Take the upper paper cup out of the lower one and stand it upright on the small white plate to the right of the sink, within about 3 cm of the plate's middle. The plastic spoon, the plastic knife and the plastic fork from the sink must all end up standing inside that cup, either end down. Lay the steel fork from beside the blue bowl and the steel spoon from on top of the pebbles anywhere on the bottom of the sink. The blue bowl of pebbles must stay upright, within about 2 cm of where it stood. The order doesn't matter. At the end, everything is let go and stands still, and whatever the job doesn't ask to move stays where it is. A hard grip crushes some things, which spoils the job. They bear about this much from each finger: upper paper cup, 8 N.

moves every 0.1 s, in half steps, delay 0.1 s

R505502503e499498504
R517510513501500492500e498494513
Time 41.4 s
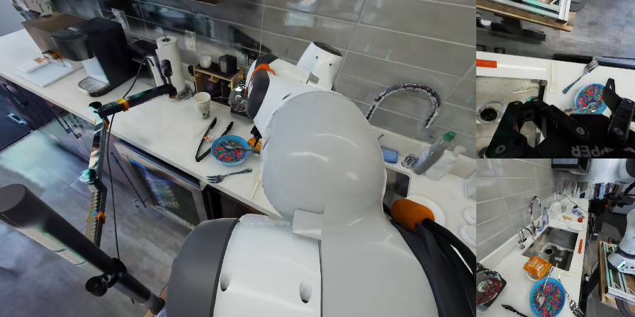C550 R526645373473596500411475539088e517555258

R536520528503500483500e495488529
R559530546505498473500e493482548
R579542563506496464500e490476569
R594548580507494458500e492470589
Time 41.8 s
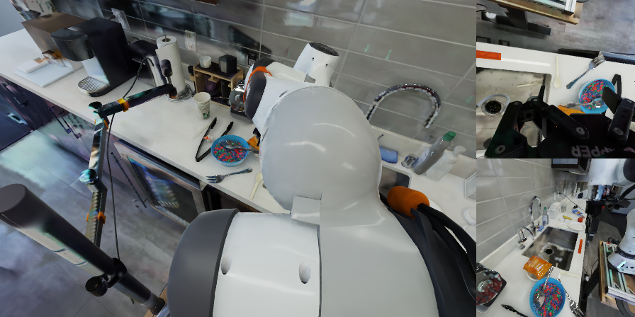C550 R532648378483598503409483537088e517553263

R599552596508490454500e495468607
R594554613512482453500e504468623
R581554629514476455500e513470636
R559556642517470460500e525476644
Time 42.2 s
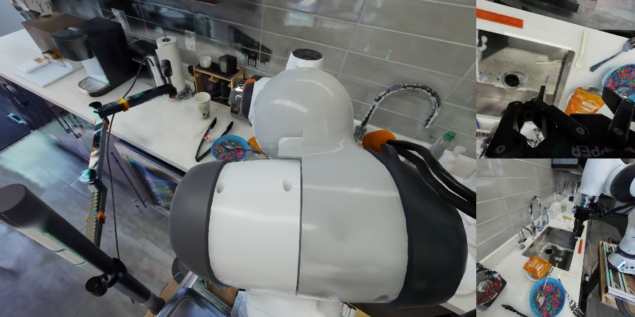C550 R544655390504599509405501530088e516550274

R532558653520462466500e536482650
R503560660522456476500e548490650
R469560660526452485500e558498648
R436558658530448495500e569506642
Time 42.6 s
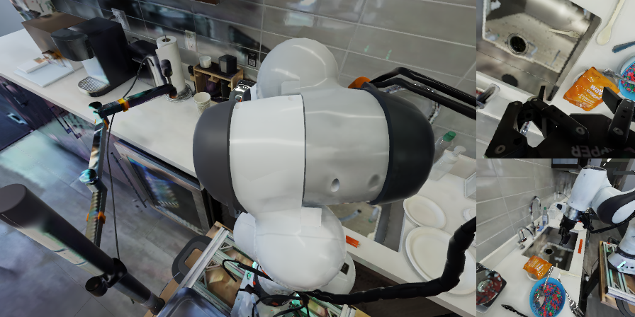C550 R548665413520595526402518508088e521547295

R406550652533446504500e578514634
R381538638535446514500e584522625
R364522623537448524500e586528612
R354504604538452528500e586532600
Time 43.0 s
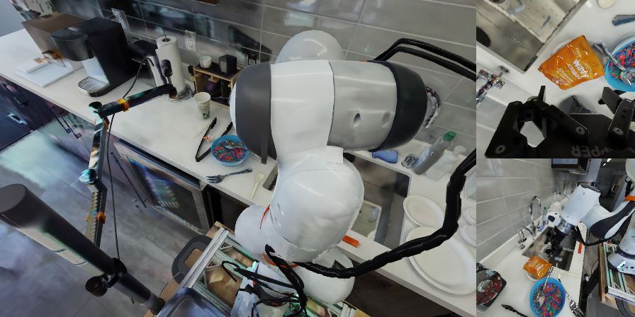C550 R532672432507589546403516484088e531549311

R354484590540452531500e587534588
R363466574539458535500e589536575
R381458559533466537500e583536562
R400452545529472533500e572532548
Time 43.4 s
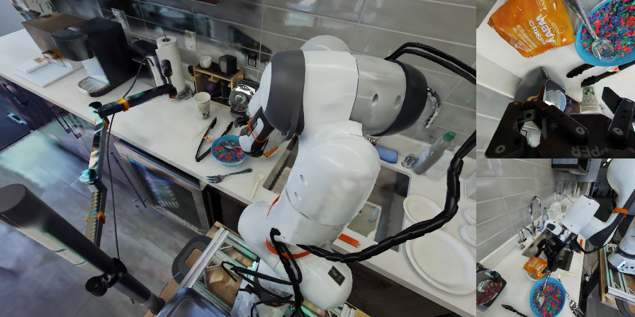C550 R510669442481577561407506463088e540553322

R423452535523478526500e559526536
R452462527517484517500e545520524
R477474520512490510500e531514515
R493482516509494504500
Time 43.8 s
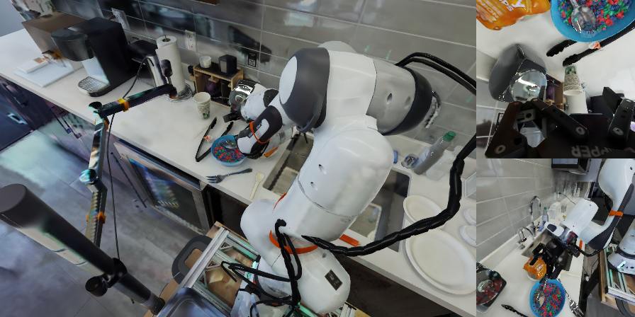C550 R500665444468569565410499456088e546556326

R498486513506494501500
R502488510506496499500
R504488509506496499500
R504488509
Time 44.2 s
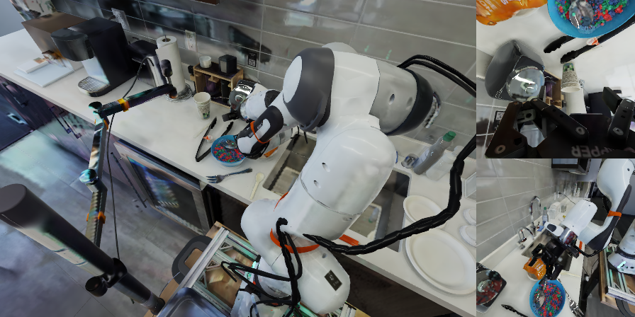C550 R499664445466568566411499455088e548556327

R504492509
R503494506
R500498502
hold
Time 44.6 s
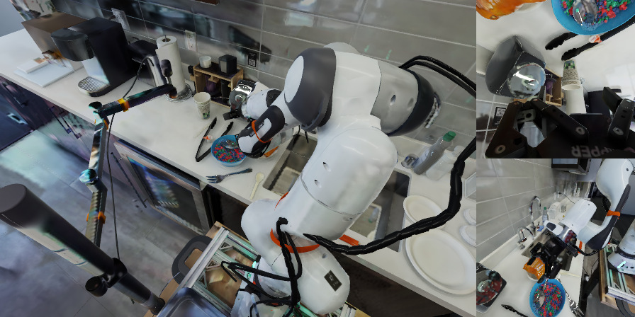C550 R500663446466567566411500454088e548557327

hold
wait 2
R495498505e500500500
R483494517500496498500e503506508
R464486537500492498500e510514521
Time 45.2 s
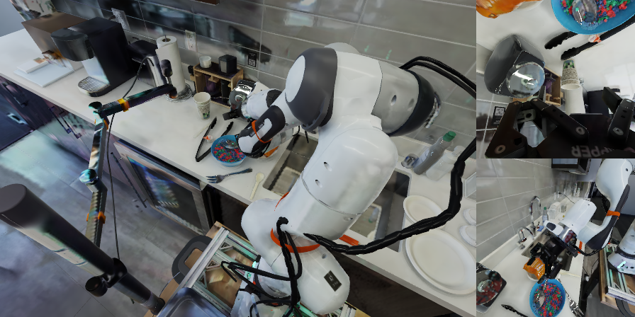C550 R499662446465566566412500453088e549557328

R444480561500488498500e515524536
R424476583500486498500e520536553
R403472603498484498500e521550571
R388470618498484498500e520564586
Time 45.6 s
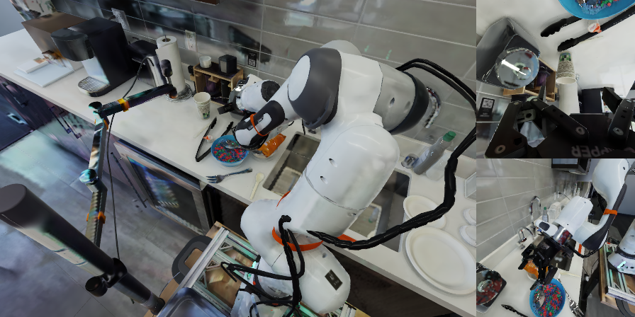C550 R490658456462566565415503447088e551561333

R381470628498482498500e516578599
R381476636498482498500e510594608
R383486638496484499500e501608616
R389500638493486497500e489620618
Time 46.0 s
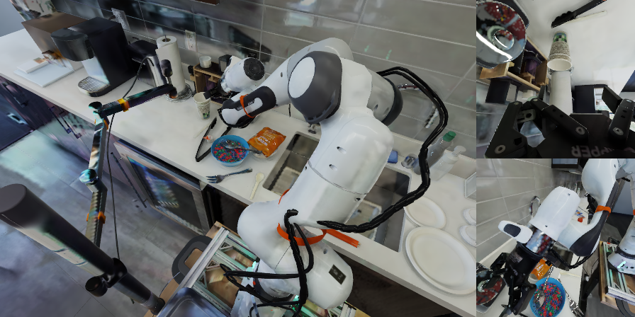C550 R474651473458566562421506439088e552570345

R399518635491488498500e477632618
R410540630487492496500e462640613
R423562620485494495500e448644605
R432582608482498493500e434646596
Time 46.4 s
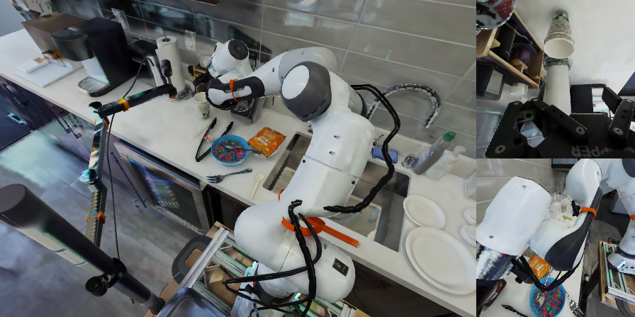C550 R462652490457570557424505436088e549585358

R444600592480500491500e426644583
R453612576478502490500e419638568
R462616560478502490500e416628554
R470614546478502490500e418616542
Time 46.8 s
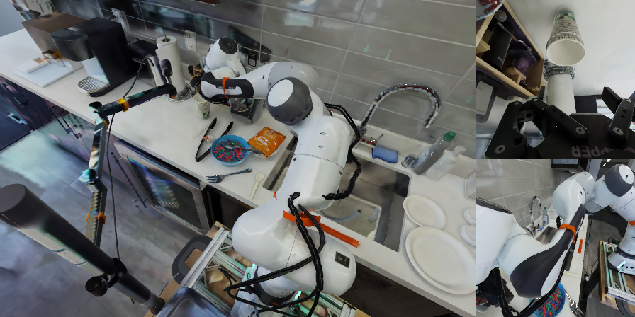C550 R458666501461577550423503436088e542602368

R475604531480502491500e422598531
R477586518482502493500e433580521
R476560511487500494500e443556512
R474534503493500495500e457536508
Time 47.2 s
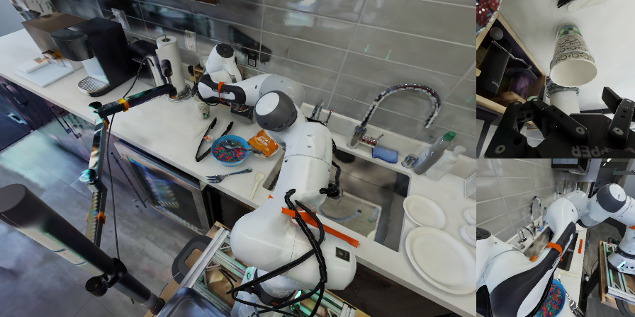C550 R458679505464582544422500437088e535614372

R473516499495498495500
R473508495495498497500
R472506491495498497500
R472508491497496496500
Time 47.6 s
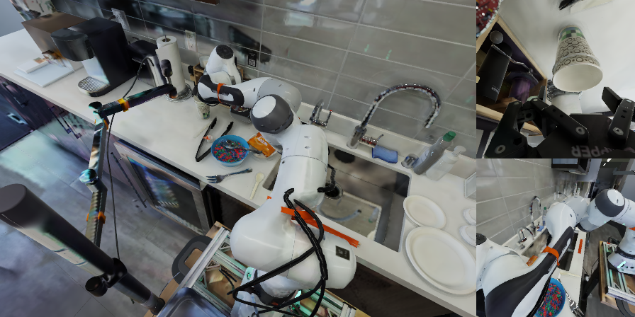C550 R459680507465583544421499438088e533617373

R470510489497496496500
R474508491
R483506495
R496502499
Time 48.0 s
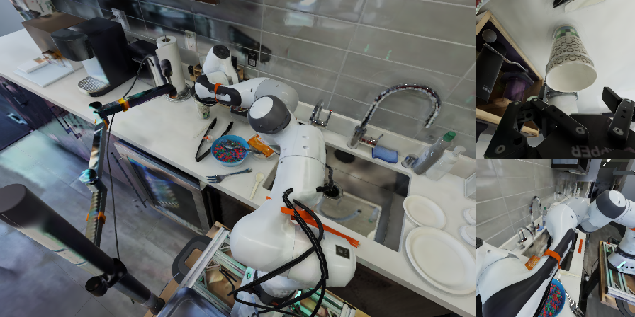C550 R454681505465584542423499437088e531617373

R504502501
R508502501
R506502501
hold
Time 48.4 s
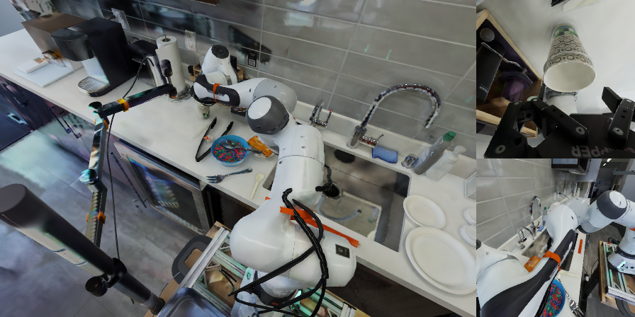C550 R455681505465584542423500437088e531617373

hold
hold
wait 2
R498498500500500500475
R498500500500500500475
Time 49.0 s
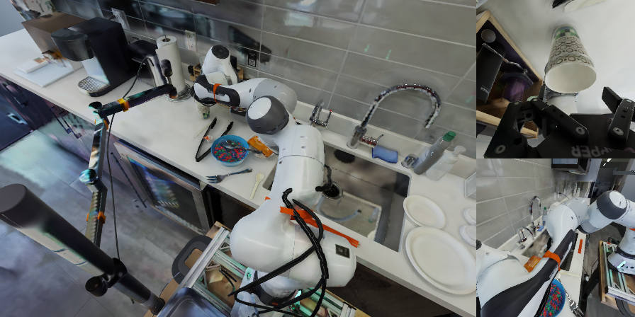C550 R455681506465584542422500437086e531618373

R496502503500500500460
R497504505500500500461
R495504507500500500471
R493504507500500500481
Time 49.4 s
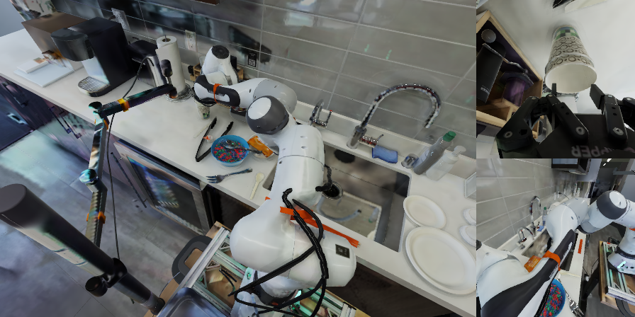C550 R455682506466584542423500437047e530618373

R491510508500500500490
R491516508
R491518508
R491520508
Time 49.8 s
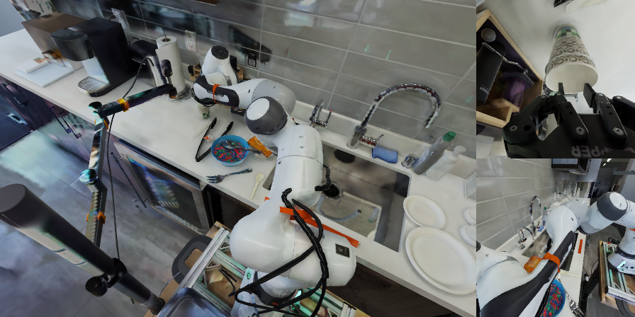C550 R455683506466584542423501436037e529619373

R492522510
R494520509
R494520509
R493520507
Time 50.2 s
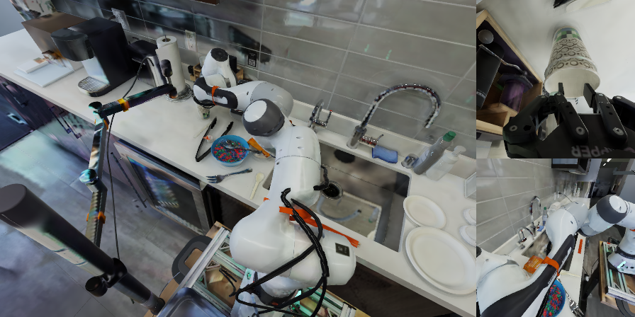C550 R454685507466584542423501436037e528621373

R493516507498502502510
R493514507498502502510
R493510505498500502512
R495510505
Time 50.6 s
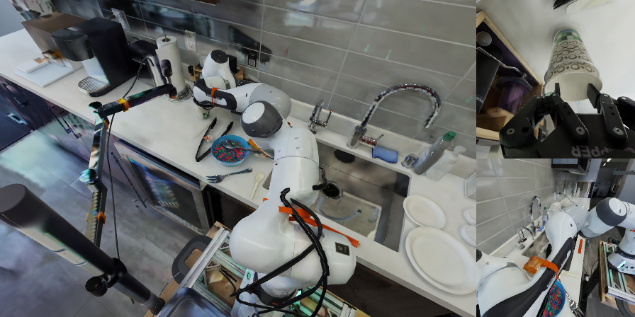C550 R454687507466584542423501437048e527622373

R494510503
R494510503
R494510503
R494510501
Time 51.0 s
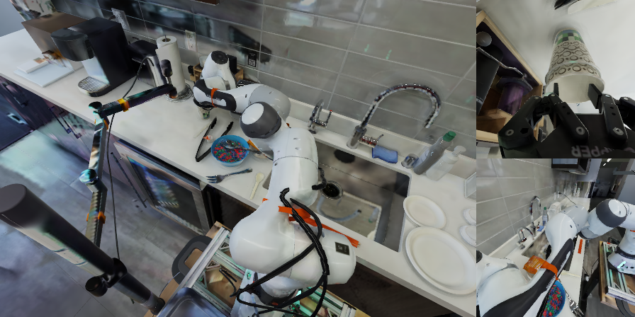C550 R454688507466584542423501436051e526623373

R492510501
R492510501
R492510501
R494510503
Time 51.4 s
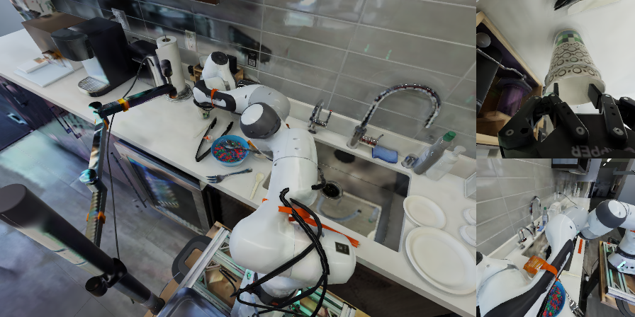C550 R454689507466584542423501436051e526624373

R494510503
R494510503
R494510503
R494510501
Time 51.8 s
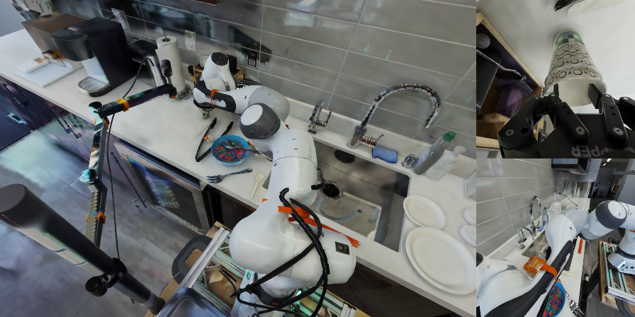C550 R454690508466584542423501436051e526624373

R494512501
R494512501
R494514501
R494514501
R494516503
R494516503
R494518503
R500500500500500500500
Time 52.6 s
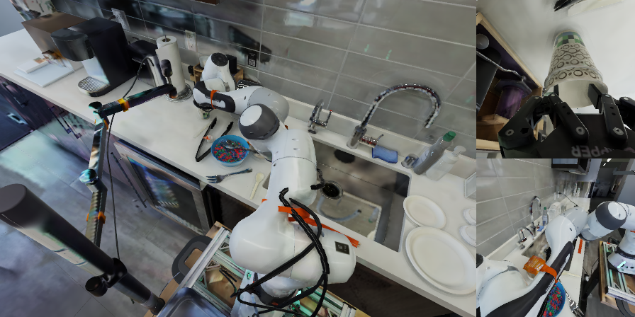C550 R454690508466584542423501436051e525625373

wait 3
R500476500
R500452500498502502500
R503418495503502506500
R504392491506502509500
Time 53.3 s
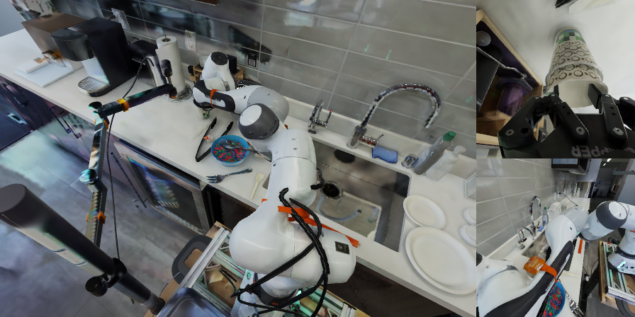C550 R454688509466584543423502436051e526623373

R508380478511502514500
R511378470513502518500
R511392461511502518500
R512402455511500516500
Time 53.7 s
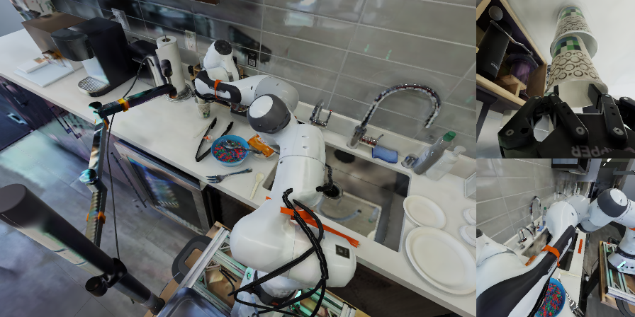C550 R456668510461577551423502437051e533614372

R505436458506500511500
R499464464501502506500
R495484470
R490490477
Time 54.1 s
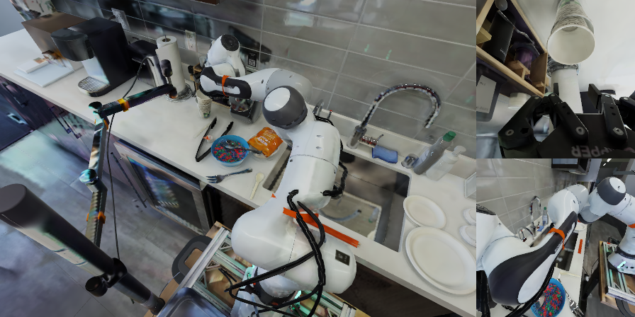C550 R458661507458574552423501436051e540608371

R491490483
R495488487
R498488490
R501490492
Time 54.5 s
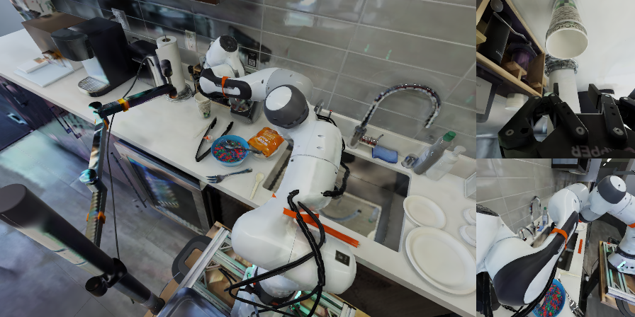C550 R456661505458574552423500437051e541607370

R501494496
hold
hold
hold
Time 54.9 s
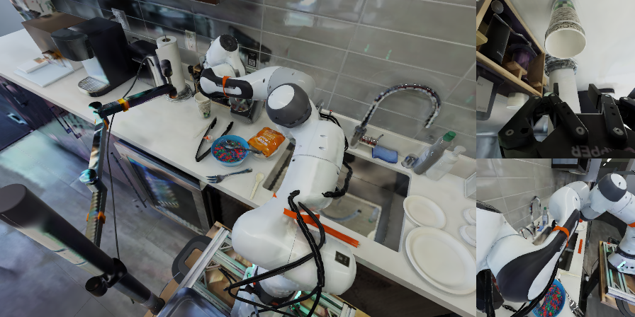C550 R457660504458574552422500437051e542606370

hold
R497542507493500495500e481522510
R497620505479500484500e443558521
R494660503471498477500e421576525
R490630510478498482500e425570522
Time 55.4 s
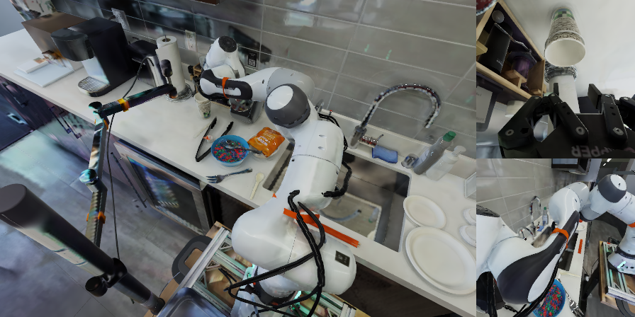C550 R458670503463580547422500438051e540608370

R483578515488498492500
R489534516495496497500
R497514517
R501510514
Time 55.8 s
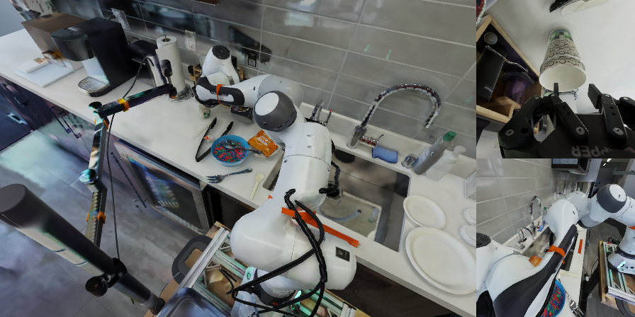C550 R456679503466583544421500438051e535613372

R498512511
R496510509
R498506511
R504500511
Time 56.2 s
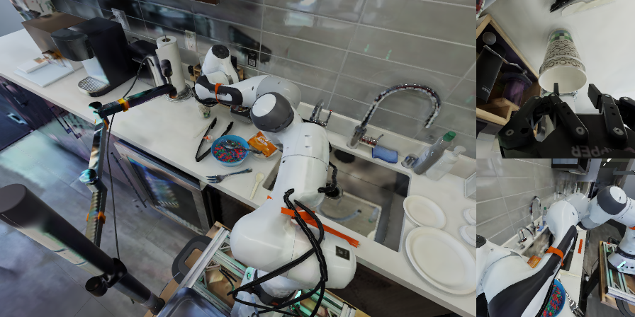C550 R455680503465584542423500436051e533614372

R508498509
R507496505
R504498499
hold
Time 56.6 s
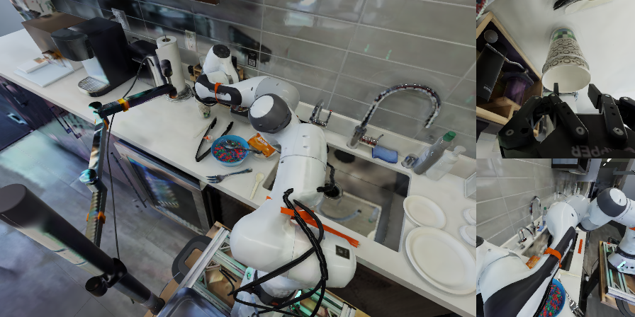C550 R456680505465584542423500437051e532615373

R499500496
R499500496
R499500496
R499500496
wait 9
R501500504500502500486
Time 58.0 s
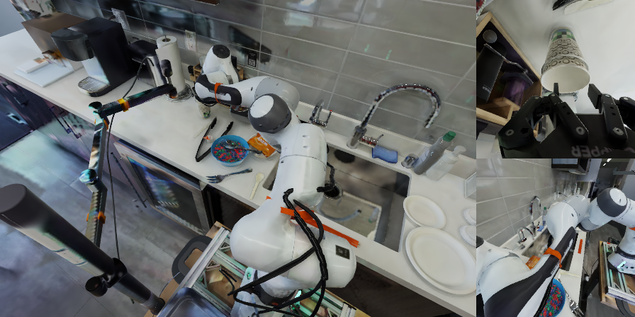C550 R456680504465584542423500436051e532616373

R499504508500502500486
R496506513500502500489
R495508519
R492510524
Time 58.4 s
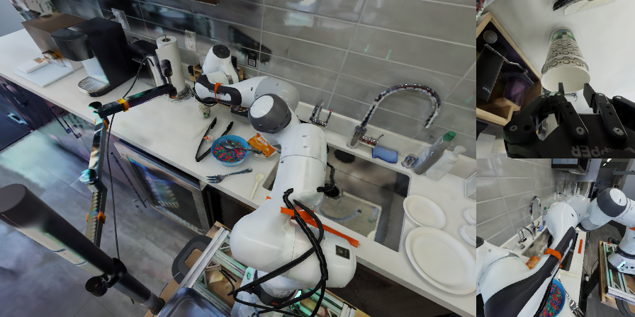C550 R456681505466584542423500436038e532616373

R491514528
R489518528
R491518526
R492522524
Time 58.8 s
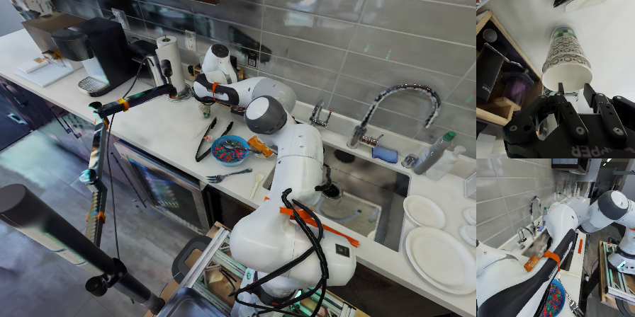C550 R455681506466584542422500437038e529618373

R494524521
R495526519
R497528519
R497528517
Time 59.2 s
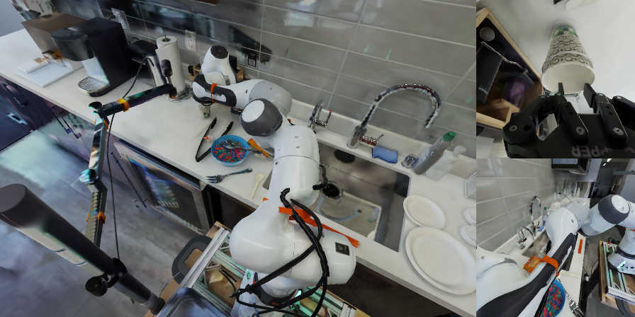C550 R454683508466584542422500437038e526620373

R497528517
R497528515
R497528515
R499526514500500500510
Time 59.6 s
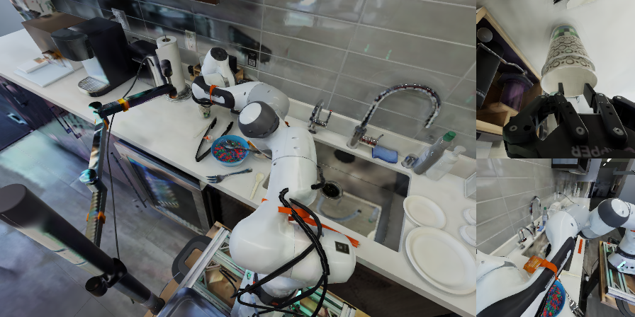C550 R453685508466584542422500437038e525622373

R501524514500500500510
R502522512500500500511
R502522510
R502522510
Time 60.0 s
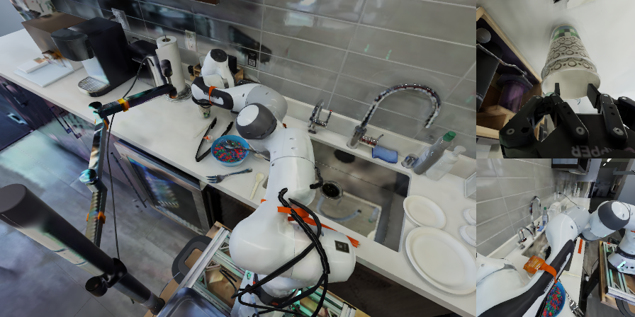C550 R453687509466584542422500437051e523624373

R502520510
R502520510
R500520510
R500522510
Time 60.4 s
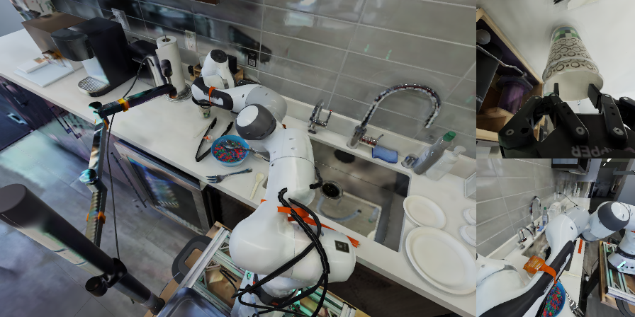C550 R453687509466584542422500437051e523625373

R499522508
R501522508
R502522510
R502522510
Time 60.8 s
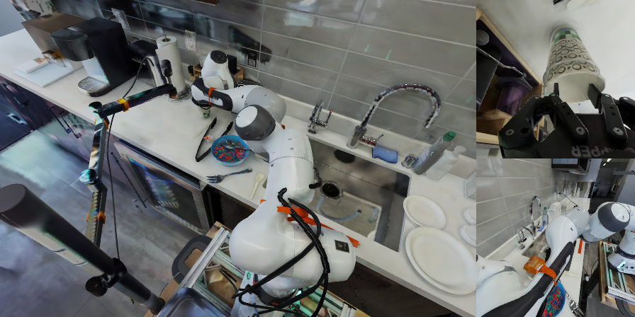C550 R453688509466584542422500437051e522625373

R502522510
R501522508
R501522508
R502522510
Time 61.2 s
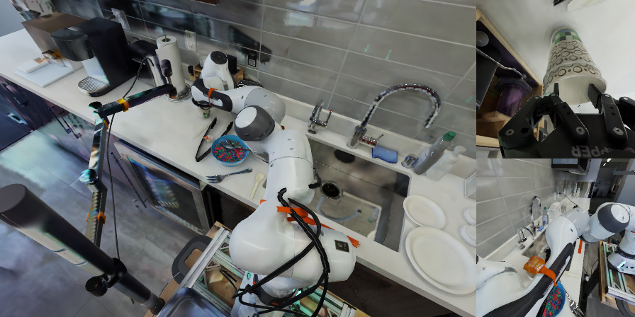C550 R453689509466584542422500437051e522626373

R502522510
R502522510
R502522510
R502522510
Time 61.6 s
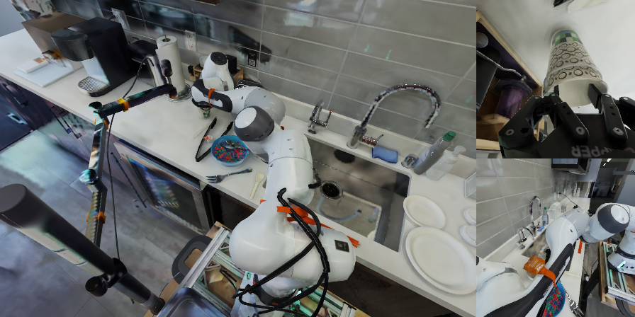C550 R453690509466584542422500437051e522626373

R500522510
R499524508
R499524508
R501526508
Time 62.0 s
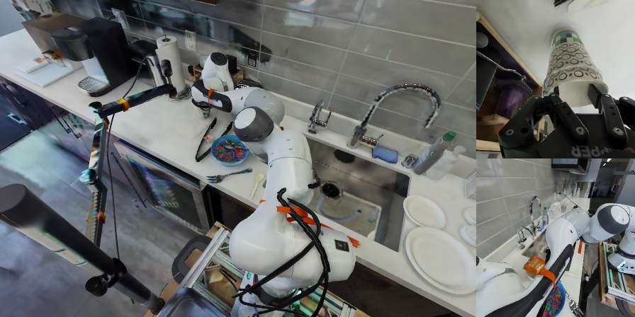C550 R453690509466584542422500437051e522627373

R501528508
R501528508
R499530508
R499530506
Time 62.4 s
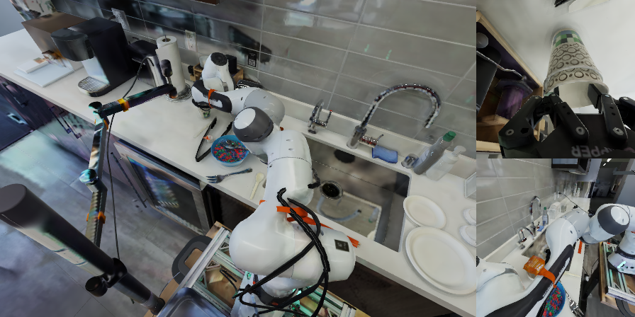C550 R453691509466584542422500437050e521627373

R499532506
R499534506e473522495
R499536506
R500500500
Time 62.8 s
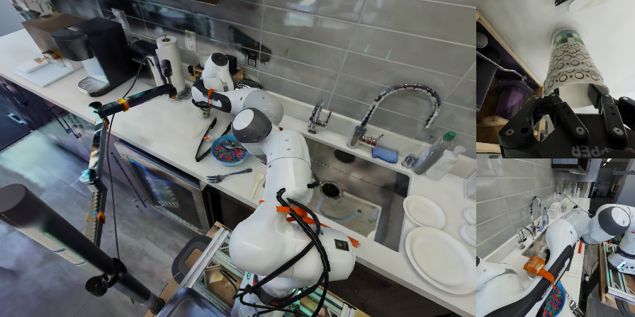C550 R454691510465584542422499438050e520627373

R500500500500500500500
hold
R502504502
R502482500500498498500
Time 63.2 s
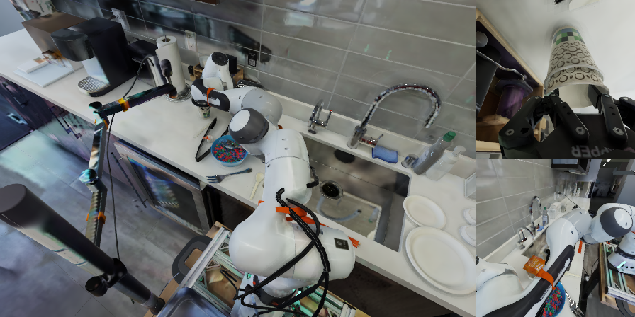C550 R453690510465584542422499438050e520626373

R502458500501496496500
R506424497506496499500
R508402488509498504500
R513394481512498510500
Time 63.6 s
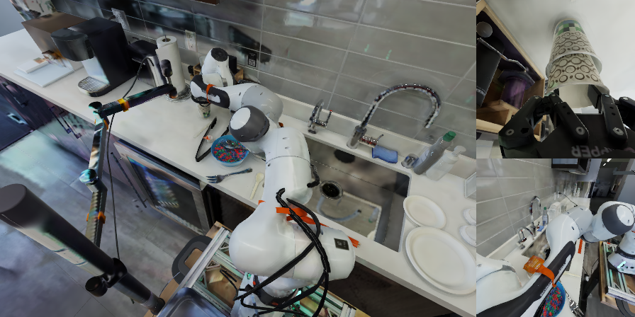C550 R453681511465582545422501437050e522622373

R517394472513500514500
R518404466513498514500
R515410461513498514500
R506442464508498509500
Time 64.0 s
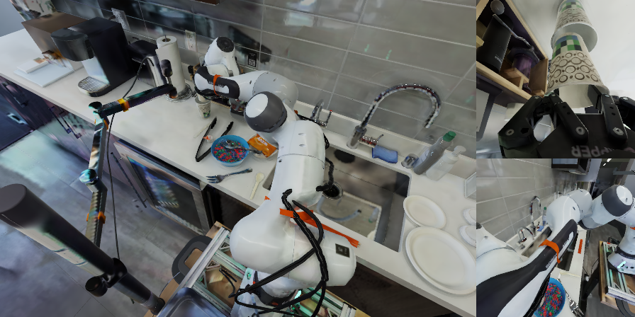C550 R456664511459575551422501437050e532611372

R498468470505500505500
R494488479
R489494486
R493494493
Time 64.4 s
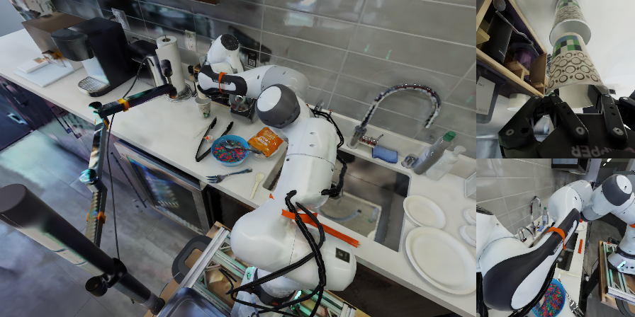C550 R457661507457574552423500436050e537606370

R495492497
R500490500
R500492500
R500494500
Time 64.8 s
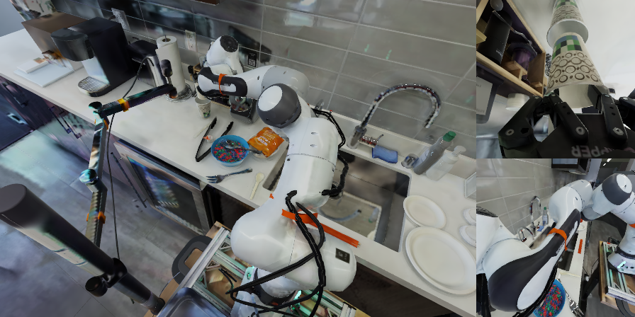C550 R456661507457573553422500437050e538605370

hold
hold
hold
hold
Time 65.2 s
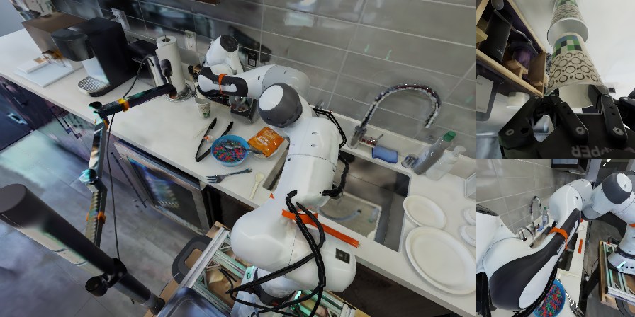C550 R456660507457573553422500437050e539604370

R502496502e500500500
R509484496e507486495
R523468490e516466487
R541452480e526440475
R561438466496500499500e534412461
R585434454495500495500e538388444
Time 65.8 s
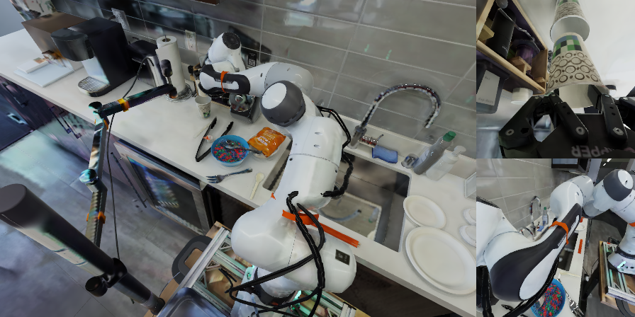C550 R460654506457572554422499438050e542599367

R613436442494502491500e537370426
R640444430494508489500e534356406
R668454416492514487500e524348390
R694464403491520485500e513346372
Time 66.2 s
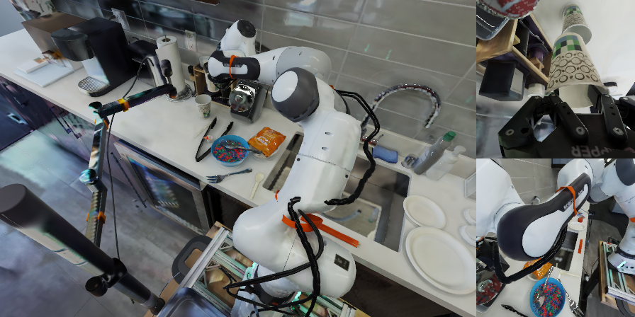C550 R478645499459574553419497442050e547583357

R720474390489528484500e496350356
R740480376491536483500e476356346
R751482362491544483500e454368340
R673486389495530487500e453406378
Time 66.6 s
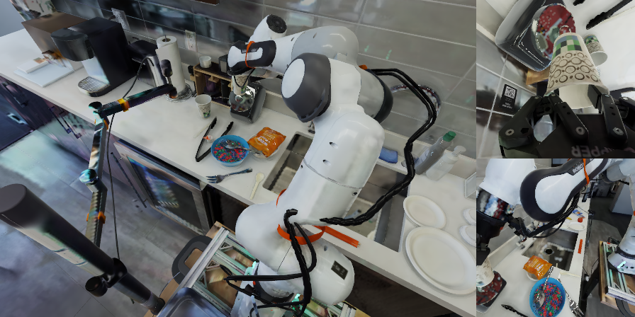C550 R514642486473579554409498458050e548565340

R671484381497534486500e439418379
R677482370500538488500e427428379
R702480351500546490500e416434373
R714474334502550489500e407444373
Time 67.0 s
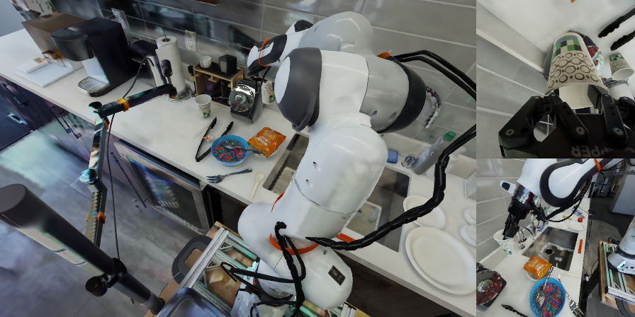C550 R545643469489582556402501480050e542554323

R693470332504548489500e403456380
R658468341506542491500e403468396
R619472360506534491500e409480415
R580476392506526491500e423490437
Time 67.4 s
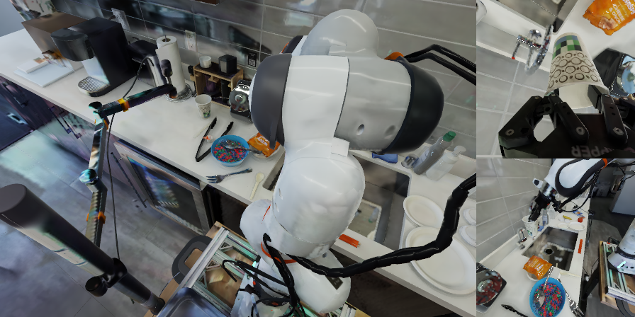C550 R578641444508582557400504509050e532548309

R538480432505514493500e443496458
R507482470505502495500e465498476
R489482496505496495500
R482482513506492497500
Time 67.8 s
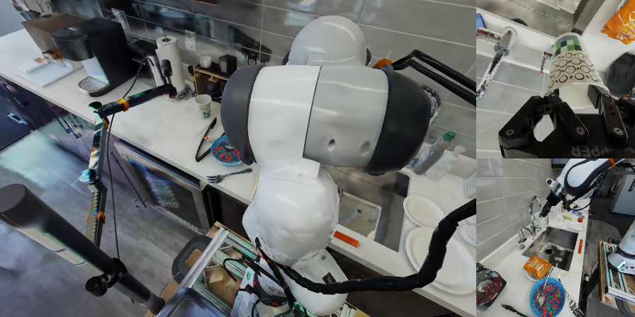C550 R585640433516581556402506519050e525547303

R481482520504490497500
R480482522504490497500
R480482524504490497500
R482482522504490499500
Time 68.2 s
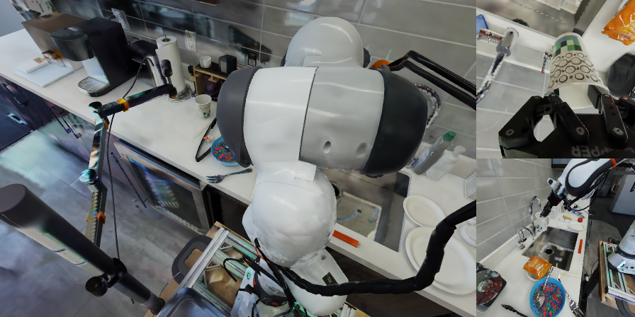C550 R584640433516581557402507518050e524547303

R488486521504492499500
R495490515
R498496509
R499502506
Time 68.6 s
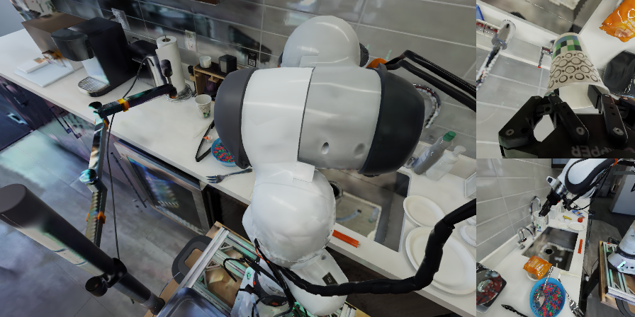C550 R583638435515579559401508515050e523547302

R499504504
R498506502
R498506502
R498504502
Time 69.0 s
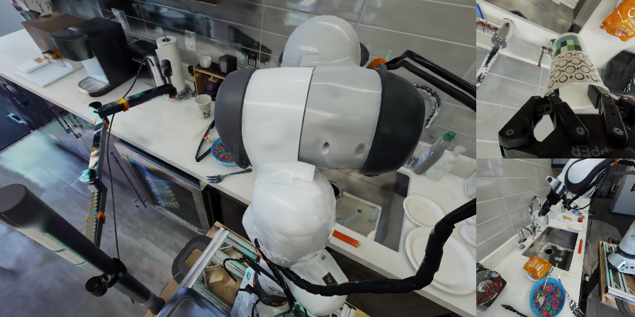C550 R583638435515579559401507515050e523547303

hold
hold
hold
hold
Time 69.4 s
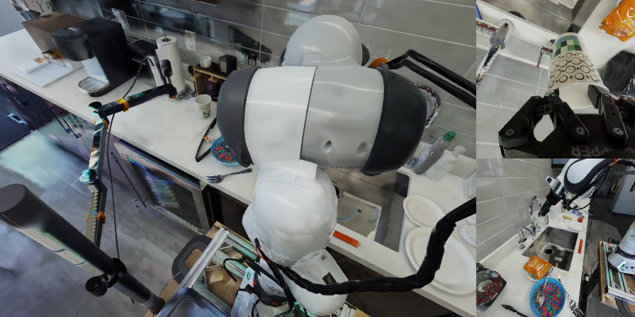C550 R583638436514580559401506515050e524547303

R506500497e500500500
R522502496498506500500e507500505
R545506492498512500500e516500509
R577512488496520501500e530500517
R611518482496528501500e543502523
R636522477496534501500e558504528
R657528471496538501500e571506530
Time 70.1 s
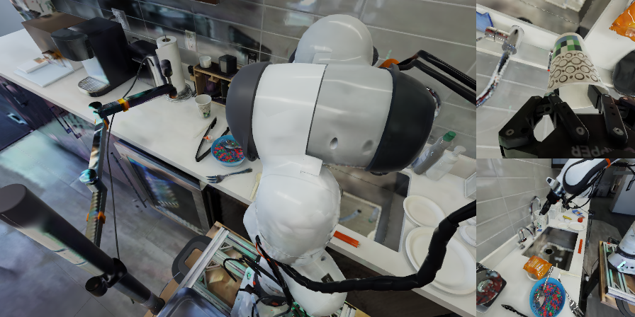C550 R595640432519581555403506524050e529547305

R672532462498542500500e581508532
R683538454500546502500e589512530
R689546443500550502500e596516527
R691552432502550502500e602520522
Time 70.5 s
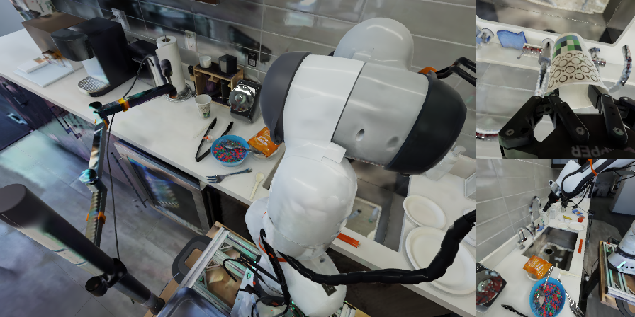C550 R623645423530583547411507544050e540549308

R687558423502550502500e605524515
R683564411504550501500e609528506
R675568403506550501500e609532498
R662574397509548502500e608536490
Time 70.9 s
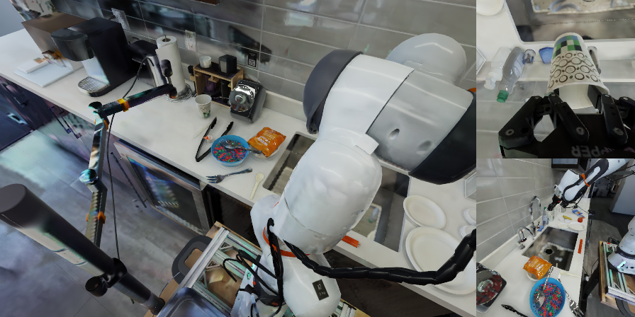C550 R652655406541584536425508565050e554552309

R647578392511544502500e605540483
R632580386511542502500e600542478
R617582385511538502500e592542471
R599582386511536502500e584542468
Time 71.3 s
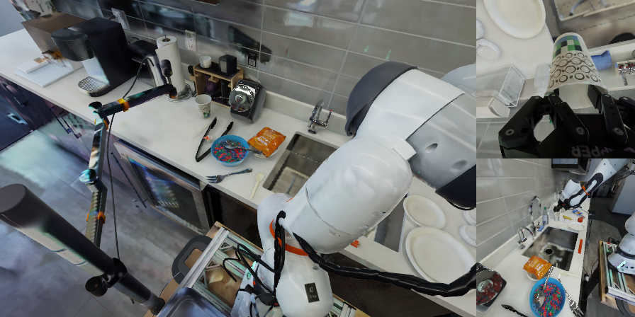C550 R674667385547584527441507581050e568557306

R580578396513532502500e575542468
R562574405513528504500e565540468
R546566420511524504500e555536469
R533554437511518502500e546530473
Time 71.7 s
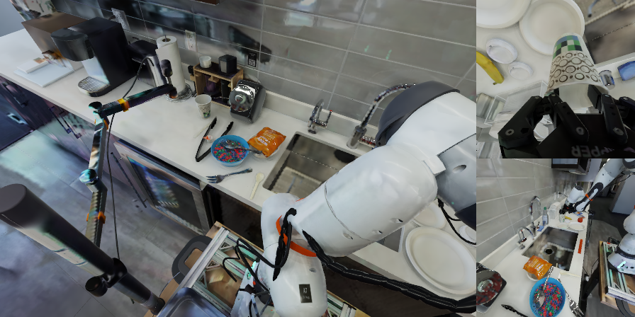C550 R686680365549585521455504589050e578563301

R521540458510514500500e534524477
R511526480510510500500e524516485
R502514500508504501500e513510494
R494504513508502499500
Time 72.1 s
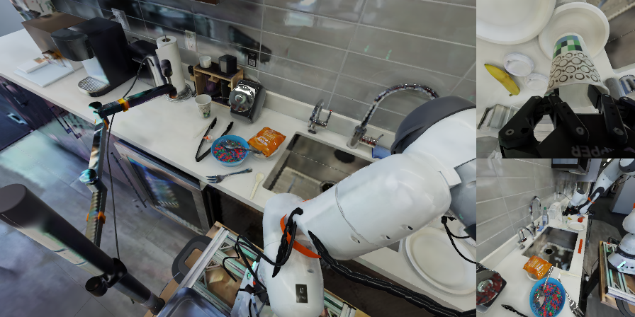C550 R690685357550585519461503592050e583566298

R491498518508500499500
R489498518506500499500
R489498518506500499500
R489498518506500499500
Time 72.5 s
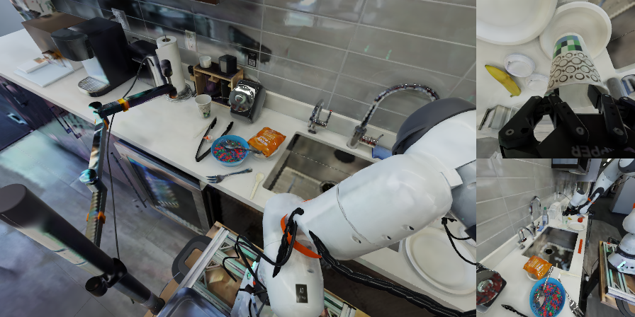C550 R691685357550585519461502592050e583566298

R491498516
R492500510
R494502503
R496502499
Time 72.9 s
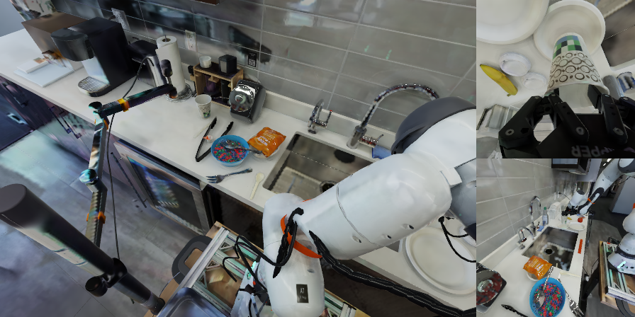C550 R690685360550584521461500592050e583566299

R495502497
R495502497
R496500499
hold
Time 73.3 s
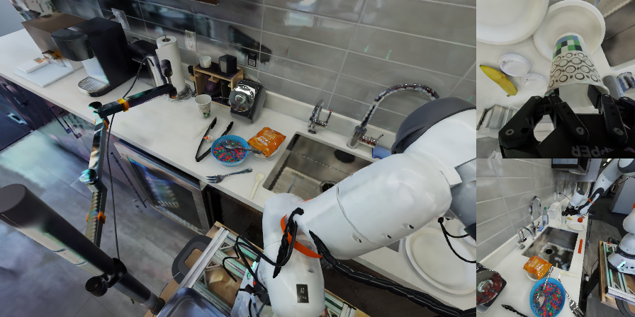C550 R689685359550584521461500592050e584566299

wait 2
R502514502
R507526505
R509528506
R514532510
R520528511
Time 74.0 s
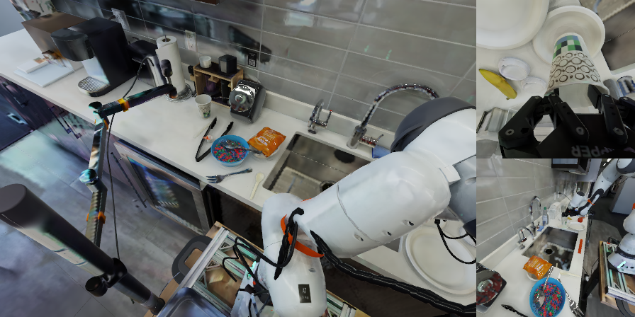C550 R688689359549584521461500592050e585567301

R522526510
R524522510
R522520508
R520520507
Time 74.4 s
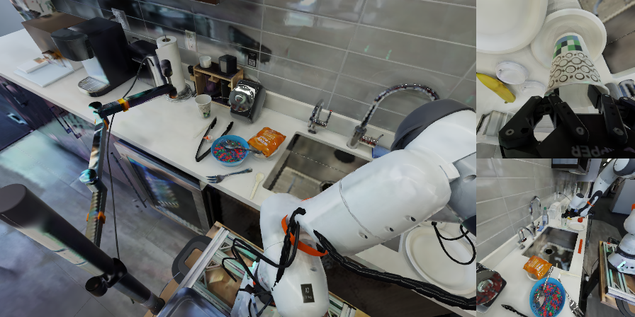C550 R689692360549584521461500592050e586569302

R518518507
R518518507
R518514507
R518510507
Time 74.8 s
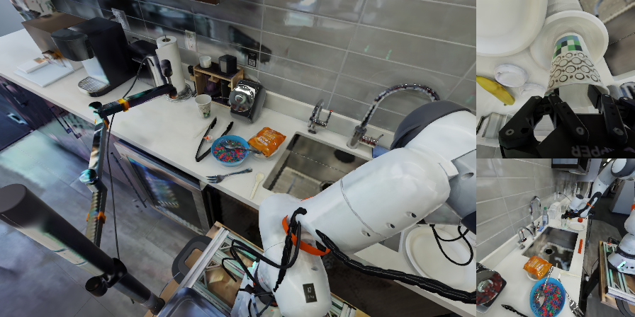C550 R689694360549584521461500592050e587570304

R517506505502498498479
R517504505502498498479
R517504505500500498482
R517504503500500498492
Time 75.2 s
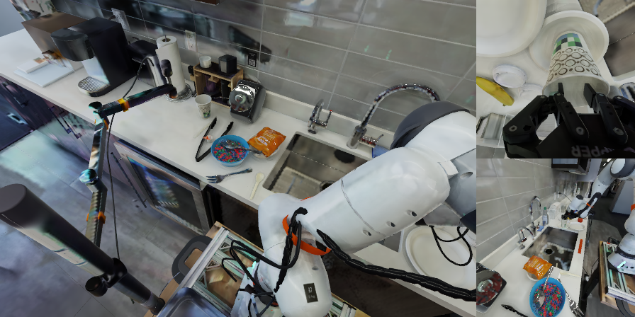C550 R689695360550584521461500592034e588571304

R513504504
R500500500
R500500500
hold
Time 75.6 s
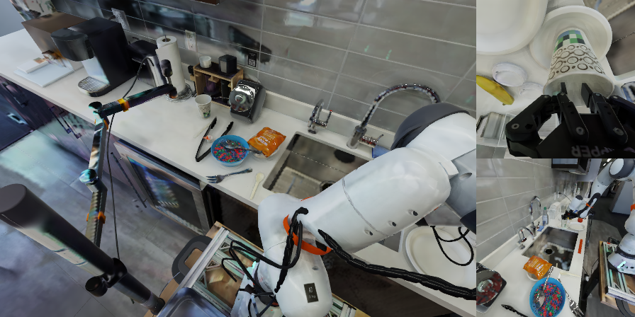C550 R691695360550584521461500592030e589572305

hold
hold
R493458497
R489418496
R473390497
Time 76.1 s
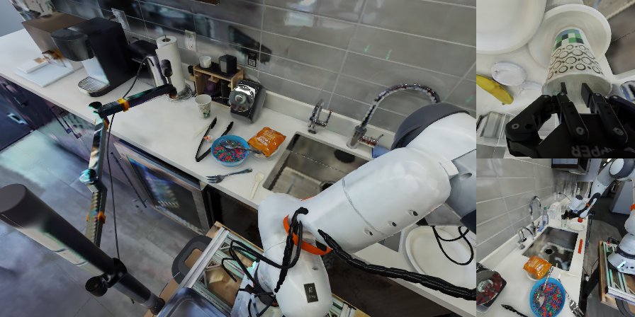C550 R692692362551583523461498592030e587570303

R450380491
R410396496492498503500
R380414502491498504500
R393448495489498506500
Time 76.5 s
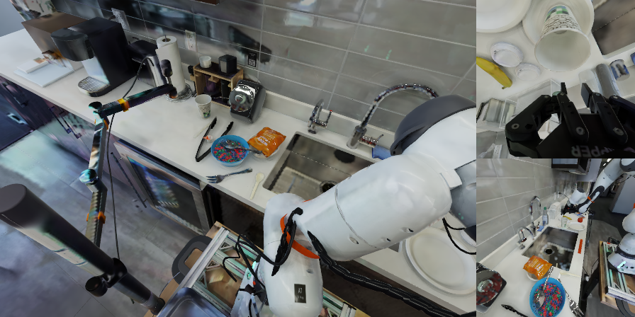C550 R687675366552582526461496592030e580563298

R419474482487500505500
R450492471489500504500
R468502467491500504500
R476504472492500503500
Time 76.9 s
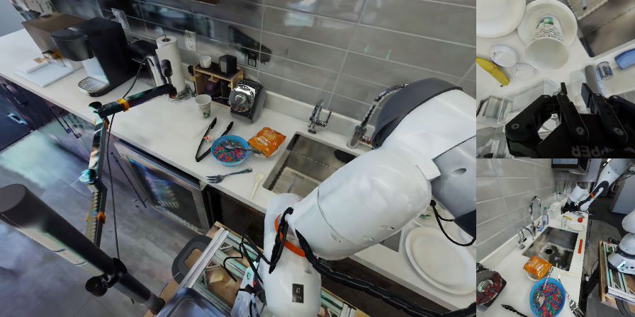C550 R680672367551582524461498592030e572558298

R477502476492500503500
R481498483492500503500
R486496490
R491494496
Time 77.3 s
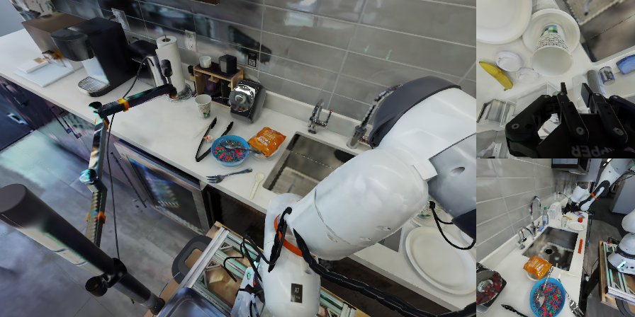C550 R678672364550584521461499592030e571557298

R498496498
hold
R504502499
R504502501
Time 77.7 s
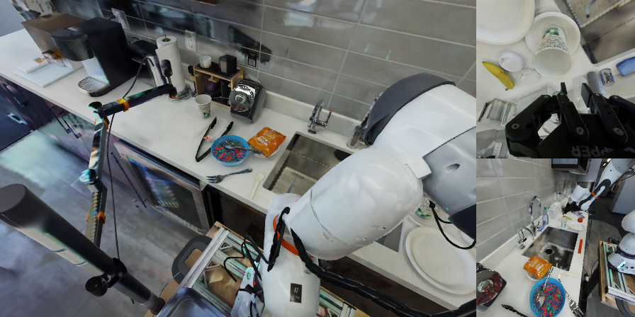C550 R677672364550584520461501592030e569556298

R505502503
R503502504
R503502506
R503502504
R503502504
R503502504
R503502504
R503502504
R503502504
R505502503
R505502503
R505500503
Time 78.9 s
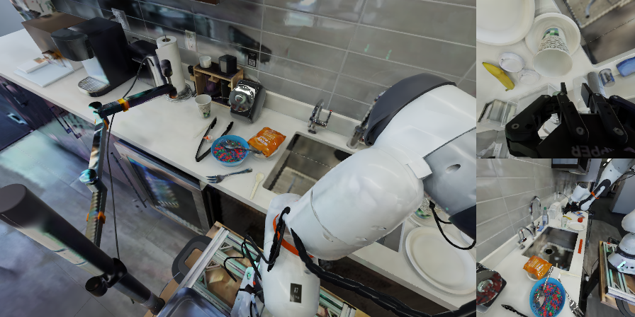C550 R677672364550584521461500592030e569556298

R505498503
R502498502
hold
hold
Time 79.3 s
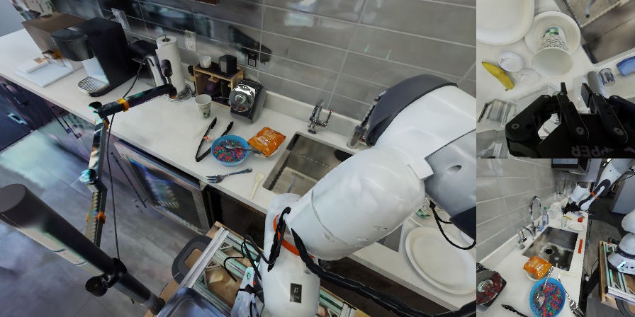C550 R678672364550584521461500592030e570557298

hold
R497504505e502502502
R491516516503502506500e509506504
R478534533506506511500e516510511
R463556552510510521500e526518520
R446580569511514528500e534524530
R427602581511518537500e540532541
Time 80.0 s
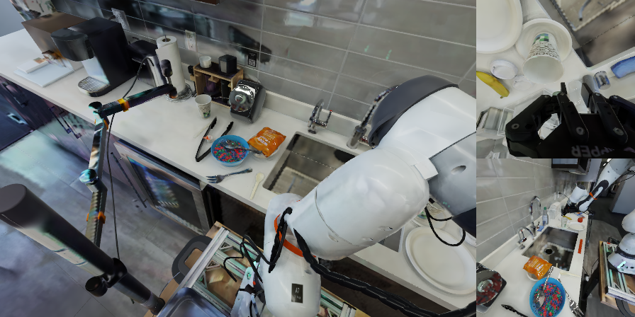C550 R673678370543587523465492593030e573559300

R408620586508520543500e544538551
R388636590507522550500e546546561
R368648589504524554500e546552571
R349656587500524557500e543558579
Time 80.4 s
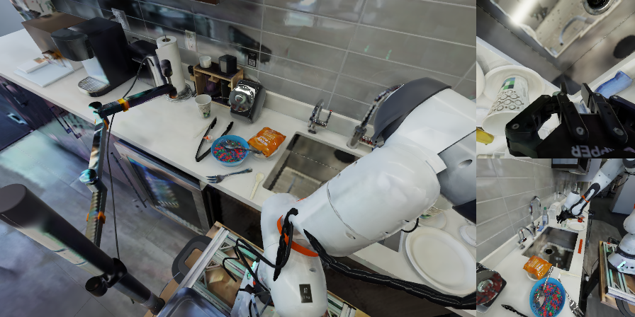C550 R655697385523594525479480596030e579564308

R331658578495526560500e536562587
R317658568490526559500e530566594
R309652556486526557500e520568596
R304644542484524556500e510568598
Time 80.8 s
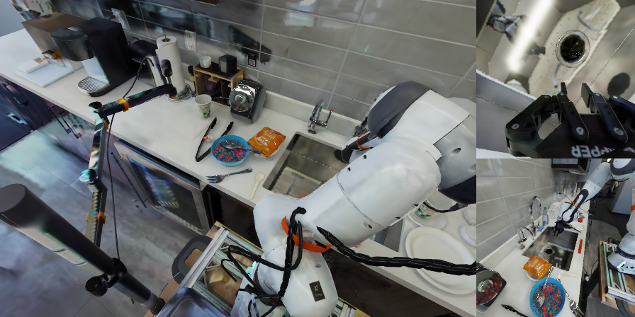C550 R625721397495597522499478597030e583573321

R306632528481524552500e501568595
R315618514480522548500e494564591
R332604503479520542500e487560584
R353588495480518536500e483552572
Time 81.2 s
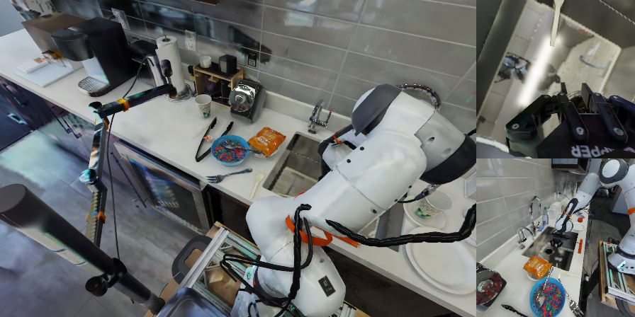C550 R597738402473595517514486598030e584582332

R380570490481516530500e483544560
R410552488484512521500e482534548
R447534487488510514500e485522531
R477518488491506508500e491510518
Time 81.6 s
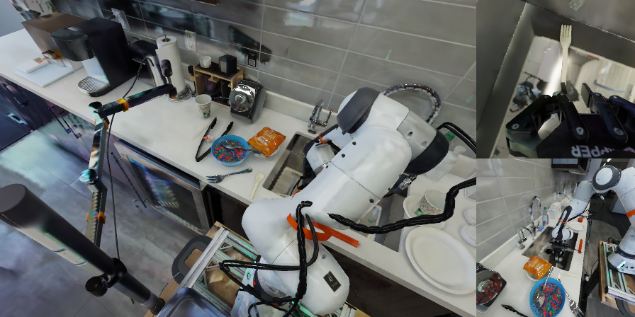C550 R575749401459590512523498597030e582589342

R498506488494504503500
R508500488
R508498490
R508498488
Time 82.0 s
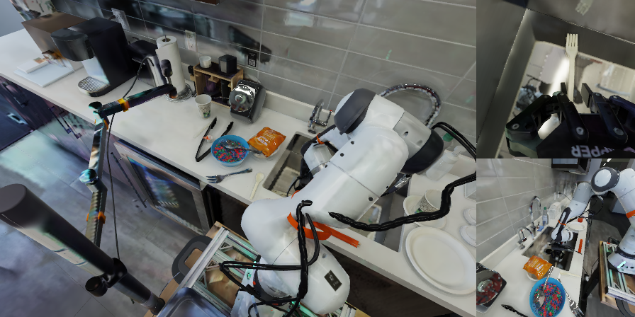C550 R574750401458590512523498597030e582590343

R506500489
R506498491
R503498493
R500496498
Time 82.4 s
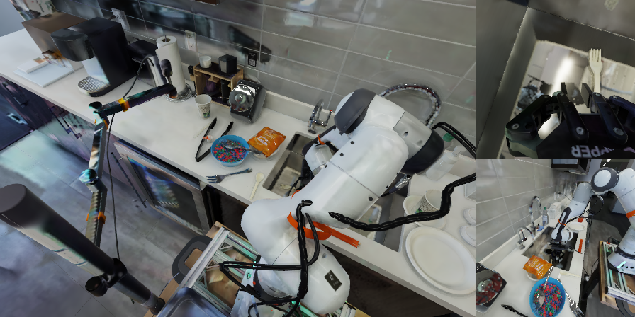C550 R575751400457590511524500597030e582590343

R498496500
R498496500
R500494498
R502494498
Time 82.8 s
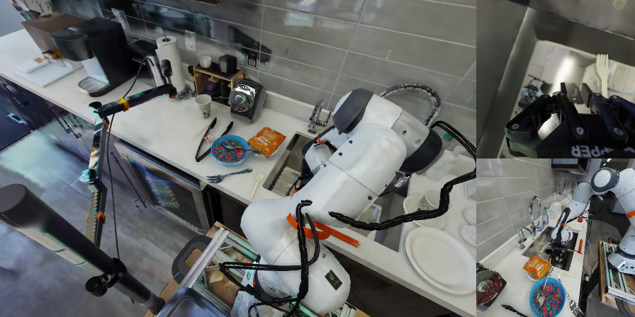C550 R574751400458590510524500597030e581590343

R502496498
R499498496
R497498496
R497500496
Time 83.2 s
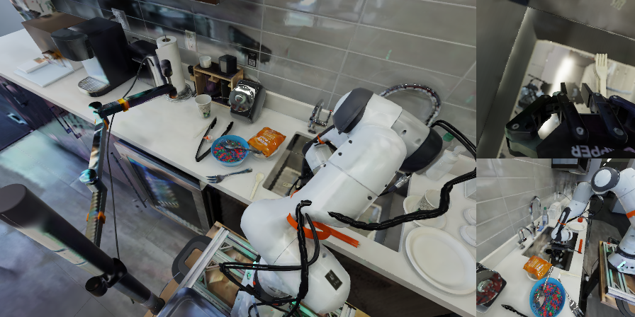C550 R575750400458590511524500597030e581590343

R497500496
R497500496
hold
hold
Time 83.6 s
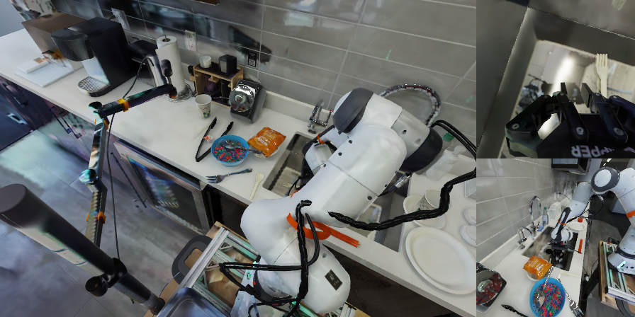C550 R575750400457590510524500597030e581590343

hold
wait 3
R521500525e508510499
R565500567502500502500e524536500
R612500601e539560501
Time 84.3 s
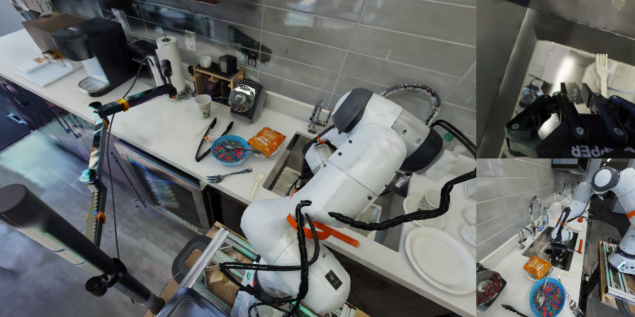C550 R576749402458590510524500597030e582590343

R626508599500500502500e545570502
R598522567e539568503
R555534535
R521538516
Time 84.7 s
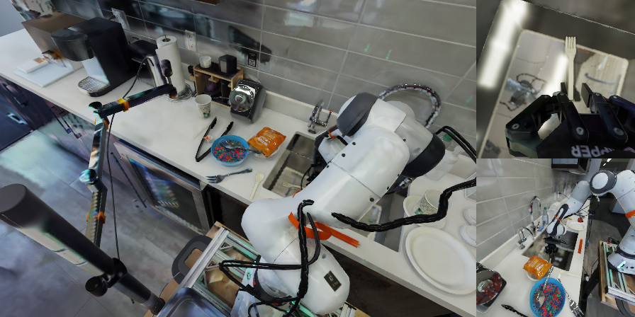C550 R591746413458590511525500597030e584593343

R508534509
R505528507
R506522509
R506518509
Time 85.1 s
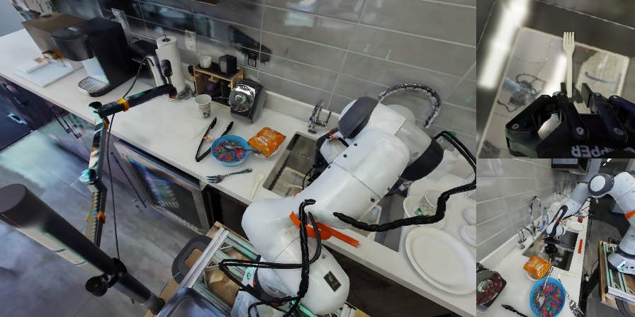C550 R591748414458590511525500597030e586596343

R503514508
R503508504
hold
hold
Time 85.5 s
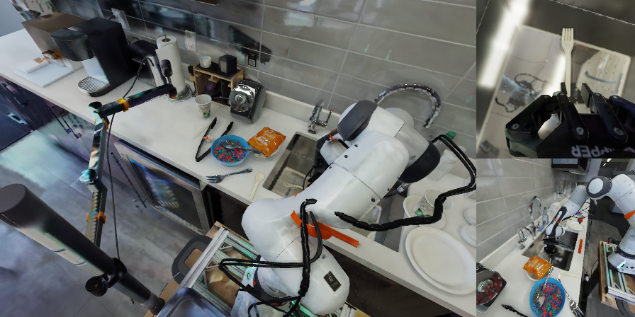C550 R592751415457590510524501597030e587599344

R498496498
R498496498
R498496498
R498496498
R498496498
R500496498
R499496496
R499496496
R499496496
R499496496
R499496496
R497496496
R497496496
R497496496
R500496498
hold
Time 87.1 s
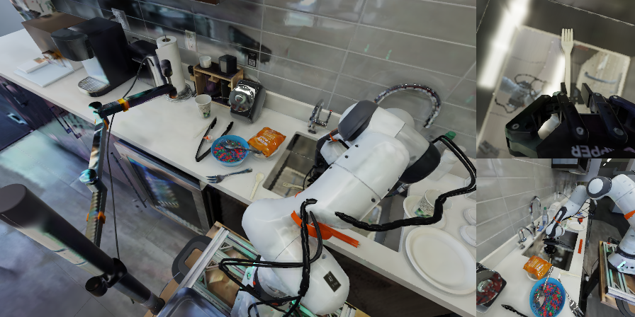C550 R592750415457590510525500597030e587599343

hold
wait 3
R496506501
R492512501
R490516502
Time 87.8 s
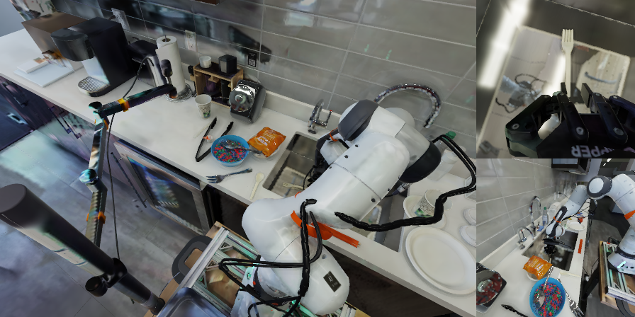C550 R592750414457590510524501597030e587598343

R489520504
R489522508
R488526510
R488530512
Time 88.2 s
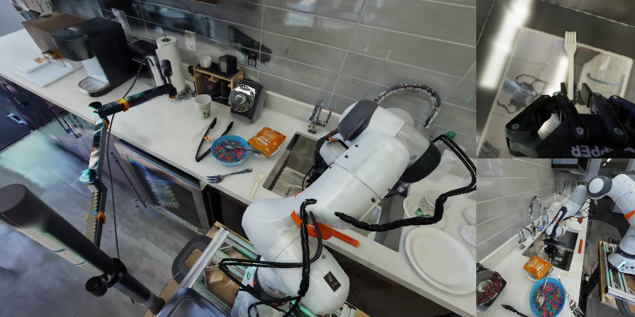C550 R590750413456589510524501597030e587599344

R490534512
R492538514
R495538515501504496500
R495540515503504495500
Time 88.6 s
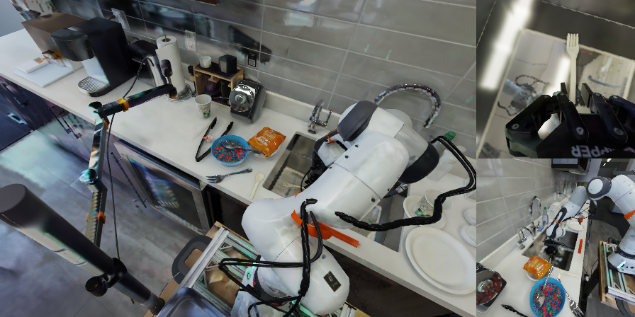C550 R588753413456589509524502597030e587600344

R497538517503504495500
R499538516
R501538516
R503540518
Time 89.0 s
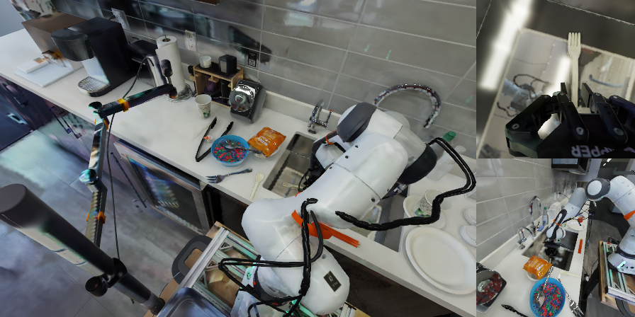C550 R587755413456589509525502597030e587602345

R504540520
R506542521
R506544521
R508538521
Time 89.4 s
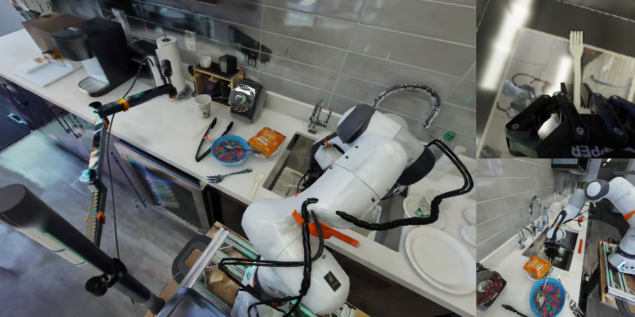C550 R586757412456589510525502597030e587603345

R508536521
R510534521
R510534521
R510534521
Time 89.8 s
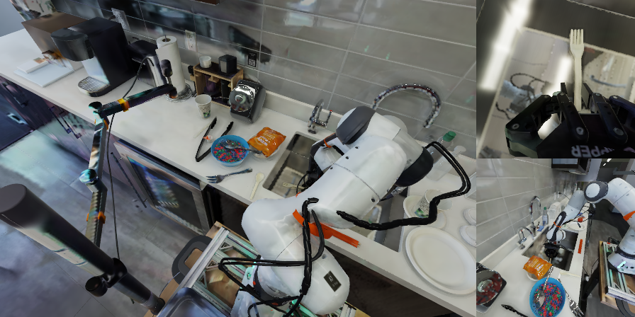C550 R586759413456589510525502597030e588605345

R510536521
R510536519
R510536519
R510536519
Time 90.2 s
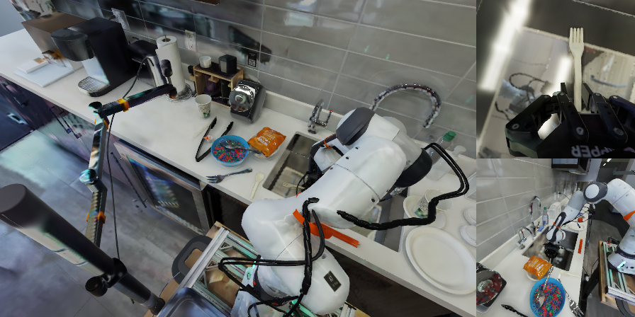C550 R586760413456589510526502597030e588606346

R510536519
R510536519
R511536516
R511538516
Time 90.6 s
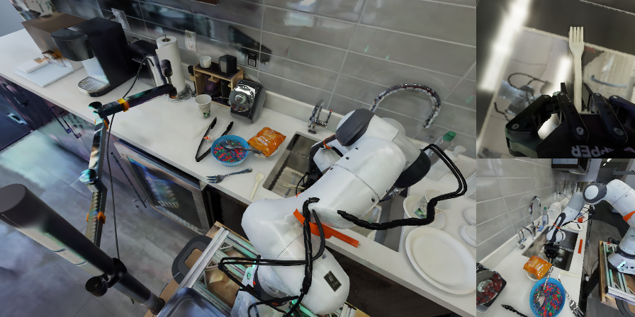C550 R586762413455589510526502597030e588607346

R511540516503498495500
R511546516503498495500
R511550514
R500500500500500500500
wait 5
R500500500500500500470
R500500500500500500470
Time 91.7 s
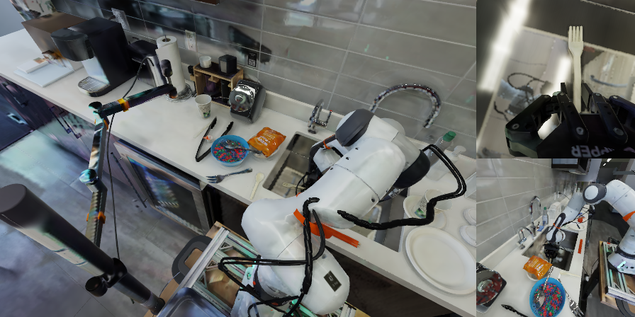C550 R586762413455589510526502597028e588607346

R500500500500500500472
R500500500500500500482
R500500500500500500489
R500500500500500500489
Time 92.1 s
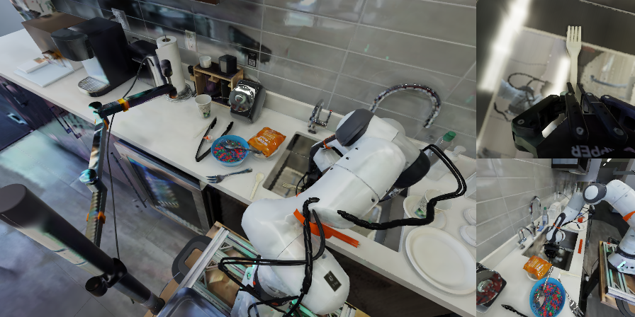C550 R586761413455589510526502596011e588607346

R500500500500500500489
hold
hold
hold
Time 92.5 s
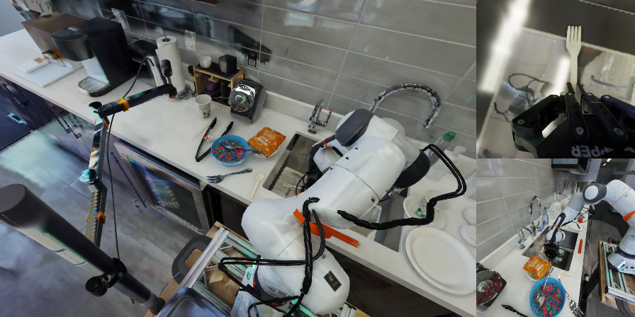C550 R586761413455589510527502596011e588607346

hold
R504462497
R505424493
R519392472
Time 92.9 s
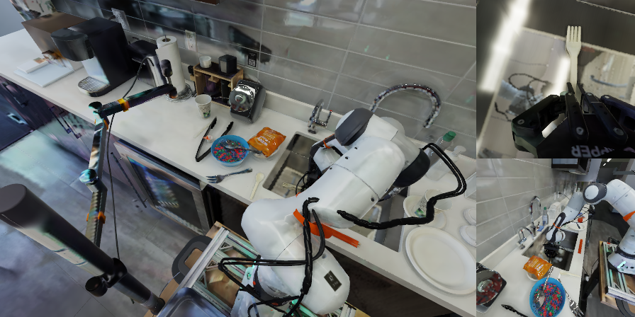C550 R586759414455589510526502596011e587603345

R533374449
R543372427
R547376414
R546382410
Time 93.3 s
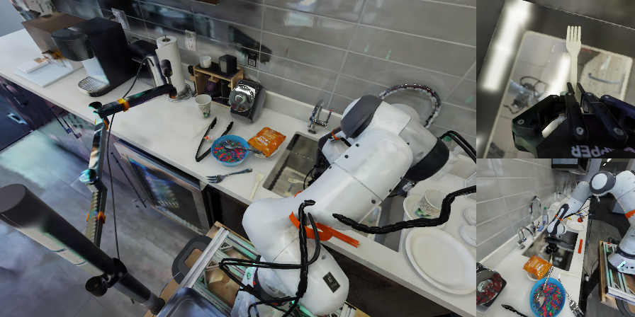C550 R593741407456589510526502596011e585590338

R543386413
R542388417
R540388419
R542388421
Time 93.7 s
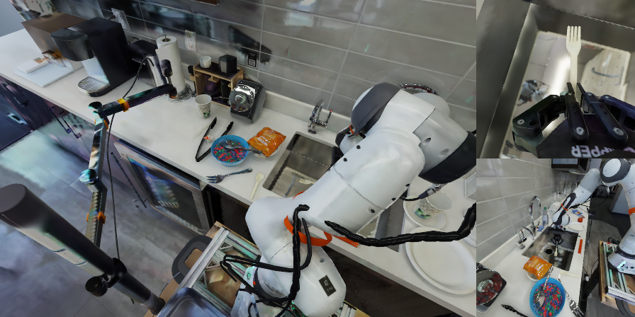C550 R601725395455589510527503596011e582576328

R544388421
R530420444
R516454467
R504484487
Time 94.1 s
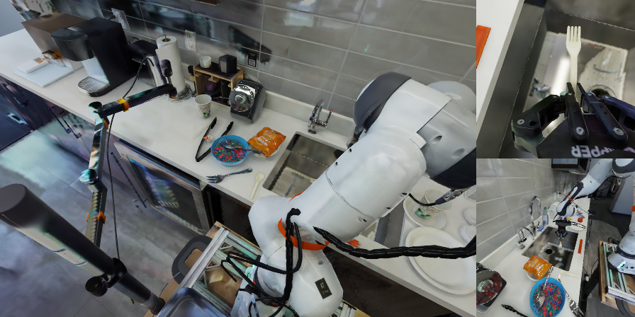C550 R606710385455589510527503596011e577567321

hold
R500506500
R503504504
R505504505
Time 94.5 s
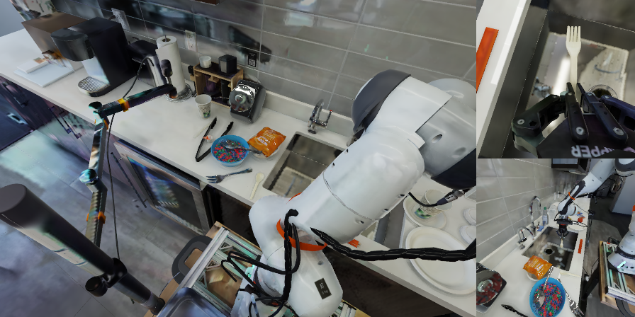C550 R605710384455589510526503596011e576566319

R507504507
R507504505
R507504505
R507504503
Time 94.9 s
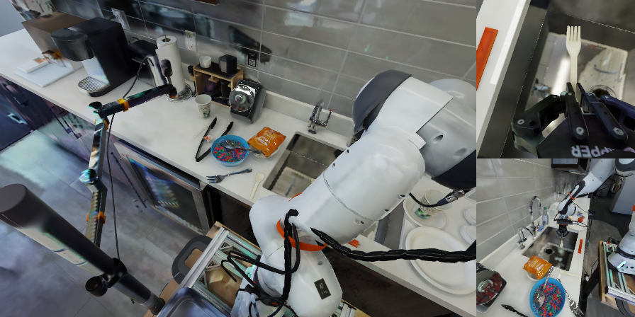C550 R606710385455589510526502596011e576566319

R505506503
R502504502
R502504502
hold
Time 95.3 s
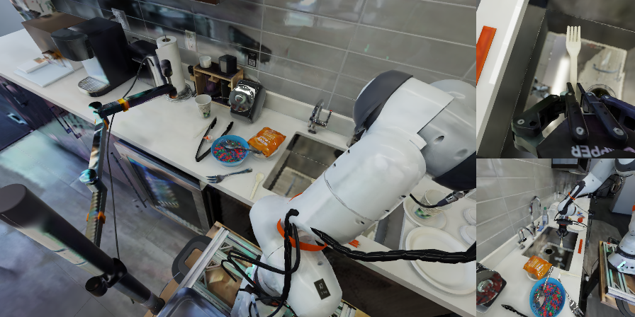C550 R606710385455589511527502596011e576566319

hold
hold
hold
hold
hold
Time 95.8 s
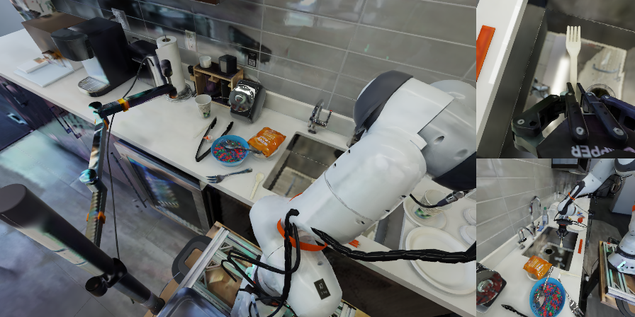C550 R606711385455589511527502596011e576566319

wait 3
R509498494499498496490e498498498
R534496488501496486490e493492493
R575490476507492470490e486484488
R617478460510486455490e476474480
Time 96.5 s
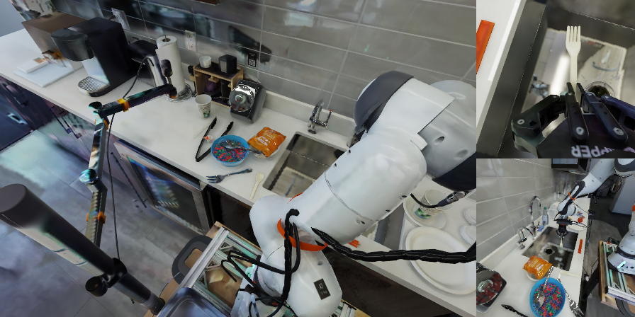C550 R611711385460591511525499597011e576566318

R652458439511480441490e464464470
R675432423511476427490e450454462
R683402411509470419490e437446457
R680374408506466413490e429442454
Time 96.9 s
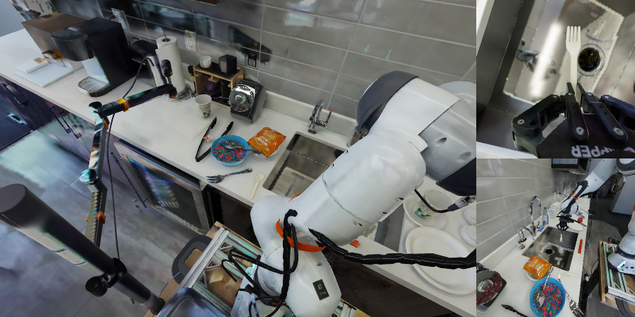C550 R639705378492598515511485598011e574563315

R666348408504462410490e422440451
R644330412501460408490e418444452
R619320415498460413490e416446452
R587318423495462420490e416452454
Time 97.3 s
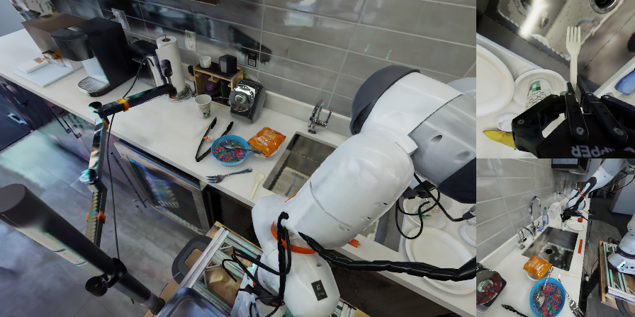C550 R668683366535591521483484597011e567557309

R561326432494466426490e421458458
R536346442494470436490e428464464
R514376455495478450490e438472471
R498412466496484466490e449478479
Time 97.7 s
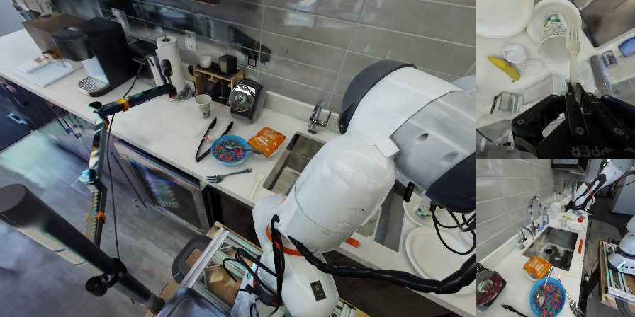C550 R680660358561574527465495593011e560553304

R488448478496490480490e461484487
R483470485496494491490
R483482487
R484486491
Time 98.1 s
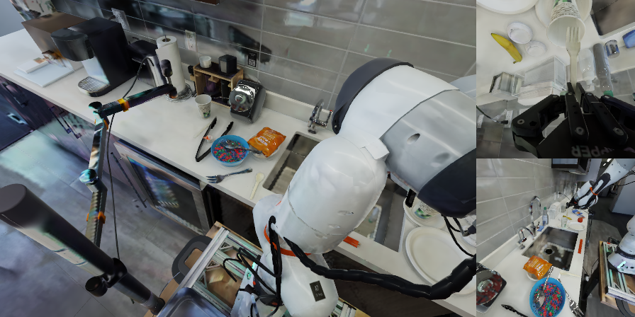C550 R681655357565571528461499592011e557552303

R484486493
R484486493
R484488493
R489490494
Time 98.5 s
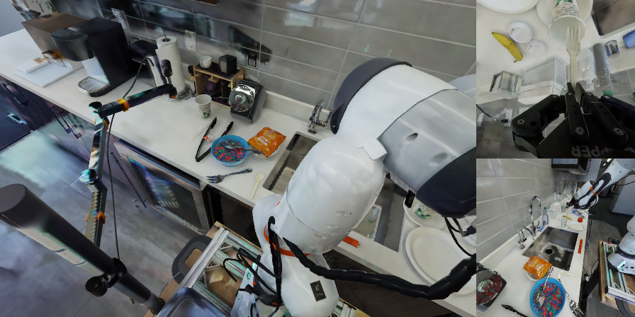C550 R680654356565570528460500592011e556551302

R493494497
hold
hold
R502504502
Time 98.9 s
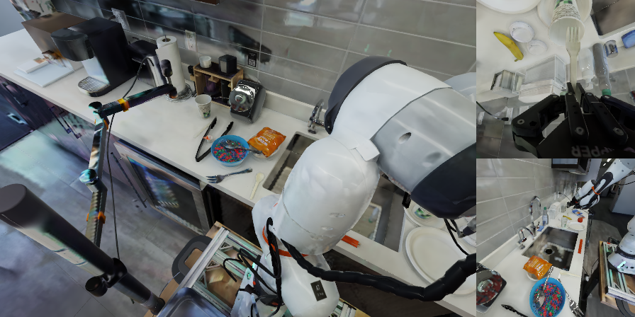C550 R678653356566570528460500592011e554551302

R502504502
R504502501
R504502501
R504502501
R504502501
R504502501
R504502501
R504502501
R504502501
R504502501
R504502501
R504500501
R504500501
R504498501
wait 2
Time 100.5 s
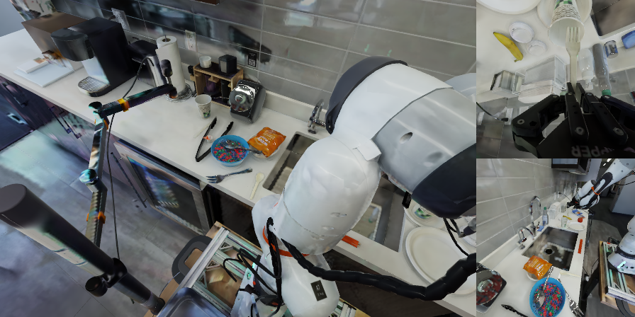C550 R679653356566570528460500592011e555551302

hold
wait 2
R526510509
R551518521
R564524527
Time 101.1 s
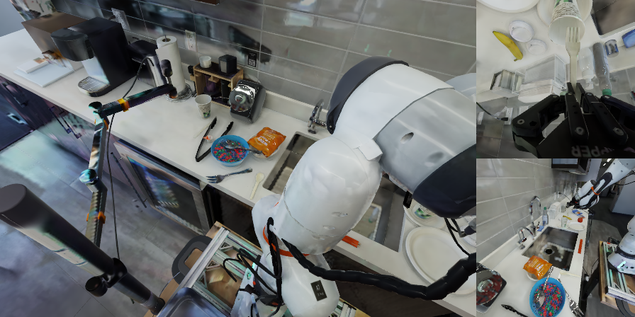C550 R681653357566570528460500592011e557552303

R573540531
R578552534
R560544530
R541560523
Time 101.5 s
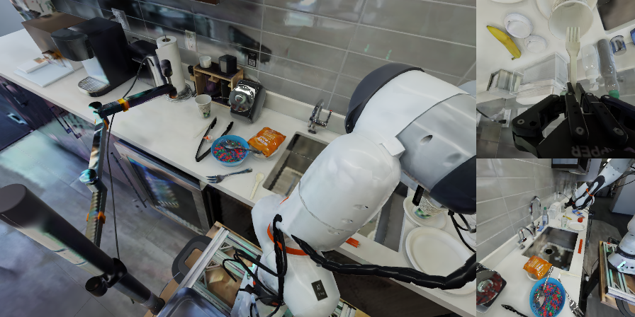C550 R690659360566570528460500592011e566556306

R523574514
R510562510
R503570506
R501574504
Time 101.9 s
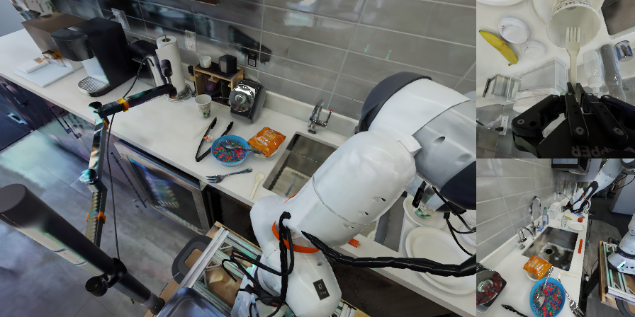C550 R692668361565570528460500592011e573561310

R501560504
R500568502
R500574502
R500558502
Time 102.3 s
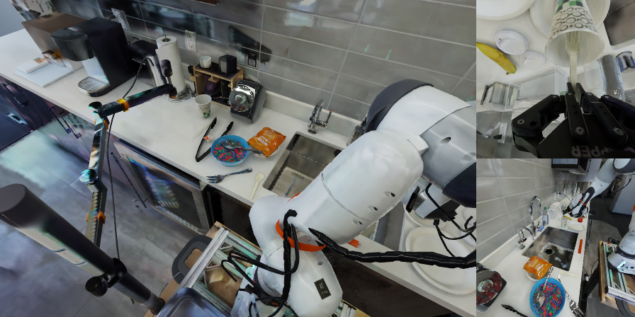C550 R692679361565570529460500592011e579566313

R501548504
R503534504
R503520506
R503514504
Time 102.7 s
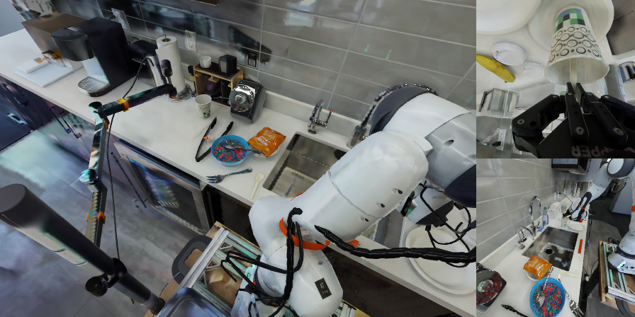C550 R691688361565570529460500592011e583570315

R503506504
R503502504
R503498504500502498516
R502496502500502498516
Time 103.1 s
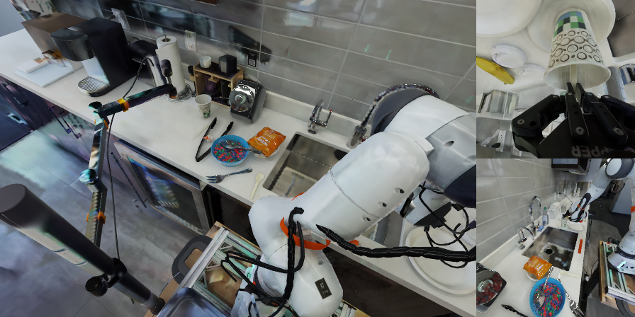C550 R691689361565570529460500592011e584571316

R500496502500502498516
R500498502500502498508
hold
hold
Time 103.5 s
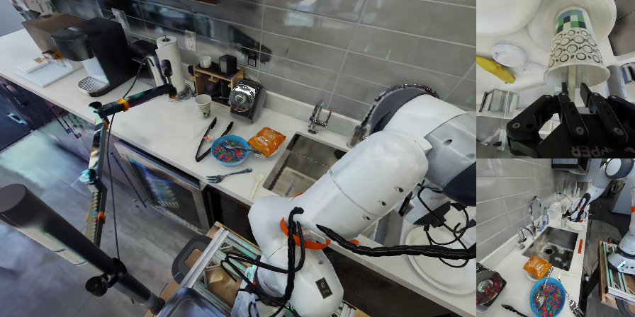C550 R692688361566570528461500592027e584571317

hold
hold
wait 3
R476474490
R454448480
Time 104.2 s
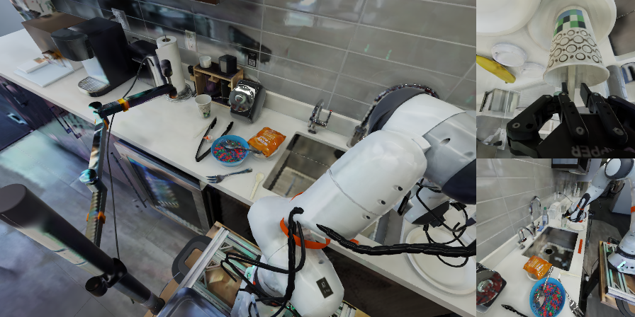C550 R692688361566569528461500592027e583570317

R432422472
R416402465
R410388464
R406384463
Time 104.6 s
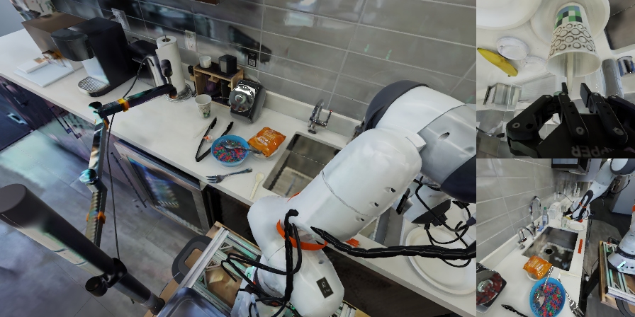C550 R686677359568567529461500592027e576564313

R421418468497500507500
R438452475498500509500
R454482482498500509500
R467498488497498507500
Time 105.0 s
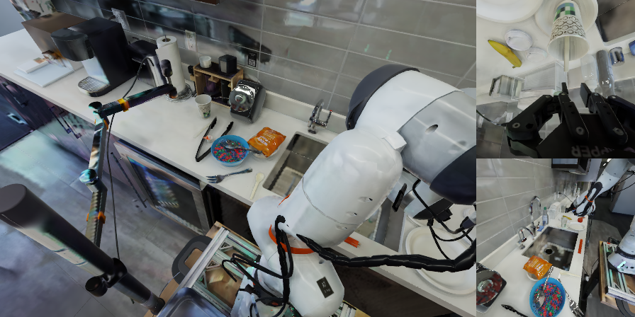C550 R680667356568568529461500592027e566556309

R476502490497498507500
R478500492497498505500
R482496493
R487494496
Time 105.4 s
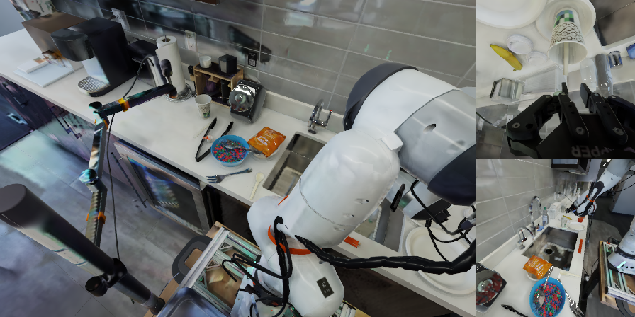C550 R678668355567569528461500592027e564555308

R491494498
R498496498
hold
R504502499
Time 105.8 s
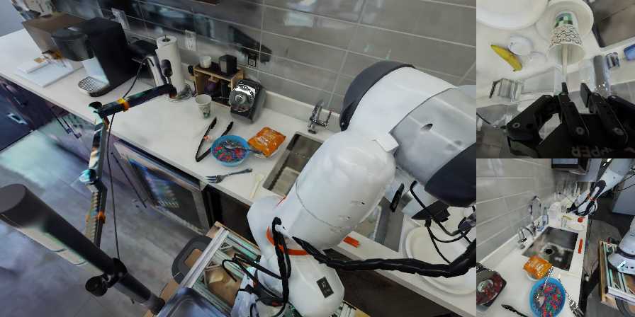C550 R676667355566570528460501592027e562554307

R504504499
R502504502
R503504504
R503502504
R503502504
R503502504
R503502504
R503502504
R503502504
R503502504
R504502501
R504500501
R504500501
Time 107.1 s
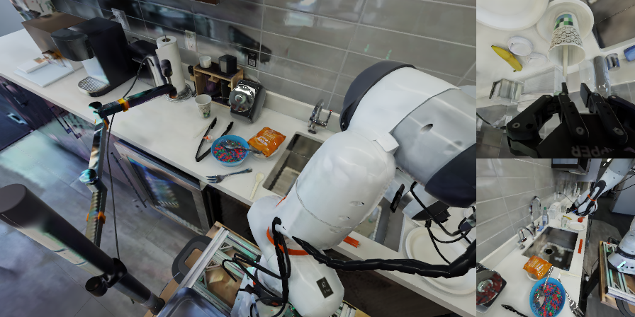C550 R676667355566570528460501592027e563554307

R504498501
R504498501
R499500508500498500500e502500502
R485504527498492500500e498500502
R462512556492478501500e495498505
R433522588486464503500e489498508
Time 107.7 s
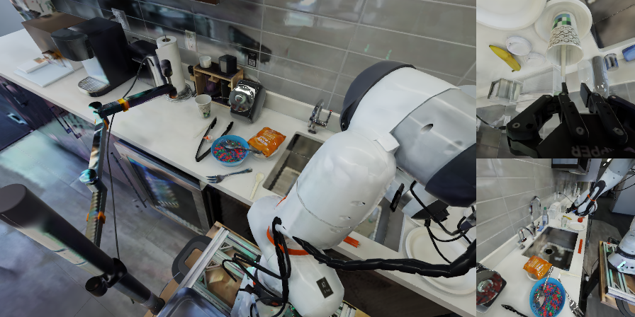C550 R675667357565570529458501591027e563555307

R401530612478448504500e484496511
R367540628470436503500e476492513
R332546639466424502500e466490514
R298550641461414499500e460488514
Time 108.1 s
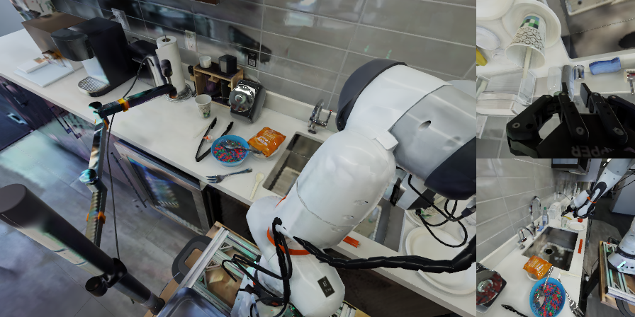C550 R662672376555574539436508576027e562555310

R268552630457404496500e452486513
R244554612451396491500e445482510
R229552587450388483500e438480505
R220550558449382477500e431478501
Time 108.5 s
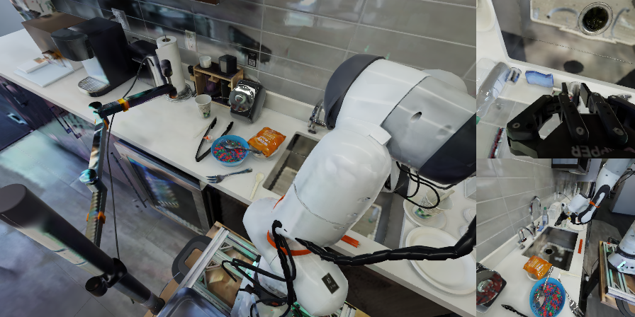C550 R622683402531583546405522524027e557554314

R218548528450376471500e428478497
R222548494451372464500e427478491
R239546463454370458500e426478487
R262544436457368453500e426478485
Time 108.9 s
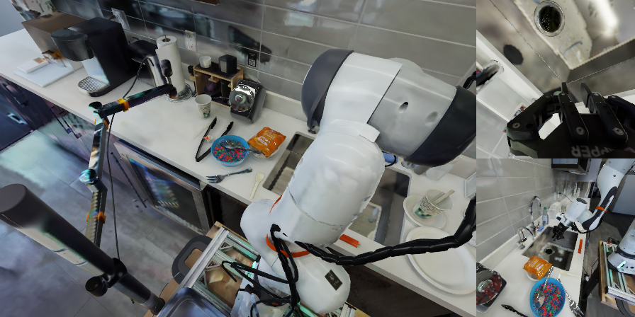C550 R577693409513591540417532454027e550553317

R290540419462368448500e425480481
R317534410467368445500e427480477
R342526405473368442500e427480471
R370520404479372443500e433482466
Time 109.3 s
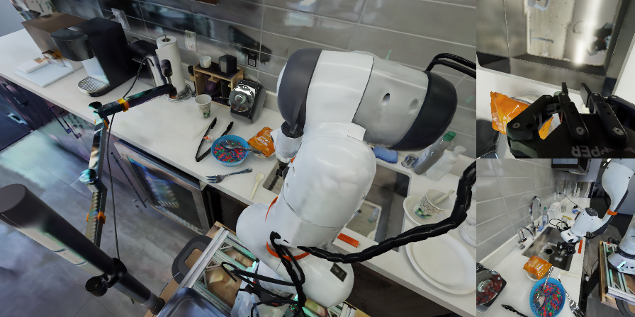C550 R547700399510594531467533412027e543552318

R393514408483376442500e436482461
R415508414488380443500e439482456
R431502423492386447500e443484456
R445496435497394450500e447486453
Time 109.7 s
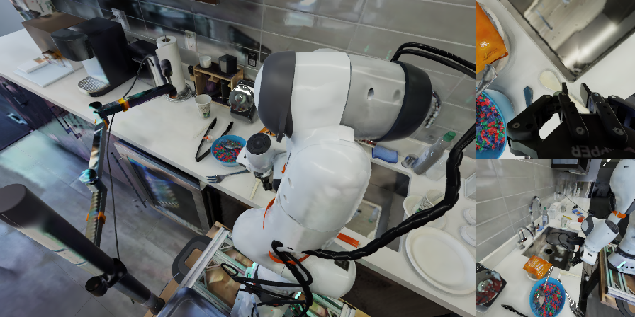C550 R527706386516594531543522412027e535550317

R457494445500404453500e450486452
R469492453502414457500e455488453
R480490459503426463500e459488457
R490490465504438469500e466490458
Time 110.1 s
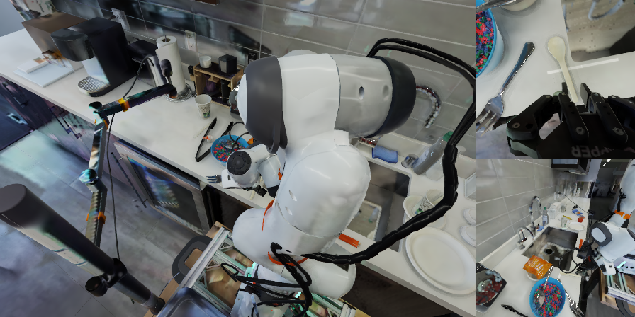C550 R518706380517590539581509442027e530549314

R499490472504452475500e473492462
R504490479503468481500e477492466
R507490484503480485500e482494469
R508490486502488489500
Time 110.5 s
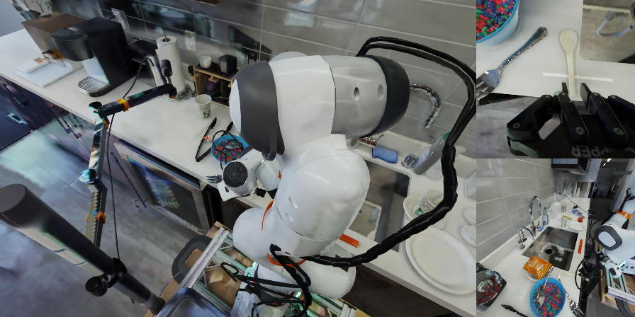C550 R516706378517589543591503458027e528549313

R510490486502492491500
R510490486503494493500
R512490488503496493500
R510490488
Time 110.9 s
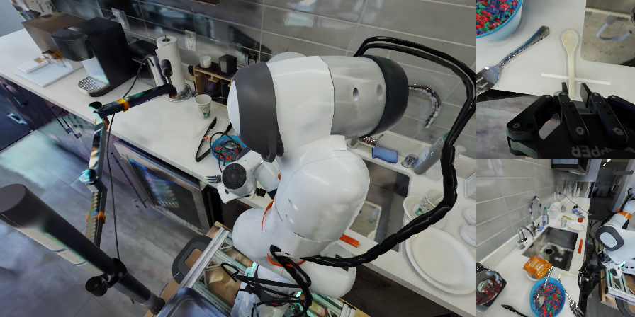C550 R516706377518588544592501461027e527549312

R507492493
R506494497
hold
hold
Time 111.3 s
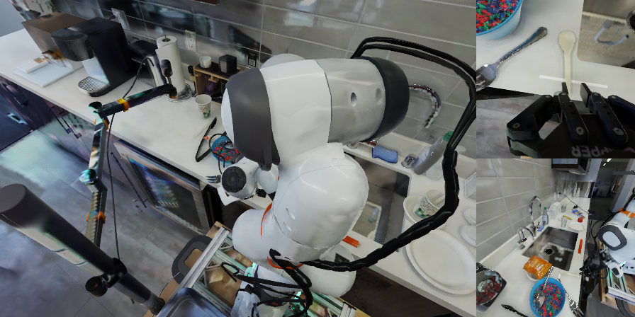C550 R518705376519587546592499462027e526548309

R498504500
R496504499
R496504499
R496504499
R496504499
R496504499
R496504499
R496504499
R496504499
R496504501
hold
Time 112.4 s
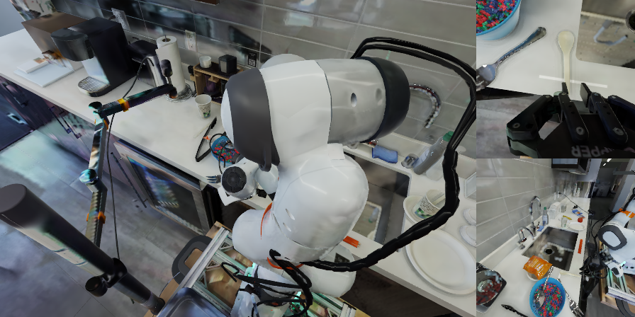C550 R518705376519587545592499461027e526548309

hold
R499498504
R499498504
R501498504
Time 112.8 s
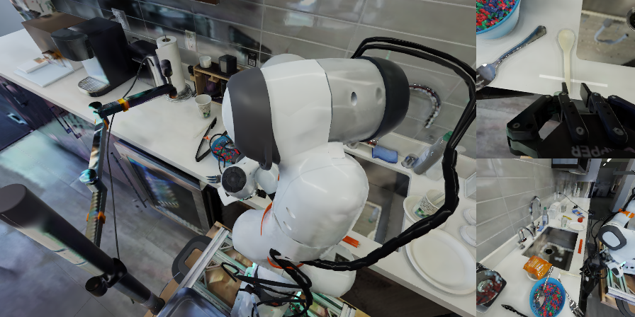C550 R517705376519587545592500461027e526548309

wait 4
R503504504
R503510508
R506514511
R508516513
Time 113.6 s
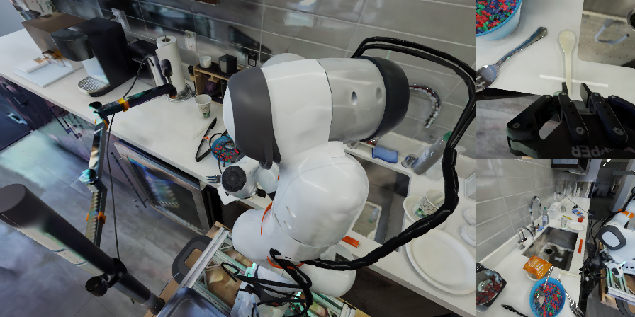C550 R517705377519588545592500461027e526549310

R513520514500498500500
R513520516
R515522517
R513522518502498500500
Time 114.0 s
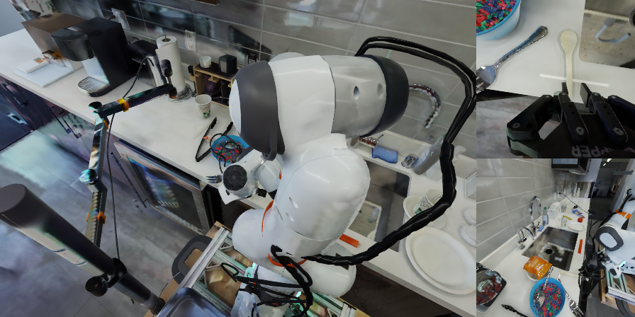C550 R518707378518588544592500462027e528549314

R511522516502498500506
R509522515502498500506
R508522513502498500506
R508522513
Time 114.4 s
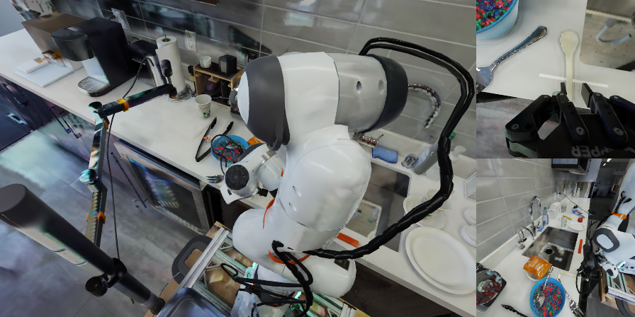C550 R519710380518588544593499463032e531551318

R508522511
R508524509
R505524507
R503522508
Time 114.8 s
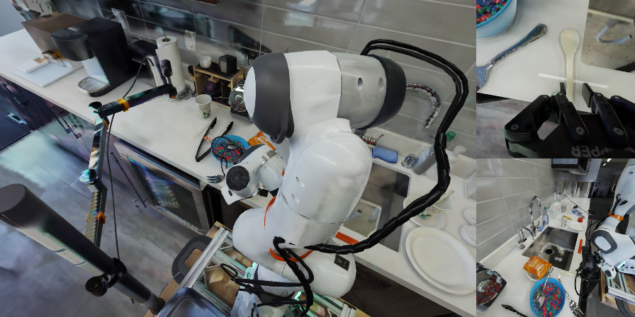C550 R519713380518588543593498464033e533552322

R503522508
R503522508505502503500
R503520508505502503500
R503518506505502503500
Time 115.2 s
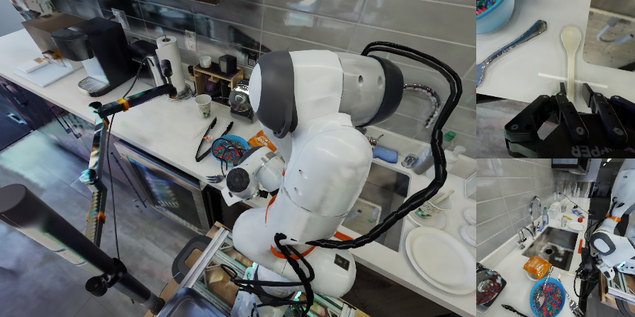C550 R519715380518588543593498465033e535554326

R503516506504504501500
R503514506504504501500
R503512506504502501500
R503512506505502503500
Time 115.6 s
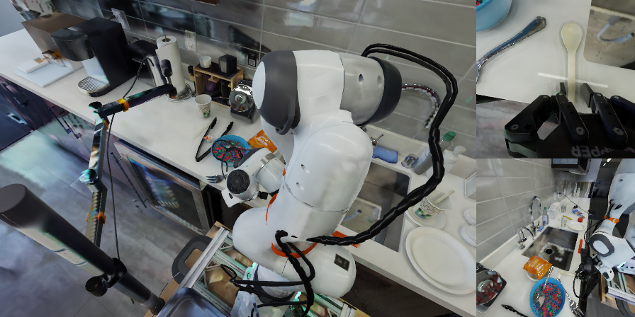C550 R519717380518588543593498464033e536555328

R503512506505502503500
R503516506504502501500
R500500500500500500500
hold
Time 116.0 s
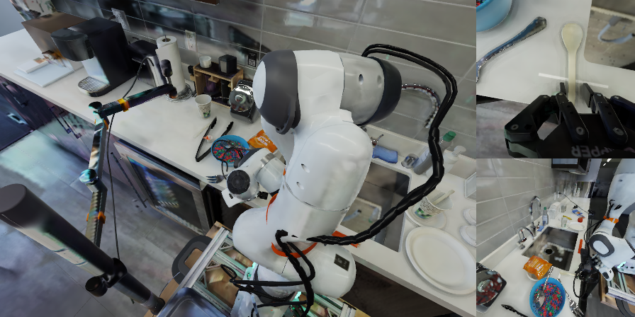C550 R519717381518588544593499464033e536555328

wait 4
R500500500500500500467
R500500500500500500467
R500500500500500500469
R502500498500500500479
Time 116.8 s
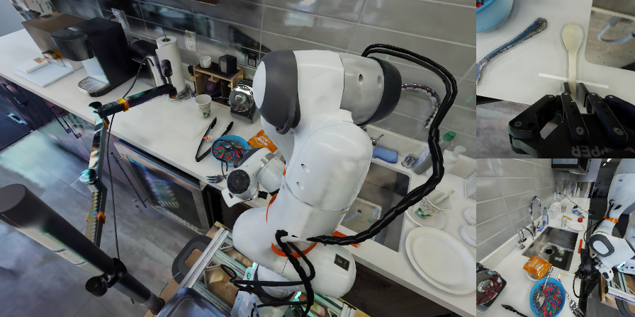C550 R519717381518588544593499464011e536555328

R502500498500500500489
R502500498500500500491
R502500498500500500491
R502500498500500500491
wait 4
R502466498
R502430498
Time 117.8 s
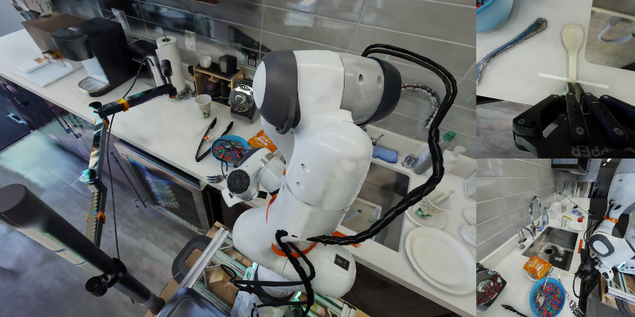C550 R519717381517589543593499464009e535554326

R504400499
R509376504505500495491
R513398504507500495491
R516428499509500492491
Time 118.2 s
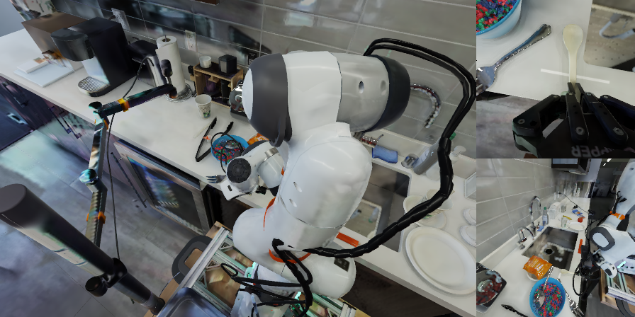C550 R517706381515590541593500464009e531550316

R517460495507500493491
R513480494503500495491
R506488497
R504490499
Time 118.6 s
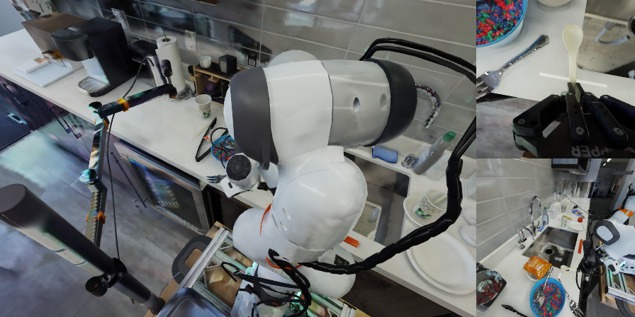C550 R519702380517589543593499464009e526548308

R504490501
R504492501
R502494500
hold
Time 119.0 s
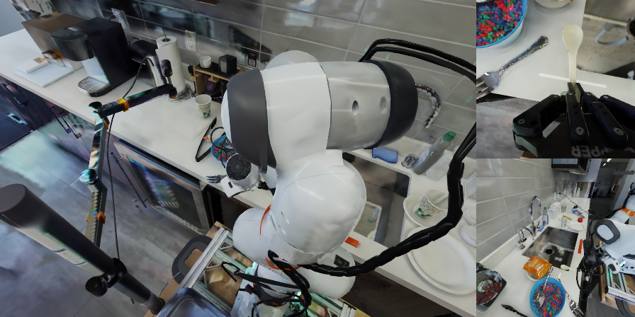C550 R519701381518588543593499464009e526548306

hold
hold
hold
hold
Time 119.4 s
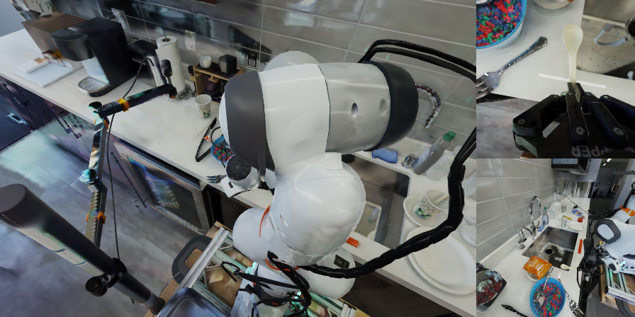C550 R520700380518588543593499464009e525548306

R500502502500502502491e503500504
R505500507501512506491e505500505
R515496516502526512491e508500509
R527492526503544518491e512502510
R540488539507560525491e519502513
R552482551510576533491e523502516
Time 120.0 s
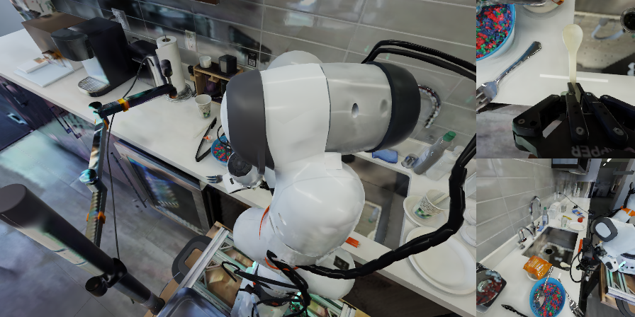C550 R523700382520589541586504449009e526548306

R566478561514590540491e528502519
R581476566516602544491e534504520
R599472573519612547491e539504521
R618470576524620551491e545504524
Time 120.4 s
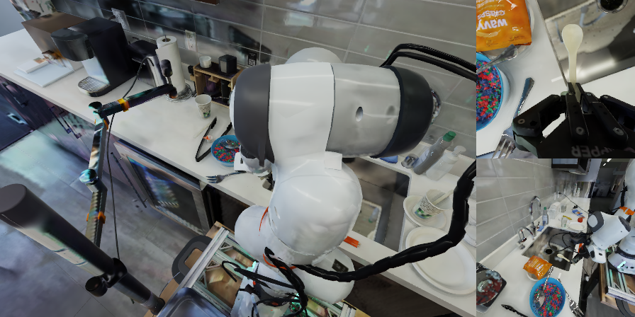C550 R535694391521590538549524416009e529548306

R638468574526628554491e549506525
R661466570531634557491e554508527
R684464562535638557491e558508526
R708460549541640556491e560510526
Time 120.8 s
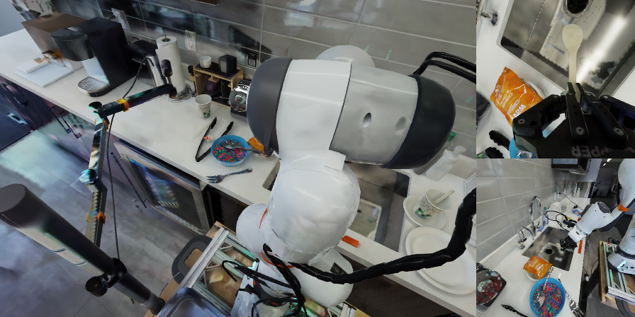C550 R560685402523589539478543413009e534548306

R727458531544642553491e561510523
R744458510548642552491e561510519
R755456483550640548491e560510517
R760458456553636545491e559512513
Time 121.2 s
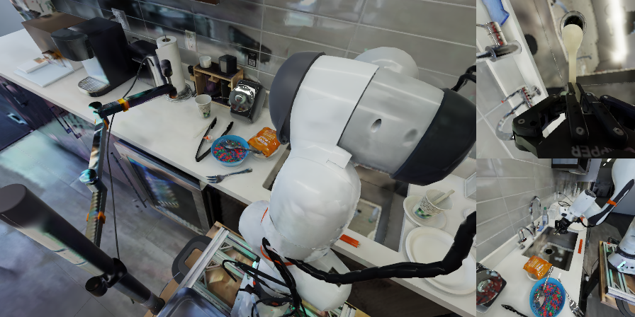C550 R598673404531584544419548466009e540548305

R758460430554630541491e557512510
R749462405553624535491e554512508
R733468386552618531491e552512507
R711472374550608527491e548512505
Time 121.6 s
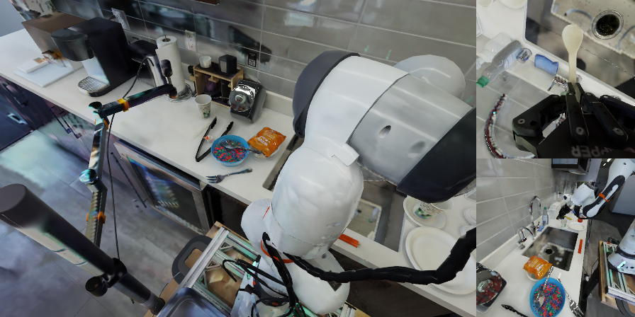C550 R639661389548577543414533538009e545548303

R687480366547600522491e545512504
R662488366544588518491e543512504
R634496378537576515491e542512507
R603506398531562515491e538510507
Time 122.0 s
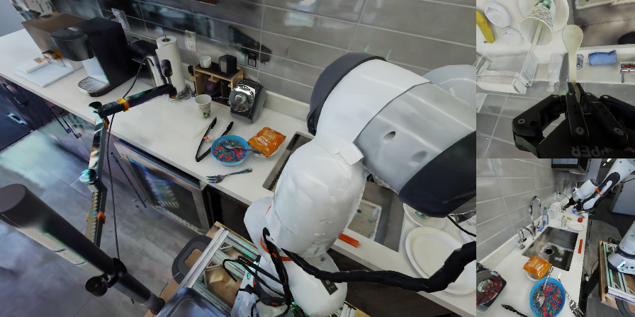C550 R667651365563570535442513580009e549549301

R575514423525548512491e536510508
R549524454516532511491e532510510
R526532485508518511491e529510513
R511538506504508509491
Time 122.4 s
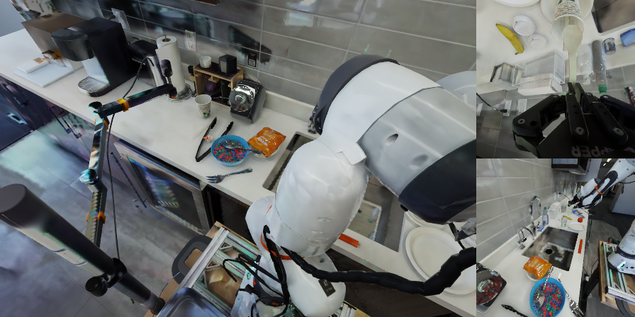C550 R676648354568567529458503591009e550549300

R503540518502504510491
R502542520500502510491
R502542520500502510491
R501542518500502510491
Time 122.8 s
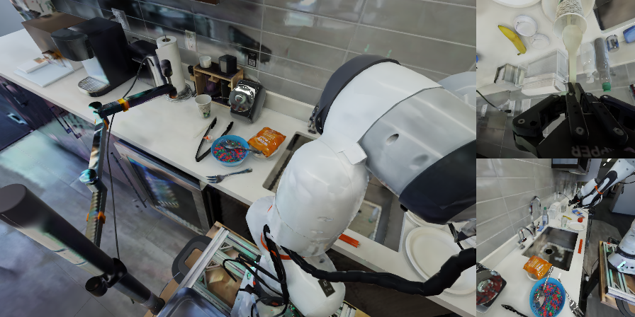C550 R677648353569567529460501592009e551549300

R503536516498502509491
R504526509497500507491
R503512506
R501502504
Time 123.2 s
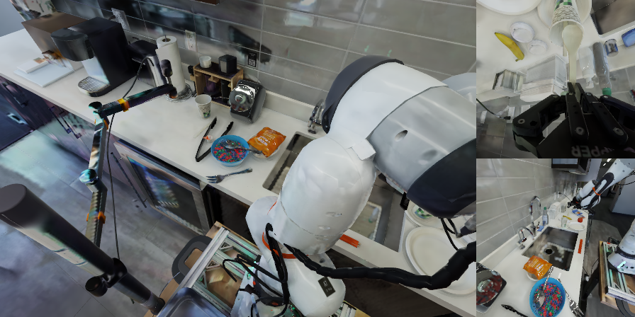C550 R677653355566569528461500592009e553550302

R496498501
R496496499
R493498497
R493496497
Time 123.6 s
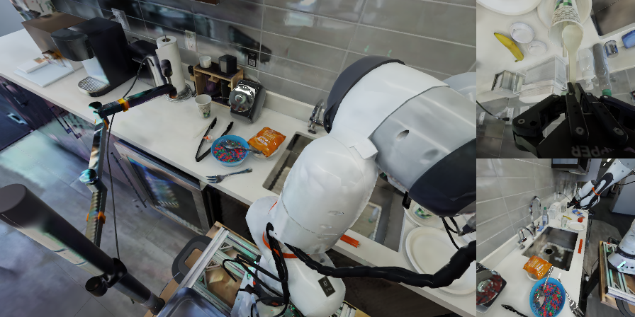C550 R678653356566570528460500592009e554550302

R495496497
R497496494
R497496494
R497496494
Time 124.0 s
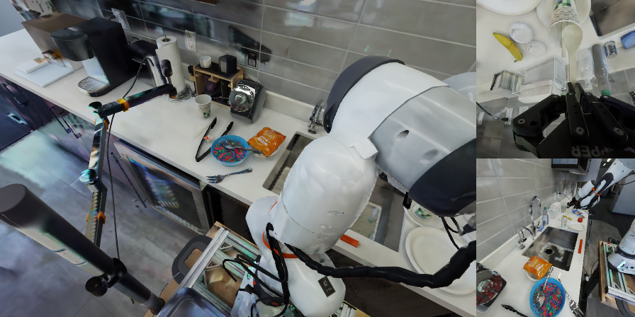C550 R677653356566570528460500592009e554550302

R497498494
R497500494
R495502497
R495502497
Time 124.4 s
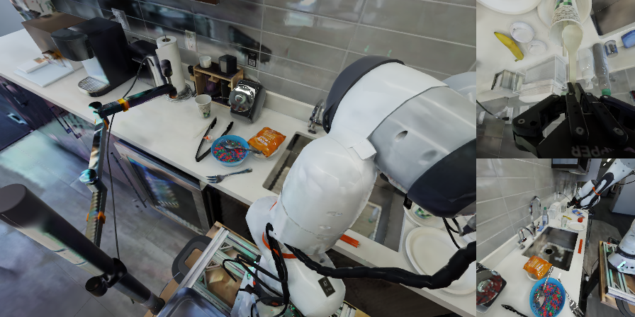C550 R678653355566570528460500592009e554550302

R496502499
R496502499
hold
hold
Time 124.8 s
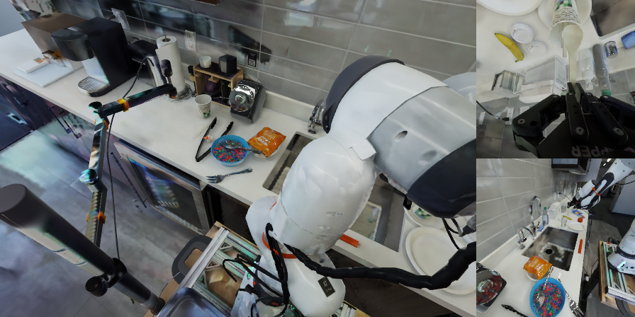C550 R677653355566570528460500592009e553550302

hold
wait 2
R529506513
R555512524
R569516530
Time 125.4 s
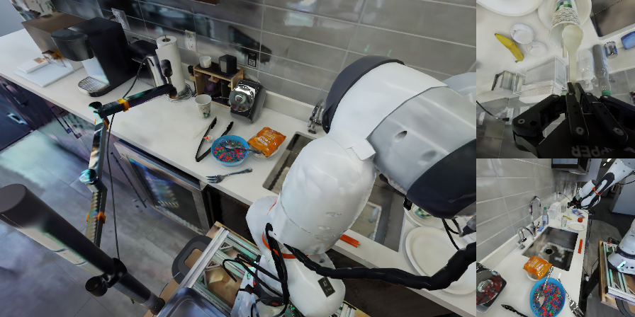C550 R678653355566570528460500592009e555551302

R588530539
R598544545
R585544541
R565566535
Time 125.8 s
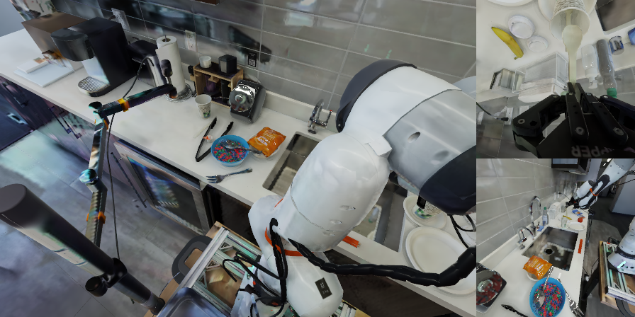C550 R686655358566570528461501592009e561553304

R546584528
R525598524
R514604520
R511582518
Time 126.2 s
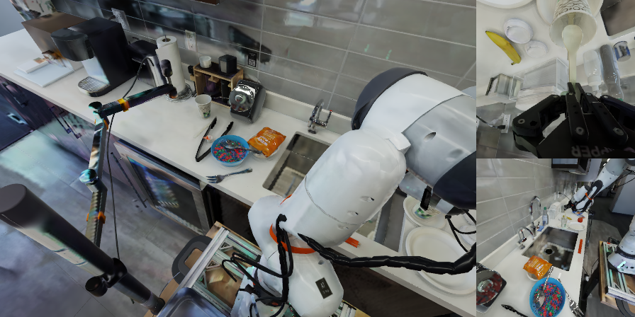C550 R689667359565571528460501592009e570559309

R507580515
R502582512
R504572509
R503562508
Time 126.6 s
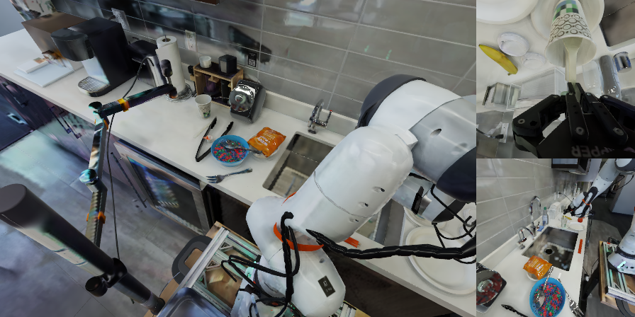C550 R688677360564571528461499592009e575563313

R507544507
R509528504
R511516506499500494491
R513512506499500494491
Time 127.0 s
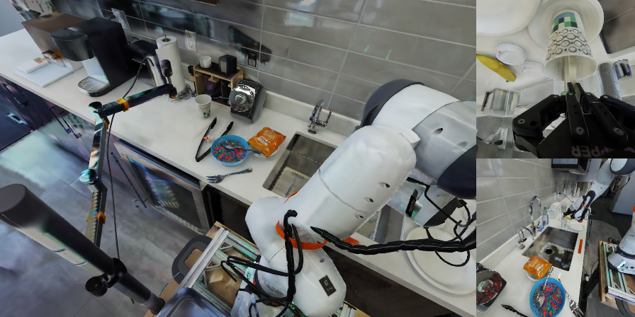C550 R687683360564571529461498592009e578566316

R511510506499500494518
R511510506497500494518
R511510506497500494518
R511510506497498494509
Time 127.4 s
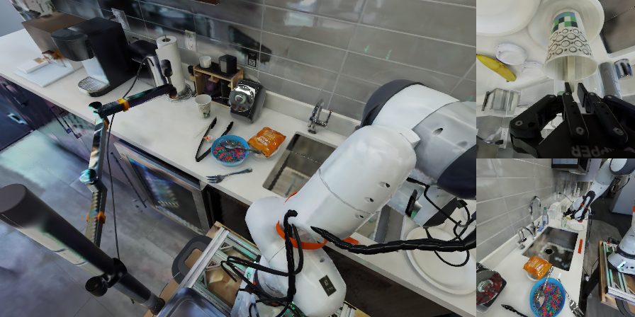C550 R687683360565571528461498592026e578566317

R509510506
R511508504
R511504502
R508500501
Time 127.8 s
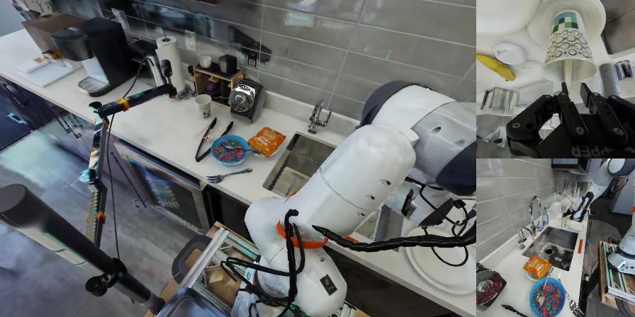C550 R688684361566570528460500592027e579568318

R504498501
hold
hold
R472470489
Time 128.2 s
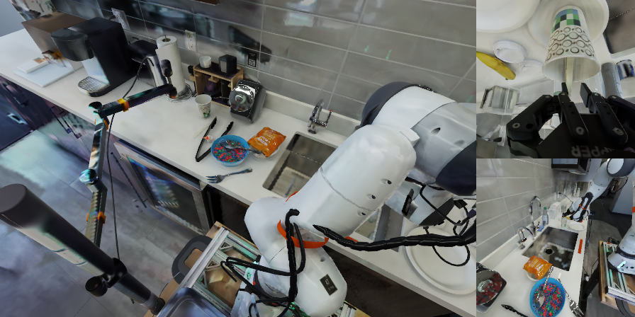C550 R689684361566569528460501592027e579568318

R445442480
R417416479
R390400480
R372394487
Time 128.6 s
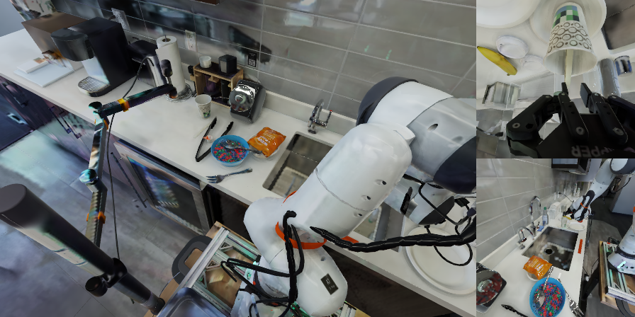C550 R685676360568567529460501592027e572563316

R358398494499500508500
R353404497499500508500
R353408499500498510500
R384438497500496510500
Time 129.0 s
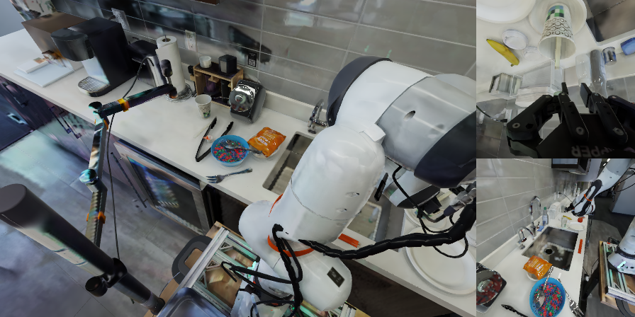C550 R670661361570567526463502593027e556553311

R416466495500494510500
R448486491501494508500
R467498488499496506500
R474502491499496506500
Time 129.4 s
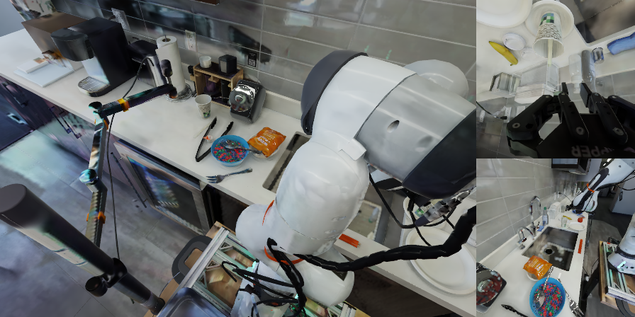C550 R663656361568568527462501592027e548549305

R478502492501498506500
R479498498501496506500
R481496497
R486494499
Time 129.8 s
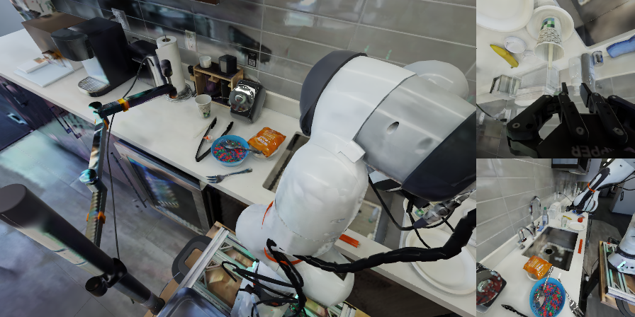C550 R661657360567569527461501592027e547549304

R491496498
R497498496
hold
R504502499
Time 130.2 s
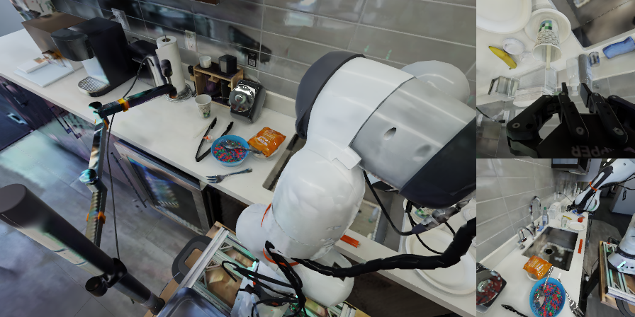C550 R659656360566570529460500592027e545548302

R504502501
R504502501
R504502501
R504502501
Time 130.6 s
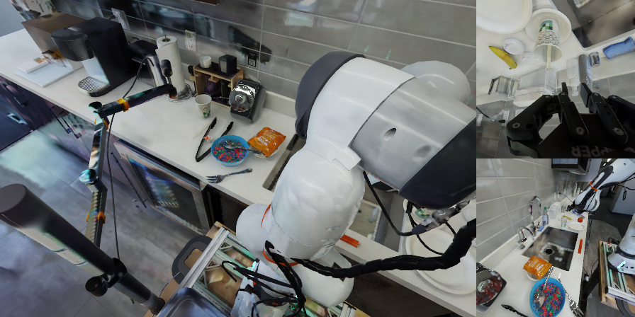C550 R659656360566570529460500592027e545548302

R504504501
R504504501
R504504501
R504504501
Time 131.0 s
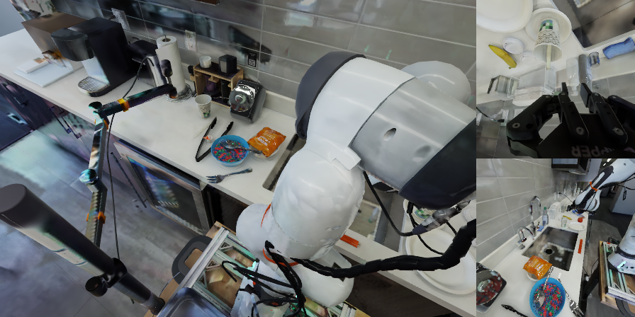C550 R659656360566570529459501591027e545548302

R504504501
R504502501
R504500501
R504498501
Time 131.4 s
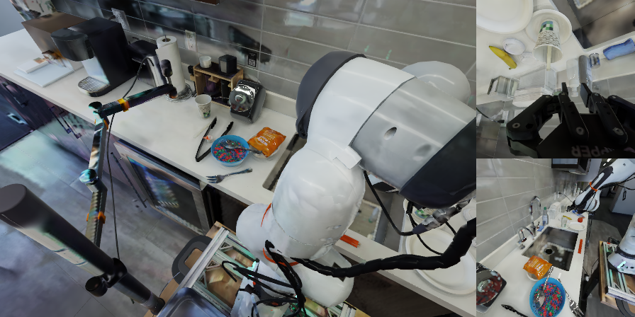C550 R659657360566570528460501591027e545548302

R504496501
R504496501
R504498501
hold
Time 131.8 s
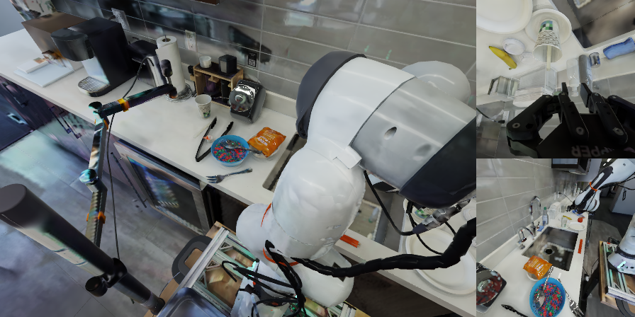C550 R660656360566570528460500592027e545548302

R493504520498496500500e501502506
R470514571492478503500e501502516
R427530646485452509500e501504528
R370550721474424513500e500508545
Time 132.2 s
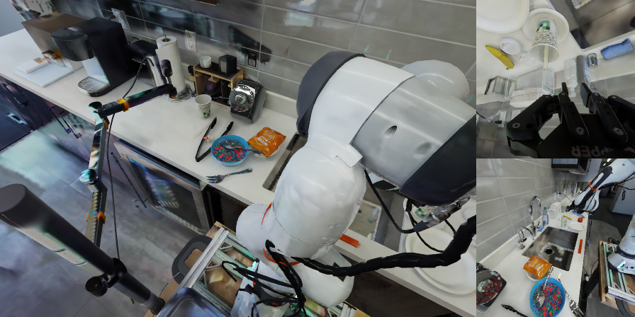C550 R657658368562572532452502588027e546549304

R390540677480440512500e501506538
R344552704472426513500e499510549
R283570725462402513500e497514560
R323554675469420510500e497512547
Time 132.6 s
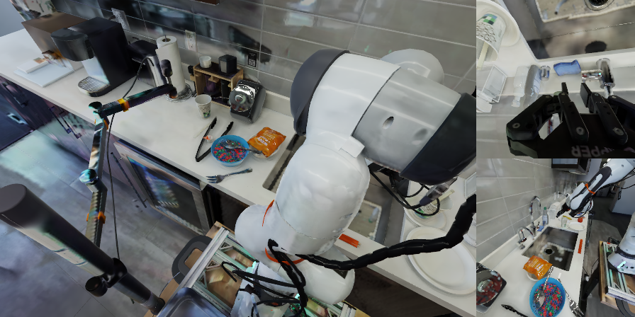C550 R633666399540581542422508562027e545550310

R263562684463404509500e494516558
R208574670452384507500e493518562
R270556622462408503500e495514548
R227554607462396501500e490518555
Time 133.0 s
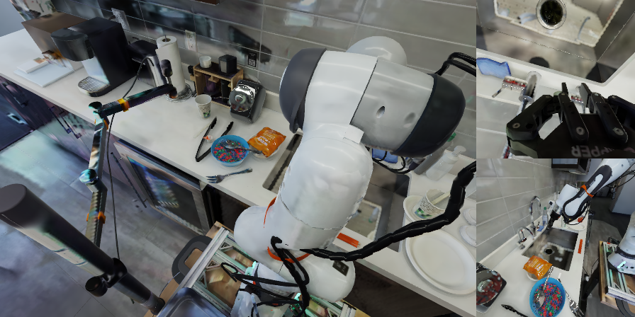C550 R593676426515591538401510513027e544552318

R201554576455382498500e486520557
R269540551465408498500e488516545
R250532534467404496500e484518548
R251526507464396492500e482520548
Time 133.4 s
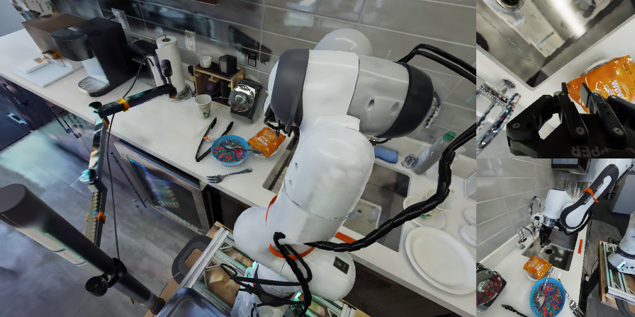C550 R553683435500597523407509463027e541554325

R240518491464390490500e478522549
R259506482468400490500e478520545
R311498478474418493500e482518536
R379496484483442495500e489514527
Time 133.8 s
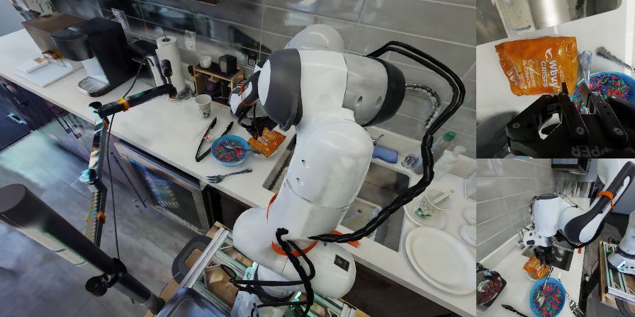C550 R517685432499600504437503423027e538556331

R440498493489464498500e497510517
R475500498494478499500
R487500498496486501500
R487500496496488501500
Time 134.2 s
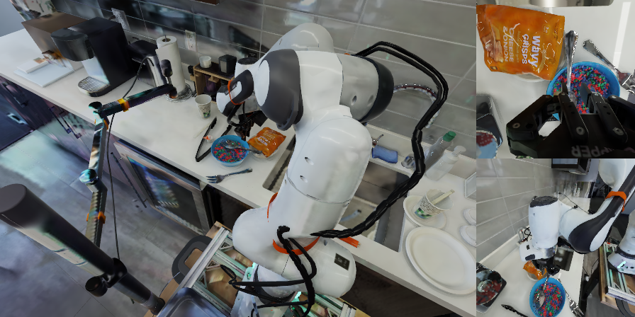C550 R511685432501600501446501416027e537558333

R487498496498490502500
R487496496498492502500
R487496496498494502500
R487496496
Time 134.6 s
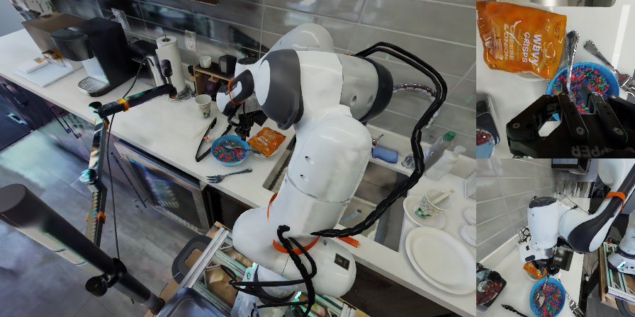C550 R510685431501600501449501414027e537558333

R491498496
R493498497
R497500496
R498500498
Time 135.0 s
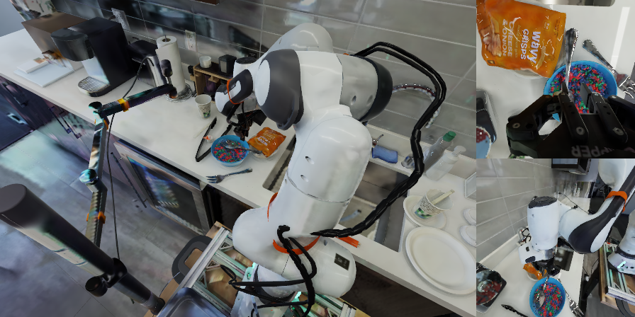C550 R509685431500600500450500413027e537558333

hold
hold
hold
hold
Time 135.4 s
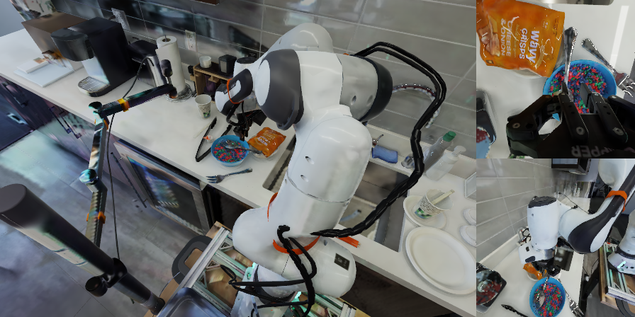C550 R509685431500600500450500414027e537558334

R494528503500496500500
R487558506500492500500
R483572509500490500500
R483590515502490498500
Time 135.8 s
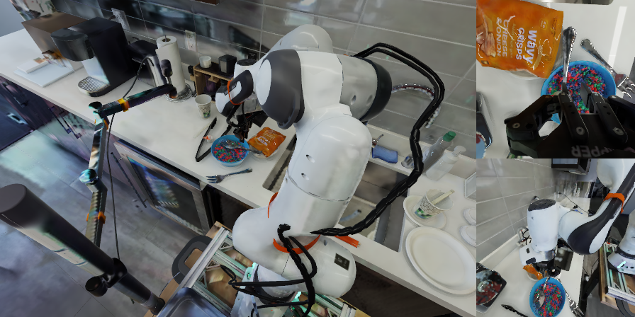C550 R508689430499600498452498413027e538560336

R486598521504492497500
R490592522506496497500
R492572522506500497500
R495552519506502497500
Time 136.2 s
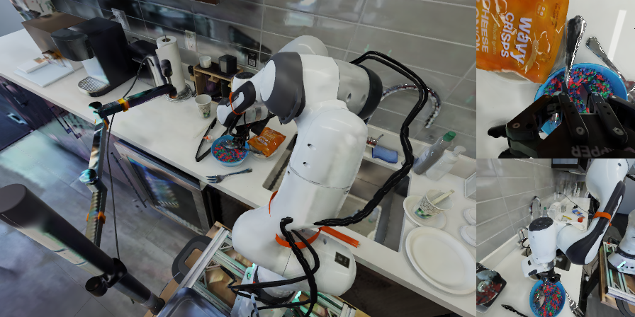C550 R506701430498600497456496410027e540565343

R497532519507502495500
R499520516507504495500
R499512514507504495500
R499510514507504495500
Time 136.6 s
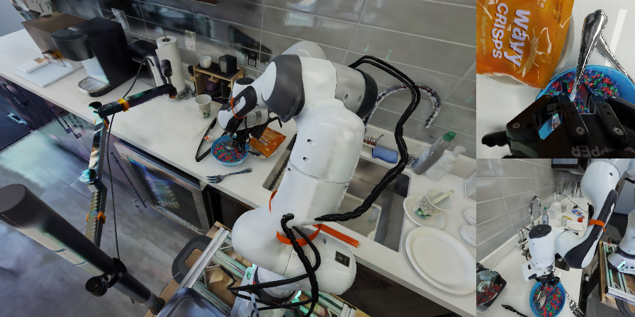C550 R506706431497600497456496410027e541568346

R498508513507502495500
R500508512507502495500
R500508512507502495473
R500508512507502495473
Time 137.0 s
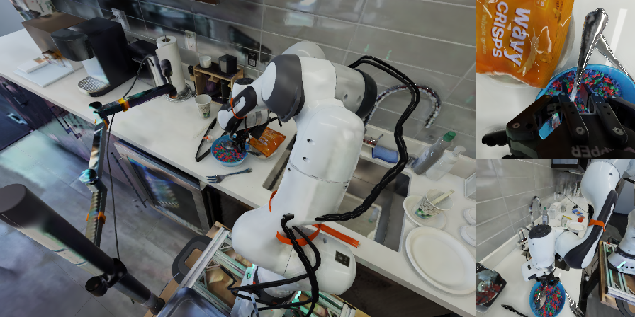C550 R506706432498600498456497410025e541568346

R499508508505504495475
R499506504504502497485
R500504502502502498490
R502504500500500500490
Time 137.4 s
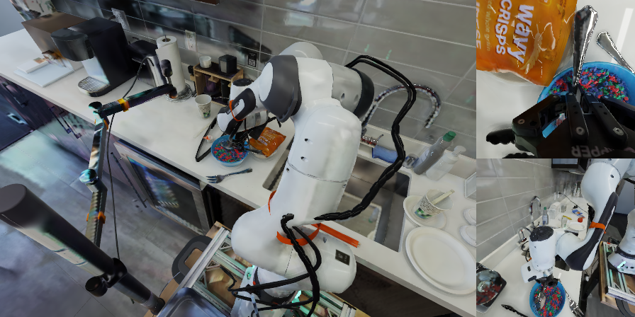C550 R506706433500600500455500411009e540568347

R504504497498500500490
R504504497
R504504497
R504504497
R504504497
R505464495
R507424493
R529396472
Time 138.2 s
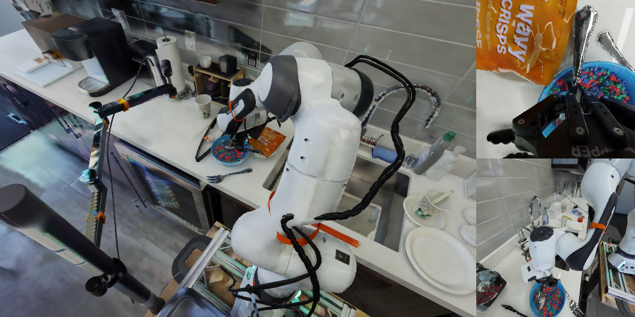C550 R506705433500600500454500411009e540566345

R547374449
R571374422
R585384399
R565416409
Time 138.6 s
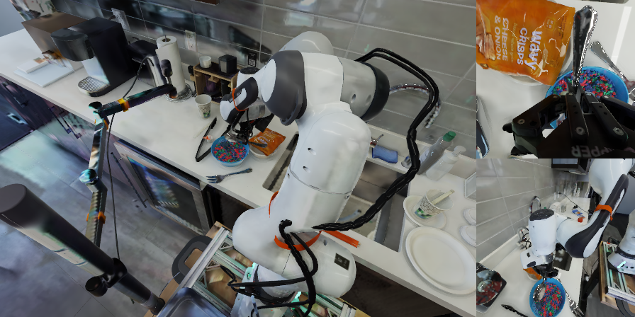C550 R514691430498600500453500412009e539560336

R538446428499496496490
R511468447
R495480462
R493484473
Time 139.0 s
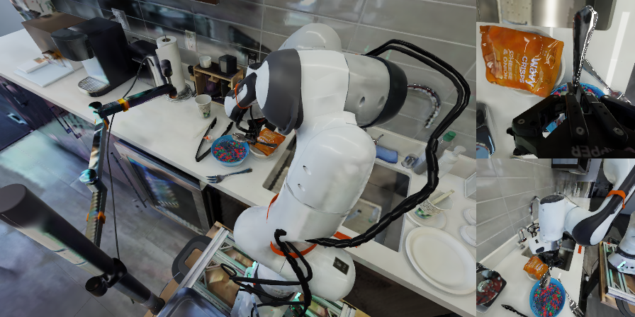C550 R519686424501600500453501412009e537554326

R496484478
R499484484
R502486489
R503490493
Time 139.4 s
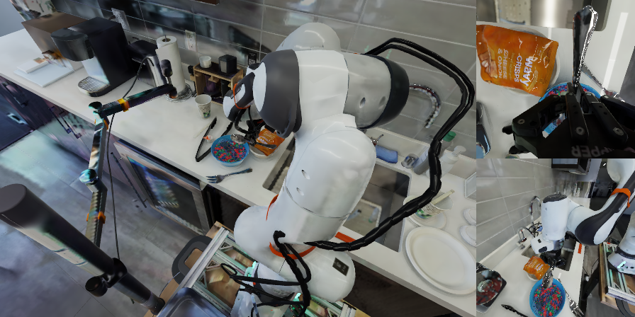C550 R519684421500600500454500411009e536553324

R501496496
hold
hold
hold
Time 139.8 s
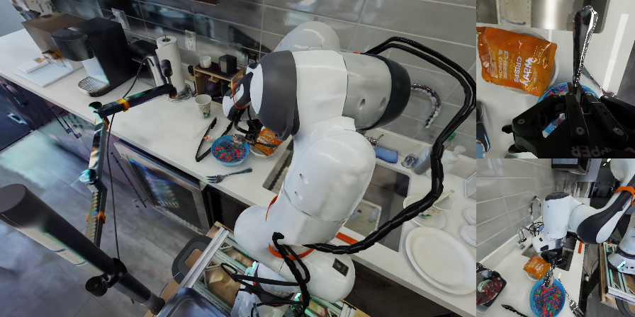C550 R519684420500600500454500411009e535552323

R498502502
R499502504
R499502504
R499502504
R499502504
R499502504
R499502504
R499502504
R499502504
R499502504
R499500504
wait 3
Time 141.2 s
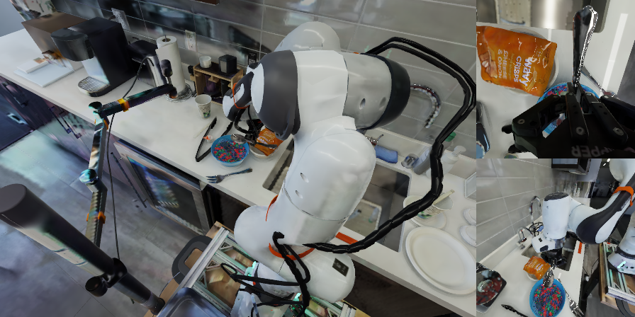C550 R519684421500600500454500411009e535553323

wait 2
R529498493500500502490
R559498487503502504490
R584496480503502506490
R574496480
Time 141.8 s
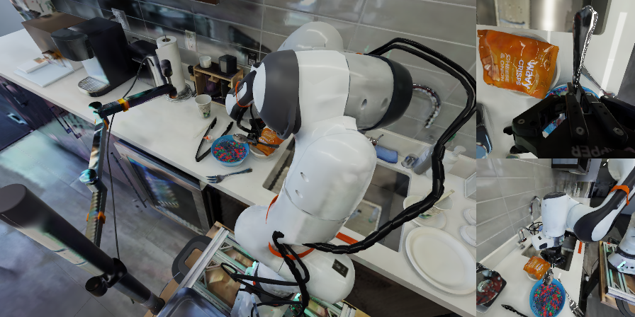C550 R524684421497600500454498411009e537553323

R577494476507502503490
R578492471509502502490
R588490470509504502490
R572490472508502501490
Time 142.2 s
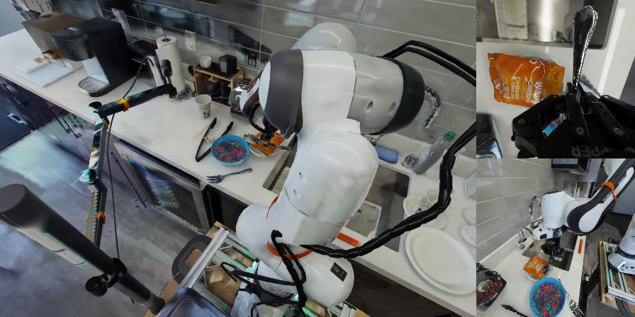C550 R534684419493600500453497412009e538552321

R574490472508502501490
R576490472510502500490
R588490470510504500490
R573492474508504499490
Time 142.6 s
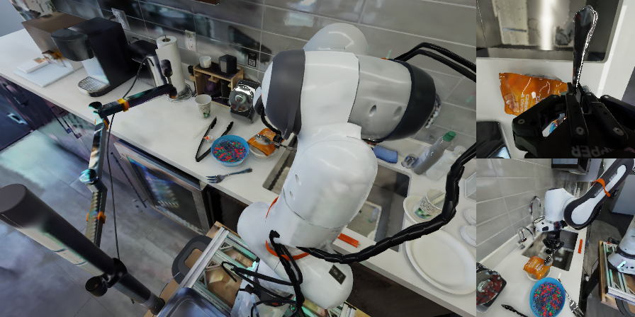C550 R547683417490599502451497413009e539551319

R576492474508504501490
R576492474508504501490
R588492470509504502490
R570492473508502501490
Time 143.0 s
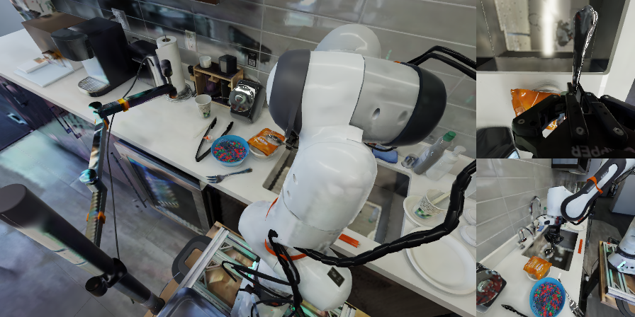C550 R559683414487599505449498414009e541551317

R572496472506502501490
R574498472506502501490
R578500471506504501490
R582512473507504503490
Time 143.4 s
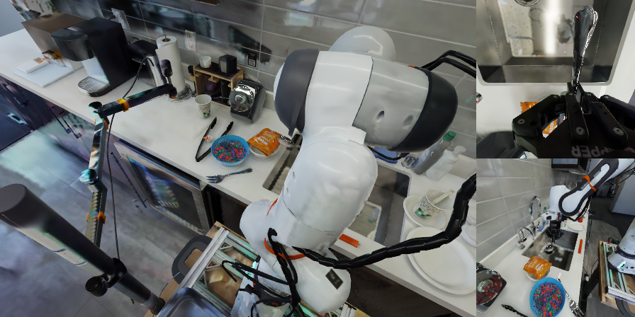C550 R569683412486599507448498414009e543551316

R583526475507504505490
R562528482505502503490
R555548492505502503490
R551564499507502503490
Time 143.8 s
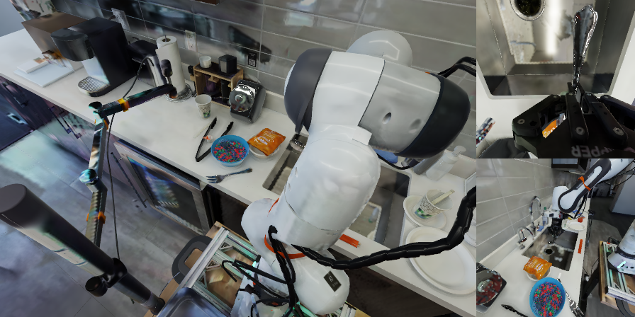C550 R581686407483598509447498415009e548552317

R539558503
R531572502
R525580505
R521582506
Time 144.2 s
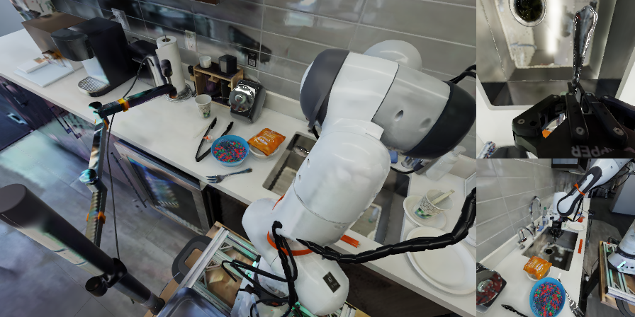C550 R585695406482598510446498416009e555556321

R517590505
R515598505
R513602506
R511606506
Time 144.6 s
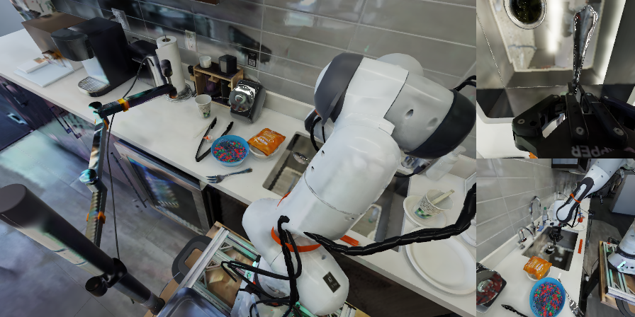C550 R586708406480597511445498416009e562561326

R509608506
R507608507
R507608507
R508608509
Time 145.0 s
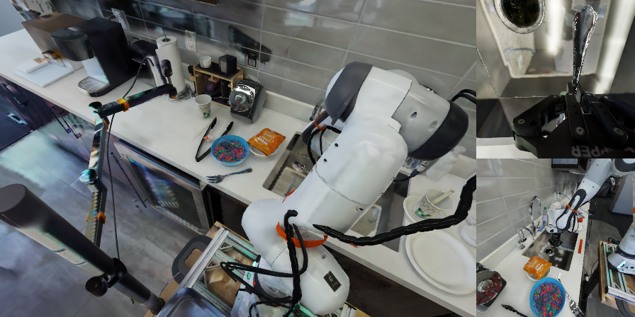C550 R586723406480597511445498416009e570570333

R508608509
R510608508
R510608508
R509608506501498494490
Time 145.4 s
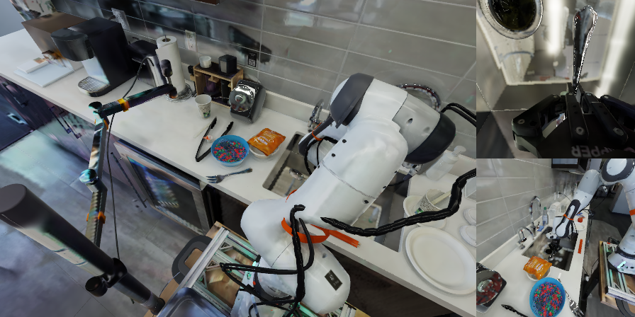C550 R586738406480597511445498417009e576580340

R507610507501498494490
R507610507501496494490
R508604509501496494490
R508582509503496493490
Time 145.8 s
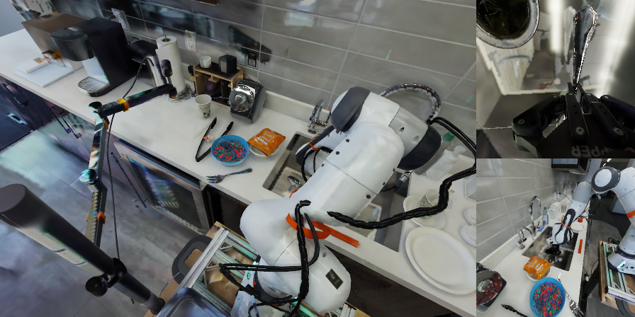C550 R586753406480597510444497417009e581591345

R508562509503496493490
R507540507503496493490
R507524505503496493490
R507514503501494494490
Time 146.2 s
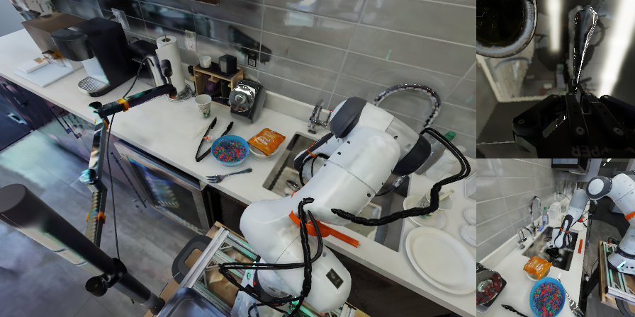C550 R587760406480597511444498417009e583599347

R506508501501494494490
R504506501501494494490
R504506499501494494490
R502506498501494494517
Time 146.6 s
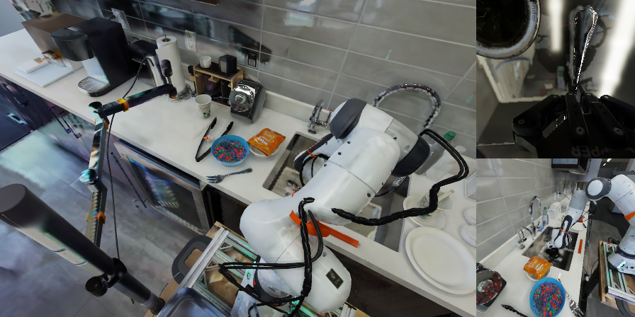C550 R587761407480597511445498417009e583600348

R502506498501496494517
R500504498501498496517
R500502498500500498509
R499500496
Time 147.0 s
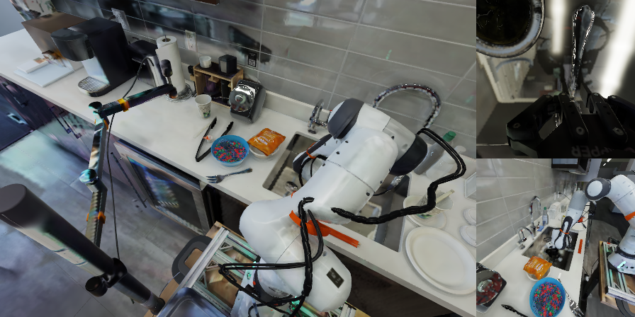C550 R587762407482598511447500415027e582600348

R499500496
hold
hold
hold
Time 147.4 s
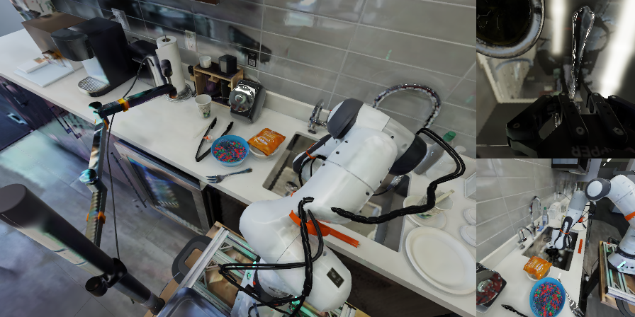C550 R588762407482598511447500415027e582600349

hold
hold
R498450498
R498400498
R491354498
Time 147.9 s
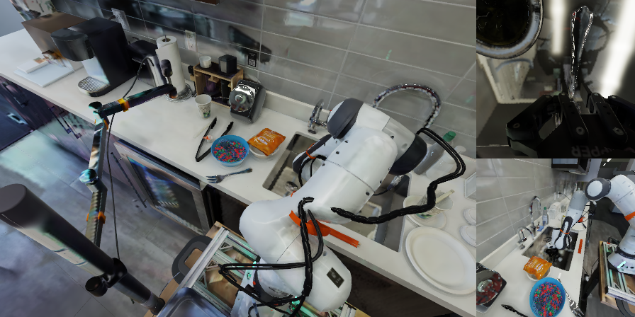C550 R588761407483598511446500416027e582598348

R480324493
R479358486
R467358476
R456358473
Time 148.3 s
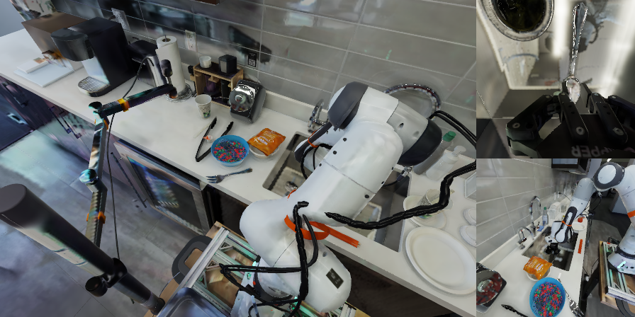C550 R587739410484598513446502416027e576582341

R448344473
R445330476
R444322474
R458366473
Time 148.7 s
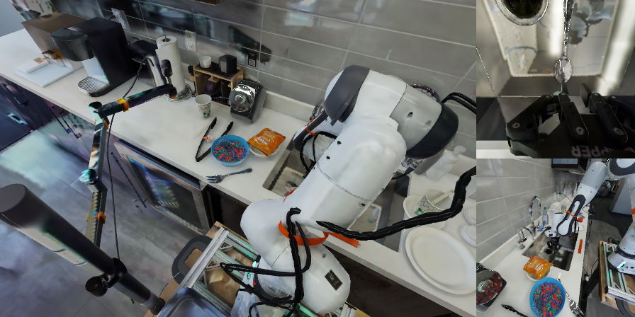C550 R580719410483598512446501416027e567568333

R460368471
R456366471
R451348477
R462380481
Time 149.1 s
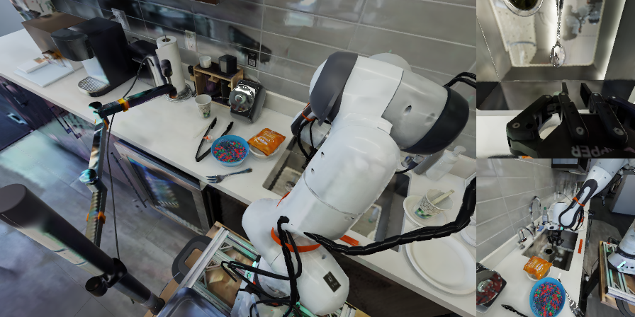C550 R576703409483598512446501416027e557558325

R474418480
R484460479
R489484482
R490492488
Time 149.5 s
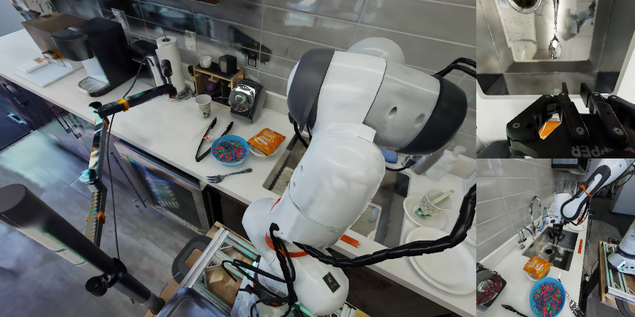C550 R573692407485598511446501416027e547552318

R491490494
R491488498
R496488499
R498490498
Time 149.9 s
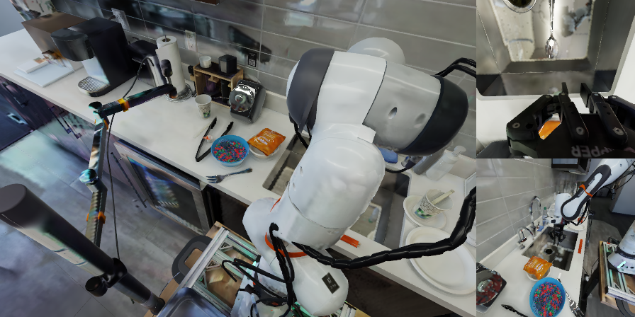C550 R572692406482598511445499416027e547552317

R500494500
hold
hold
hold
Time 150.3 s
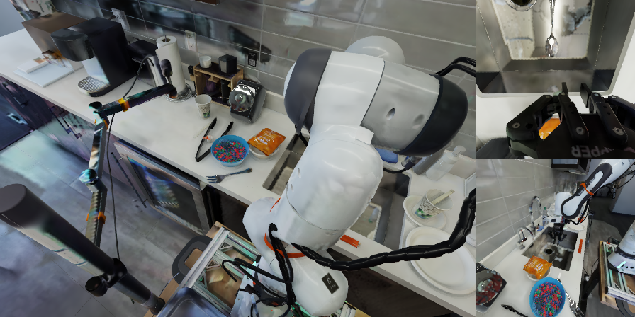C550 R572690406482598511446500416027e546552317

hold
R498502500e500500500
R496504501499498496500e498500500
R490504500497496494500e496500503
R482506501496494489500e492500503
R476508502493492483500e489500504
R468508504492490477500e485498505
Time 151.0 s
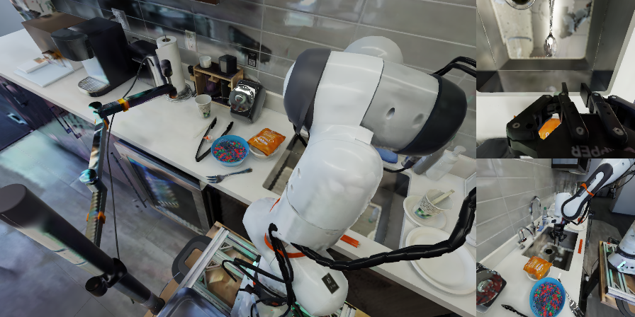C550 R570691406484598509449499414027e545552317

R461508507493490473500e481498506
R455508510495488470500e478498504
R450506513498486468500e474498505
R444504516502484467500e474496503
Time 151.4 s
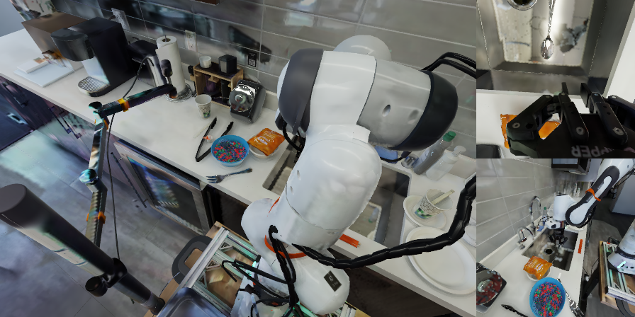C550 R563693406495600503457500410027e543552318

R436504518506484466500e472496501
R428502519508482466500e472496501
R418502519512480467500e469496500
R408500521517476470500e469496500
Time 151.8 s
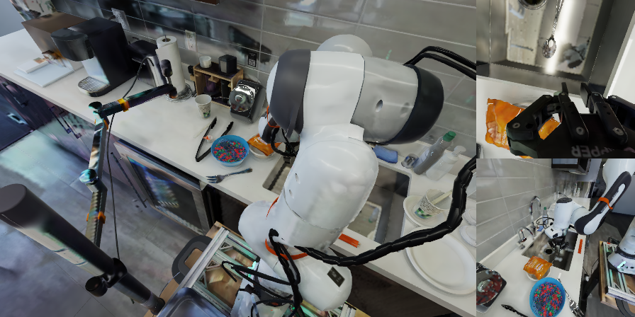C550 R553694408511599503468507405027e539551318

R400500519522474474500e469496498
R393498514524472477500e469496496
R388500509525472481500e470496493
R380500502526470485500e470496493
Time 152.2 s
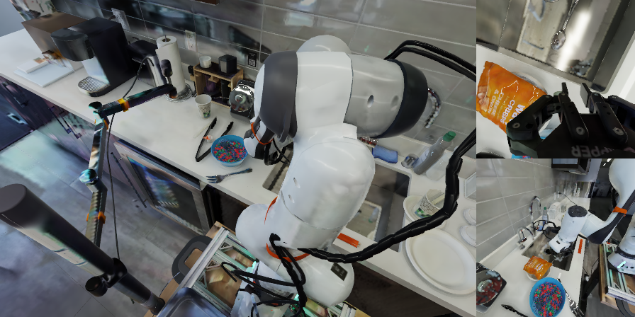C550 R538694409523596514486518403027e535551319

R375500495524470489500e472496491
R373500487526470495500e472496491
R374502480524470500500e473496489
R379502473523470502500e475496488
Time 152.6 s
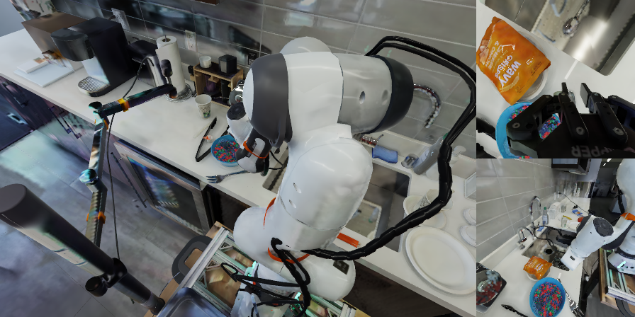C550 R521695407526593528504528404027e531551318

R384504467519470505500e475496488
R391504463518472507500e477496488
R401504459516474509500e481496487
R413502459512476510500e483496487
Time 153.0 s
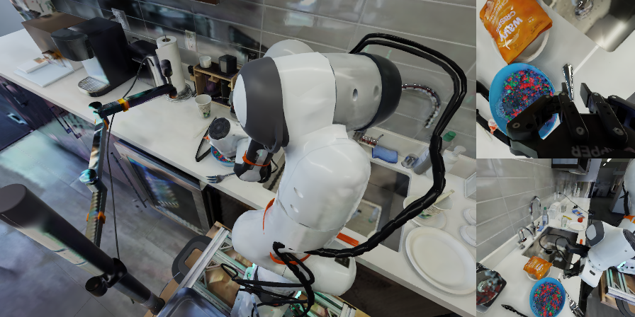C550 R506697402521590538519535408027e528550317

R426502461510480510500e486496488
R437502465508482511500e488498490
R446500469506486511500e490498492
R455498476504490509500e492498491
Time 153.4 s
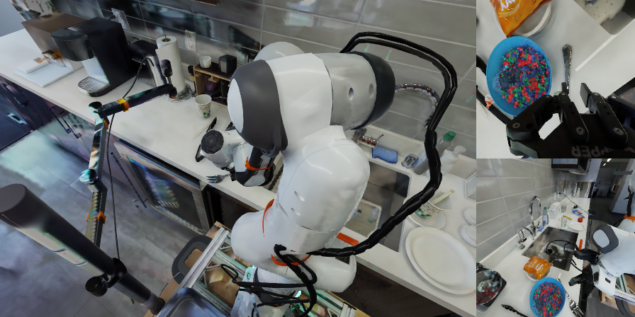C550 R499698398516589543527538412027e527550316

R467496484504494509500e495498493
R472496489504496509500
R476496490504498509500
R478496492502498510500
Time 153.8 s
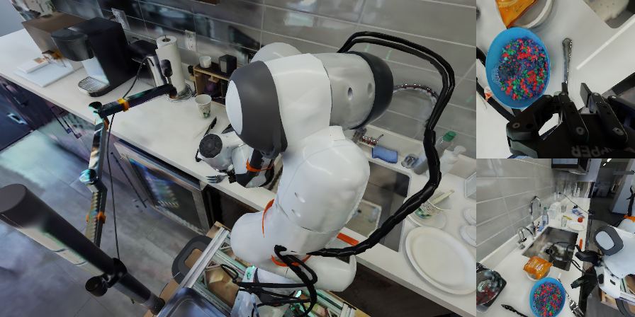C550 R497698397514589544529539412027e526550316

R478496492501500508500
R478496492501500508500
R482496493501500508500
R489498496
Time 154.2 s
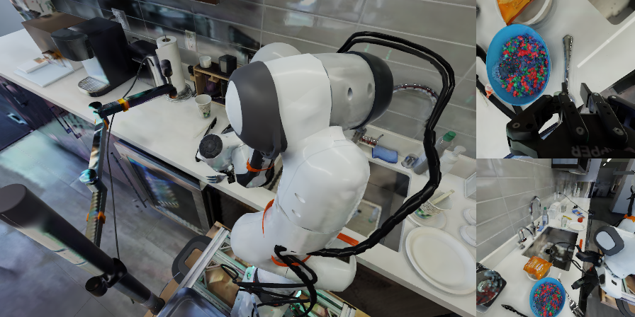C550 R495698396512589544528540413027e526550316

R493498497
hold
hold
hold
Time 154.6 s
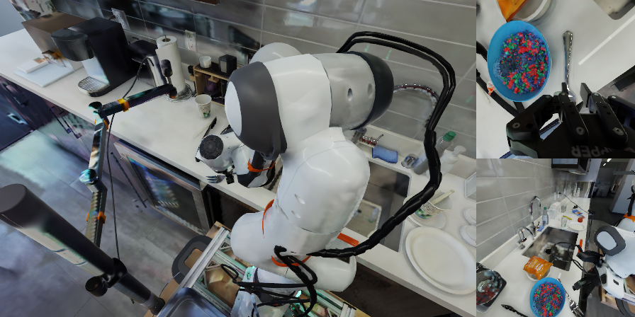C550 R494697396511589545527541413027e526550316

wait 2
R502506500500498498500
R500512500
R498518500500496498500
R498524500
R498526500500496500500
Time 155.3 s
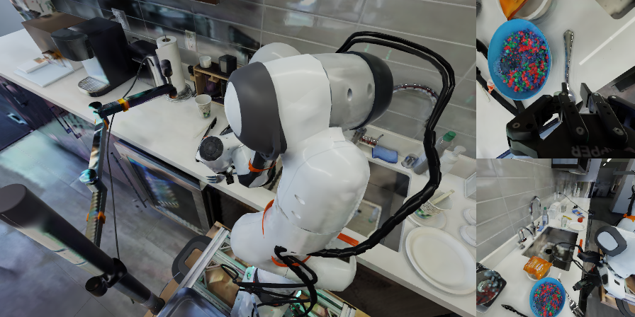C550 R494698395510588546529541414027e526550316

R499530504498498500495
R498532509498498498495
R494532513
R493532518500498500500
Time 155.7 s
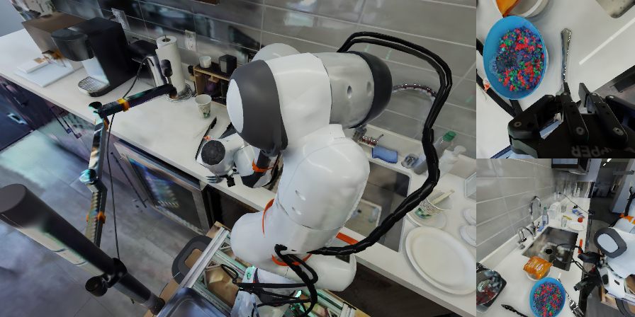C550 R494700394509589546531541414022e527551318

R491528518
R491528520
R494528523
R495530525
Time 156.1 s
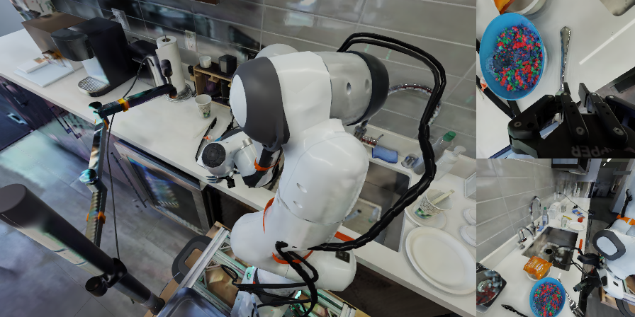C550 R494702394509588546531541415022e528552321

R495532525
R492530524
R492530524
R493530526
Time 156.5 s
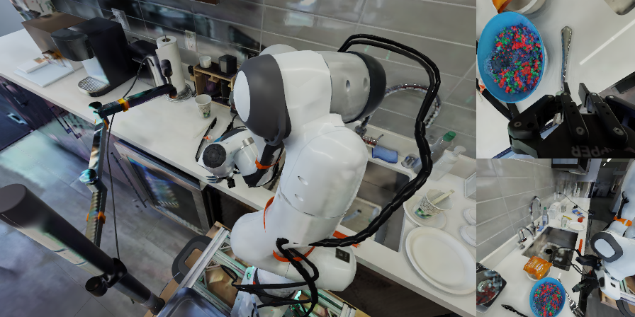C550 R494704396509588546531541415022e529553324

R495532525
R495532525
R494532523
R492532524
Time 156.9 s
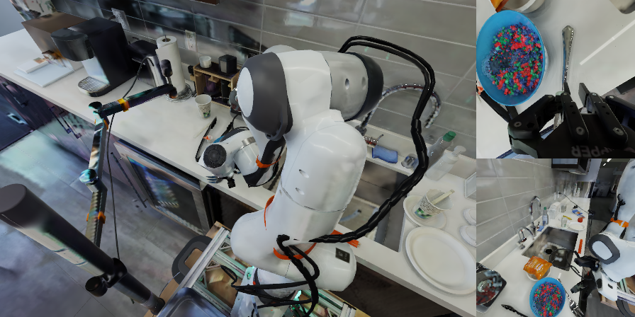C550 R494707397509588546531541415022e530555328

R492532524
R493532526
R495532525
R494530523
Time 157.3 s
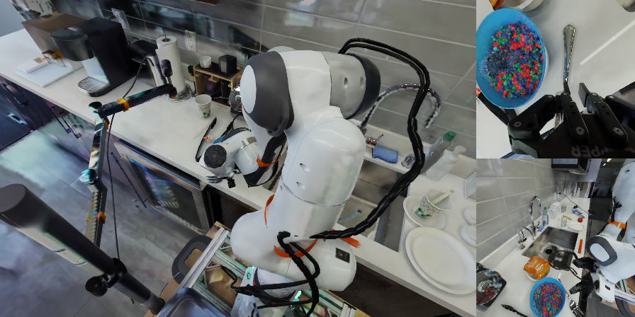C550 R494709399509588546531541415022e531556331

R494532523
R494532523
R494534523
R494534523
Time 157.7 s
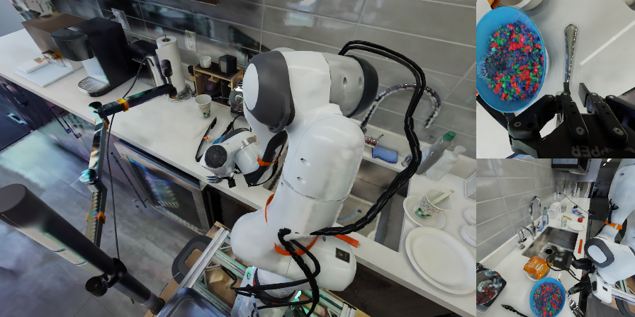C550 R495711400509588546531541415022e532558334

R494532523
R494532521
R493530520
R493530516
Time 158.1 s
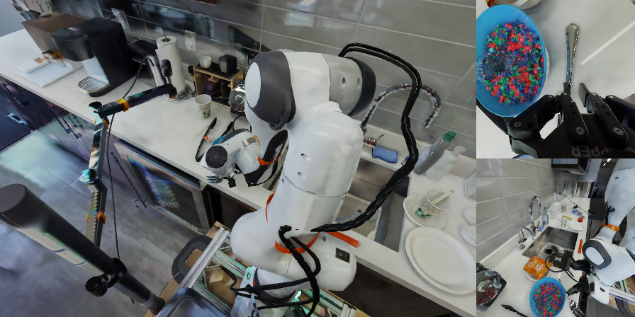C550 R495713402509588546531541414022e533559336

R492528514
R492526514
R494526513
R494526513
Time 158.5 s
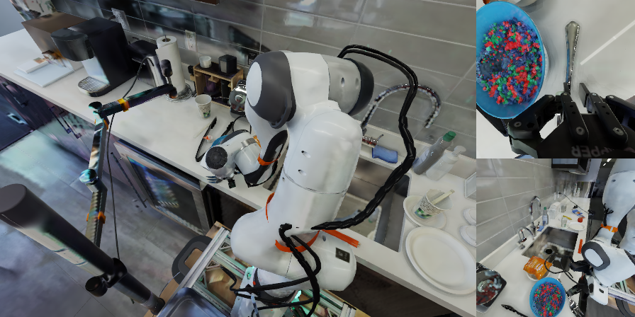C550 R494714402509589546531541414022e533561338

R494526513
R494526513
R494526513
R494528513
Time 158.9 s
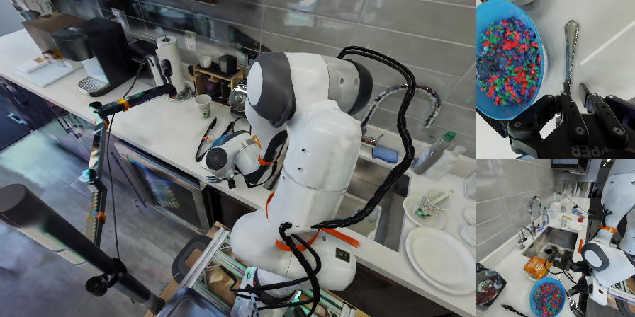C550 R494715402509588546531541415022e534561339

R496530511
R496534509
R500500500500500500500
R500500500
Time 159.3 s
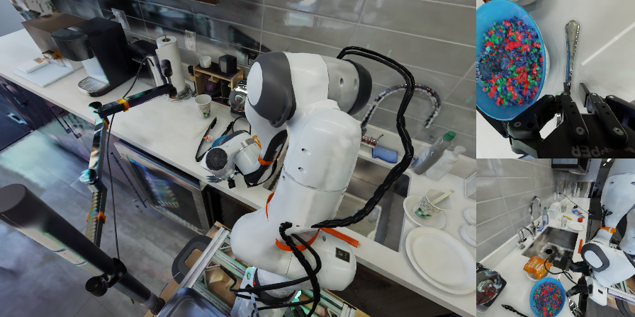C550 R494715403508588547532542415022e534561339

hold
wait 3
R500500500500500500478
R500500500500500500478
R500500498500500500480
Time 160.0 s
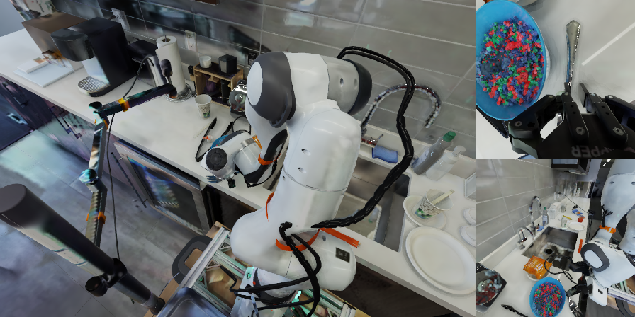C550 R494715403509588547532543415010e534561339

R499504494498500500490
R501508492
R499508494
R498506500
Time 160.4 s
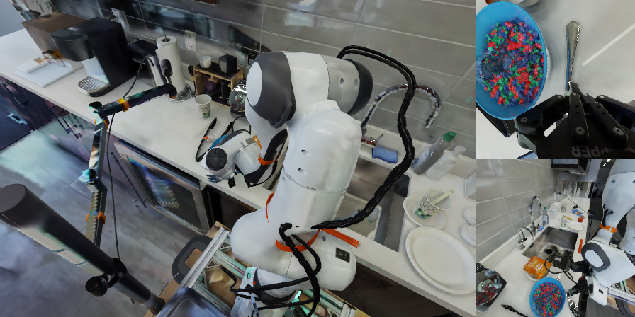C550 R494715402509588547532542415000e534561339

R498504502
R498504502
R499502504
R499502504
R497466482
R492430459
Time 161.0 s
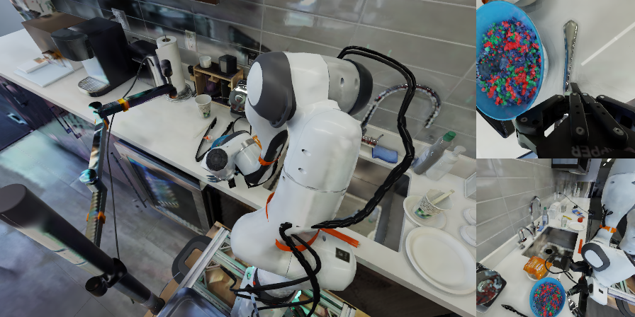C550 R494715402508588546531542415000e533560337

R502396447
R522368441505498495500
R548354452506498491500
R570350463508498490500
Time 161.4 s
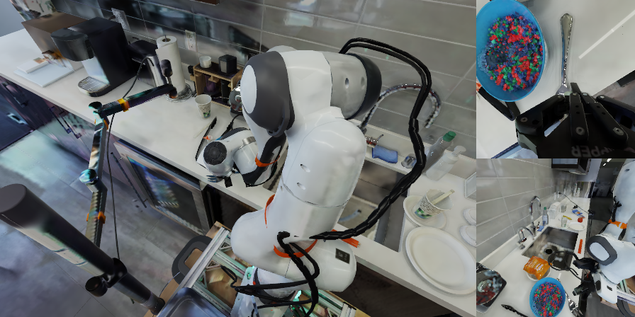C550 R491703395505590543529540413000e529554324

R565386476510498490500
R554424482510498490500
R536460483508498490500
R522482486503498493500
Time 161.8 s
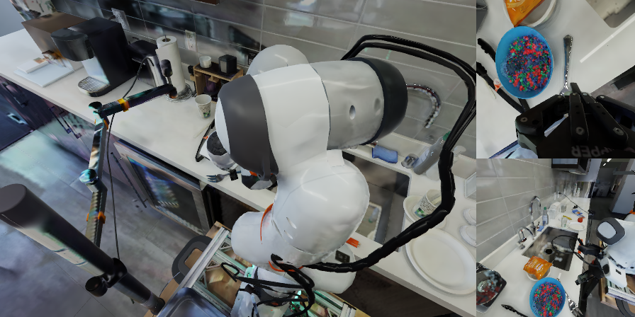C550 R497690394507589546530542414000e524548306

R514490489
R511492492
R509490494
R506492497
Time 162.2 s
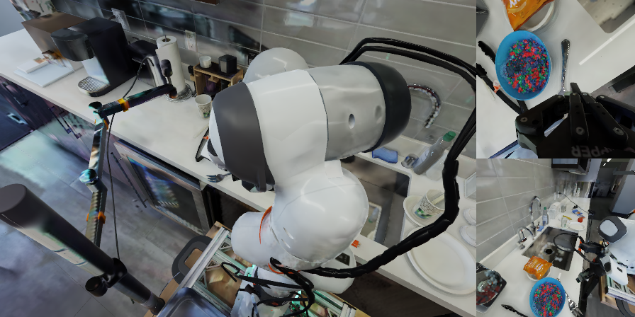C550 R499689393508588546531541414000e522547302

R502494500
hold
hold
hold
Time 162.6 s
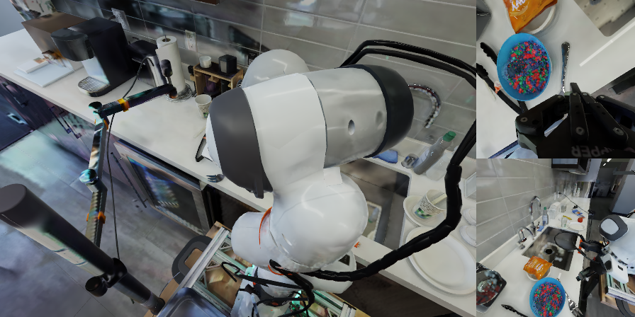C550 R500688392509588547532542415000e522547300

hold
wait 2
R497504505e504500509
R490506514501502496500e508502521
R481512528501506492500e512504541
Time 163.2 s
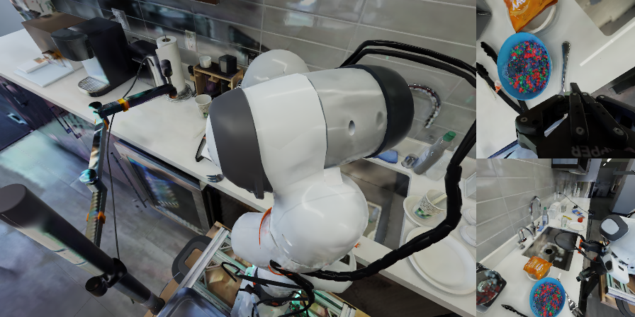C550 R500688392509588547532542415000e522547300

R471522542501510484500e514508565
R458534550500514480500e511514594
R448546550497518474500e501524618
R444560541496520468500e486534633
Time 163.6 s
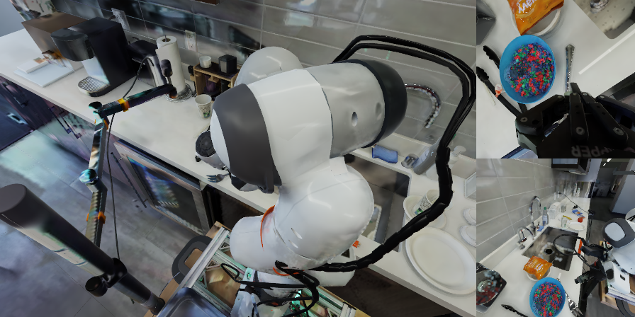C550 R497690397521585547533540414000e522548306

R447568530495522464500e465544639
R452572517495520460500e445552634
R460570505496520458500e429558621
R467562500499516460500e423558602
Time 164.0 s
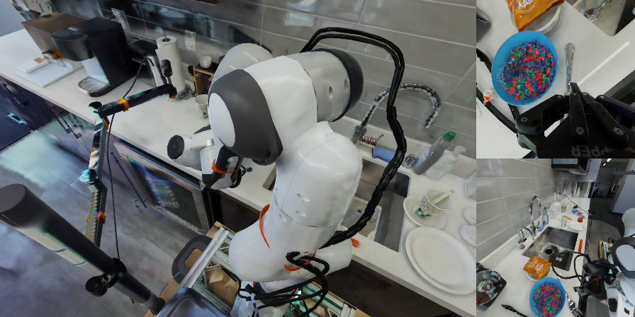C550 R490697397542580543533530411000e517552319

R476550500502514465500e427554581
R483538505504512475500e444544561
R490526512505510485500e463532543
R495516515505508493500
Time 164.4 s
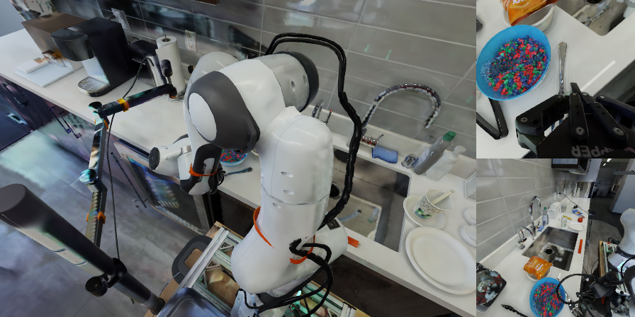C550 R487702395555574540534524409000e510557327

R499510516506506497500
R499506514506506497500
R498506511506506497500
R496506511506504497500
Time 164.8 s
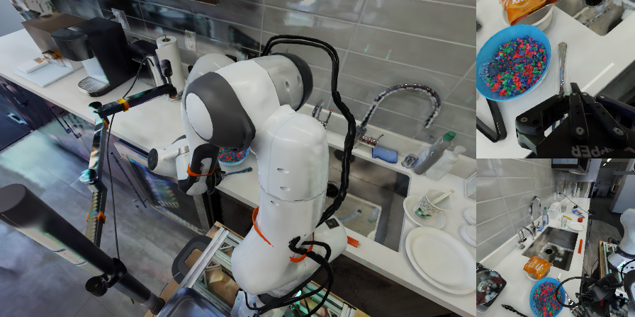C550 R488702396556573540533524409000e509558329

R496508509
R495506507
R497504505
R499500504
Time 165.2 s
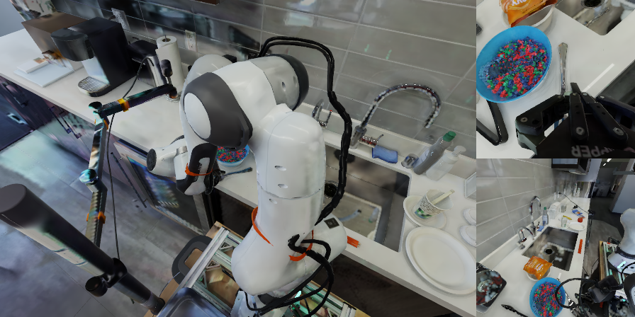C550 R487703397557572539531525408000e508560330

hold
hold
hold
hold
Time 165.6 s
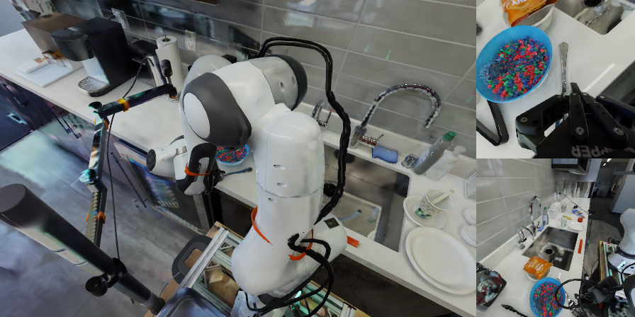C550 R487703397557572540532525409000e507560331

hold
hold
hold
R502504500500500502517
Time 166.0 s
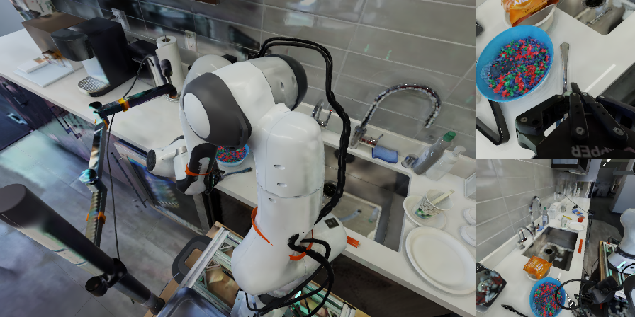C550 R487703397557571540532526409000e507560331

R503510504500500502517
R503514506500500500515
R505518505498502500506
R507522507498502500505
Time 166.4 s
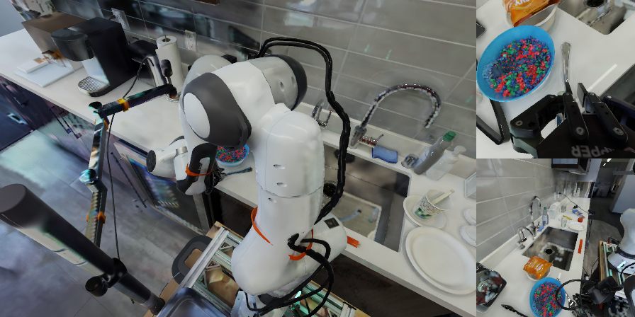C550 R487704398557571541533526409017e507560331

R508524511498502500505
R509524515
R509524517
R509524517
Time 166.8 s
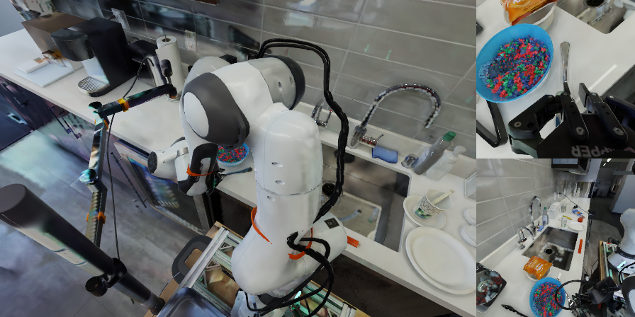C550 R488705398557571541533526409022e507561333

R511524516
R511526516
R511526516
R506524513
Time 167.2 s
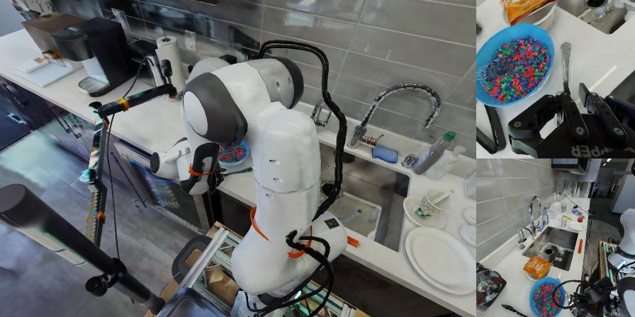C550 R490707400558570541533526409022e507562334

R506524513
R507524515
R507526517
R509528517497500505500
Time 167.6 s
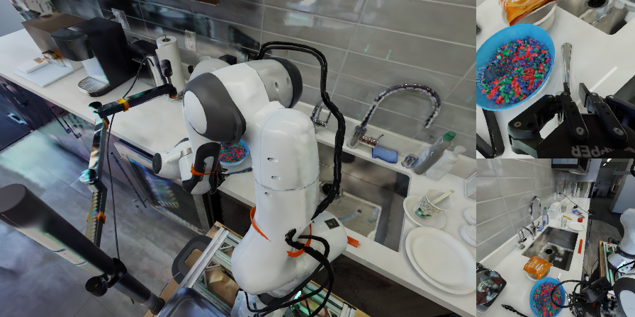C550 R491709401559570541533526409022e507563336

R509530515497500507500
R509530515497500507500
R509530515497502505500
R507528515497502505500
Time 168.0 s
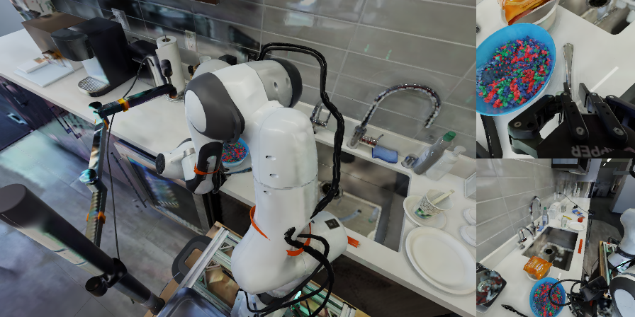C550 R493711402558570541533526409022e507565338

R505528513497500505500
R502528512497500505500
R501528508497500505500
R501526506497502507500
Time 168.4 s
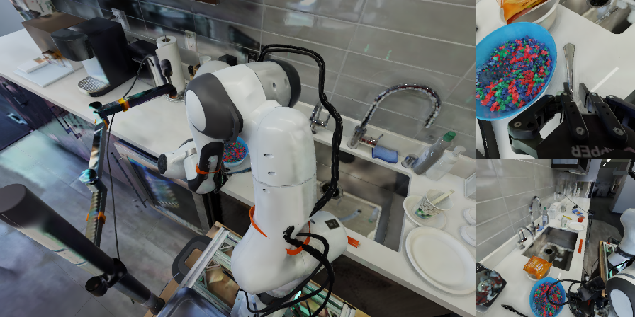C550 R493713403559570542533526409022e506566339

R499526506497502507500
R499524506497500505500
R499524506497500505500
R499524506497500505500
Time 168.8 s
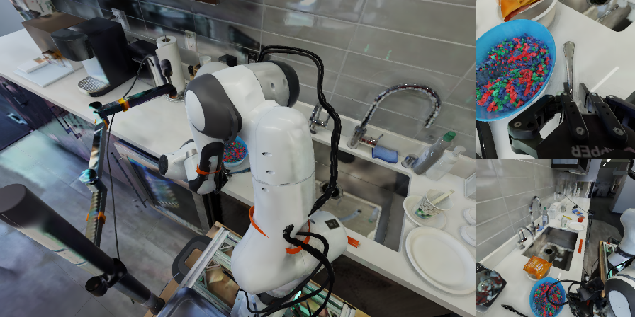C550 R493714403558570541533526409022e506567340

R499524506497500505500
R499524506497500505500
R499524504497502505500
R499524504497502505500
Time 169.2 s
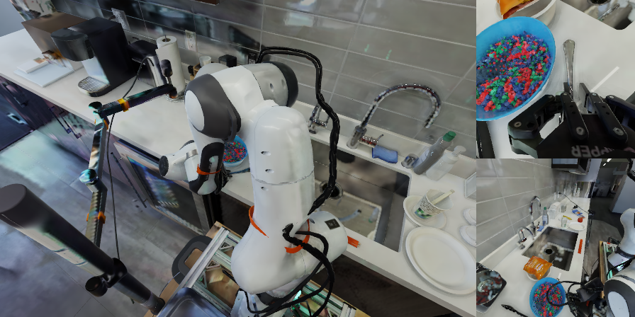C550 R493715404558570541533526409022e506567341

R499524504497500505500
R501524504497500505500
R501524504497500505500
R501524504497502505500
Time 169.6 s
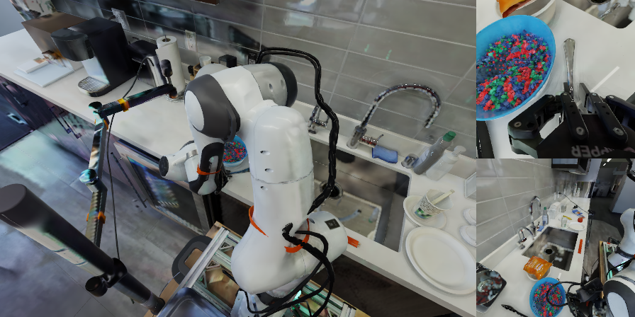C550 R493716404558570542533527409022e505568341

R500524502495502505500
R500500500500500500500
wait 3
R500500500500500500478
R500500500500500500478
R500500500500500500480
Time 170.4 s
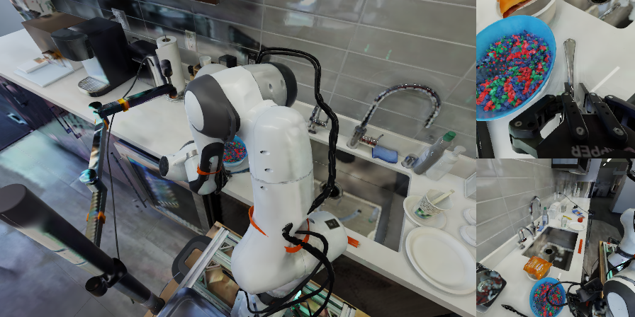C550 R493716404558570542533527410010e505568341

R500500500500500500490
R500500498500500500491
R500500498500500500491
R500500498500500502491
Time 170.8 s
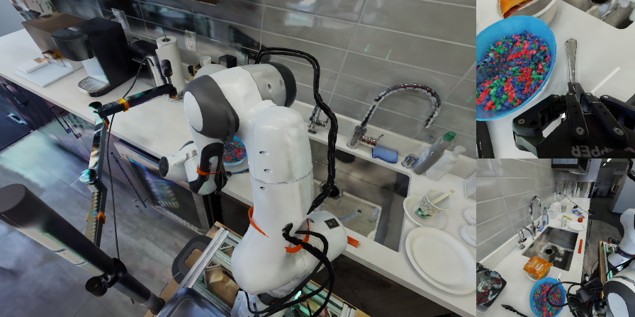C550 R493716404558569542533527410009e505568341

hold
hold
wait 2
R480472479
R458444461
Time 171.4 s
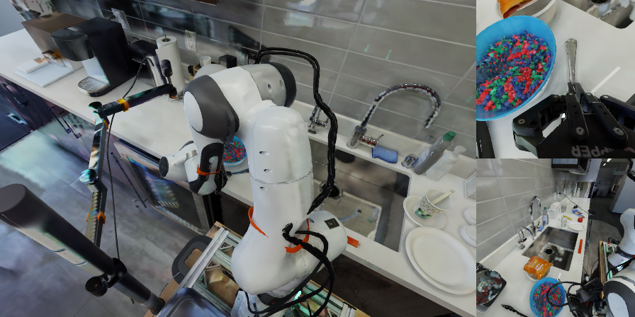C550 R493716404558570542533527410009e505567340

R457416445
R470394436
R520382443499500494491
R564380452499500492491
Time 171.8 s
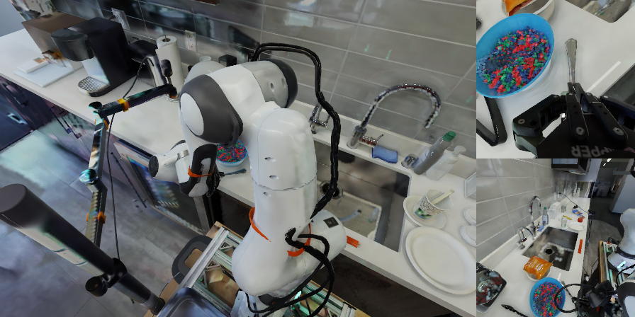C550 R485707397556571543532529410009e507562332

R598384459496500491491
R617386460497500492491
R592416467495500495491
R560442473
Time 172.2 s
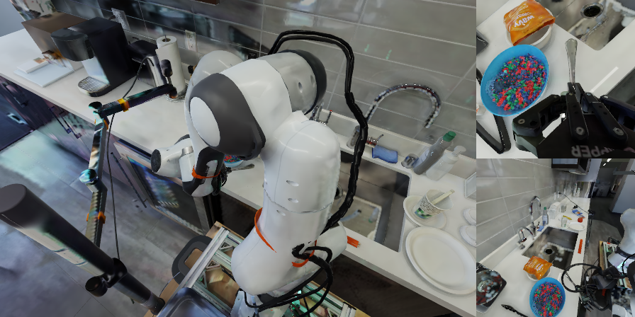C550 R497693394558569543532529410009e513554320

R533466480495498497491
R517482485493498497491
R512488490493498497491
R509490492493500497491
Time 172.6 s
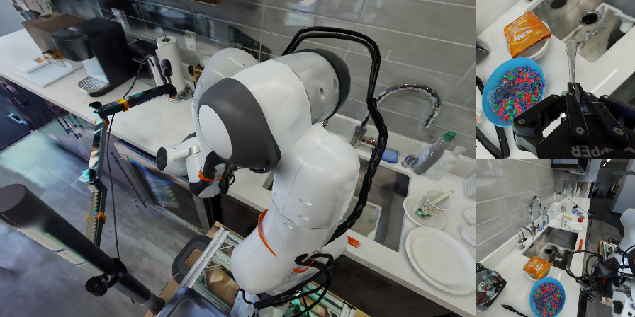C550 R500690392558569543532529410009e516551314

R508488497
R506490497
R504492497
R502496498
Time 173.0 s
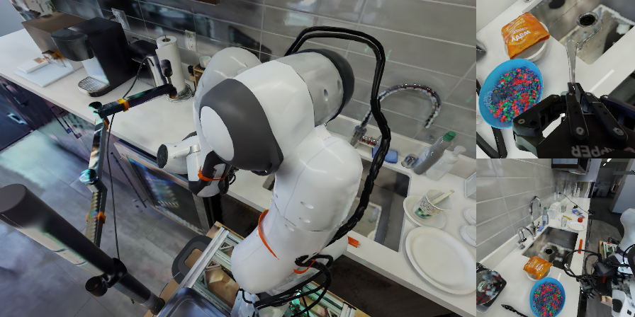C550 R501689392558570541532527409009e517550313

hold
hold
hold
hold
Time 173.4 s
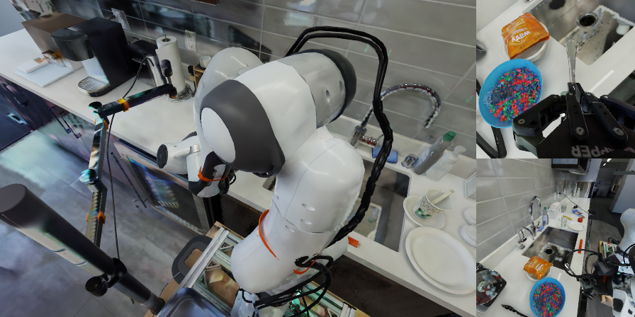C550 R501689391558570542533527409009e518550312

hold
R515504505500504500491e499502508
R554512516496518499491e506506523
R611524530492536499491e514510544
R676538539484556501491e529518570
R734554536480572502491e546528593
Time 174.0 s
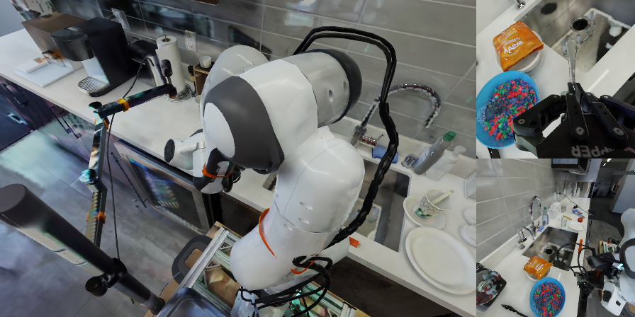C550 R515690393563571531519524405009e521551315

R779568522476586504491e565538610
R702560514481564506491e550534593
R716568489481568508491e566540594
R728572456481574508491e581544589
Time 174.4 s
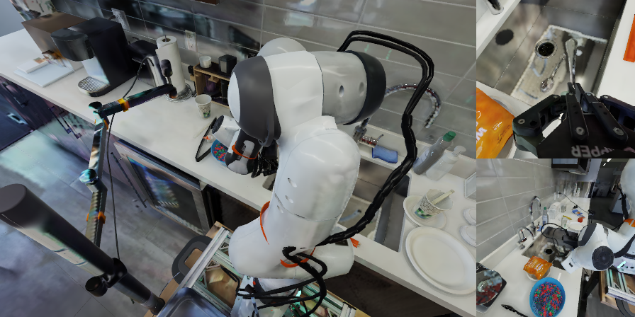C550 R553696393568574497480514403009e530553324

R762574421481586510491e604550580
R698560439487562506491e583542564
R687560423487560506491e589544553
R661556411489556506491e585544543
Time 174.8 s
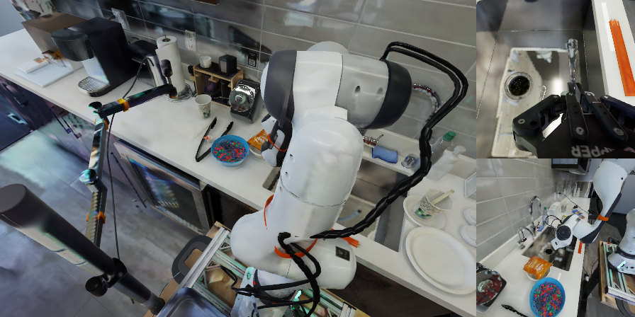C550 R588703380557575467445505417009e542558331

R645552406489552506491e581542534
R616542426491540504491e566536528
R570532461494522501491e541528525
R529524493498510500491
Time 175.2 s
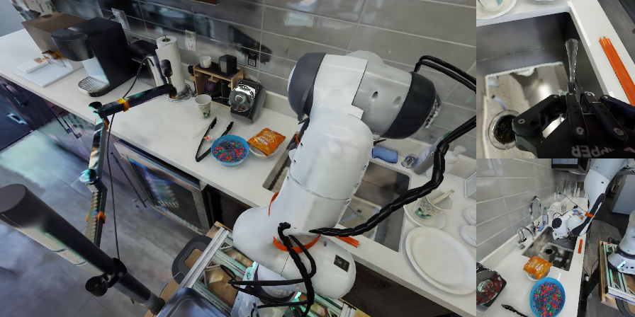C550 R607707366545575451427500432009e552561333

R506518509
R502514512
R504514509
R504514509
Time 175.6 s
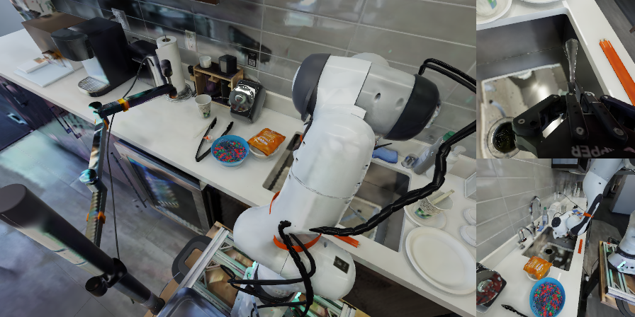C550 R608708366544575451426500433009e553562334

R503514508
R505512505
R505508503
R504502499
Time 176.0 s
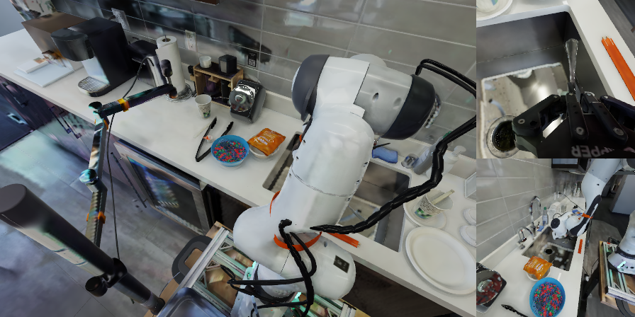C550 R608710367545575451426499432009e553563335

hold
hold
hold
R498528500
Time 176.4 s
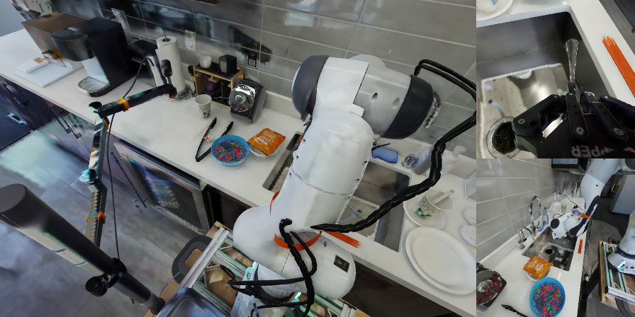C550 R608710367545574450426499433009e554564337

R498558500
R500586498
R504574499
R509580502
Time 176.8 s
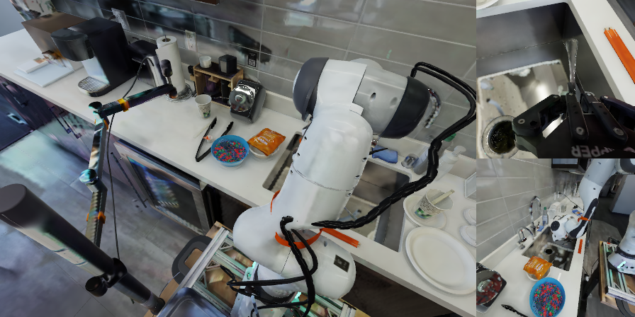C550 R607718366543575450425499434009e556567340

R511584506
R513594506499496496491
R511576506499496496491
R511580504499496496491
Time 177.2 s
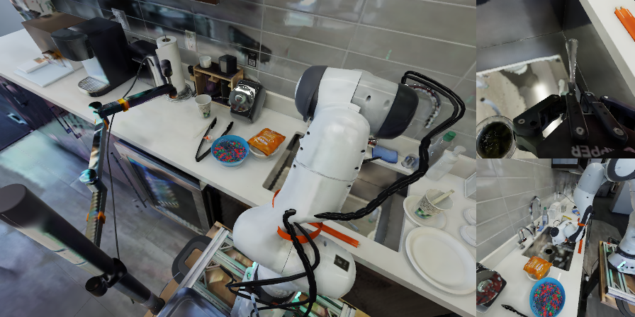C550 R607730366542575450425498434009e559575347

R511584506499496496491
R511594506499496496491
R511576506499496496491
R509582506499494496491
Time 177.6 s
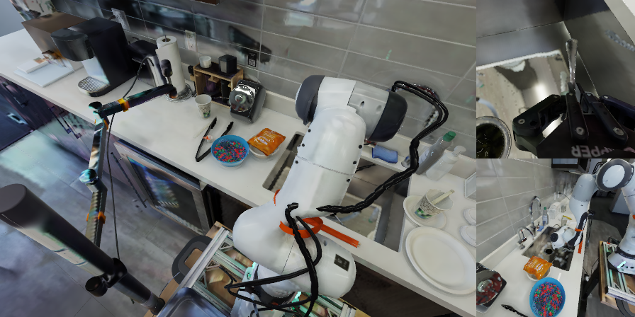C550 R607741366542575449424498434009e562584353

R509586506501494496491
R509596506501496496491
R509578504
R509564506
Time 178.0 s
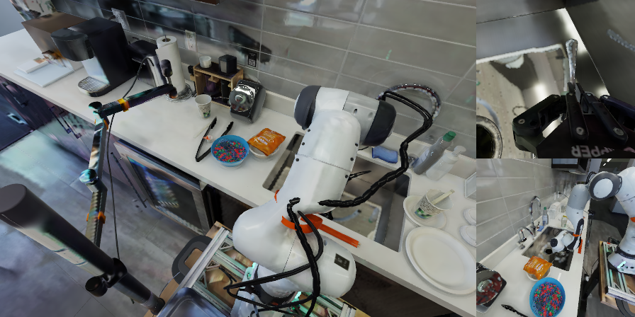C550 R607753366543575449425499434009e563593358

R509552506
R507536507502494498491
R507528505502494498491
R505518505
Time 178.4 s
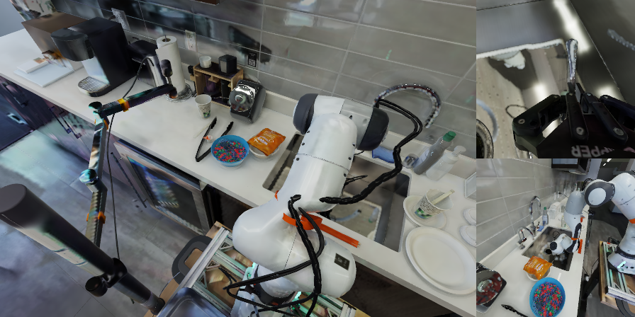C550 R607758366543574449425499434009e564599360

R505512503
R503510504
R502510502
R502510502502496500518
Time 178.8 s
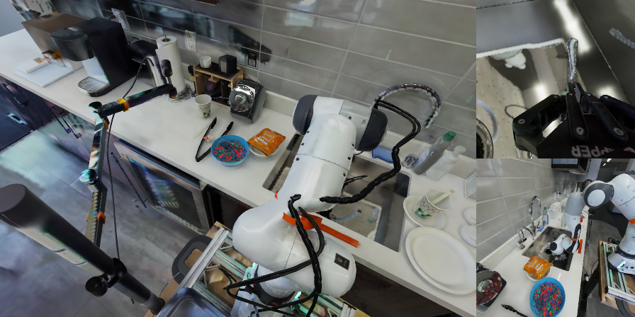C550 R608759367544574449425499434009e564600361

R502510502502496500518
R500508500502498500518
R500506500500498500509
hold
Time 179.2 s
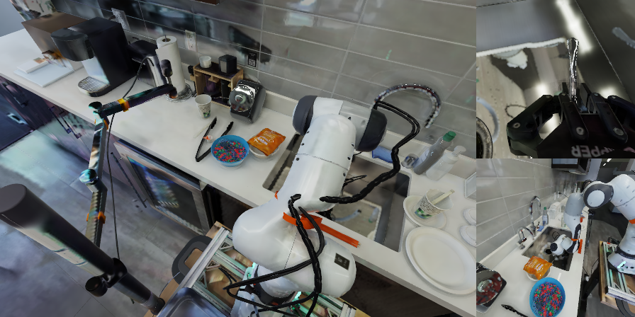C550 R608760367545574450426500433027e564601361

hold
hold
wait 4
R500452498
R500406498
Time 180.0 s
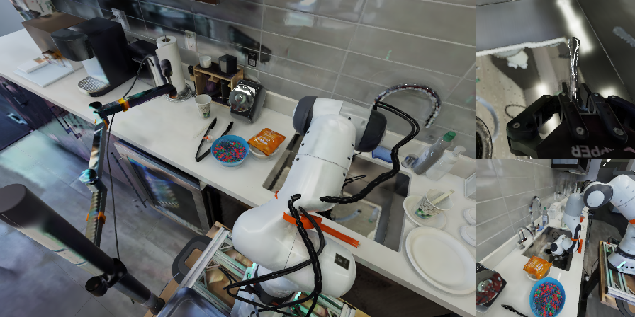C550 R608760367545574451426500433026e564599360

R499360496
R494326491
R489358484
R480356477495500505500
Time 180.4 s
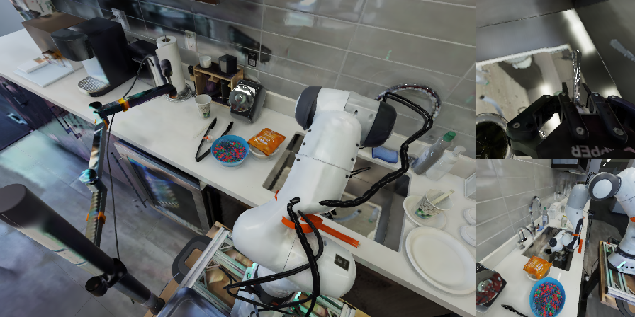C550 R611744371547574452427503432026e563588355

R472356471495502505500
R444360474495502507500
R418364476495502507500
R398386478495500507500
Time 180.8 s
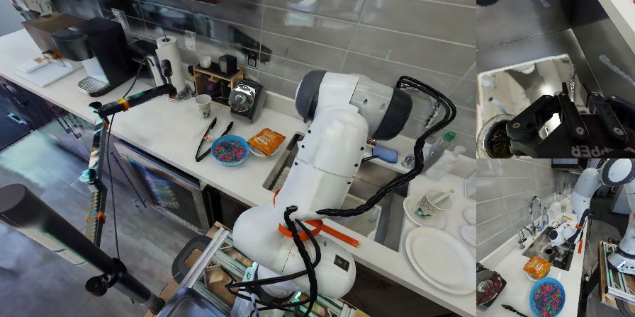C550 R608727371547574452426503433026e558575347

R390406478495500505500
R390422478493500505500
R416444477493500505500
R421448478494500503500
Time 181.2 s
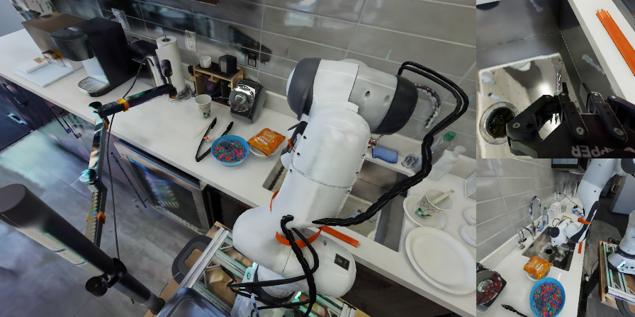C550 R594716371546575452426502432026e552566341

R419446478494502503500
R407442481494502503500
R423448482
R419446482
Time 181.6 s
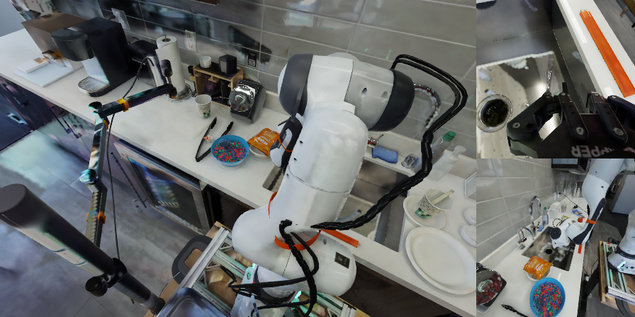C550 R585712371546575452427501432026e547563338

R417444481
R407440481
R425448479
R421448480
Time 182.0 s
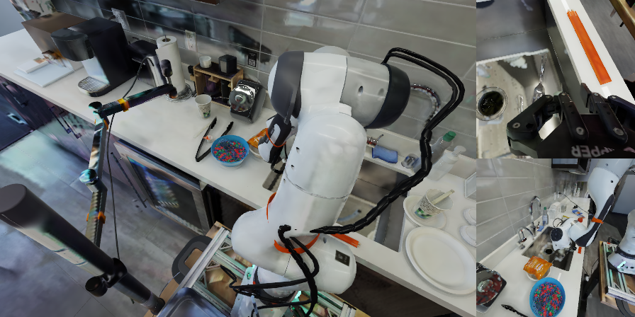C550 R573706372546574452427501431026e542559334

R417446479
R407444481
R425452481
R423450482
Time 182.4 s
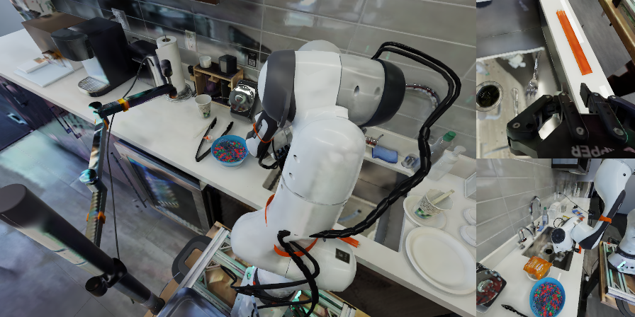C550 R563700373546574452427501431026e538556331

R419448478
R413446479
R425452481
R434456482
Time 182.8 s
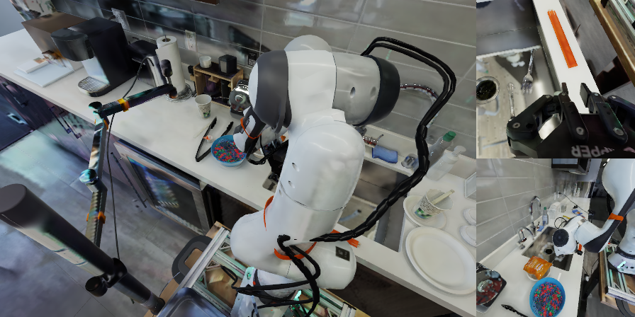C550 R552695373546574452427501431026e534555328

R442460482
R446464484
R450466485
R455470486
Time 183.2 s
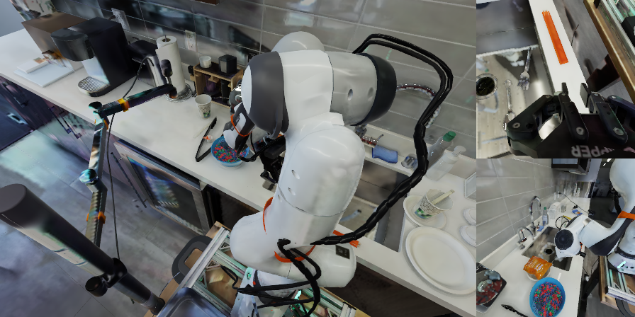C550 R547692373547574452427501431026e532553325

R459472487
R463474487
R463476487
R463476487
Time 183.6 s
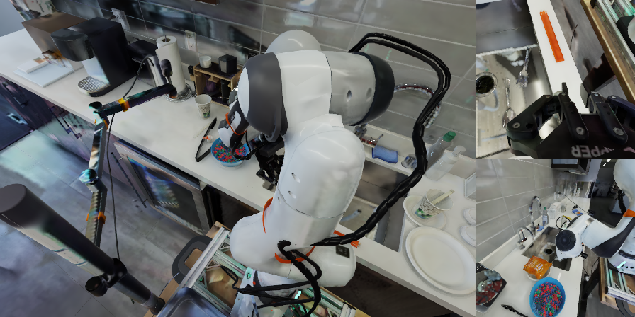C550 R543690373547574452427501431026e530553324

R463476487
R469478485
R475480484
R479482486
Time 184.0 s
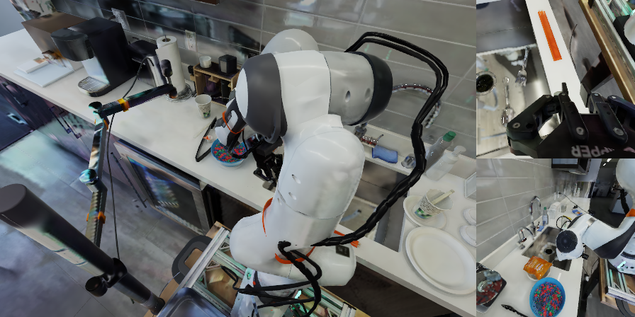C550 R541688373547574452427501431026e530553324

R481484485
R481484485
R481484485
R484486489
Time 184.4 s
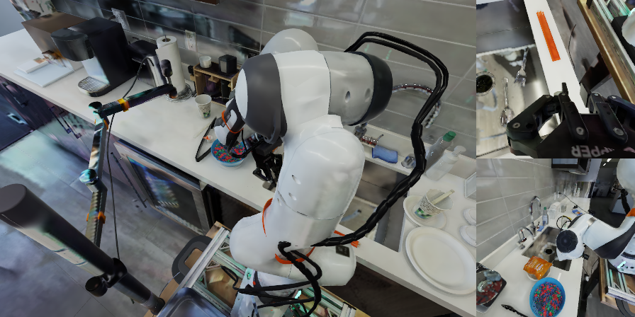C550 R540688373546574451427501432026e529552323

R491490494
R497496496
hold
R504502497
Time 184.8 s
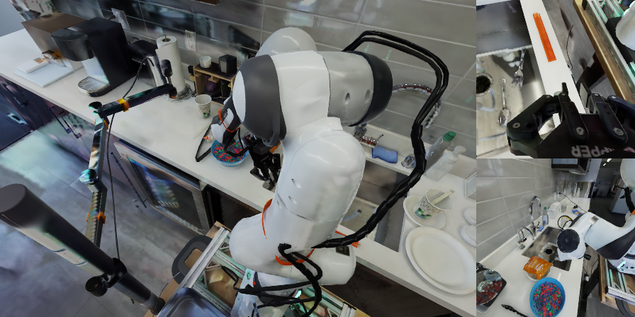C550 R538686372545574450426500433026e529552322

R504504497
R502504498
hold
hold
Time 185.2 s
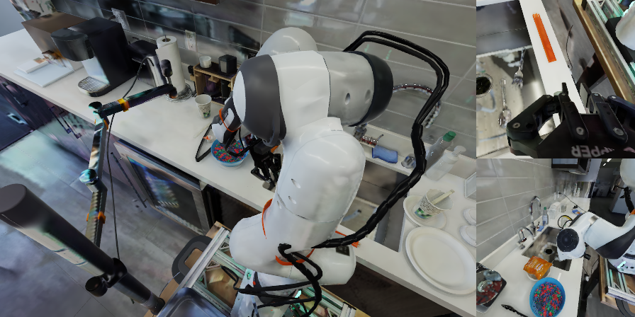C550 R538686372545574450426500433026e529552322

hold
hold
hold
hold
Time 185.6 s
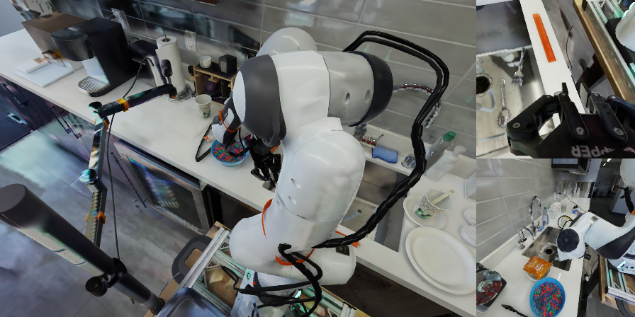C550 R538686371545574450426500433026e529552322

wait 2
R496506503500492500500e498500498
R485514507498466500500e492500499
R468526516496430499500e482500499
R446538524493394497500e471502499
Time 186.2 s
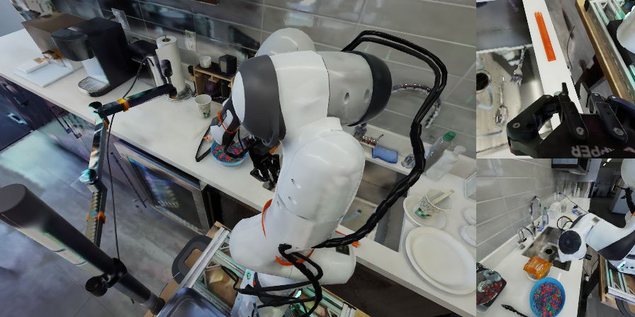C550 R537687372550574455435497424026e527552322

R417548525489368498500e465502498
R393550524486356499500e465502496
R383546516484358499500e466500494
R390538510484376499500e474500493
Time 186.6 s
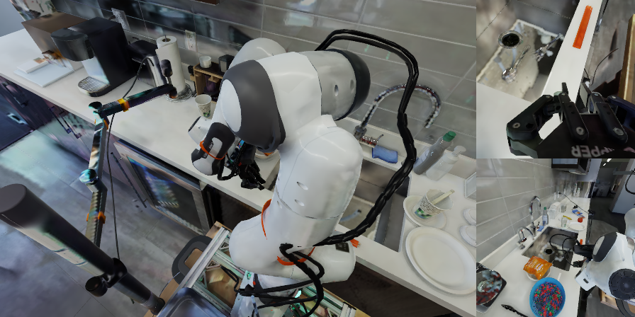C550 R522694374570571493498491400026e523552321

R418528507488408500500e482500493
R453516509492446501500e493500497
R478508512496472503500
R491504516498486502500
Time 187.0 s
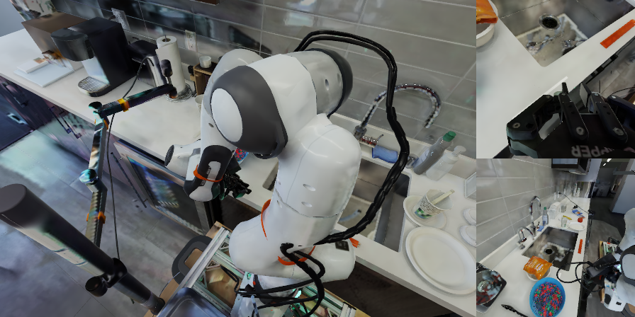C550 R513698373569571513533485407026e520552320

R495502517500490502500
R495502517503492504500
R495502515503494504500
R496502511
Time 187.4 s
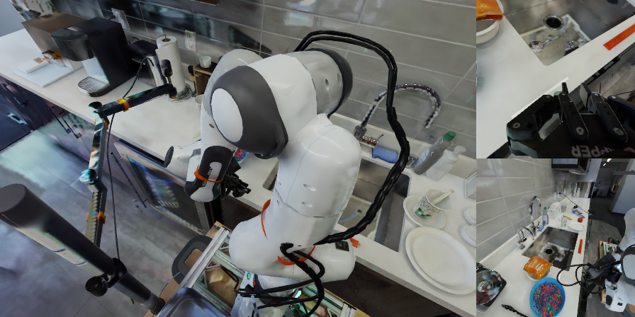C550 R512698374568571515536485408026e520552320

R497502507
hold
hold
hold
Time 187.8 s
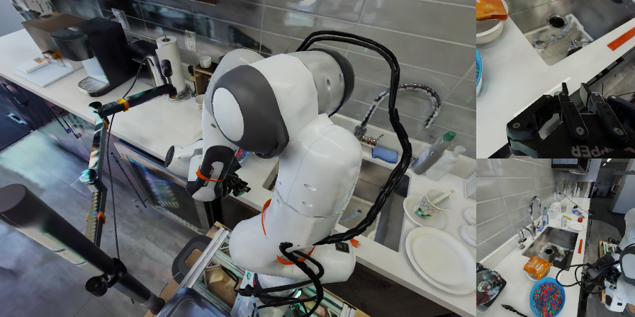C550 R512698375568572516537486408026e520552321

R491502506500498500500e499504508
R470504526498488500500e500510524
R435506555496476503500e501522551
R391510591494462503500e505538582
R350514623493452505500e507558615
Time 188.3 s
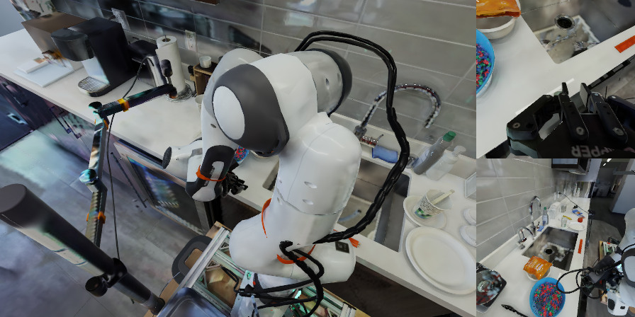C550 R505698381564573525548487414026e520554325

R320518647493446505500e508580641
R297520666495446507500e509604661
R285520680498448509500e511630671
R287520692502454510500e509652671
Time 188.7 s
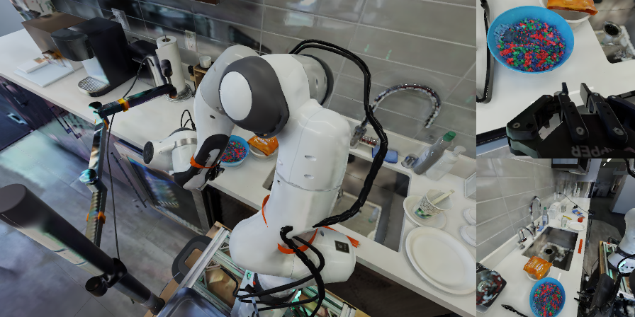C550 R476696404550574545575490434026e521564340

R305522699504462511500e508674663
R336526703506474509500e508688651
R377532702505486507500e504700631
R420544694505498505500e500702612
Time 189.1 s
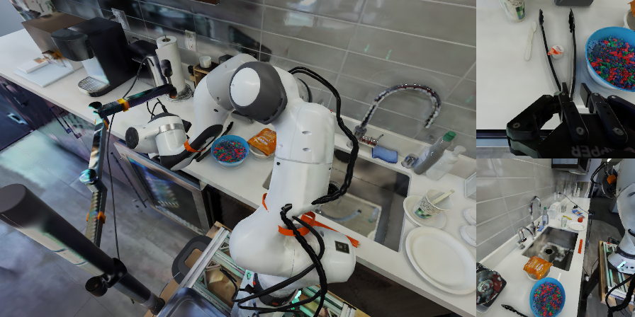C550 R449693435534571561588499452026e523583359

R461558676502506502500e496698588
R495570651500512498500e490684567
R516576621497516494500e486664547
R524576587495516493500e481636532
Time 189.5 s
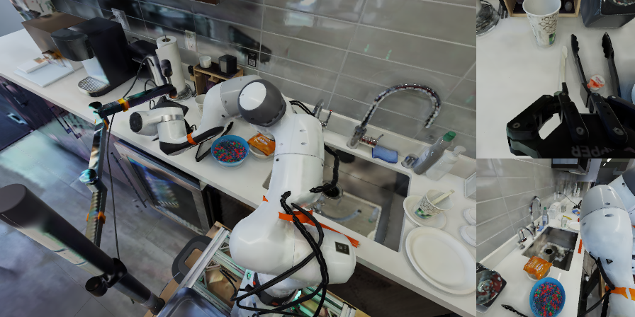C550 R447696462534568566587504452026e524604370

R518566552493514493500e477600518
R506550521493510495500e477566510
R494536501493506495500
R490524492495504495500
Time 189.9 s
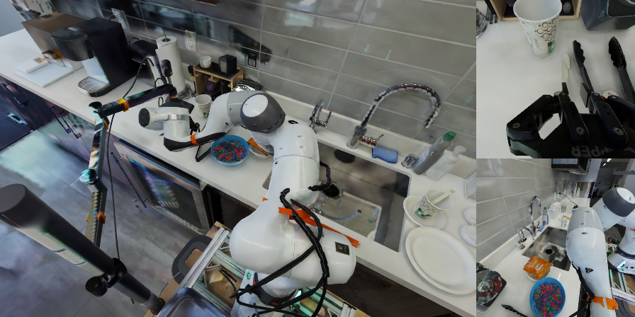C550 R450702470537568563585503448026e525616372

R490520488497502494500
R490520488497502492500
R492520487497502492500
R492520489497502494500
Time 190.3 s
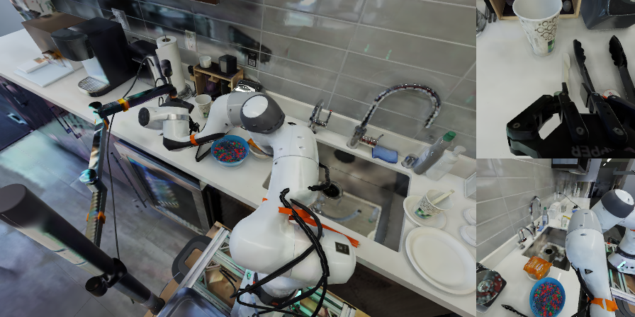C550 R450703469538569562585501447026e524617373

R493514493
R498508498
hold
R505498503
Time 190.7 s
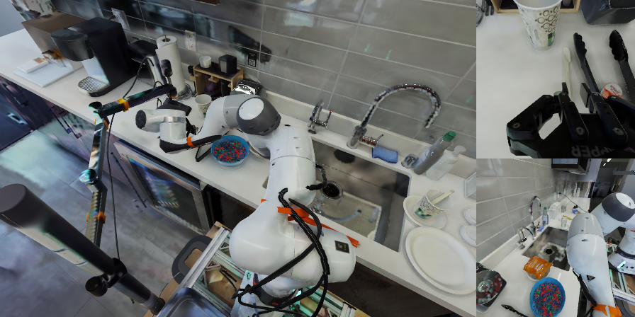C550 R448705468539569561584500447026e522619373

R505498503
hold
hold
hold
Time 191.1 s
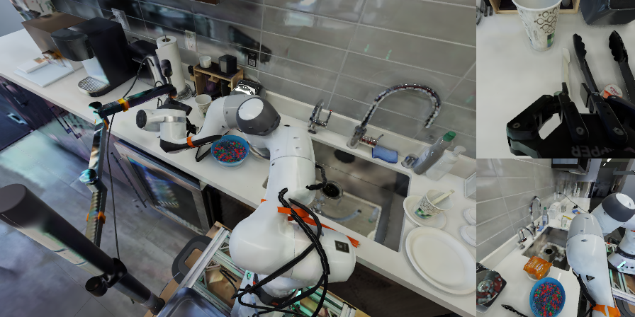C550 R449705468539569561584499446026e522619373

R500496498
R500496498
R500496498
R500496498
R500496498
R500496498
R500496498
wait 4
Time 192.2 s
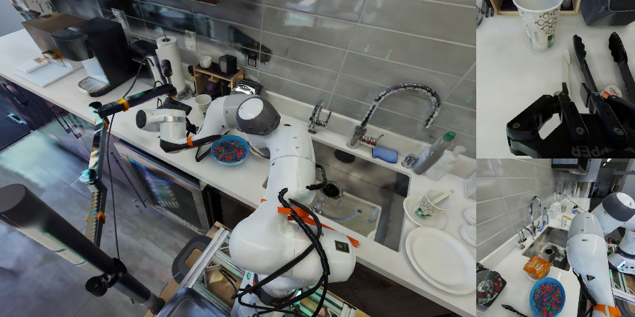C550 R449704468539568562585499447026e522619373

hold
hold
R502506502500502502505
R503512506500502502505
R504516509500502502505
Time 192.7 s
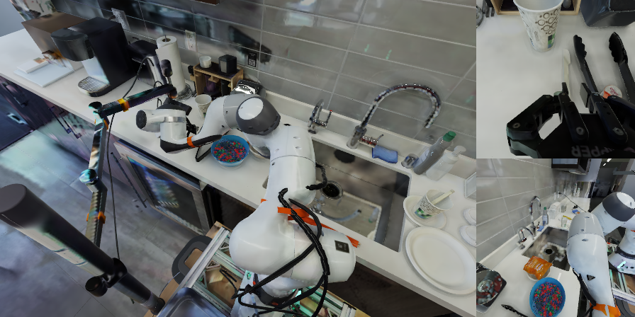C550 R449705468539568562585499447031e522618373

R504516511
R505518515
R503518518
R501520518
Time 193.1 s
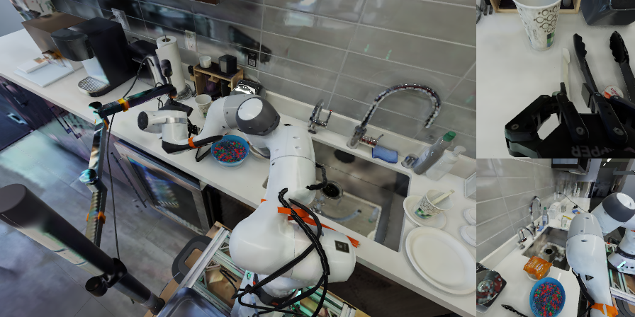C550 R450706469539568562585499447031e522619373

R499522518
R499526516500504502506
R497528517500506502506
R495532515500506502505
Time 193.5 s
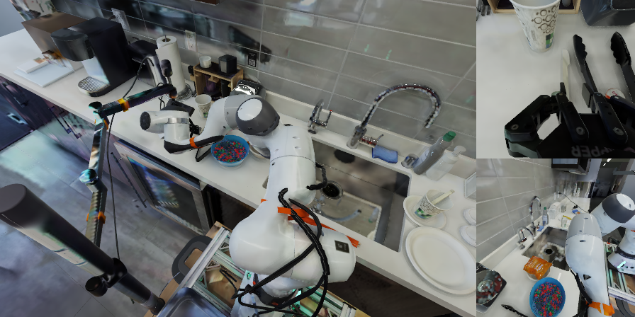C550 R452707470540568562585499447038e522619373

R490534514
R490536512
R490536510
R490536510
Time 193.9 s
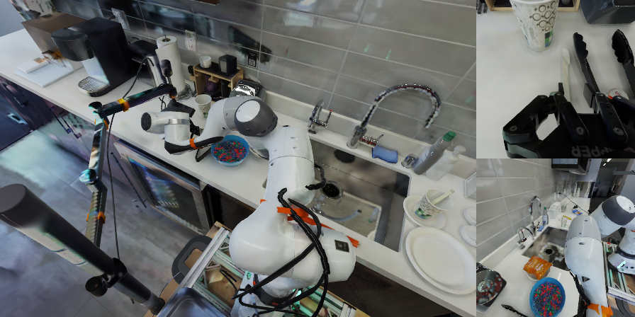C550 R452710471540568561584499446037e521621373

R490536512
R490536512
R490538512
R492532510e479524498
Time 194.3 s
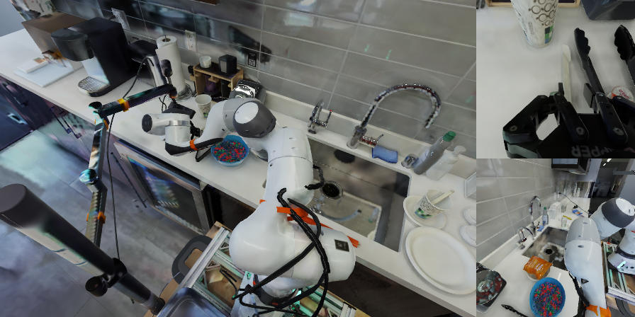C550 R452713471540568561584498446037e520622373

R492530510e479520498
R491526508
R491522506
R491520506
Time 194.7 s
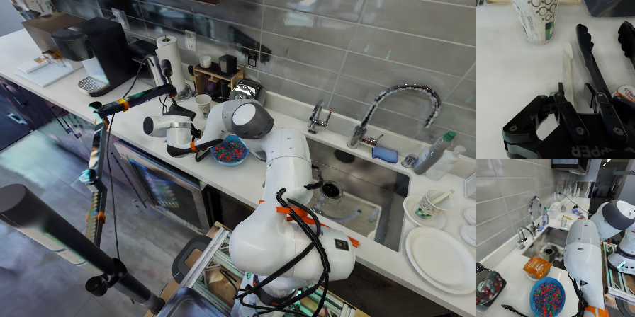C550 R452715472540568562585499447037e519623373

R491522504
R491524504
R492526503
R492526503
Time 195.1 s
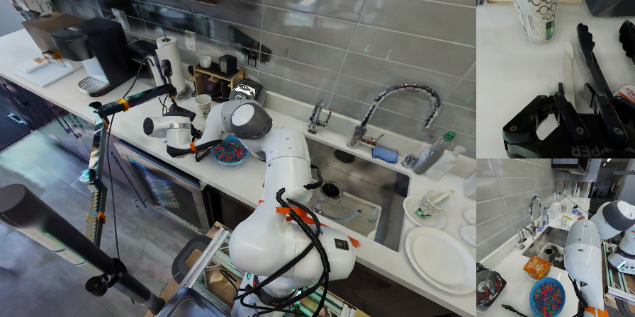C550 R452716472540568562585499447037e519623373

R492528501
R490528502
R490530502
R490532502e477518498
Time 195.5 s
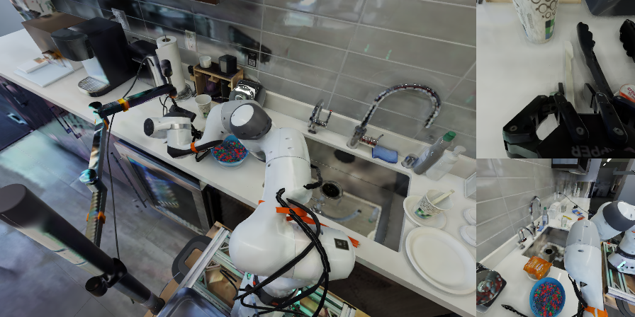C550 R452716472540567562585499447037e518623373

R490536502e477520496
R490540502
R500500500500500500500
R500500500
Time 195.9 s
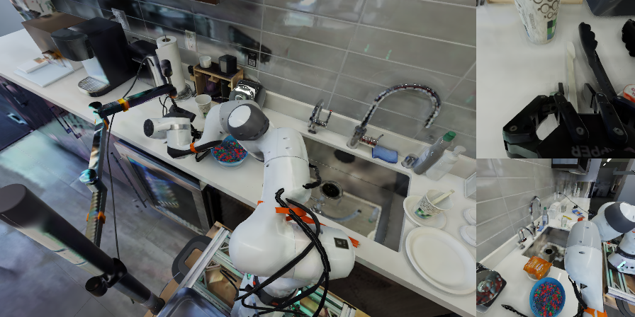C550 R451717473540566563585500447037e517623372

hold
R499504496
R499508494
R499512492
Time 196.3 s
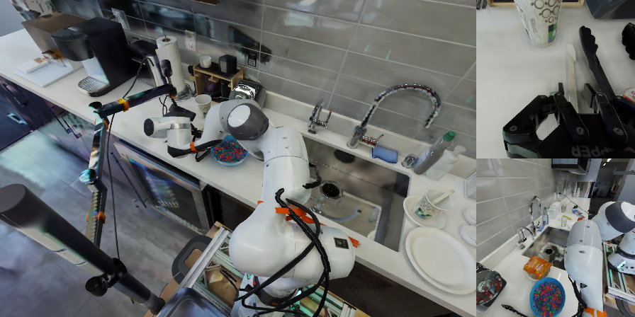C550 R452716474540566564585500447037e517623372

R499512492498500500462
R499510492498500500462
R499510492498500500465
R499506494498502500475
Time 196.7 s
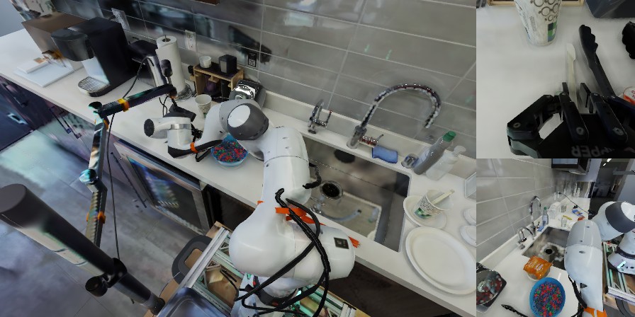C550 R452716473540566563585500447016e517623372

R499504496500502500484
R500504498500502500487
R500504498500502500487
R500504498500502500487
R500504498
R500504498
R500504498
R500504498
R495460487
R494416477
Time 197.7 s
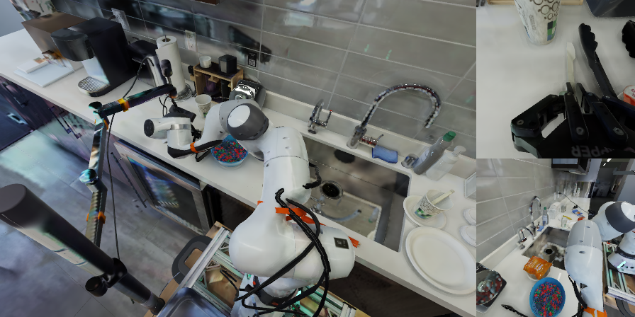C550 R451716473540567563585500447013e517621372

R508394442
R527382416
R547400402
R561422399
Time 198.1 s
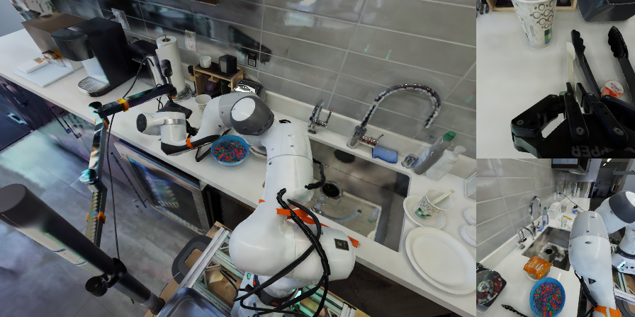C550 R450704464541568561583500445013e521613372

R563438403504496497490
R553450425504496497490
R547448426504496497490
R545444425506496499490
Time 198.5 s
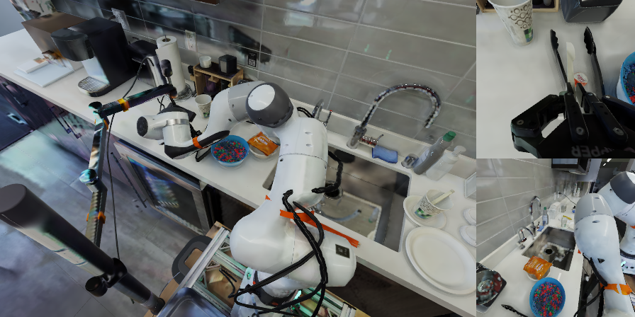C550 R457700451541568561584499445013e531603370

R544438419506496499490
R539440434506496499490
R541438434506496499490
R540438432508496499490
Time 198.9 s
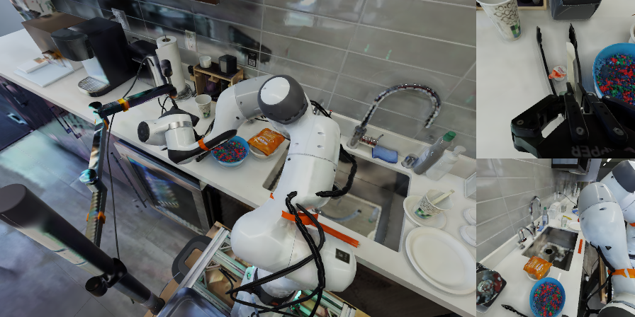C550 R462696440540569560584499445013e537596367

R541436425508496499490
R535440439508496497490
R533442445508496497490
R530446456508496499490
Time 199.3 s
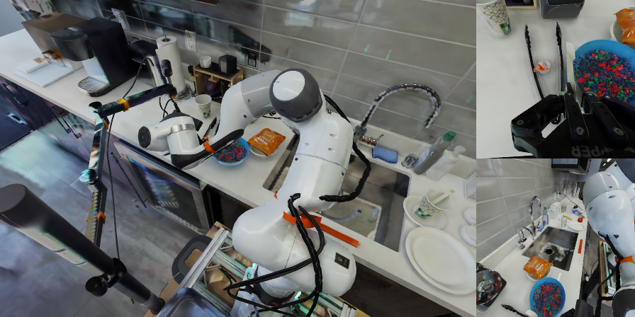C550 R467692429541569560584498445013e542590363

R525448461508496499490e533456468
R523450469508496499490
R518454476508496499490
R515456481508498499490
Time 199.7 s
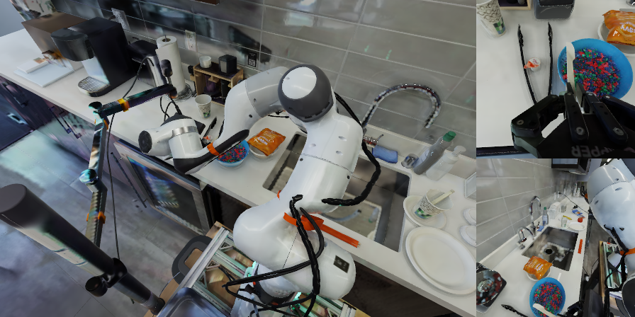C550 R470689423541569560584498446013e545586361

R512458486508498501490
R510458490508498501490
R509458492508496501490
R509458492508496499490
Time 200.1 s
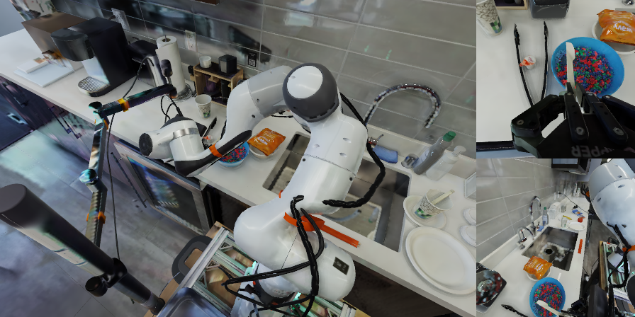C550 R471688420541569560584498446013e547585359

R508460497508496499490
R504460501508498499490
R503462506508498501490
R501464508508498501490
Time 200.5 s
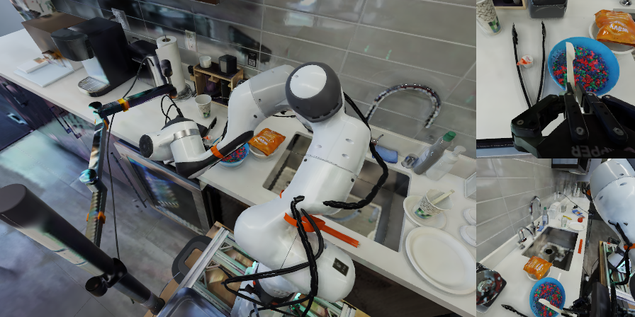C550 R472688418541568560584498446013e548584358

R500464510506498501490
R500464510506496501490
R500468510506496499490
R501480506
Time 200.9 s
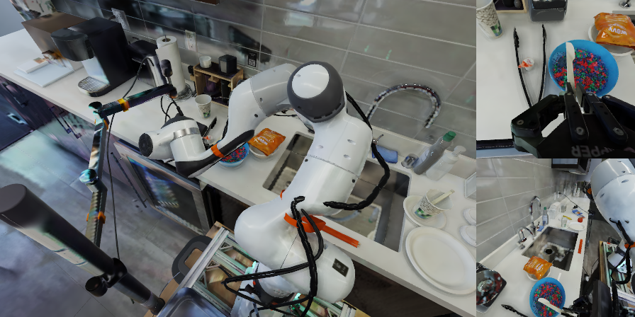C550 R472684419540567562584500446013e549583357

R499490504
R498498502
R496502503
R496504503
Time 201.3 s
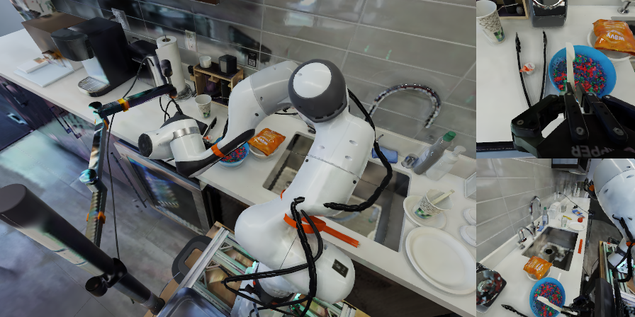C550 R473683419541566563584500446013e549581356

R496504503
R496504503
R496504503
R498504502
R498504502
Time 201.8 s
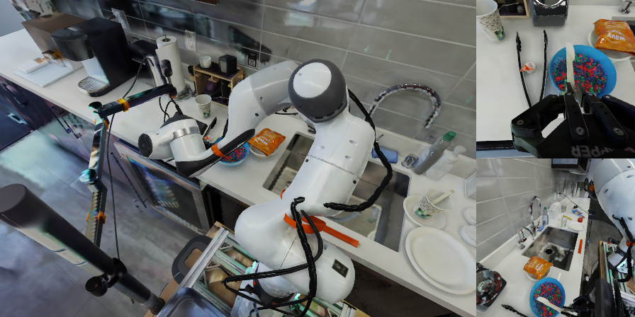C550 R472683419540566563585499447013e549581356

R498502502
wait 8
R502504500e498500500
R513508492495502497490e495492495
R529514478490502492490e489476486
R550516462485504484490e482456471
R574516448480508479490e471434452
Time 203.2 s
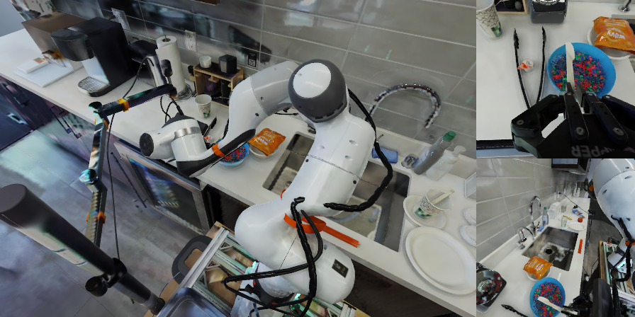C550 R475686417542569560584495447013e548579355

R596510436479510473490e459412432
R616502426478514469490e445394412
R633492416478518468490e434384394
R646484412478524468490e422380376
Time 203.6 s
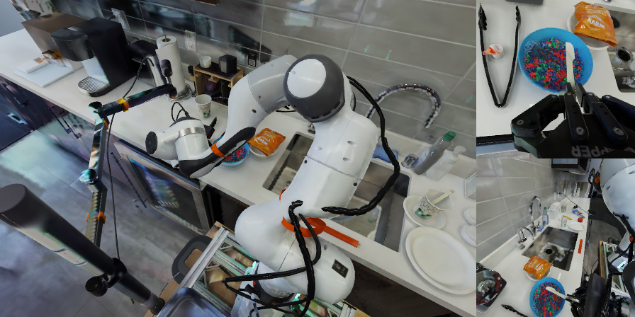C550 R488691407553572545579478443013e545572349

R652474409480532469490e411382362
R654464407483538473490e401388349
R648454408488542478490e395400336
R638446411493546483490e389412327
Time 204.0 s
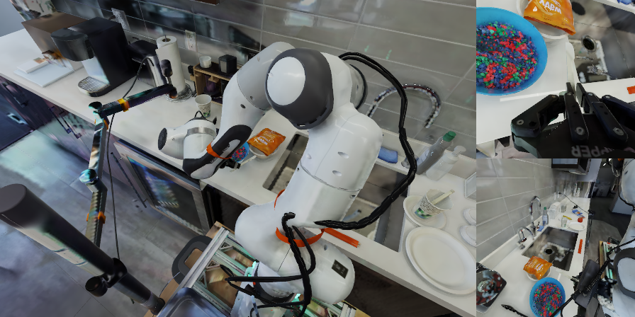C550 R505690396565572525566463435013e537560336

R629442417500548490490e383428320
R616440426507550495490e381446319
R600436437514548499490e383462318
R584436446519546503490e384480324
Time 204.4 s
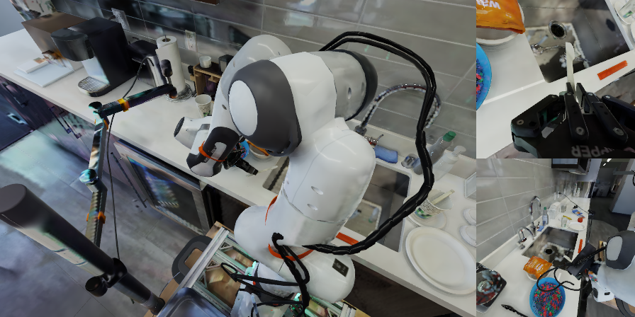C550 R522684384569573502544461420013e523550314

R578442457523544506490e388496334
R571446467528540507490e394510347
R564448474528536507490e403520361
R555452478527530505490e414526378
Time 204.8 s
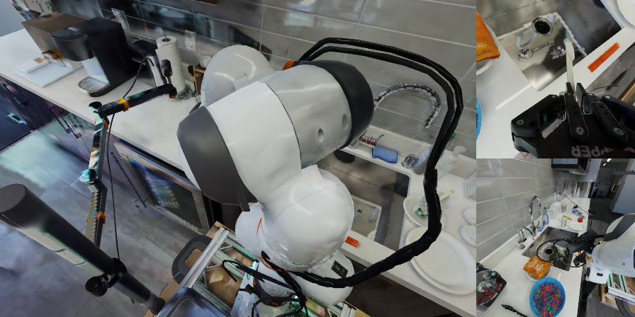C550 R529677382562578497528474408013e511549296

R547460481525524504490e426528396
R541470480519520503490e440526418
R534482477513514502490e456522439
R528492476506510499490e470516461
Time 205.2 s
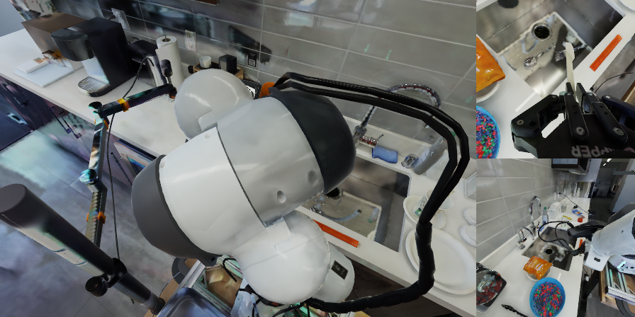C550 R533671383559581501519487403013e504551284

R524502473500506498490
R517508472496504499490
R515510473496504499490
R513510473496504499490
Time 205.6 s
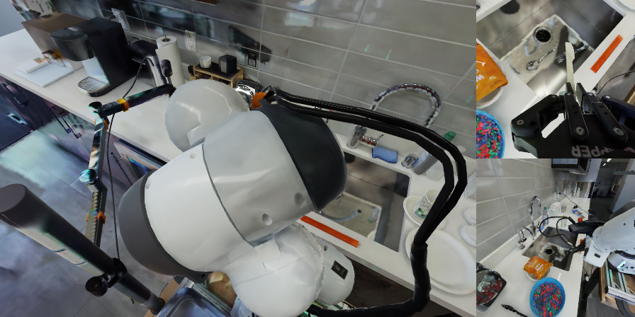C550 R534670383559581502518489402013e501552281

R512508477
R508504486
R505500493
hold
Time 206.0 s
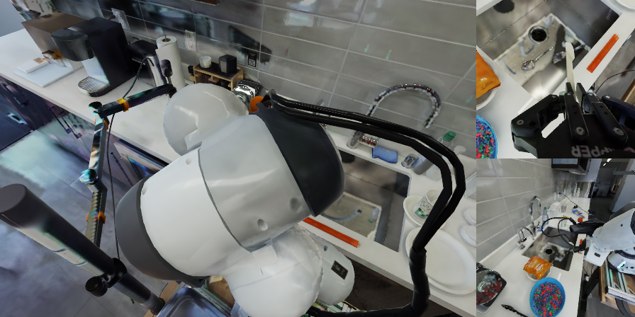C550 R536671380559580500517488402013e501553280

hold
R500500502500504502490e501498506
R510500508507514507490e506496511
R526498520517530513490e512492520
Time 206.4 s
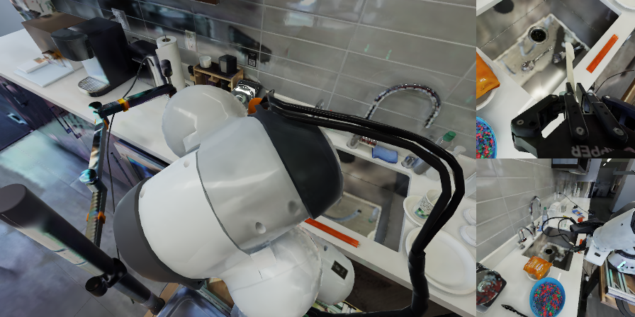C550 R536671380559581500516488402013e501553280

R547494536530548519490e520488531
R568490548542568527490e532484541
R592488558552584531490e542480549
R615484560559600536490e553476555
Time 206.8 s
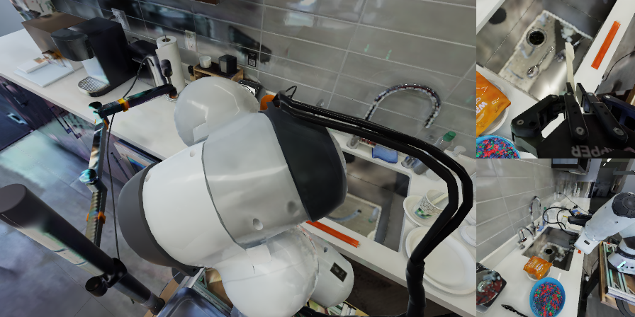C550 R546668385550587500489507401013e502552283

R641482557564614537490e564474561
R668480548568628538490e575474563
R695478533572636538490e582474560
R720478512574644535490e589478555
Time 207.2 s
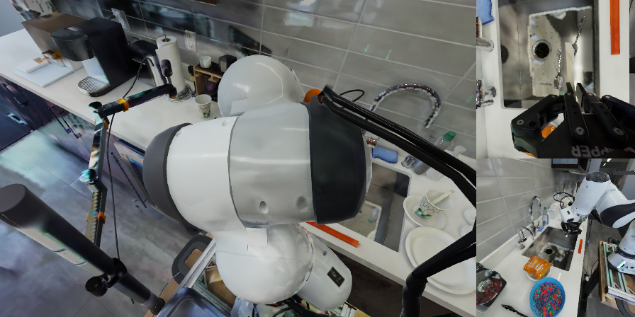C550 R571662391536593508433532433013e508550288

R739478482573648533490e592480548
R749480452571648530490e591484542
R750480419568646526490e589486532
R742484392565642523490e586490525
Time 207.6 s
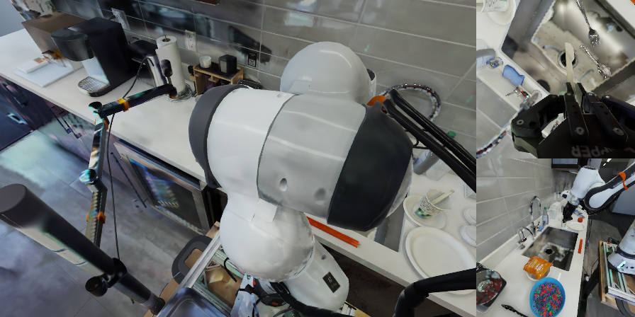C550 R610655384534592519406532511013e517547291

R724488371561634519490e581492520
R702494359554622516490e574494515
R671500359547608512490e567496512
R639506371540592509490e561498509
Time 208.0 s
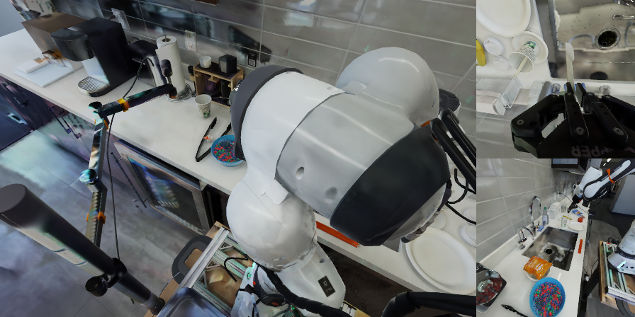C550 R640650363542588523428516567013e524547292

R603512396532574508490e552498509
R567518433522550508490e544500508
R537522471512530508490e536500510
R517524495505516507490
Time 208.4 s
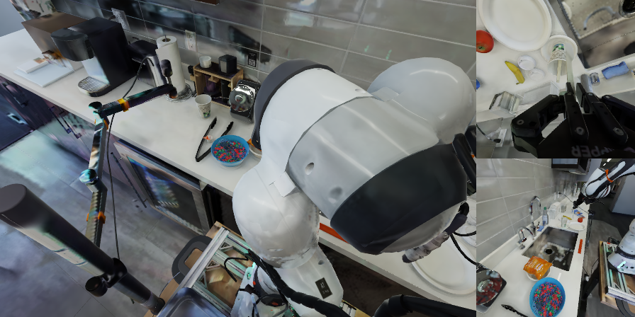C550 R656648345549585521457502590013e528546292

R509526506501510508490
R507526507501506506490
R507526507499506506490
R507526507499504506490
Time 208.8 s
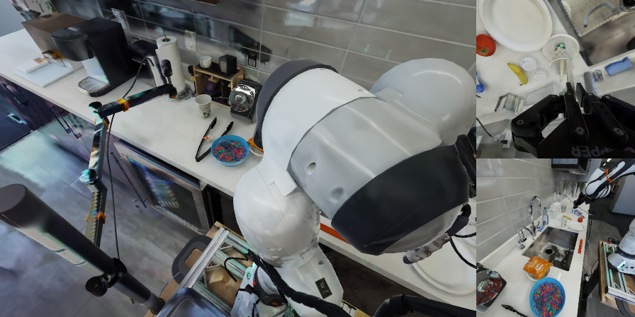C550 R656648345549585521459500591013e529546292

R507524507499502504490
R507518505
R505510503
hold
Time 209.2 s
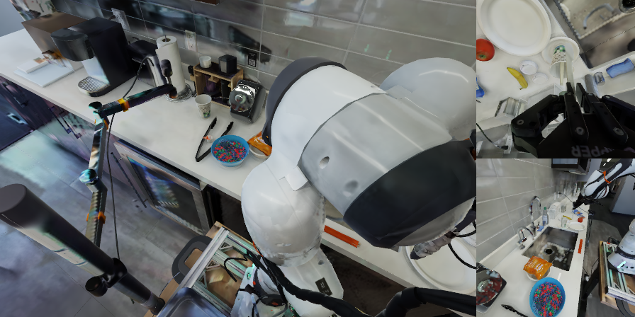C550 R657652346547586520461500592013e532546293

hold
R498494498
R498496498
R496496499
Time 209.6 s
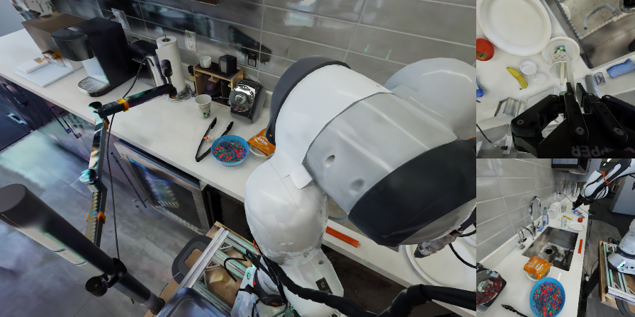C550 R657652346547586520460500592013e533546293

R496496499
R496496499
R496496499
R496498499
R495498497
R495500497
R495500497
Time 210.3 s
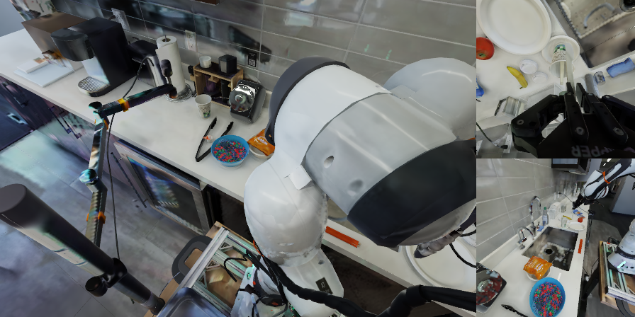C550 R657651346548585520460500592013e532546293

R495502497
R495504497
R496504499
R496502499
hold
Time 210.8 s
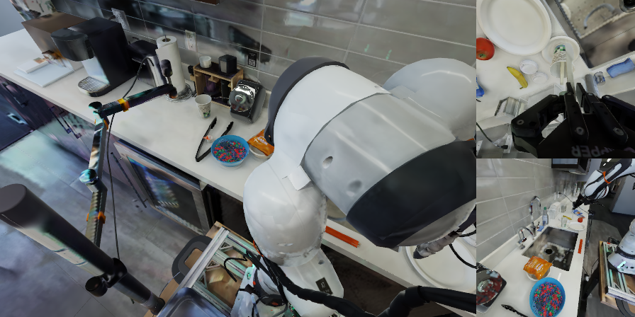C550 R657651346548586520460500592013e532546293

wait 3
R527504511
R555510524
R569512530
R590518538
R604524544
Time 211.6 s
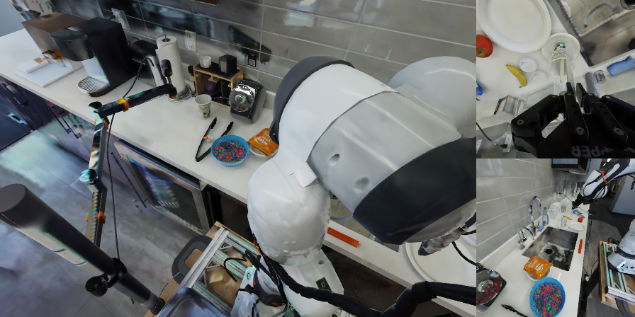C550 R661651348548585521460500592013e537547295

R601524542
R606526546
R610526547
R602524544
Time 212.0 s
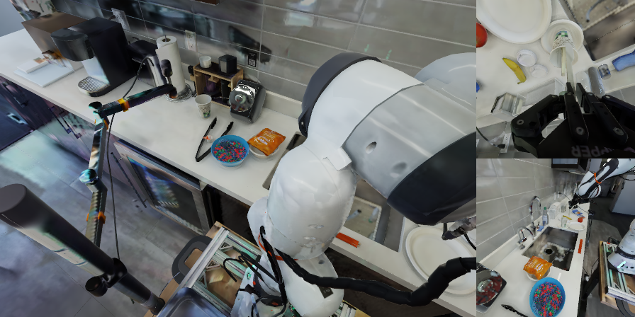C550 R673653353548585520460501592013e547549300

R602532544
R602540546
R587538539
R567560530
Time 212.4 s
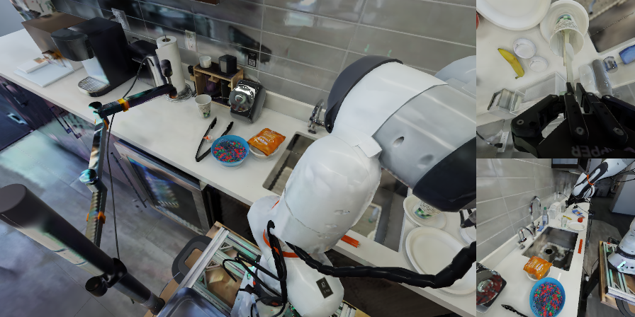C550 R684655358549585520461501592013e557552305

R547580522
R527596511
R515604505
R511584504
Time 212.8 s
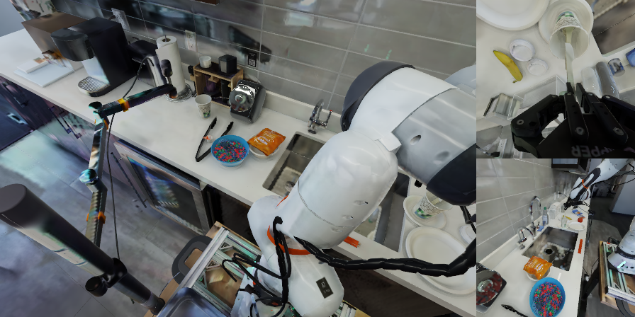C550 R687664359547586519461501592013e564555308

R502584500
R495586493
R494576491
R497566492
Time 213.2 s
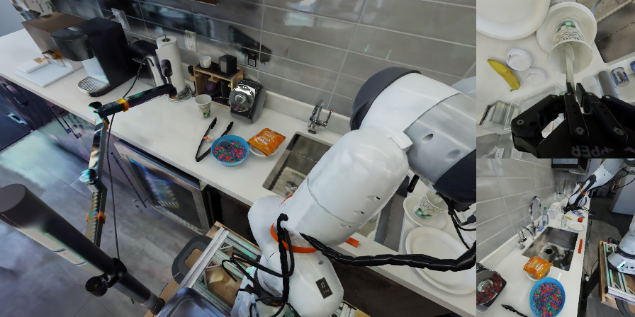C550 R686677358547586519461501592013e570559311

R501546496
R504532497
R506522499
R506518499
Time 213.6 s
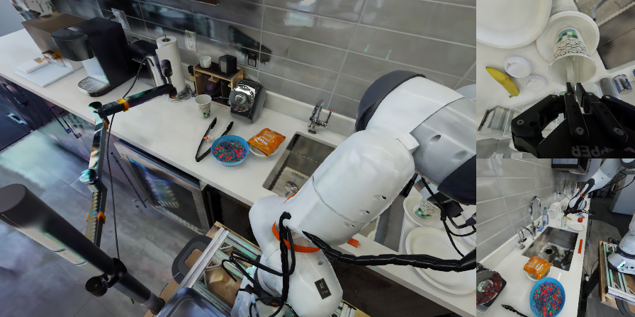C550 R685681357547586519461501592013e572560311

R506516499502500500514
R506516501502500500514
R506516501502500500514
R506516501502500500507
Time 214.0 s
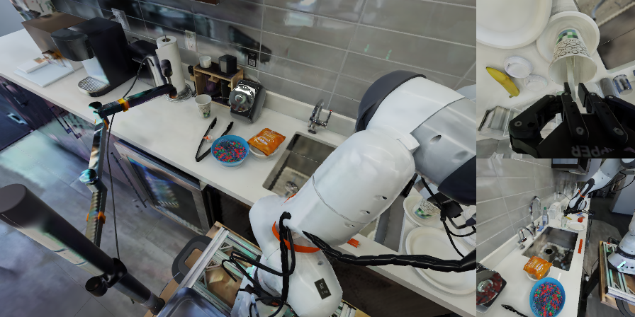C550 R685681357547586520461501592027e573561311

R506514501
R506510501
R506504501
R506500501
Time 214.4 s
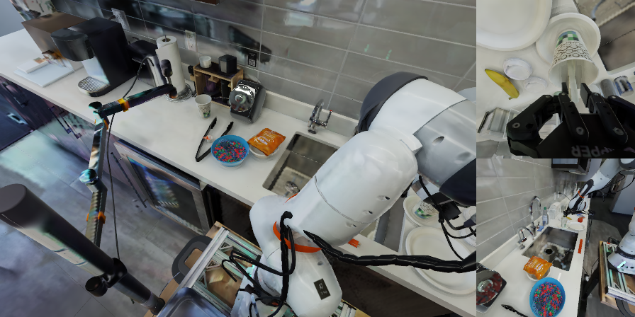C550 R685683357547586520461500592027e574561311

R507496503
R505496503
R503498504
R476472490
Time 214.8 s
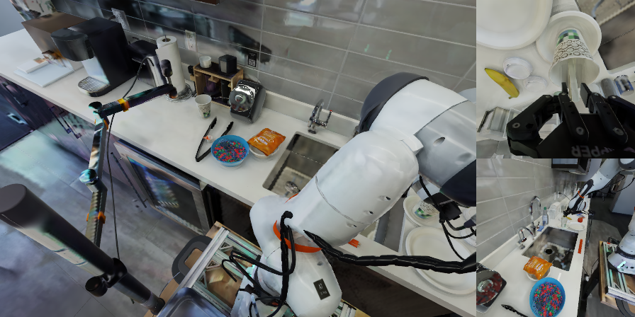C550 R686683357548586520461500592027e573561311

R449446479
R425422469500500502513
R403406459498500502513
R392402455499500504527
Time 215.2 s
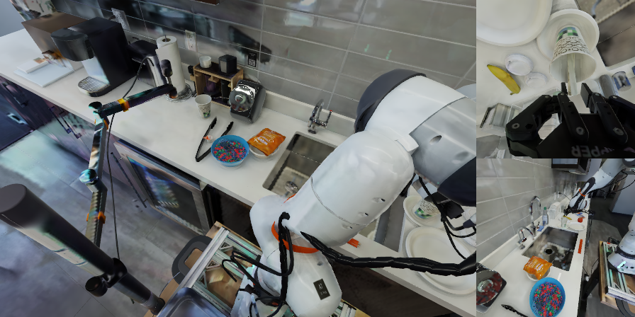C550 R683676356549585521461500592038e567557309

R387404452497500505518
R387408452497500505532
R389414449497500505524
R389416449499502504532
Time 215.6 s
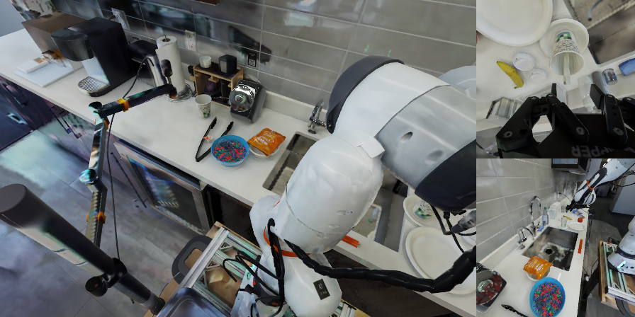C550 R672662352549585521459500591066e552550302

R391418451499504504523
R411444459499504504514
R433468468499504504505
R454490474499504504500
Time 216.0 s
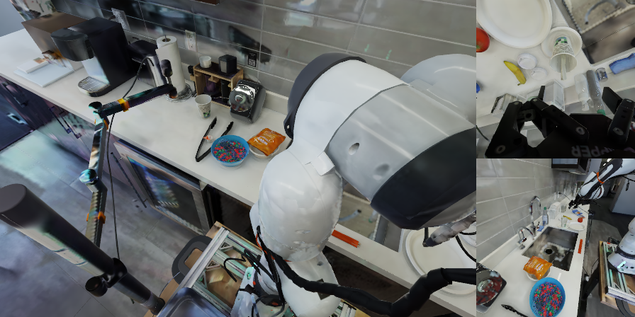C550 R663651348549585522459500591088e538547297

R468502480499504504500
R474506482499504504500
R477506486499504504500
R480502489
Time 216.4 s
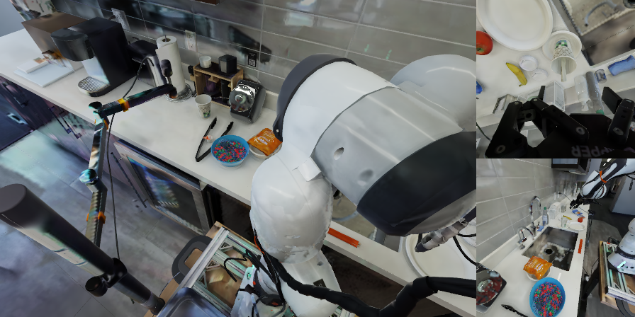C550 R661652346548585521459501591088e535546295

R485496497
R490496500
R494496501
hold
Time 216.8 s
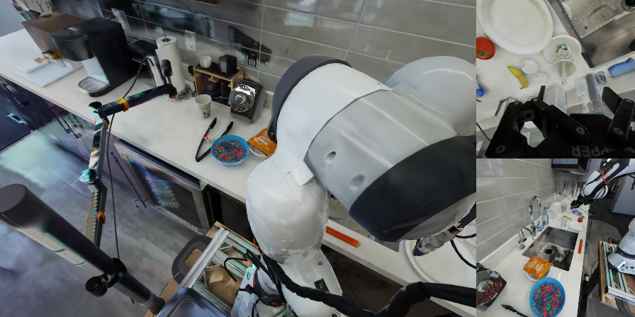C550 R658651346547586520461500592088e533546294

hold
R504502501
R504502501
R504502501
R504502501
R504502501
R504502501
R504502501
R504502501
R504502501
R504502501
R504500501
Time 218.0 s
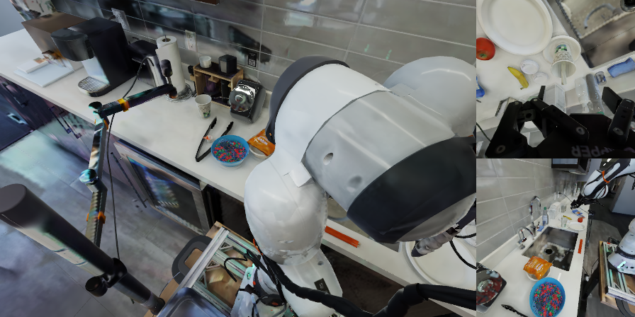C550 R658651346547586520461500592088e533546294

R504500501
R504498501
R504498501
R504498501
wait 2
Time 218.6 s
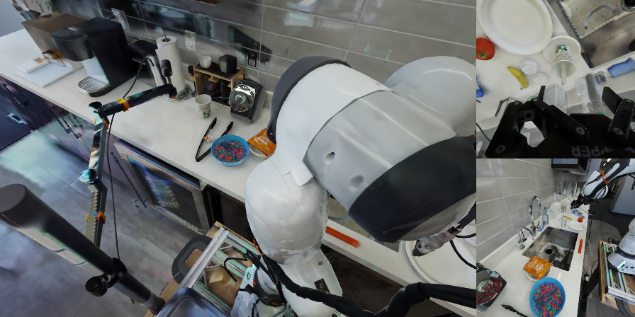C550 R658651346547586520461500592088e533546294

hold
hold
hold
hold
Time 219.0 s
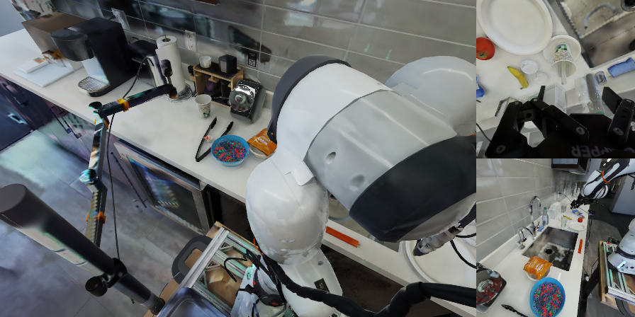C550 R659651346547586520461500592088e533546294

hold
hold
hold
hold
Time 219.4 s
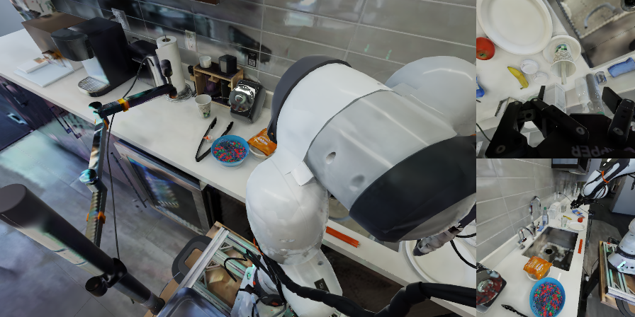C550 R659651346547586520461500592088e533546294

done
